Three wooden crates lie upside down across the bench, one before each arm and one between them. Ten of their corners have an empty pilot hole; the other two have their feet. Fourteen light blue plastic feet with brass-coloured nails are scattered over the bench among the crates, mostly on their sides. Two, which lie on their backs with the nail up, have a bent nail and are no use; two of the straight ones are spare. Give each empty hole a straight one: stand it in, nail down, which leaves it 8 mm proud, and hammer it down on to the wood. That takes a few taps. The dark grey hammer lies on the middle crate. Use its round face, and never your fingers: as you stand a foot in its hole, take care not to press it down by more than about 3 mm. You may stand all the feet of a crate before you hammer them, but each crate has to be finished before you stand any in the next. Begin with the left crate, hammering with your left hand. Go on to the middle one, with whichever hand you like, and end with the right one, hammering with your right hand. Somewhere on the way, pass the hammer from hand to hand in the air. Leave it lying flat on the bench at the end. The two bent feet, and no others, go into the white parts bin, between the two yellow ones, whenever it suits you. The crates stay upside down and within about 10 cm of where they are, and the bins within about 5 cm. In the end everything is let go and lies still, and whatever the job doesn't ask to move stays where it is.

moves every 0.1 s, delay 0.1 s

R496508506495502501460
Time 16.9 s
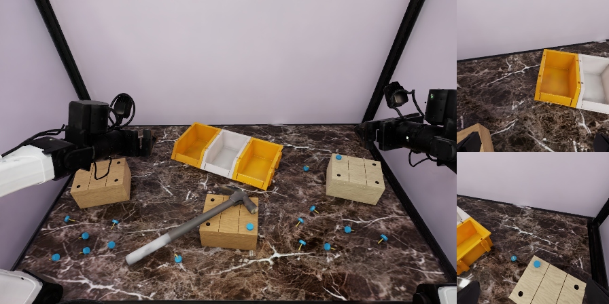C542 R591606388480544587597499523096 L437617395524549584597496475096

R491516511490505501460
R488526516484509502460
R487525519482513503479
R490520519483516503484
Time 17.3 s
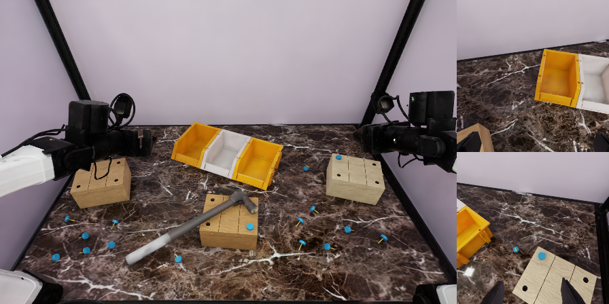C542 R588615391482555581598501521047 L437617395524549584597496475096

R491519519483517503495
R489521519483517503500
R487523519482516503500
R486523519482516502500
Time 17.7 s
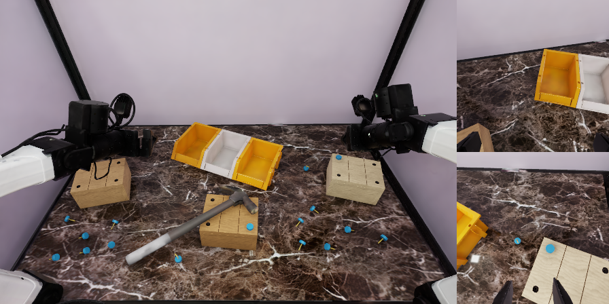C542 R583625397490570570599506508037 L437617395524549584597496475096

R485524518482515502500
R485524517482516502500
R485525515482516502500
R484526514482516501500
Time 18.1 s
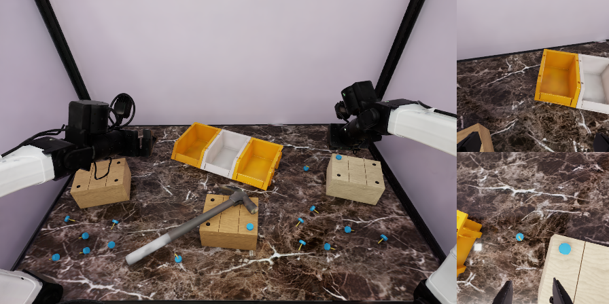C542 R577635404497583556600507495037 L437617395524549584597496475096

R484527513482515501500
R485528511481515501500
R486529510481515501500
R487529510482514500500
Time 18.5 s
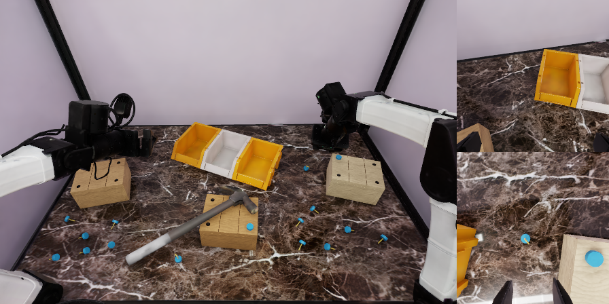C542 R571645410501591541598507482037 L437617395524549584597496475096

R487529510484513500500
R491518503488509500500
R494516501490508500500
R496513499491507500500
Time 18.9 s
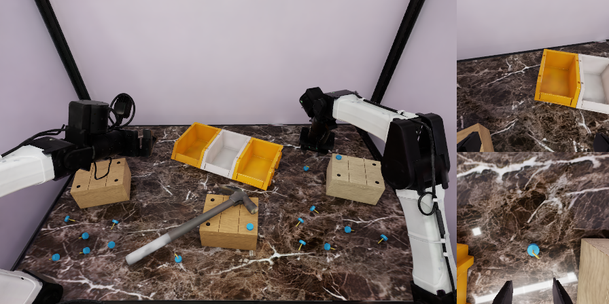C542 R568656415505596527596503471037 L437617395524549584597496475096

R495511505493506501500
R496511503494505501500
R498512498494504501500
R499508496495503501500
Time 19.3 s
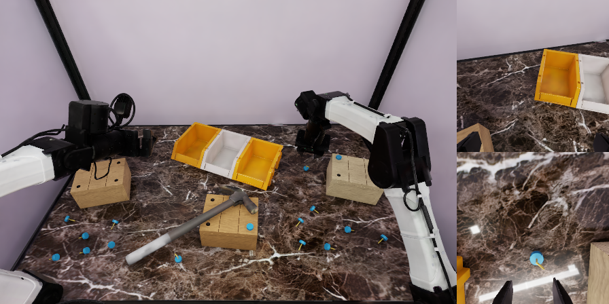C542 R567661418506597522594501467037 L437617395524549584597496475096

R499505498497503501500
R499504500498502501500
R500505500498502501500
R500505500498502501500
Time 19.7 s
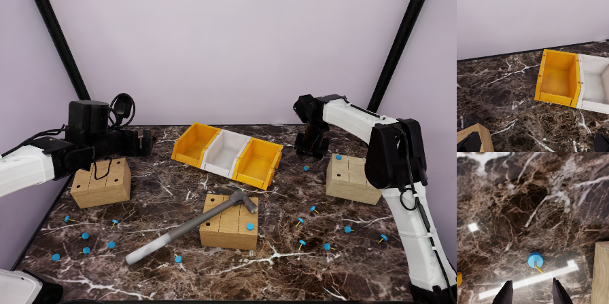C542 R566664417507598519594500466037 L437617395524549584597496475096

R499506501498502501500
R498504501
R498501502
R498497502
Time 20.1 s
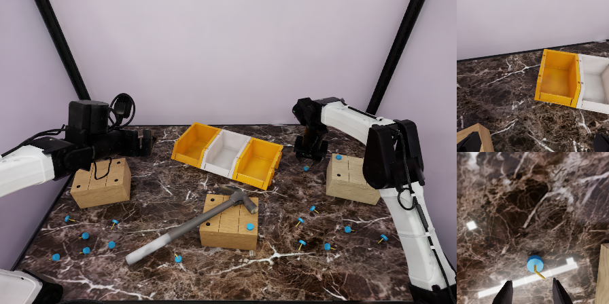C542 R566667416507598517594499465037 L437617395524549584597496475096

R498494502
R498494502
R499494502
R499495501
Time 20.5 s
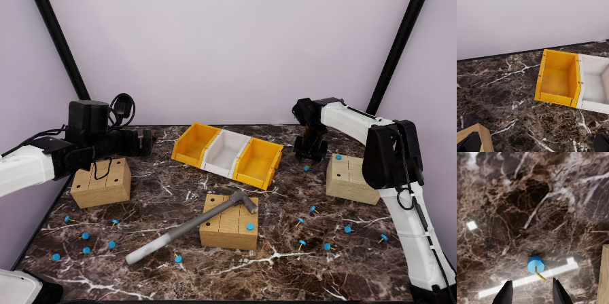C542 R566667417506598517594500465037 L437617395524549584597496475096

R500498499
R500501497
R501502497
R501502498
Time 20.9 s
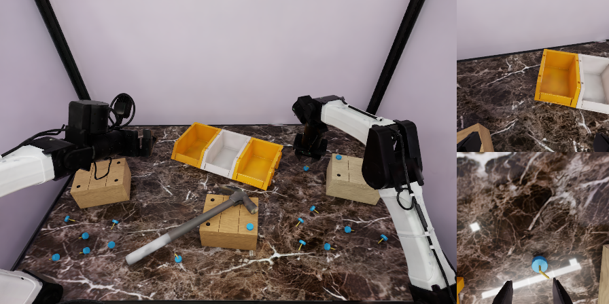C542 R566665418506598518593501464037 L437617395524549584597496475096

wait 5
R503503500
R507505499
R507512499
R506519498
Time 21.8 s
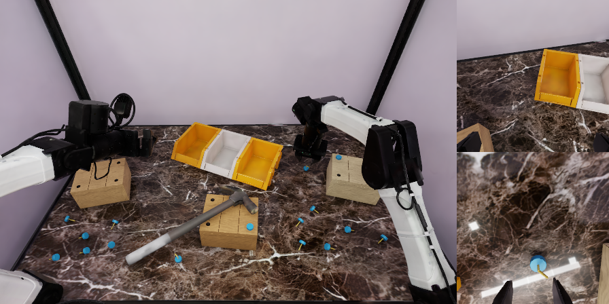C542 R566667417506598516593500464037 L437617395524549584597496475096

R505520501501500500495
R503521503502500500495
R502516504502500501494
R502512503
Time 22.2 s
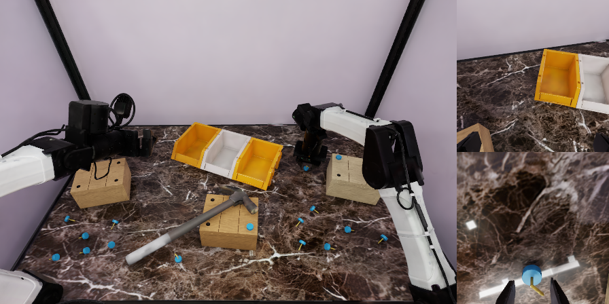C542 R567672416506599515593500463033 L437617395524549584597496475096

R502509503501500500493
R503508501500500500495
R504507500
R503506500
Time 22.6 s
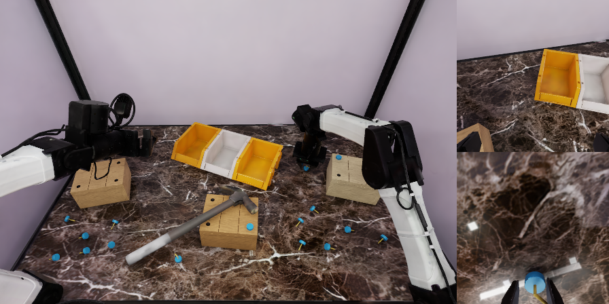C542 R567673417506598516593500463026 L437617395524549584597496475096

R503505500
R503505500
R503505499500500500483
R502504499500500500483
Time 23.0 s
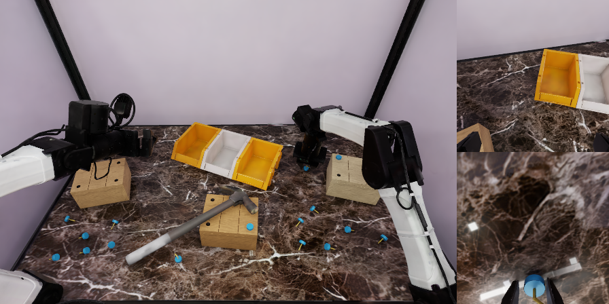C542 R567674417506598517593501463023 L437617395524549584597496475096

R502504498500500500489
R501504497499499500493
R500504497499499500493
R500504497498499499493
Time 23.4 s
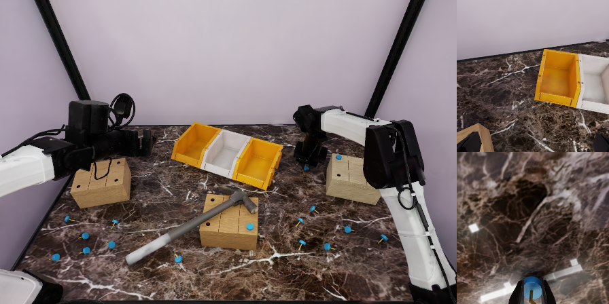C542 R567674417506598518593501463017 L437617395524549584597496475096

R501492497
R501480496498500500490
R500467499499497499490
R498453503502493498490
R493444513508488497490
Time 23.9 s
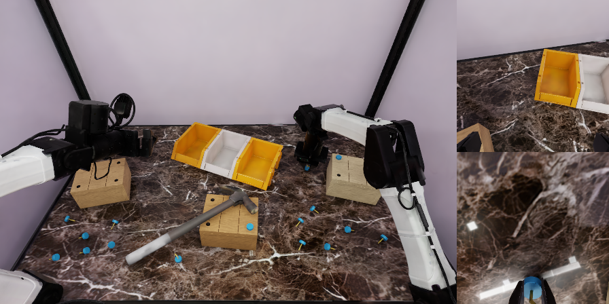C542 R568671417506599516593500464016 L437617395524549584597496475096

R490444517511483496490
R486444519513479495490
R484441523517477495490
R478441524519475495490
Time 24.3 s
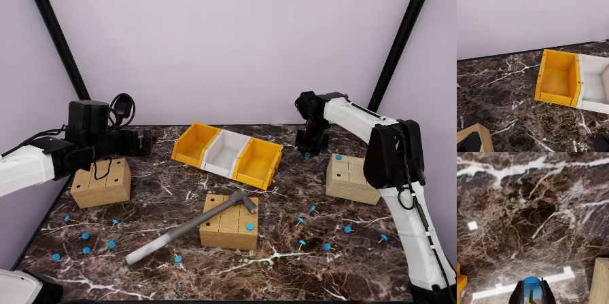C542 R566661422504597524597502476016 L437617395524549584597496475096

R472441524520474495490
R465436526523473496490
R471439524521480498490
R469440522522479498490
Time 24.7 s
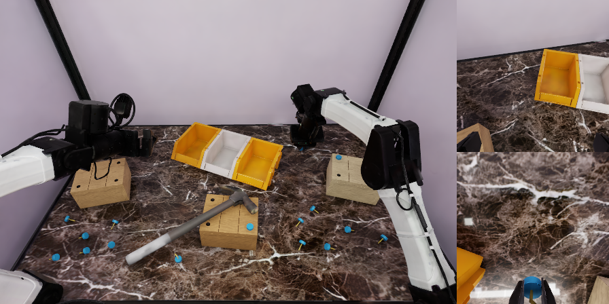C542 R560656426501594533600499499016 L437617395524549584597496475096

R463442519522478498490
R455440519524476498490
R446442515523474499490
R442446510522474499490
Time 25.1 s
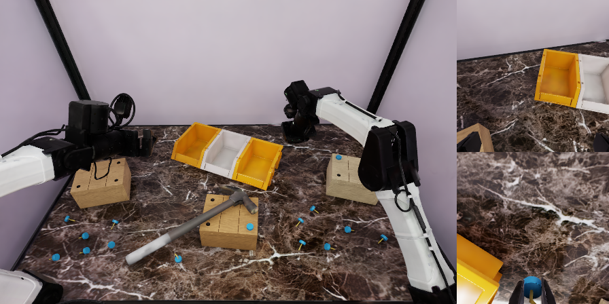C542 R552652430496590543598496518016 L437617395524549584597496475096

R442451505521474499490
R443453503520475499490
R444456499519475499490
R443456497519476500490
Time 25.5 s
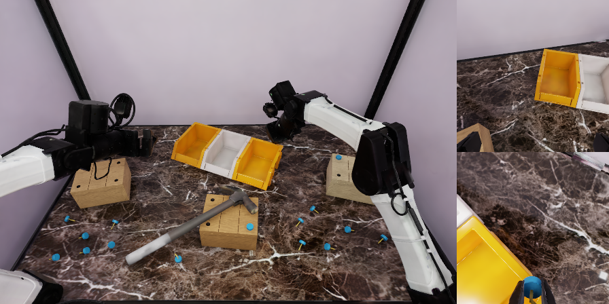C542 R537649430488585551591489540016 L437617395524549584597496475096

R443458494518476500490
R443458492518476500490
R442455491519476501490
R442456489518476502490
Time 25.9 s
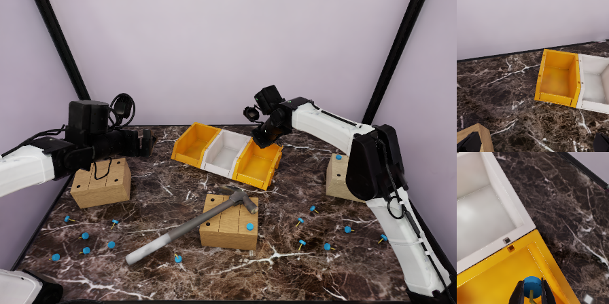C542 R523649427479581554579482558016 L437617395524549584597496475096

R443458486518476502490
R443457486518476502490
R445463484518476502490
R447466483517477502490
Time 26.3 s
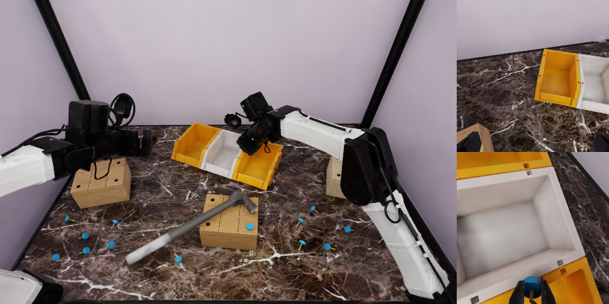C542 R509650422470578555564474572016 L437617395524549584597496475096

R460468488514482503490
R466471491512486504490
R470473495511488505490
R472479494510489504490
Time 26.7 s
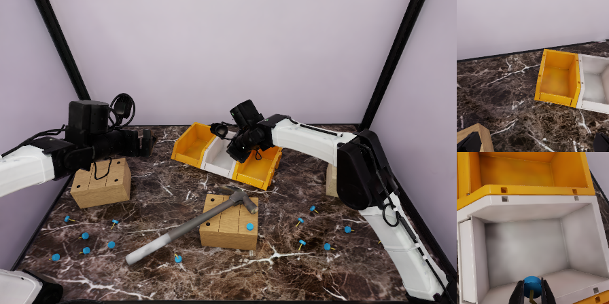C542 R500652418463575554551468580016 L437617395524549584597496475096

R474480494508491504490
R475482497507493504490
R478484500506495505490
R481487504506496504490
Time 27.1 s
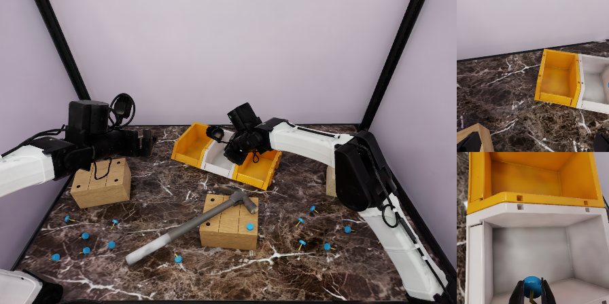C542 R497653417460574554546465582016 L437617395524549584597496475096

R481490505505497504490
R481491505505497504490
R481487506505498505490
R481485507505498505490
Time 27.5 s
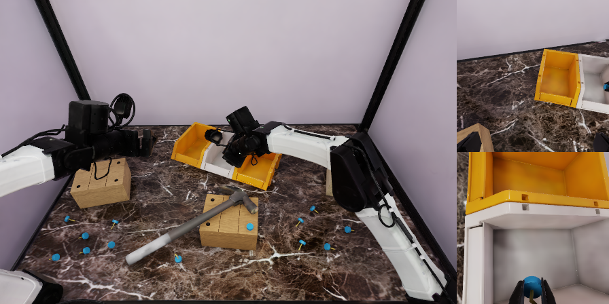C542 R496656417459574554545465582016 L437617395524549584597496475096

R483485506505498504490
R484484505505498504490
R486483502504498504490
R487482502504498504490
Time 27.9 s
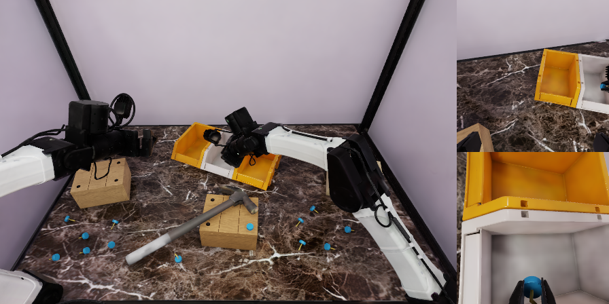C542 R494657419458573554545465582016 L437617395524549584597496475096

R487482502504498504490
R487482502504498504490
R488483502504498503490
R489484501503498503490
R492488500502499502490
R496495499
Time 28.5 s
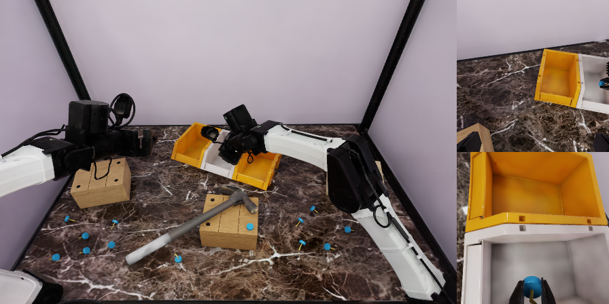C542 R492653419456570556545464581016 L437617395524549584597496475096

hold
R502503500
R502503500
R502503500
R502502500
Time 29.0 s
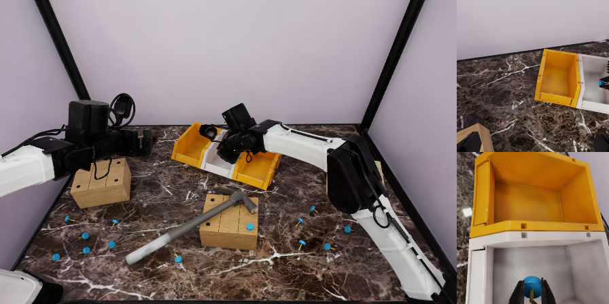C542 R491652419455569556545463581016 L437617395524549584597496475096

R502502500
R502501500
R502501500
R502501500
R502501500
R499509504
R496515507
R495517509
R495517508
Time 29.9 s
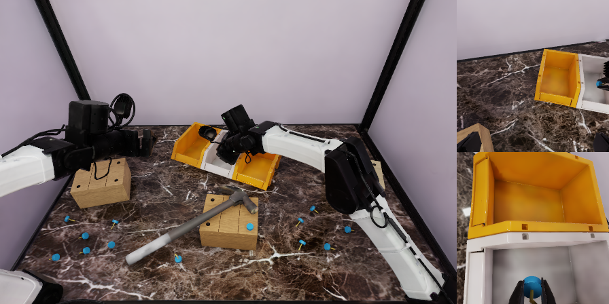C542 R490655420455570556545464582016 L437617395524549584597496475096

R496512507
R496505507
R496502507
R497500505
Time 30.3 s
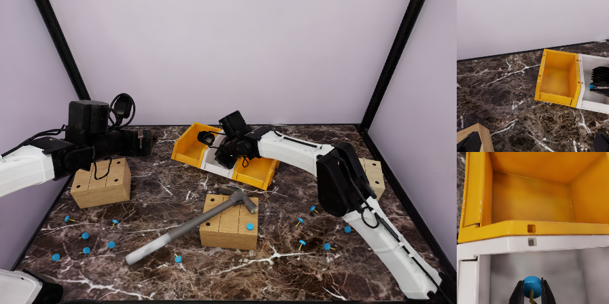C542 R489660422456571555545464582016 L437617395524549584597496475096

R498502505
R498504505
R498505506
R498504504
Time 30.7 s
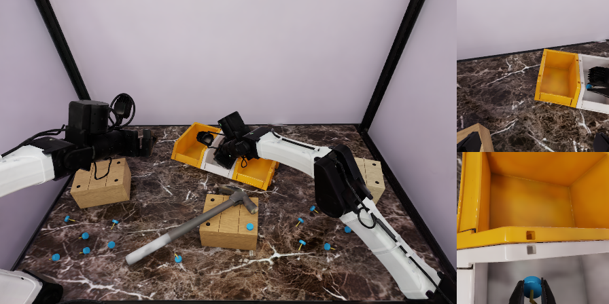C542 R487662423455570556545464582016 L437617395524549584597496475096

R499502502
hold
R500498501
R501498502
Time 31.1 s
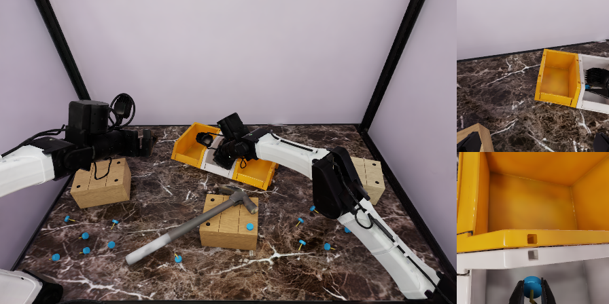C542 R487663423456570555545464582016 L437617395524549584597496475096

R501498502
R500498501
hold
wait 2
R500499501501500500515
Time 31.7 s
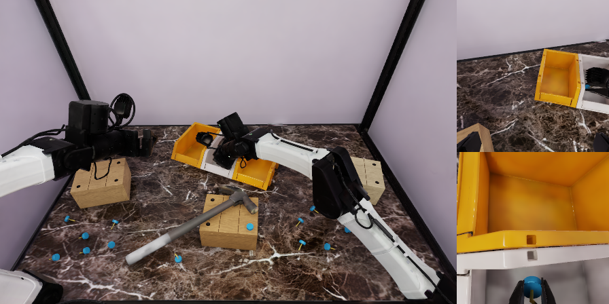C542 R487663423456570556545464582016 L437617395524549584597496475096

R500499501501500500515
R500499501501500500513
hold
hold
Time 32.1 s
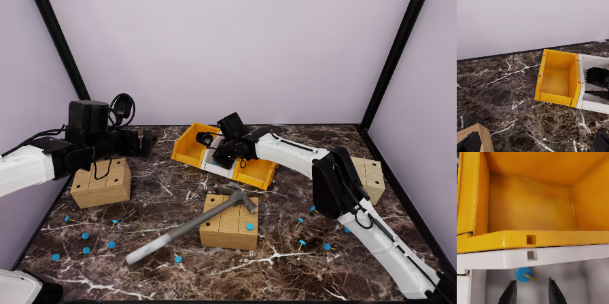C542 R487663423456570556545464582030 L437617395524549584597496475096

hold
R504489496 L495506495497504504460
R508480490500500500500 L490512489494507509460
R512467484501500501500 L487520482490512514460
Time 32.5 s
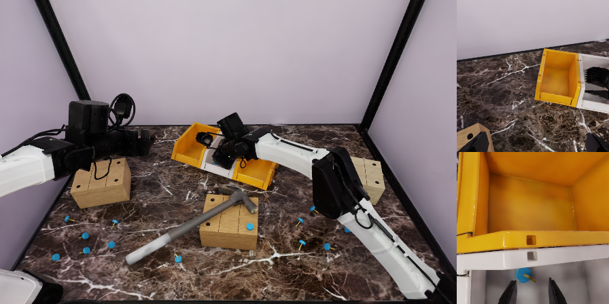C542 R487663423455570556545464582030 L437617394524550583597497474070

R516453480501499501500 L484524476488515517478
R512439483507494503500 L484524472488518518484
R507430489513490505500 L484525470487520518495
R505432491518485506500 L482525469487521519500
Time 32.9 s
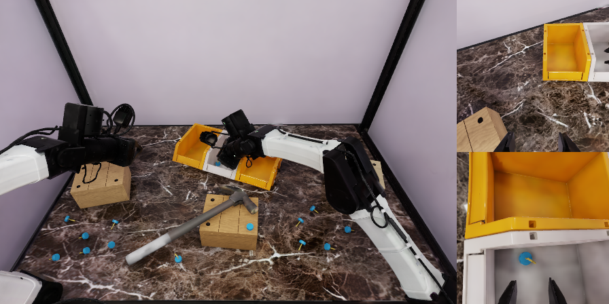C542 R492656418456571555543463583030 L432624389525562574593507464036

R505437492521481507500 L480526469486521519500
R508447494523478506500 L480525468486522519500
R509452498524477506500 L479523468486522519500
R508455500526477507500 L479521469486522519500
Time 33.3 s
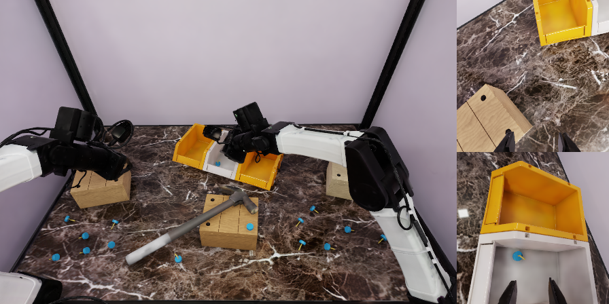C542 R494645415445561557531452582030 L425633382524576561584516447036

R506457499526476507500 L479520470487522518500
R505458496527475507500 L479519471486522518500
R505457495527475507500 L478520471486522518500
R506457493528475507500 L477521471485522518500
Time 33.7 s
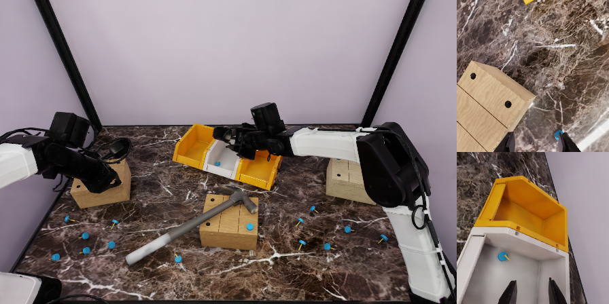C542 R498641416432549555517438576030 L418639374519587546569522431036

R507458492528475507500 L476521472485522518500
R507460490528475508500 L474521472484522518500
R508462489528475508500 L473522472484521519500
R509464487528475507500 L471521471484521519500
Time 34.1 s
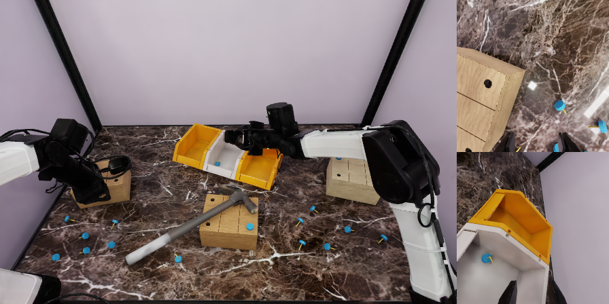C542 R501636416420535549506423564030 L412646367512594531552521417036

R509465486528475507500 L471521471484521519500
R509468485528475507500 L470523469483520519500
R510473484527475506500 L469527466481520519500
R511481484525476505500 L470530463480519518500
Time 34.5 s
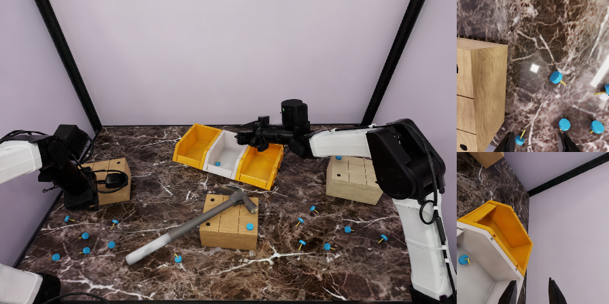C542 R504629416410519538500410544030 L405652362501598519532518407036

R510489485521478504500 L472529464480517516500
R508497486517481503500 L476525468482515513500
R507501489514484502500 L482522474486511510500
R506500491513486502500 L486519478489508508500
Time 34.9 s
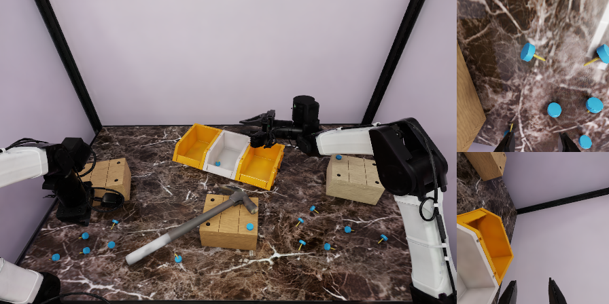C542 R508624414403508525498403524030 L399659355490599507516508402036

R506497494512488502500 L489518483491506506500
R506494496510489502500 L491515487493504504500
R506495497509491502500 L492514490494504504500
R505496497506492501500 L493511490495503503500
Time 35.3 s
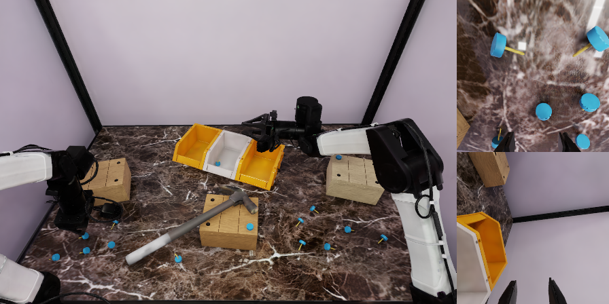C542 R509624413401504516498401513030 L397664352485599501511503401036

R506497497508491501500 L494508491495502503500
R507497497510489502500 L495505491496501502500
R509498497511489502500 L495503491496501502500
R508500497508491501500 L496503490496501501500
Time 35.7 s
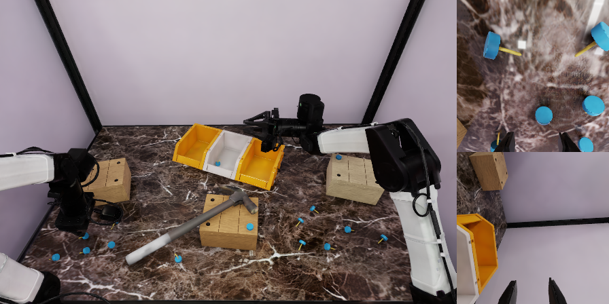C542 R510622413400501509499400504030 L396665352484599501510503400036

R505501497504494500500 L496503490495501501500
R502500497502496500500 L496502490496501501500
R501500498500497500500 L497501492496500501500
R501501498 L499501494497500501500
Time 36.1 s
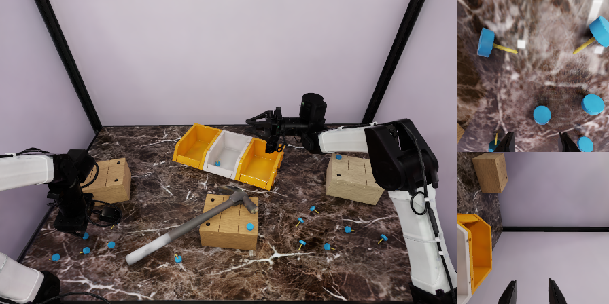C542 R512622412400500505500400498030 L396666351484599500509502400036

R501502499 L500500496
R501502500 L500500496
R501503501 L500500497
R501503501
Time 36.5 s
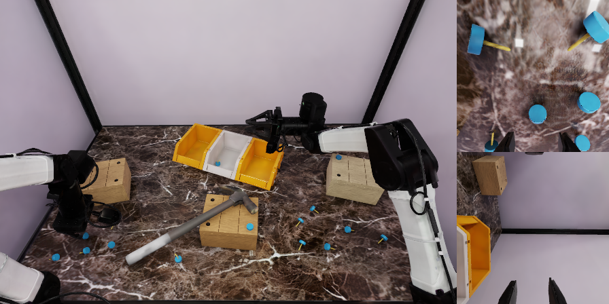C542 R512621412400499503501400497030 L395666350483599499509500400036

R502503501
R501502501
hold
hold
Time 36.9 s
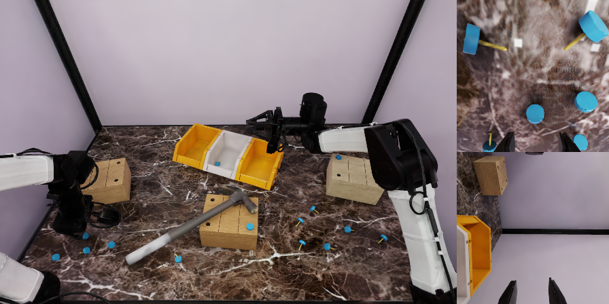C542 R512622412400499502501400498030 L395666350483599498509499400036

hold
hold
hold
hold
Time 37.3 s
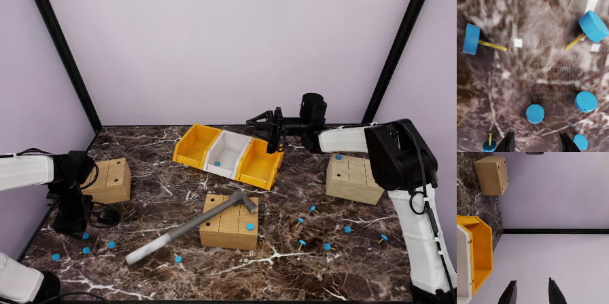C542 R512622412400500503500400499030 L395666350483599498509499400036

L500507501500498500500
L500515502500497500500
L500520502
L500521503502497500500
L500514507504498500493
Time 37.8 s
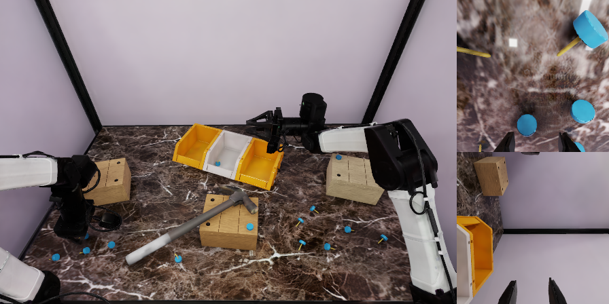C542 R512622412400500503500400499030 L395670348483598493509495401036

L500509509505498500493
L500504509505498500491
L500503507504498500495
L500502505503498500500
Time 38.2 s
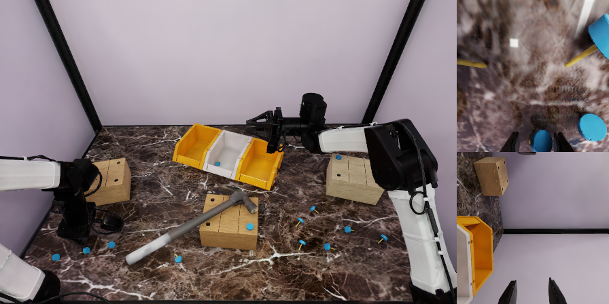C542 R512622412400500503500400499030 L395673349483598495509496401027

L500501505503498500500
L500501504
L500501504
L500501503502499500484
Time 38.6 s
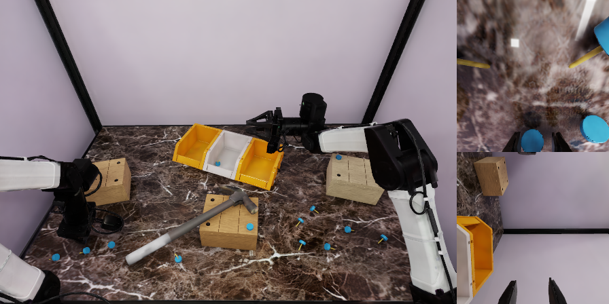C542 R512622412400500503500400499030 L395673349483598496510497401025

L500500503501499500484
L500500502501500500490
L500500501501500500492
L500500501500500500492
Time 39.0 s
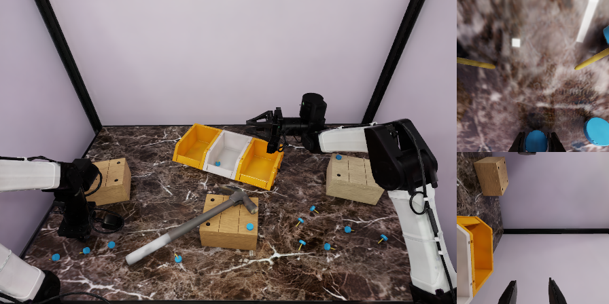C542 R512622412400500503500400499030 L395673350483598497511499401017

L500500501500500500492
L500489500
L499478500
L501465501501498498490
L503453504503495496490
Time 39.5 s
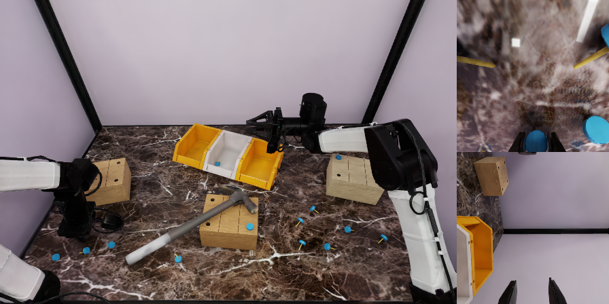C542 R512622412400500503500400499030 L395672350483598497511499401017

L507451511507490493490
L509455514508486490490
L512462517510483487490
L512465521512482486490
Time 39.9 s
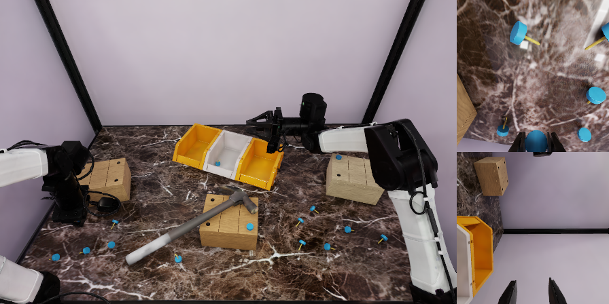C542 R512622412400500503500400499030 L396659355486599505519507402017

L513467524514481485490
L513467527516481484490
L513468529517481484490
L513468532518481483490
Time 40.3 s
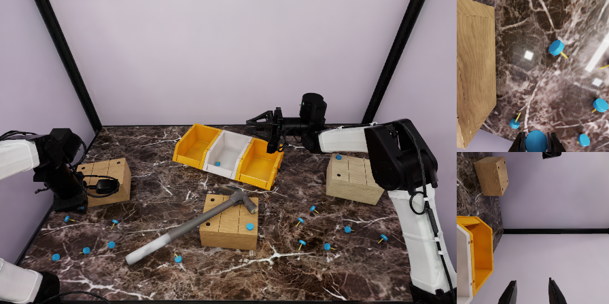C542 R512622412400500503500400499030 L398653360495599513538514408017

L513467537520481483490
L513465540521480483490
L512464543522481483490
L512464544523481483490
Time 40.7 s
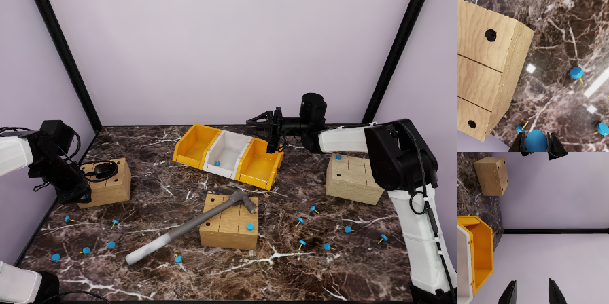C542 R512622412400500503500400499030 L400648367503597526556519419017

L511464545524481483490
L510464546524481483490
L509466547524481482490
L509468547524481482490
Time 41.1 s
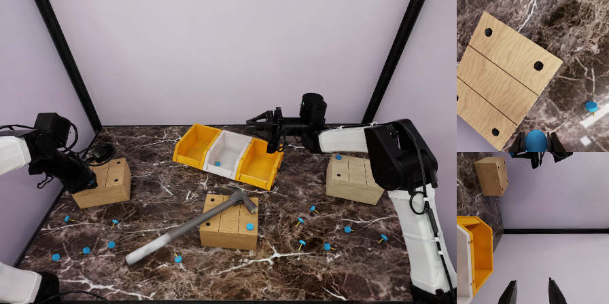C542 R512622412400500503500400499030 L402643376508591541572523435017

L509471546524482482490
L509475545523482482490
L509479543523483481490
L510479545523483481490
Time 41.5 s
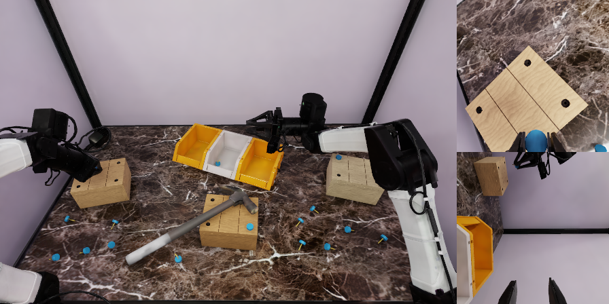C542 R512622412400500503500400499030 L402639387510581558586522455017

L510482545523483481490
L511483546523484481490
L511486544522484482490
L509488541520485484490
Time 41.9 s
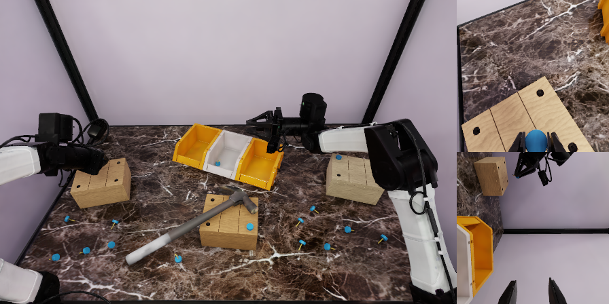C542 R512622412400500503500400499030 L404640396510570571596513473017

L508488536519487486490
L506485528516491490490
L504486522514494493490
L504487517512497496490
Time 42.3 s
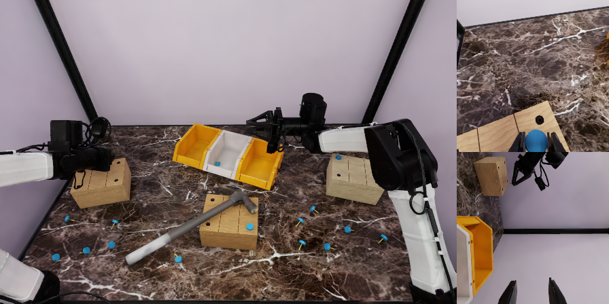C542 R512622412400500503500400499030 L405642403508562578599504486017

L504491514510498497490
L505495512508499498490
L505495512508499498490
L506495511508499498490
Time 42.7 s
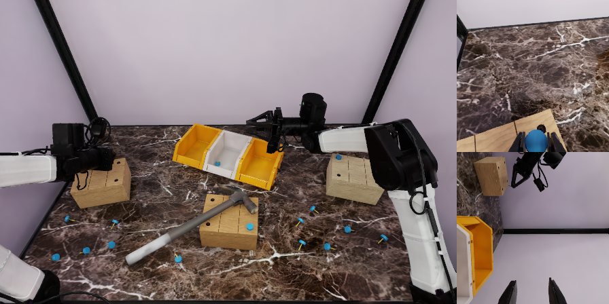C542 R512622412400500503500400499030 L405644405507559580599501490017

L506495511508500498490
L505492510508500499490
L505489509507501499490
L505486508507501500490
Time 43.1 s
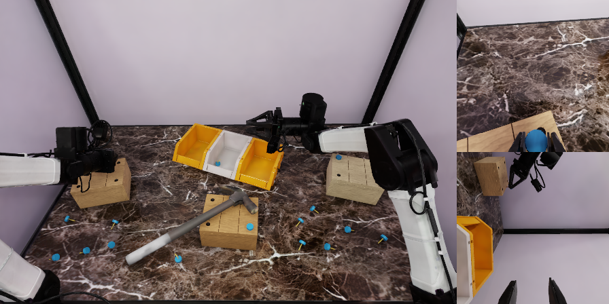C542 R512622412400500503500400499030 L405646406507558581600500491017

L505486508507501500490
L505486508507501500490
L505486508507501500490
L504488506505501500490
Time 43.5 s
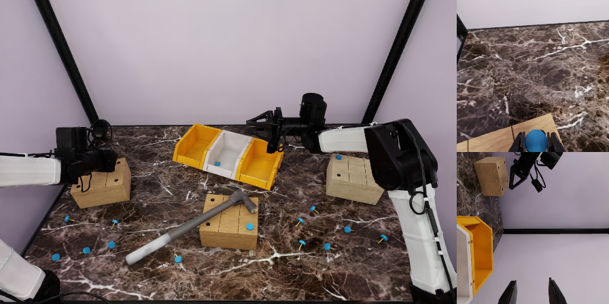C542 R512622412400500503500400499030 L406645407507557582600500491017

L502492504504501500490
L501495503
L500496502
hold
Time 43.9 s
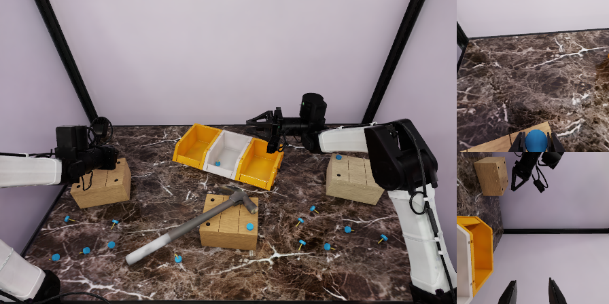C542 R512622412400500503500400499030 L406643408508553584600501491017

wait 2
L501507498
L501513497
L501516497
L501517497
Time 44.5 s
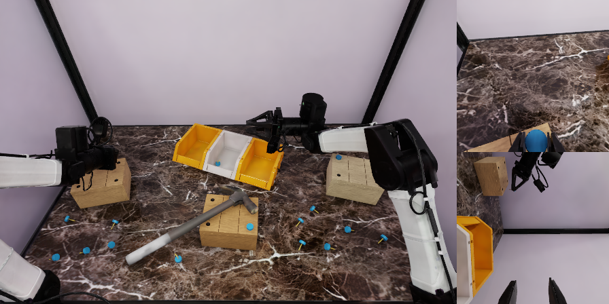C542 R512622412400500503500400499030 L406644408508553585600501491017

L502515499
L502511500
L502511500
L501511500
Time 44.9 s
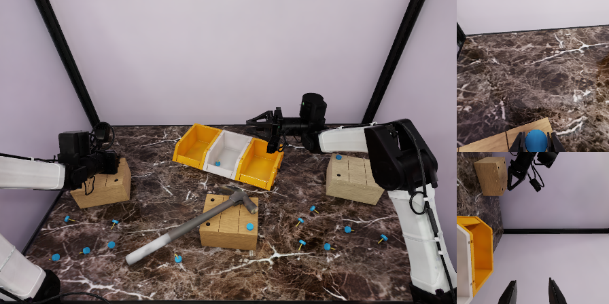C542 R512622412400500503500400499030 L407647407508553585600501490017

L500511499
L501512499
L501512499
L500510499
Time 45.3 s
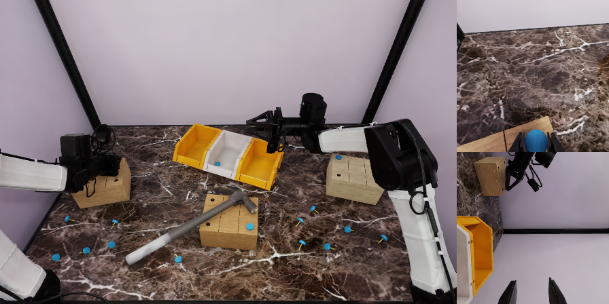C542 R512622412400500503500400499030 L407649407508552585600501490017

L500508499
L500507498
L500507498
L500507498
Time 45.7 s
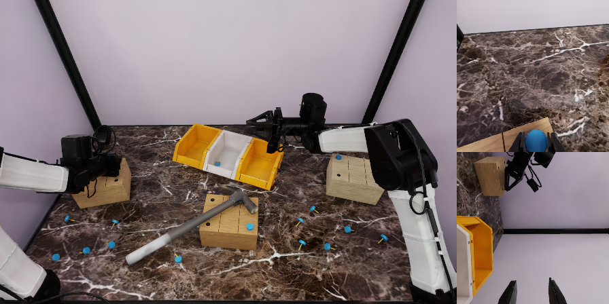C542 R512622412400500503500400499030 L407650408508552585600501490017

L500507498
L500507498
L500507497
L500506497
L500506497
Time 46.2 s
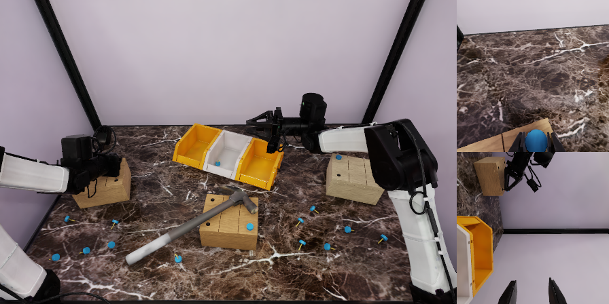C542 R512622412400500503500400499030 L407650408508551586600501490017

L499506497
L499506497
L500506497
L500506497
L499506497
L500506497
L500504498
L500502499
L500502499498499500520
L500502499498499500520
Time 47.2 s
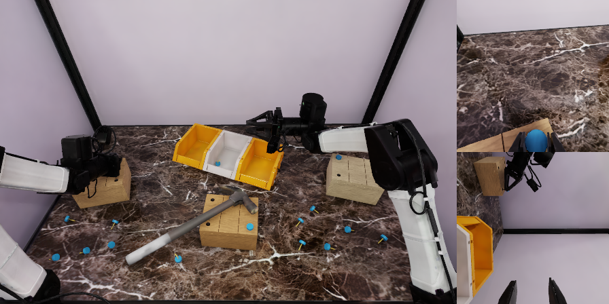C542 R512622412400500503500400499030 L407650408508551586600501490018

L500502499498500500517
L500492503
L500492503
L500492503
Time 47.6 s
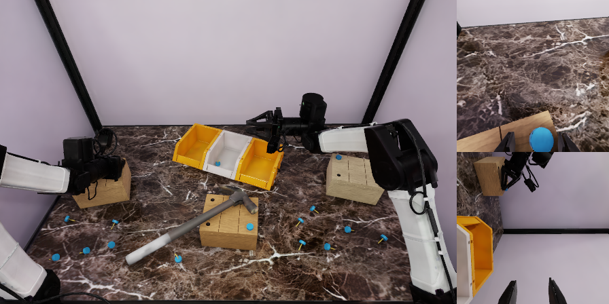C542 R512622412400500503500400499030 L407652407508554584600501490036

L500492503
L500481504
L500470505
L500467495497500501500
L500465486493500503500
L501472473487501505500
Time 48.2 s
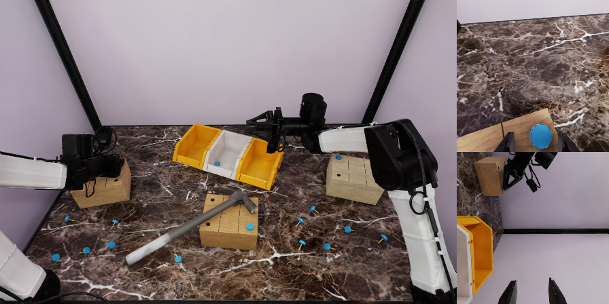C542 R512622412400500503500400499030 L407650405508558581600501490036

L503482464482502507500
L504491457478503509500
L505496452476503510500
L504497451476504511500
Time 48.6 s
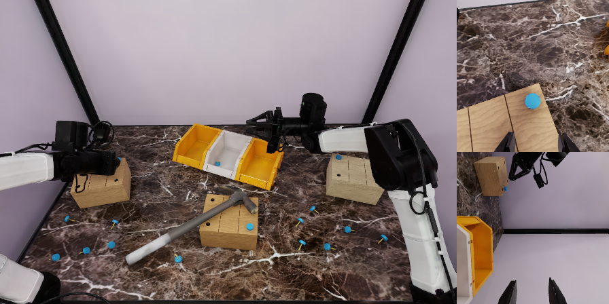C542 R512622412400500503500400499030 L408644396506571570599503488036

L503497450476504512500
L502499450476505512500
L502501451475505512500
L502506454475506512500
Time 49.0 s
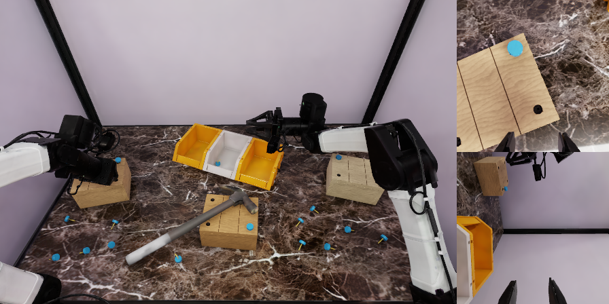C542 R512622412400500503500400499030 L411645381502587550598508483036

L502509457475506511500
L501519463474506511500
L500527467473506511500
L499530475476505510500
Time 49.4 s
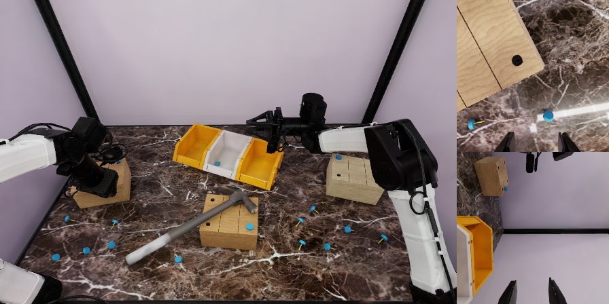C542 R512622412400500503500400499030 L412649369496597526596511474036

L499526482481505508500
L499520490486504507500
L499512496491504505500
L500509500495503504500
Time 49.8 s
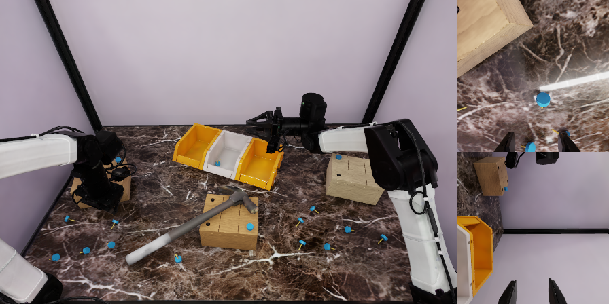C542 R512622412400500503500400499030 L412659362489599503594512469036

L500507502498503502500
L500507504499503502500
L500508503499503502500
L500510502498503502500
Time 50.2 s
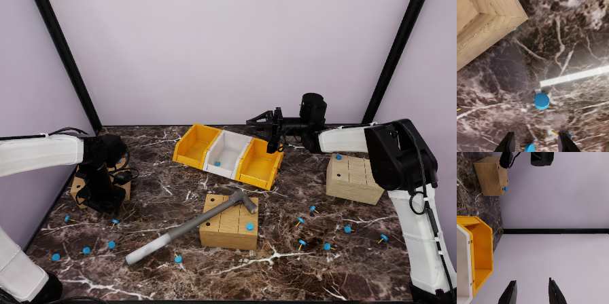C542 R512622412400500503500400499030 L412661361487599499594512467036

L500510502499503502500
L500511502499503502500
L500509503
L499508502
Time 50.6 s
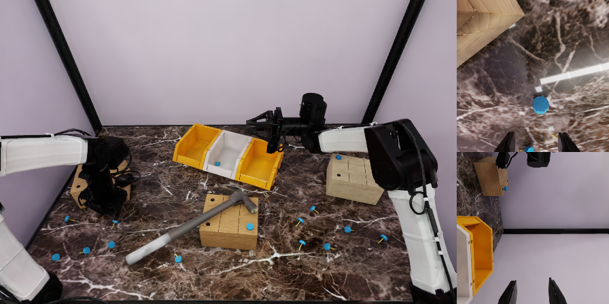C542 R512622412400500503500400499030 L413663361487599497594512467036

L499506501
L499504501
L499504501
L499504501
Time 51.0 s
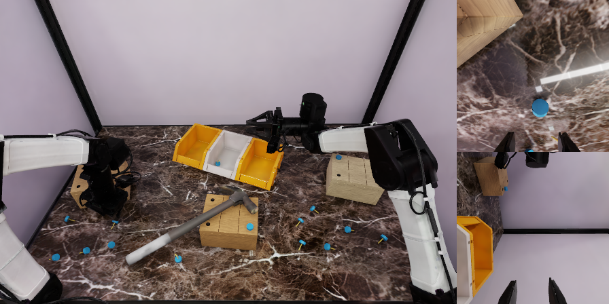C542 R512622412400500503500400499030 L413664361486599497593512466036

L499504501
L499503501
hold
hold
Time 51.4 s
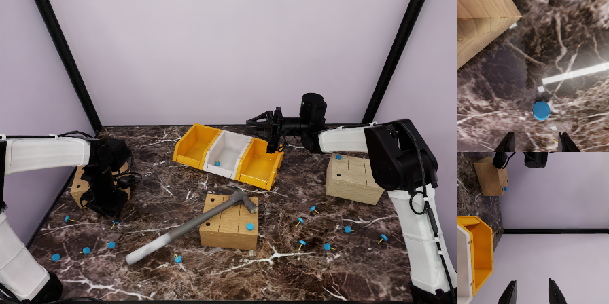C542 R512622412400500503500400499030 L412665361485599497593513465036

hold
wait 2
L501509500
L503518500
L502523500
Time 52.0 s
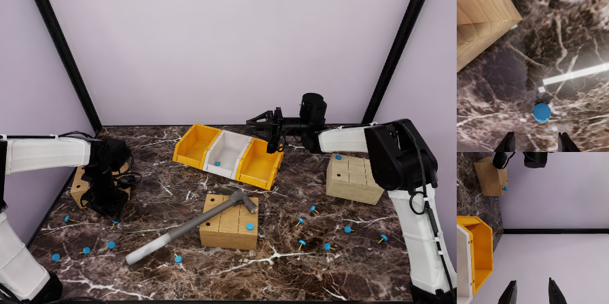C542 R512622412400500503500400499030 L412666361485599497592513464036

L502522501
L502513504503498499493
L502507506503498498493
L502503505503498499491
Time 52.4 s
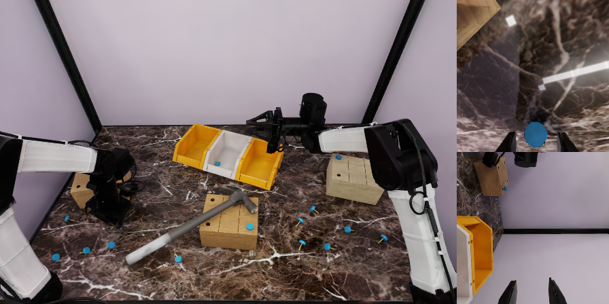C542 R512622412400500503500400499030 L412673360485599496592513463032

L501501504
L501501502
hold
hold
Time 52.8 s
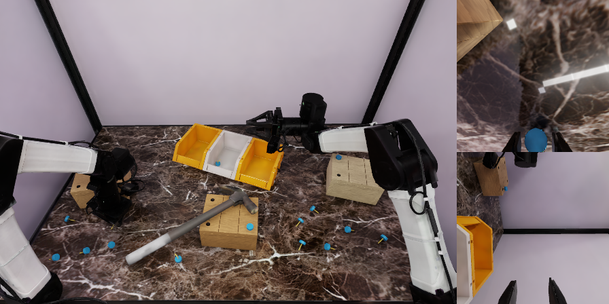C542 R512622412400500503500400499030 L413673361485599498592513464025

hold
L500500500500499499484
L500500500500499499484
L500500500500499499489
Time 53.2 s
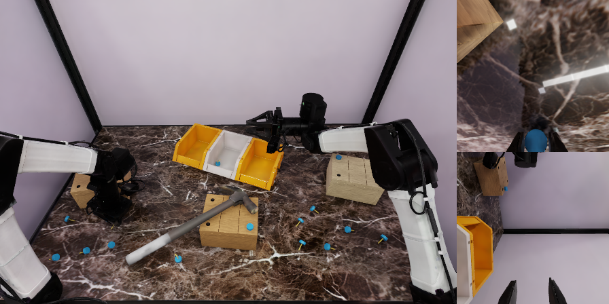C542 R512622412400500503500400499030 L413673361485599498592513464018

L500500500500499499493
L500500500500499499493
L500500500500499499493
L501488499
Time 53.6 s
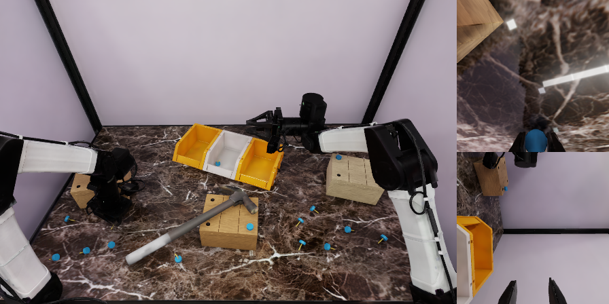C542 R512622412400500503500400499030 L413673361485599498592513464017

L502477499499500500490
L499463500501499500490
L497450505505498499490
L493444512512497497490
L489445515516496496490
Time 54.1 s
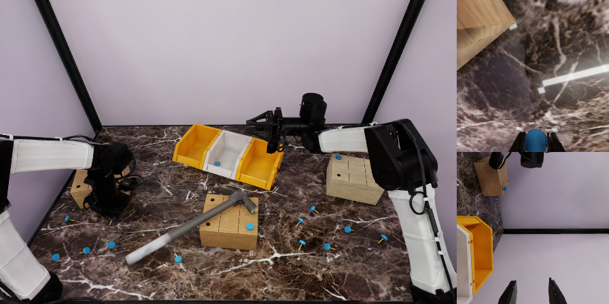C542 R512622412400500503500400499030 L413666362486599500593513465017

L483449519520494496490
L481452523522493496490
L481454527525493495490
L481455532527494495490
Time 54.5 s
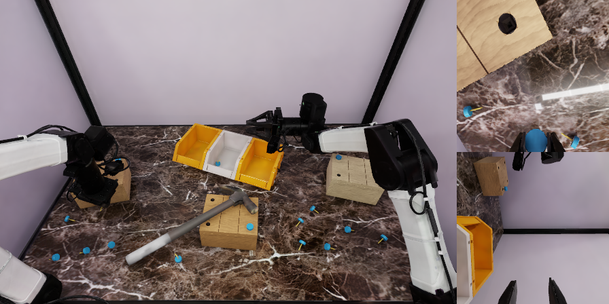C542 R512622412400500503500400499030 L408654365489598515596515474017

L480458536529494495490
L480461538530495496490
L480466539530495496490
L480468540531495496490
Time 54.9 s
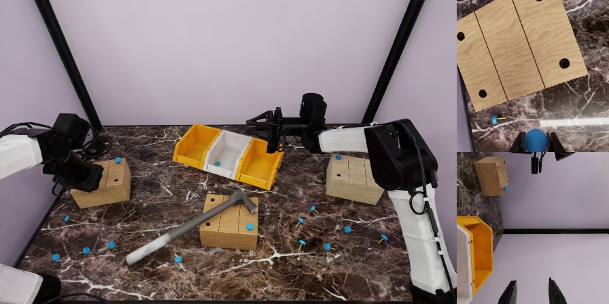C542 R512622412400500503500400499030 L402644373490592538598515488017

L479469543532495496490
L478469545533495496490
L477469547535495497490
L477468548536495497490
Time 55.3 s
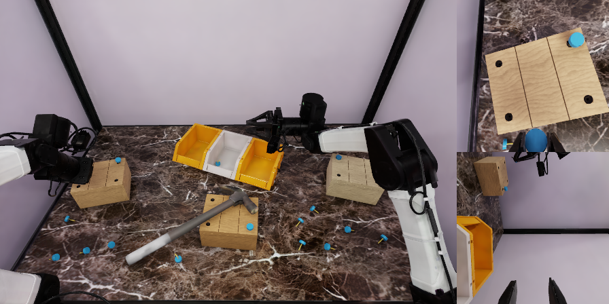C542 R512622412400500503500400499030 L395640381490582557599512500017

L475469548537494497490
L474469549537494497490
L474475545534494497490
L478482540529494497490
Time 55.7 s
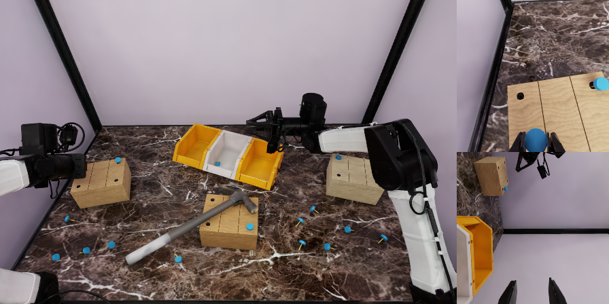C542 R512622412400500503500400499030 L387640391487566574599508510017

L482484533525495498490
L486480527522497499490
L489480522519498500490
L492482518516499500490
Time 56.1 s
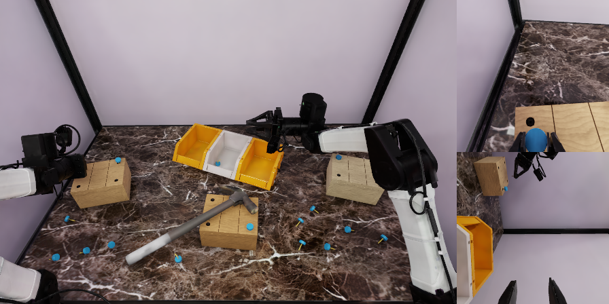C542 R512622412400500503500400499030 L382643397484556582599503517017

L494486514513499501490
L495489512511500501490
L495490510510500501490
L494490510510500501490
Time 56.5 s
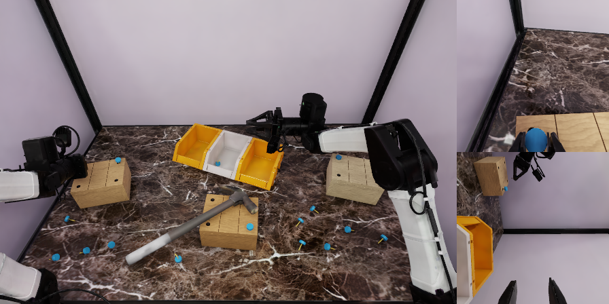C542 R512622412400500503500400499030 L381644399484551584598502518017

L494491510509499501490
L495489509509499501490
L496486509508500501490
L496483508508500501490
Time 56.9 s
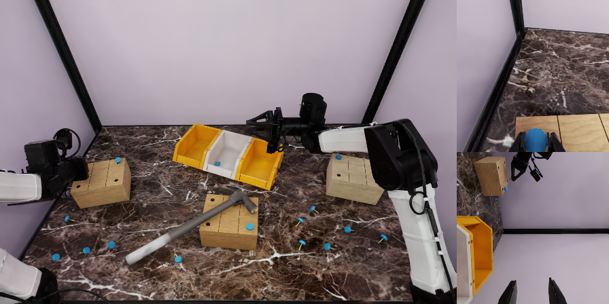C542 R512622412400500503500400499030 L381647400484550585598501518017

L496483508508500501490
L496483507507500501490
L496484507507500501490
L496486506506500501490
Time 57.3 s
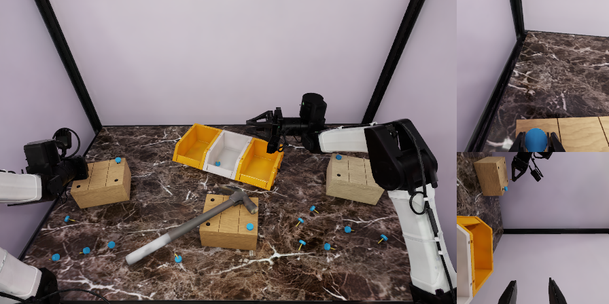C542 R512622412400500503500400499030 L381646400484548586598501518017

L498488505505500501490
L499491504503500500490
L500494503
L500496502
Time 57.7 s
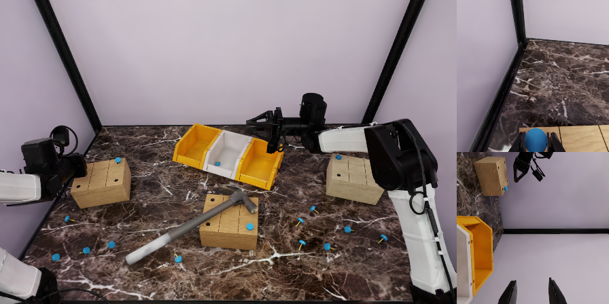C542 R512622412400500503500400499030 L380643401483545588598501518017

L500497501
L500497501
L500497501
L500497501
L500497501
L500497501
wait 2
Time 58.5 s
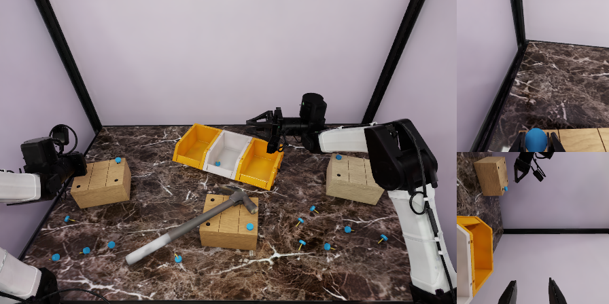C542 R512622412400500503500400499030 L380642402483544588598500518017

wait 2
L500508498
L501514498
L501518498
L501521498
L501525496
L501524495
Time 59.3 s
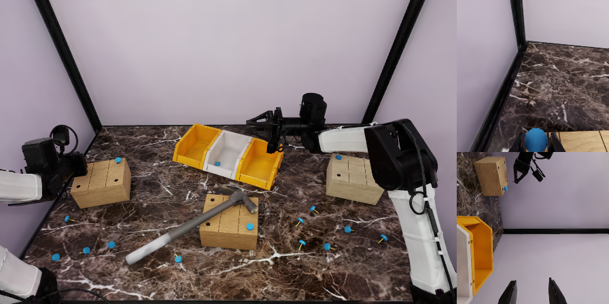C542 R512622412400500503500400499030 L380644402483543589598500518017

L501521495
L501519496
L501519496
L501520495
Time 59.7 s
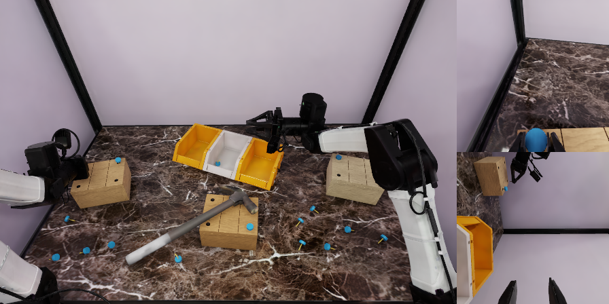C542 R512622412400500503500400499030 L380646402483543589598500518017

L501521495
L502519494
L502516495
L502514494
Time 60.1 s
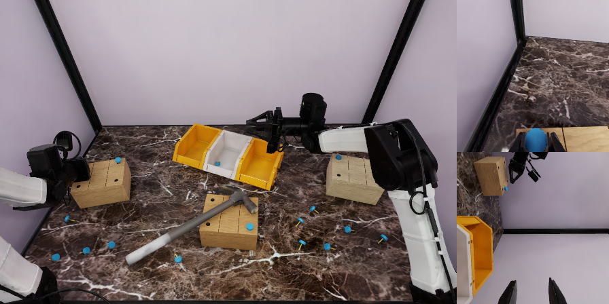C542 R512622412400500503500400499030 L380648403483543589598500518017

L502513494
L502514494
L502515494
L501514495
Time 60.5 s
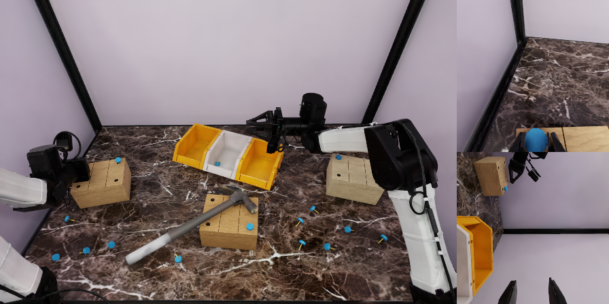C542 R512622412400500503500400499030 L380649402483543589598500518017

L501508497
L501505498
L501505498
L500504498
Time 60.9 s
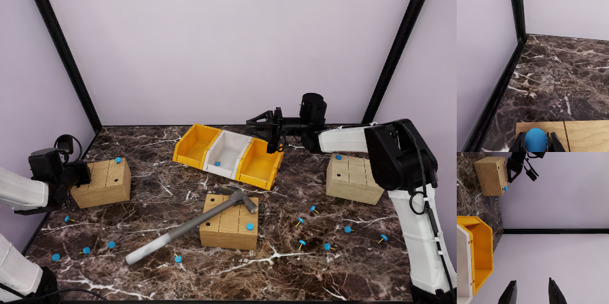C542 R512622412400500503500400499030 L380651402483543589598500519017

L500504498
L501504498
L501504498
L501504498
L501504498
L501504498
L501504499
L500504498
L500504498
L500505498
L501507499
L501506499499500500520
L501506499499500500520
L500502499500500500518
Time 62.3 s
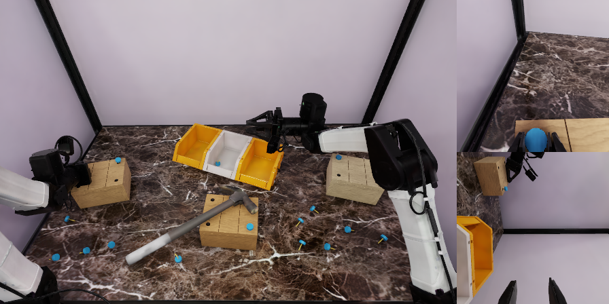C542 R512622412400500503500400499030 L380652401484544588598500518026

L497500500
L497500500
L497501500
L497500500
L497489500
L497477501
L500474493495502502500
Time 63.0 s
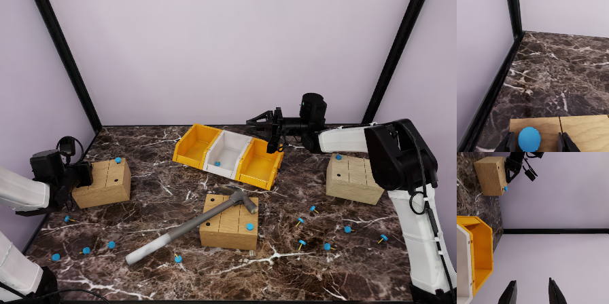C542 R512622412400500503500400499030 L381652401485544588599499517036

L504471487490506505500
L508469482488511508500
L510469479487516511500
L512473476486520513500
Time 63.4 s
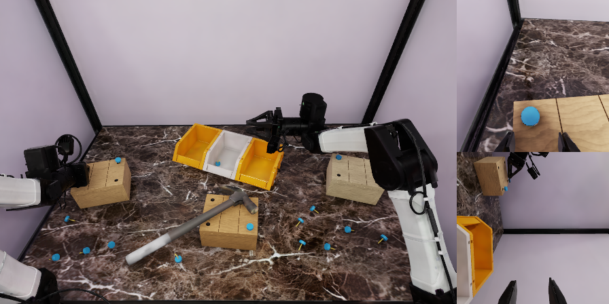C542 R512622412400500503500400499030 L382649395487555583599504513036

L513478473484522514500
L514481471484523514500
L515481471485523514500
L515483470485524514500
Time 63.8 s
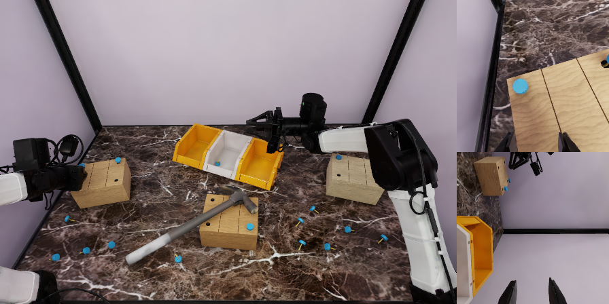C542 R512622412400500503500400499030 L385647386493568573599516494036

L514484471486524513500
L514486472486524513500
L514488472486524513500
L514490473487525513500
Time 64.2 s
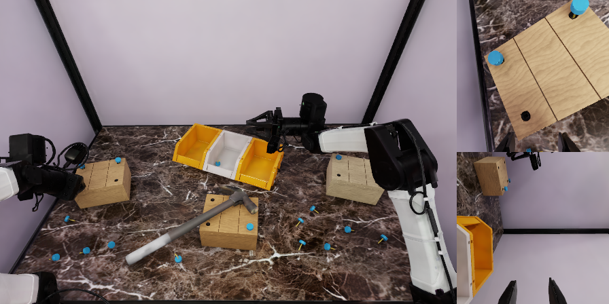C542 R512622412400500503500400499030 L388647376498581559593523472036

L512492473487524513500
L512494474487525513500
L511494475487524514500
L510495476487524514500
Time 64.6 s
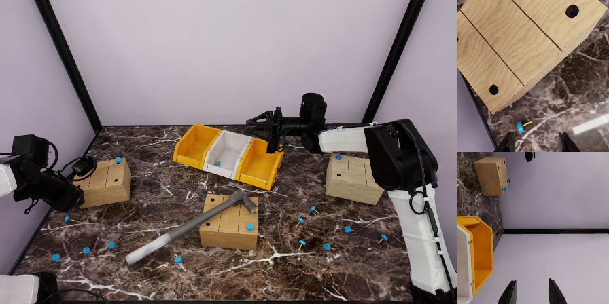C542 R512622412400500503500400499030 L391651366500590543583523450036

L509496476487524514500
L508497476487523513500
L507499476486523513500
L507500477486523512500
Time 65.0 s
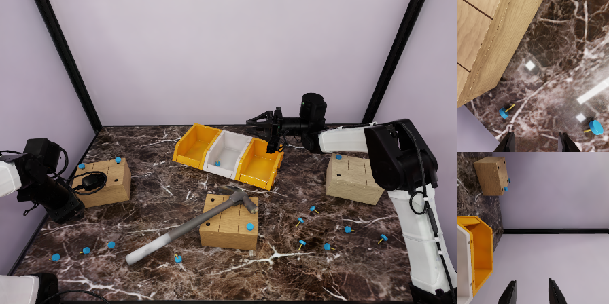C542 R512622412400500503500400499030 L395654356497596527568521429036

L506501477485523512500
L506502477485522512500
L507504476485522511500
L507506476486521510500
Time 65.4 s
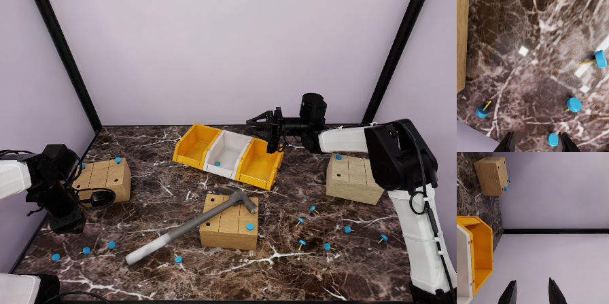C542 R512622412400500503500400499030 L397657348492599510549513414036

L506507478487519509500
L504508479488516508500
L502504485491512506500
L501504489494508504500
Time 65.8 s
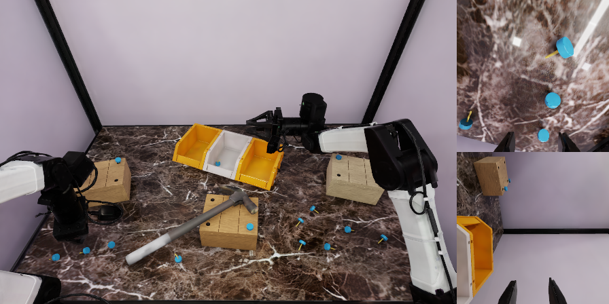C542 R512622412400500503500400499030 L400661343485599500533505406036

L500504493497506503500
L501506494497506502500
L501506496498506501500
L502505499499506501500
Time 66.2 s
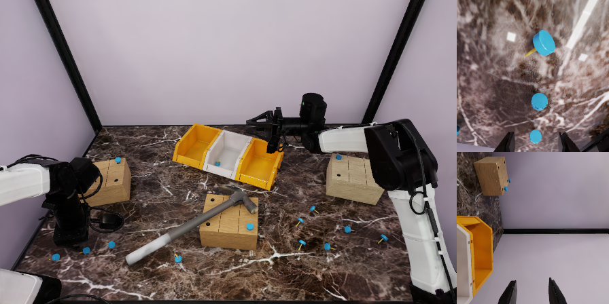C542 R512622412400500503500400499030 L400663339482598495529500404036

L502505500500505501500
L503505502500505501500
L503503503501505501500
L502500505502504500500
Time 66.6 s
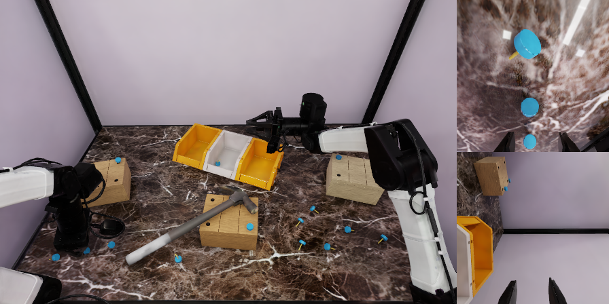C542 R512622412400500503500400499030 L400666337480598492527497404036

L502498505502503500500
L502497506502503500500
L502497505502503500500
L502496505502503500500
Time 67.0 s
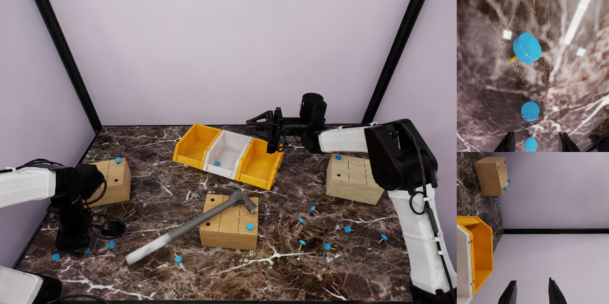C542 R512622412400500503500400499030 L400666337480598492526497404036

L502496505502502499500
L501496505502502499500
L501496505
L501496505
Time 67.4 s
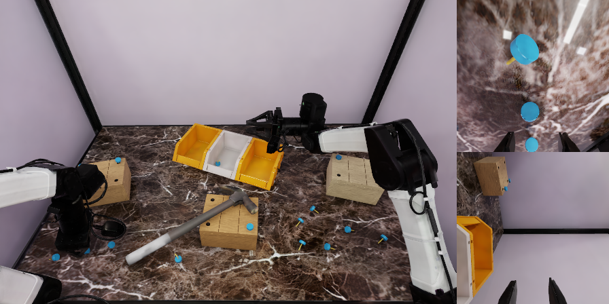C542 R512622412400500503500400499030 L400666337479598492524497403036

L501497504
L501497504
L501498503
L501498502
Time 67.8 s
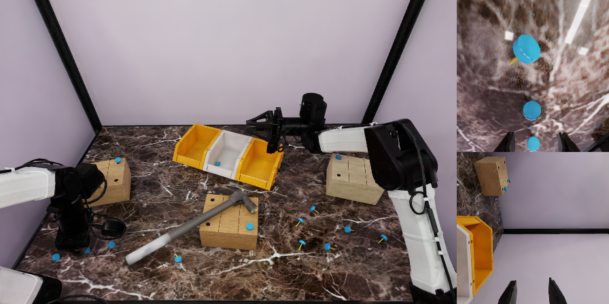C542 R512622412400500503500400499030 L400666338480598493523498403036

hold
hold
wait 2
L500510501501506500500
L500519502501512501500
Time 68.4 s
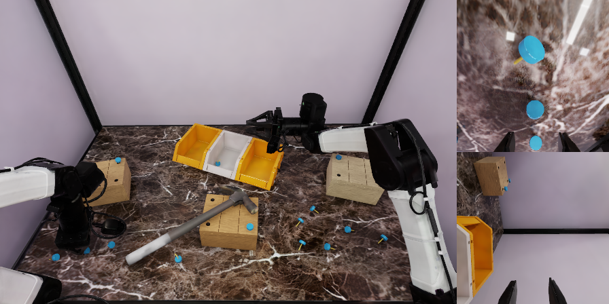C542 R512622412400500503500400499030 L400665339480598494523499403036

L500524500501511501500
L499527496499509501500
L499522496498505501493
L498517496498503501493
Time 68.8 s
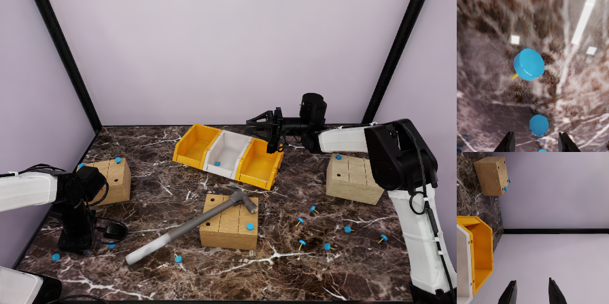C542 R512622412400500503500400499030 L401670340481598498516501401035

L498512496498502502491
L498510493498502502495
L497509491497502502500
L497509490496501502500
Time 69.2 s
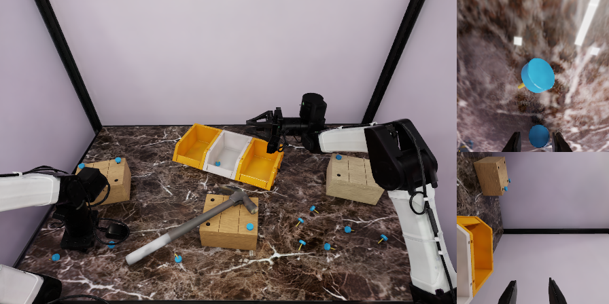C542 R512622412400500503500400499030 L401671341481598500515503401025

L497508490496501502500
L497507491496501502500
L498504494498501501484
L499502497499501501484
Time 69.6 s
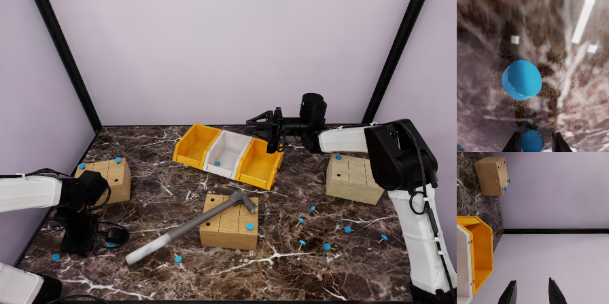C542 R512622412400500503500400499030 L400673339480598497514500401022

L500500499500500500490
L500500500500500500493
L500500500500500500493
L500500500500500500493
L500488499
L499477499
L502464502501497498490
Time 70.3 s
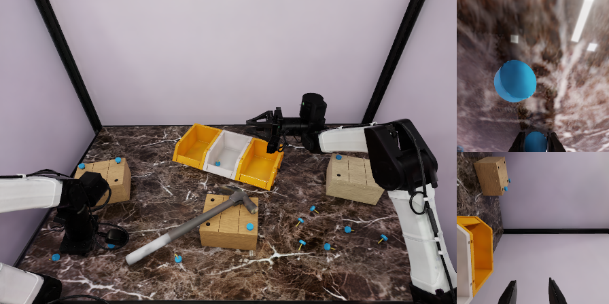C542 R512622412400500503500400499030 L400673338479598497513500401017

L504454506503494496490
L508455514508489493490
L510461517510484489490
L511468520512480487490
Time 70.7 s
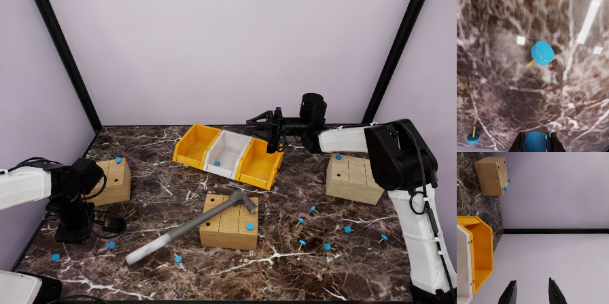C542 R512622412400500503500400499030 L401662342481598503515506401017

L511472525514478485490
L512474529516477484490
L513475532518477483490
L513474536520477482490
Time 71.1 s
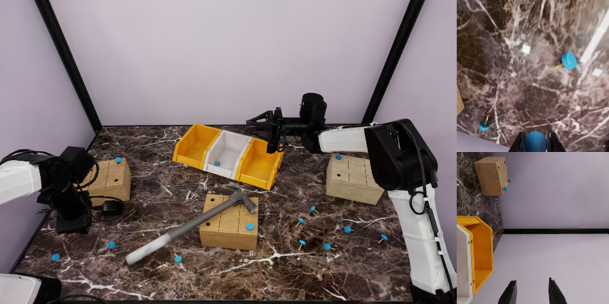C542 R512622412400500503500400499030 L403657347490599511532514406017

L513472541522476481490
L513471543523476480490
L513469545523477480490
L512468546524477479490
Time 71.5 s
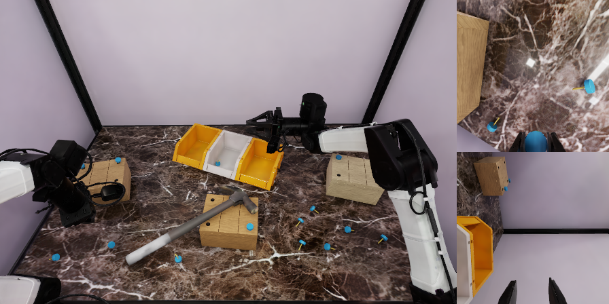C542 R512622412400500503500400499030 L405653354499597524551521417017

L512467546524477479490
L511466546524477479490
L510466545524478478490
L509467543524478478490
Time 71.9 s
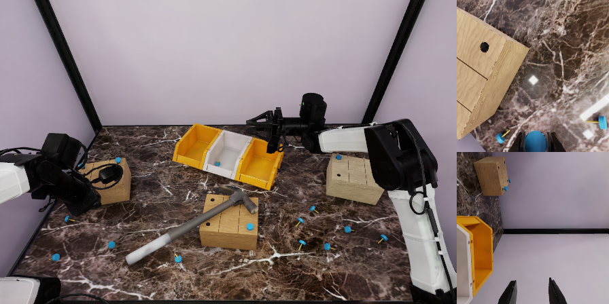C542 R512622412400500503500400499030 L408648363506591540569525432017

L508468542523478477490
L507469539523479477490
L507469539523479477490
L506469539523480476490
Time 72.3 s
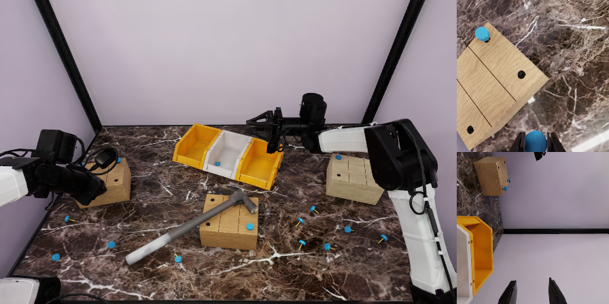C542 R512622412400500503500400499030 L409644372510582556584523450017

L505468540524480476490
L505473540524481475490
L505478539523482476490
L504480534520486480490
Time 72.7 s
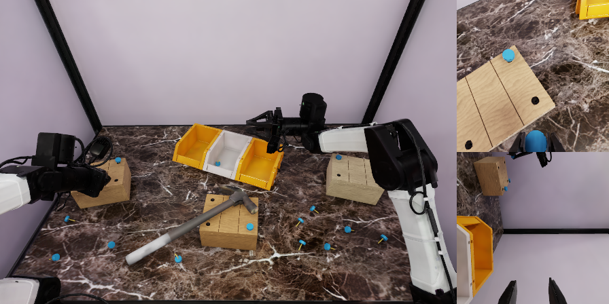C542 R512622412400500503500400499030 L410642379512571569594514469017

L504484528516490484490
L502484523514493488490
L501487519512494491490
L501490516510496493490
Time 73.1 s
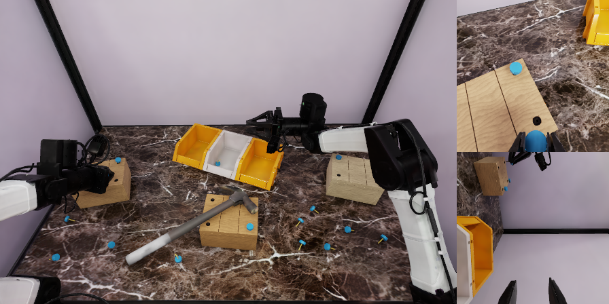C542 R512622412400500503500400499030 L411643384512564576598506479017

L501491515509496493490
L501492514509496494490
L501492514509497494490
L501489513509497495490
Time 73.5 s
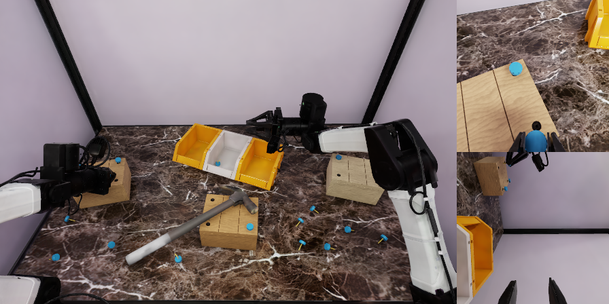C542 R512622412400500503500400499030 L411645385512562577598503481017

L501486512508498495490
L501483512508498496490
L501483511508498496490
L501484510507498496490
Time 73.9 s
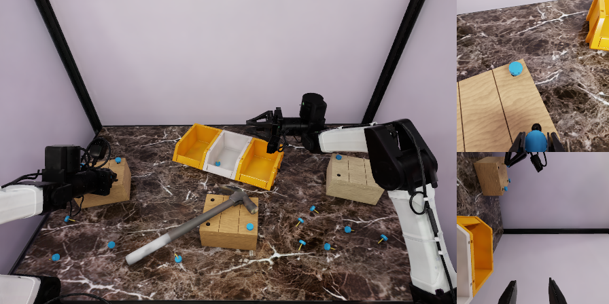C542 R512622412400500503500400499030 L411646385512561578598503482017

L501485510507498496490
L501486508506499497490
L500489506505499498490
L500492504503500499490
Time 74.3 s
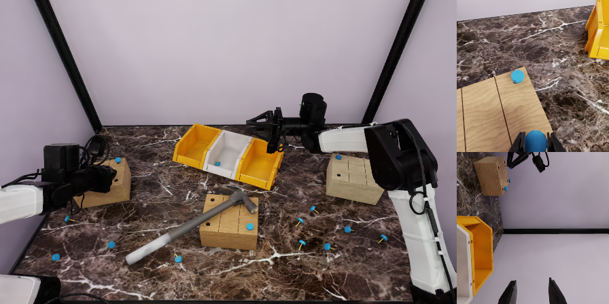C542 R512622412400500503500400499030 L411644387513558581599501484017

L500495502
L500497501
L500498501
L500498501
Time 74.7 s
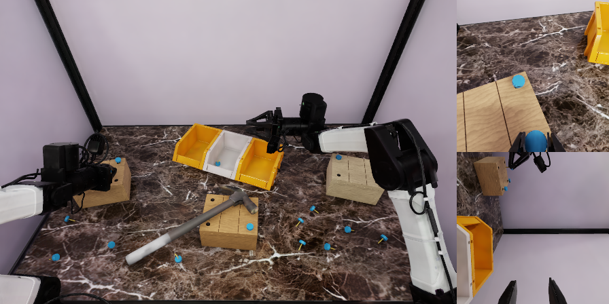C542 R512622412400500503500400499030 L411643388513556582599501484017

L500498501
L501498501
L501498501
L501498500
L500498501
L500498501
L500498501
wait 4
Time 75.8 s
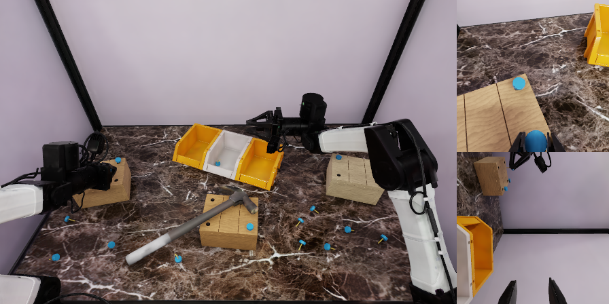C542 R512622412400500503500400499030 L411642388513556582599501484017

hold
L501508499
L501515498
L501519498
L500521497
L500523496
L499519496
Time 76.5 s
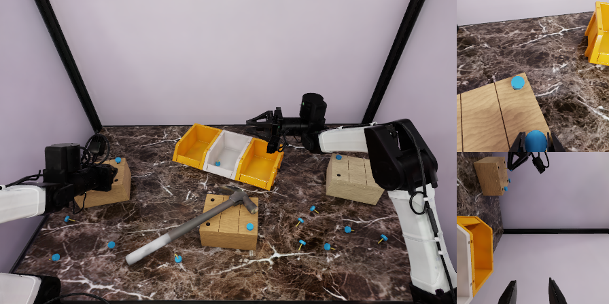C542 R512622412400500503500400499030 L411645389513555582599501484017

L499518497
L499517496
L499518495
L499518495
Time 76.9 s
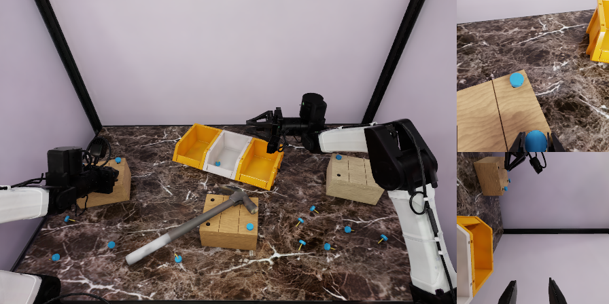C542 R512622412400500503500400499030 L411647389513555582599501484017

L499519495
L499516495
L500514494
L499511494
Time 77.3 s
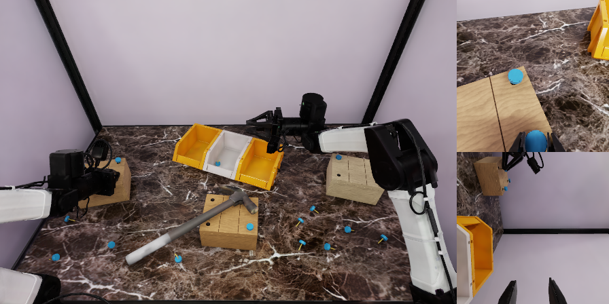C542 R512622412400500503500400499030 L411649389513555582599501484017

L499511494
L499511494
L499512494
L499511494
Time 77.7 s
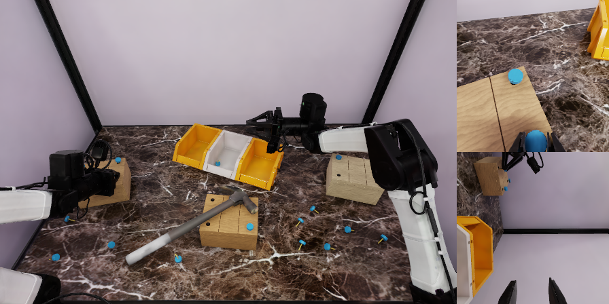C542 R512622412400500503500400499030 L411650389513555583599501484017

L499507497
L500504498
L500504498
L499504498
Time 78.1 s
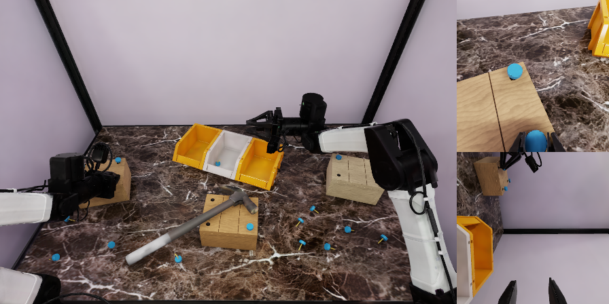C542 R512622412400500503500400499030 L411651388513554583599501484017

L499504498
L500504498
L500504498
L500504498
L499504498
L500503498
L500503498
L500503498
L499503498
L499502498
L500502498
L500502498
L500502498
L500502498
L500502498
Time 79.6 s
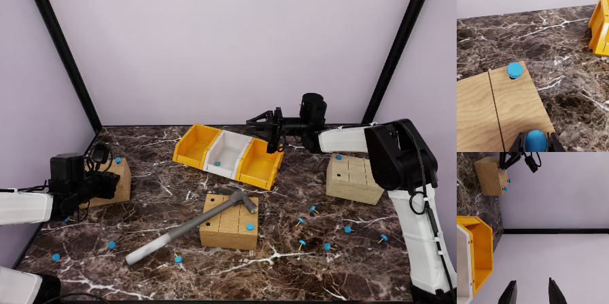C542 R512622412400500503500400499030 L411651388513555583599501484017

hold
hold
hold
L500501499500500500520
L500501499500500500520
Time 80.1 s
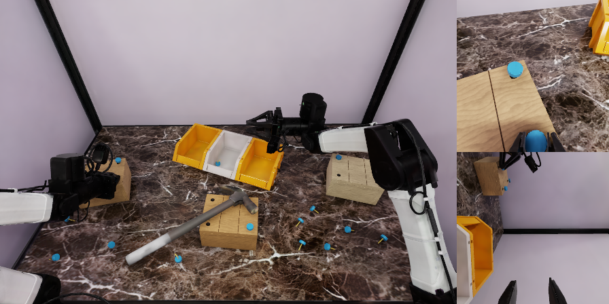C542 R512622412400500503500400499030 L411651388513555582599501484018

L500500499500500500517
L499496503
L499496503
L499496503
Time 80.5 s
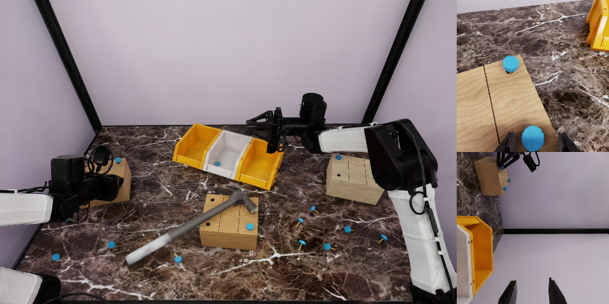C542 R512622412400500503500400499030 L412652387514557581598500483035

L499485504
L499475504502498499500
L498470497498502503500
L498467492495505506500
L496471487493510510500
L494480481491514513500
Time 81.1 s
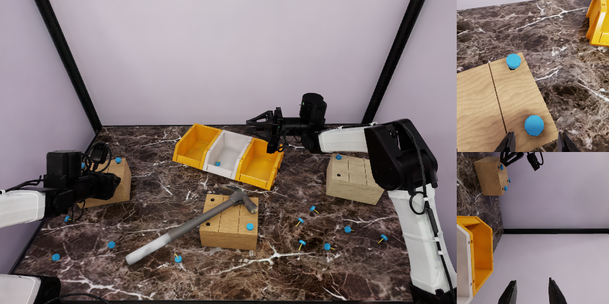C542 R512622412400500503500400499030 L411648384513561578598503481035

L490491475488517515500
L489495473487519516500
L491495474488520516500
L492494475489521516500
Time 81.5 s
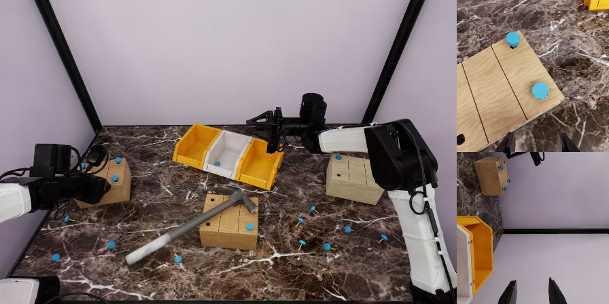C542 R512622412400500503500400499030 L407648376511574566594514469035

L491496476489522515500
L490497476489522515500
L488497477489521514500
L489498478489522514500
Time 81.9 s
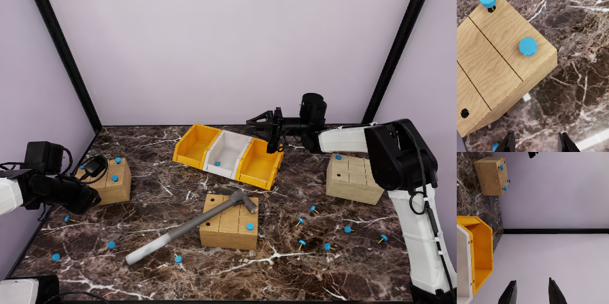C542 R512622412400500503500400499030 L402650366509585552584521450035

L488498478489521514500
L486499479489521514500
L484501479488521514500
L482502479488521515500
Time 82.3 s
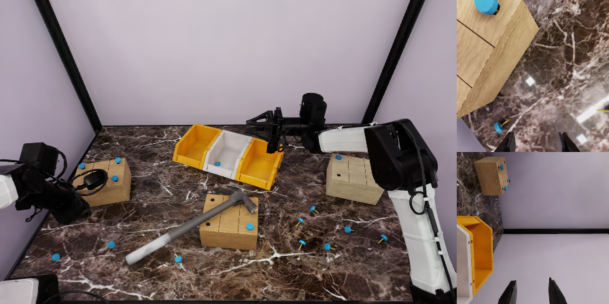C542 R512622412400500503500400499030 L399652358506592537570523432035

L481502479487521515500
L480501479487521514500
L479501479487520514500
L478502479487520514500
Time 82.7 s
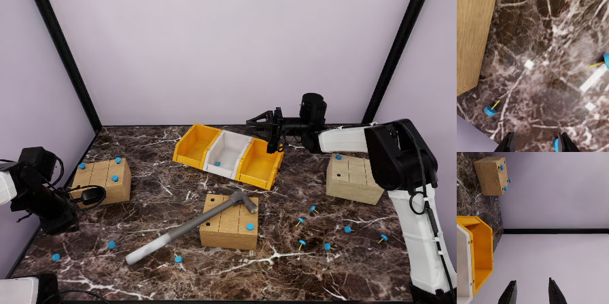C542 R512622412400500503500400499030 L394656349499598522553519417035

L478503479487520514500
L478505478486520513500
L479508477485519512500
L481510477486517510500
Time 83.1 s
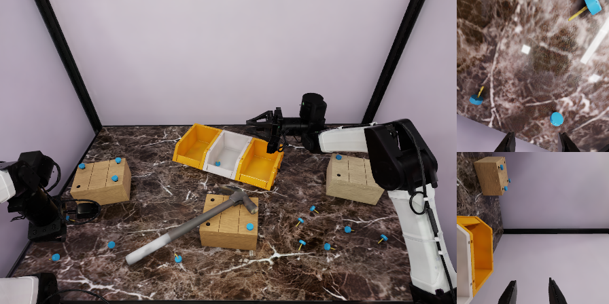C542 R512622412400500503500400499030 L388657342490599510535513407035

L484511478487514508500
L488508484490510506500
L492508490493507504500
L494509493495505503500
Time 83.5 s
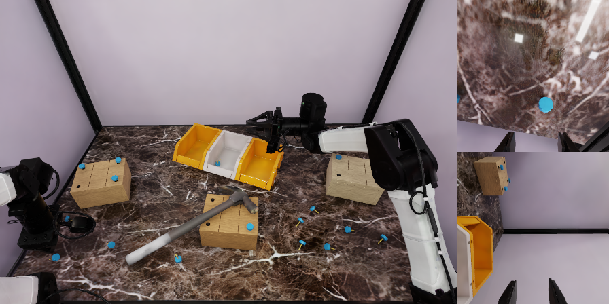C542 R512622412400500503500400499030 L384660337483599501522505403035

L495510494496504502500
L496510497497503502500
L495509499499502502500
L495509501500502502500
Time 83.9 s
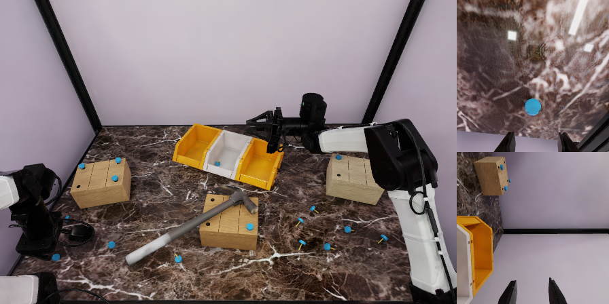C542 R512622412400500503500400499030 L383663334481598496518499402035

L495508502
L496505504
L496502506
L497501506
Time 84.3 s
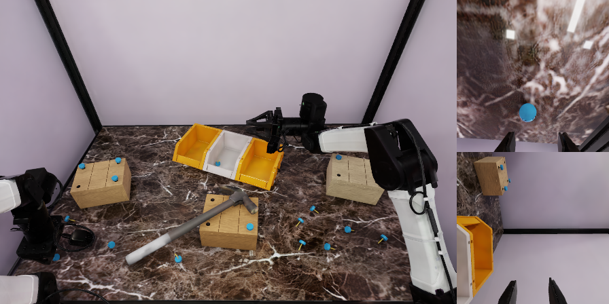C542 R512622412400500503500400499030 L383665333480598495516498401035

L497500505
L497500505
L498500504
L498500504
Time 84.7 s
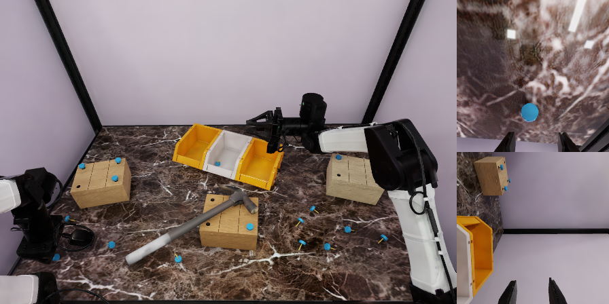C542 R512622412400500503500400499030 L383665333480598495516499401035

L499500504
L499499503
L499499502
hold
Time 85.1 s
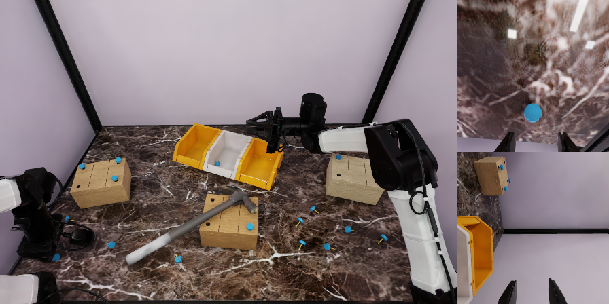C542 R512622412400500503500400499030 L382666334480598496516499401035

hold
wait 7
L499508502500506500500
L498516503500512500500
L498522503500511500500
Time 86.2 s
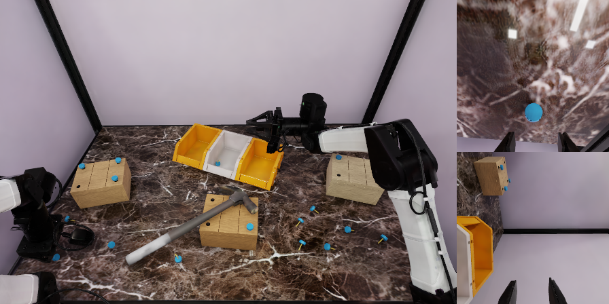C542 R512622412400500503500400499030 L382666334479598497514500401035

L500526499499508500500
L501520498499504500493
L501514499500502500493
L501509498500501500492
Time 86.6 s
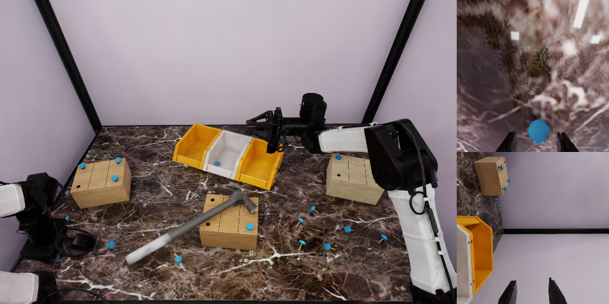C542 R512622412400500503500400499030 L381671335479598498507500400031

L502508496
L502508493
L503508492
L503508492
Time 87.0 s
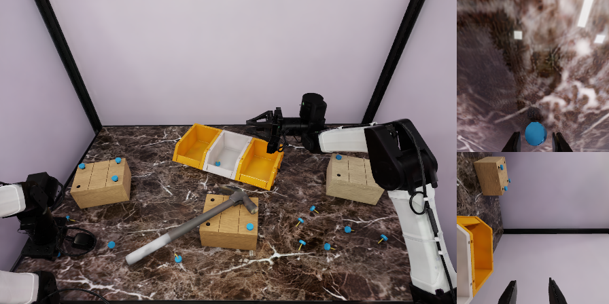C542 R512622412400500503500400499030 L381671336478598500507502400026

L503507492497501499500
L503506493497501499483
L502503496499500500483
L501501499500500500489
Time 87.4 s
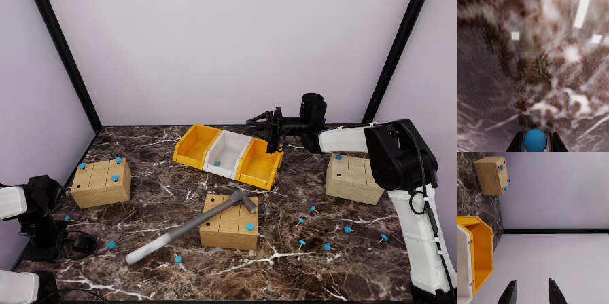C542 R512622412400500503500400499030 L381673335479598498506500400019

L501501499500500500492
L500501498500500500492
L500501499500500500492
L500490498
L500479498
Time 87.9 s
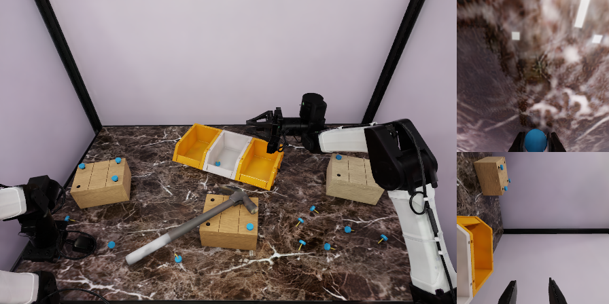C542 R512622412400500503500400499030 L381673335479598499506500400017

L503466499500497498490
L505455503502494496490
L505454513507489493490
L507460516510484490490
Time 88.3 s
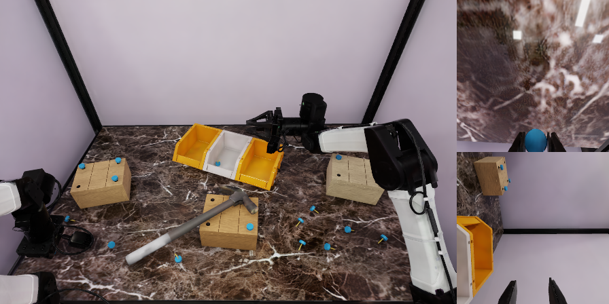C542 R512622412400500503500400499030 L381665336479598501507502400017

L508469518513480488490
L507472521515478487490
L507473525517477486490
L506473528518476486490
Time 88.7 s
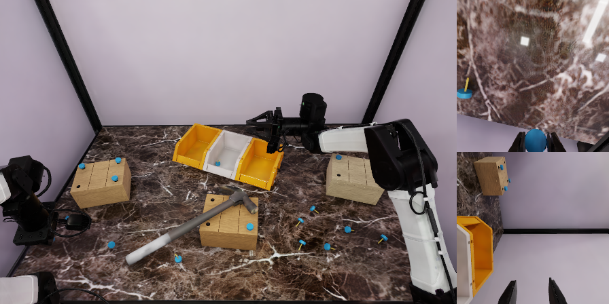C542 R512622412400500503500400499030 L382658340486599508523511403017

L506474530518476486490
L505474532520476486490
L504473536521476486490
L502472538523475487490
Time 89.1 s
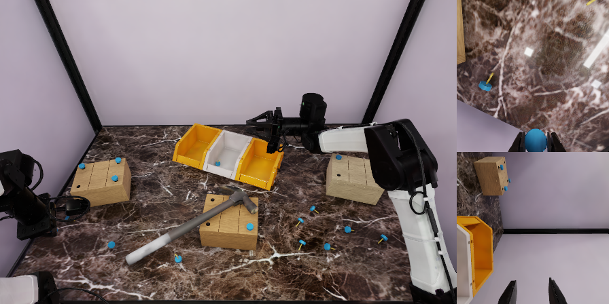C542 R512622412400500503500400499030 L384655345494598517544517412017

L502470540523476487490
L501469541524476487490
L500468541524476486490
L499467542525476486490
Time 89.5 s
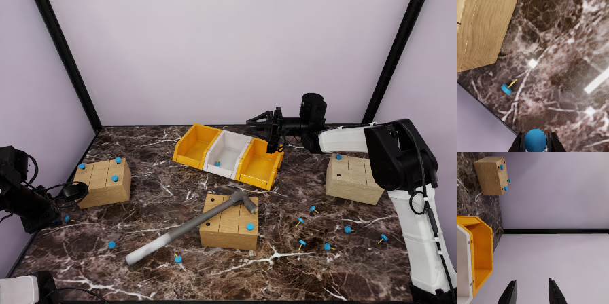C542 R512622412400500503500400499030 L385652351499596530563524426017

L498467541525476486490
L498467541525476486490
L498468539525476485490
L499470538524477485490
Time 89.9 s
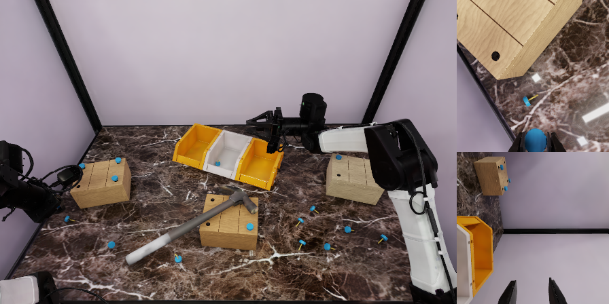C542 R512622412400500503500400499030 L384647359500589545579527446017

L499472536524477484490
L499471536524478484490
L499470536524478484490
L499468537525479485490
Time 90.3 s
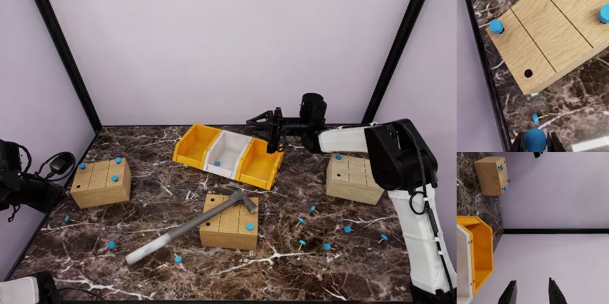C542 R512622412400500503500400499030 L383644366498581558592524469017

L501469538525480485490
L500470537526479485490
L499475537525478484490
L497478535524479485490
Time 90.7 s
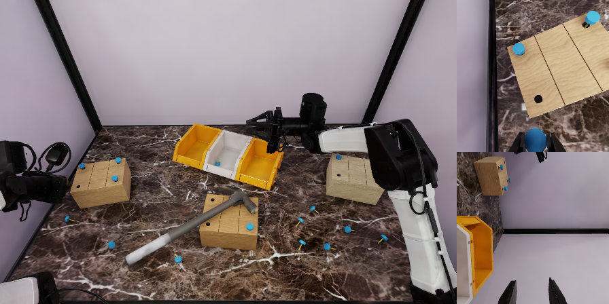C542 R512622412400500503500400499030 L384642373496572569598515490017

L496478531521483488490
L495482526518488492490
L496484521515491495490
L497487517513494497490
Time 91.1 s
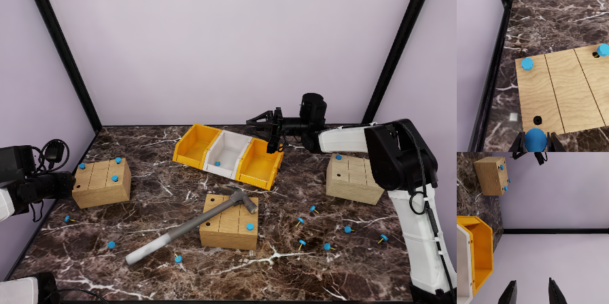C542 R512622412400500503500400499030 L384643378493565576600505505017

L498488516511496498490
L498488516511496498490
L498489515510497498490
L499489514510497498490
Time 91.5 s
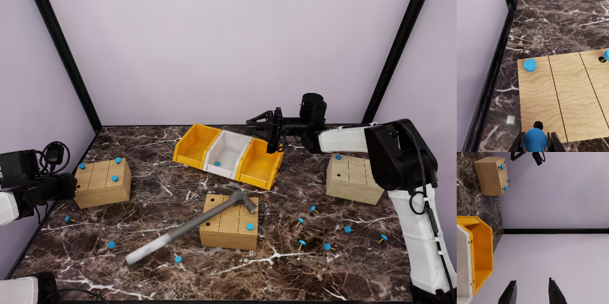C542 R512622412400500503500400499030 L384646379491562578600502509017

L499486513509498499490
L499483513509498500490
L499481513509499500490
L499481512508499500490
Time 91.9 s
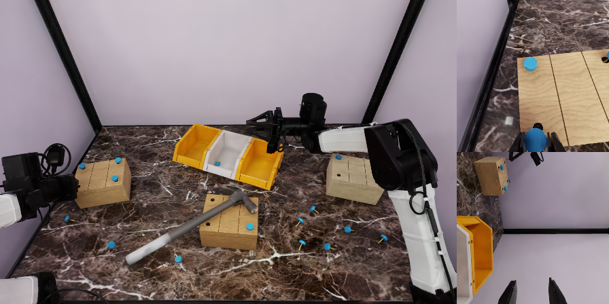C542 R512622412400500503500400499030 L384647379491562578599501511017

L499483511508499500490
L499483511507499500490
L499484510507499500490
L499487508505500500490
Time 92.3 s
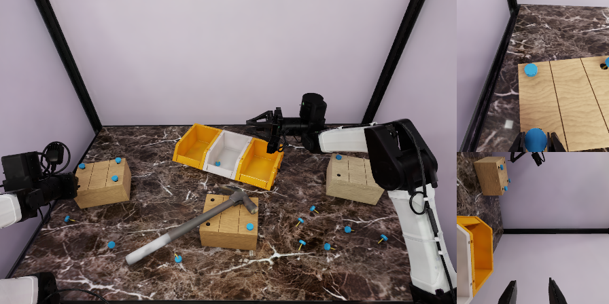C542 R512622412400500503500400499030 L384645380490559580599501511017

L499490506504500500490
L499493504
L499494503
L499495502
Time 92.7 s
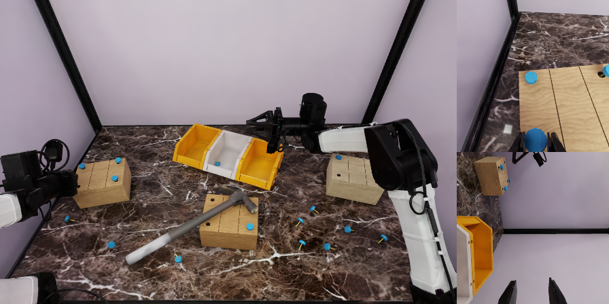C542 R512622412400500503500400499030 L384644382490556582599501512017

L499496502
L499497501
hold
L500502499
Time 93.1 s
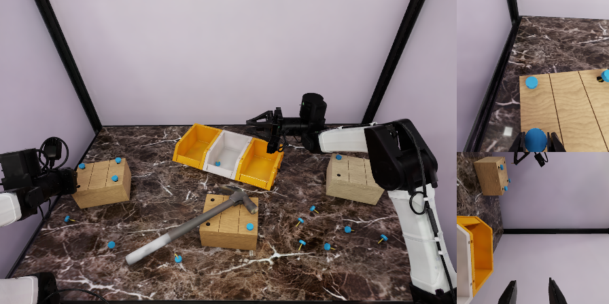C542 R512622412400500503500400499030 L384642383490555583599501512017

L500502499
L501502499
L501502499
L501502499
L500502499
L500502499
L501502499
L502509497498500507490
L503514495497500512490
L502518494497499515490
L499520494497499512490
L495519494498498509490
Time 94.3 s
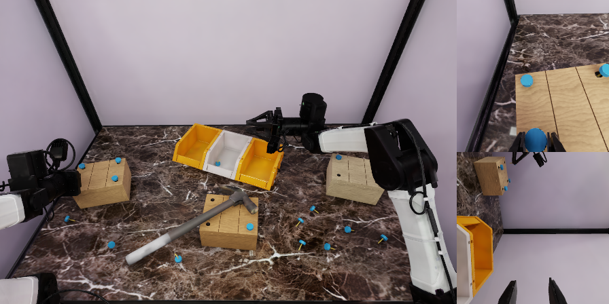C542 R512622412400500503500400499030 L386644382487556582599508510017

L494514496500498506490
L495512497501499505490
L497511497501499504490
L498511498500500503490
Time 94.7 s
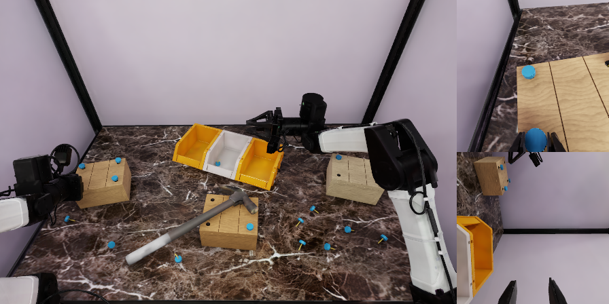C542 R512622412400500503500400499030 L385648382484556581599512511017

L498512497
L498512497
L499511496
L499508496
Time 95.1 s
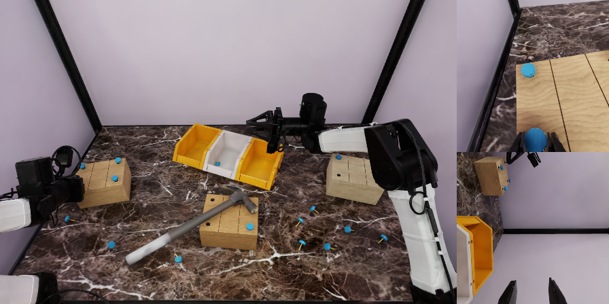C542 R512622412400500503500400499030 L385650382484556581599512511017

L499507495
L499507495
L499508495
L499507495
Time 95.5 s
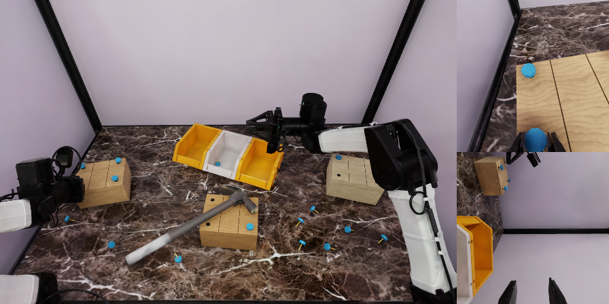C542 R512622412400500503500400499030 L384650382484555582599513511017

L499507495
L500506496
L501505497
L501504498
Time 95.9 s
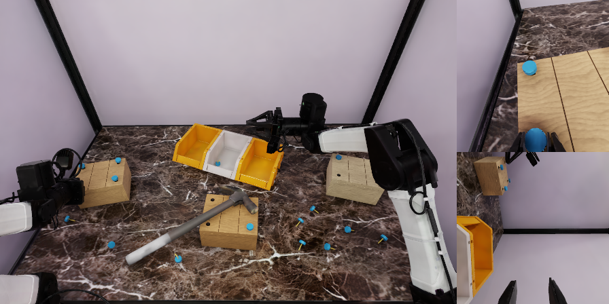C542 R512622412400500503500400499030 L384651382483555582598514511017

L501504498
L501503498
L501503498
L500503498
L500503498
L500503498
L501503498
L501503498
L500503498
L500502499
hold
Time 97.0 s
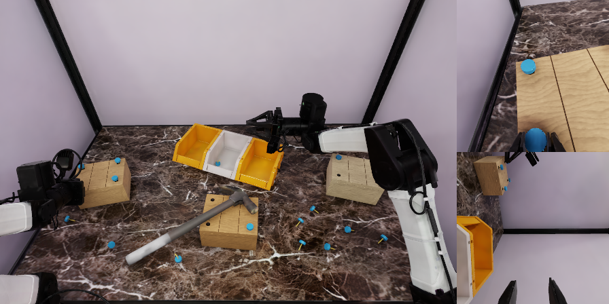C542 R512622412400500503500400499030 L384651381483555581598514511017

hold
hold
L500500500500499500519
L500500500500499500519
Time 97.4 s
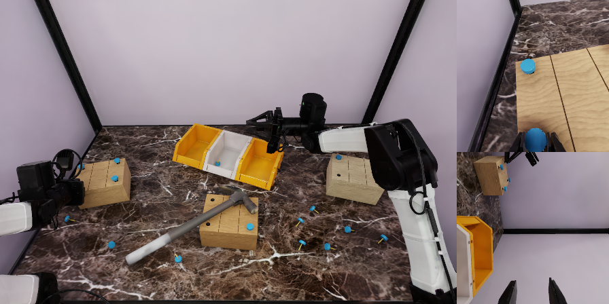C542 R512622412400500503500400499030 L384651381483556581598514511018

L500500500501500500517
L502498502
L502498502
L502498502
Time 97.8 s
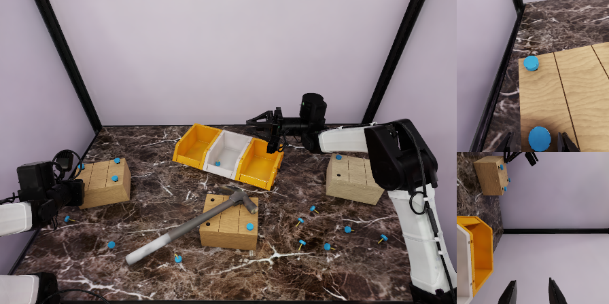C542 R512622412400500503500400499030 L383652381481556580598515513035

L502498502
L501488502
L500476502
L508469498498502500500
L516462495495504500500
L527461497495506501514
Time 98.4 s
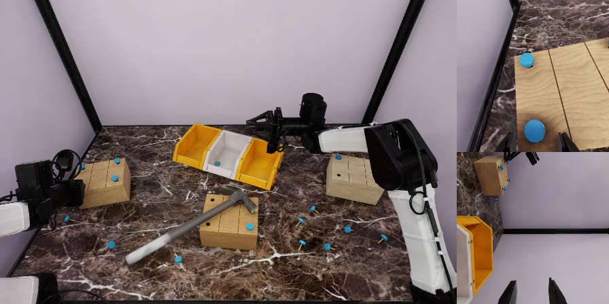C542 R512622412400500503500400499030 L386650379484559579599514509035

L534468495494508502515
L536479493493508502510
L535482493493507503500
L533480495495506503500
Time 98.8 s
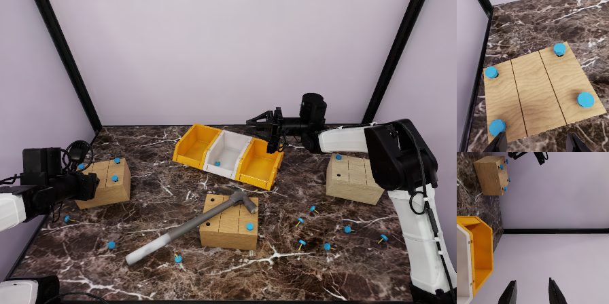C542 R512622412400500503500400499030 L399644377495565576599514494050

L534476497496507503500
L533476498497506502500
L533478498497506502500
L534481498497506502500
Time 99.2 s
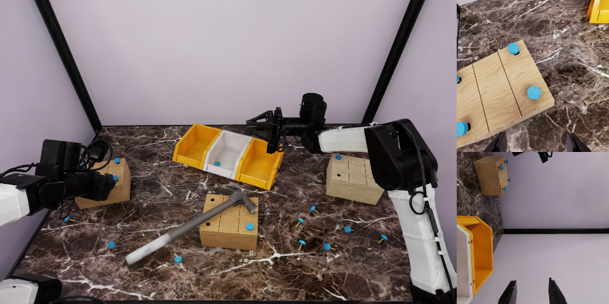C542 R512622412400500503500400499030 L412641375505571570597515479050

L535482498496506502500
L535481499497507502500
L536481500497507501500
L536481499498507501500
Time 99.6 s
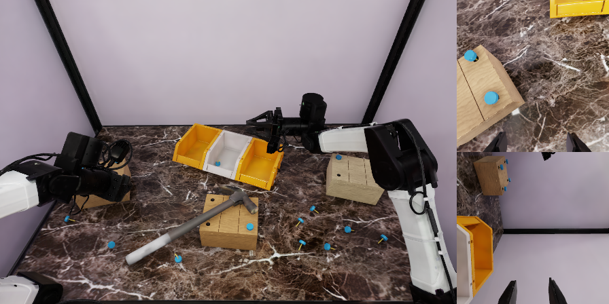C542 R512622412400500503500400499030 L426640372513577563593514465050

L537481499497507501500
L538481499498507501500
L538481500498506501500
L539482499498507501500
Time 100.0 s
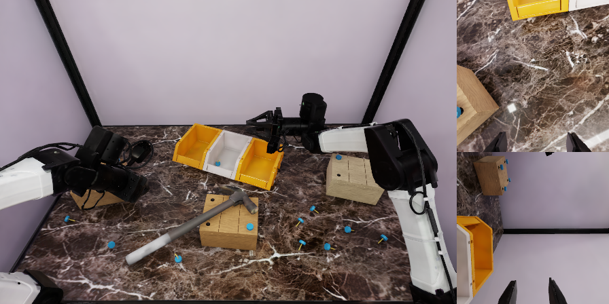C542 R512622412400500503500400499030 L439639369519582555587512452050

L539482499498507501500
L539482499498507501500
L540483498497507500500
L542484497497508500500
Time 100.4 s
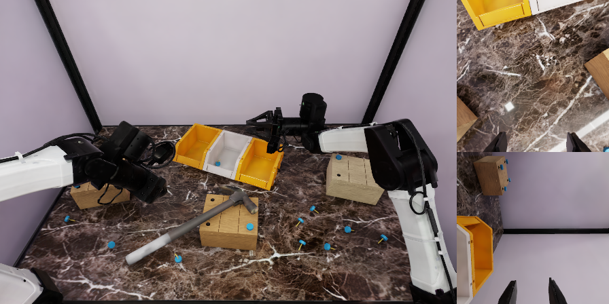C542 R512622412400500503500400499030 L452639367523585547580510441050

L543484496497509500500
L543485495496509499500
L544485495496509499500
L544486495496509499500
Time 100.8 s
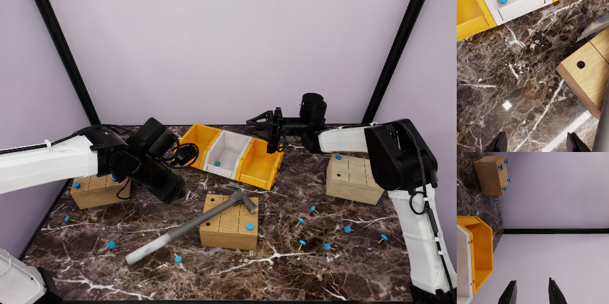C542 R512622412400500503500400499030 L465638364526589538572508431050

L544487495496509499500
L544489495497509499500
L543490495497509499500
L531490498499506499500
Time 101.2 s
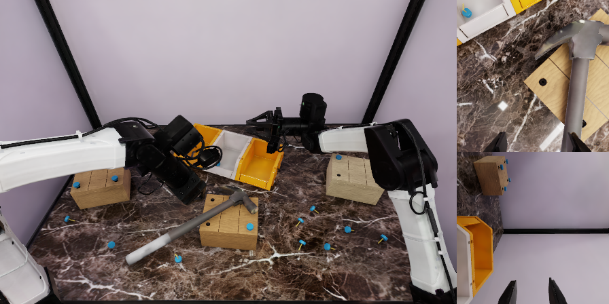C542 R512622412400500503500400499030 L479638362529591529564504424050

L527492499500506499500
L523492500500505499500
L525492501501505499500
L524491501501505498500
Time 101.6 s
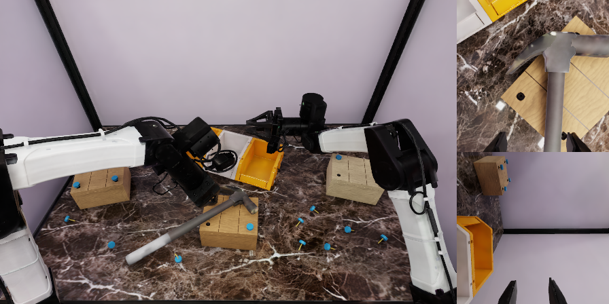C542 R512622412400500503500400499030 L486640360530592524560501420050

L518494501502504498500
L513494503502503498500
L511494505503502498500
L511495505504502498500
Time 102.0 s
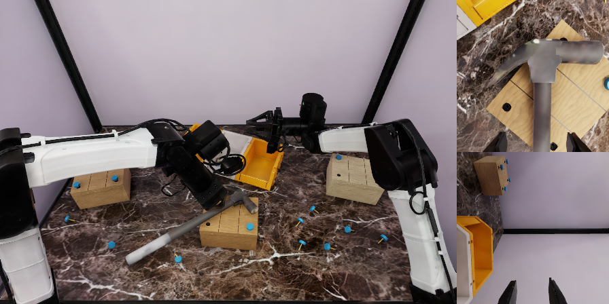C542 R512622412400500503500400499030 L490643359530593520558500418050

L512495505504503497500
L513494506504503497500
L513495507504502497500
L512494507504502497500
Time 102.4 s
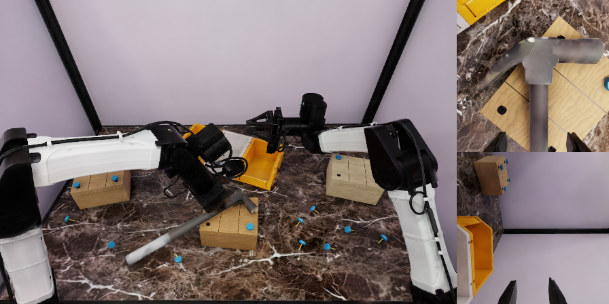C542 R512622412400500503500400499030 L491644358529594519556499417050

L511491507505502496500
L511488508505502496500
L510487508505501496500
L509487507505501496500
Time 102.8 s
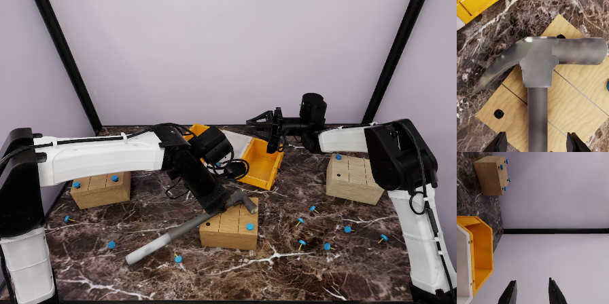C542 R512622412400500503500400499030 L491646358529594518556499417050

L509487507505501496500
L509488507505501496500
L507488506504501497500
L505490506504500497500
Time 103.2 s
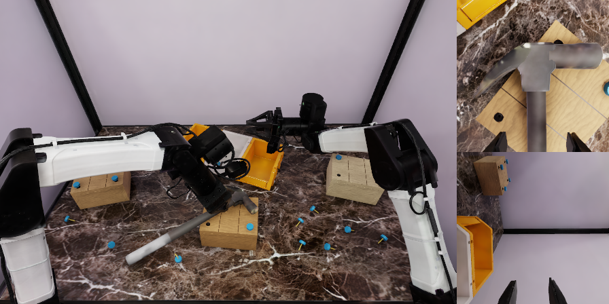C542 R512622412400500503500400499030 L493645359531593520555499417050

L502493504
L500497501
L498498500
L497499500
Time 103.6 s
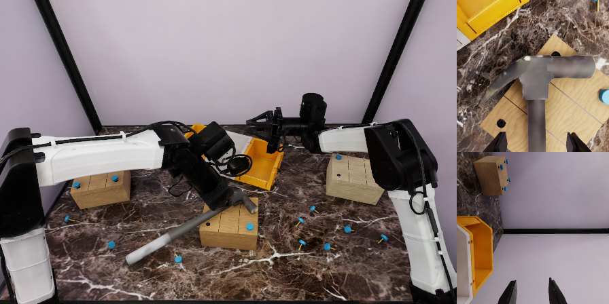C542 R512622412400500503500400499030 L495643360533592521555500416050

L497499500
L498499499
L498499499
L498499499
L498500499
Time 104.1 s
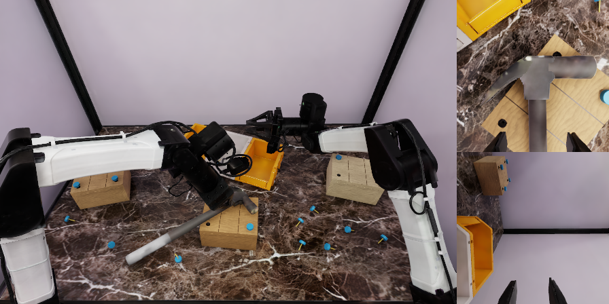C542 R512622412400500503500400499030 L494643360533592522555501416050

L498501499
L498502499
L498504499
L499503499
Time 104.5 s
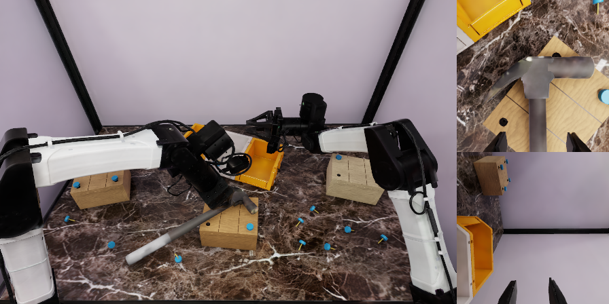C542 R512622412400500503500400499030 L494642360533592523555501416050

L499502500
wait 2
L502513500499500501500
L504524500
L504533500499500501490
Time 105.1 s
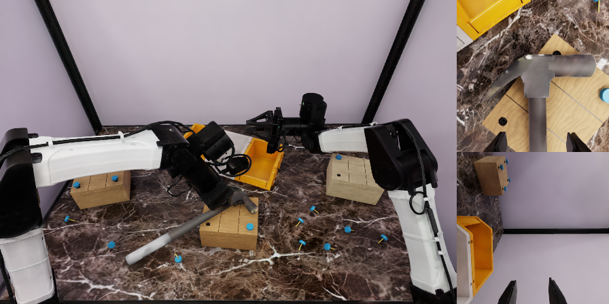C542 R512622412400500503500400499030 L494643360533592522555501416050

L503538500499500501490
L504534501499500501488
L505528501499500501494
L506519502499499501491
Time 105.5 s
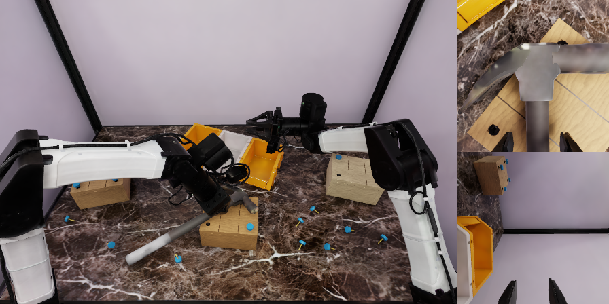C542 R512622412400500503500400499030 L493651359532592522555501416037

L505514502499500501495
L503513500499500501467
L502513500499500502470
L501513500499499502480
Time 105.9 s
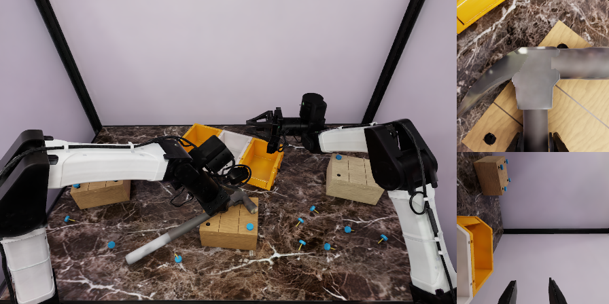C542 R512622412400500503500400499030 L494652359534592522555500416021

L501513500499499502479
L501513500499500502479
L501509500
L501506500
L505495502500500500490
L508483504501500498490
L509469505502500497490
L510455505503500495490
L503444508507499496490
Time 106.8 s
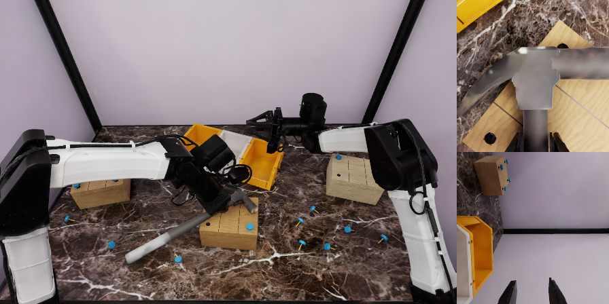C542 R512622412400500503500400499030 L494651360532592521555500416021

L496433512511498497490
L486429517516497499490
L477427521520496500490
L482432518518497497490
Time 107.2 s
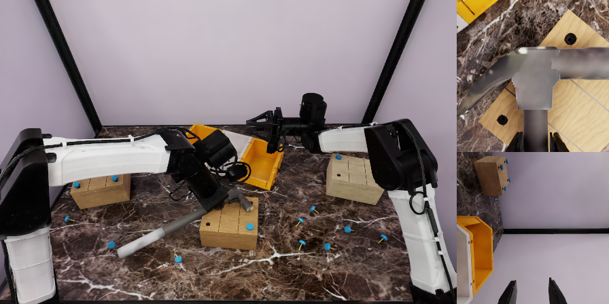C542 R512622412400500503500400499030 L490648360523595523556506417021

L476431519520497498490
L471433521522497499490
L463436524524496502490
L456440523526496504490
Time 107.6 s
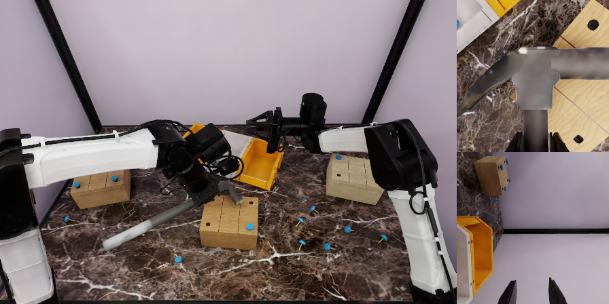C542 R512622412400500503500400499030 L484641362516593533556519419021

L449446524526494507490
L446450525526493509490
L445451527526493509490
L445451527527493510490
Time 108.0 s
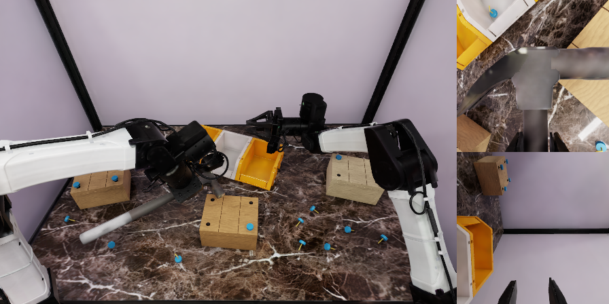C542 R512622412400500503500400499030 L471636364505589546553536424021

L445450527528492510490
L446448527529492510490
L447447528530491510490
L446447528531491510490
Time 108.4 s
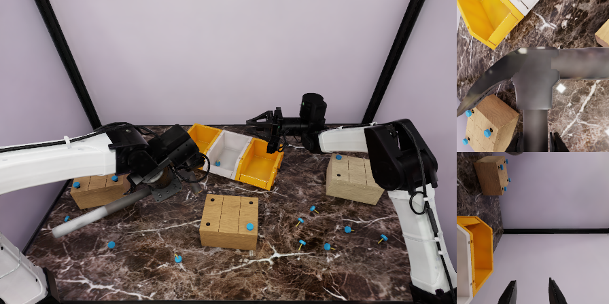C542 R512622412400500503500400499030 L456634367491582556548553430021

L446446528532490511490
L445445528532490511490
L445443527533489512490
L444442526533488512490
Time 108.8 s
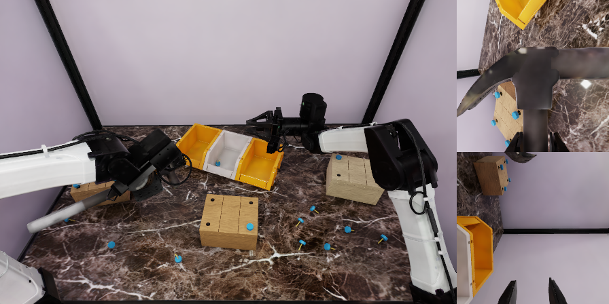C542 R512622412400500503500400499030 L442631370479572567541568440021

L443442524533487513490
L443442522532487514490
L442441519531487515490
L457444516527488511490
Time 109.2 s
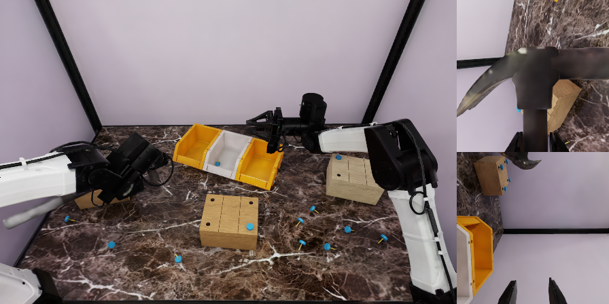C542 R512622412400500503500400499030 L428629373468558575532581451021

L457442514527488511490
L455443513527487512490
L447446511527486513490
L453447508525485510490
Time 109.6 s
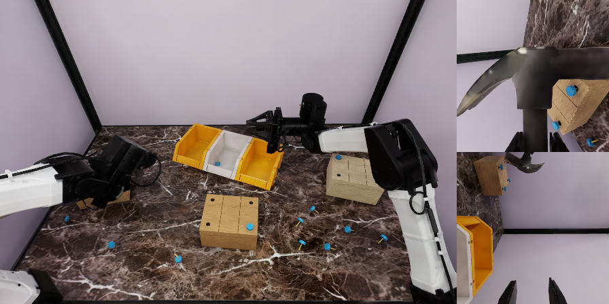C542 R512622412400500503500400499030 L418627376459546579521589459021

L458449506524485508490
L465451505524486506490
L465456503524486505490
L466457502522486503490
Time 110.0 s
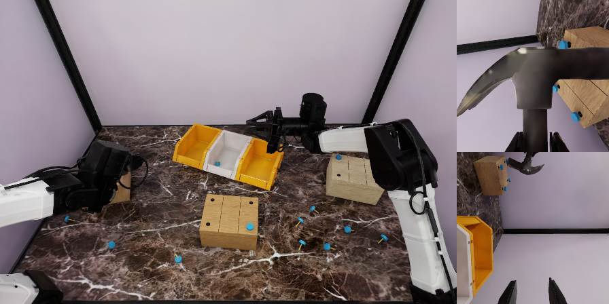C542 R512622412400500503500400499030 L409626377451536580511593465021

L474459502521487501490
L482459503521489498490
L487462502521490496490
L487466501520490495490
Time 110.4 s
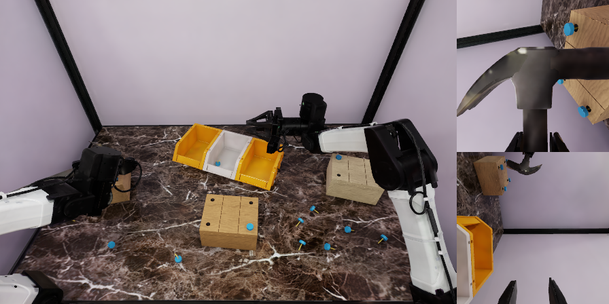C542 R512622412400500503500400499030 L404627377447531579505594467021

L486467501519490495490
L486468502519490495490
L487469502518490495490
L488467503518490495490
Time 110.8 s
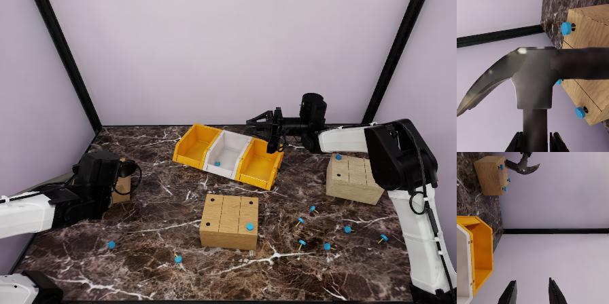C542 R512622412400500503500400499030 L403629376447529580505595469021

L489465503518490495490
L489464503518490495490
L488464502517490496490
L488464502517490496490
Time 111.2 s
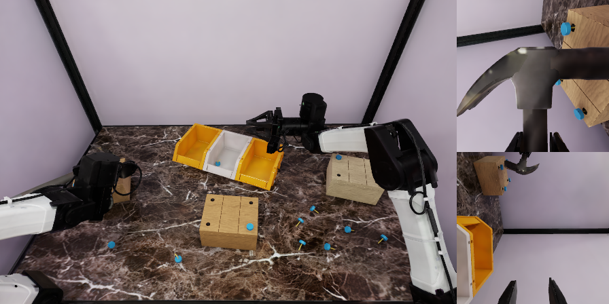C542 R512622412400500503500400499030 L403630377447529580506595470021

L488464502516490496490
L489466502516491495490
L492470501514492496490
L496473502512495496490
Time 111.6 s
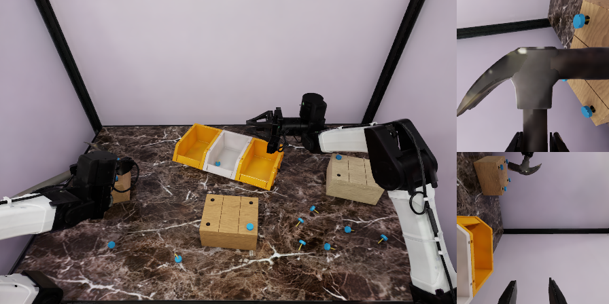C542 R512622412400500503500400499030 L401627377443524578507597475021

L499479503509497496490
L502486503506499497490
L503493503502501498490
L503500502
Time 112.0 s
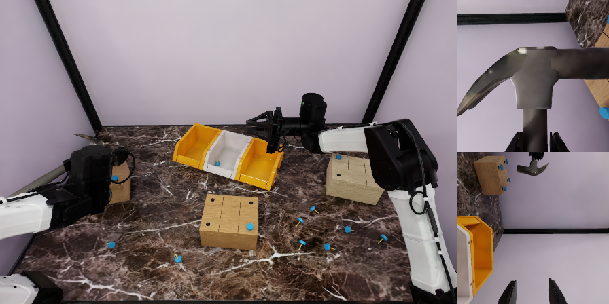C542 R512622412400500503500400499030 L400621377439518577511598486021

L503504501
L503505501498502500490
L503504501498502500490
L503504501498502500490
L503504501
L503504501
L503504501
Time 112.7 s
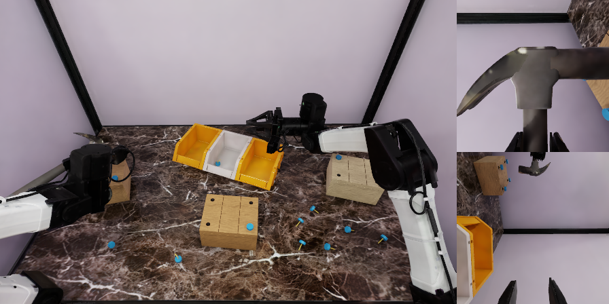C542 R512622412400500503500400499030 L400620377439518577511598486021

L502503501
L501502501
hold
hold
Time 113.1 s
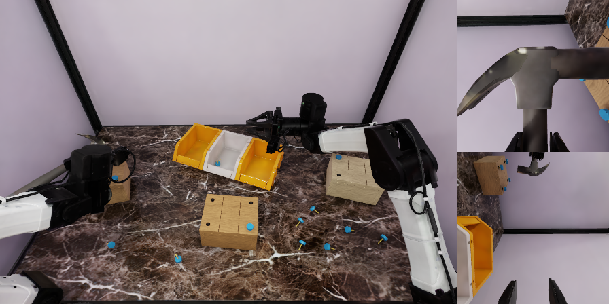C542 R512622412400500503500400499030 L400621377440519578511598484021

hold
hold
L502508497
L504516494500498500490
L504520492
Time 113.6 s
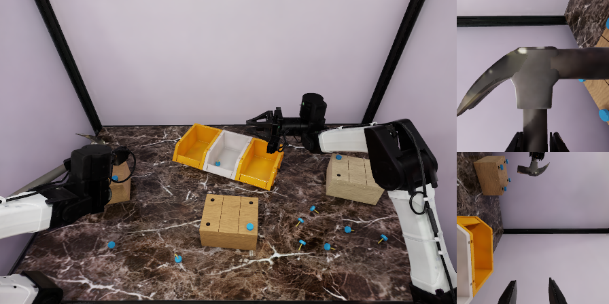C542 R512622412400500503500400499030 L400621377441519578511598485021

L503524491499496501490
L500534488503496505490
L498544487506496508490
L498552485509497512490
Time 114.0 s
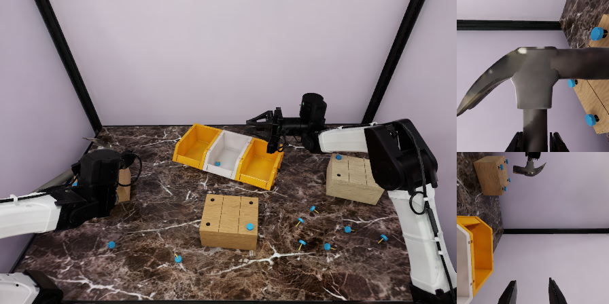C542 R512622412400500503500400499030 L404627377442519579512598486021

L499546487512499513490
L497517490510498508490
L495507489503500507490
L490482491492500502490
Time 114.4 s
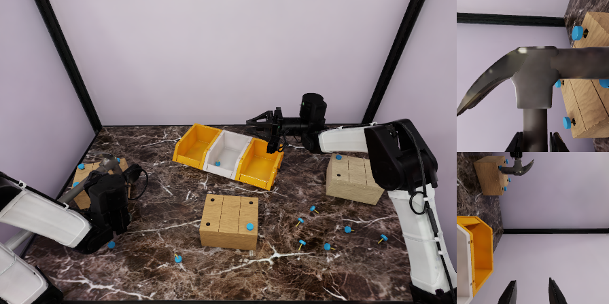C542 R512622412400500503500400499030 L405637376438507578509600499021

L487460496482500498490
L491478495487501500490
L496510495492501503490
L499550491491503512490
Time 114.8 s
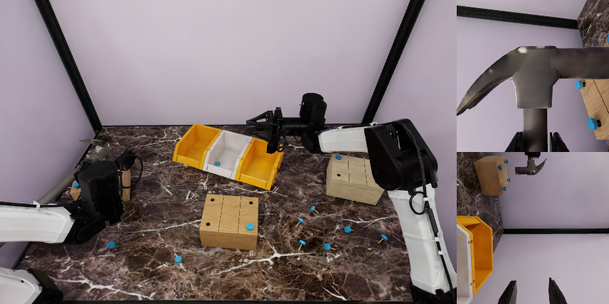C542 R512622412400500503500400499030 L404624376438507578515599502021

L502572490493504518490
L499547490495503514490
L497502492502502504490
L494477495489504501490
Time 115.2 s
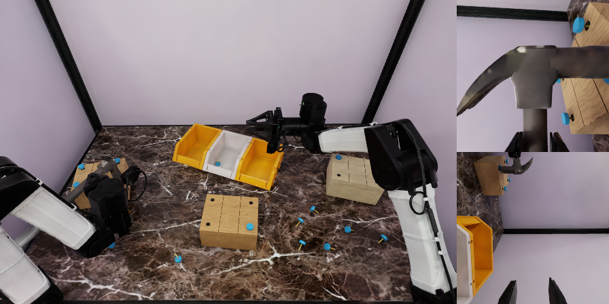C542 R512622412400500503500400499030 L404638375435505576508600500022

L491456499482503496490
L494476498488503498490
L497511496491503503490
L499550491490504512490
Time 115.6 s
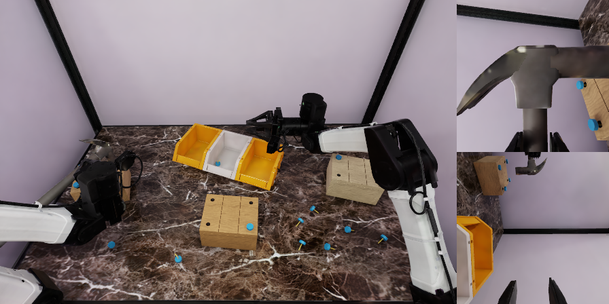C542 R512622412400500503500400499030 L404624376438506578514599503022

L503573490493504518490
L499541494493503512490
L496491499499502502490
L495476504490505502490
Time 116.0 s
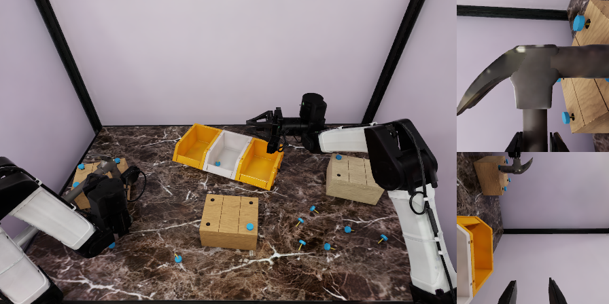C542 R512622412400500503500400499030 L403637375436505576507600499022

L493467507489503498490
L491477520490500497490
L492499529487499500490
L492520535483498503490
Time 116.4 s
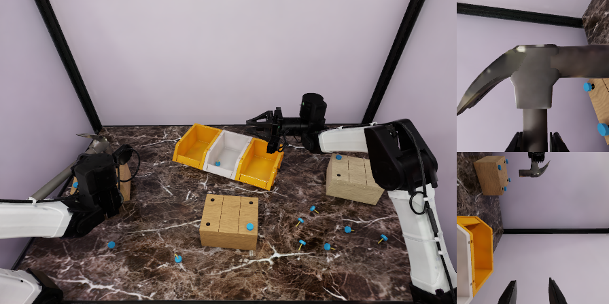C542 R512622412400500503500400499030 L402621379436507576514599502022

L493525538483498503490
L494515534488499501490
L495503530495499498490
L499515515501500501490
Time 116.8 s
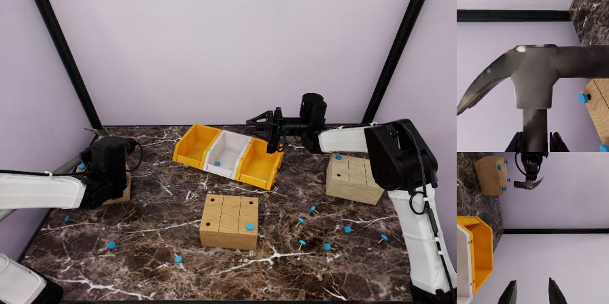C542 R512622412400500503500400499030 L400626391433516572512599488022

L502530505505501505490
L505545497508502510490
L504549491509502513490
L501520490509501508490
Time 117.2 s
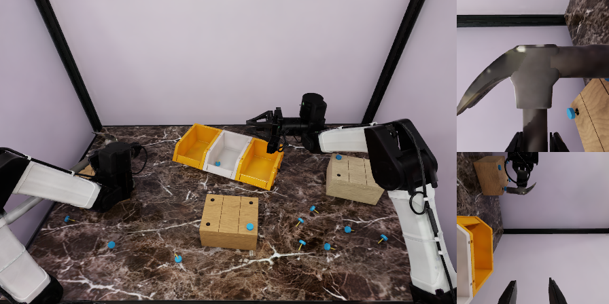C542 R512622412400500503500400499030 L400635395433512573510599492022

L499503490502501506490
L494479493490501500490
L490457497483501494490
L493474496487502497490
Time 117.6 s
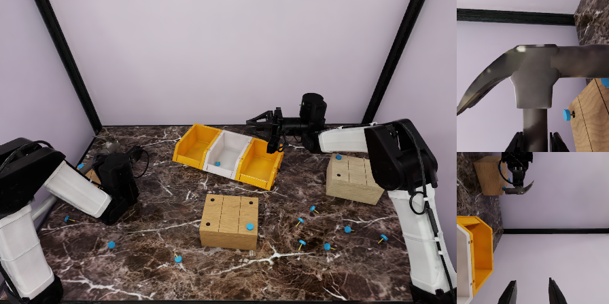C542 R512622412400500503500400499030 L401635394431507572508600498022

L498502495496502501490
L502544492497503508490
L505569491497504514490
L501545490497503511490
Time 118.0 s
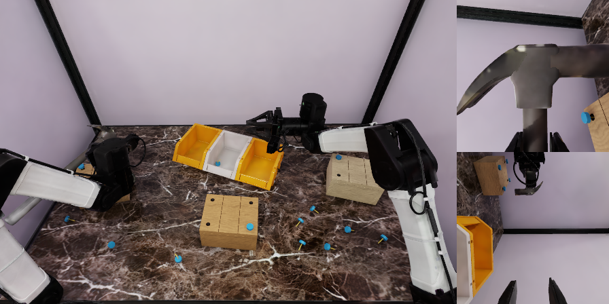C542 R512622412400500503500400499030 L400632395432508572510599498022

L499500492502502503490
L495474495488503500490
L492453498483502493490
L496471498489503496490
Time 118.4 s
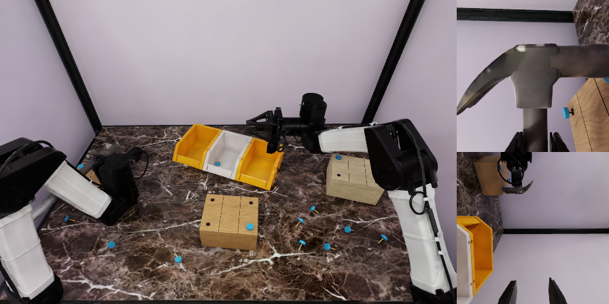C542 R512622412400500503500400499030 L400635394431507572507600497022

L500502497497503500490
L502546493497504508490
L504569491496504514490
L503551490498504513490
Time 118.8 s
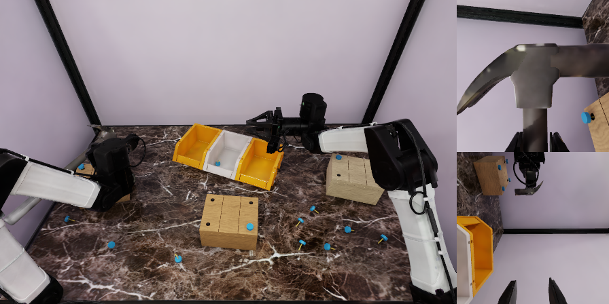C542 R512622412400500503500400499030 L400632395431508572509600498022

L498489493500502501490
L494462496487502498490
L494464497485503498490
L497474499491502497490
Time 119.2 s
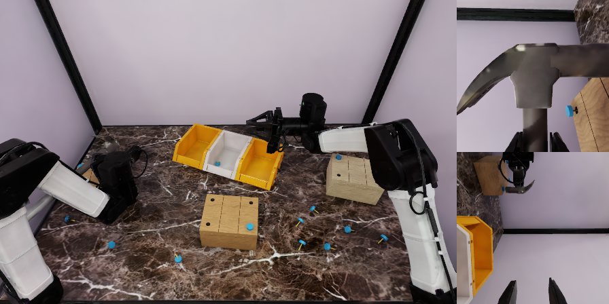C542 R512622412400500503500400499030 L400632394430506571507600498022

L497501499490502499490
L498524497487502503490
L498525497487503504490
L498517498493502502490
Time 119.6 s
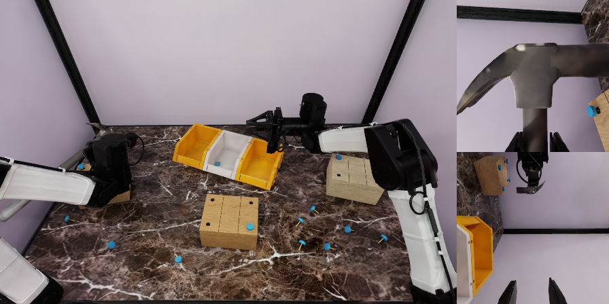C542 R512622412400500503500400499030 L400625394431511571511599495022

L498512498496502501490
L497510497497501501490
L497508497
L498506497
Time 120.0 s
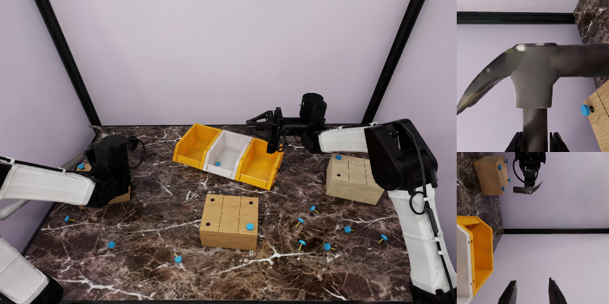C542 R512622412400500503500400499030 L400628394432513572510599491022

L499502498
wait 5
L486498495500495499490
L472497490499489499490
L460496485499484499490
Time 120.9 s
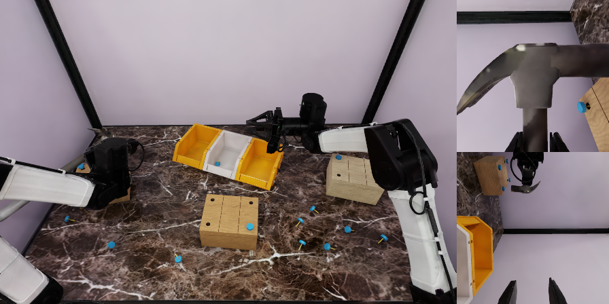C542 R512622412400500503500400499030 L398629393431514571509599489022

L453493481499481498490
L453488479500480498490
L453484479501480498490
L459482481502481499490
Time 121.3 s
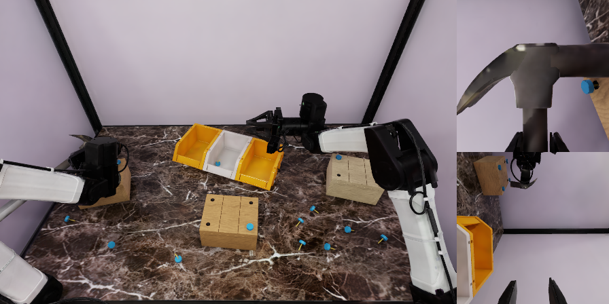C542 R512622412400500503500400499030 L385632389422519560513598486022

L465480485502483500490
L481493489506488504490
L493507493509493508490
L502521494511496513490
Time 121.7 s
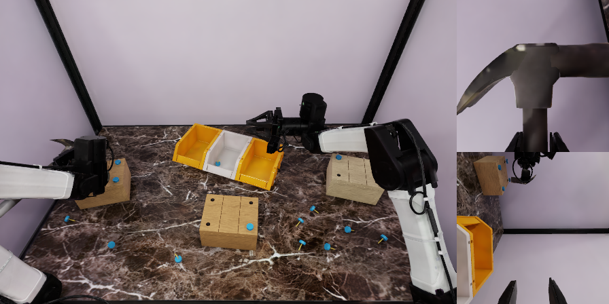C542 R512622412400500503500400499030 L376632386416519550515598487022

L505533494510498515490
L504517494503498511490
L501507495495500507490
L497482498484502499490
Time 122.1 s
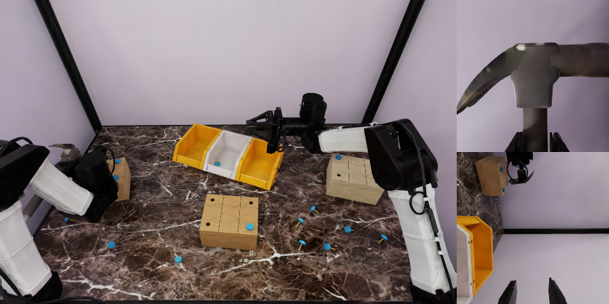C542 R512622412400500503500400499030 L376637384411504546508599508022

L492460502480502492490
L496476502484502495490
L500500503492502499490
L505528500495503505490
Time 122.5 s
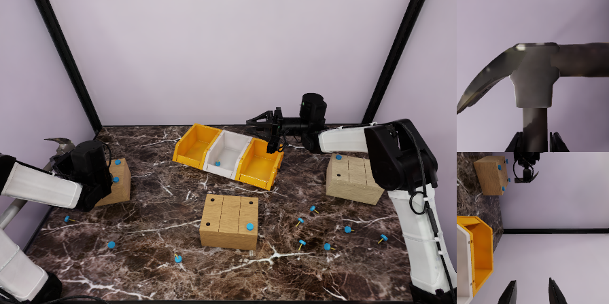C542 R512622412400500503500400499030 L375629384412508546510600501022

L509550500496504511490
L506533499496503509490
L504500499498502504490
L499475501486503497490
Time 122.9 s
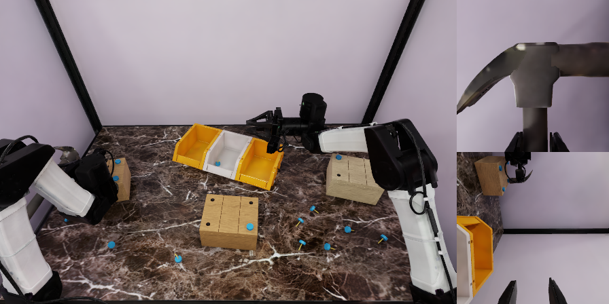C542 R512622412400500503500400499030 L375638384411503545507600506022

L494454503483502490490
L498472504488503494490
L502498504494503499490
L505529500495503505490
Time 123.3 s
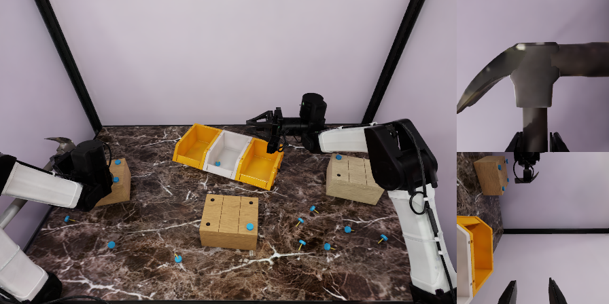C542 R512622412400500503500400499030 L375629385412508546510600501022

L508551499496504511490
L505527496496503507490
L503488494497502501490
L501474494487504498490
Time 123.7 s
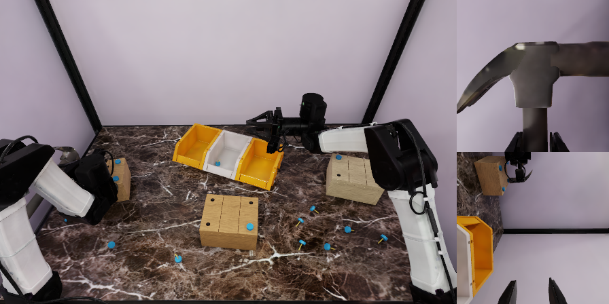C542 R512622412400500503500400499030 L375638383411504545507600505022

L499465494487503495490
L502473485491504494490
L506489478490506495490
L507505467488507497490
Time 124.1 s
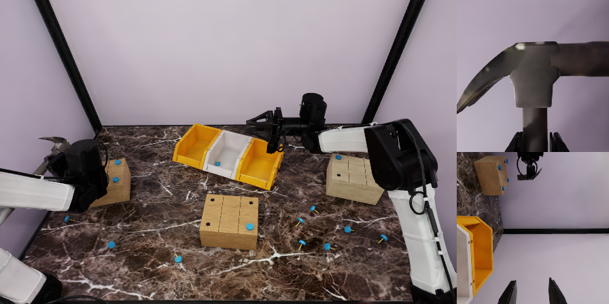C542 R512622412400500503500400499030 L375626380412509547511599501022

L507511460487507498490
L508511463489507498490
L506507468492505499490
L506520478496503503490
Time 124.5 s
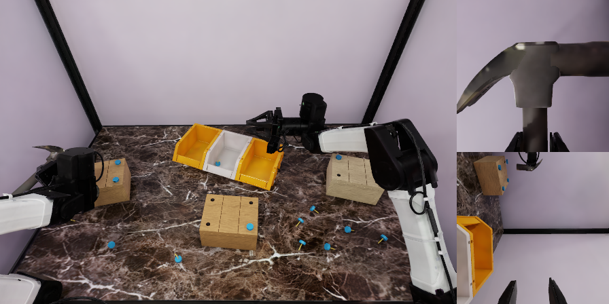C542 R512622412400500503500400499030 L376626370416515552514599494022

L507536486498502508490
L509547491501502512490
L509542495505502515490
L506514497504501510490
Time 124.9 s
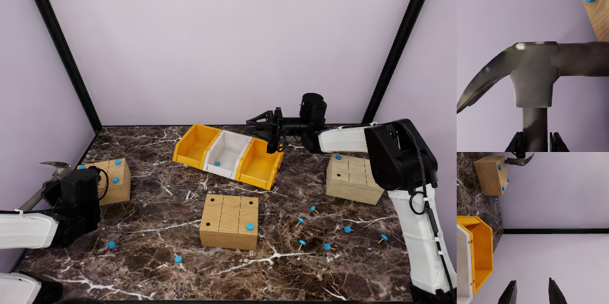C542 R512622412400500503500400499030 L378636365416511554510599496022

L503505497497503507490
L499480500488504500490
L495457503481503494490
L498475503486503496490
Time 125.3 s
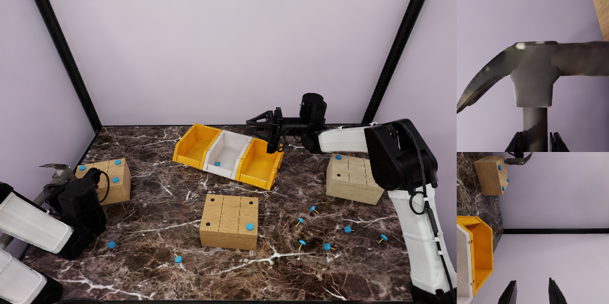C542 R512622412400500503500400499030 L379635364415505553507600502022

L501503502489502501490
L504533498489503507490
L507553496491504513490
L505533497495503509490
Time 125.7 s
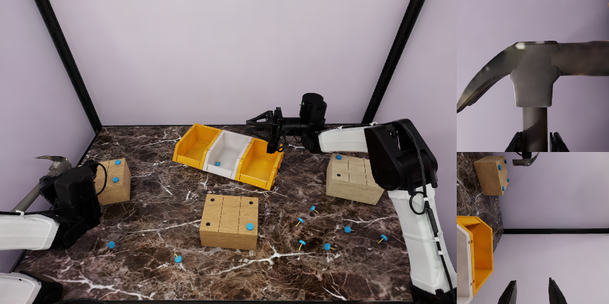C542 R512622412400500503500400499030 L378634365416507554509600500022

L503500499498502504490
L500476503487505498490
L496456505482504492490
L499475505487503495490
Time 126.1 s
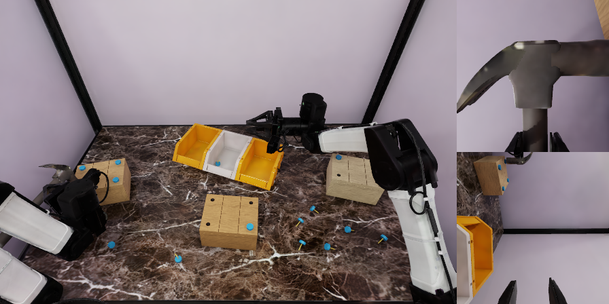C542 R512622412400500503500400499030 L378635364415505552507600502022

L502504504488503500490
L504532498489504507490
L506550495492504512490
L506540497496504511490
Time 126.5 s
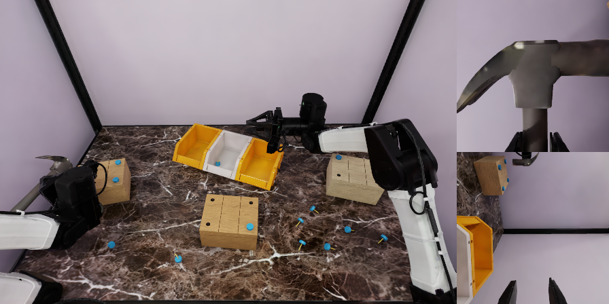C542 R512622412400500503500400499030 L379634365416507554508600499022

L504501501500503504490
L504485504490507502490
L503472507485508500490
L501466508487506495490
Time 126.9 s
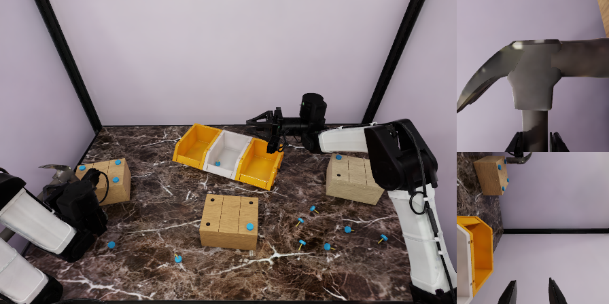C542 R512622412400500503500400499030 L378635364415503552507600504022

L502482510486504496490
L501498509483504498490
L500507504484503500490
L500510501488502500490
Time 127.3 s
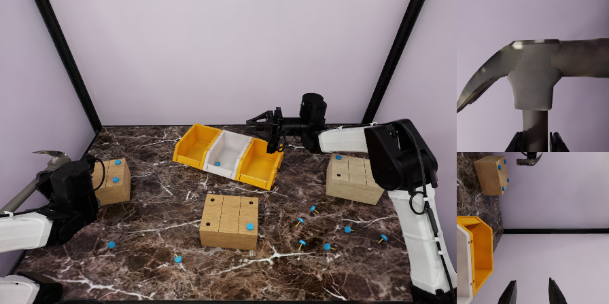C542 R512622412400500503500400499030 L379627366417509555511599501021

L500507501492501500490
L501500502497500500490
L500495503
L500493503
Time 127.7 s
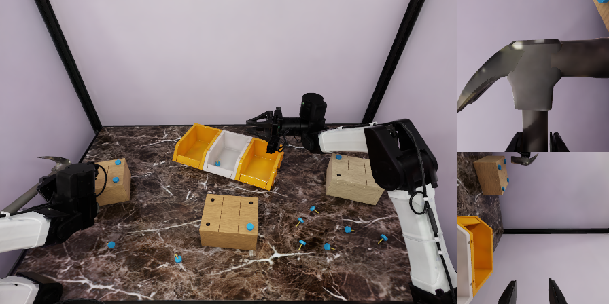C542 R512622412400500503500400499030 L379631365418513555510599491021

L500493503
L500494502
L500497500
L499500499
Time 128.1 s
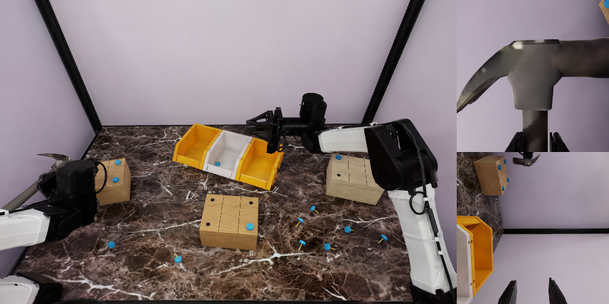C542 R512622412400500503500400499030 L379629366418513556511599493021

L499501498
hold
hold
R501501500494502499506
R502502500487503499506
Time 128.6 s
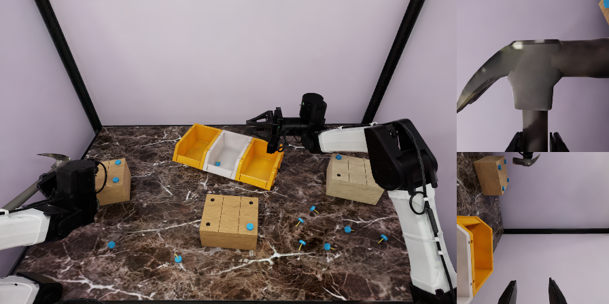C542 R512622412400500503500400499031 L379629366418513555511599493021

R503504501479505498505
R504505501473507497500
R504503501471509497500
R504498500470509497500
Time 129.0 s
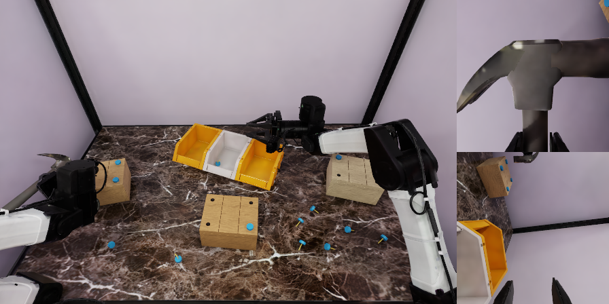C542 R513626413400503506498401516036 L379629366418513555511599493021

R505496499470510497500
R506497498470510497500
R506499497469510497500
R506501497468510497500
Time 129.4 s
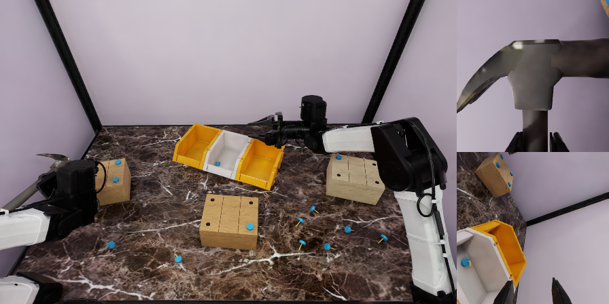C542 R514627413401509514498409542036 L379629366417513555511599493021

R506501496468510497500
R505502494468510497500
R506502493469511498500
R505502492469511498500
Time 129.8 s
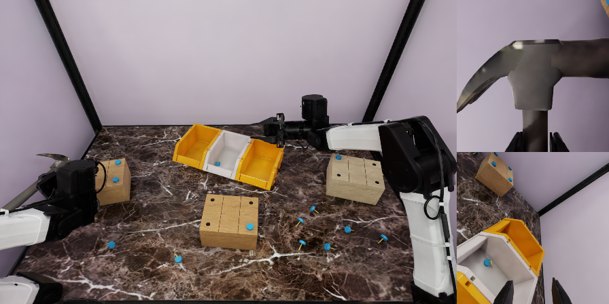C542 R516628413403517520500424565036 L379629366417513555511599493021

R505502491469511498500
R504502490469511498500
R504502488470512498500
R504502487470512498500
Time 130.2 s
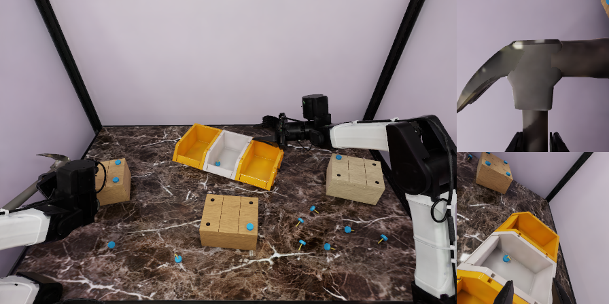C542 R518630413406525525507445583036 L379629366417513555511599493021

R505502487470512498500
R505502487471513498500
R507503486471513498500
R507503485471514498500
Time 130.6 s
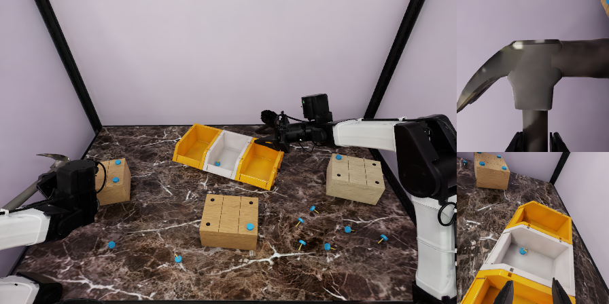C542 R520632410410535528517469594036 L379629366417513555511599493021

R507503484471514498500
R507504483472515498500
R507504482472515498500
R508505481472516498500
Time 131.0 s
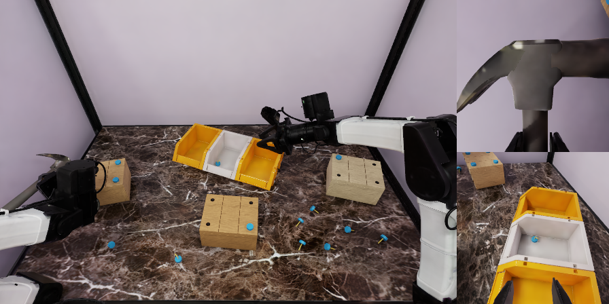C542 R522634408415544529530493595036 L379629366417513555511599493021

R508504481473516498500
R509505480473517498500
R510505479474517497500
R510505478474517497500
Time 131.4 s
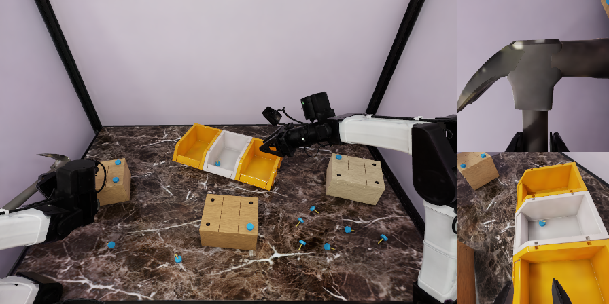C542 R524636404421554530544516588036 L379629366417513555511599493021

R511505478475518497500
R511506477475518496500
R511506476475519496500
R511506476475519496500
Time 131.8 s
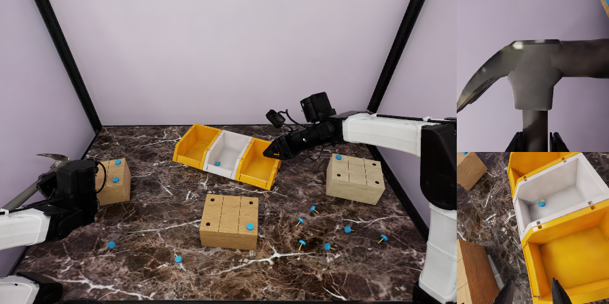C542 R528638399428564529559533574036 L379629366417513555511599493021

R512507476476520496500
R513507476477521495500
R514508475477521495500
R514508474477521494500
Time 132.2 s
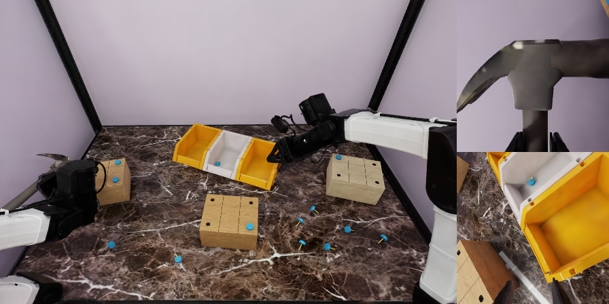C542 R531641394437573526573544552036 L379629366417513555511599493021

R514510474478522494500
R515511473478522493500
R515511473479522493500
R515511473479522493500
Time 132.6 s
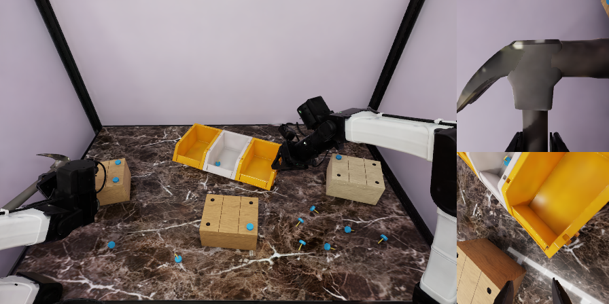C542 R534644388446582522584548527036 L379629366417513555511599493021

R516512473479523493500
R516513472480523492500
R516513472480523491500
R516513471480523491500
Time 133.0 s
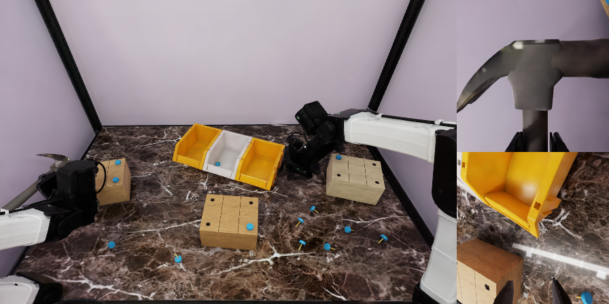C542 R538648382456589516590544500036 L379629366417513555511599493021

R516512472481524491500
R517513472481524491500
R518515471481524490500
R518516470480524489500
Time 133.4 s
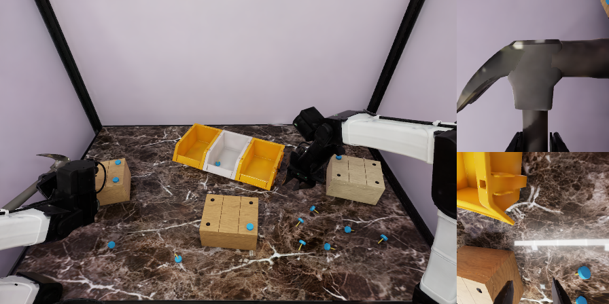C542 R542651376466594509590535473036 L379629366417513555511599493021

R518518469480524489500
R518520468480524488500
R517524468480523488500
R517525470481520488500
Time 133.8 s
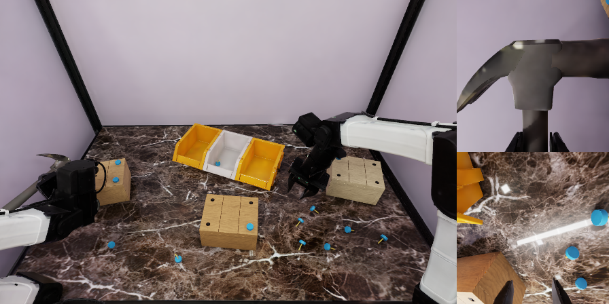C542 R546654371473596501583524450036 L379629366417513555511599493021

R515524472482517489500
R513525477485513490500
R510523480488509492500
R509521483491506493500
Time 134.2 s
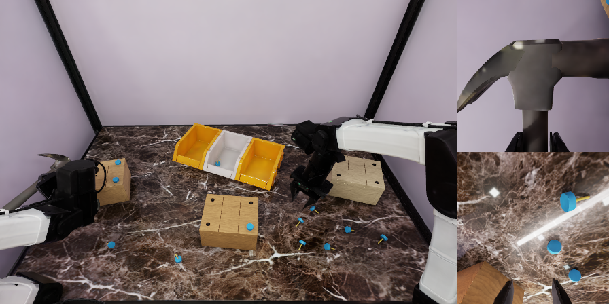C542 R548658366479598494575512435036 L379629366417513555511599493021

R508519484492504494500
R506518486493503495500
R505519488494503495500
R505518489494503496500
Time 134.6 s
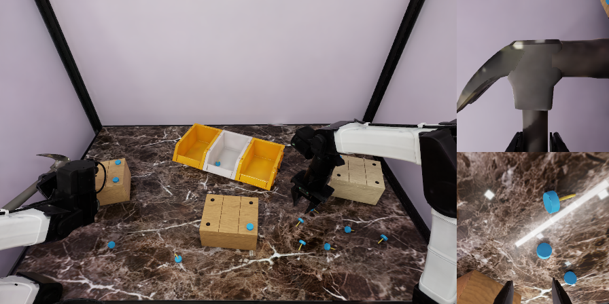C542 R550661364482598490572507431036 L379629366417513555511599493021

R504516490495502496500
R503512492496501497500
R503510492496500497500
R503510492496500497500
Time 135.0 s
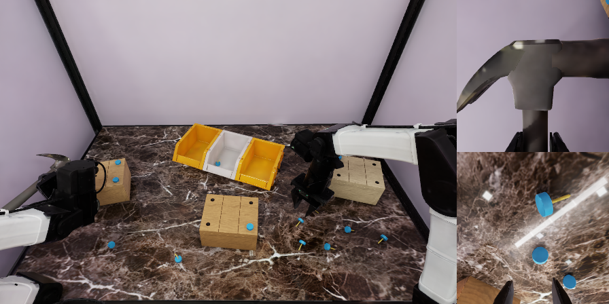C542 R550663363482598489570505429036 L379629366417513555511599493021

R503510492496500497500
R503509492497500497500
R502506494498500498500
R501501497
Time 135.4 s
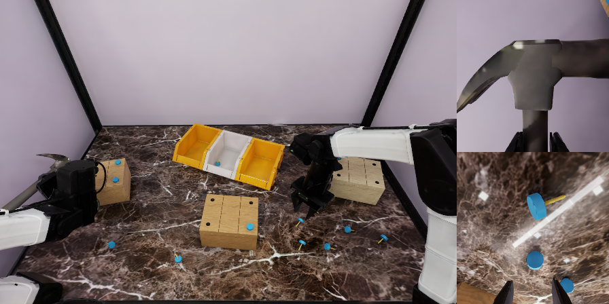C542 R551665362484598486570501429036 L379629366417513555511599493021

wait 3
R500507501
R500516501500502500500
R500521501
R500523501
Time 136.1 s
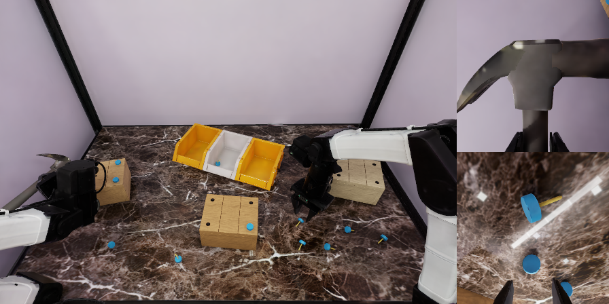C542 R551668361485598486570500429036 L379629366417513555511599493021

R499516504500501501493
R498509505501501501493
R498504505502501501491
R498502504
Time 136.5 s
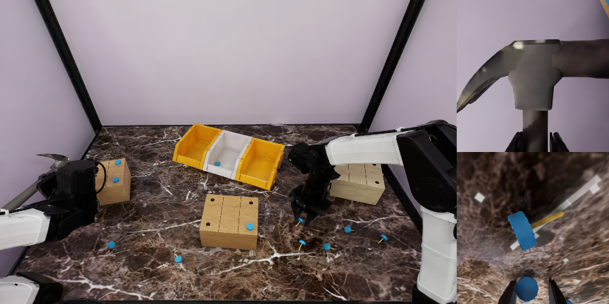C542 R551673361486598485569499428029 L379629366417513555511599493021

R499501503
R500501502
hold
hold
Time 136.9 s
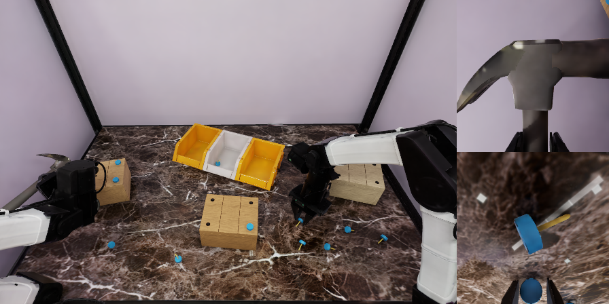C542 R551673361485598486569500428026 L379629366417513555511599493021

R500500501500500500483
R500500501500500500483
R500500501500500500489
R500500501500500500494
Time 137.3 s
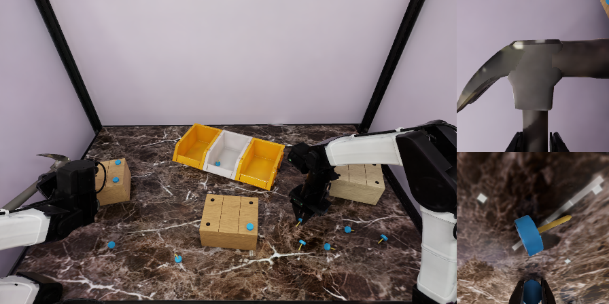C542 R551673361485598486569500428016 L379629366417513555511599493021

R500500501500500500494
R500500501500500500494
R500488500
R501477500499501500490
R499463501502497500490
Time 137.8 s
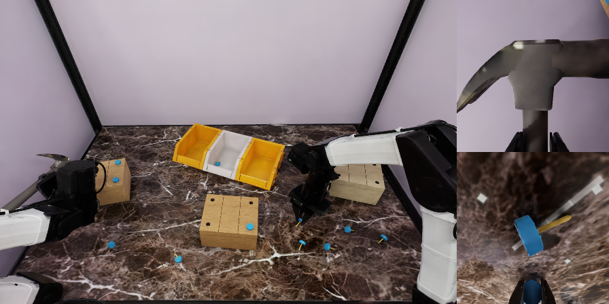C542 R551673361485598486569500428016 L379629366417513555511599493021

R497450503505494500490
R489445506511488501490
R484445507516483502490
R479451507519479502490
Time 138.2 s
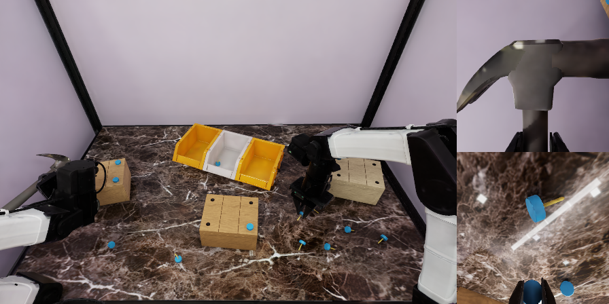C542 R550664362487598489572502430017 L379629366417513555511599493021

R478458507520477502490
R478462509521476501490
R476462512522476502490
R473462515524476503490
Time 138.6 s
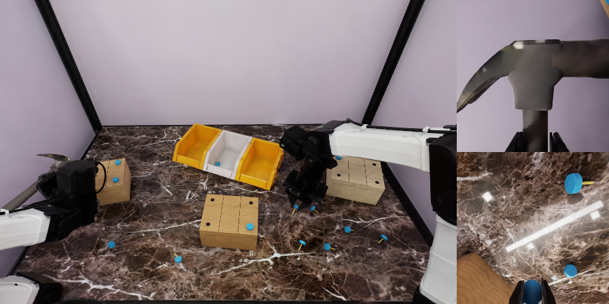C542 R544656362488599499584510447017 L379629366417513555511599493021

R471461517525476504490
R470461518526475505490
R469461518526475505490
R468461518527475506490
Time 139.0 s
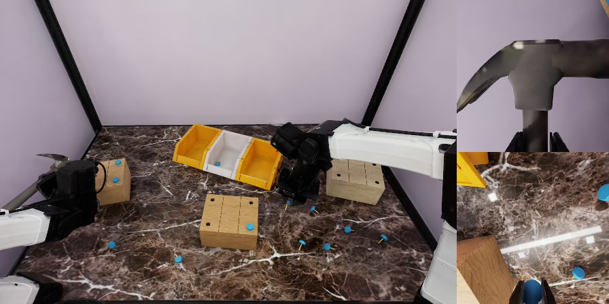C542 R538651363486598512593517469017 L379629366417513555511599493021

R467462517527475506490
R465464516527475506490
R465467515527476505490
R464471513526476504490
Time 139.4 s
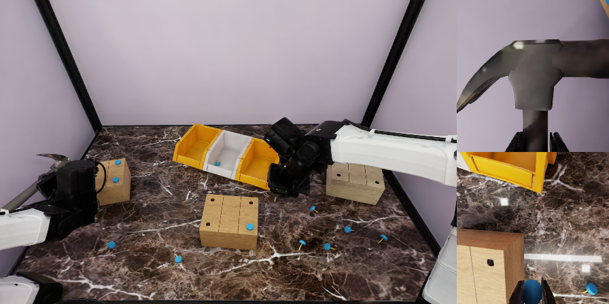C542 R529645365478594527597524495017 L379629366417513555511599493021

R463473512526476504490
R461474512527477505490
R459474512528477506490
R457474511528477506490
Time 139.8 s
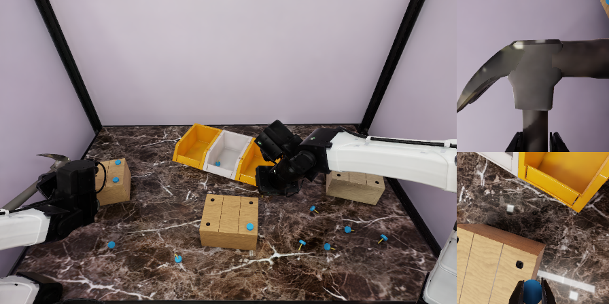C542 R520643366470588537595524520017 L379629366417513555511599493021

R454472511528477507490
R452472511529477507490
R451475511528477507490
R450480509528477505490
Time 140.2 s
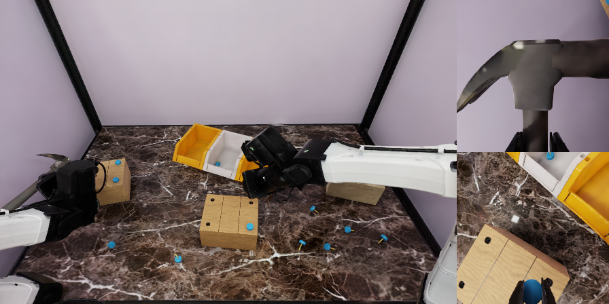C542 R509640367458578546587521544017 L379629366417513555511599493021

R449484508527478505490
R461487506522483504490
R465488505520485504490
R468488505518486505490
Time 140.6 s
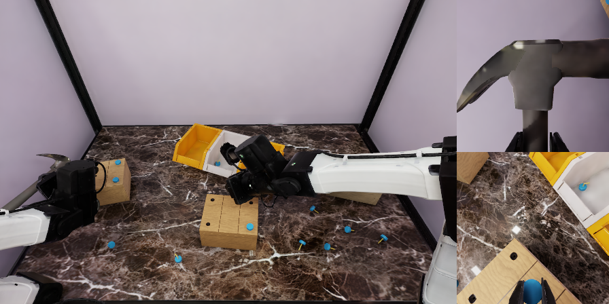C542 R497640367448569550577512563017 L379629366417513555511599493021

R467489504518487505490
R470491502515488504490
R476494500512490504490
R481494501510493505490
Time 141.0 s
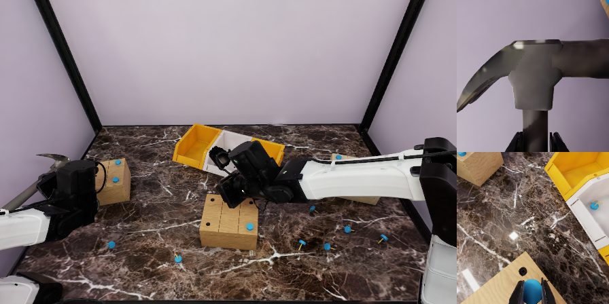C542 R491641368443563552570505572017 L379629366417513555511599493021

R485493502509494506490
R486495501507495505490
R486496500507495505490
R485496500506495505490
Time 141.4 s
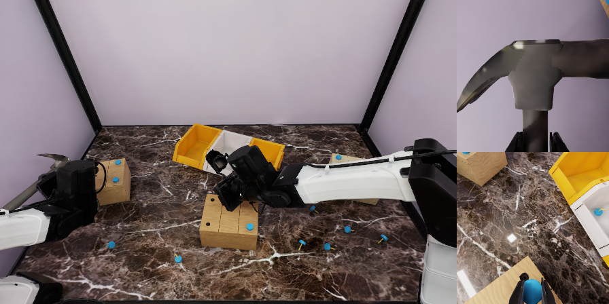C542 R490643369441561553567502574016 L379629366417513555511599493021

R486496499506495505490
R487494499506495505490
R489491499505496505490
R489489498505496505490
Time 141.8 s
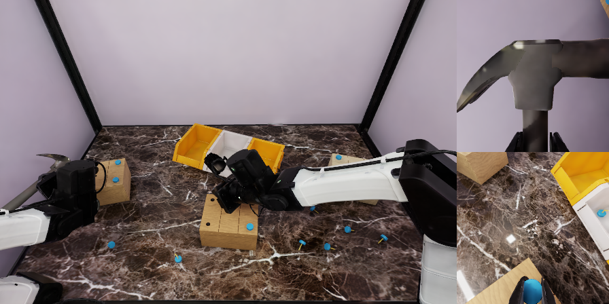C542 R489645369440560553567500575016 L379629366417513555511599493021

R489488498505496505490
R490488498504497505490
R490489498504497504490
R491490499503497504490
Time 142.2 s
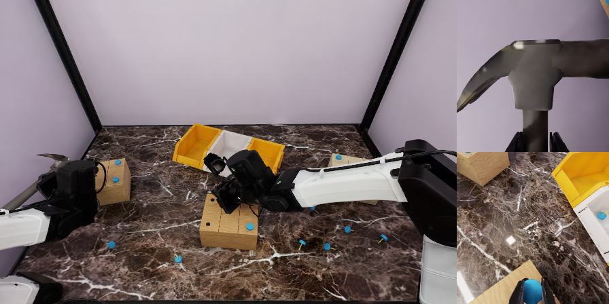C542 R488645369439559553566500575016 L379629366417513555511599493021

R493492499503498503490
R496494500502499502490
R498497500
hold
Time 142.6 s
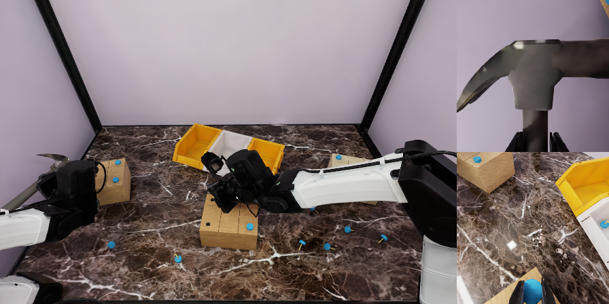C542 R486642369436555554564500577016 L379629366417513555511599493021

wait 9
R502508500
R502513499
R503515499
R501514500
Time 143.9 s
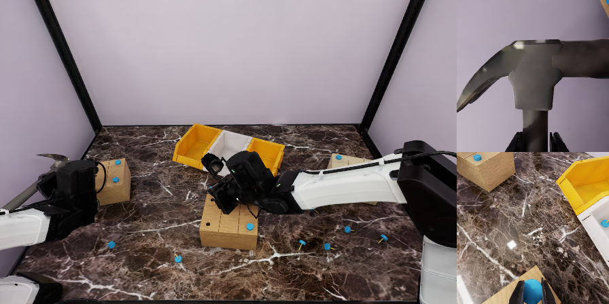C542 R486644368437556553564500577016 L379629366417513555511599493021

R499510502
R498507503
R498506502
R498506502
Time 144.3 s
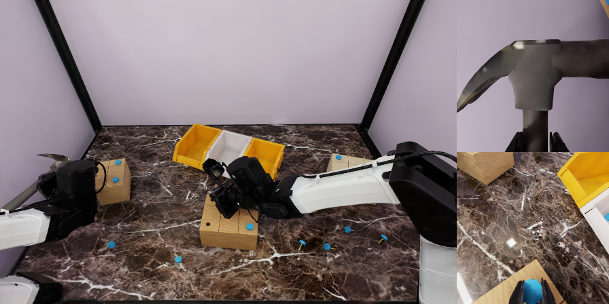C542 R487648368437557553564499577016 L379629366417513555511599493021

R498506502
R498507502
R499507502
R499507501
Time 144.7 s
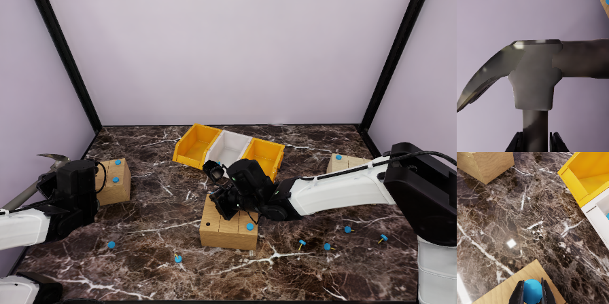C542 R486649368437556553564500577016 L379629366417513555511599493021

R500506501
R500505501
R501505501
R501505501
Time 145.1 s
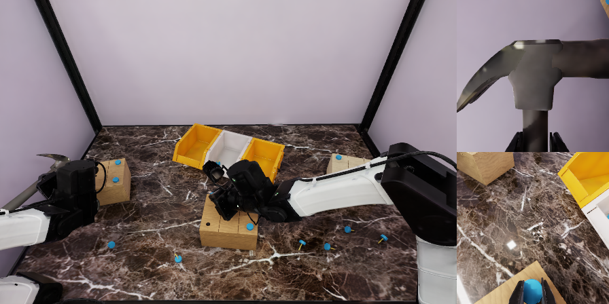C542 R486650368436555554564500577016 L379629366417513555511599493021

R501505501
R501505501
R501504500
R502504500
R502503500
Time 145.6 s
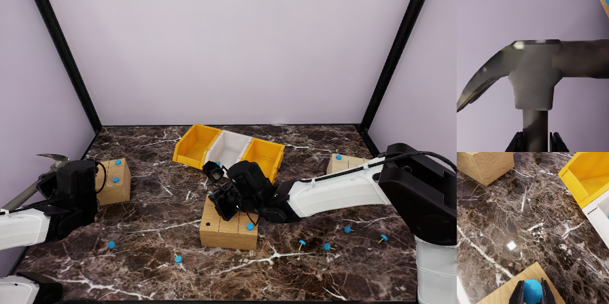C542 R486650368436554554564500577016 L379629366417513555511599493021

R502503500
R502503500
R502503500
R502503500
R502503500
R502503499
R501503499
R501503499
R501503499
R501503499499500499521
R501502499499500499521
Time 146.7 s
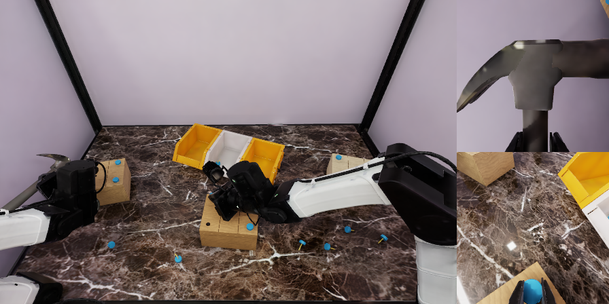C542 R486650368436554554564500577017 L379629366417513555511599493021

R501502500500500499518
R498495502
R498494501
R498494501
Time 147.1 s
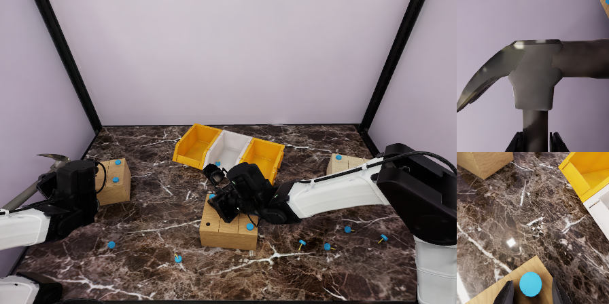C542 R487652368437557553564499577036 L379629366417513555511599493021

R498483501
R497471502
R507466498495504501500
R517461495490508499500
R526460491485513500500
R530459491483517502500
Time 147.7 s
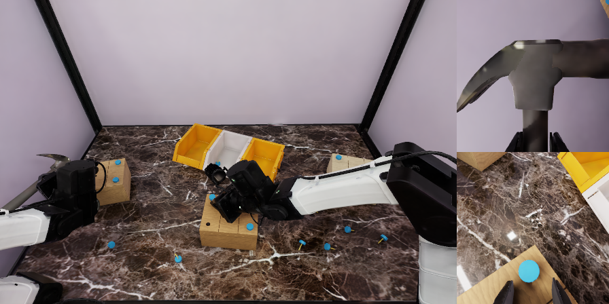C542 R490651366441563550566501575036 L379629366417513555511599493021

R533464491482521502500
R536472491481522502500
R538477491480524501500
R539479492480524501500
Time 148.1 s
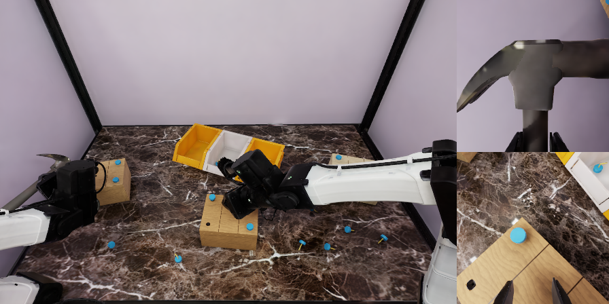C542 R499647361451574546577512563036 L379629366417513555511599493021

R539479492481525501500
R538479492481525502500
R537480490481524502500
R536482489481524502500
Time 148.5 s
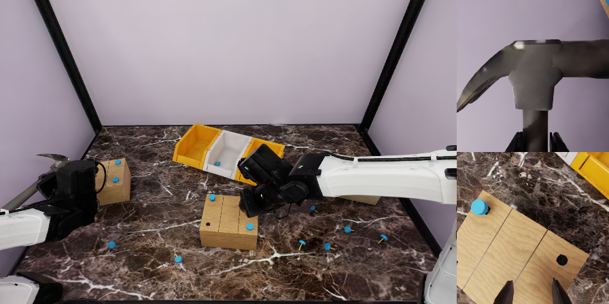C542 R511647357464585539589519541036 L379629366417513555511599493021

R534484488481524502500
R533485487481524502500
R532488487481523501500
R531490487481523501500
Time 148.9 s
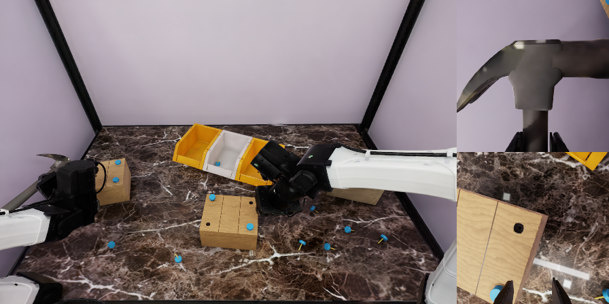C542 R522649354475593528596521517036 L379629366417513555511599493021

R529493487481523501500
R528495487481523501500
R527498486481523500500
R527502485481523499500
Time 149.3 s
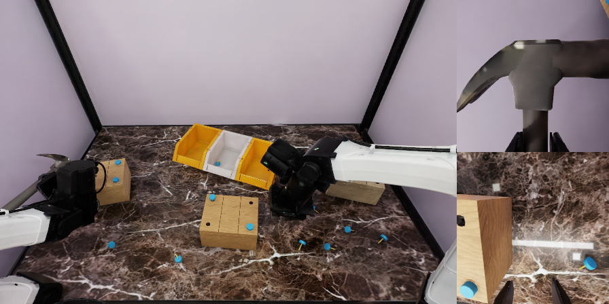C542 R532651351483597515598519492036 L379629366417513555511599493021

R527508484480523498500
R528513483479523497500
R529519482479521496500
R528522481480519495500
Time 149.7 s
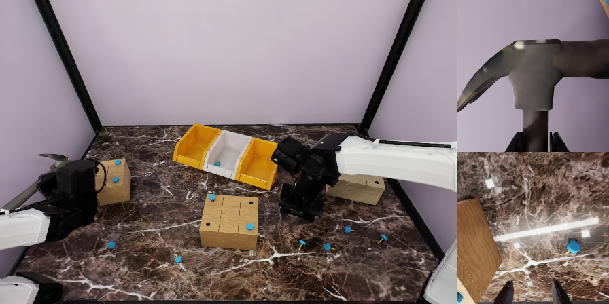C542 R539654349485599502594515469036 L379629366417513555511599493021

R524520482482516495500
R516512486487512497500
R511510489490509498500
R509509490492506498500
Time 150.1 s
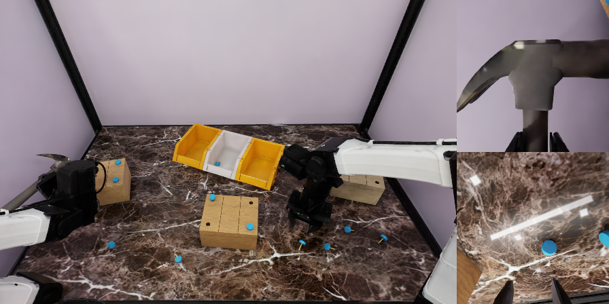C542 R545660346488599490589506455036 L379629366417513555511599493021

R508510491493505498500
R507511492494505498500
R506510494495505499500
R505509496496505500500
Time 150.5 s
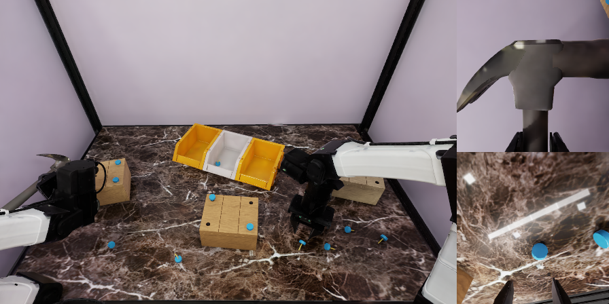C542 R547663344490598486588502452036 L379629366417513555511599493021

R504509497496504500500
R503506498497504500500
R502504498497503500500
R502501497498503500500
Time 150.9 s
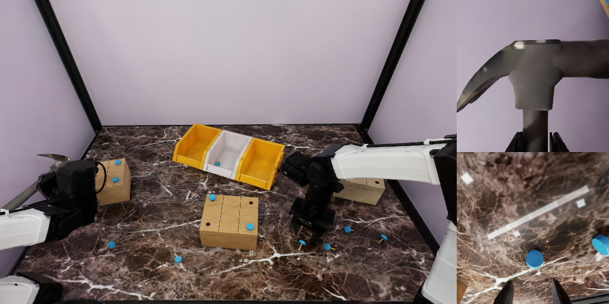C542 R548665344490598484587501450036 L379629366417513555511599493021

R502500498498503500500
R502500497498502500500
R502500497
R502500497
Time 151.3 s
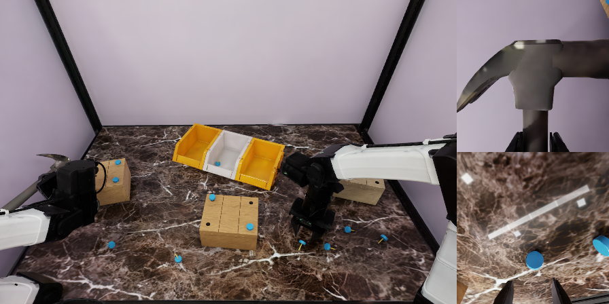C542 R548666344489598484586501450036 L379629366417513555511599493021

R502499498
R501499498
hold
hold
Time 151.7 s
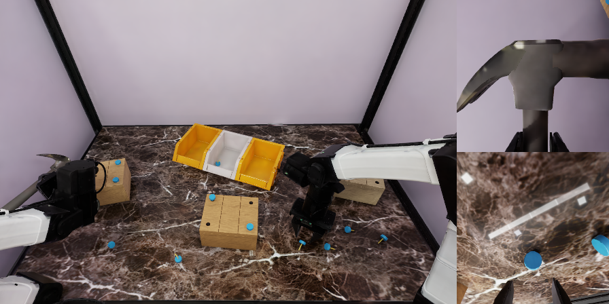C542 R548666343489598483586501448036 L379629366417513555511599493021

hold
hold
hold
hold
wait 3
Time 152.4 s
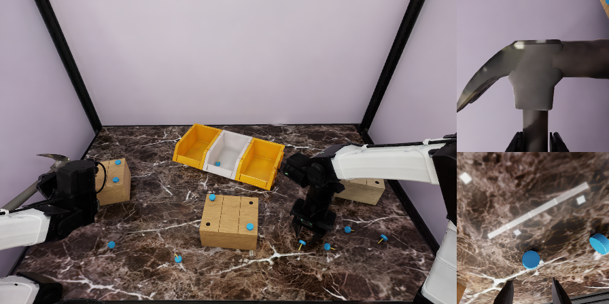C542 R548666343489598482586500448036 L379629366417513555511599493021

hold
R499508502501503500500
R499517502501506500500
R499522502501505500500
R498524504501504500500
R496519506502502501493
R495514507502501501493
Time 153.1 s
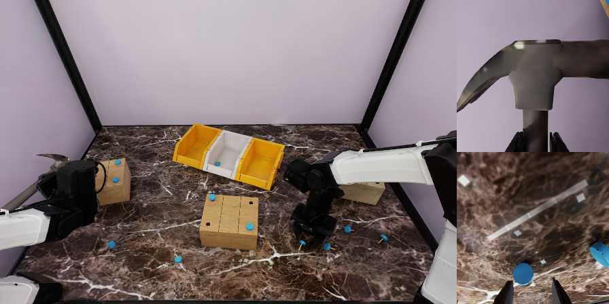C542 R549670342490598481584498445035 L379629366417513555511599493021

R496509506502501502491
R497506506
R497506504
R498505504
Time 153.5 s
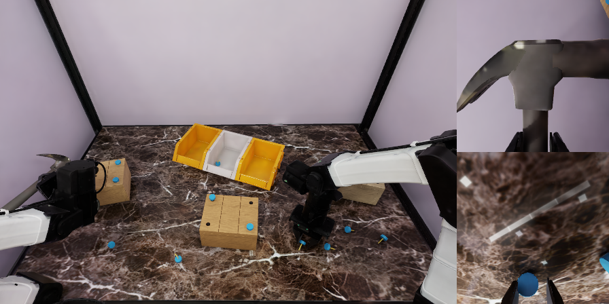C542 R549672343489598482583499445026 L379629366417513555511599493021

R499505503
R499504503
R499503502501501500483
R499502501501500500483
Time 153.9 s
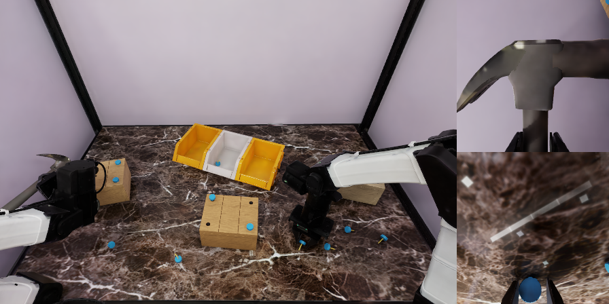C542 R548673343489598483583500444023 L379629366417513555511599493021

R500501501500500500490
R500500500500500500494
R500500500500500500494
R500500500500500500494
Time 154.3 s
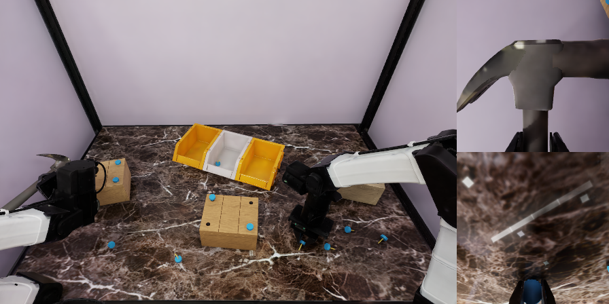C542 R548673343488598483583500444016 L379629366417513555511599493021

R501489500
R501478500
R499464500501497500490
R497451501503494501490
R486444508509488504490
R480444511514483506490
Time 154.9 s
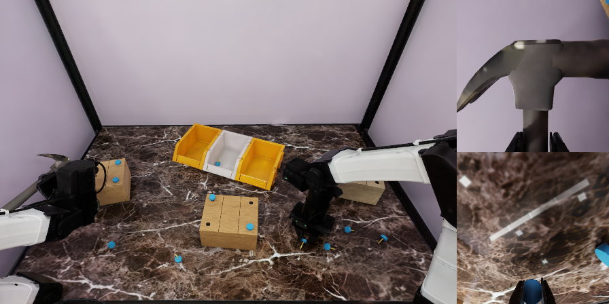C542 R548668343489598483583500445016 L379629366417513555511599493021

R476451510516479507490
R474457509517476507490
R473460511519476507490
R471460513520475507490
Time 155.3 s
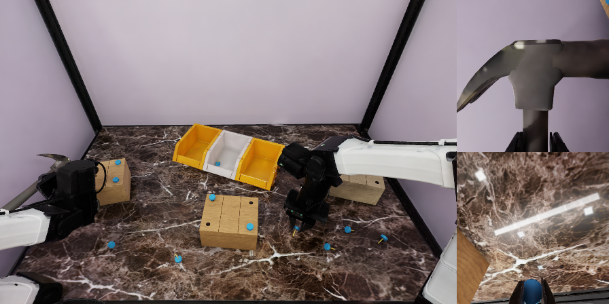C542 R541657346484598492591512459016 L379629366417513555511599493021

R468460515522475508490
R466459517523475509490
R465459518525476510490
R463459518526476511490
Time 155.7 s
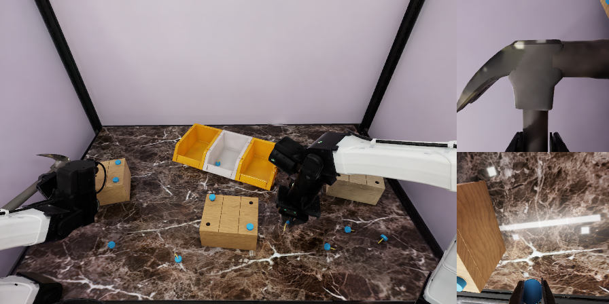C542 R534652347480598500596520482016 L379629366417513555511599493021

R461458519527476511490
R460457519528477512490
R458457519529477512490
R457457518529478512490
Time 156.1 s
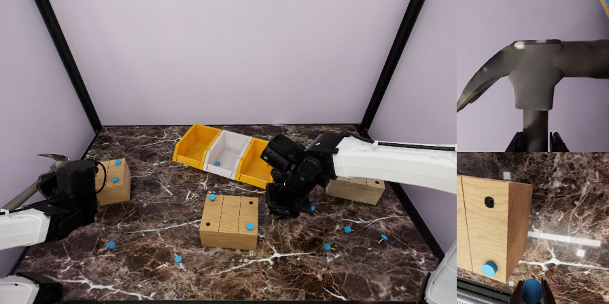C542 R525647349472595511596527506016 L379629366417513555511599493021

R456459516530478512490
R455460515530478512490
R455462514531479512490
R456464512530479512490
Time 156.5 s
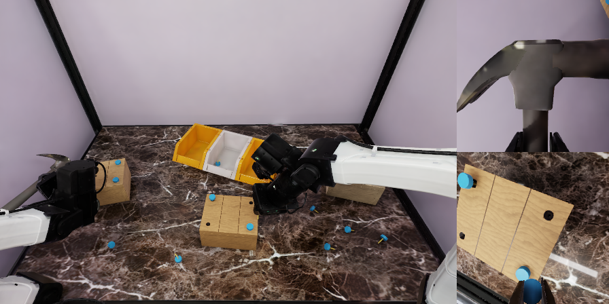C542 R515643350462590522590531530016 L379629366417513555511599493021

R457468509530480511490
R459471507530480510490
R458473505531480510490
R458474504531481510490
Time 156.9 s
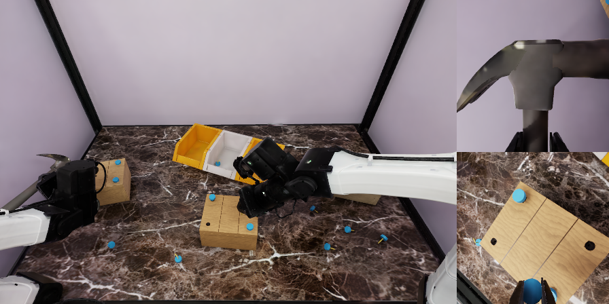C542 R505640351451581531580528553016 L379629366417513555511599493021

R457476503531481509490
R457478502531481509490
R458484501529482508490
R463489500527484507490
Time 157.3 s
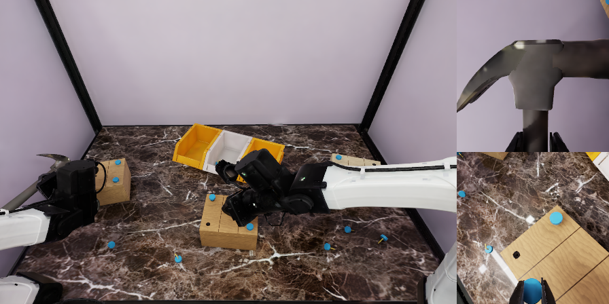C542 R495639349440571538567518572016 L379629366417513555511599493021

R467489500524487506490
R474485501519491506490
R479485503515494507490
R484487504512496507490
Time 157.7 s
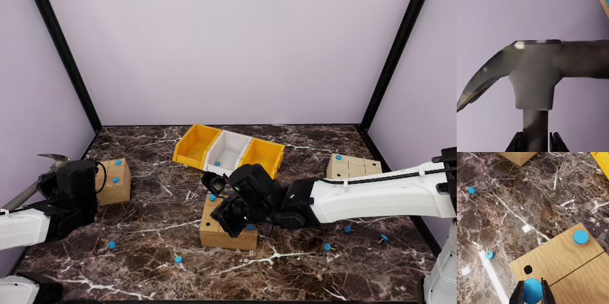C542 R488642348434564540557507582016 L379629366417513555511599493021

R487491503510497506490
R488494502509497505490
R488493502509498505490
R488492501509498505490
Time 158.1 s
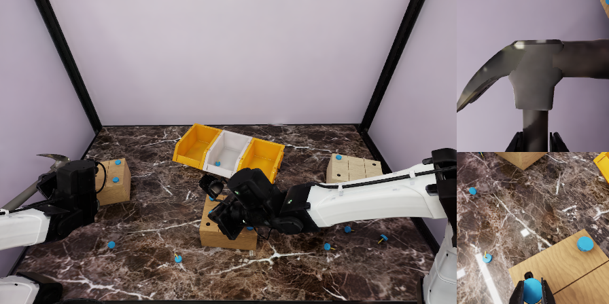C542 R487644348432562541554505584016 L379629366417513555511599493021

R488492501508498505490
R489489501507498505490
R490487501507498505490
R491485501506499505490
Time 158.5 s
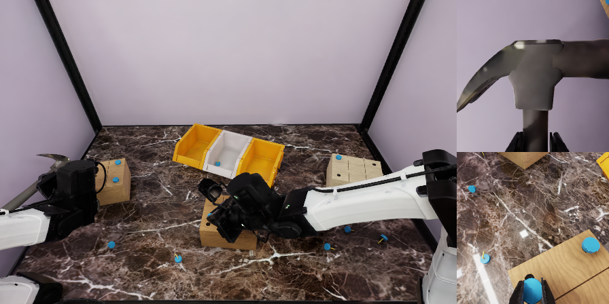C542 R486646348432561541553503584016 L379629366417513555511599493021

R491485501506499504490
R492485501506499504490
R492485501506499504490
R492486501505499504490
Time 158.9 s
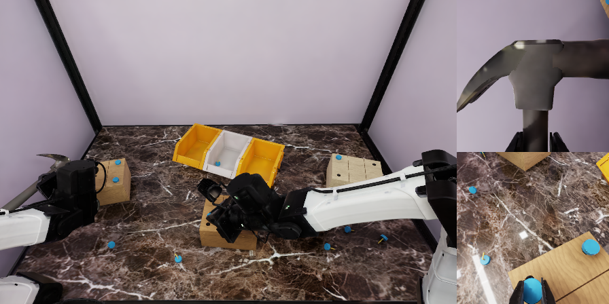C542 R485646348431559542553502585016 L379629366417513555511599493021

R494489502504500503490
R497492502502500502490
R498494502
R499496501
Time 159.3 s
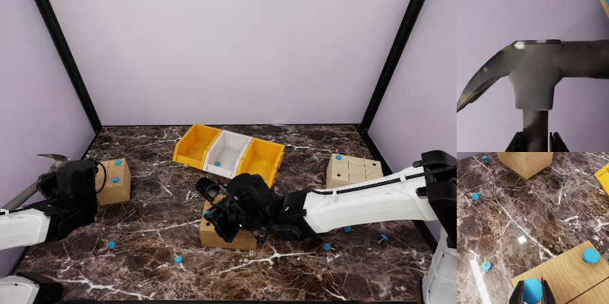C542 R484644348429556543552500585016 L379629366417513555511599493021

R499496501
R499496501
R499496501
R499496501
R499496501
R499496501
R499496501
R499497500
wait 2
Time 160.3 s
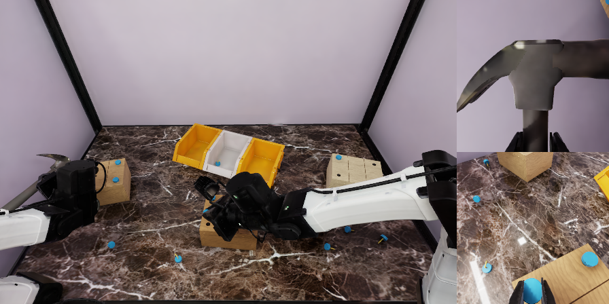C542 R483643348429555543552500585016 L379629366417513555511599493021

hold
R502507499
R503512499
R503513499
R503516499
R504520498
R505524498
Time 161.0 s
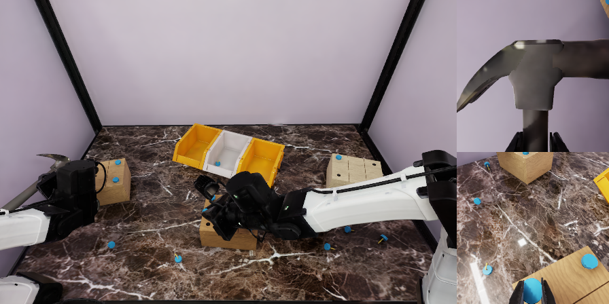C542 R483642349428554544552500585016 L379629366417513555511599493021

R505527497
R505528497
R505528497
R505528497
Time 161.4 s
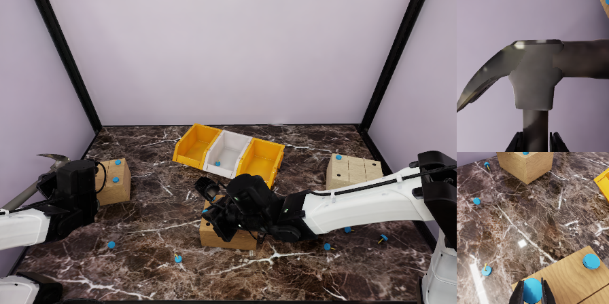C542 R483644349428554544552500585016 L379629366417513555511599493021

R505528497
R505526497
R506524497
R506521497
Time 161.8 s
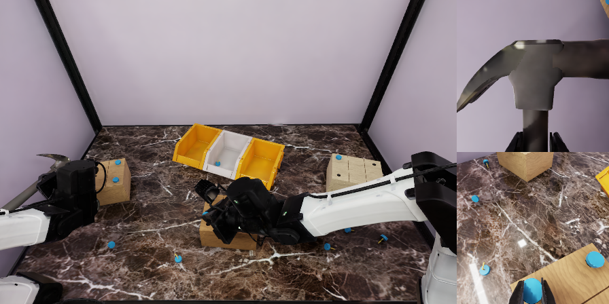C542 R483646349428554544552500585016 L379629366417513555511599493021

R506520497
R506520497
R506520497
R505519497
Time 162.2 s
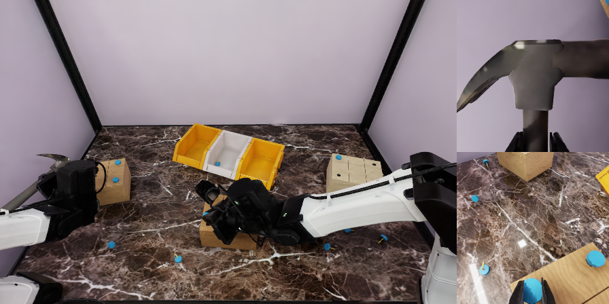C542 R483647348428554544552500585016 L379629366417513555511599493021

R503512498
R501504500
R502503500
R501503499
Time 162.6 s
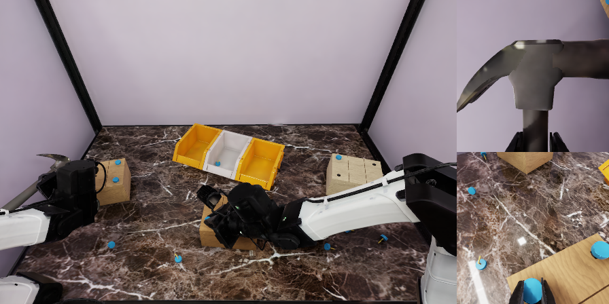C542 R484650348429555544552500585016 L379629366417513555511599493021

R501503499
R501503499
R502503500
R501503500
R501503499
R501502499
R501502499
R501504500
R501505500
R501505500500500499521
R501505499500500499521
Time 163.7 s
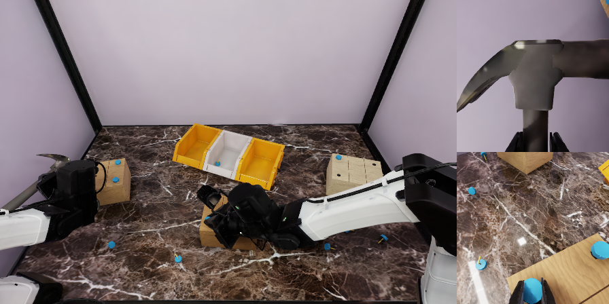C542 R484650348428555544552500585017 L379629366417513555511599493021

R502504499500500499518
hold
R500496500
R499497500
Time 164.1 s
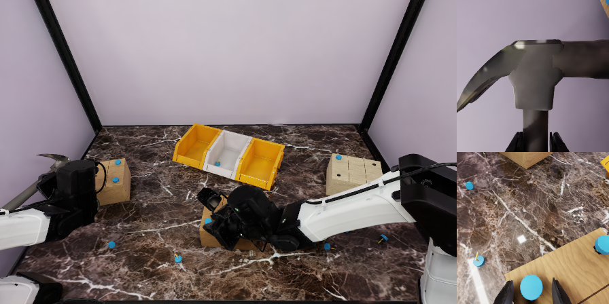C542 R484652348429556543552500585036 L379629366417513555511599493021

R499485500
R498474500
R510470500497499496500
R521466501494499491500
R531464506493499489500
R536465510492499489500
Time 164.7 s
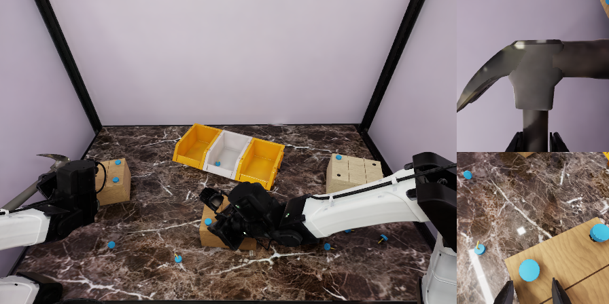C542 R489651347434563540552500585036 L379629366417513555511599493021

R541472513492499488500
R543480511491498486500
R543485509491498486500
R542484509491497486500
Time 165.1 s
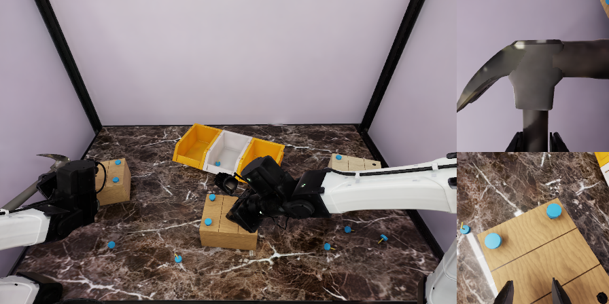C542 R501646352444575536554500584036 L379629366417513555511599493021

R542484509491497487500
R542484509491497488500
R542486509491497488500
R542489508492497488500
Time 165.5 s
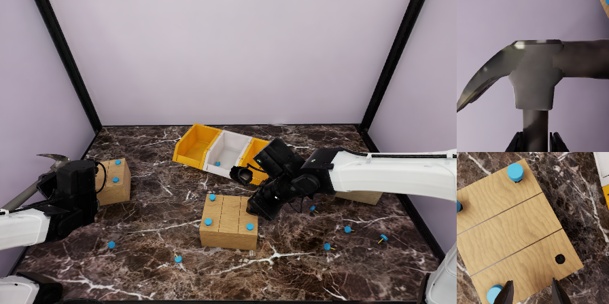C542 R515647356457586528555500584036 L379629366417513555511599493021

R541491509492497488500
R541495509492497488500
R541500510491498487500
R540505510490498486500
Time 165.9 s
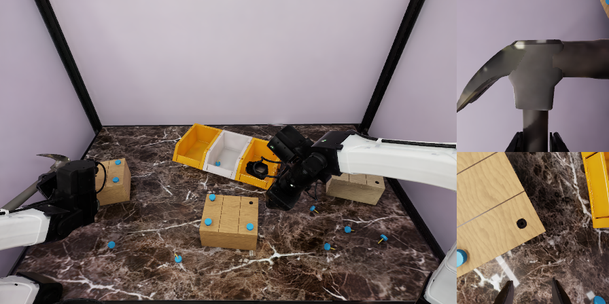C542 R528647360469593522556499583036 L379629366417513555511599493021

R540510509489497485500
R540511509489497485500
R541511510490497485500
R542510511491498485500
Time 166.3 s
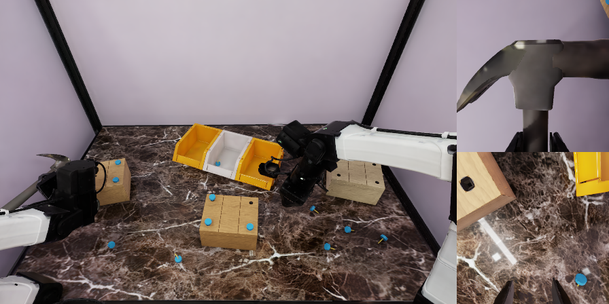C542 R540652364482598511556500583036 L379629366417513555511599493021

R542511512491498485500
R541510513492499486500
R530505509494498489500
R526505508495498490500
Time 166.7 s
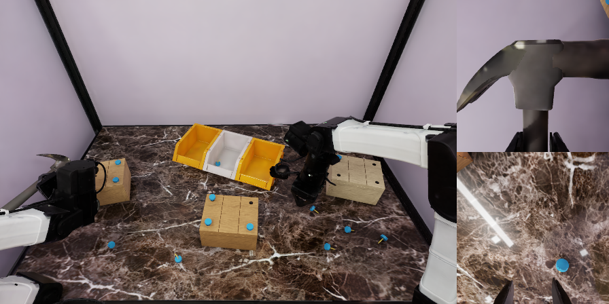C542 R552658368495600503557501582036 L379629366417513555511599493021

R522503507495498492500
R521503509495499492500
R520503508496500493500
R516503506497500494500
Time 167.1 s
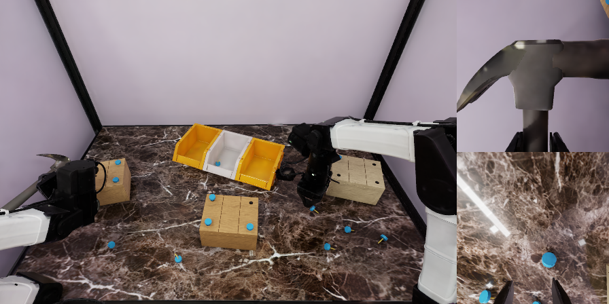C542 R558661370502600498556501583036 L379629366417513555511599493021

R511502503498499496500
R509502503498499497500
R508503503498499497500
R508504503498499497500
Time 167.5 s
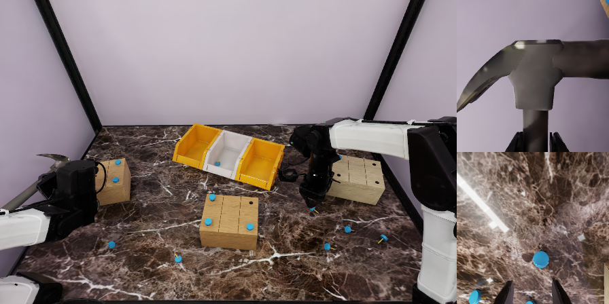C542 R560663371505600496556500583036 L379629366417513555511599493021

R508505503498500497500
R507505503499500497500
R506502504
R505500503
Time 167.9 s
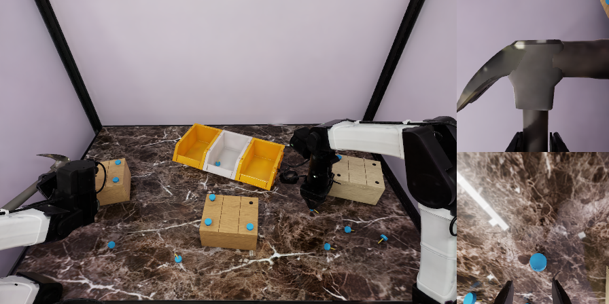C542 R561665371507600495556501583036 L379629366417513555511599493021

R504499502
R504499501
R504499501
R504499501
R504499501
R503499501
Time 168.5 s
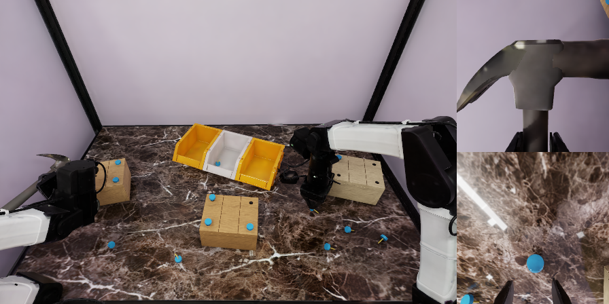C542 R562666372507600495556500583036 L379629366417513555511599493021

R502498500
R500497500
R499497500
R499497501
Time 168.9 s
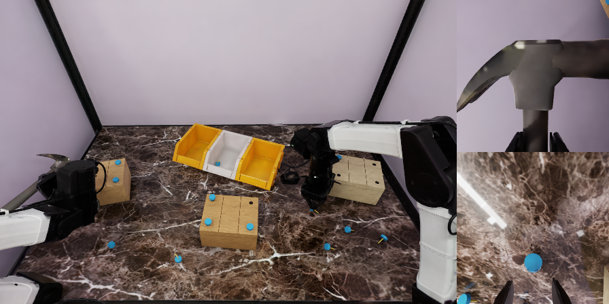C542 R563666372508599494556500583036 L379629366417513555511599493021

R499498500
hold
hold
hold
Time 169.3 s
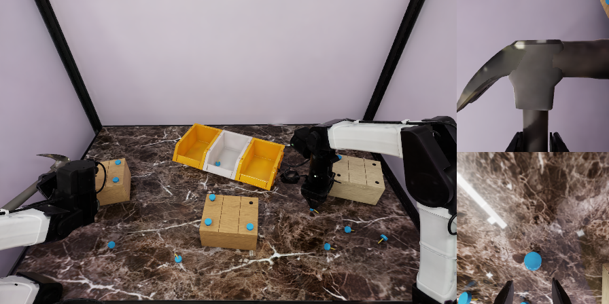C542 R563665372508599494556500583036 L379629366417513555511599493021

hold
R499509501
R499518502
R499523502
R500527501
R501523498500500501494
R501518498500500501494
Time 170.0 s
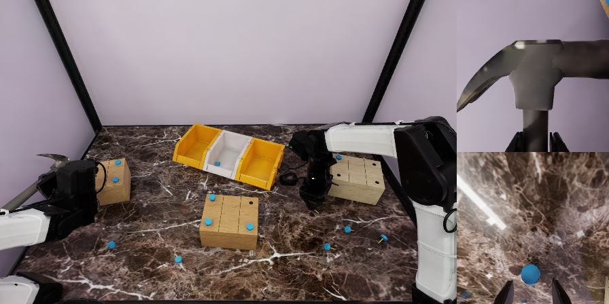C542 R562669373508599495556500583035 L379629366417513555511599493021

R501512498500500501491
R501510498500500500495
R502510497
R502509496
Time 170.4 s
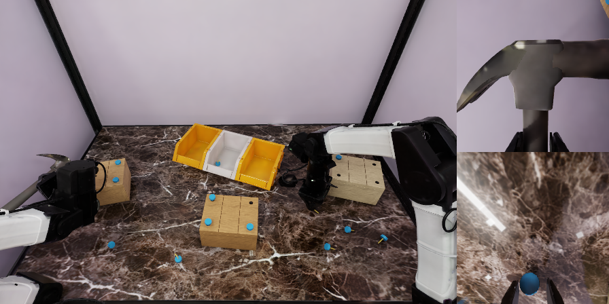C542 R562671373508600496556499583026 L379629366417513555511599493021

R502509496
R502508496
R501505497499500500483
R500502499500500501483
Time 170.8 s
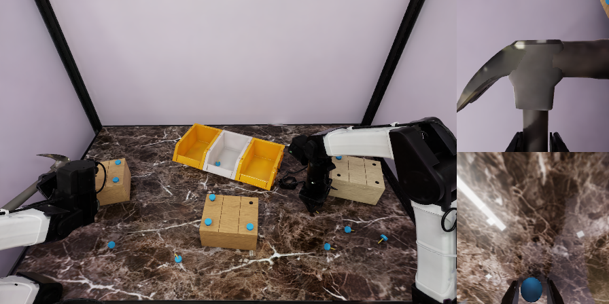C542 R562673372508599495556500583023 L379629366417513555511599493021

R500500500500500501489
R500500500500500500494
R501500500500500500494
R501500501500500500493
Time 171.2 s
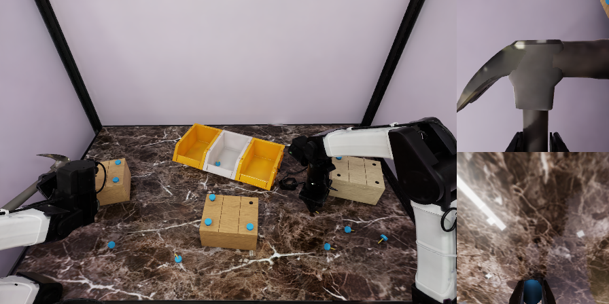C542 R562673372509599494556500583016 L379629366417513555511599493021

R501488501
R502477501
R496464500502501503490
R490452501504501506490
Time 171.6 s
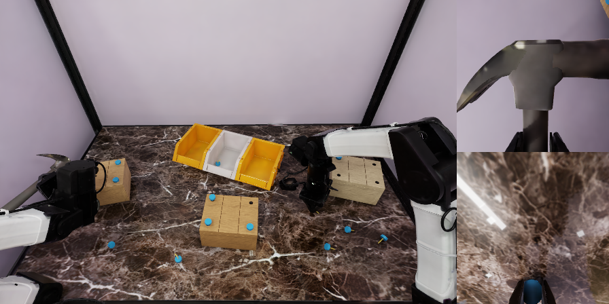C542 R563673372509599493556500583016 L379629366417513555511599493021

R476444504510501513490
R465441505514501518490
R457445503517501523490
R452452501518500525490
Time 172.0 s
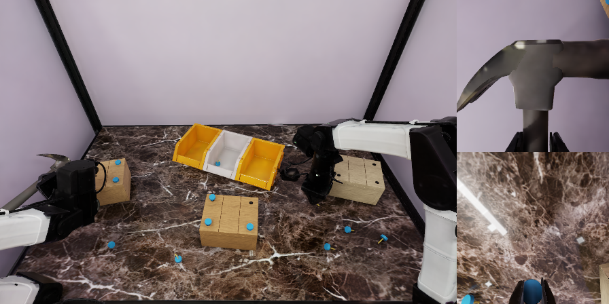C542 R560662373501600501557499582016 L379629366417513555511599493021

R450460497517500526490
R449462498517500527490
R447462500518500528490
R446460502519500530490
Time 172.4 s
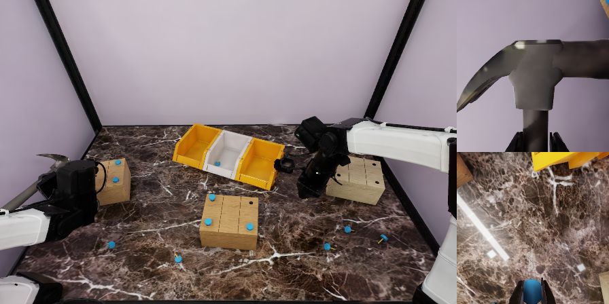C542 R550653371481597515556498583016 L379629366417513555511599493021

R445458502520500531490
R445457503520500531490
R445456504521500532490
R445454504521499532490
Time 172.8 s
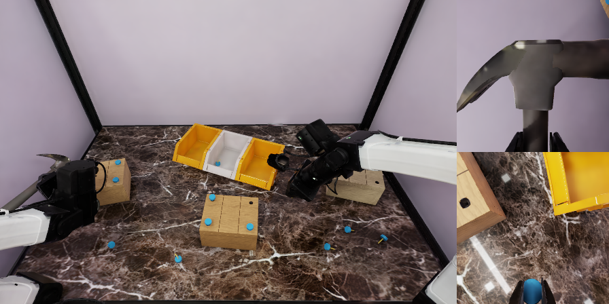C542 R538648369461587529556498583016 L379629366417513555511599493021

R445455503521499533490
R445453502521498534490
R456457504517498527490
R460464502515498525490
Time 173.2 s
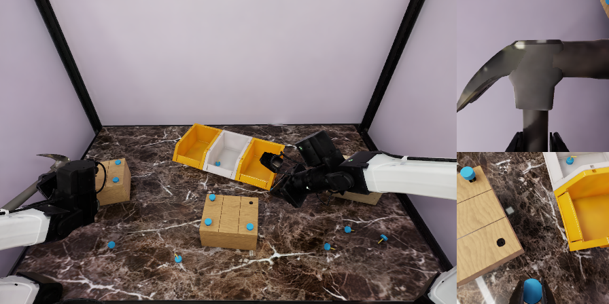C542 R527644367443572540555498583016 L379629366417513555511599493021

R463468501513498523490
R465476496512497522490
R469477495510497518490
R474479500508498516490
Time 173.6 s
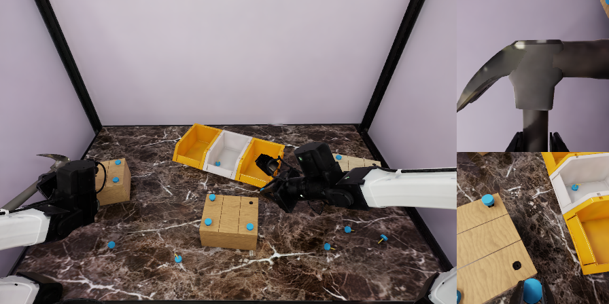C542 R520643366434560544554498584016 L379629366417513555511599493021

R478483502506498513490
R482489501505499511490
R484493499504498509490
R485492498504498508490
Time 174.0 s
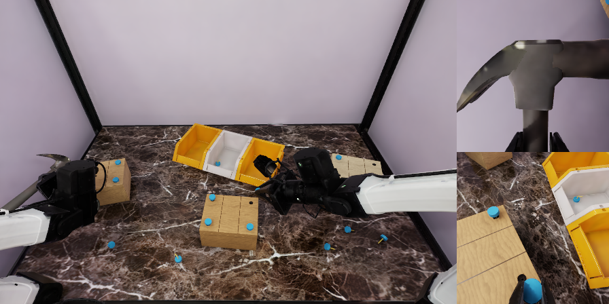C542 R517644366430554547554498584016 L379629366417513555511599493021

R485491499504498508490
R485491499504498508490
R486489498503498508490
R487487499503498507490
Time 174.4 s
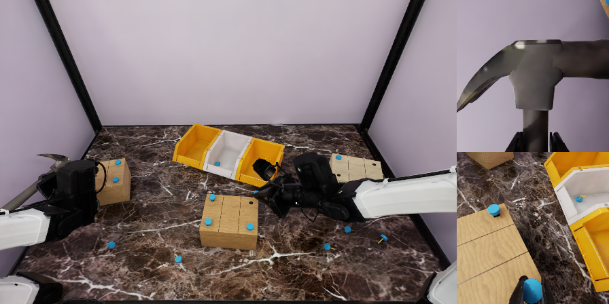C542 R517646366429552547554498584016 L379629366417513555511599493021

R488485499503498507490
R488484499502498507490
R488485498502498506490
R488486498502498506490
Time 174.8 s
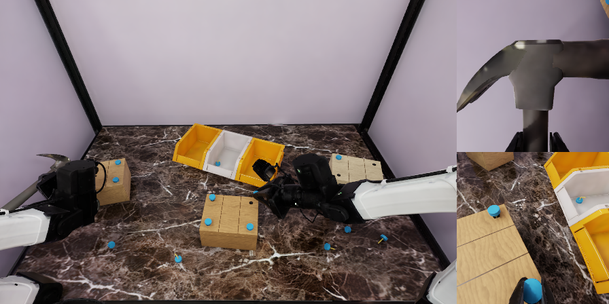C542 R516646366428551547554498584016 L379629366417513555511599493021

R489487498502498506490
R492489500502499505490
R496492501501500503490
R498496501
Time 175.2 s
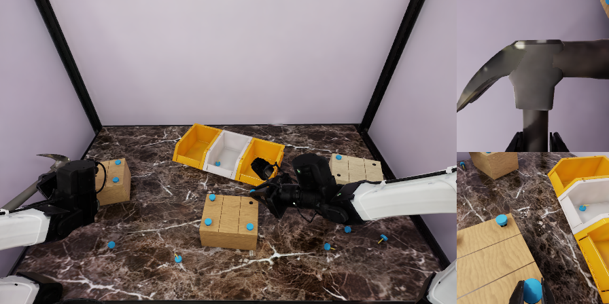C542 R514643365425547547553500585016 L379629366417513555511599493021

hold
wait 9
R500505501
R500511500
R500512500
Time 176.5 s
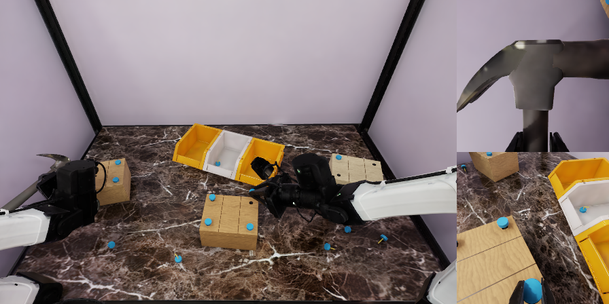C542 R513643365425547547553500585016 L379629366417513555511599493021

R500514500
R502514499
R503514498
R504516497
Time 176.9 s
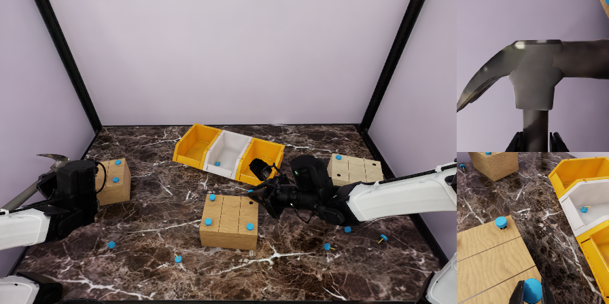C542 R512645366425546547553500585016 L379629366417513555511599493021

R505517496
R505518496
R505518496
R505518496
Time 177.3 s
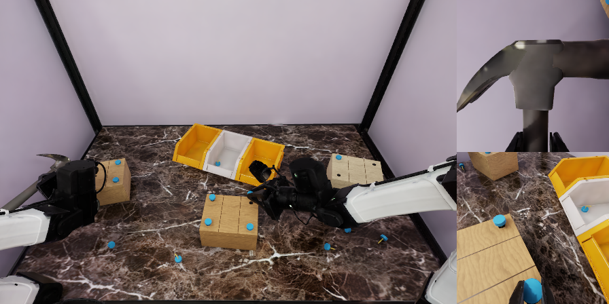C542 R512647366424545547553500585016 L379629366417513555511599493021

R505516496
R505514495
R506511495
R506511495
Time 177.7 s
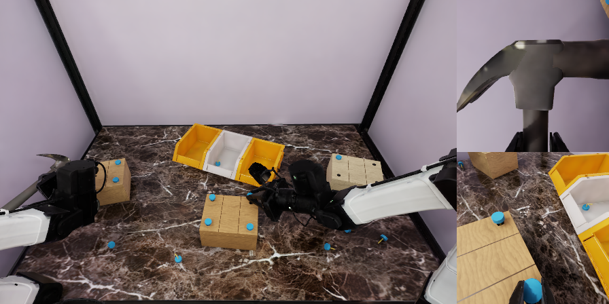C542 R512648366424545547553500585016 L379629366417513555511599493021

R506511495
R506511495
R505510496
R503506498
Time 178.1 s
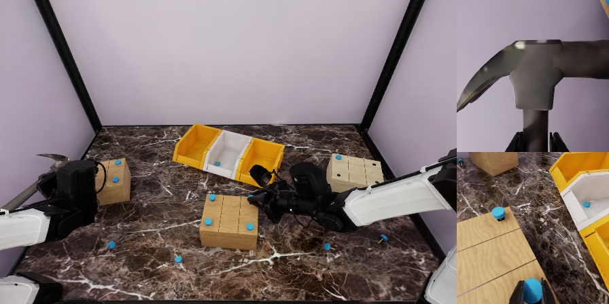C542 R513650365425546547553500585016 L379629366417513555511599493021

R501503500
R501503500
R501503500
R501503500
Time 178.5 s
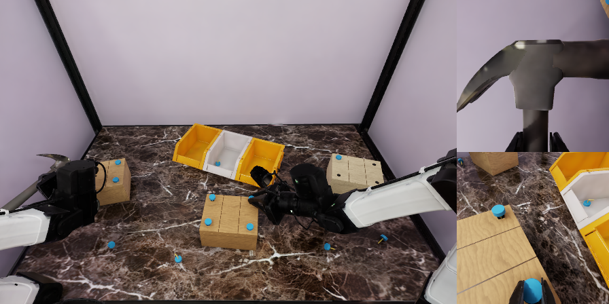C542 R513650365425546547553500585016 L379629366417513555511599493021

R501502500
R501502499
R501502499
R501502499
R501502499
R501502499
R501504499
R501505499
R501505499499500499521
R501505499499500499521
R501505499499500499518
hold
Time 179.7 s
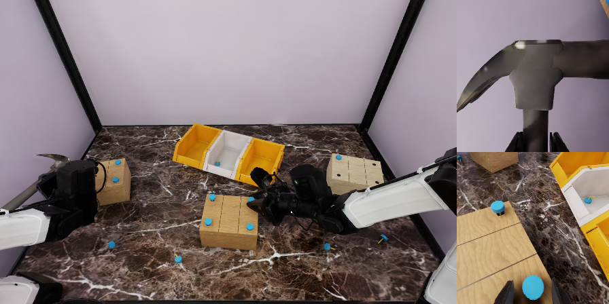C542 R513652365425547547553500585035 L379629366417513555511599493021

R499498501
R499498501
R499487501 L511499500500504500490
R499476501 L522498500499508501490
R501464500505497500500 L535498499499512502490
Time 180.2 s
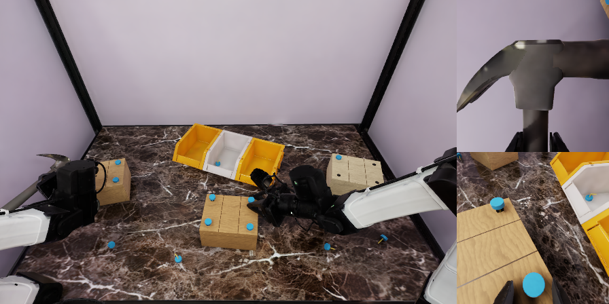C542 R514652364425548546553500585036 L380629366418513556510599492021

R502454499510494499500 L542497497500514503490
R503451500518490499500 L541496494500513503490
R504455500523488499500 L539495493501512503490
R506465497526485498500 L537494492501511503490
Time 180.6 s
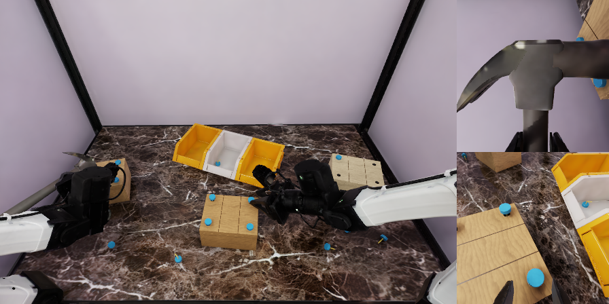C542 R515645363425547546549493587036 L394629367430513571507599489021

R510474495527485497500 L537492492501511503490
R514481493528485497500 L537491493501511503490
R513481492529484498500 L538489494502510502490
R512478493530483499500 L538487494502510502490
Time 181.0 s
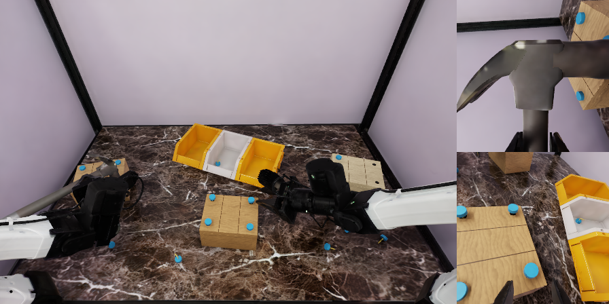C542 R519642361422543545537474589036 L408629366444512582504599487021

R511476493531483499500 L539488494502510502490
R510476492532483500500 L539489493501511502490
R510478490532483500500 L538490493500511503490
R510480490532483499500 L538489492500511502490
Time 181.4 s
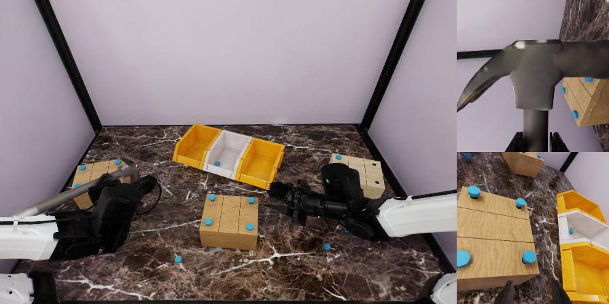C542 R524642358418536543524453585036 L422627364459512590502599487021

R511480490532483499500 L539488491500512502490
R511479490533483499500 L540488490499513501490
R511480489533483499500 L541489490499515501490
R511482487533483499500 L542489489498516500490
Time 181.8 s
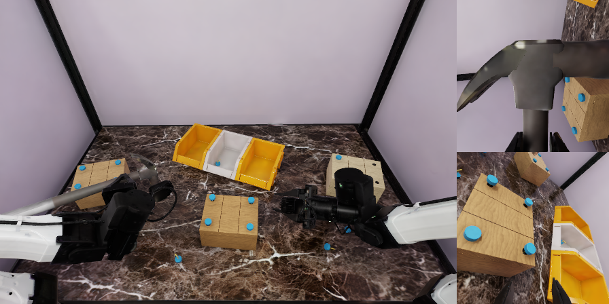C542 R528642356414530540510433574036 L435624361473513596501599487021

R511483487532483499500 L543491489497517500490
R512484486532483499500 L546489488497518499490
R512485486532483499500 L548488488496519500490
R512486485533483499500 L548490486496520500490
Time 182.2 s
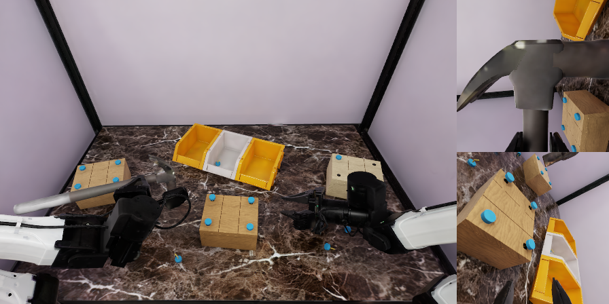C542 R533642353410525535499417556036 L448622358490515598500599485021

R513488485532483499500 L547491486496520500490
R508488488525486500500 L535494489497515501490
R509490489523487500500 L533495490498514500490
R508492489521489499500 L530495491499512499490
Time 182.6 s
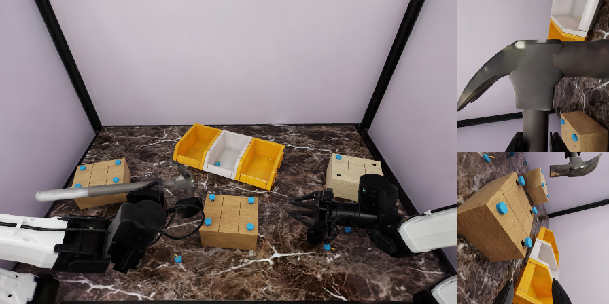C542 R537641351407520530491407535036 L459621354507519598497598482021

R510495490520490499500 L531494491499512498490
R508496491516491499500 L529492492499510496490
R506494492514492500500 L522494495500508495490
R505495492512493500500 L516495497500505495490
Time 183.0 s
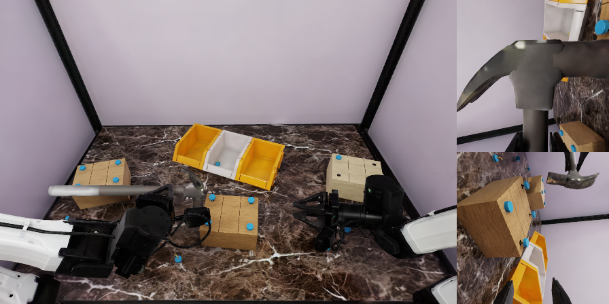C542 R539641349405517526488403520036 L465623351515521597492598480021

R505496492511493500500 L512498498501503495490
R505496493510494500500 L510501498501503496490
R505495494509494501500 L509504498501503497490
R505496494508494501500 L507506498500503497490
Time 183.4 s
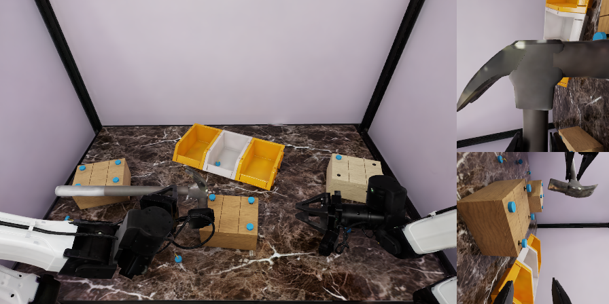C542 R540641348404516524486402511036 L467624351517521596494598480021

R505497494508494501500 L506509498500503498490
R503497494506495501500 L505508497
R502498495504496500500 L504506498
R501498495503497501500 L504502498
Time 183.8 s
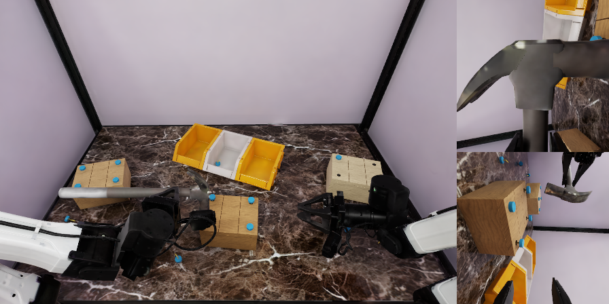C542 R541640348404515522486401505036 L467625351518521596494598480021

R501498496502498501500 L504501498500502498490
R501498496 L504501498
R501498498 L504501498
R501498499 L503501498
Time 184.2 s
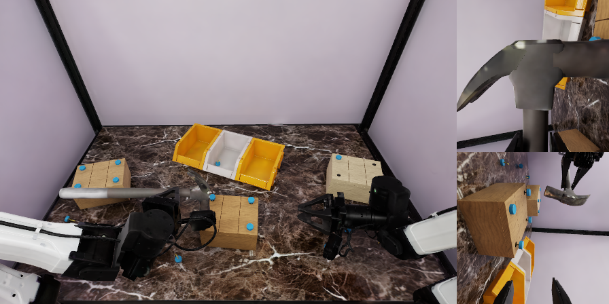C542 R541640347403514521486401503036 L468625351518520596495598480021

L503501498
L501501499
L501501499
hold
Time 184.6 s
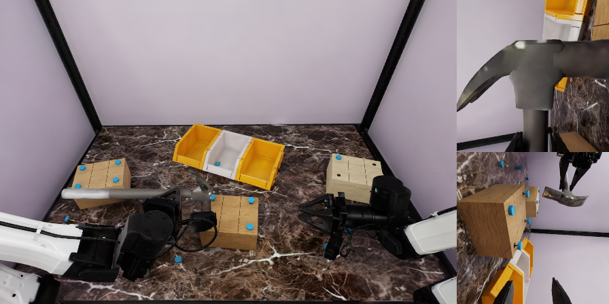C542 R542640346403513520487401502036 L468626351520520596496598480021

hold
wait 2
L498514498505499499490
L498528495509498499490
L497531494510497499490
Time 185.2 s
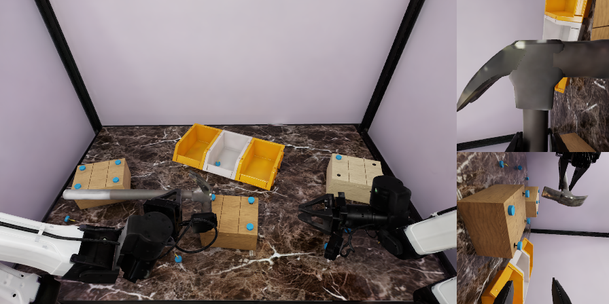C542 R542640346403513520487401502036 L469628350521519596496598481021

L497529494513498498490
L498523495515499495490
L498515497510501498490
L500504499503502504490
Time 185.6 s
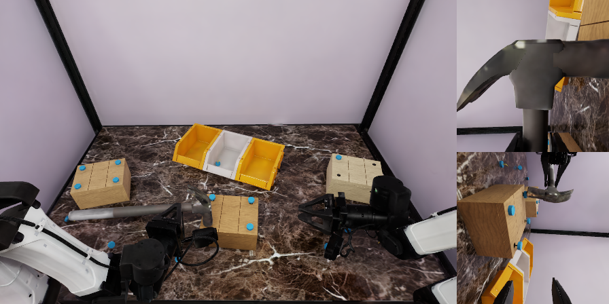C542 R542640346403513520487401502036 L468637348516506599505600493021

L502477504493504511490
L503456509484503513490
L504474506489503509490
L505502502495503506490
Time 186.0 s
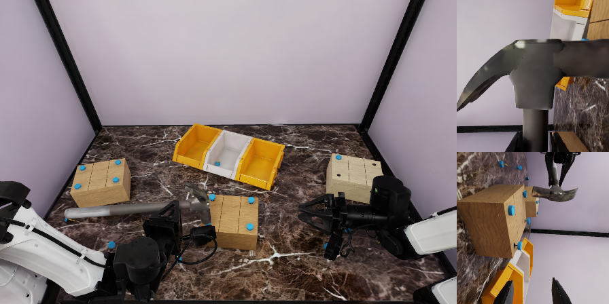C542 R542640346403513520487401502036 L468631348517506598504600493021

L501535498502504508490
L500557494508504509490
L499537497506503507490
L500500499503502502490
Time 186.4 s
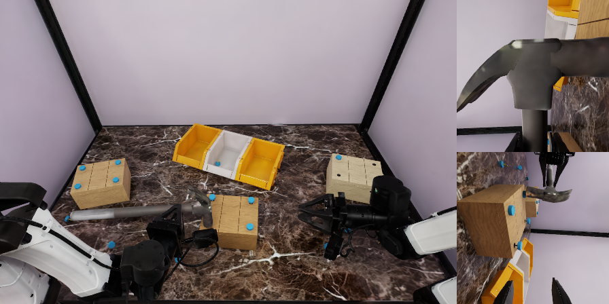C542 R542640346403513520487401502036 L467638348516505599504600494022

L503474504492505511490
L503454508484503511490
L504472505489503508490
L505501502495503505490
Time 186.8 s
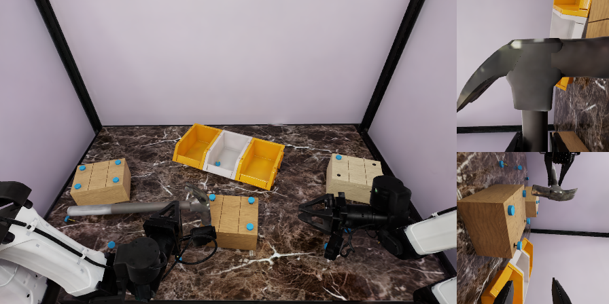C542 R542640346403513520487401502036 L468631348517506598503600493021

L501535498502504508490
L499558495508504509490
L499531500504503507490
L501487507500502502490
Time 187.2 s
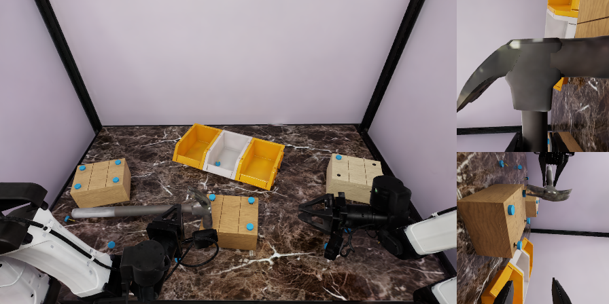C542 R542640347403513520487401502036 L467638349516506599504600494022

L504473510494505511490
L504464514490504509490
L507472524490498505490
L509489531490495505490
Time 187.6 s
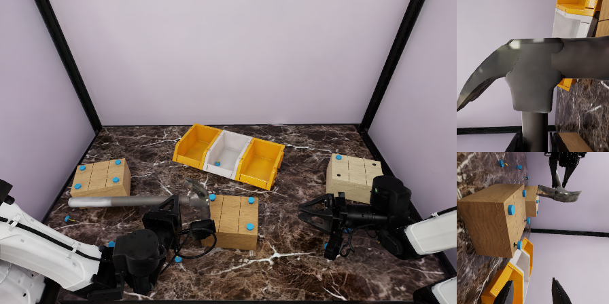C542 R542640347403513520487401502036 L467628351516507598503600492021

L509506536490492508490
L507512538491491509490
L506506534492491505490
L506497529495492500490
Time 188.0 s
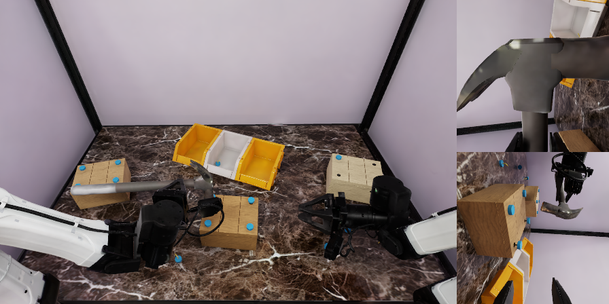C542 R542640347403513520487401502036 L469628361506515599497599485021

L505507516501495497490
L504521506507498497490
L504535499512501498490
L500540495516501499490
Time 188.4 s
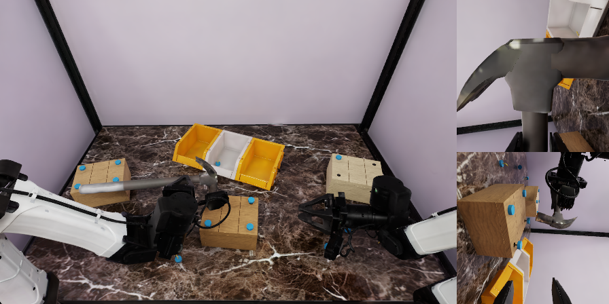C542 R542640347403513520487401502036 L471633366503515599498599485021

L498512497512499496490
L495497501505499501490
L494468506492499505490
L494447511484499505490
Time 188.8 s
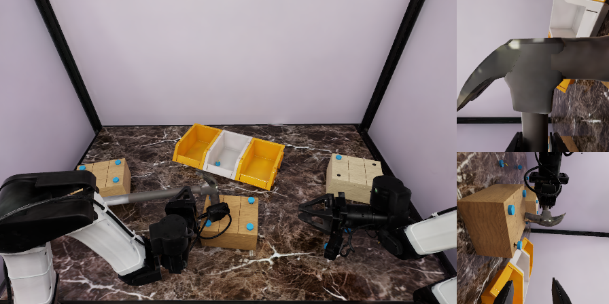C542 R542640347403513520487401502036 L471639365502505600503600495021

L497465507489500503490
L500492504497501500490
L500530499503502503490
L502554495508503507490
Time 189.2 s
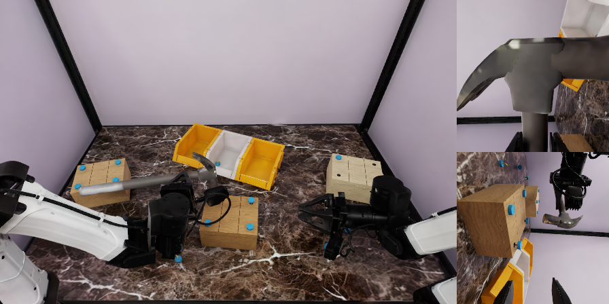C542 R542640347403513520487401502036 L471628366501509600505599491021

L500535497506502506490
L500497500503501500490
L497467506491501506490
L497447510483501505490
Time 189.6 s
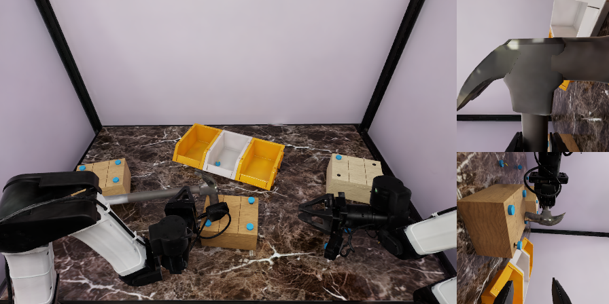C542 R542640347403513520487401502036 L470639365500504600503600496021

L500465507489502502490
L502494504497502499490
L501531499503503504490
L502553495507503507490
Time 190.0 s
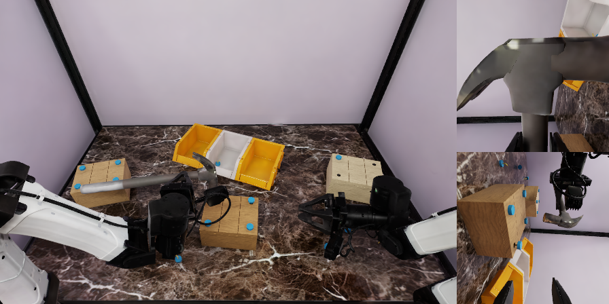C542 R542640347403513520487401502036 L471628366501508600505600492021

L501540496507503506490
L500484502501501498490
L500456507489502504490
L501458508488502506490
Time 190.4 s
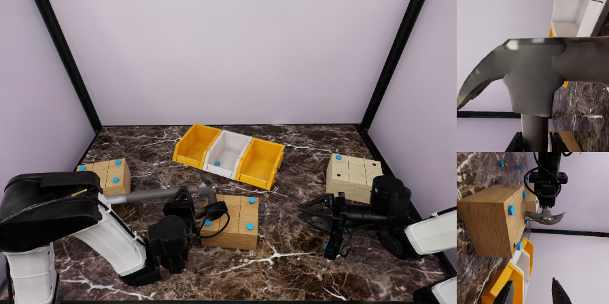C542 R542640347403513520487401502036 L469639365499505600502600496021

L503466507491502501490
L503489506493502502490
L501510504493502506490
L500513503494502507490
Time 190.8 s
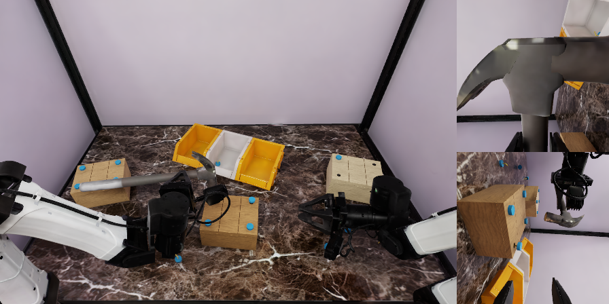C542 R542640347403513520487401502036 L470627365500509600504599491021

L501507504496501503490
L501502504
L501499504
L501496503
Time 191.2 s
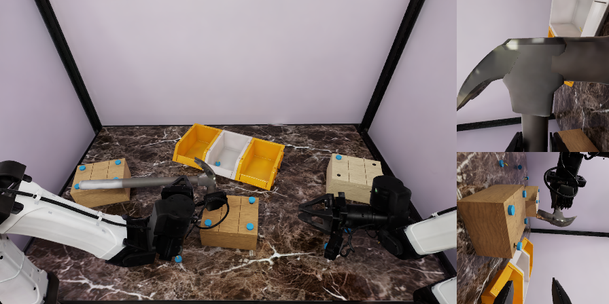C542 R542640347403513520487401502036 L470631366501514599497599486021

L502493502
L502493501501500497490
L501494501
L500495500
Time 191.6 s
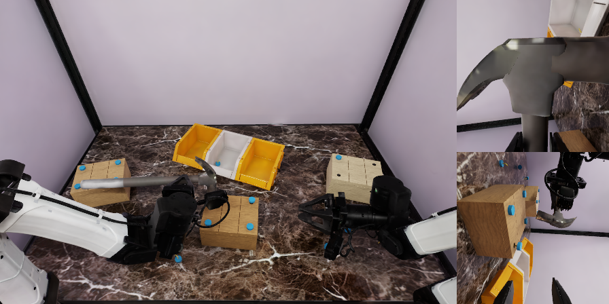C542 R542640347403513520487401502036 L470630366501515599498599485021

L499496500
L499496500
L499496500
L510495501
L522493501
L532492501
L538498500
L536507498498498505490
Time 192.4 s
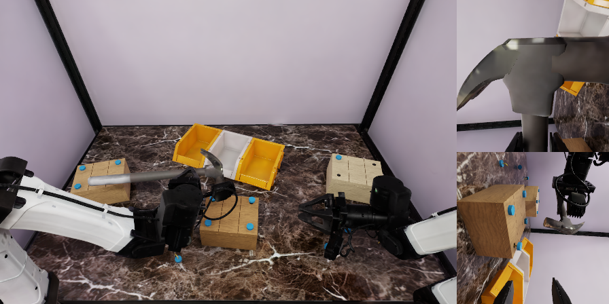C542 R542640347403513520487401502036 L476625368502512599504599488021

L535512495497498507490
L534511495497498507490
L533510495498498507490
L527510495498498507490
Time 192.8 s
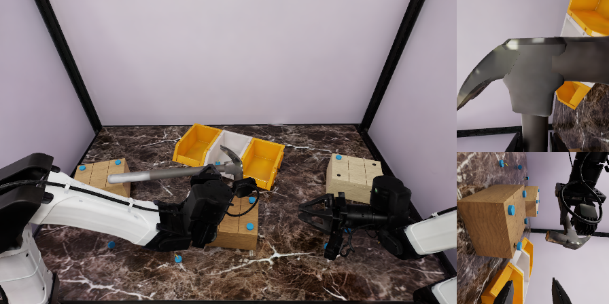C542 R542640347403513520487401502036 L489624369502514599505599486021

L523510495498498507490
L513526492503498507490
L507540490508499507490
L503553487513500507490
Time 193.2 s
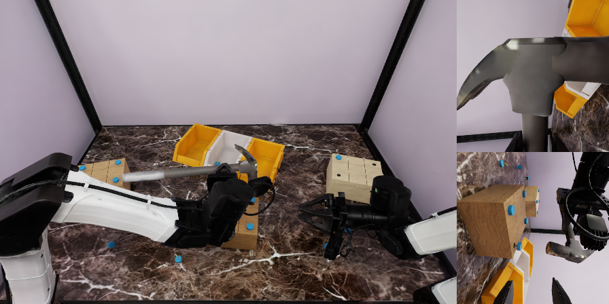C542 R542640347403513520487401502036 L497624369503513599505599487021

L501559485516501507490
L498533489511501505490
L496504492506500501490
L493479497494500505490
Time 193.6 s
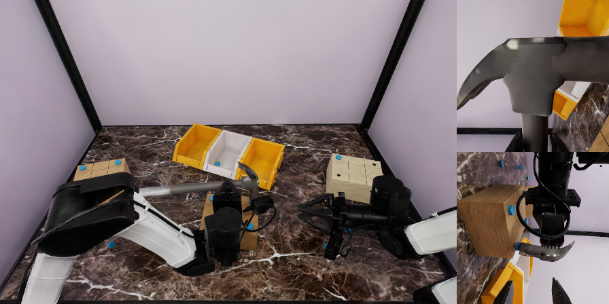C542 R542640347403513520487401502036 L498637367501502600504600498021

L492458501484499506490
L496473499490501505490
L501496494497503502490
L502532492504505505490
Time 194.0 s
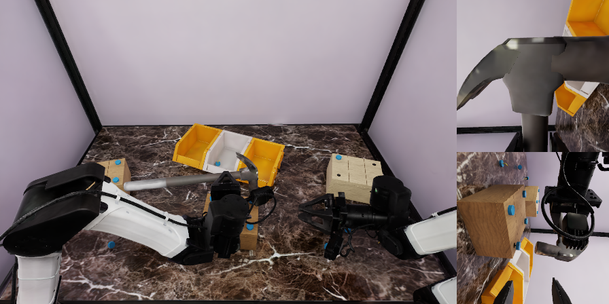C542 R542640347403513520487401502036 L497627367499506600505600494021

L505562489509506510490
L503552491506505511490
L499524494501504509490
L496474497492502505490
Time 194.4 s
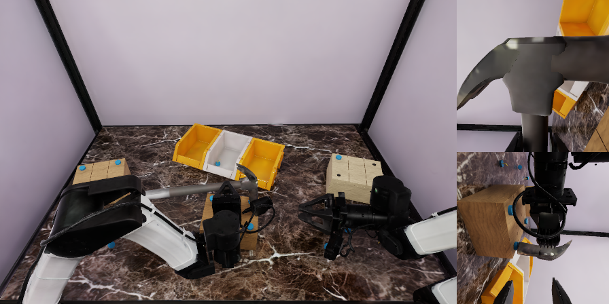C542 R542640347403513520487401502036 L497638367499501600505600499021

L494452502484501507490
L496470499490502505490
L502497495497504503490
L503536492504505506490
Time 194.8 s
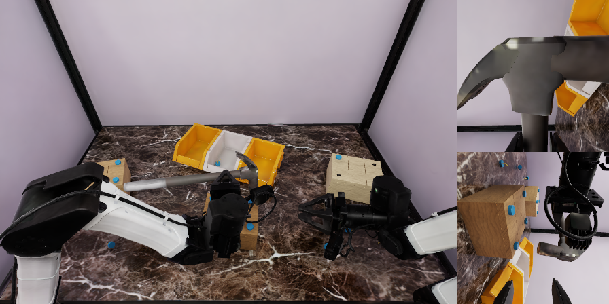C542 R542640347403513520487401502036 L497626367499506600507600494021

L505562490508506511490
L504559490508506513490
L498513495499503510490
L496463499490501505490
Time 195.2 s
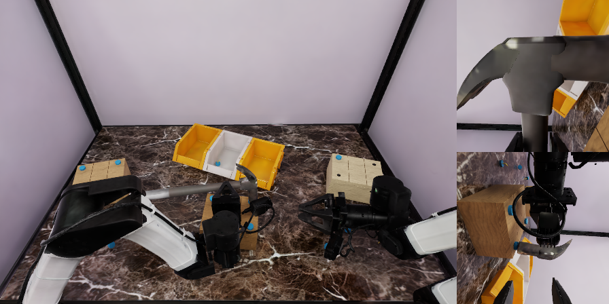C542 R542640347403513520487401502036 L497638367498501600505600499021

L497465499488502507490
L499472499491503504490
L501492497493504504490
L501516497494504509490
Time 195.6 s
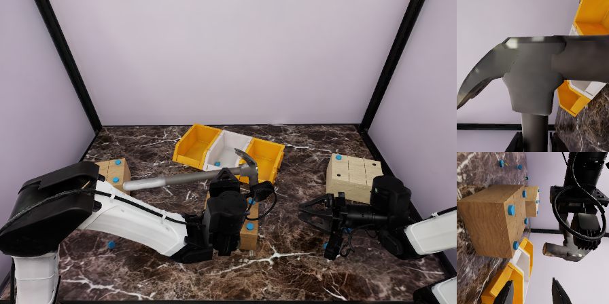C542 R542640347403513520487401502036 L497624367498505600509599495021

L501526498495503512490
L501520498496503509490
L501516498497502507490
L501514498498502506490
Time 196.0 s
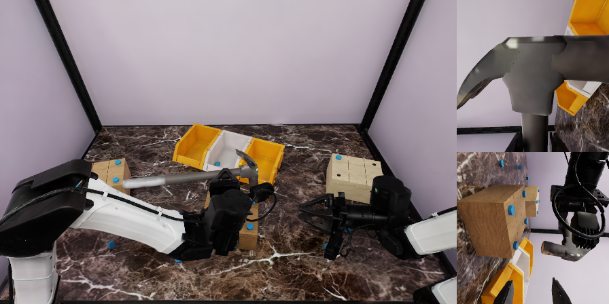C542 R542640347403513520487401502036 L497626367500509600504600492021

L500511498499501504490
L499509499
L498508499
L498506499
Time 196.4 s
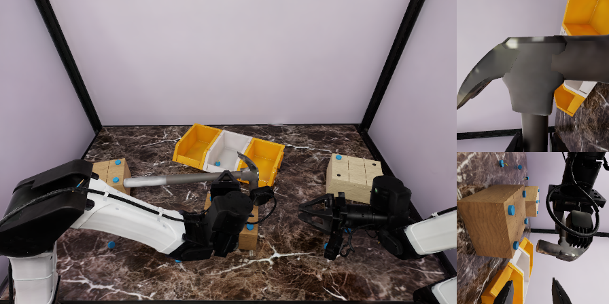C542 R542640347403513520487401502036 L497628367501510599501599490021

L499502499
hold
L500496500
L500496500
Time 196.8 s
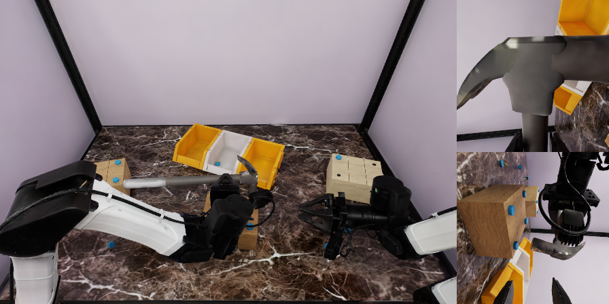C542 R542640347403513520487401502036 L497630367501511599499599489021

L500497500
L500498500
L499498500
hold
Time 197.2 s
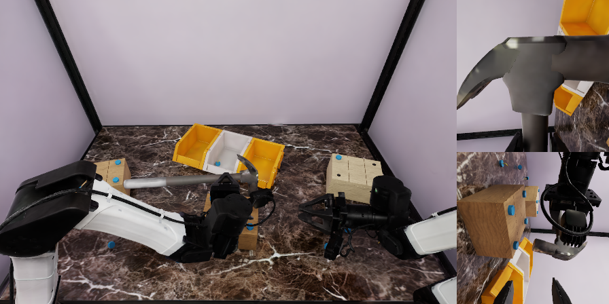C542 R542640347403513520487401502036 L497629367501510599500599490021

hold
hold
R504504502496504496500
R508507505493508493500
R512513507488512489500
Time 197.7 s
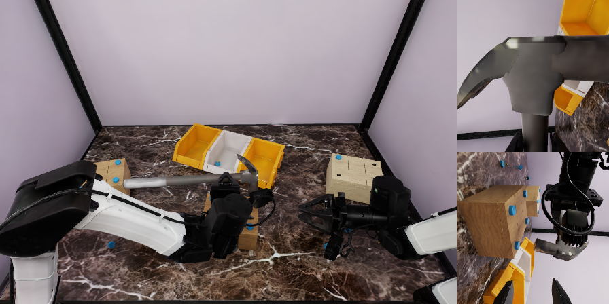C542 R542640346403515521486401504036 L497629367501510599500600490021

R515520508485515486500
R517527509482517484500
R519527510481518483500
R521521512483518482500
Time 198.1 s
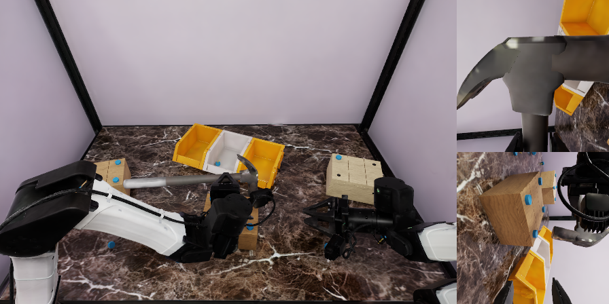C542 R546645347409529530477405521036 L497629367501510600500600490021

R522515512484519481500
R523512511484519480500
R524511510484519480500
R525512508482519480500
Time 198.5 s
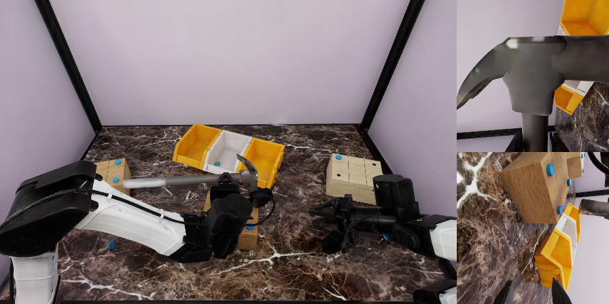C542 R552649350422548540467414539036 L497629367500510600500600490021

R524512505482518480500
R524510503482518480500
R524508503483518480500
R525507503483518480500
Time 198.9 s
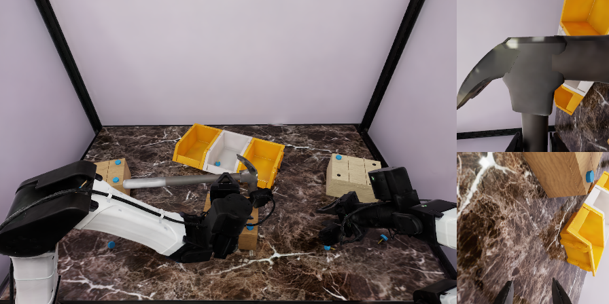C542 R559652351440568543461429559036 L497629367500510600500600490021

R525508502483518480500
R525508502483518480500
R525506501484518480500
R525504501484518481500
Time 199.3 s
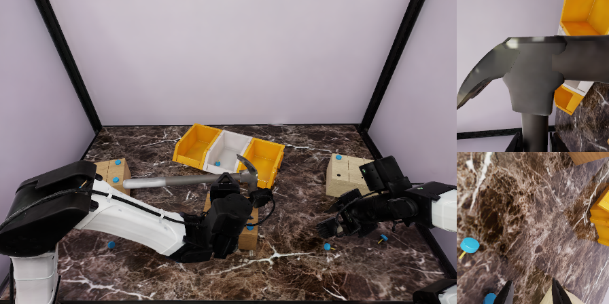C542 R566655352461584538462448576036 L497629367500510600500600490021

R525503501485518481500
R525504501485518480500
R525504500485517480500
R524504500484517480500
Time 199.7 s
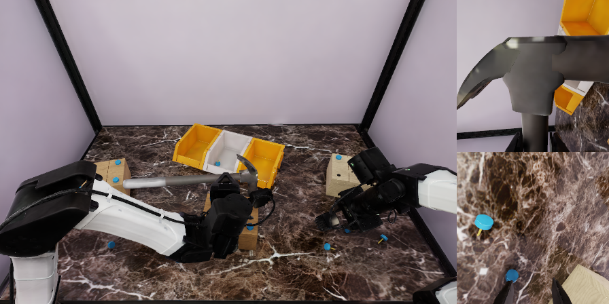C542 R573657352483594529469467589036 L497629367500510600500600490021

R524503500485517480500
R523505502485517480500
R522506502486515481500
R517504501489511485500
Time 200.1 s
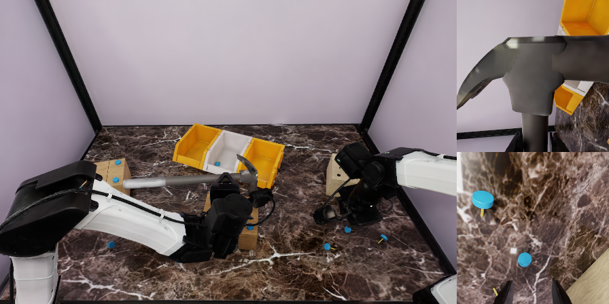C542 R579660353503599515480486597036 L497629367500510600500600490021

R513504500492508488500
R509503500495505492500
R506504502497503494500
R504505503498502495500
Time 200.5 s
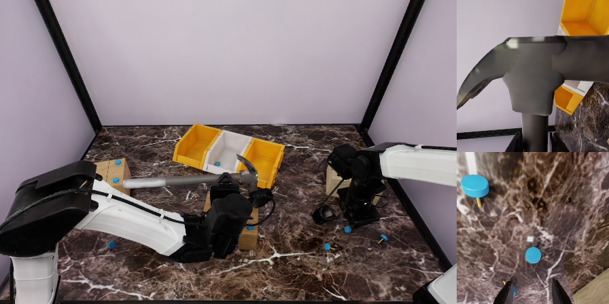C542 R582663353514599505488497599036 L497629367500510600500600490021

R503505504498501495500
R503506504498501495500
R503505505499501496500
R501502505
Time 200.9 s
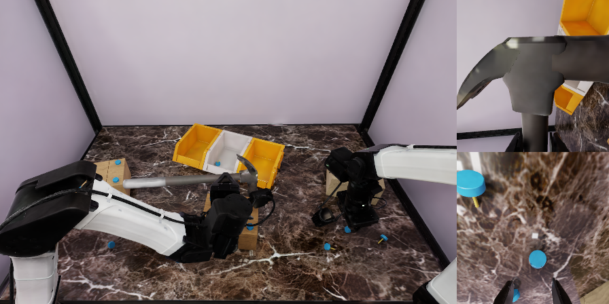C542 R584665352518598502491500600036 L497629367500510600500600490021

R500499506
R500498506
R500499506
R499499506
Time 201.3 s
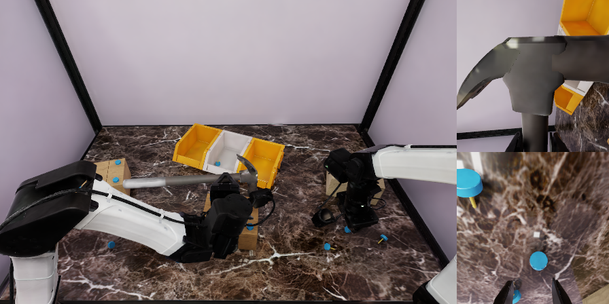C542 R584666352519598501492500600036 L497629367500510600500600490021

R499499506
R499498505
R499498504
R499498502
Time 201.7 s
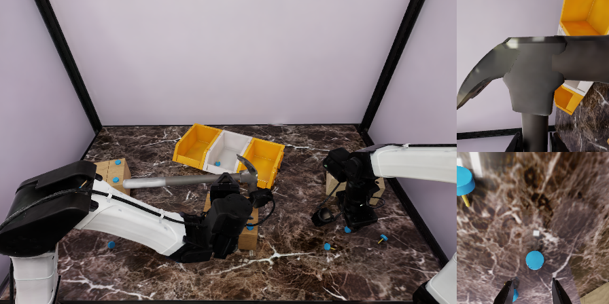C542 R584666353520598502492500600036 L497629367500510600500600490021

hold
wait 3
R499509500
R499518500
R499523500
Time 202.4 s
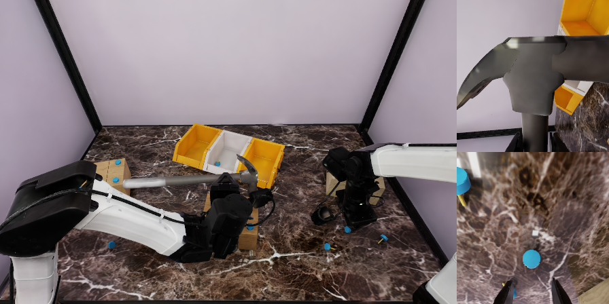C542 R584666354520598503492499600036 L497629367500510600500600490021

R500526497
R502521493498499500493
R502516492498499500493
R502511493498499500491
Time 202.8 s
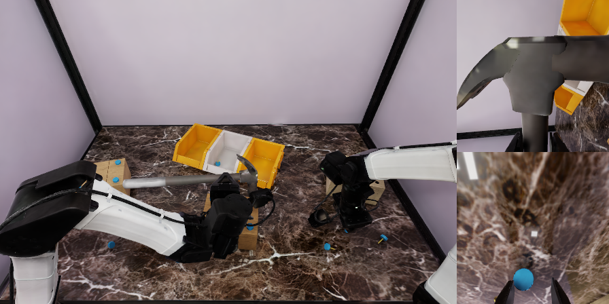C542 R583671356520598504492498600032 L497629367500510600500600490021

R502509492
R503509490497499499500
R503509489496499499500
R503508489496499499500
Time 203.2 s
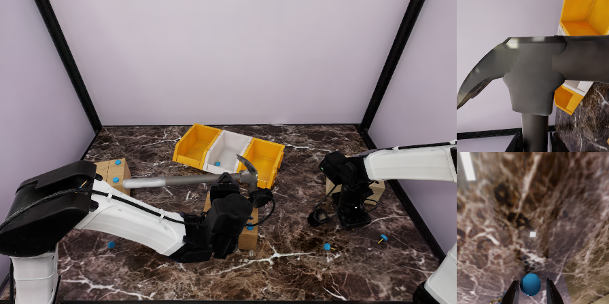C542 R583671356519598505491497600026 L497629367500510600500600490021

R503507490496500499500
R502504493498500500483
R500502496499500500484
R500500498500500500490
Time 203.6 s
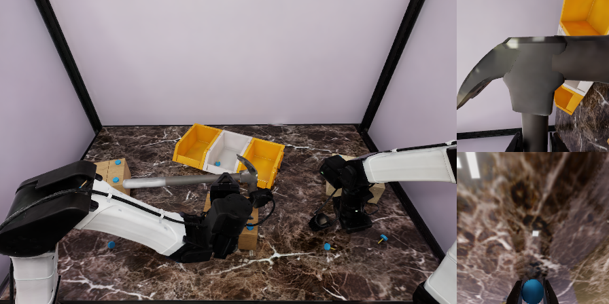C542 R584673354520598502491500600018 L497629367500510600500600490021

R500500499500500500493
R500500498500500500493
R500500499500500501493
R499488498
R499477498499499500490
R501463500501503501490
R502450504503507503490
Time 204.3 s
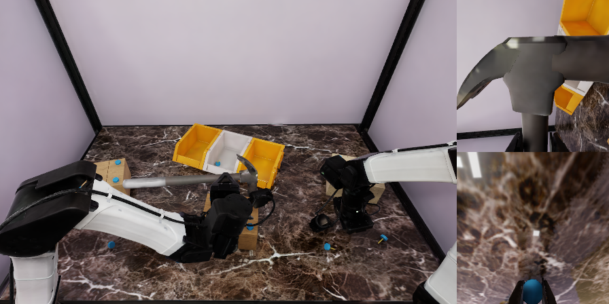C542 R584672353521598500491502600017 L497629367500510600500600490021

R502446517509513506490
R504449523513519509490
R508458525514523510490
R509463525515525511490
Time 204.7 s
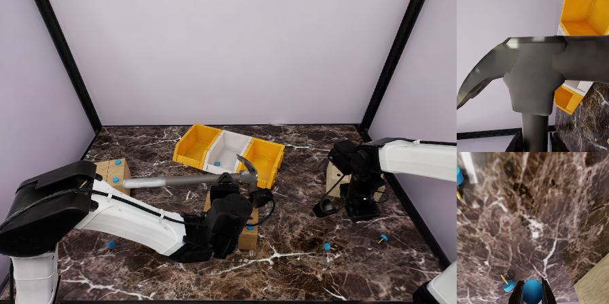C542 R585660356517598506500494600017 L497629367500510600500600490021

R507465528516525512490
R506465531518526512490
R506465534520526513490
R506465537521526514490
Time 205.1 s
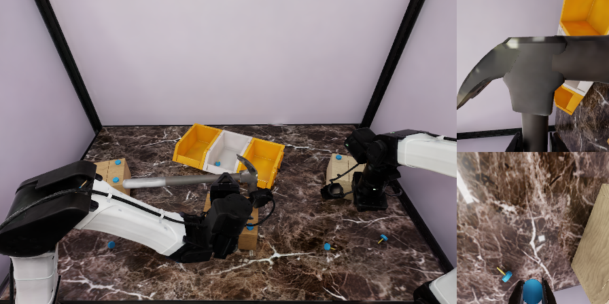C542 R589654360512598513523485596017 L497629367500510600500600490021

R507465539522526515490
R508464541523526515490
R508463543524526515490
R508462544525525515490
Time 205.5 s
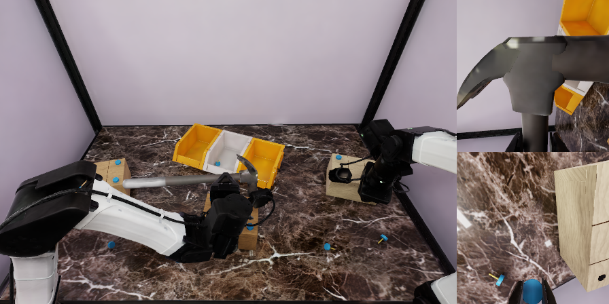C542 R593650366507597523546476586017 L497629367500510600500600490021

R509461544526525515490
R510461544526525516490
R511463544526525516490
R513466543525524517490
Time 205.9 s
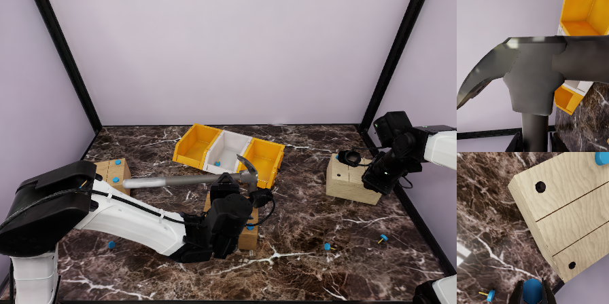C542 R596645374504593538566470568017 L497629367500510600500600490021

R514469542525524517490
R515472540525523518490
R516474539525523518490
R516473540526522518490
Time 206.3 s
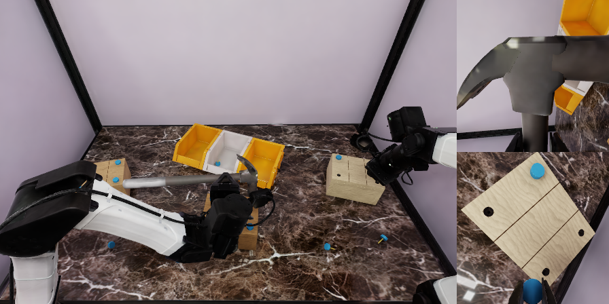C542 R601642382502586551583470547017 L497629367500510600500600490021

R517472541527522518490
R518472542527522518490
R520473541527522519490
R521474542527522519490
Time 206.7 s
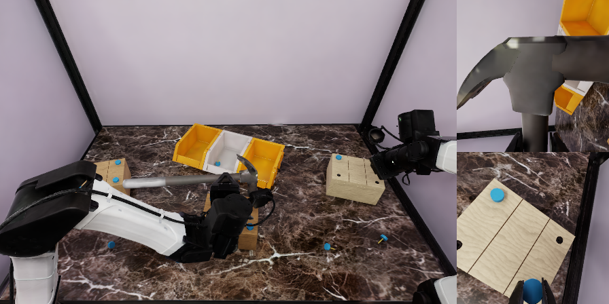C542 R606641388503577564594476524017 L497629367500510600500600490021

R522480540525521519490
R521485537523518517490
R519486533521516515490
R515487527518512511490
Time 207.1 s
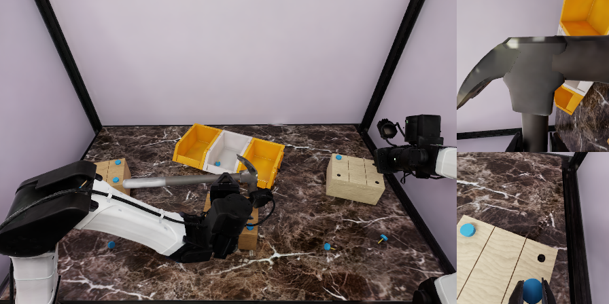C542 R612642395506568573599489503017 L497629367500510600500600490021

R510486523516508508490
R508487520514505506490
R507488518512504504490
R507490517511504504490
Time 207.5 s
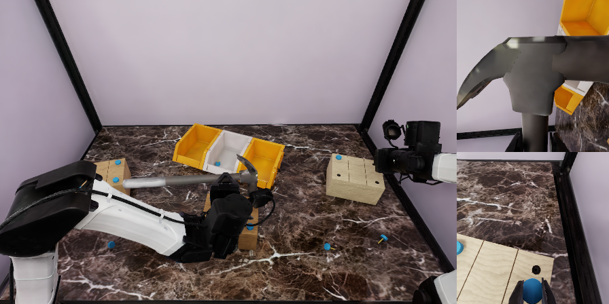C542 R614644398507563577600495495017 L497629367500510600500600490021

R506490516510504503490
R507491515510504503490
R507488514510503502490
R506486513509503502490
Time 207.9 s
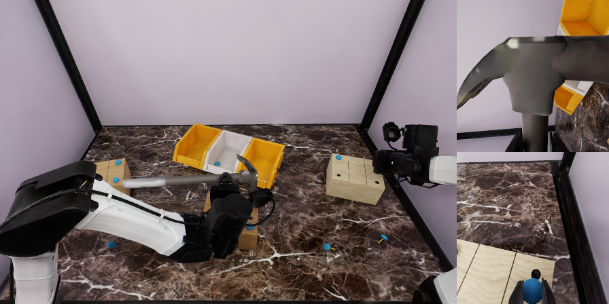C542 R614646399507562578600498493017 L497629367500510600500600490021

R506483512509502501490
R505483512509502501490
R506483512508502501490
R505484511508502501490
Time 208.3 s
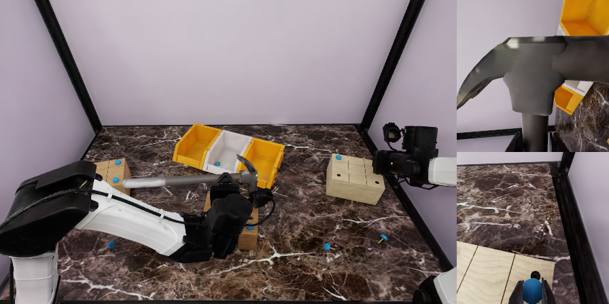C542 R614646400508561579600498492017 L497629367500510600500600490021

R505485510507501501490
R503487509506501501490
R501491507504500501490
R500493505
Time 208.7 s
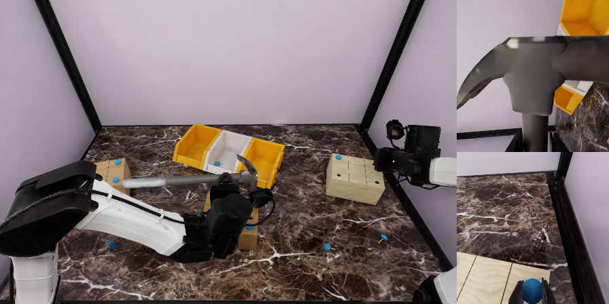C542 R616644401508557582600500490017 L497629367500510600500600490021

R500495503
R500496502
R500496502
R501496502
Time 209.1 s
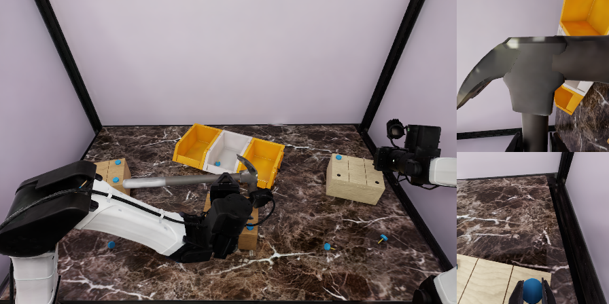C542 R616644402508556582600500490017 L497629367500510600500600490021

R501496502
R500498501
hold
R500502499
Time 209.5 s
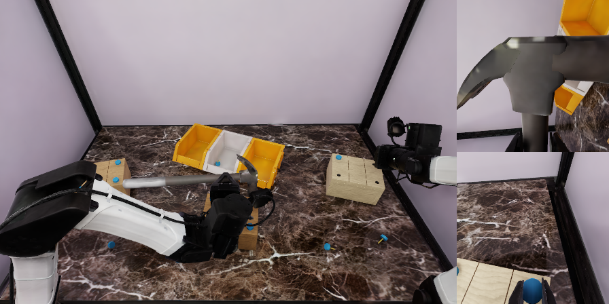C542 R616642403508555583600500490017 L497629367500510600500600490021

R500502499
R500502499
R500502499
R500502499
hold
R500502499
hold
R500497499499498494490
R500493499499497488490
R501496499498496486490
R501498500499496485490
R501501500499496485490
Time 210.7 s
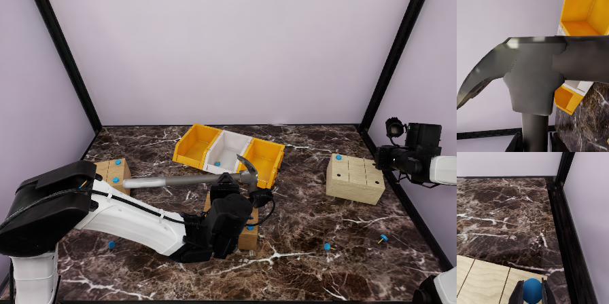C542 R616643402509556582600494493017 L497629367500510600500600490021

R499503500500496485490
R498503500500497488490
R499503500500498492490
R499505499500499495490
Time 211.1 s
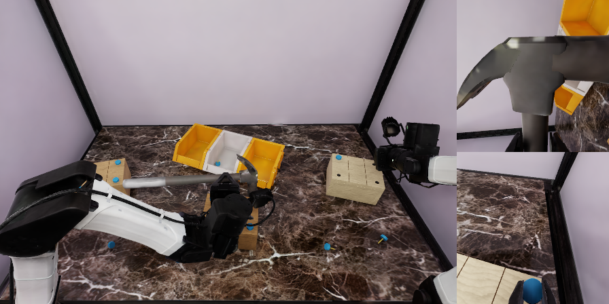C542 R617642403512555583599483496017 L497629367500510600500600490021

R499505498500500496490
R498505498
R498505498
R498505497
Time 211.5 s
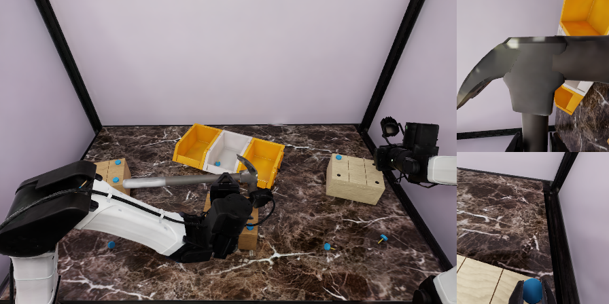C542 R617642403513554583598481497017 L497629367500510600500600490021

R499506497
R500504497
R499502499
hold
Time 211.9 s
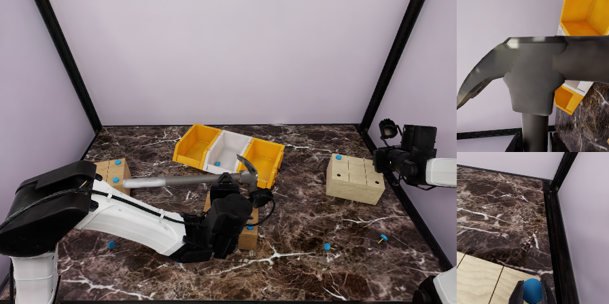C542 R617643403515554583598479497017 L497629367500510600500600490021

hold
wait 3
R499506499
R498511498
R498511498
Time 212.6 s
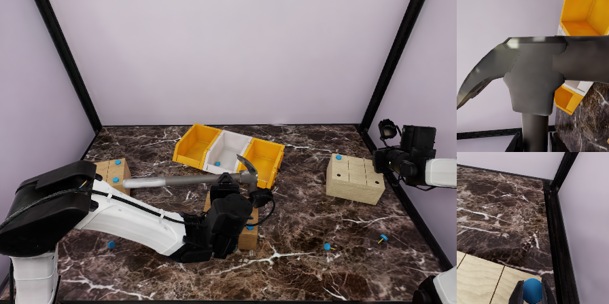C542 R616644402515554583598479497017 L497629367500510600500600490021

R498510499
R499505501
R500504502
R500506502
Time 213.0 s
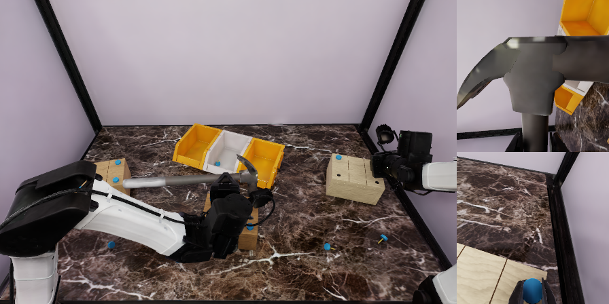C542 R616648402514555582598479497017 L497629367500510600500600490021

R500506502
R501505501
R500505501
R500506500
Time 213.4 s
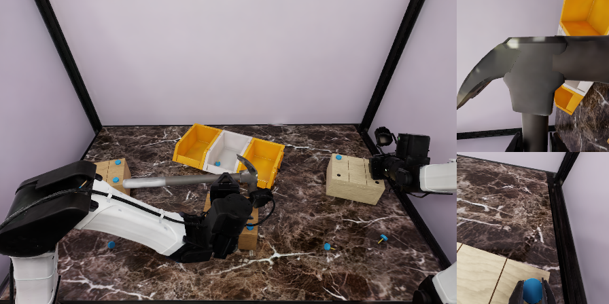C542 R616650402514555583598479497017 L497629367500510600500600490021

R500505500
R500505500
R500504499
R500504499
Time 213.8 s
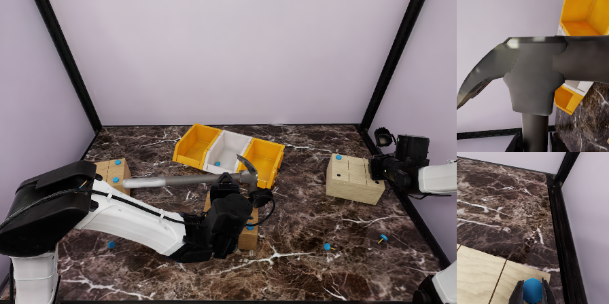C542 R616650402514553583598479497017 L497629367500510600500600490021

R500503498
R500503498
R500503498
R500503498
R500503498
R500503498
R500503498
R500503499
R500503499
R500503499499500500520
R500503499499500500520
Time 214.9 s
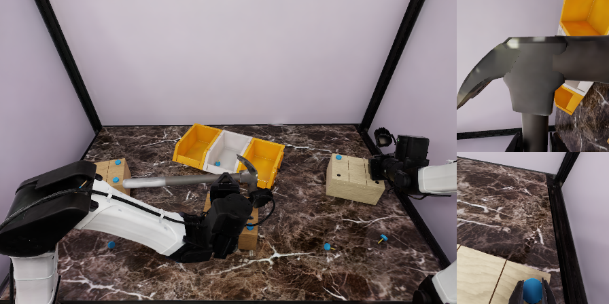C542 R616650402514553583598479497018 L497629367500510600500600490021

R500503499499500500518
hold
hold
hold
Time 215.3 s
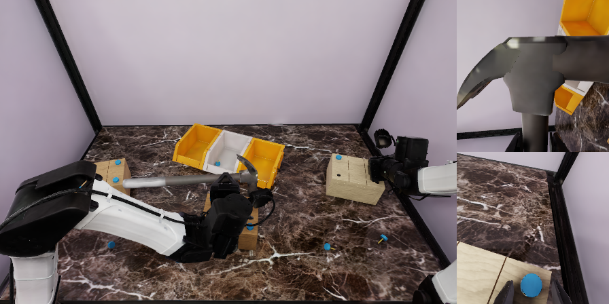C542 R616651402515554583598479497036 L497629367500510600500600490021

R500487501
R500476502
R499473492495502504500
R499469484491505507500
R498469476489509511500
R497472472488512514500
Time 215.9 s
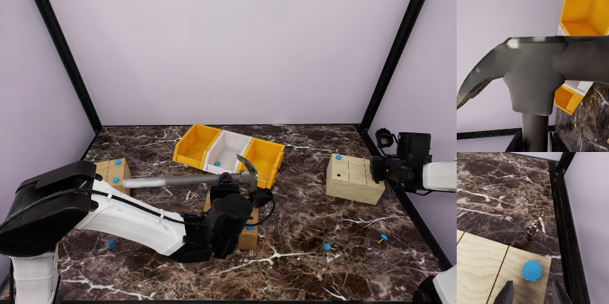C542 R615649398514562578598482497036 L497629367500510600500600490021

R496481466486514516500
R495488463484516517500
R494490462483517517500
R494488462484517517500
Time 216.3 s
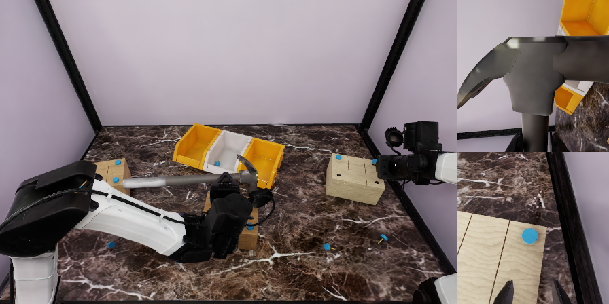C542 R614646388513575565599495486036 L497629367500510600500600490021

R494489463484517516500
R494490462485518516500
R493491464485518516500
R492493465485518515500
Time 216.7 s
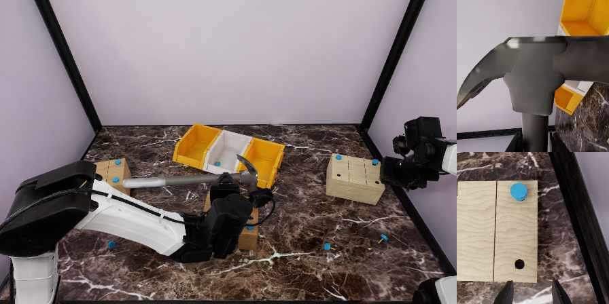C542 R613647377511587548595505470036 L497629367500510600500600490021

R491494467485519515500
R490497468485519515500
R490501469484519515500
R489505470483519514500
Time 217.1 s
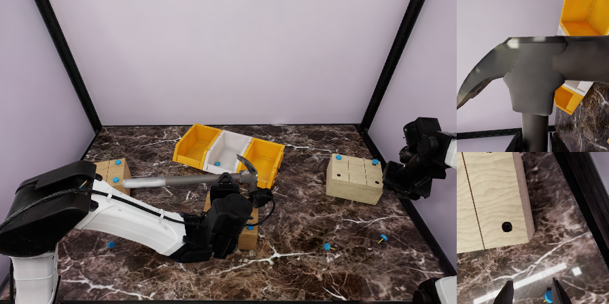C542 R610649367506595531588509454036 L497629367500510600500600490021

R489509471482520514500
R489510472482520513500
R491510473483521513500
R494511474483521513500
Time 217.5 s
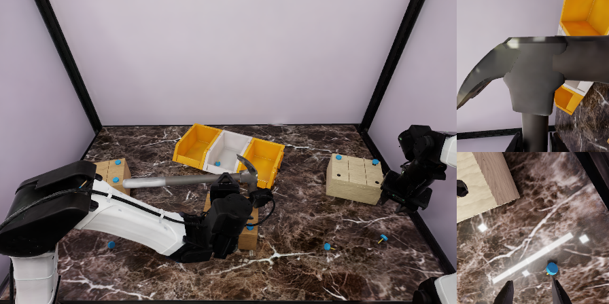C542 R607654359499599512578508438036 L497629367500510600500600490021

R496512475484520512500
R497512476485518511500
R496511478486515509500
R496507482490511507500
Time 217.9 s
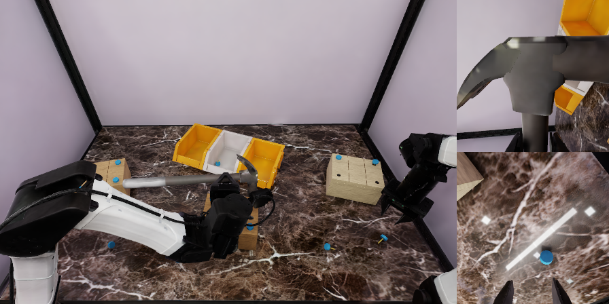C542 R607659353491600499565505424036 L497629367500510600500600490021

R496508483492508506500
R496508486494506505500
R497509487494505504500
R497509490495505504500
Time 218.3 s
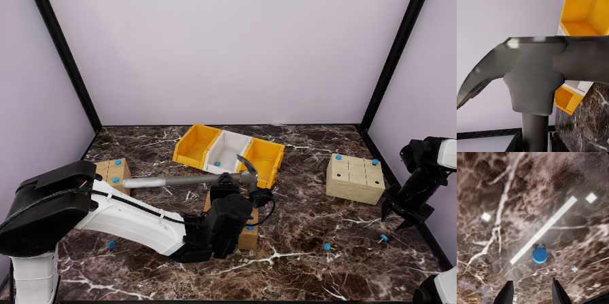C542 R607661350487599493559502419036 L497629367500510600500600490021

R498509492496504504500
R499508494497504503500
R499508495498504503500
R498505496498503503500
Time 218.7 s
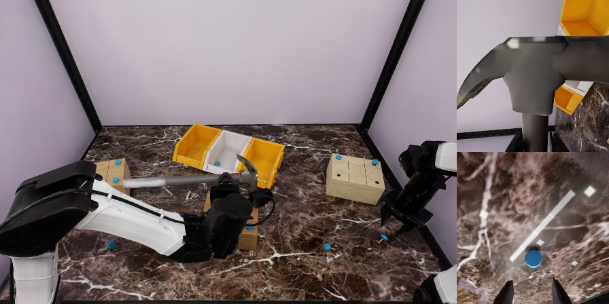C542 R606664348486598490557500418036 L497629367500510600500600490021

R499502497499503503500
R499500498499503502500
R499499498499502502500
R499499497499502502500
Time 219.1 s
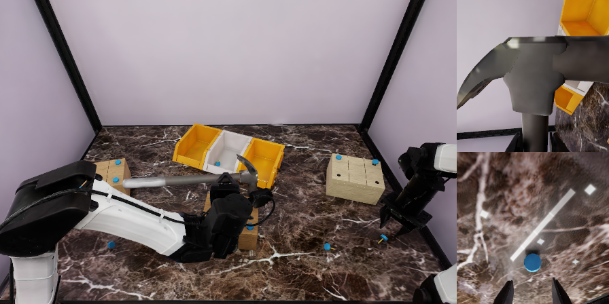C542 R606666348485598489556499417036 L497629367500510600500600490021

R499499497
R499499497
R499499497
R498499497
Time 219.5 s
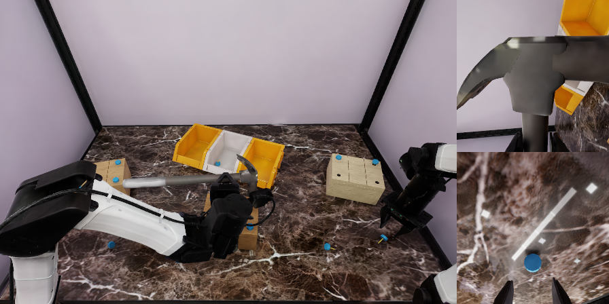C542 R606666348484598489555500417036 L497629367500510600500600490021

R499499497
R499499497
R499500497
R500500498
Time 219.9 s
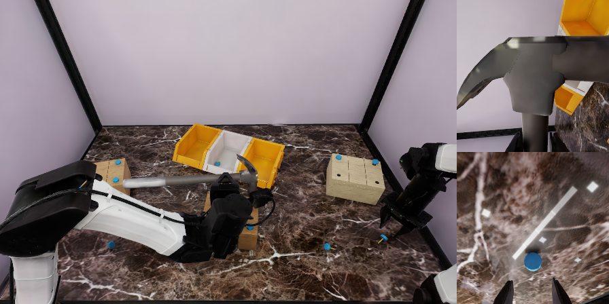C542 R606665347483598489555500416036 L497629367500510600500600490021

hold
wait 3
R500509500
R499517500
R500522501
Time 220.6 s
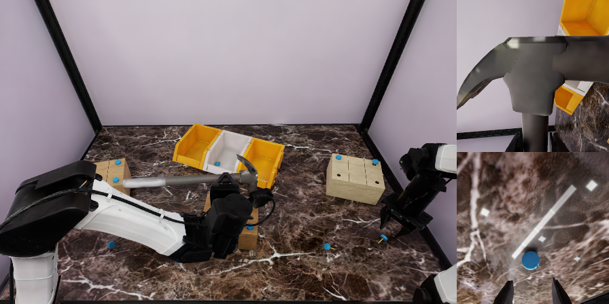C542 R606666346483598488555499416036 L497629367500510600500600490021

R501523505
R502516510504500499493
R502511511505500499493
R502506511505500499491
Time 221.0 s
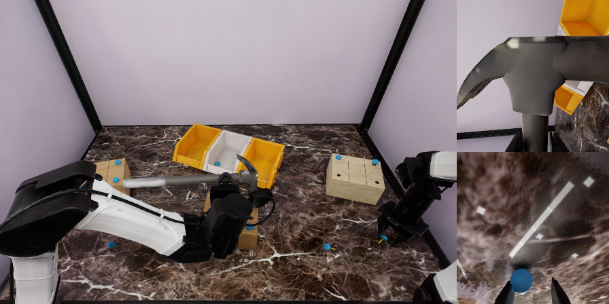C542 R605672344482597485555497416032 L497629367500510600500600490021

R502504509504500499500
R501503508
R501503507
R501502506
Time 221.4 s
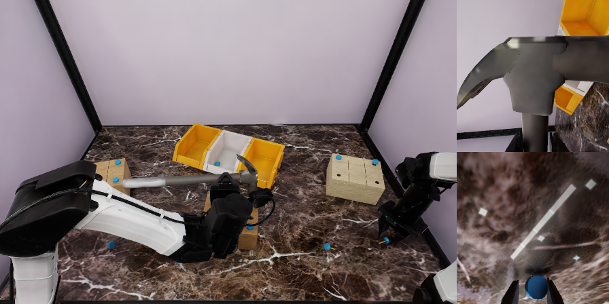C542 R606672345483598487555498416026 L497629367500510600500600490021

R501502506
R501502505502500500483
R500502504501500500483
R500501502501500500489
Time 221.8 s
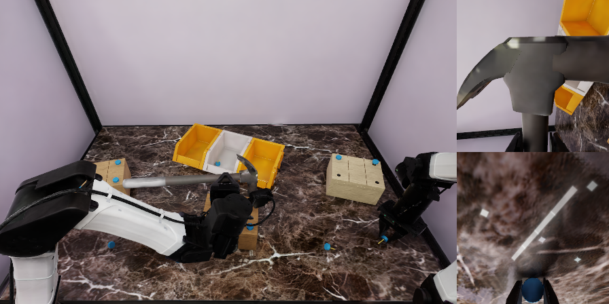C542 R606673346483598488555499416018 L497629367500510600500600490021

R500501502500500500493
R500501502500500500493
R500501502500500500493
R500489501
R500477501
R499464504502498499490
R498451508505496497490
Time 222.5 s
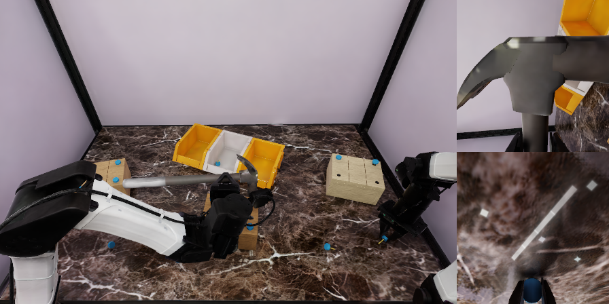C542 R606672346483598488555499416017 L497629367500510600500600490021

R496448516512491494490
R493451520516487492490
R491459522518483490490
R492464524519482489490
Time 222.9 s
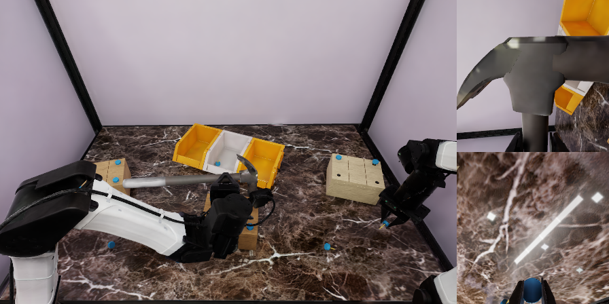C542 R604661352486599498560507420017 L497629367500510600500600490021

R493467528521481488490
R494467533524481488490
R494467538526480487490
R494467539527480487490
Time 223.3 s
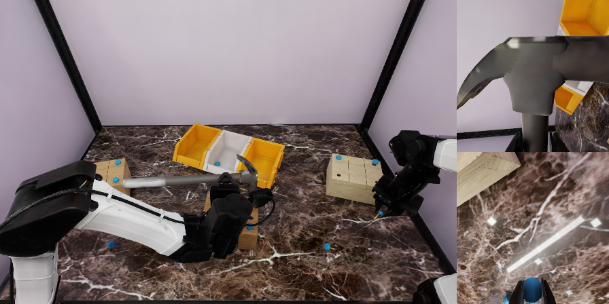C542 R600655357492599511573513433017 L497629367500510600500600490021

R493467539528480486490
R492468539528480486490
R492469537528481486490
R491471535527481486490
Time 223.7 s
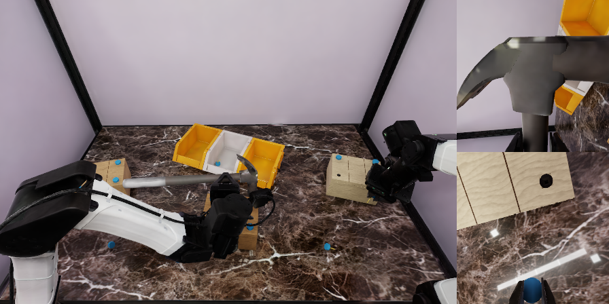C542 R596648366497595532585520451017 L497629367500510600500600490021

R491472535527481486490
R490470536528481486490
R489469537529481486490
R489467538530482486490
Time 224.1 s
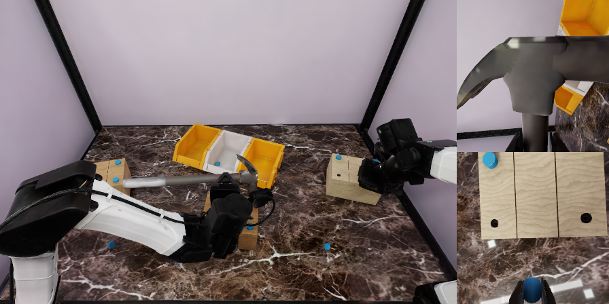C542 R592645374498587550594519471016 L497629367500510600500600490021

R488466538530482486490
R487466539531482486490
R486471538530482486490
R486476535529483486490
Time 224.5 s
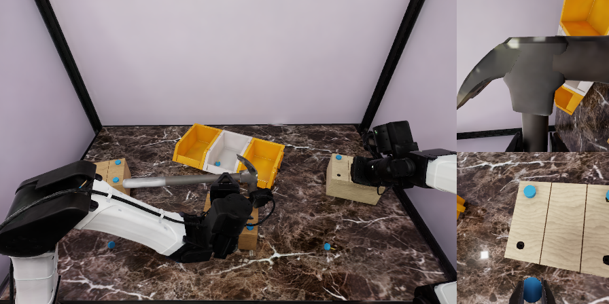C542 R588642381495575565599514491016 L497629367500510600500600490021

R488480531525486488490
R491486525520490490490
R494488520516493493490
R496488516514495495490
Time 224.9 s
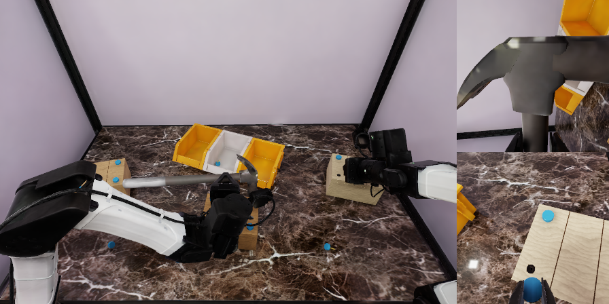C542 R585643387492565575600506505016 L497629367500510600500600490021

R497489513512496496490
R497490511511497497490
R497492510510497497490
R497493510509497497490
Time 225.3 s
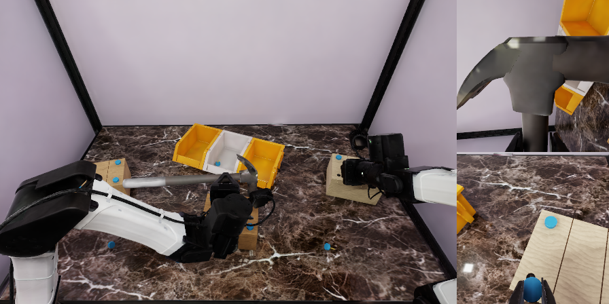C542 R584645389492562578600503508016 L497629367500510600500600490021

R497490509509498497490
R497487509508498498490
R498485507508498498490
R497485507507498498490
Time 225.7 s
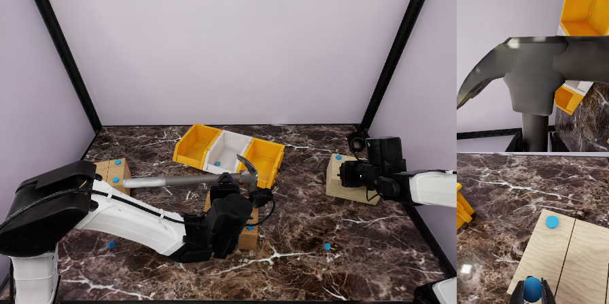C542 R584646390491561579600502509016 L497629367500510600500600490021

R498486506507499498490
R498486506507499499490
R498487505506499499490
R499490503504499499490
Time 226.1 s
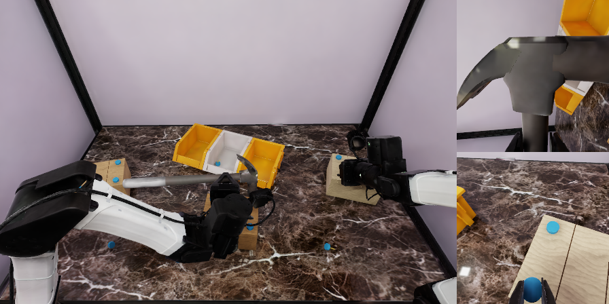C542 R584645391491558581599501510016 L497629367500510600500600490021

R499493501
R500495500
R500495500
R501496500
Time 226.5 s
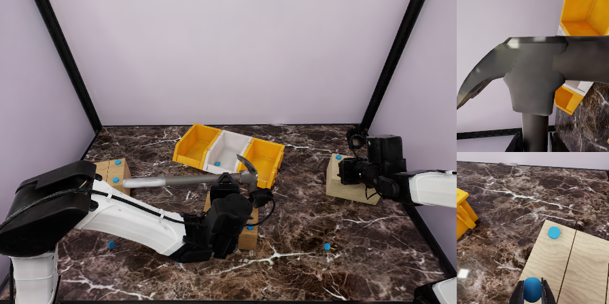C542 R583644391490557582599500512016 L497629367500510600500600490021

R501498500
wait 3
R501508498
R501513497
R501515496
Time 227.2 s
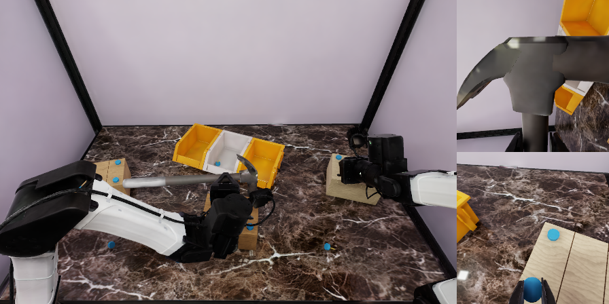C542 R583643391490556582599500511016 L497629367500510600500600490021

R501516498
R500514500
R500514501
R500515501
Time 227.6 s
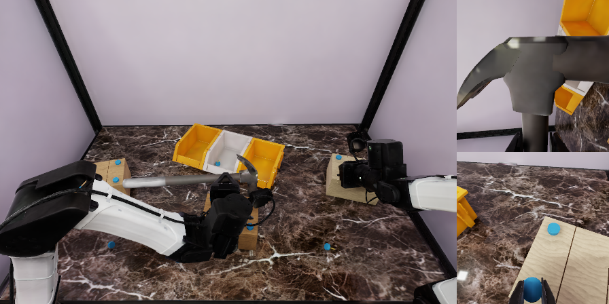C542 R584646390491555583599500511016 L497629367500510600500600490021

R500514501
R500514501
R500514500
R500515500
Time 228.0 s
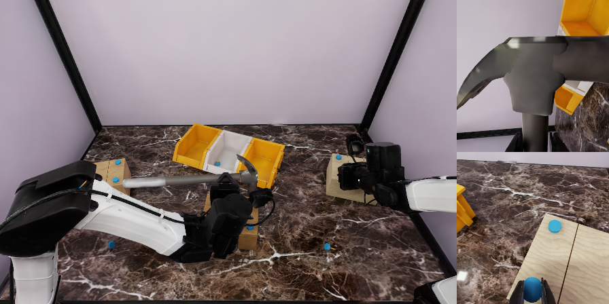C542 R584648391491555583599500511016 L497629367500510600500600490021

R500512500
R500510500
R500508500
R500508499
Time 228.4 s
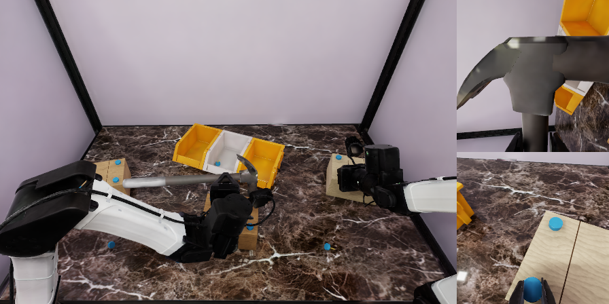C542 R584649391491555583599500511016 L497629367500510600500600490021

R500509499
R501509499
R501508499
R500506499
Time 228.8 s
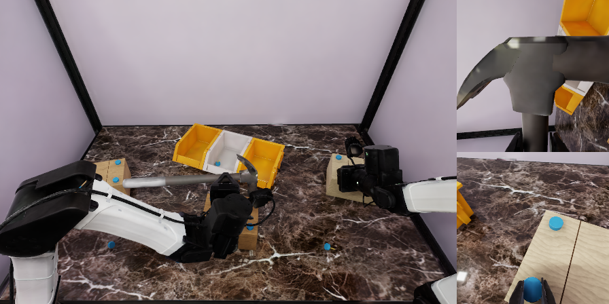C542 R584650391491555583599500511016 L497629367500510600500600490021

R500505498
R501504498
R500504498
R500503498
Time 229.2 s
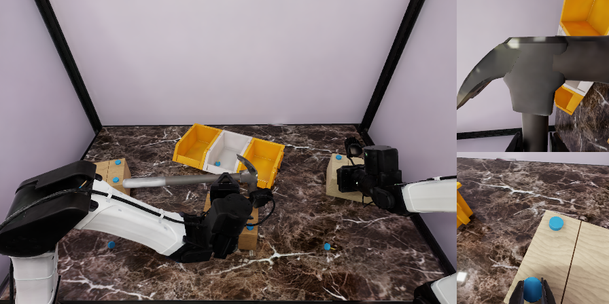C542 R584650391491555583599500511016 L497629367500510600500600490021

R500503498
R500503498
R500503498
R500503498
R500503498
R500503498
R500503498
R500505498
R500506498
R500506498499500500521
R500506498499500500521
R500505498499500500518
R499497502
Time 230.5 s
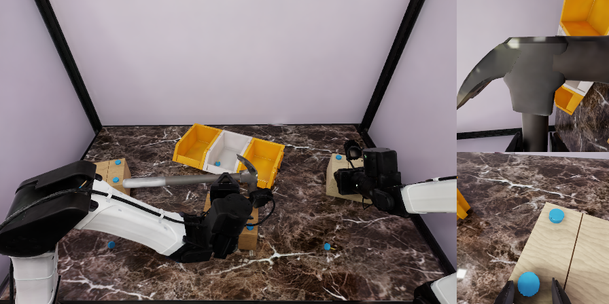C542 R584653390491557582599500511036 L497629367500510600500600490021

R499497502
R499498502
R500486502
R500475503
R498470494497497497500
R496467488493493493500
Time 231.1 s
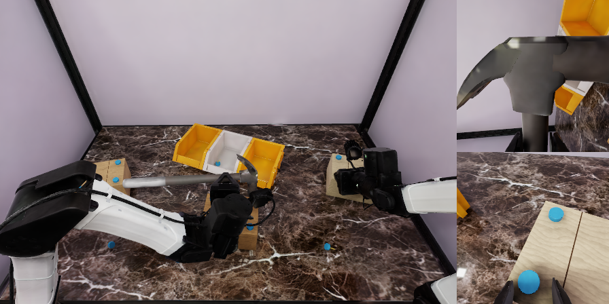C542 R584652389492559581599499511036 L497629367500510600500600490021

R492467483492488490500
R489473479490484487500
R487484475488481485500
R487490472487479484500
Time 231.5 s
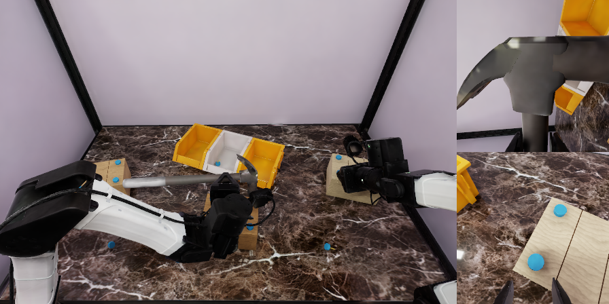C542 R583647384490567574598492520036 L497629367500510600500600490021

R487492473487478484500
R487491474488478485500
R487491476489478485500
R487492476489478486500
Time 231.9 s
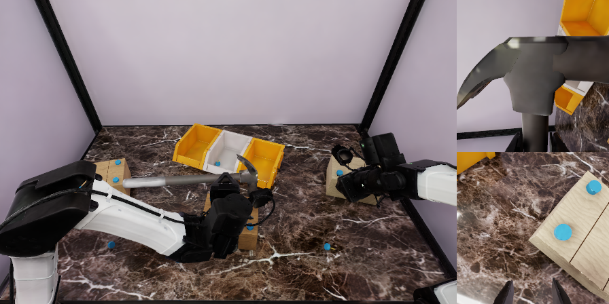C542 R579649375489580559590483540036 L497629367500510600500600490021

R488494476489478486500
R489496477489478486500
R489499477488478486500
R490501477488478485500
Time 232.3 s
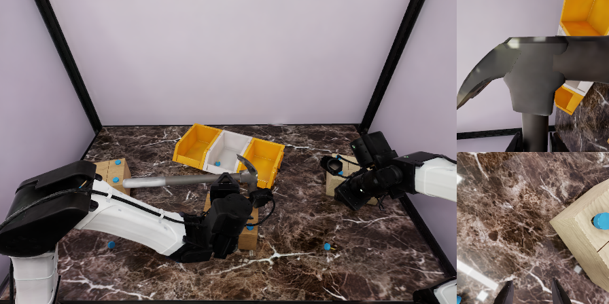C542 R576650366489589545577479560036 L497629367500510600500600490021

R491500478488479485500
R492500478488479485500
R494499479488479485500
R494500479488479486500
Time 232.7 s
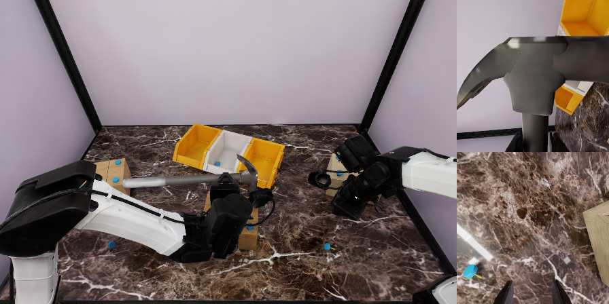C542 R572654358494596529559481578036 L497629367500510600500600490021

R495501478488479486500
R494501478488479486500
R494501478488479486500
R493501479488479486500
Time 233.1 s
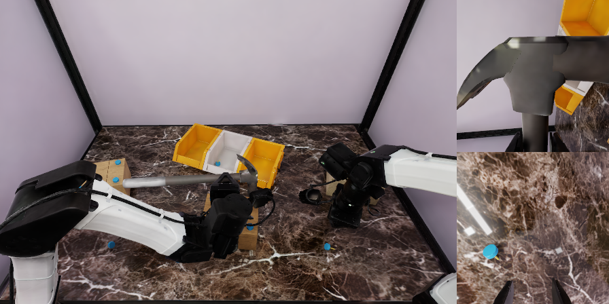C542 R569658350502599514540486591036 L497629367500510600500600490021

R493503480488480487500
R494503483489482488500
R495501486491485490500
R498500492494489493500
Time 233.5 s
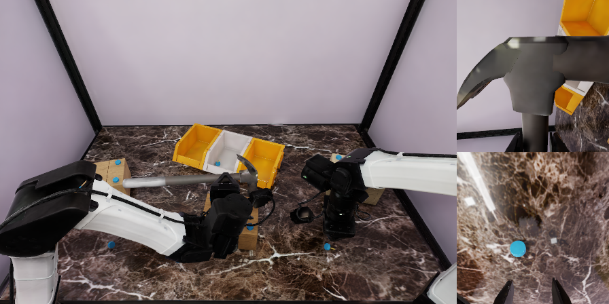C542 R567662343513599502521495598036 L497629367500510600500600490021

R499499496497492495500
R499500500499495497500
R499501500499495497500
R499502500499496497500
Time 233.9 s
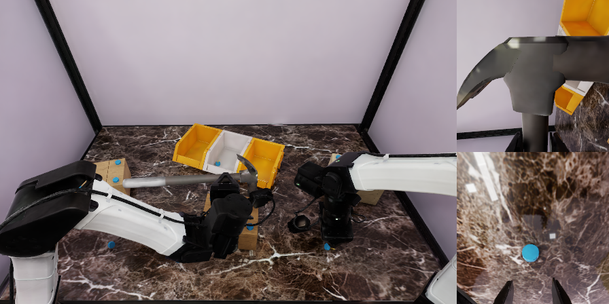C542 R566664341517598498514499599036 L497629367500510600500600490021

R499503500499496498500
R499503501499496498500
R499501502500497499500
R500499501500497499500
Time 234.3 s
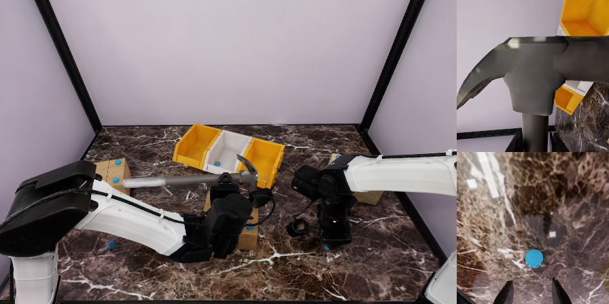C542 R566666340519598497511501599036 L497629367500510600500600490021

R500498502
R500497501
R500497501
R500497501
R500497501
R501497501
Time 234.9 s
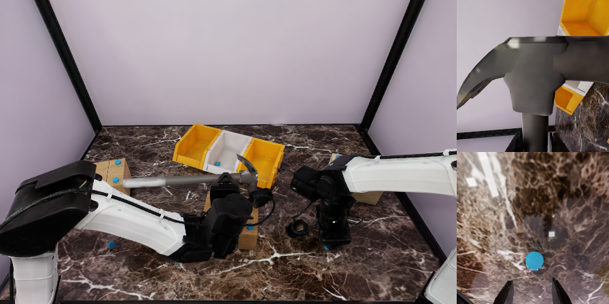C542 R566666340520598497510501600036 L497629367500510600500600490021

R500497501
R500497501
R500498501
R500498501
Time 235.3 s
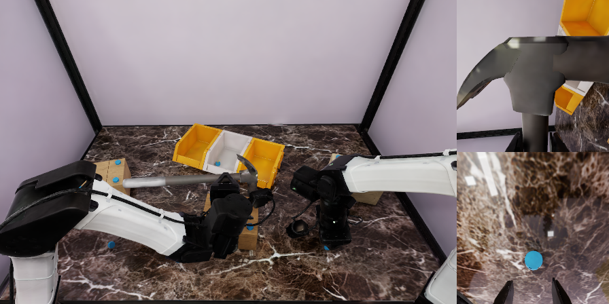C542 R566666340520598497509501600036 L497629367500510600500600490021

R500498501
R499507501
R498517503501502500500
R498522503
R498526502
R500523499501501500493
R501518498501501501493
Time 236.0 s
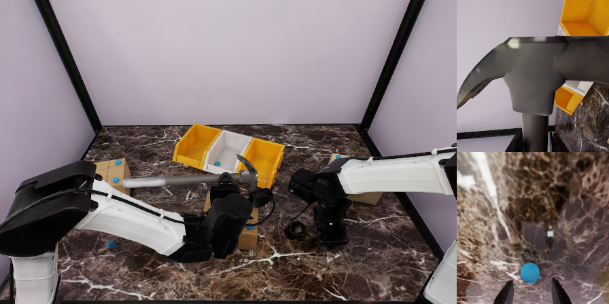C542 R565670341520598498509501600035 L497629367500510600500600490021

R501513499501501501491
R501510498
R501508498
R502508497
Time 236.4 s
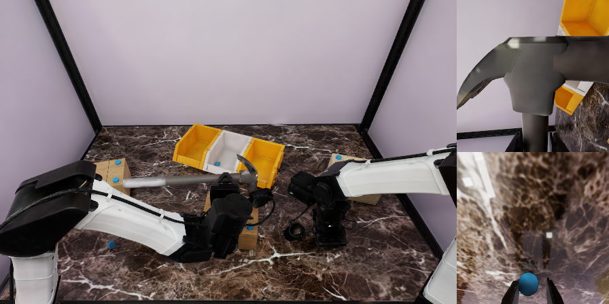C542 R565671341519598499509500600026 L497629367500510600500600490021

R503508496
R503507497
R502505498499502499483
R500503500500502500483
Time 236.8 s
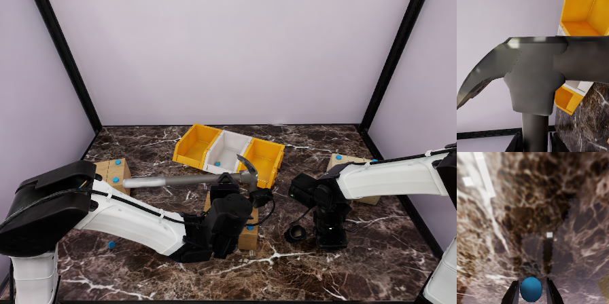C542 R565673341520598498509500600023 L497629367500510600500600490021

R500501500500501500490
R500501500500501500493
R500501500500501500493
R500501500500501500493
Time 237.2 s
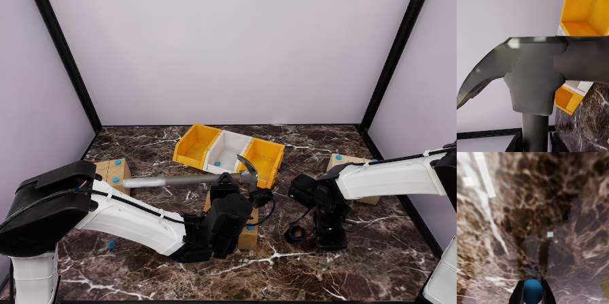C542 R565673341520598498509500600017 L497629367500510600500600490021

R499489500
R499478499499499500490
R502464502501502501490
R504452505503504503490
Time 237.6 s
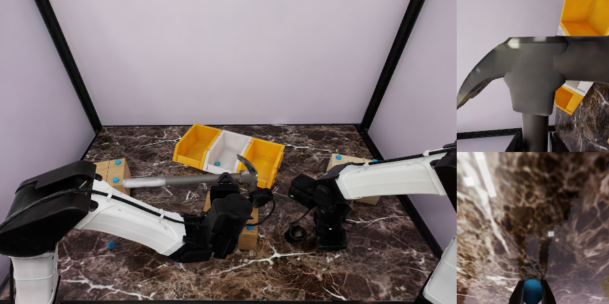C542 R566672340521598497510501599016 L497629367500510600500600490021

R507448514509510508490
R512451519512515511490
R517459522514518512490
R518466523514519513490
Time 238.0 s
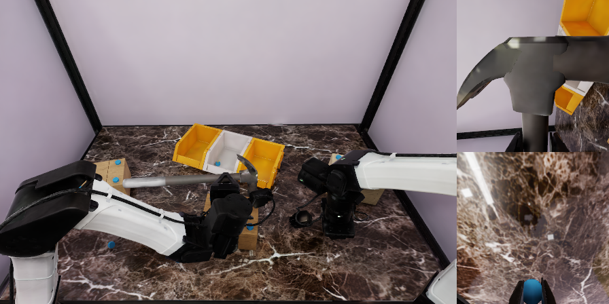C542 R568661344514599504520493598016 L497629367500510600500600490021

R517471523515519514490
R517476523515519515490
R517479523516519515490
R515480524516519515490
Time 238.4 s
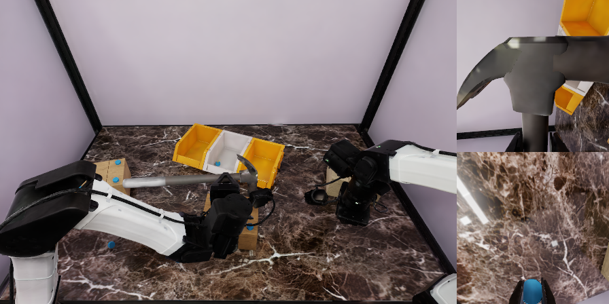C542 R575654351506599515540484590016 L497629367500510600500600490021

R514480526518519516490
R514479527518519516490
R515479528519519516490
R515477530520518516490
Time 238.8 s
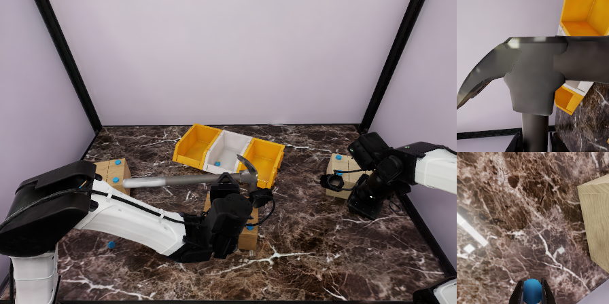C542 R582650356499596528560478577016 L497629367500510600500600490021

R515477530520518516490
R515476530521518516490
R515475531522518516490
R515474531522518517490
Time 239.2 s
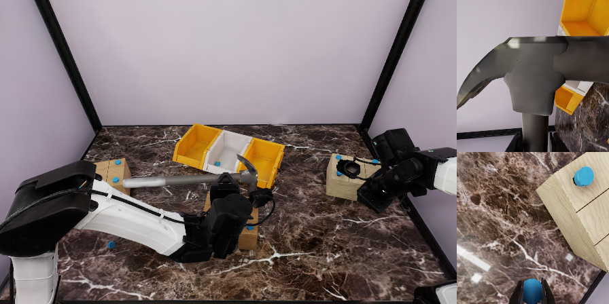C542 R589647363495591542577476559016 L497629367500510600500600490021

R517473532523518517490
R518471533523519516490
R518471533524518516490
R518469534524518516490
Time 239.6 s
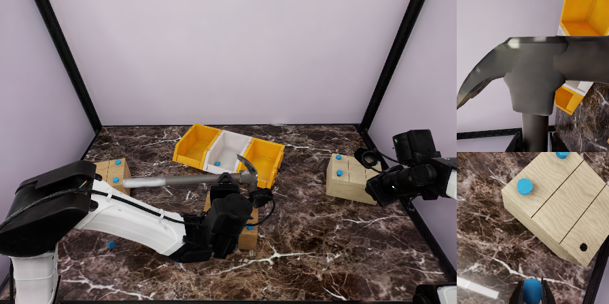C542 R595645369494583556590480539016 L497629367500510600500600490021

R520470533525518516490
R522469534525518515490
R523473531525518514490
R521476529523516513490
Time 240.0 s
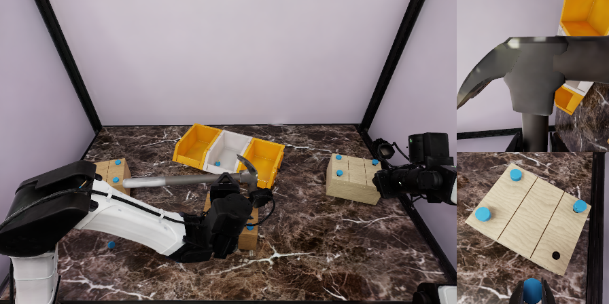C542 R603642375497573568598487517016 L497629367500510600500600490021

R519479526521514511490
R512480521517508508490
R507484518514505505490
R504487515512503503490
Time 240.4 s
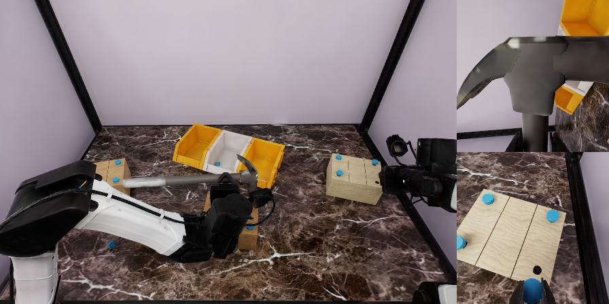C542 R608642379502564576600496502016 L497629367500510600500600490021

R503491513510502503490
R504493511509501502490
R504492511509501501490
R504492510510501501490
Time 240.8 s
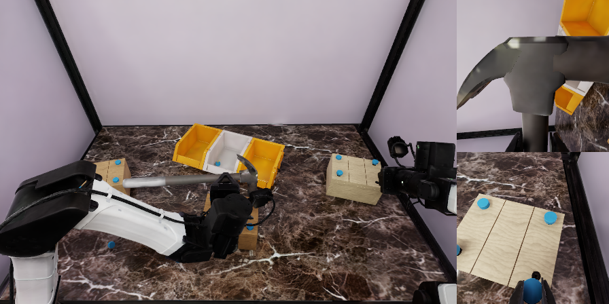C542 R609644381502563578600498499016 L497629367500510600500600490021

R503492511510501501490
R503489510509501501490
R503485510509500500490
R502482510508500500490
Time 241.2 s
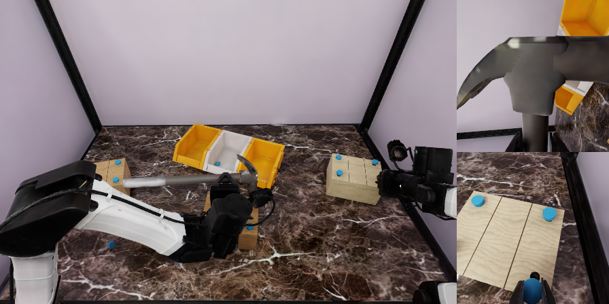C542 R609647381503562579600500497016 L497629367500510600500600490021

R502483509508500500490
R502484508507499500490
R502484508507499500490
R501485507507499499490
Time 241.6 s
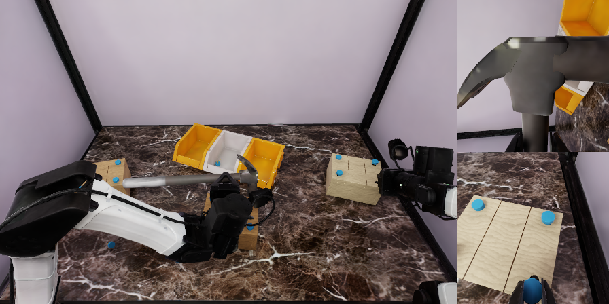C542 R609646382503560580600500497016 L497629367500510600500600490021

R500487506505499499490
R499490504504499499490
R499493502
R499494501
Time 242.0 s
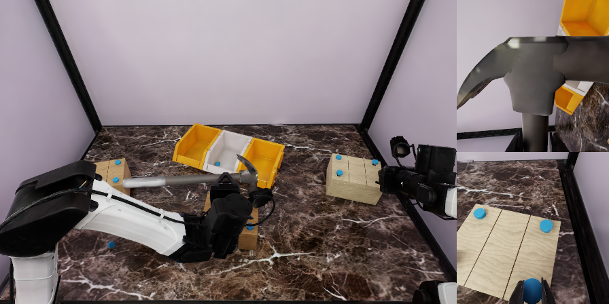C542 R610644383503557582600500497016 L497629367500510600500600490021

R500496501
hold
hold
hold
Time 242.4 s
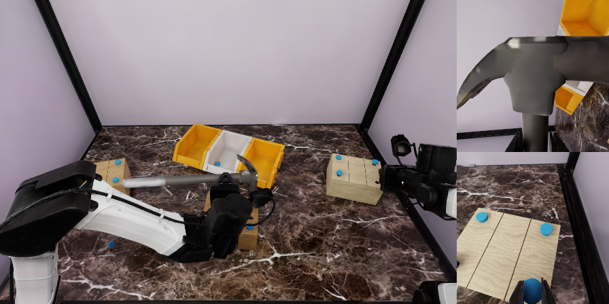C542 R610643383502556583600500497016 L497629367500510600500600490021

R500507500
R500513499
R501517499
R500522497
R500524496
R500520496
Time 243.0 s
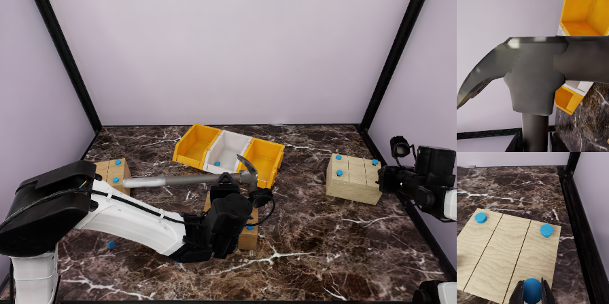C542 R610644384502554584600500497016 L497629367500510600500600490021

R500518497
R500518496
R500519496
R500519495
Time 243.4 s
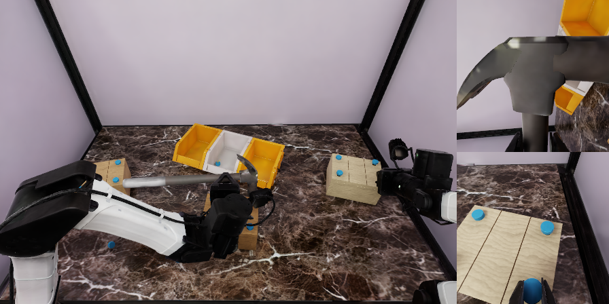C542 R610647384502554584600500497016 L497629367500510600500600490021

R500519496
R500517496
R500515495
R500513495
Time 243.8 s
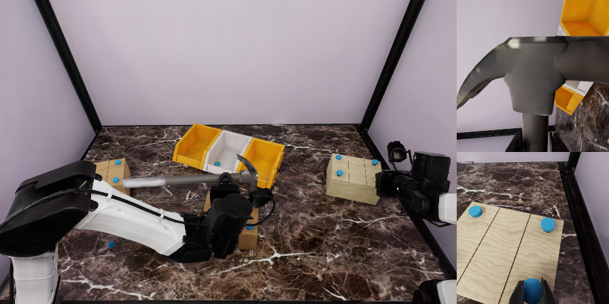C542 R610649384502554584600500497016 L497629367500510600500600490021

R500512494497500501490
R500512494497500501490
R500513494497500501490
R500511495497501500490
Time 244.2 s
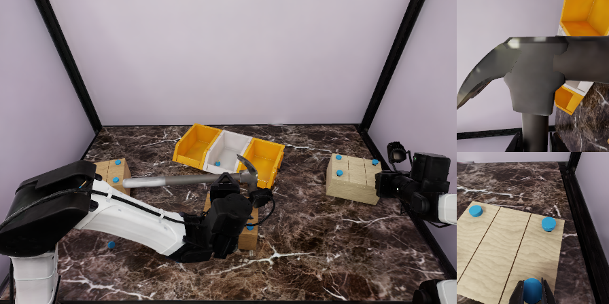C542 R610649384502554584600500498016 L497629367500510600500600490021

R500508497
R500505498
R500505498
R500505498
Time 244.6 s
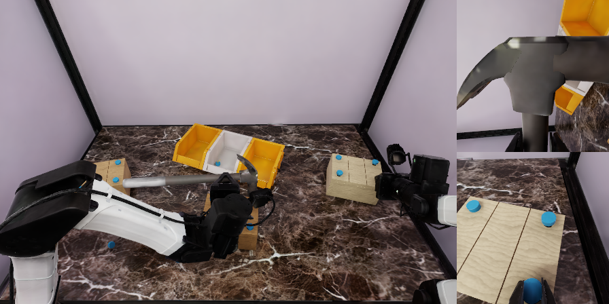C542 R610650383502554584600500497016 L497629367500510600500600490021

R500505498
R501504498
R501503498
R501502498
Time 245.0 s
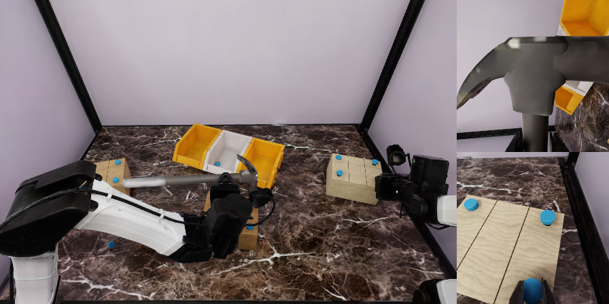C542 R610651383503555584600500497016 L497629367500510600500600490021

R500502498
R500502498
R499502498
R499502498
R499502498
R500502498
R500502498
R500502498
R500502498499500500521
R500502498499500500521
R500501499499500500518
R500496502
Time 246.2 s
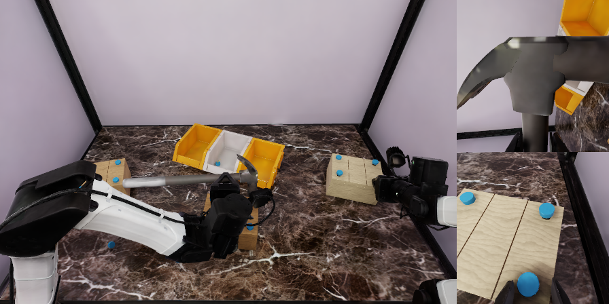C542 R610653382503557582600500496035 L497629367500510600500600490021

R499496503
R500496503
R500485503 L505496502499506499490
R501473502 L509491504499512497490
R495461504504496498500 L516485504500520496490
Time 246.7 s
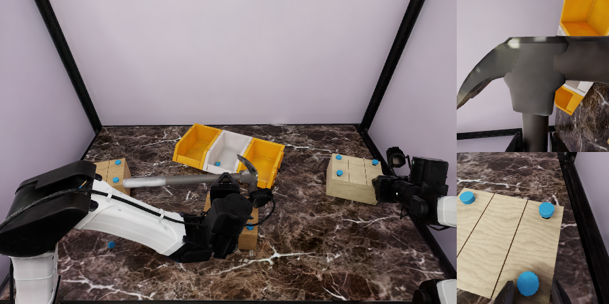C542 R610653382503558582600500496036 L497629367502510599500599490021

R491448508508491496500 L520479504501525494490
R483446512514486492520 L522474504503528492490
R477448513517481490520 L526470503504529491490
R472454513519478488513 L526469502505531490490
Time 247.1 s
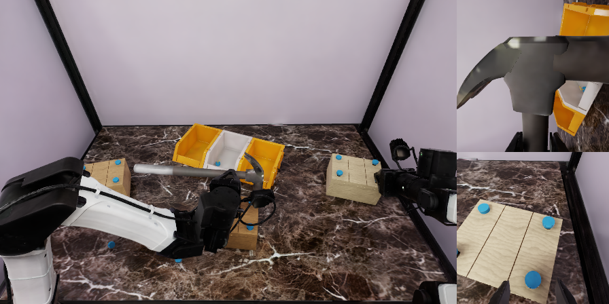C542 R608643381501555584600497502049 L501627368521512597499599488021

R469456514520477487500 L525466500506532490490
R469456514522476487500 L523464499508533489490
R468455513524476487500 L522460498509533488490
R467456511525475487500 L523457496510534487490
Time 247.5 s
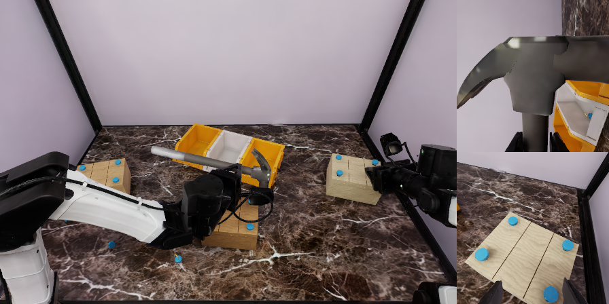C542 R601637382489547588597486520055 L506624370544512589499599488021

R466459509526475486500 L523455494511534486490
R465462507526475486500 L521454492512535486490
R465463506526475486500 L520454490512536486490
R465463506526475486500 L519455489512536487490
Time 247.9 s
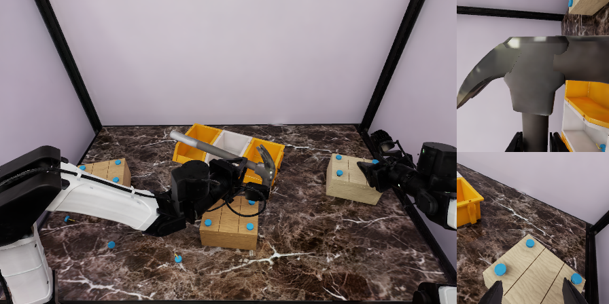C542 R593630384474534590589471536055 L510622373565509575499599488021

R464465505526475487500 L518454488512537487490
R464468504525475487500 L518452487513537486490
R464468502525475487500 L519451487513538486490
R464468501526475487500 L521449488514538485490
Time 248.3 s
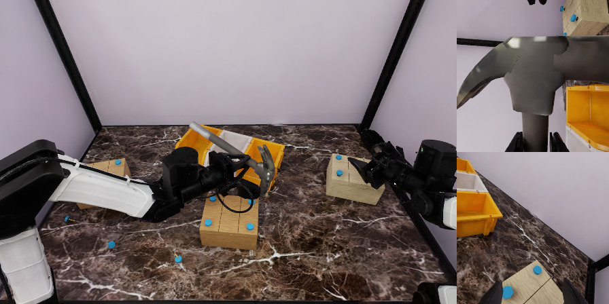C542 R585625385458524588576456548055 L512621374582508556499599487021

R464467501527476487500 L522451490514538485490
R464465502528476487500 L521459490513538487490
R465463502528476487500 L518467489511538489490
R466459502529476488500 L516470489510538489490
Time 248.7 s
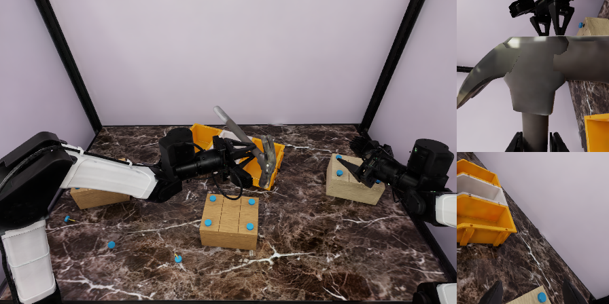C542 R576624384443517580559441555055 L516613376595499531503600491021

R466457503530476488500 L514471490509538489490
R465458502531475489500 L513470493510537489490
R465462501530475489500 L511470495510536490490
R466464500530476490500 L509473494510535491490
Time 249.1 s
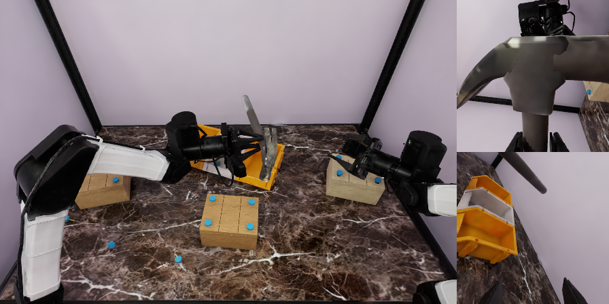C542 R568618385428510569541426554055 L521608378600491502509599493021

R467465499530476490500 L506478492509533493490
R467466498530476491500 L502488489507525496490
R467468498530477491500 L499498489504516499490
R467471497529477492500 L497504491501509501490
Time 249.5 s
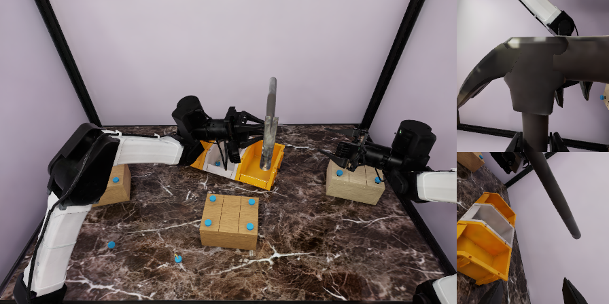C542 R559613385416505554524414545055 L524600378596484475516599499021

R467473497529477492500 L498505497500505501490
R467474498529477493500 L500506501499503501490
R467475498528477493500 L500506503
R467477498526478494500 L501506504
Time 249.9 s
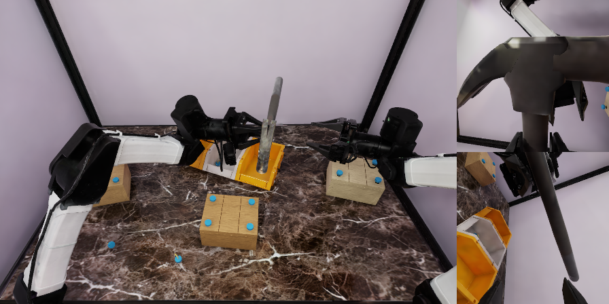C542 R550608386407501536510405529055 L523600375594484469516599500021

R469480498523480495500 L501505505
R473484499520483497500 L500503505
R478489499515487498500 L500501503
R481492499511491499500
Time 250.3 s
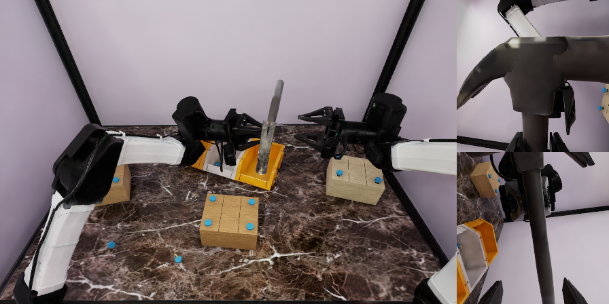C542 R541604386402500519502401510055 L523601376594485468516599498021

R484492499508494499500
R485491500507495500500
R487492502506496500500
R487492503505496500500
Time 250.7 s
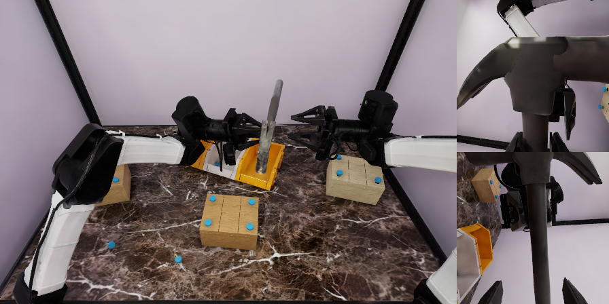C542 R537603385401500514500400505055 L523601376594485469516599498021

R487493503505496500500
R489492503505497500500
R492493503504498500500
R495493503504498500500
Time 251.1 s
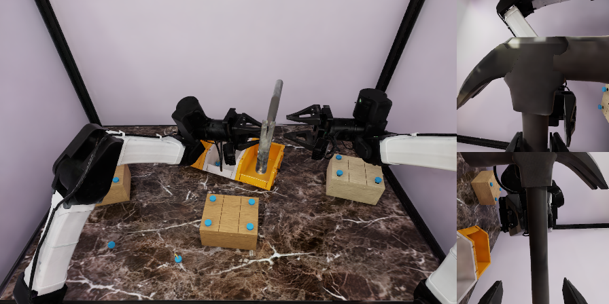C542 R535603385401501512500400503055 L523601376594485469516599498021

R496493503503499501500
R496493503503499501500
R496493503503499501500
R497493503503499501500
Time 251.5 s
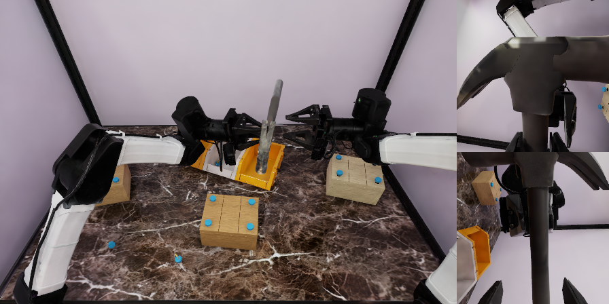C542 R534603385401501511499400502055 L523601376594485469516599498021

R498493502503499501500
R499495500
R499498499
hold
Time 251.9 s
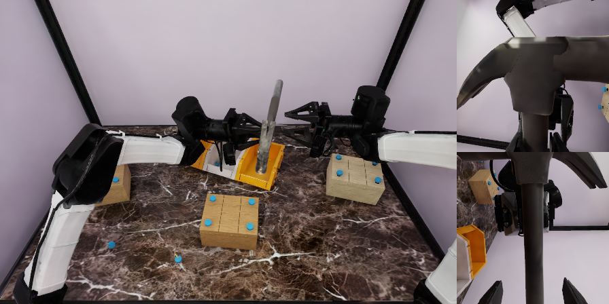C542 R534601386401500511500400500055 L523601376594485469515599498021

hold
hold
hold
R491501497500500502500
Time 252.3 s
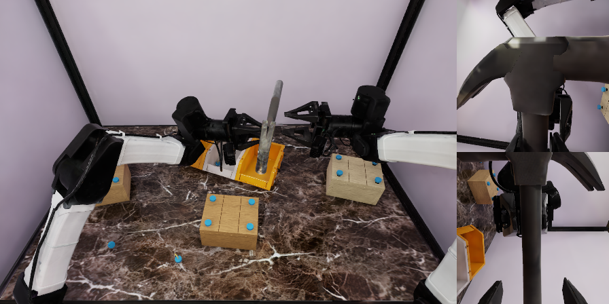C542 R533601386401500510500400499055 L523602376594485469515599498021

R484501495501501503500
R481501494501501504500
R482504497500503503487
R487507502498504502487
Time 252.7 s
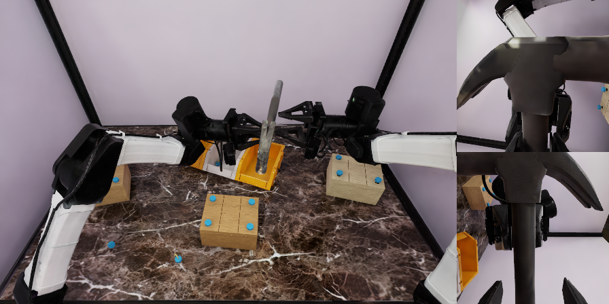C542 R528599383400497507503400496053 L523602376594485469515599498021

R490509506497505501491
R492509506497505500500
R492507506498505500500
R493505506498504500500
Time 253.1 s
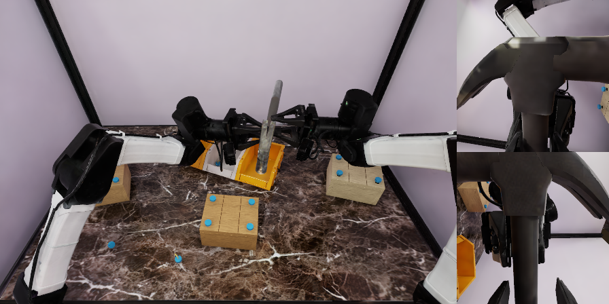C542 R524600383400495507504400497043 L523602376594485469515599498021

R493504506499504500492
R493504507499504499492
R496501507500504500460
R498499507500504500465
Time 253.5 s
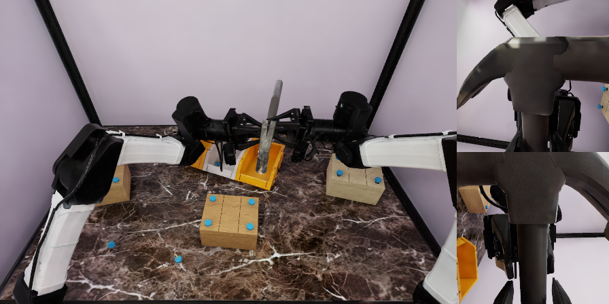C542 R522601383400496507504400498029 L523602376594485469515599498021

R500500507500504500480
R500500507500504500479
R500500507500504500479
R500500507500504500490
R500500507500504500490
R500500506500504500490
R500500506500504500490
R500500506500504500490
R501500505500503500490
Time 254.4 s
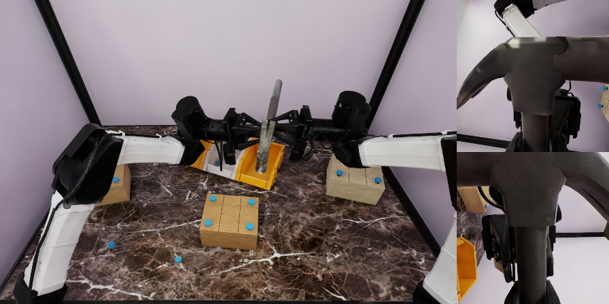C542 R521601384400496508504400498022 L523602377594485469515599498021

R501500504
R502500503
R502500503
R502500502
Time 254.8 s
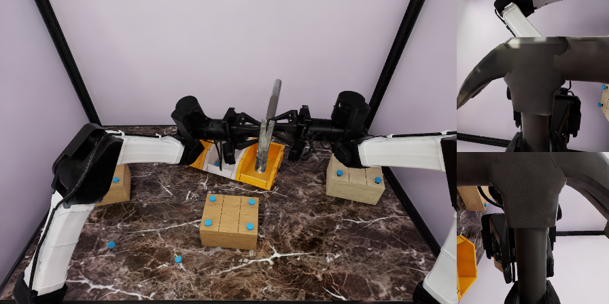C542 R521601384401496509504400498022 L523602377594485470515599498021

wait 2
L500500499500500500540
L500499499500500500540
L500500498500501501540
R500491493503497501490 L502508497498503503512
R500490491503496501490 L502509496498503503508
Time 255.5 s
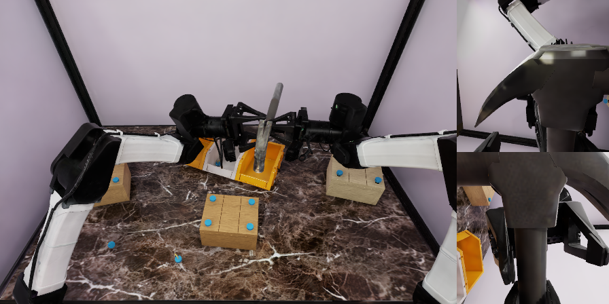C542 R521604387401498514502400501022 L522599378595483472518598500064

R500489491503496502490 L502510496498503503500
R500488491504496502490 L502510496498503503500
R500488491504496502490 L501510496498503503500
R500488492503496502490 L500510498498502503500
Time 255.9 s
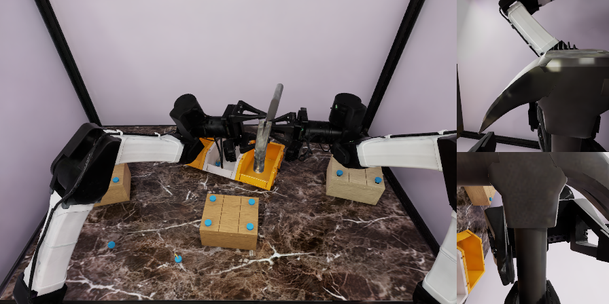C542 R521604387401498514502400501022 L523599377594483471518598500069

R501489493503497502490 L500510501498501503500
R501489495503498502490 L500509503498500503500
R508481495507499503490 L489510507498500502500
R514473495510500504490 L478511511
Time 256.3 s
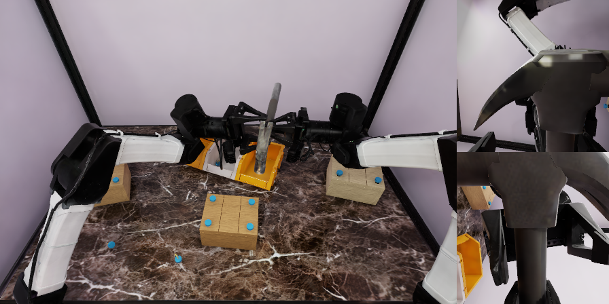C542 R521603385401497510503400500022 L523599376594484469517599500069

R525472497508506504490 L466512513
R534474500506512503490 L456514515498500502500
R536483501500520502490 L454517518495498503500
R534493505495526502490 L458520517492497505500
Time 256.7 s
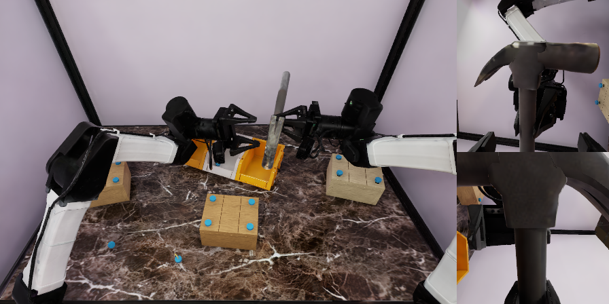C542 R527596383401493512506401491022 L515603379594485469515599498069

R530500509491530502490 L465528515486496507500
R530505513488533502490 L471534515482495509500
R531507517487535502490 L476540516478493511500
R532508518486537502490 L479543516476492512500
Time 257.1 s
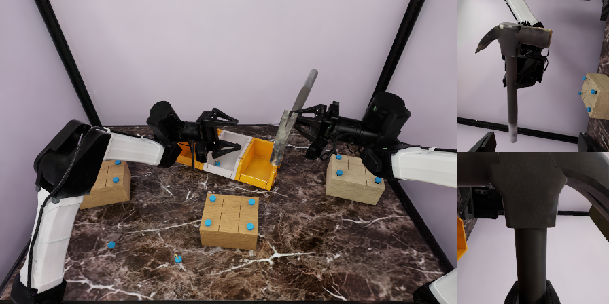C542 R535592380406491532507401492022 L505609384596488474509599489069

R532507517487537503490 L481544516473491514500
R533507516487537503490 L484545517472490514500
R531508513488536504490 L485547518471489514500
R531507512488535504490 L486550518471488515500
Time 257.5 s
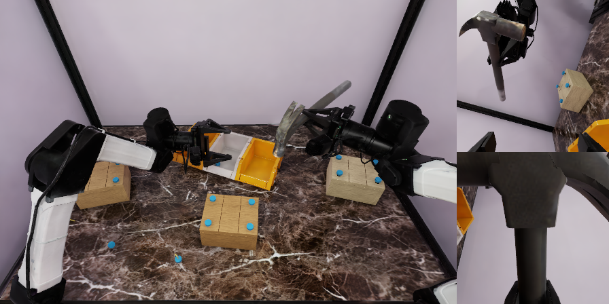C542 R543592381420493560508400500022 L500619386598495481499595469069

R533506511489535504490 L486553517471488515500
R534504510490535504490 L485553517470488516500
R536504508491535505490 L485550515472488515500
R536503506491535505490 L485549514473488515500
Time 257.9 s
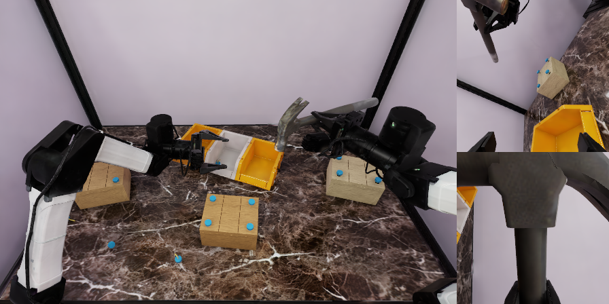C542 R550593382440500580511401509022 L498630390599504490491585447069

R536504504492534505490 L487540509479491511500
R536503503492534505490 L490530506485494508500
R536502502493534505490 L492522503490496505500
R537500502494535506490 L493518502492497504500
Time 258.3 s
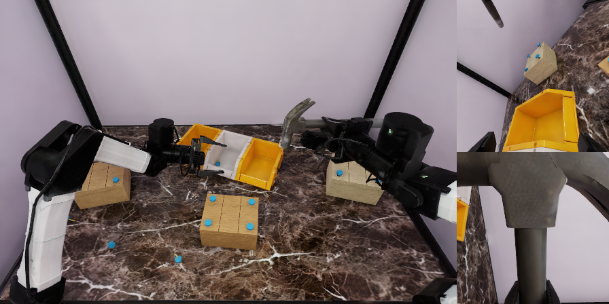C542 R557598381464511593515403517022 L496638392599511496488575435069

R537497501496535505490 L493515502494497503500
R537493500497535505490 L493514502494497503500
R537489499499535505490 L494512502495498502500
R536485499500535505490 L496509501497499501500
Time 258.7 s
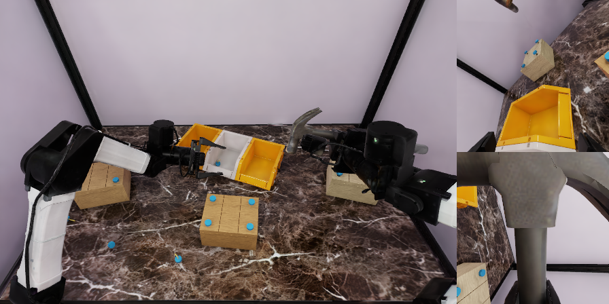C542 R565606379491523597518405525022 L495640393599513497488572432070

R535485499501536505490 L498505501
R535489498500536503490 L500505499
R536495496500537501490 L501504499
R537499493499537498490 L501504499
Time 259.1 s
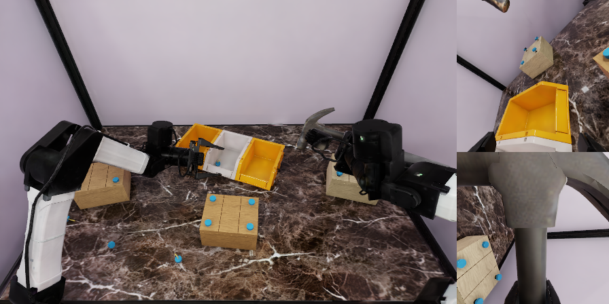C542 R572606378516528594526406523022 L494641393599514498488571430070

R539501491499537495490 L501503500
R541501489499537492490 L501503500
R542500487499535490490 L501503500
R543500486499534487490 L501502500
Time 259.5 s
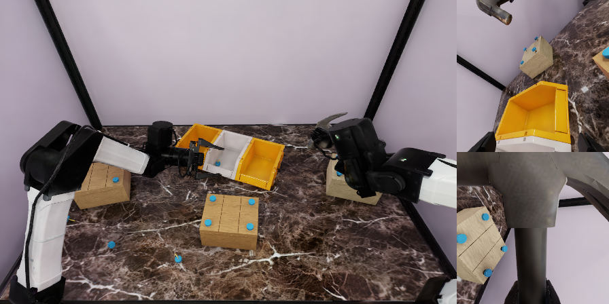C542 R580611376541535584531408523022 L494641393599514498488570430070

R545499486499534485490
R547498487500533483490
R548499489500532482490 L500498500
R546498489500528480490
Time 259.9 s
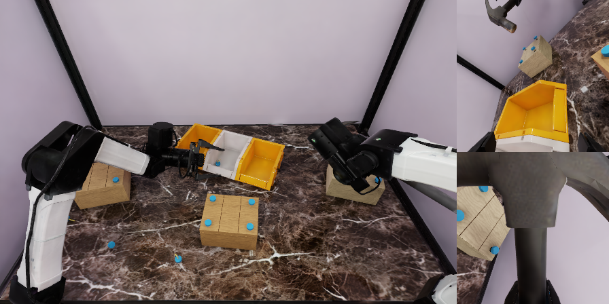C542 R587617374560541568537410522022 L494642393599514498488570430070

R540494490500523479490
R531490492502516479490
R524486495503509479490
R519484497503504479490
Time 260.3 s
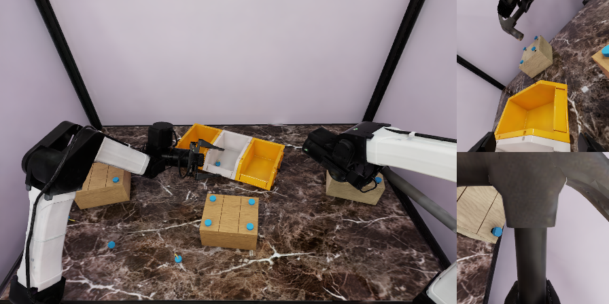C542 R594624372574544551541411518022 L494642393599514498488571430070

R516483500502502478490
R516486500501501477490
R516489500500501477490
R517490499499500476490
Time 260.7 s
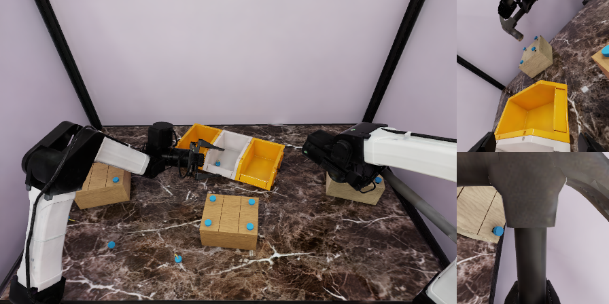C542 R594625372574544550544411514022 L494642393599514497488571430070

R517490499499500476490
R517489498498500476490
R516486499498500476490
R516485499498500476490
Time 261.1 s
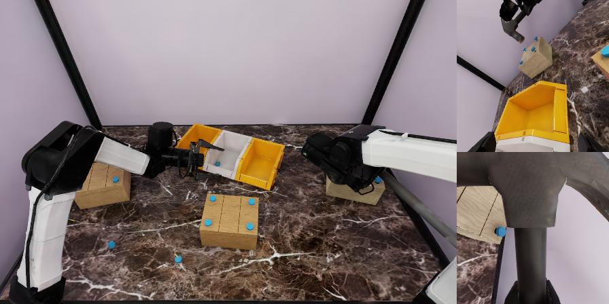C542 R595626372575544550544411513022 L494642393599514497488571430070

R516484499498500476490
R516483499498499476490
R517482498498499476490
R516481498498499476490
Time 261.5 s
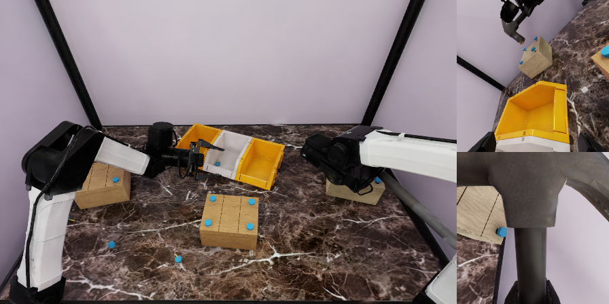C542 R595627372575544549543411513022 L494642393599514497488571430070

R515480498499499477490
R512479498500498480490
R510479499502498484490
R508480501503498487490
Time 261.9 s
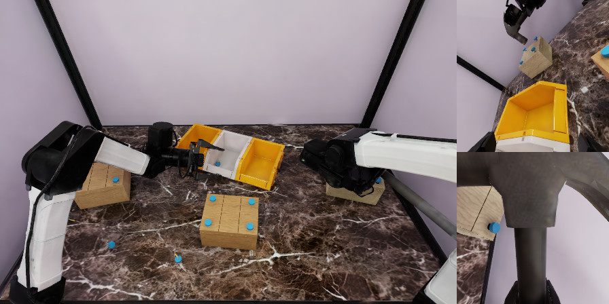C542 R597627372580538547534408517022 L494642393599514497488571430070

R505482502504498490490
R503484503504499493490
R502488502504499495490
R501491501503499497490
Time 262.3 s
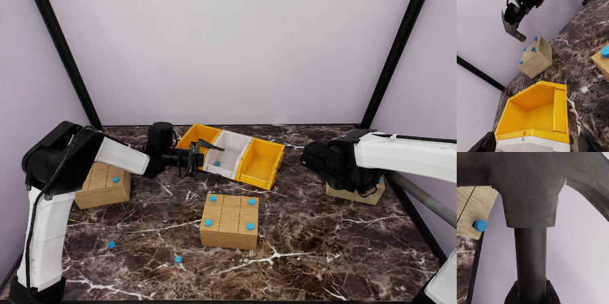C542 R598624372582531548526405516022 L494642393599514497488571430070

R500494501
R500497501
hold
hold
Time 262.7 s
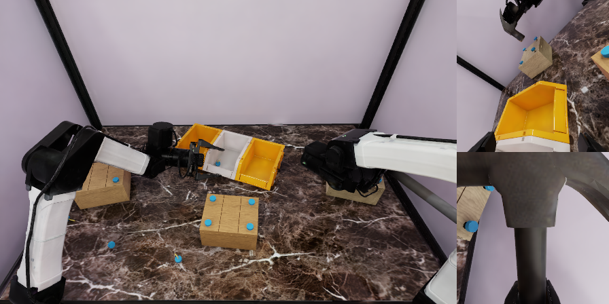C542 R599623372582528549523404516022 L494642393599514497488571430070

hold
hold
hold
R499502500
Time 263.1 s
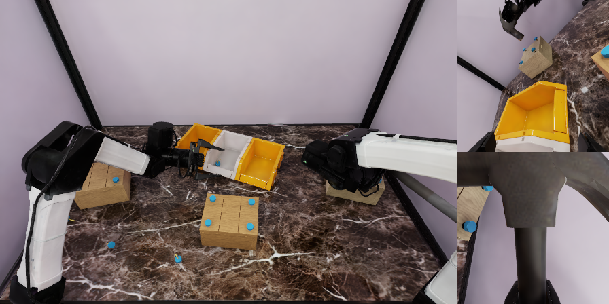C542 R599622372582528550523404515022 L494642393599514497488571430070

R499502500
R501507504501496501490
R503512508503492502490
R501524506506492497490
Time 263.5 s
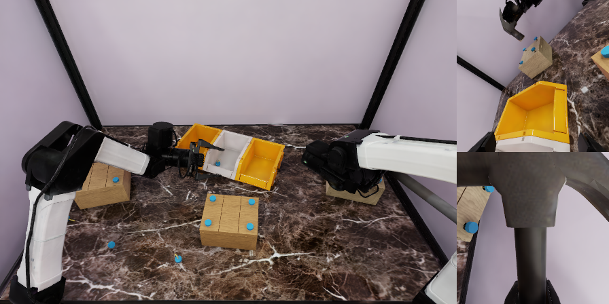C542 R599624372581528551523404515022 L494642393599514497488571430070

R495530507509494493490
R487536510512497490490
R485541508513499487490
R487523508510499493490
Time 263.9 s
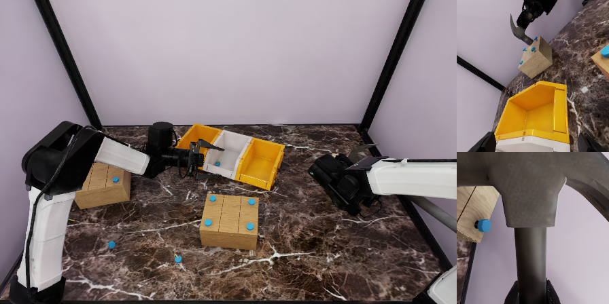C542 R602633370581520555515402513022 L494642393599514497488571430070

R491504506507499498490
R496479507496498509490
R499457510491497516490
R497473508495498512490
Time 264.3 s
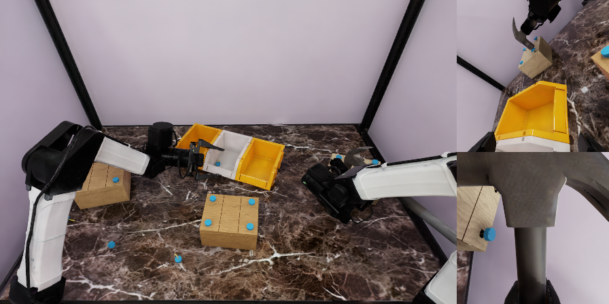C542 R600634371581514556511401508022 L494642393599514497488571430070

R493497506501498505490
R489534501502498495490
R488558499500498489490
R490539501501498493490
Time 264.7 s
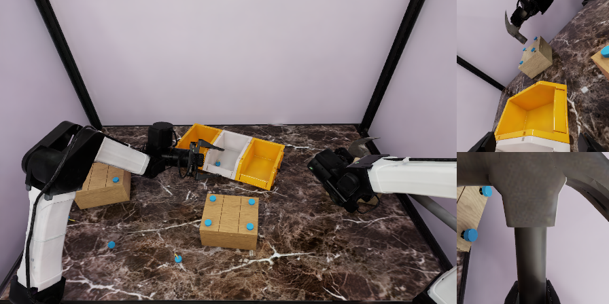C542 R601631371581517556514401509022 L494642393599514497488571430070

R493507504506499500490
R497477509498499510490
R500454511493499517490
R497471509496499513490
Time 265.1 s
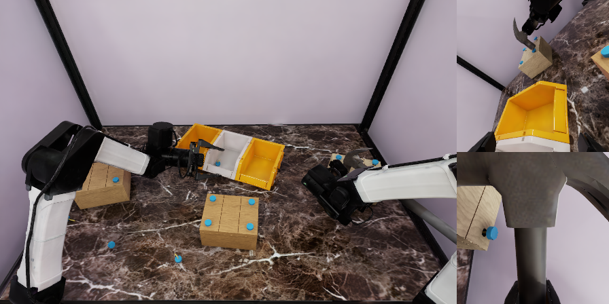C542 R600635371581514557510401509022 L494642393599514497488571430070

R493497507502499506490
R490536500502498495490
R489559497500498489490
R496523499499498498490
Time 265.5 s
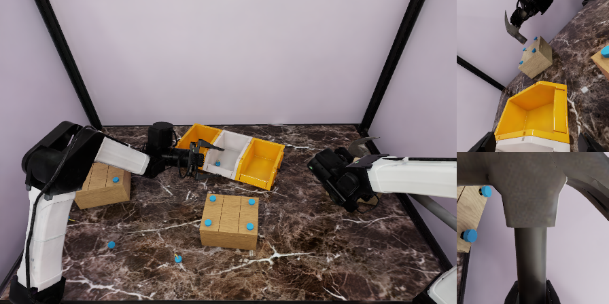C542 R601631372581517556514401509022 L494642393599514497488571430070

R505473503501499509490
R515465499497504514490
R523471493497510515490
R526487490495514512490
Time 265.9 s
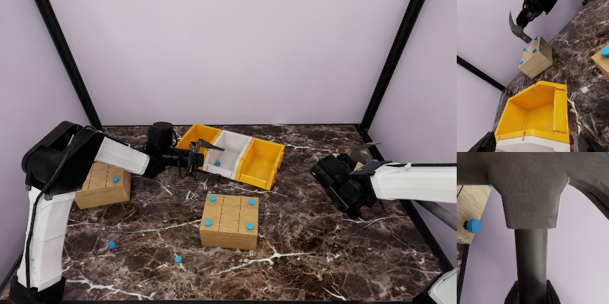C542 R604628369582517555515401508022 L494642393599514497488571430070

R526506485491516512490
R528513480489517512490
R529511479491518512490
R524507482494517512490
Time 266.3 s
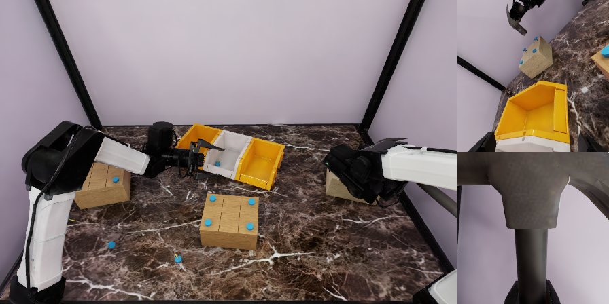C542 R614624365588523540522403509022 L494642393599514497488571430070

R520506485495515511490
R507520490497510504490
R497536493498506498490
R491549494498504493490
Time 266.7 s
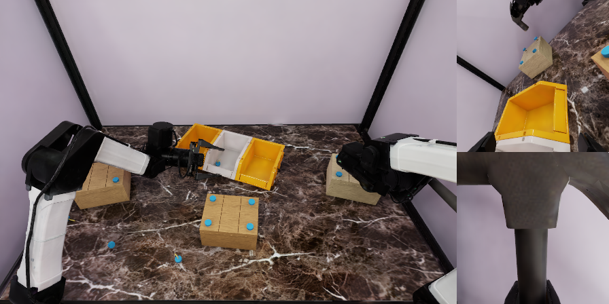C542 R621625361592527528527404506022 L494642393599514497488571430070

R490555492497503488490
R494531492498502492490
R498505495500500497490
R502479494495501511490
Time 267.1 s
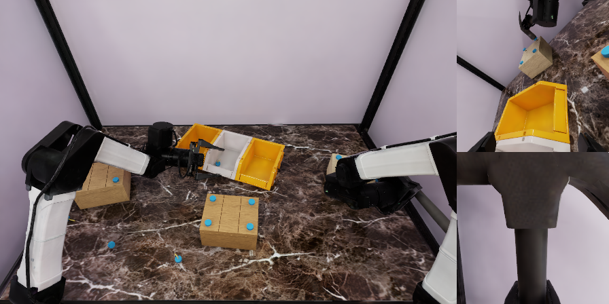C542 R620636361595517526517401503022 L494642393599514497488571430070

R506458497493501519490
R503476495494501513490
R498506497494501504490
R490543498490501494490
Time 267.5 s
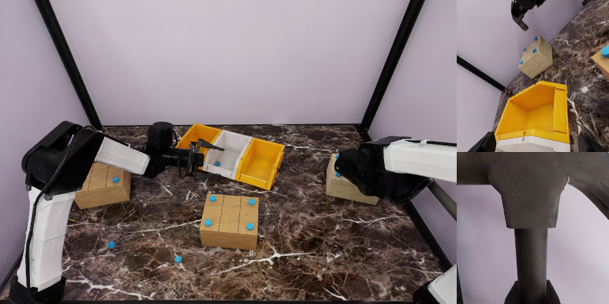C542 R622624360593525527526404498022 L494642393599514497488571430070

R488563495487501488490
R492539493492501492490
R498507493498501498490
R503476495496502511490
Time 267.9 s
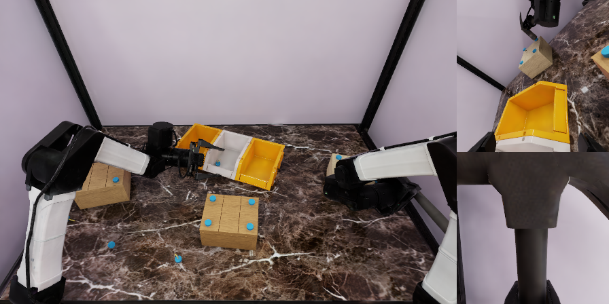C542 R619637361595517527516401504022 L494642393599514497488571430070

R507455498494501519490
R503473497495501514490
R498503498495501504490
R490542498490500494490
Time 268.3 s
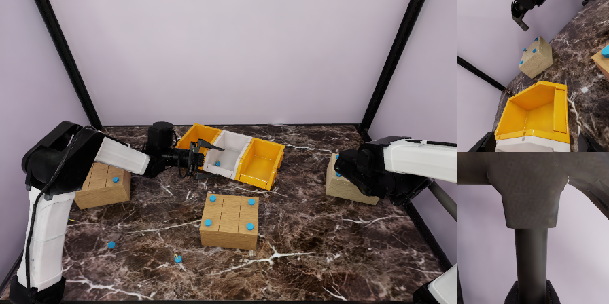C542 R622624359593525527526404498022 L494642393599514497488571430070

R488561497487501489490
R492546492491501490490
R499497496499501501490
R503465499499501512490
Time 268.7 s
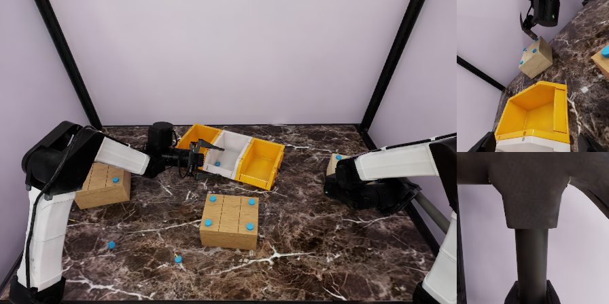C542 R619637360595518526517402505022 L494642393599514497488571430070

R503465499497501513490
R502475500497501511490
R499496501493501507490
R496514502488501505490
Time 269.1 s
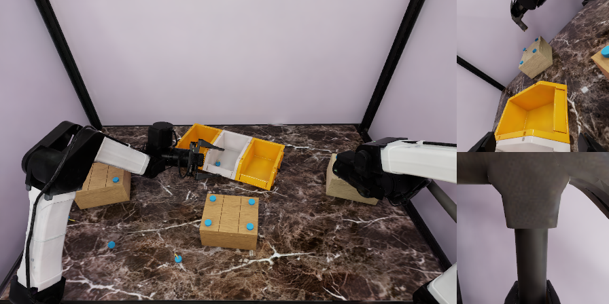C542 R621625360593523529524403498022 L494642393599514497488571430070

R496515501490501505490
R496513501492501505490
R496510501495501505490
R497505501498501504490
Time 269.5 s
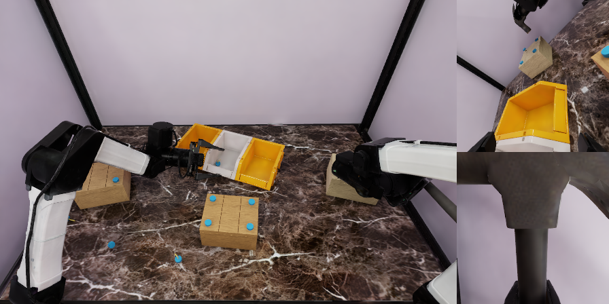C542 R620628360593526527525403507022 L494642393599514497488571430070

R498501502
hold
hold
hold
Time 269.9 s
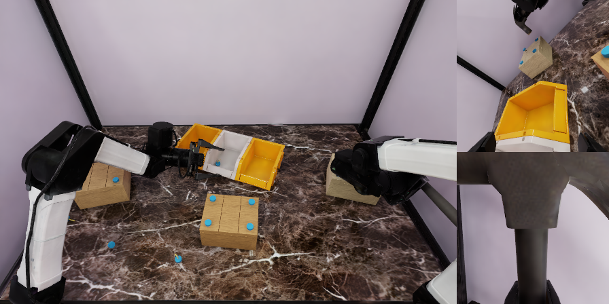C542 R620628361592529526529404507022 L494642393599514497488571430070

hold
R502496501499500503490
R504492502499499506490
R502506500500499501490
R499520498502499495490
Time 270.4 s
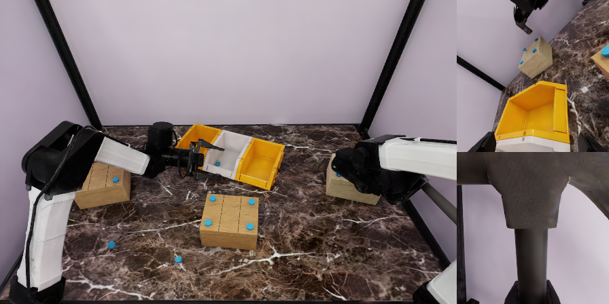C542 R620629361592532525530405510022 L494642393599514497488571430070

R495534496503499489490
R495546492502500484490
R497527493502499487490
R501502495504498493490
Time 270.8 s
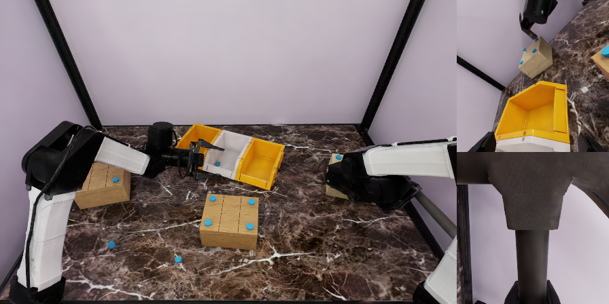C542 R619637361594524524522403509022 L494642393599514497488571430070

R504480495500499509490
R508457497498499518490
R505473494498499511490
R501497495500499501490
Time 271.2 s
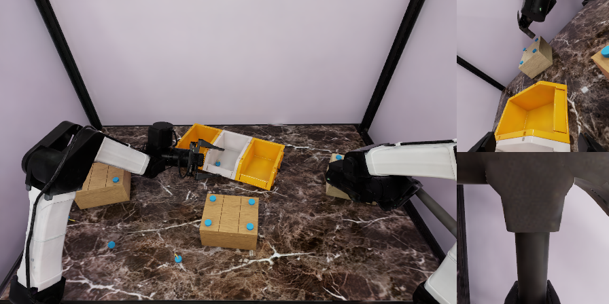C542 R620632361593528525527404506022 L494642393599514497488571430070

R494533496497498489490
R492554493494499484490
R498525494497498489490
R505488500503498496490
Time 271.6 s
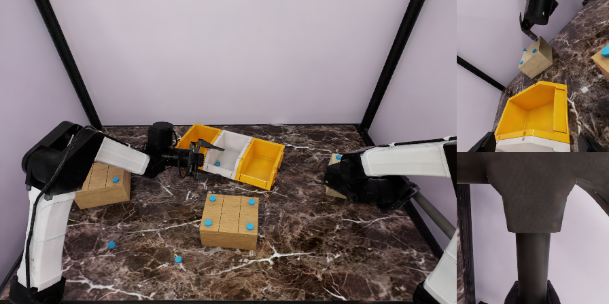C542 R619637361594524524523403508022 L494642393599514497488571430070

R507478502499499508490
R507467505499499511490
R509469516500501508490
R507477528500503504490
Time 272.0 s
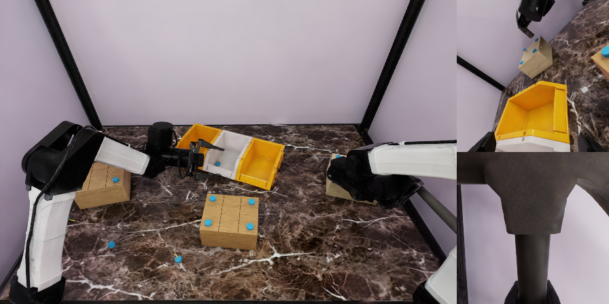C542 R620632362593527525526404507022 L494642393599514497488571430070

R506489537500504501490
R506496539499504500490
R506498533499504500490
R506495528501504500490
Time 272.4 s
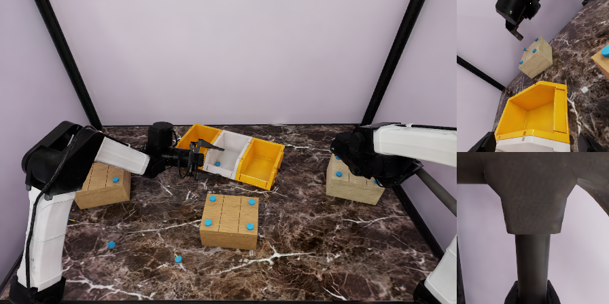C542 R622627373594528521528404506022 L494642393599514497488571430070

R501508517503502495490
R497523506502501489490
R495537496500501485490
R495541492500501481490
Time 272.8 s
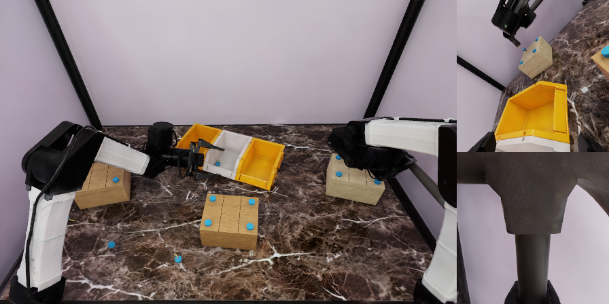C542 R623632379595527517527404505022 L494642393599514497488571430070

R496517493502499486490
R498499493500498494490
R503477493496499509490
R507456495495499518490
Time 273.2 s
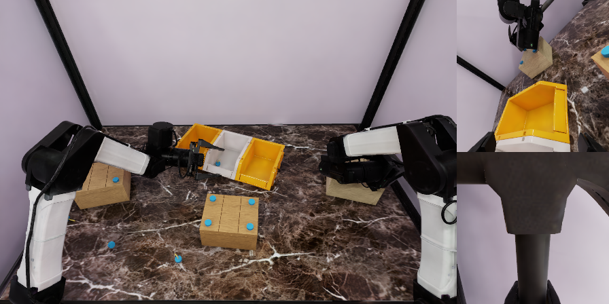C542 R622637380597512519513401499022 L494642393599514497488571430070

R505471493496500512490
R501495493499499502490
R496529494497499491490
R493552494494500486490
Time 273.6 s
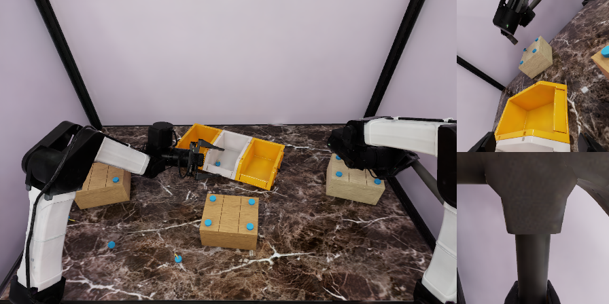C542 R623629379596523518523403499022 L494642393599514497488571430070

R496531492496499489490
R498499494501497493490
R503473493496499509490
R507452495496499517490
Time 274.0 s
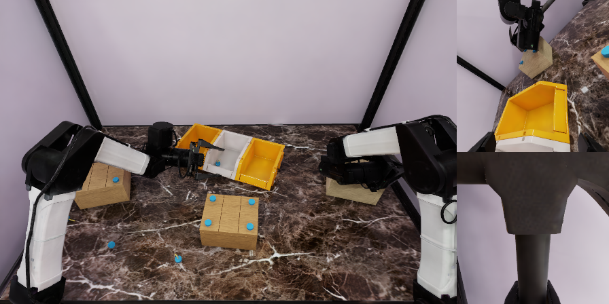C542 R622638380597513518513401500022 L494642393599514497488571430070

R505468493497499512490
R501493493500499501490
R496528494497500491490
R493552493494501486490
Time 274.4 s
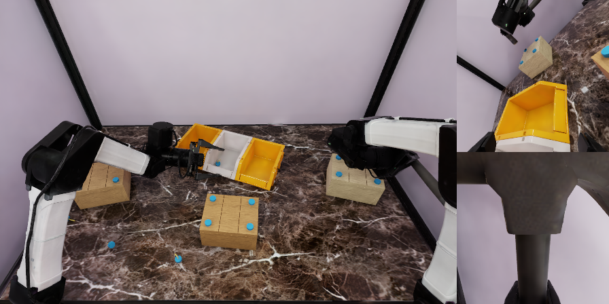C542 R623629379596523518523403499022 L494642393599514497488571430070

R495531492495499489490
R498495496501497493490
R502473494497499510490
R506452497497499518490
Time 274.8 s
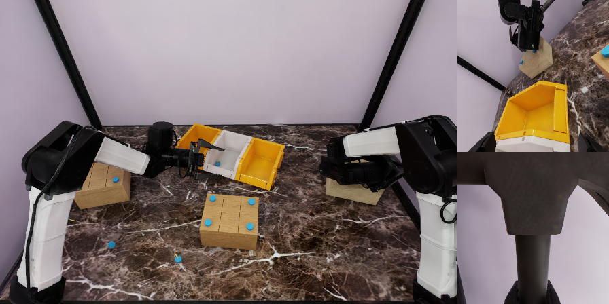C542 R623638380598513518513401501022 L494642393599514497488571430070

R503468494498499512490
R500493494500498501490
R495529495497499491490
R493552493494500486490
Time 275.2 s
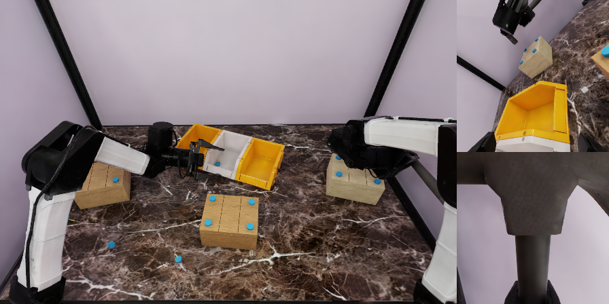C542 R623629379596523518523403499022 L494642393599514497488571430070

R493516492496499493490
R493465494502497503490
R482461489497493511490
R471463487499488511490
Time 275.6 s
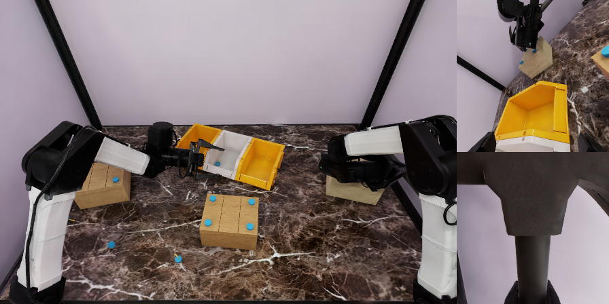C542 R622636379597517517516401504022 L494642393599514497488571430070

R462474488501482507490
R459491486497480504490
R461503484494481503490
R463503485495482503490
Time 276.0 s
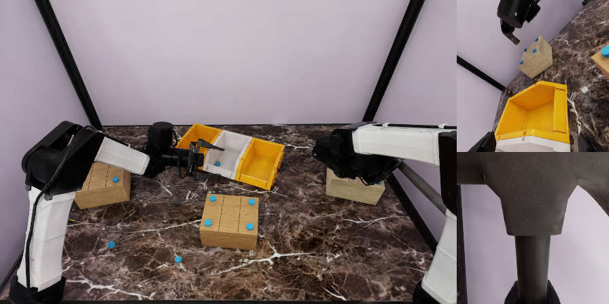C542 R610627376591523533523403506022 L494642393599514497488571430070

R468498487499484504490
R473495488501486504490
R483510489503491498490
R491526489505496493490
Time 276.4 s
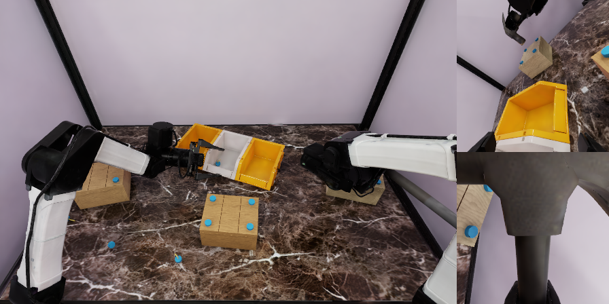C542 R600627374584527547524404513022 L494642393599514497488571430070

R495541488505499487490
R497546488506500483490
R501522491506499487490
R503498493504497495490
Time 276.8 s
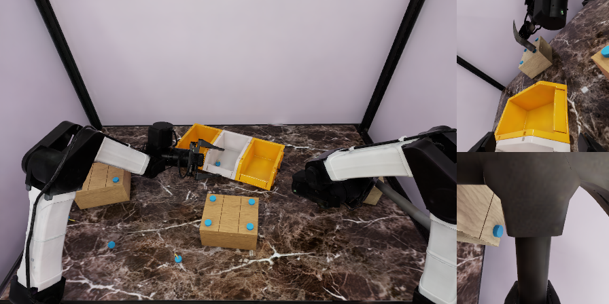C542 R597637372586517549514401509022 L494642393599514497488571430070

R506477496496499509490
R509455500493499516490
R506472497496499510490
R503498495499499500490
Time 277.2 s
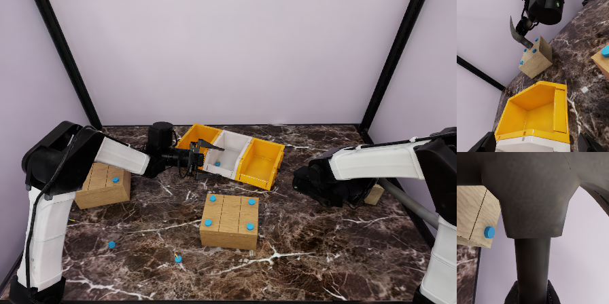C542 R598631372584521550519402509022 L494642393599514497488571430070

R496535494499499490490
R495552492497500485490
R498536490501500487490
R504487494502498497490
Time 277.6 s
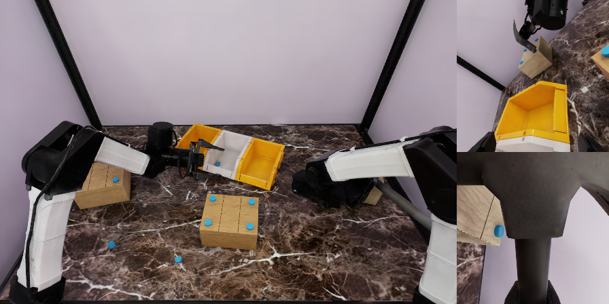C542 R597638372586517549515401509022 L494642393599514497488571430070

R506465497495499509490
R507466498492499510490
R505472497495499508490
R503490498496499503490
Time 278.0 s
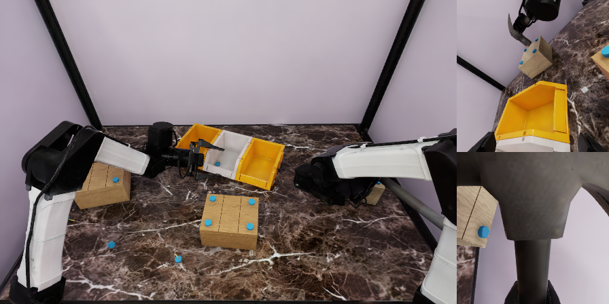C542 R598630372584520550519402507022 L494642393599514497488571430070

R500507499493499499490
R500508499495499500490
R500505500
R501503499
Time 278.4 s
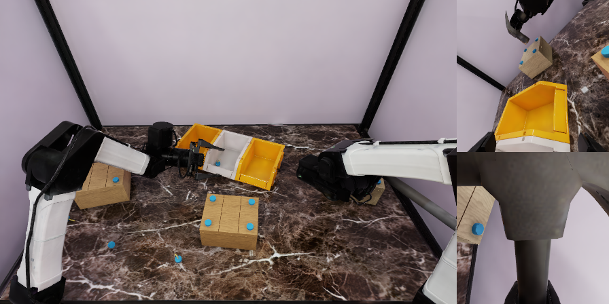C542 R598629372583523550520403512022 L494642393599514497488571430070

R502502498
R503501497
R503500497
R502498498
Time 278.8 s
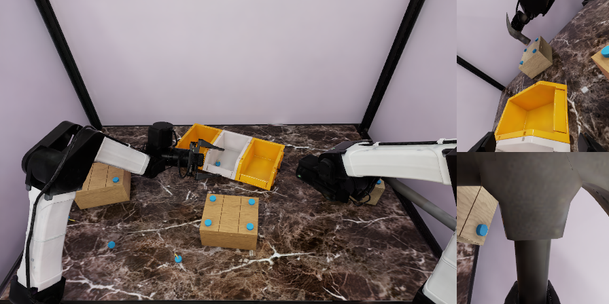C542 R598630372583524550519403513022 L494642393599514497488571430070

R501497499
R501496499
R501496499
R501496499
R501497499
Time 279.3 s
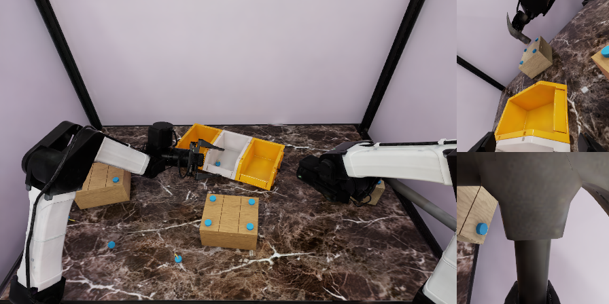C542 R598630372583524550520403513022 L494642393599514497488571430070

hold
hold
hold
R493502499496499504490
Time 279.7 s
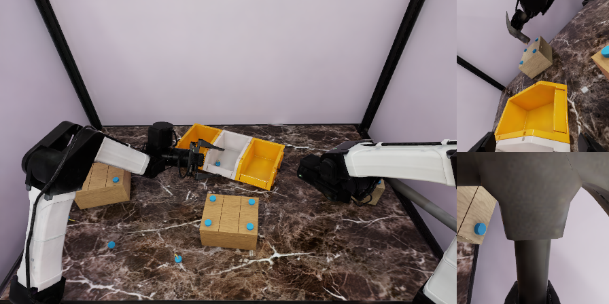C542 R598629372583524551520403512022 L494642393599514497488571430070

R487504499492497509490
R479508498487494515490
R473510499484492519490
R466511502483489522490
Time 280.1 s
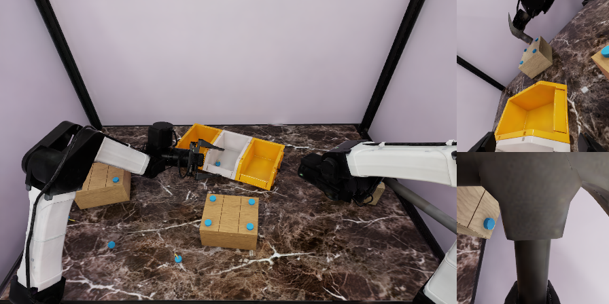C542 R598631370581532549526405519022 L494642393599514497488571430070

R462514505483488523490
R460515507482487524490
R458515507483486525490
R456514508483485526490
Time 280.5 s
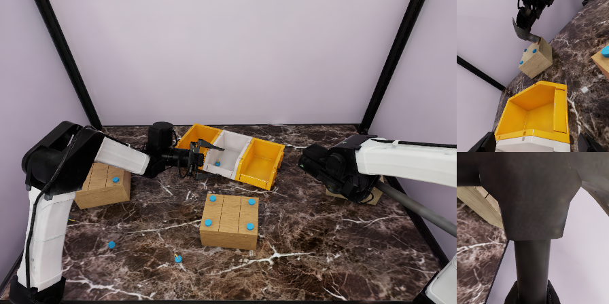C542 R592635368571554546539416537022 L494642393599514497488571430070

R456514508484485527490
R455513509484485528490
R454513509484484528490
R455513510484484529490
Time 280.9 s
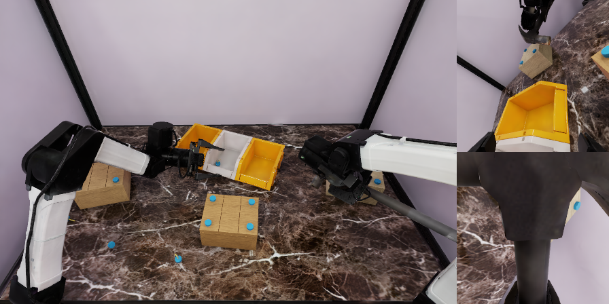C542 R584641367555573541549432555022 L494642393599514497488571430070

R454512510485484529490
R452513510485483530490
R450513511486482531490
R449516511485481532490
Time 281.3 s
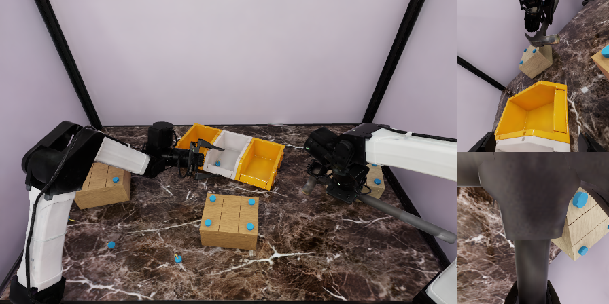C542 R579645366537588531555452569022 L494642393599514497488571430070

R448518512485481533490
R451525513485482533490
R453531514485482533490
R460537513488485529490
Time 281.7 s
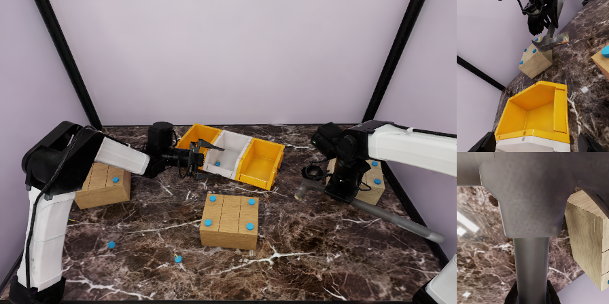C542 R575651365518597518556475579022 L494642393599514497488571430070

R466542511491488525490
R468545508495489520490
R470547504496490517490
R469539504497490515490
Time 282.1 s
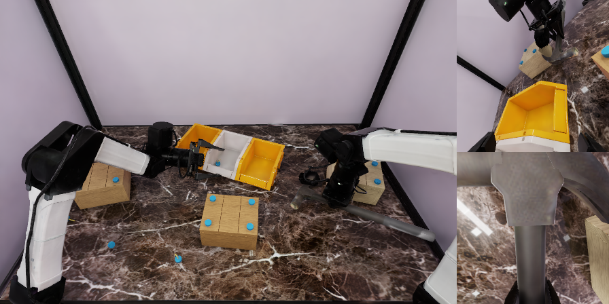C542 R574662367508599511556487582022 L494642393599514497488571430070

R469530507499491515490
R468522509500492516490
R469524509500493515490
R469524508500493515490
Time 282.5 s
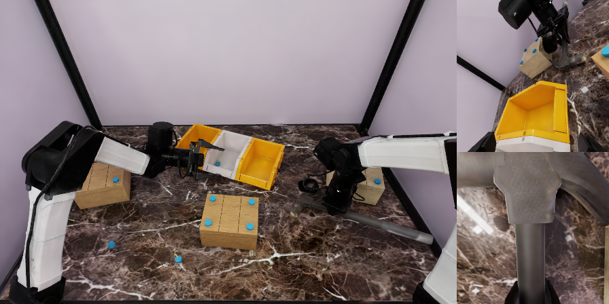C542 R575667366508599509555488583022 L494642393599514497488571430070

R469524508500493515490
R468523508500493515490
R468521509500493515490
R468520508500493515514
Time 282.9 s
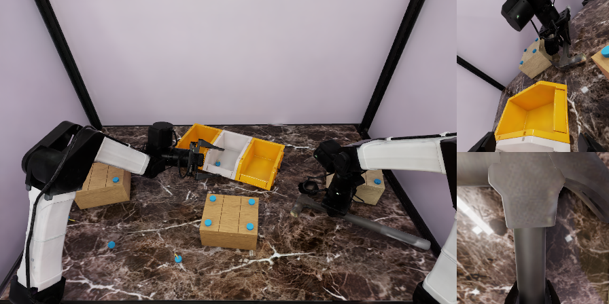C542 R575669366508599509555488582022 L494642393599514497488571430070

R468520508500493515511
R468519508500493515520
R471520500496492513510
R474517496495492512513
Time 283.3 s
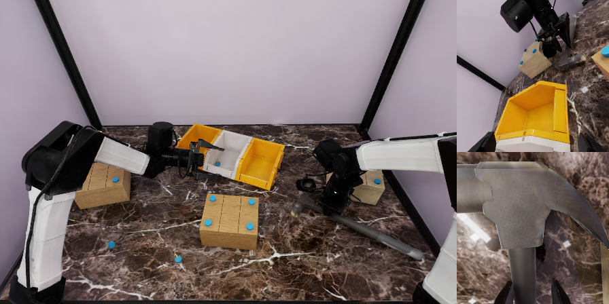C542 R573670370504599515556485582038 L494642393599514497488571430070

R476514491492492510507
R477503489492492510500
R477494488492492510500
R477479489492492510500
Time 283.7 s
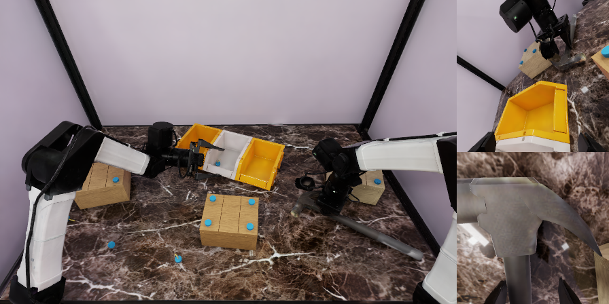C542 R572670371504599516556485581048 L494642393599514497488571430070

R476465490493492510500
R476456491494492511500
R476455487493492510500
R478466483491492509500
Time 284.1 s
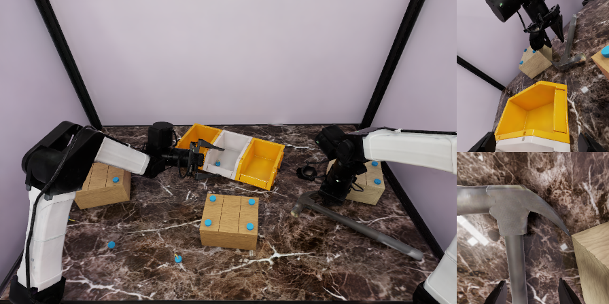C542 R572658372503598518556483581048 L494642393599514497488571430070

R479476482489492509500
R479491482489492509500
R479500484489493509500
R478505487490493509500
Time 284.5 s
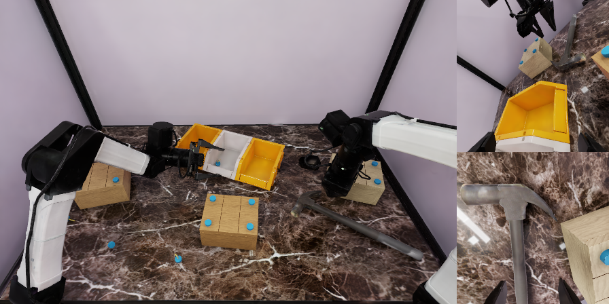C542 R572649371503598517556484582048 L494642393599514497488571430070

R477505490492493510500
R476505492493493510500
R476505493493492511500
R477505494494493510500
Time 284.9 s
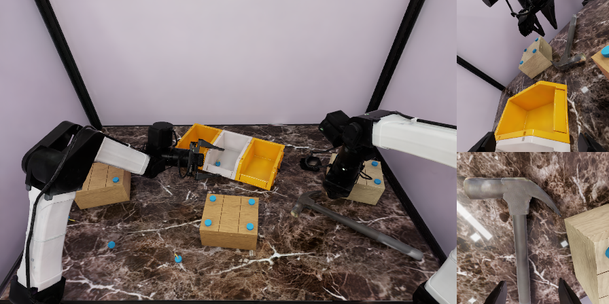C542 R572648369503599515555486582048 L494642393599514497488571430070

R479506494494494510500
R483507494494495508500
R487506494495497506500
R491503496497498505500
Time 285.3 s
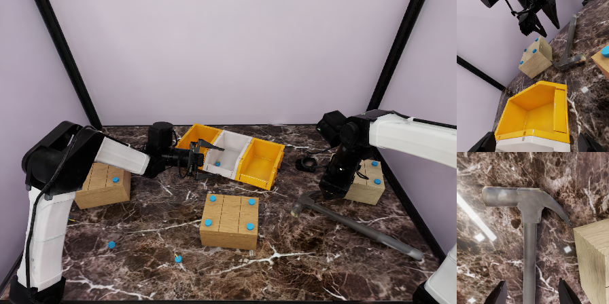C542 R568649369498599512552491585048 L494642393599514497488571430070

R495500498499499504500
R497499499
hold
hold
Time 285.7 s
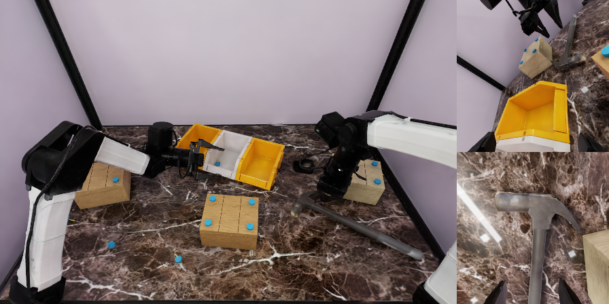C542 R566650368494599509551496586048 L494642393599514497488571430070

R502499501
R503499501
R503500500
R502500500
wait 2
R502500500
R502500500 L499497492497497505466
L498495484494494510466
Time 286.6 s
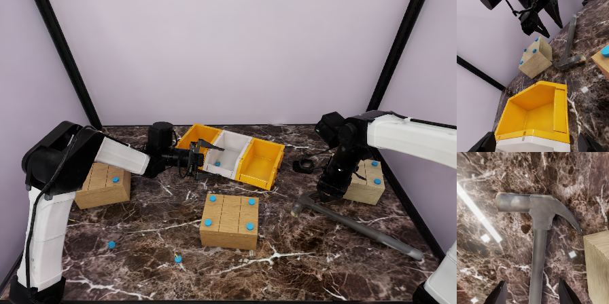C542 R566650368493599509551496586048 L494642393599514497488570430064

L495496476491491516478
L492494472491489519500
L492499469490489521500
L490509467487488523500
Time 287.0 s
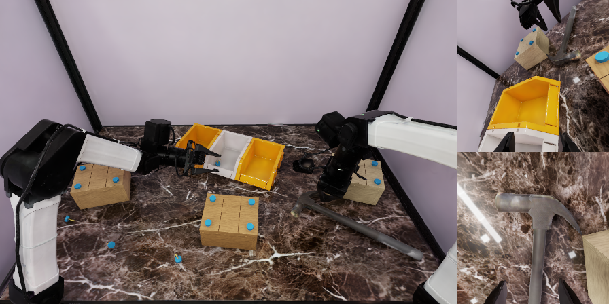C542 R566650368493599509551495586048 L492639389597526504486564424036

L486515463486488526500
L483514460486488527500
L481510457488489528500
L479509456489490528500
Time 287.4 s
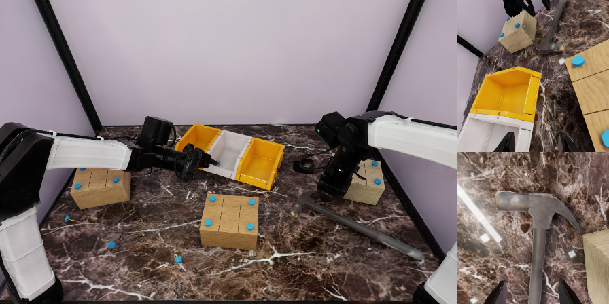C542 R566650367494599509551495586048 L489638380588546510482552416036

L476514455489490529500
L473518455488490530500
L471520456488489530500
L469518457488489530500
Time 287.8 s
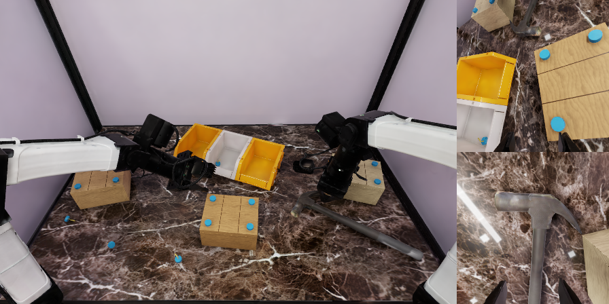C542 R566650368494599509551495586048 L484639368573567512477541412036

L467515459490489529500
L467512460491490528500
L467510462493490527500
L467510463494490527500
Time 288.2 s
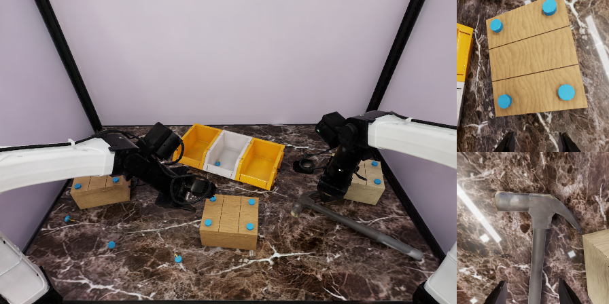C542 R566650368494599509551495586048 L477644355552585508474525407036

L468514464494490526500
L470517465495490526500
L474522467495491524500
L476526468496492523500
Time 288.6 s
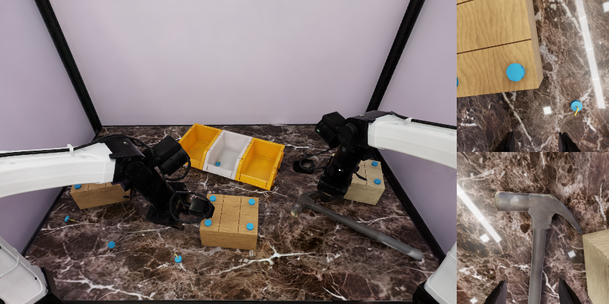C542 R566650368494599509551495586048 L470649345529595505475513404036

L481522477497494518500
L483528480496495517500
L485529482496495516500
L487530481496496516500
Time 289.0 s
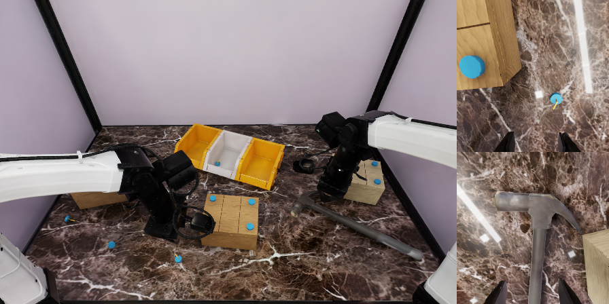C542 R566650368494599509551495586048 L467653339516599504477508403036

L488526483497497514500
L489523487498498511500
L489520490498498508500
L490519491498498507500
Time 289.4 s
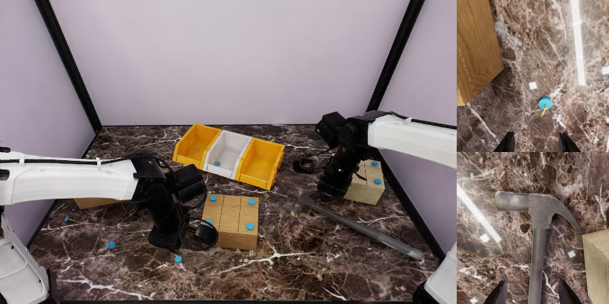C542 R566650368494599509551495586048 L466659335507600502478503402036

L492518492499499506500
L495518493500499505500
L496517494500499505500
L497518494500499505500
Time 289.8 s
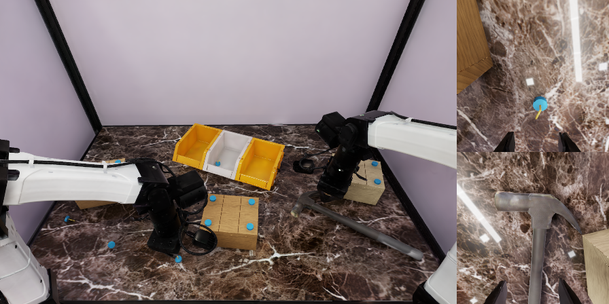C542 R566650368494599509551495586048 L465662334503600500479501402036

L497515495500499504500
L496512495500500503500
L495509495
L495507496
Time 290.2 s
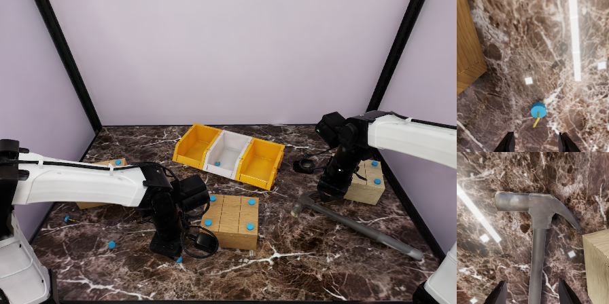C542 R566650368494599509551495586048 L465664334502600500479500402036

L495507496500500503500
L496506496500500503500
L496506496
L497505497
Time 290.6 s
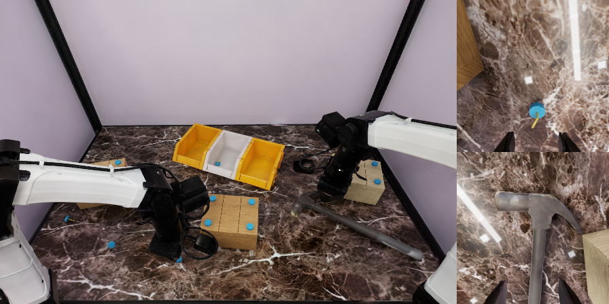C542 R566650368494599509551495586048 L465665333501600500479500402036

L498503498
hold
hold
hold
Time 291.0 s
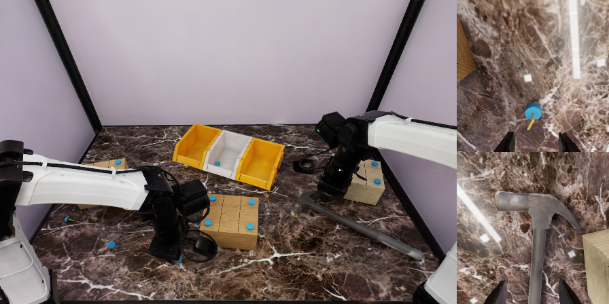C542 R566650368494599509551495586048 L464666333499600500479500402036

L501509501
L502518502
L502523502
L502522502
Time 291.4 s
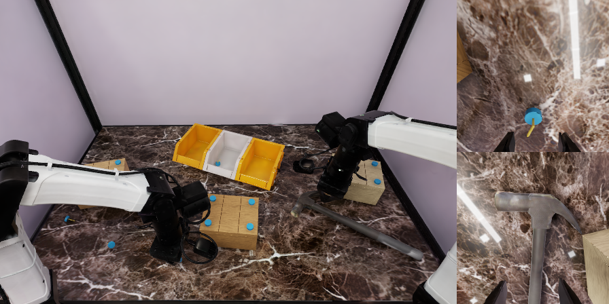C542 R566650368494599509551495586048 L464669333499600499479499402036

L503513503502500498493
L504507503502500498493
L503502503502500498491
L503500502501500499495
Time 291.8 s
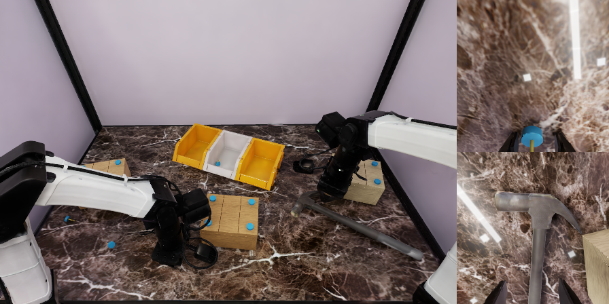C542 R566650368494599509551495586048 L464674333498600500479499402029

L502500501
hold
hold
hold
L501500501500500499484
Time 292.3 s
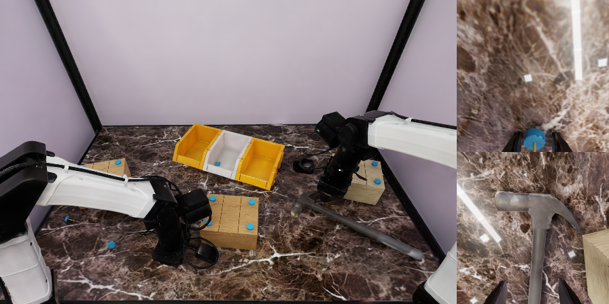C542 R566650368494599509551495586048 L464674333499600500479500402025

L501500501500500499484
L501500500500500499489
L500500500500500500493
L499500500500500500493
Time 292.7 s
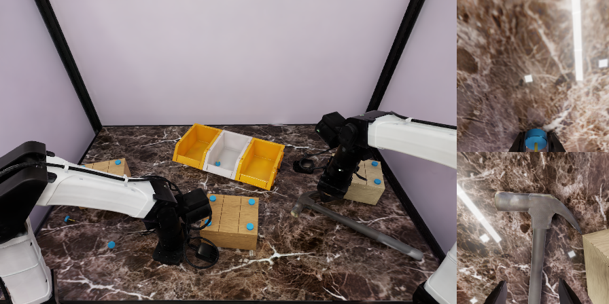C542 R566650368494599509551495586048 L464674333499600501479500402017

L499500500500500500493
L500488500
L500476499
L496463501500498501490
L494450505500495500490
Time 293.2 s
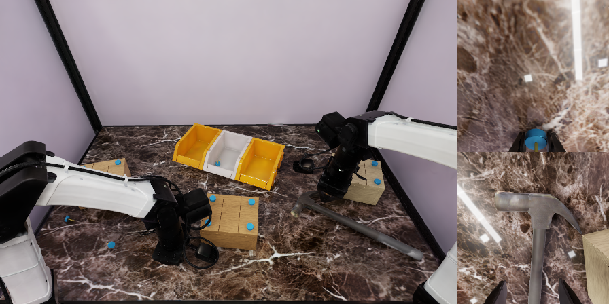C542 R566650368494599509551495586048 L464673333498600500480500402017

L496445515502489499490
L495448522502484498490
L497456530502479499490
L499461535502478499490
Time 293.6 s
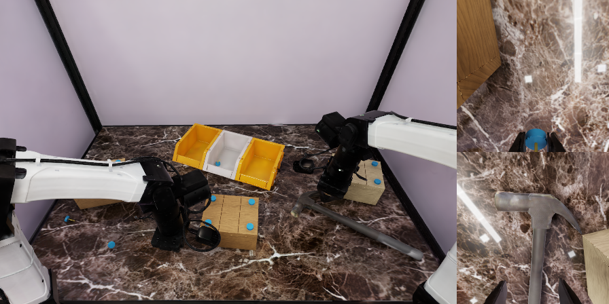C542 R566650368494599509551495586048 L466660337501600502487502401017

L503465537503477498490
L505471538502477498490
L506477539502476498490
L507479540502476497490
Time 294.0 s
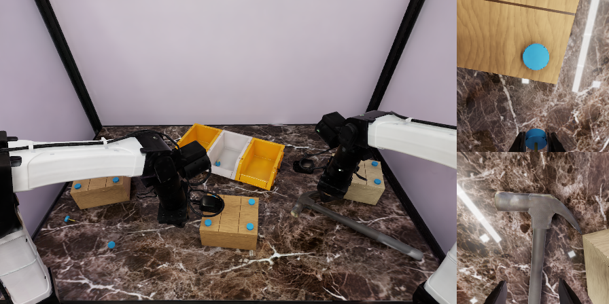C542 R566650368494599509551495586048 L468651348505600506509506401017

L510480542503476496490
L511480543504476495490
L512482544504475495490
L513483544504475494490
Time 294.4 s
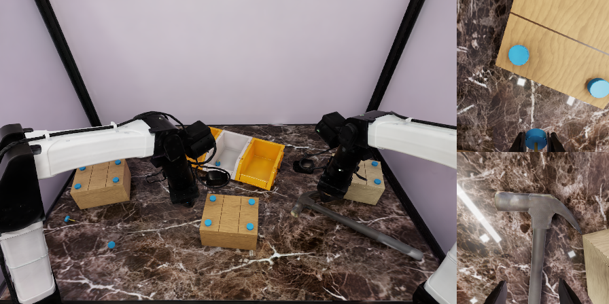C542 R566650368494599509551495586048 L473646361508599511530508405017

L513485544505475493490
L513486545505474493490
L513487546506474492490
L515488549506474491490
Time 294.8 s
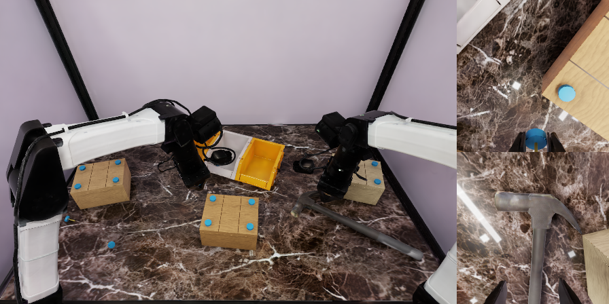C542 R566650368494599509551495586048 L478643373511598517551509414017

L514490549507474490490
L516490551508474489490
L517491552509474489490
L519490554510474488490
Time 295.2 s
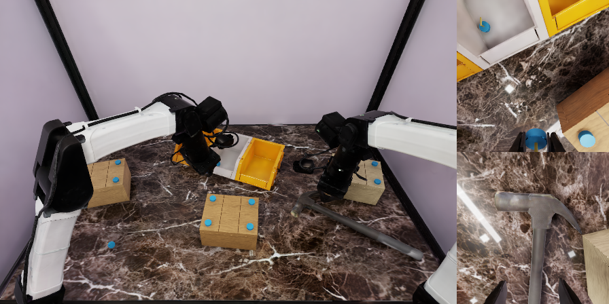C542 R566650368494599509551495586048 L483643385513596524569508428017

L518493556511475487490
L516496555511475487490
L515501555511477487490
L516504555511479487490
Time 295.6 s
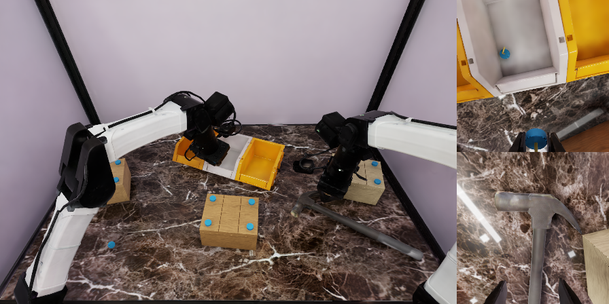C542 R566650368494599509551495586048 L489646398515593533583505445017

L516511550510484489490
L514516546509487491490
L509508535508491493490
L506508529507494495490
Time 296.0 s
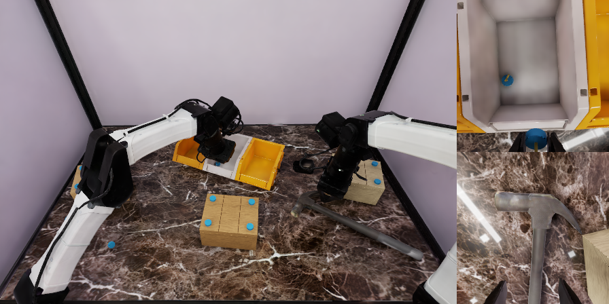C542 R566650368494599509551495586048 L494654408516591538590502457017

L504504525506495496490
L503505525506496496490
L502505523506496497490
L500504521505497497490
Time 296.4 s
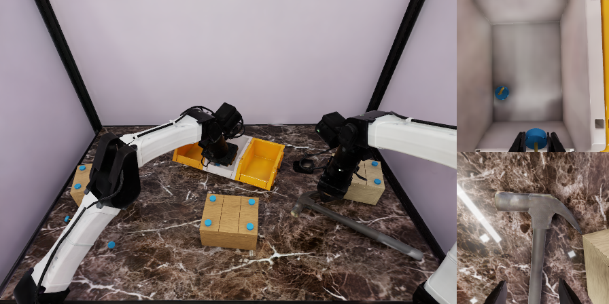C542 R566650368494599509551495586048 L495660412516590539591501459017

L500501520505497497490
L500501519505498497490
L500501518505498497490
L501500517505498497490
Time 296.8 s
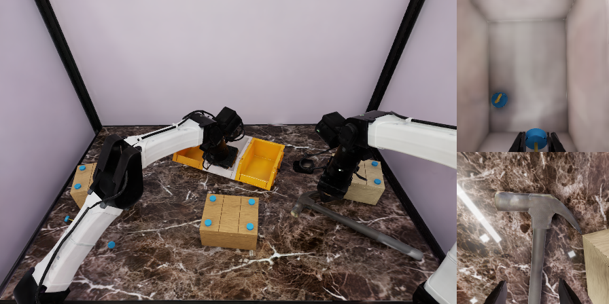C542 R566650368494599509551495586048 L496664413516590540592501460017

L501500517505498498490
L500503515504499498490
L499503514504499499490
L499497515504499498490
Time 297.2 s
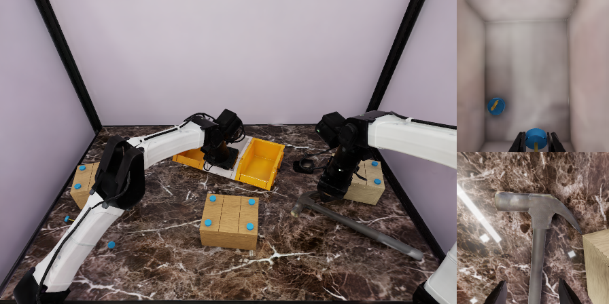C542 R566650368494599509551495586048 L496666414517590540592501460017

L498495513504499498490
L498495513504498498490
L498495512504498498490
L497495512503499499490
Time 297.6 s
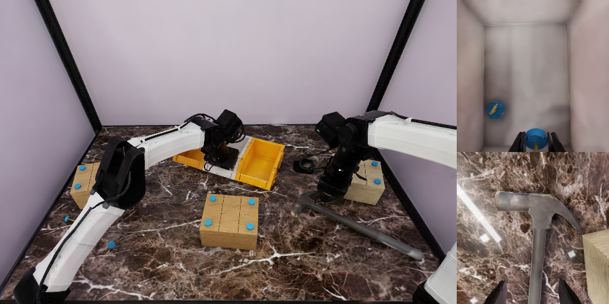C542 R566650368494599509551495586048 L497666415517590541592501460017

L497496510503499499490
L497496508
L500495506
L502496502
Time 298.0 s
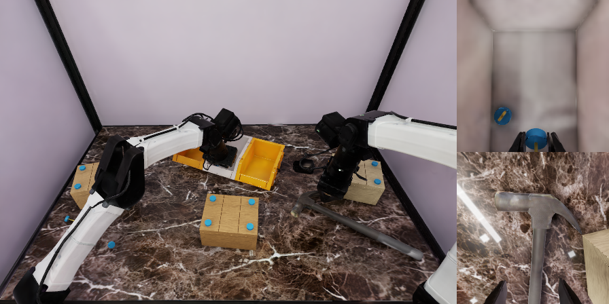C542 R566650368494599509551495586048 L495666417517589543592500462017

L503496500
L503497500
L502497500
L502497499
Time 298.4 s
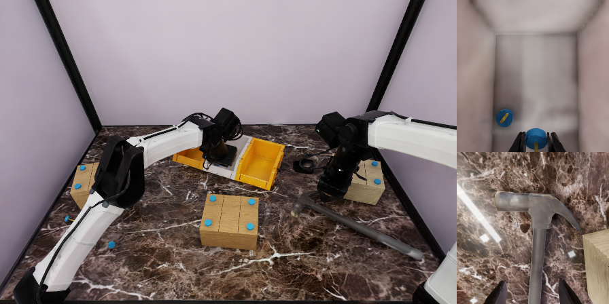C542 R566650368494599509551495586048 L495666418517588544593501462017

L502499499
L501499499
hold
hold
hold
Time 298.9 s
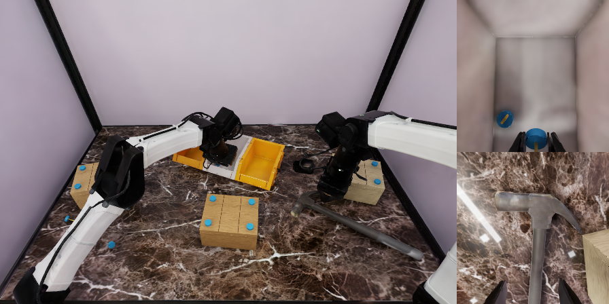C542 R566650368494599509551495586048 L495665418518588544592501462017

hold
L500500499499500500518
L500500499499500500518
L500501499499500500516
L499504497
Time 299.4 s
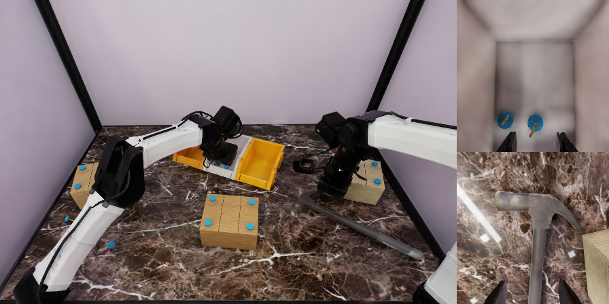C542 R566650368494599509551495586048 L496664419518587545592500462033

L498506496
L498506496
L498506497
L498499496500500501500
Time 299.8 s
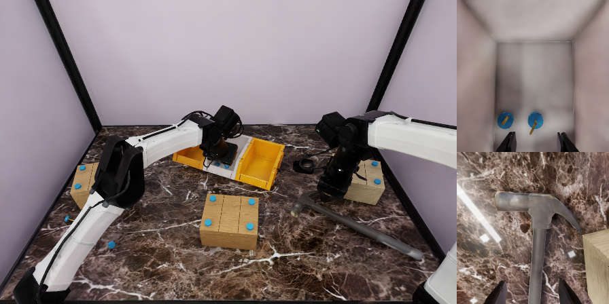C542 R566650368494599509551495586048 L496664419518587545592500462034

L498493496502500500500
L498480494504500499500
L497464495507500497500
L498440495512500494500
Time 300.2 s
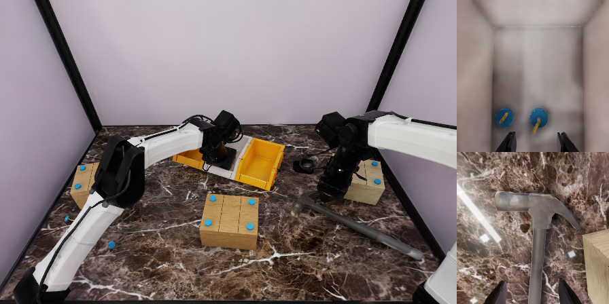C542 R566650368494599509551495586048 L494668417516589543592502462034

L499428493514500493500
L500422491516500492506
L502421488516500491506
L499429481514500493512
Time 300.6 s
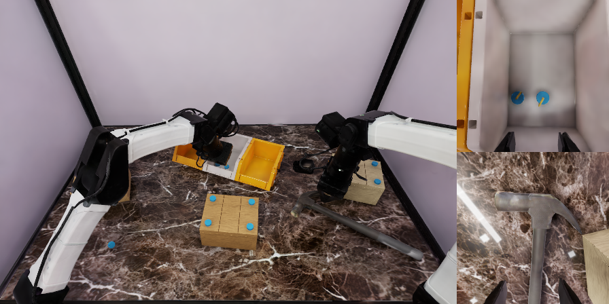C542 R566650368494599509551495586048 L491656413518586548592502462037

L495437476512500494509
L494448476510499495506
L493455477508499495500
L497464487507498495500
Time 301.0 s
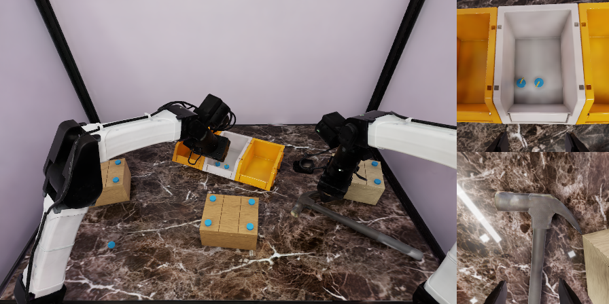C542 R566650368494599509551495586048 L489643405520583552592503460048

L500473495506498495500
L502479500505498495500
L502482500505498495500
L502482500505498495500
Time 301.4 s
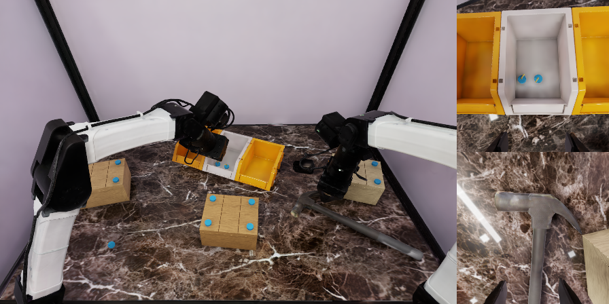C542 R566650368494599509551495586048 L488639403520582554592503460048

L502482500505498495500
L502481501504498495500
L503482501504499496500
L502488501503499497500
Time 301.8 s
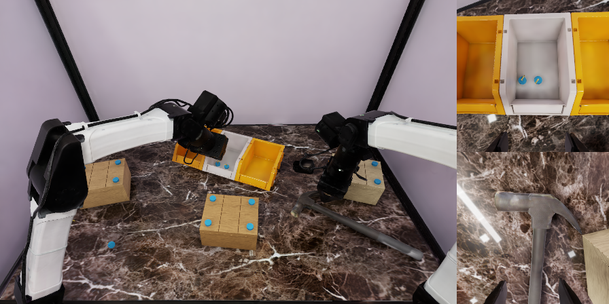C542 R566650368494599509551495586048 L488637403522580556592502461048

L501496501
L500502500
L499505500
L499506499
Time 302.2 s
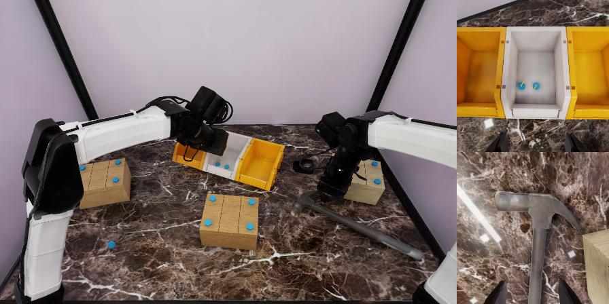C542 R566650368494599509551495586048 L489633403524578558592501462048

L499505499
L499505499
L500504500
L500503500
L500503500
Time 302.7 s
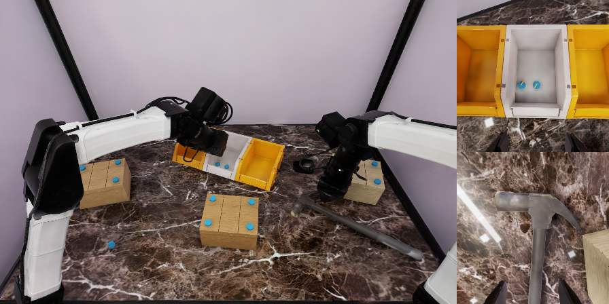C542 R566650368494599509551495586048 L489634403523578558592501462048

L500503500
L500503500
L500502500
L500503500
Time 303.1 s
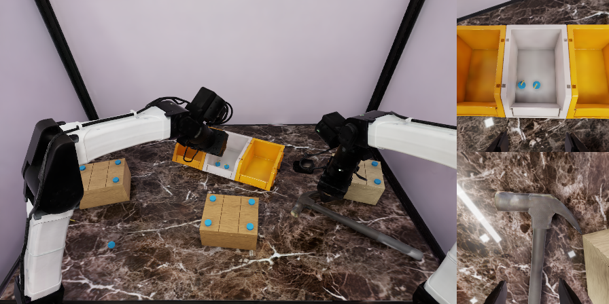C542 R566650368494599509551495586048 L489634403523578558592501462048

L500503500
L500503500
L500503500
L500502500
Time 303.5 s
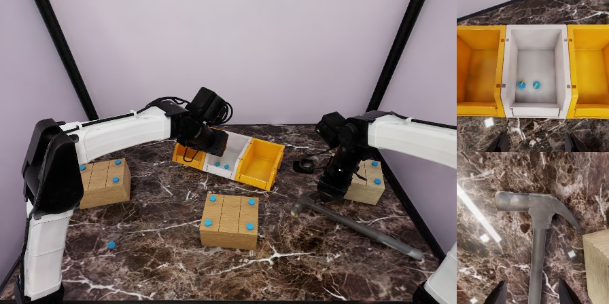C542 R566650368494599509551495586048 L489634403523578558592501462048

L500502500
L500502500
L500502500
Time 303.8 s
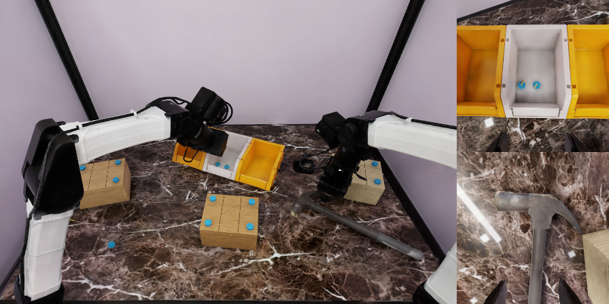C542 R566650368494599509551495586048 L489634403523578558592501462048

done
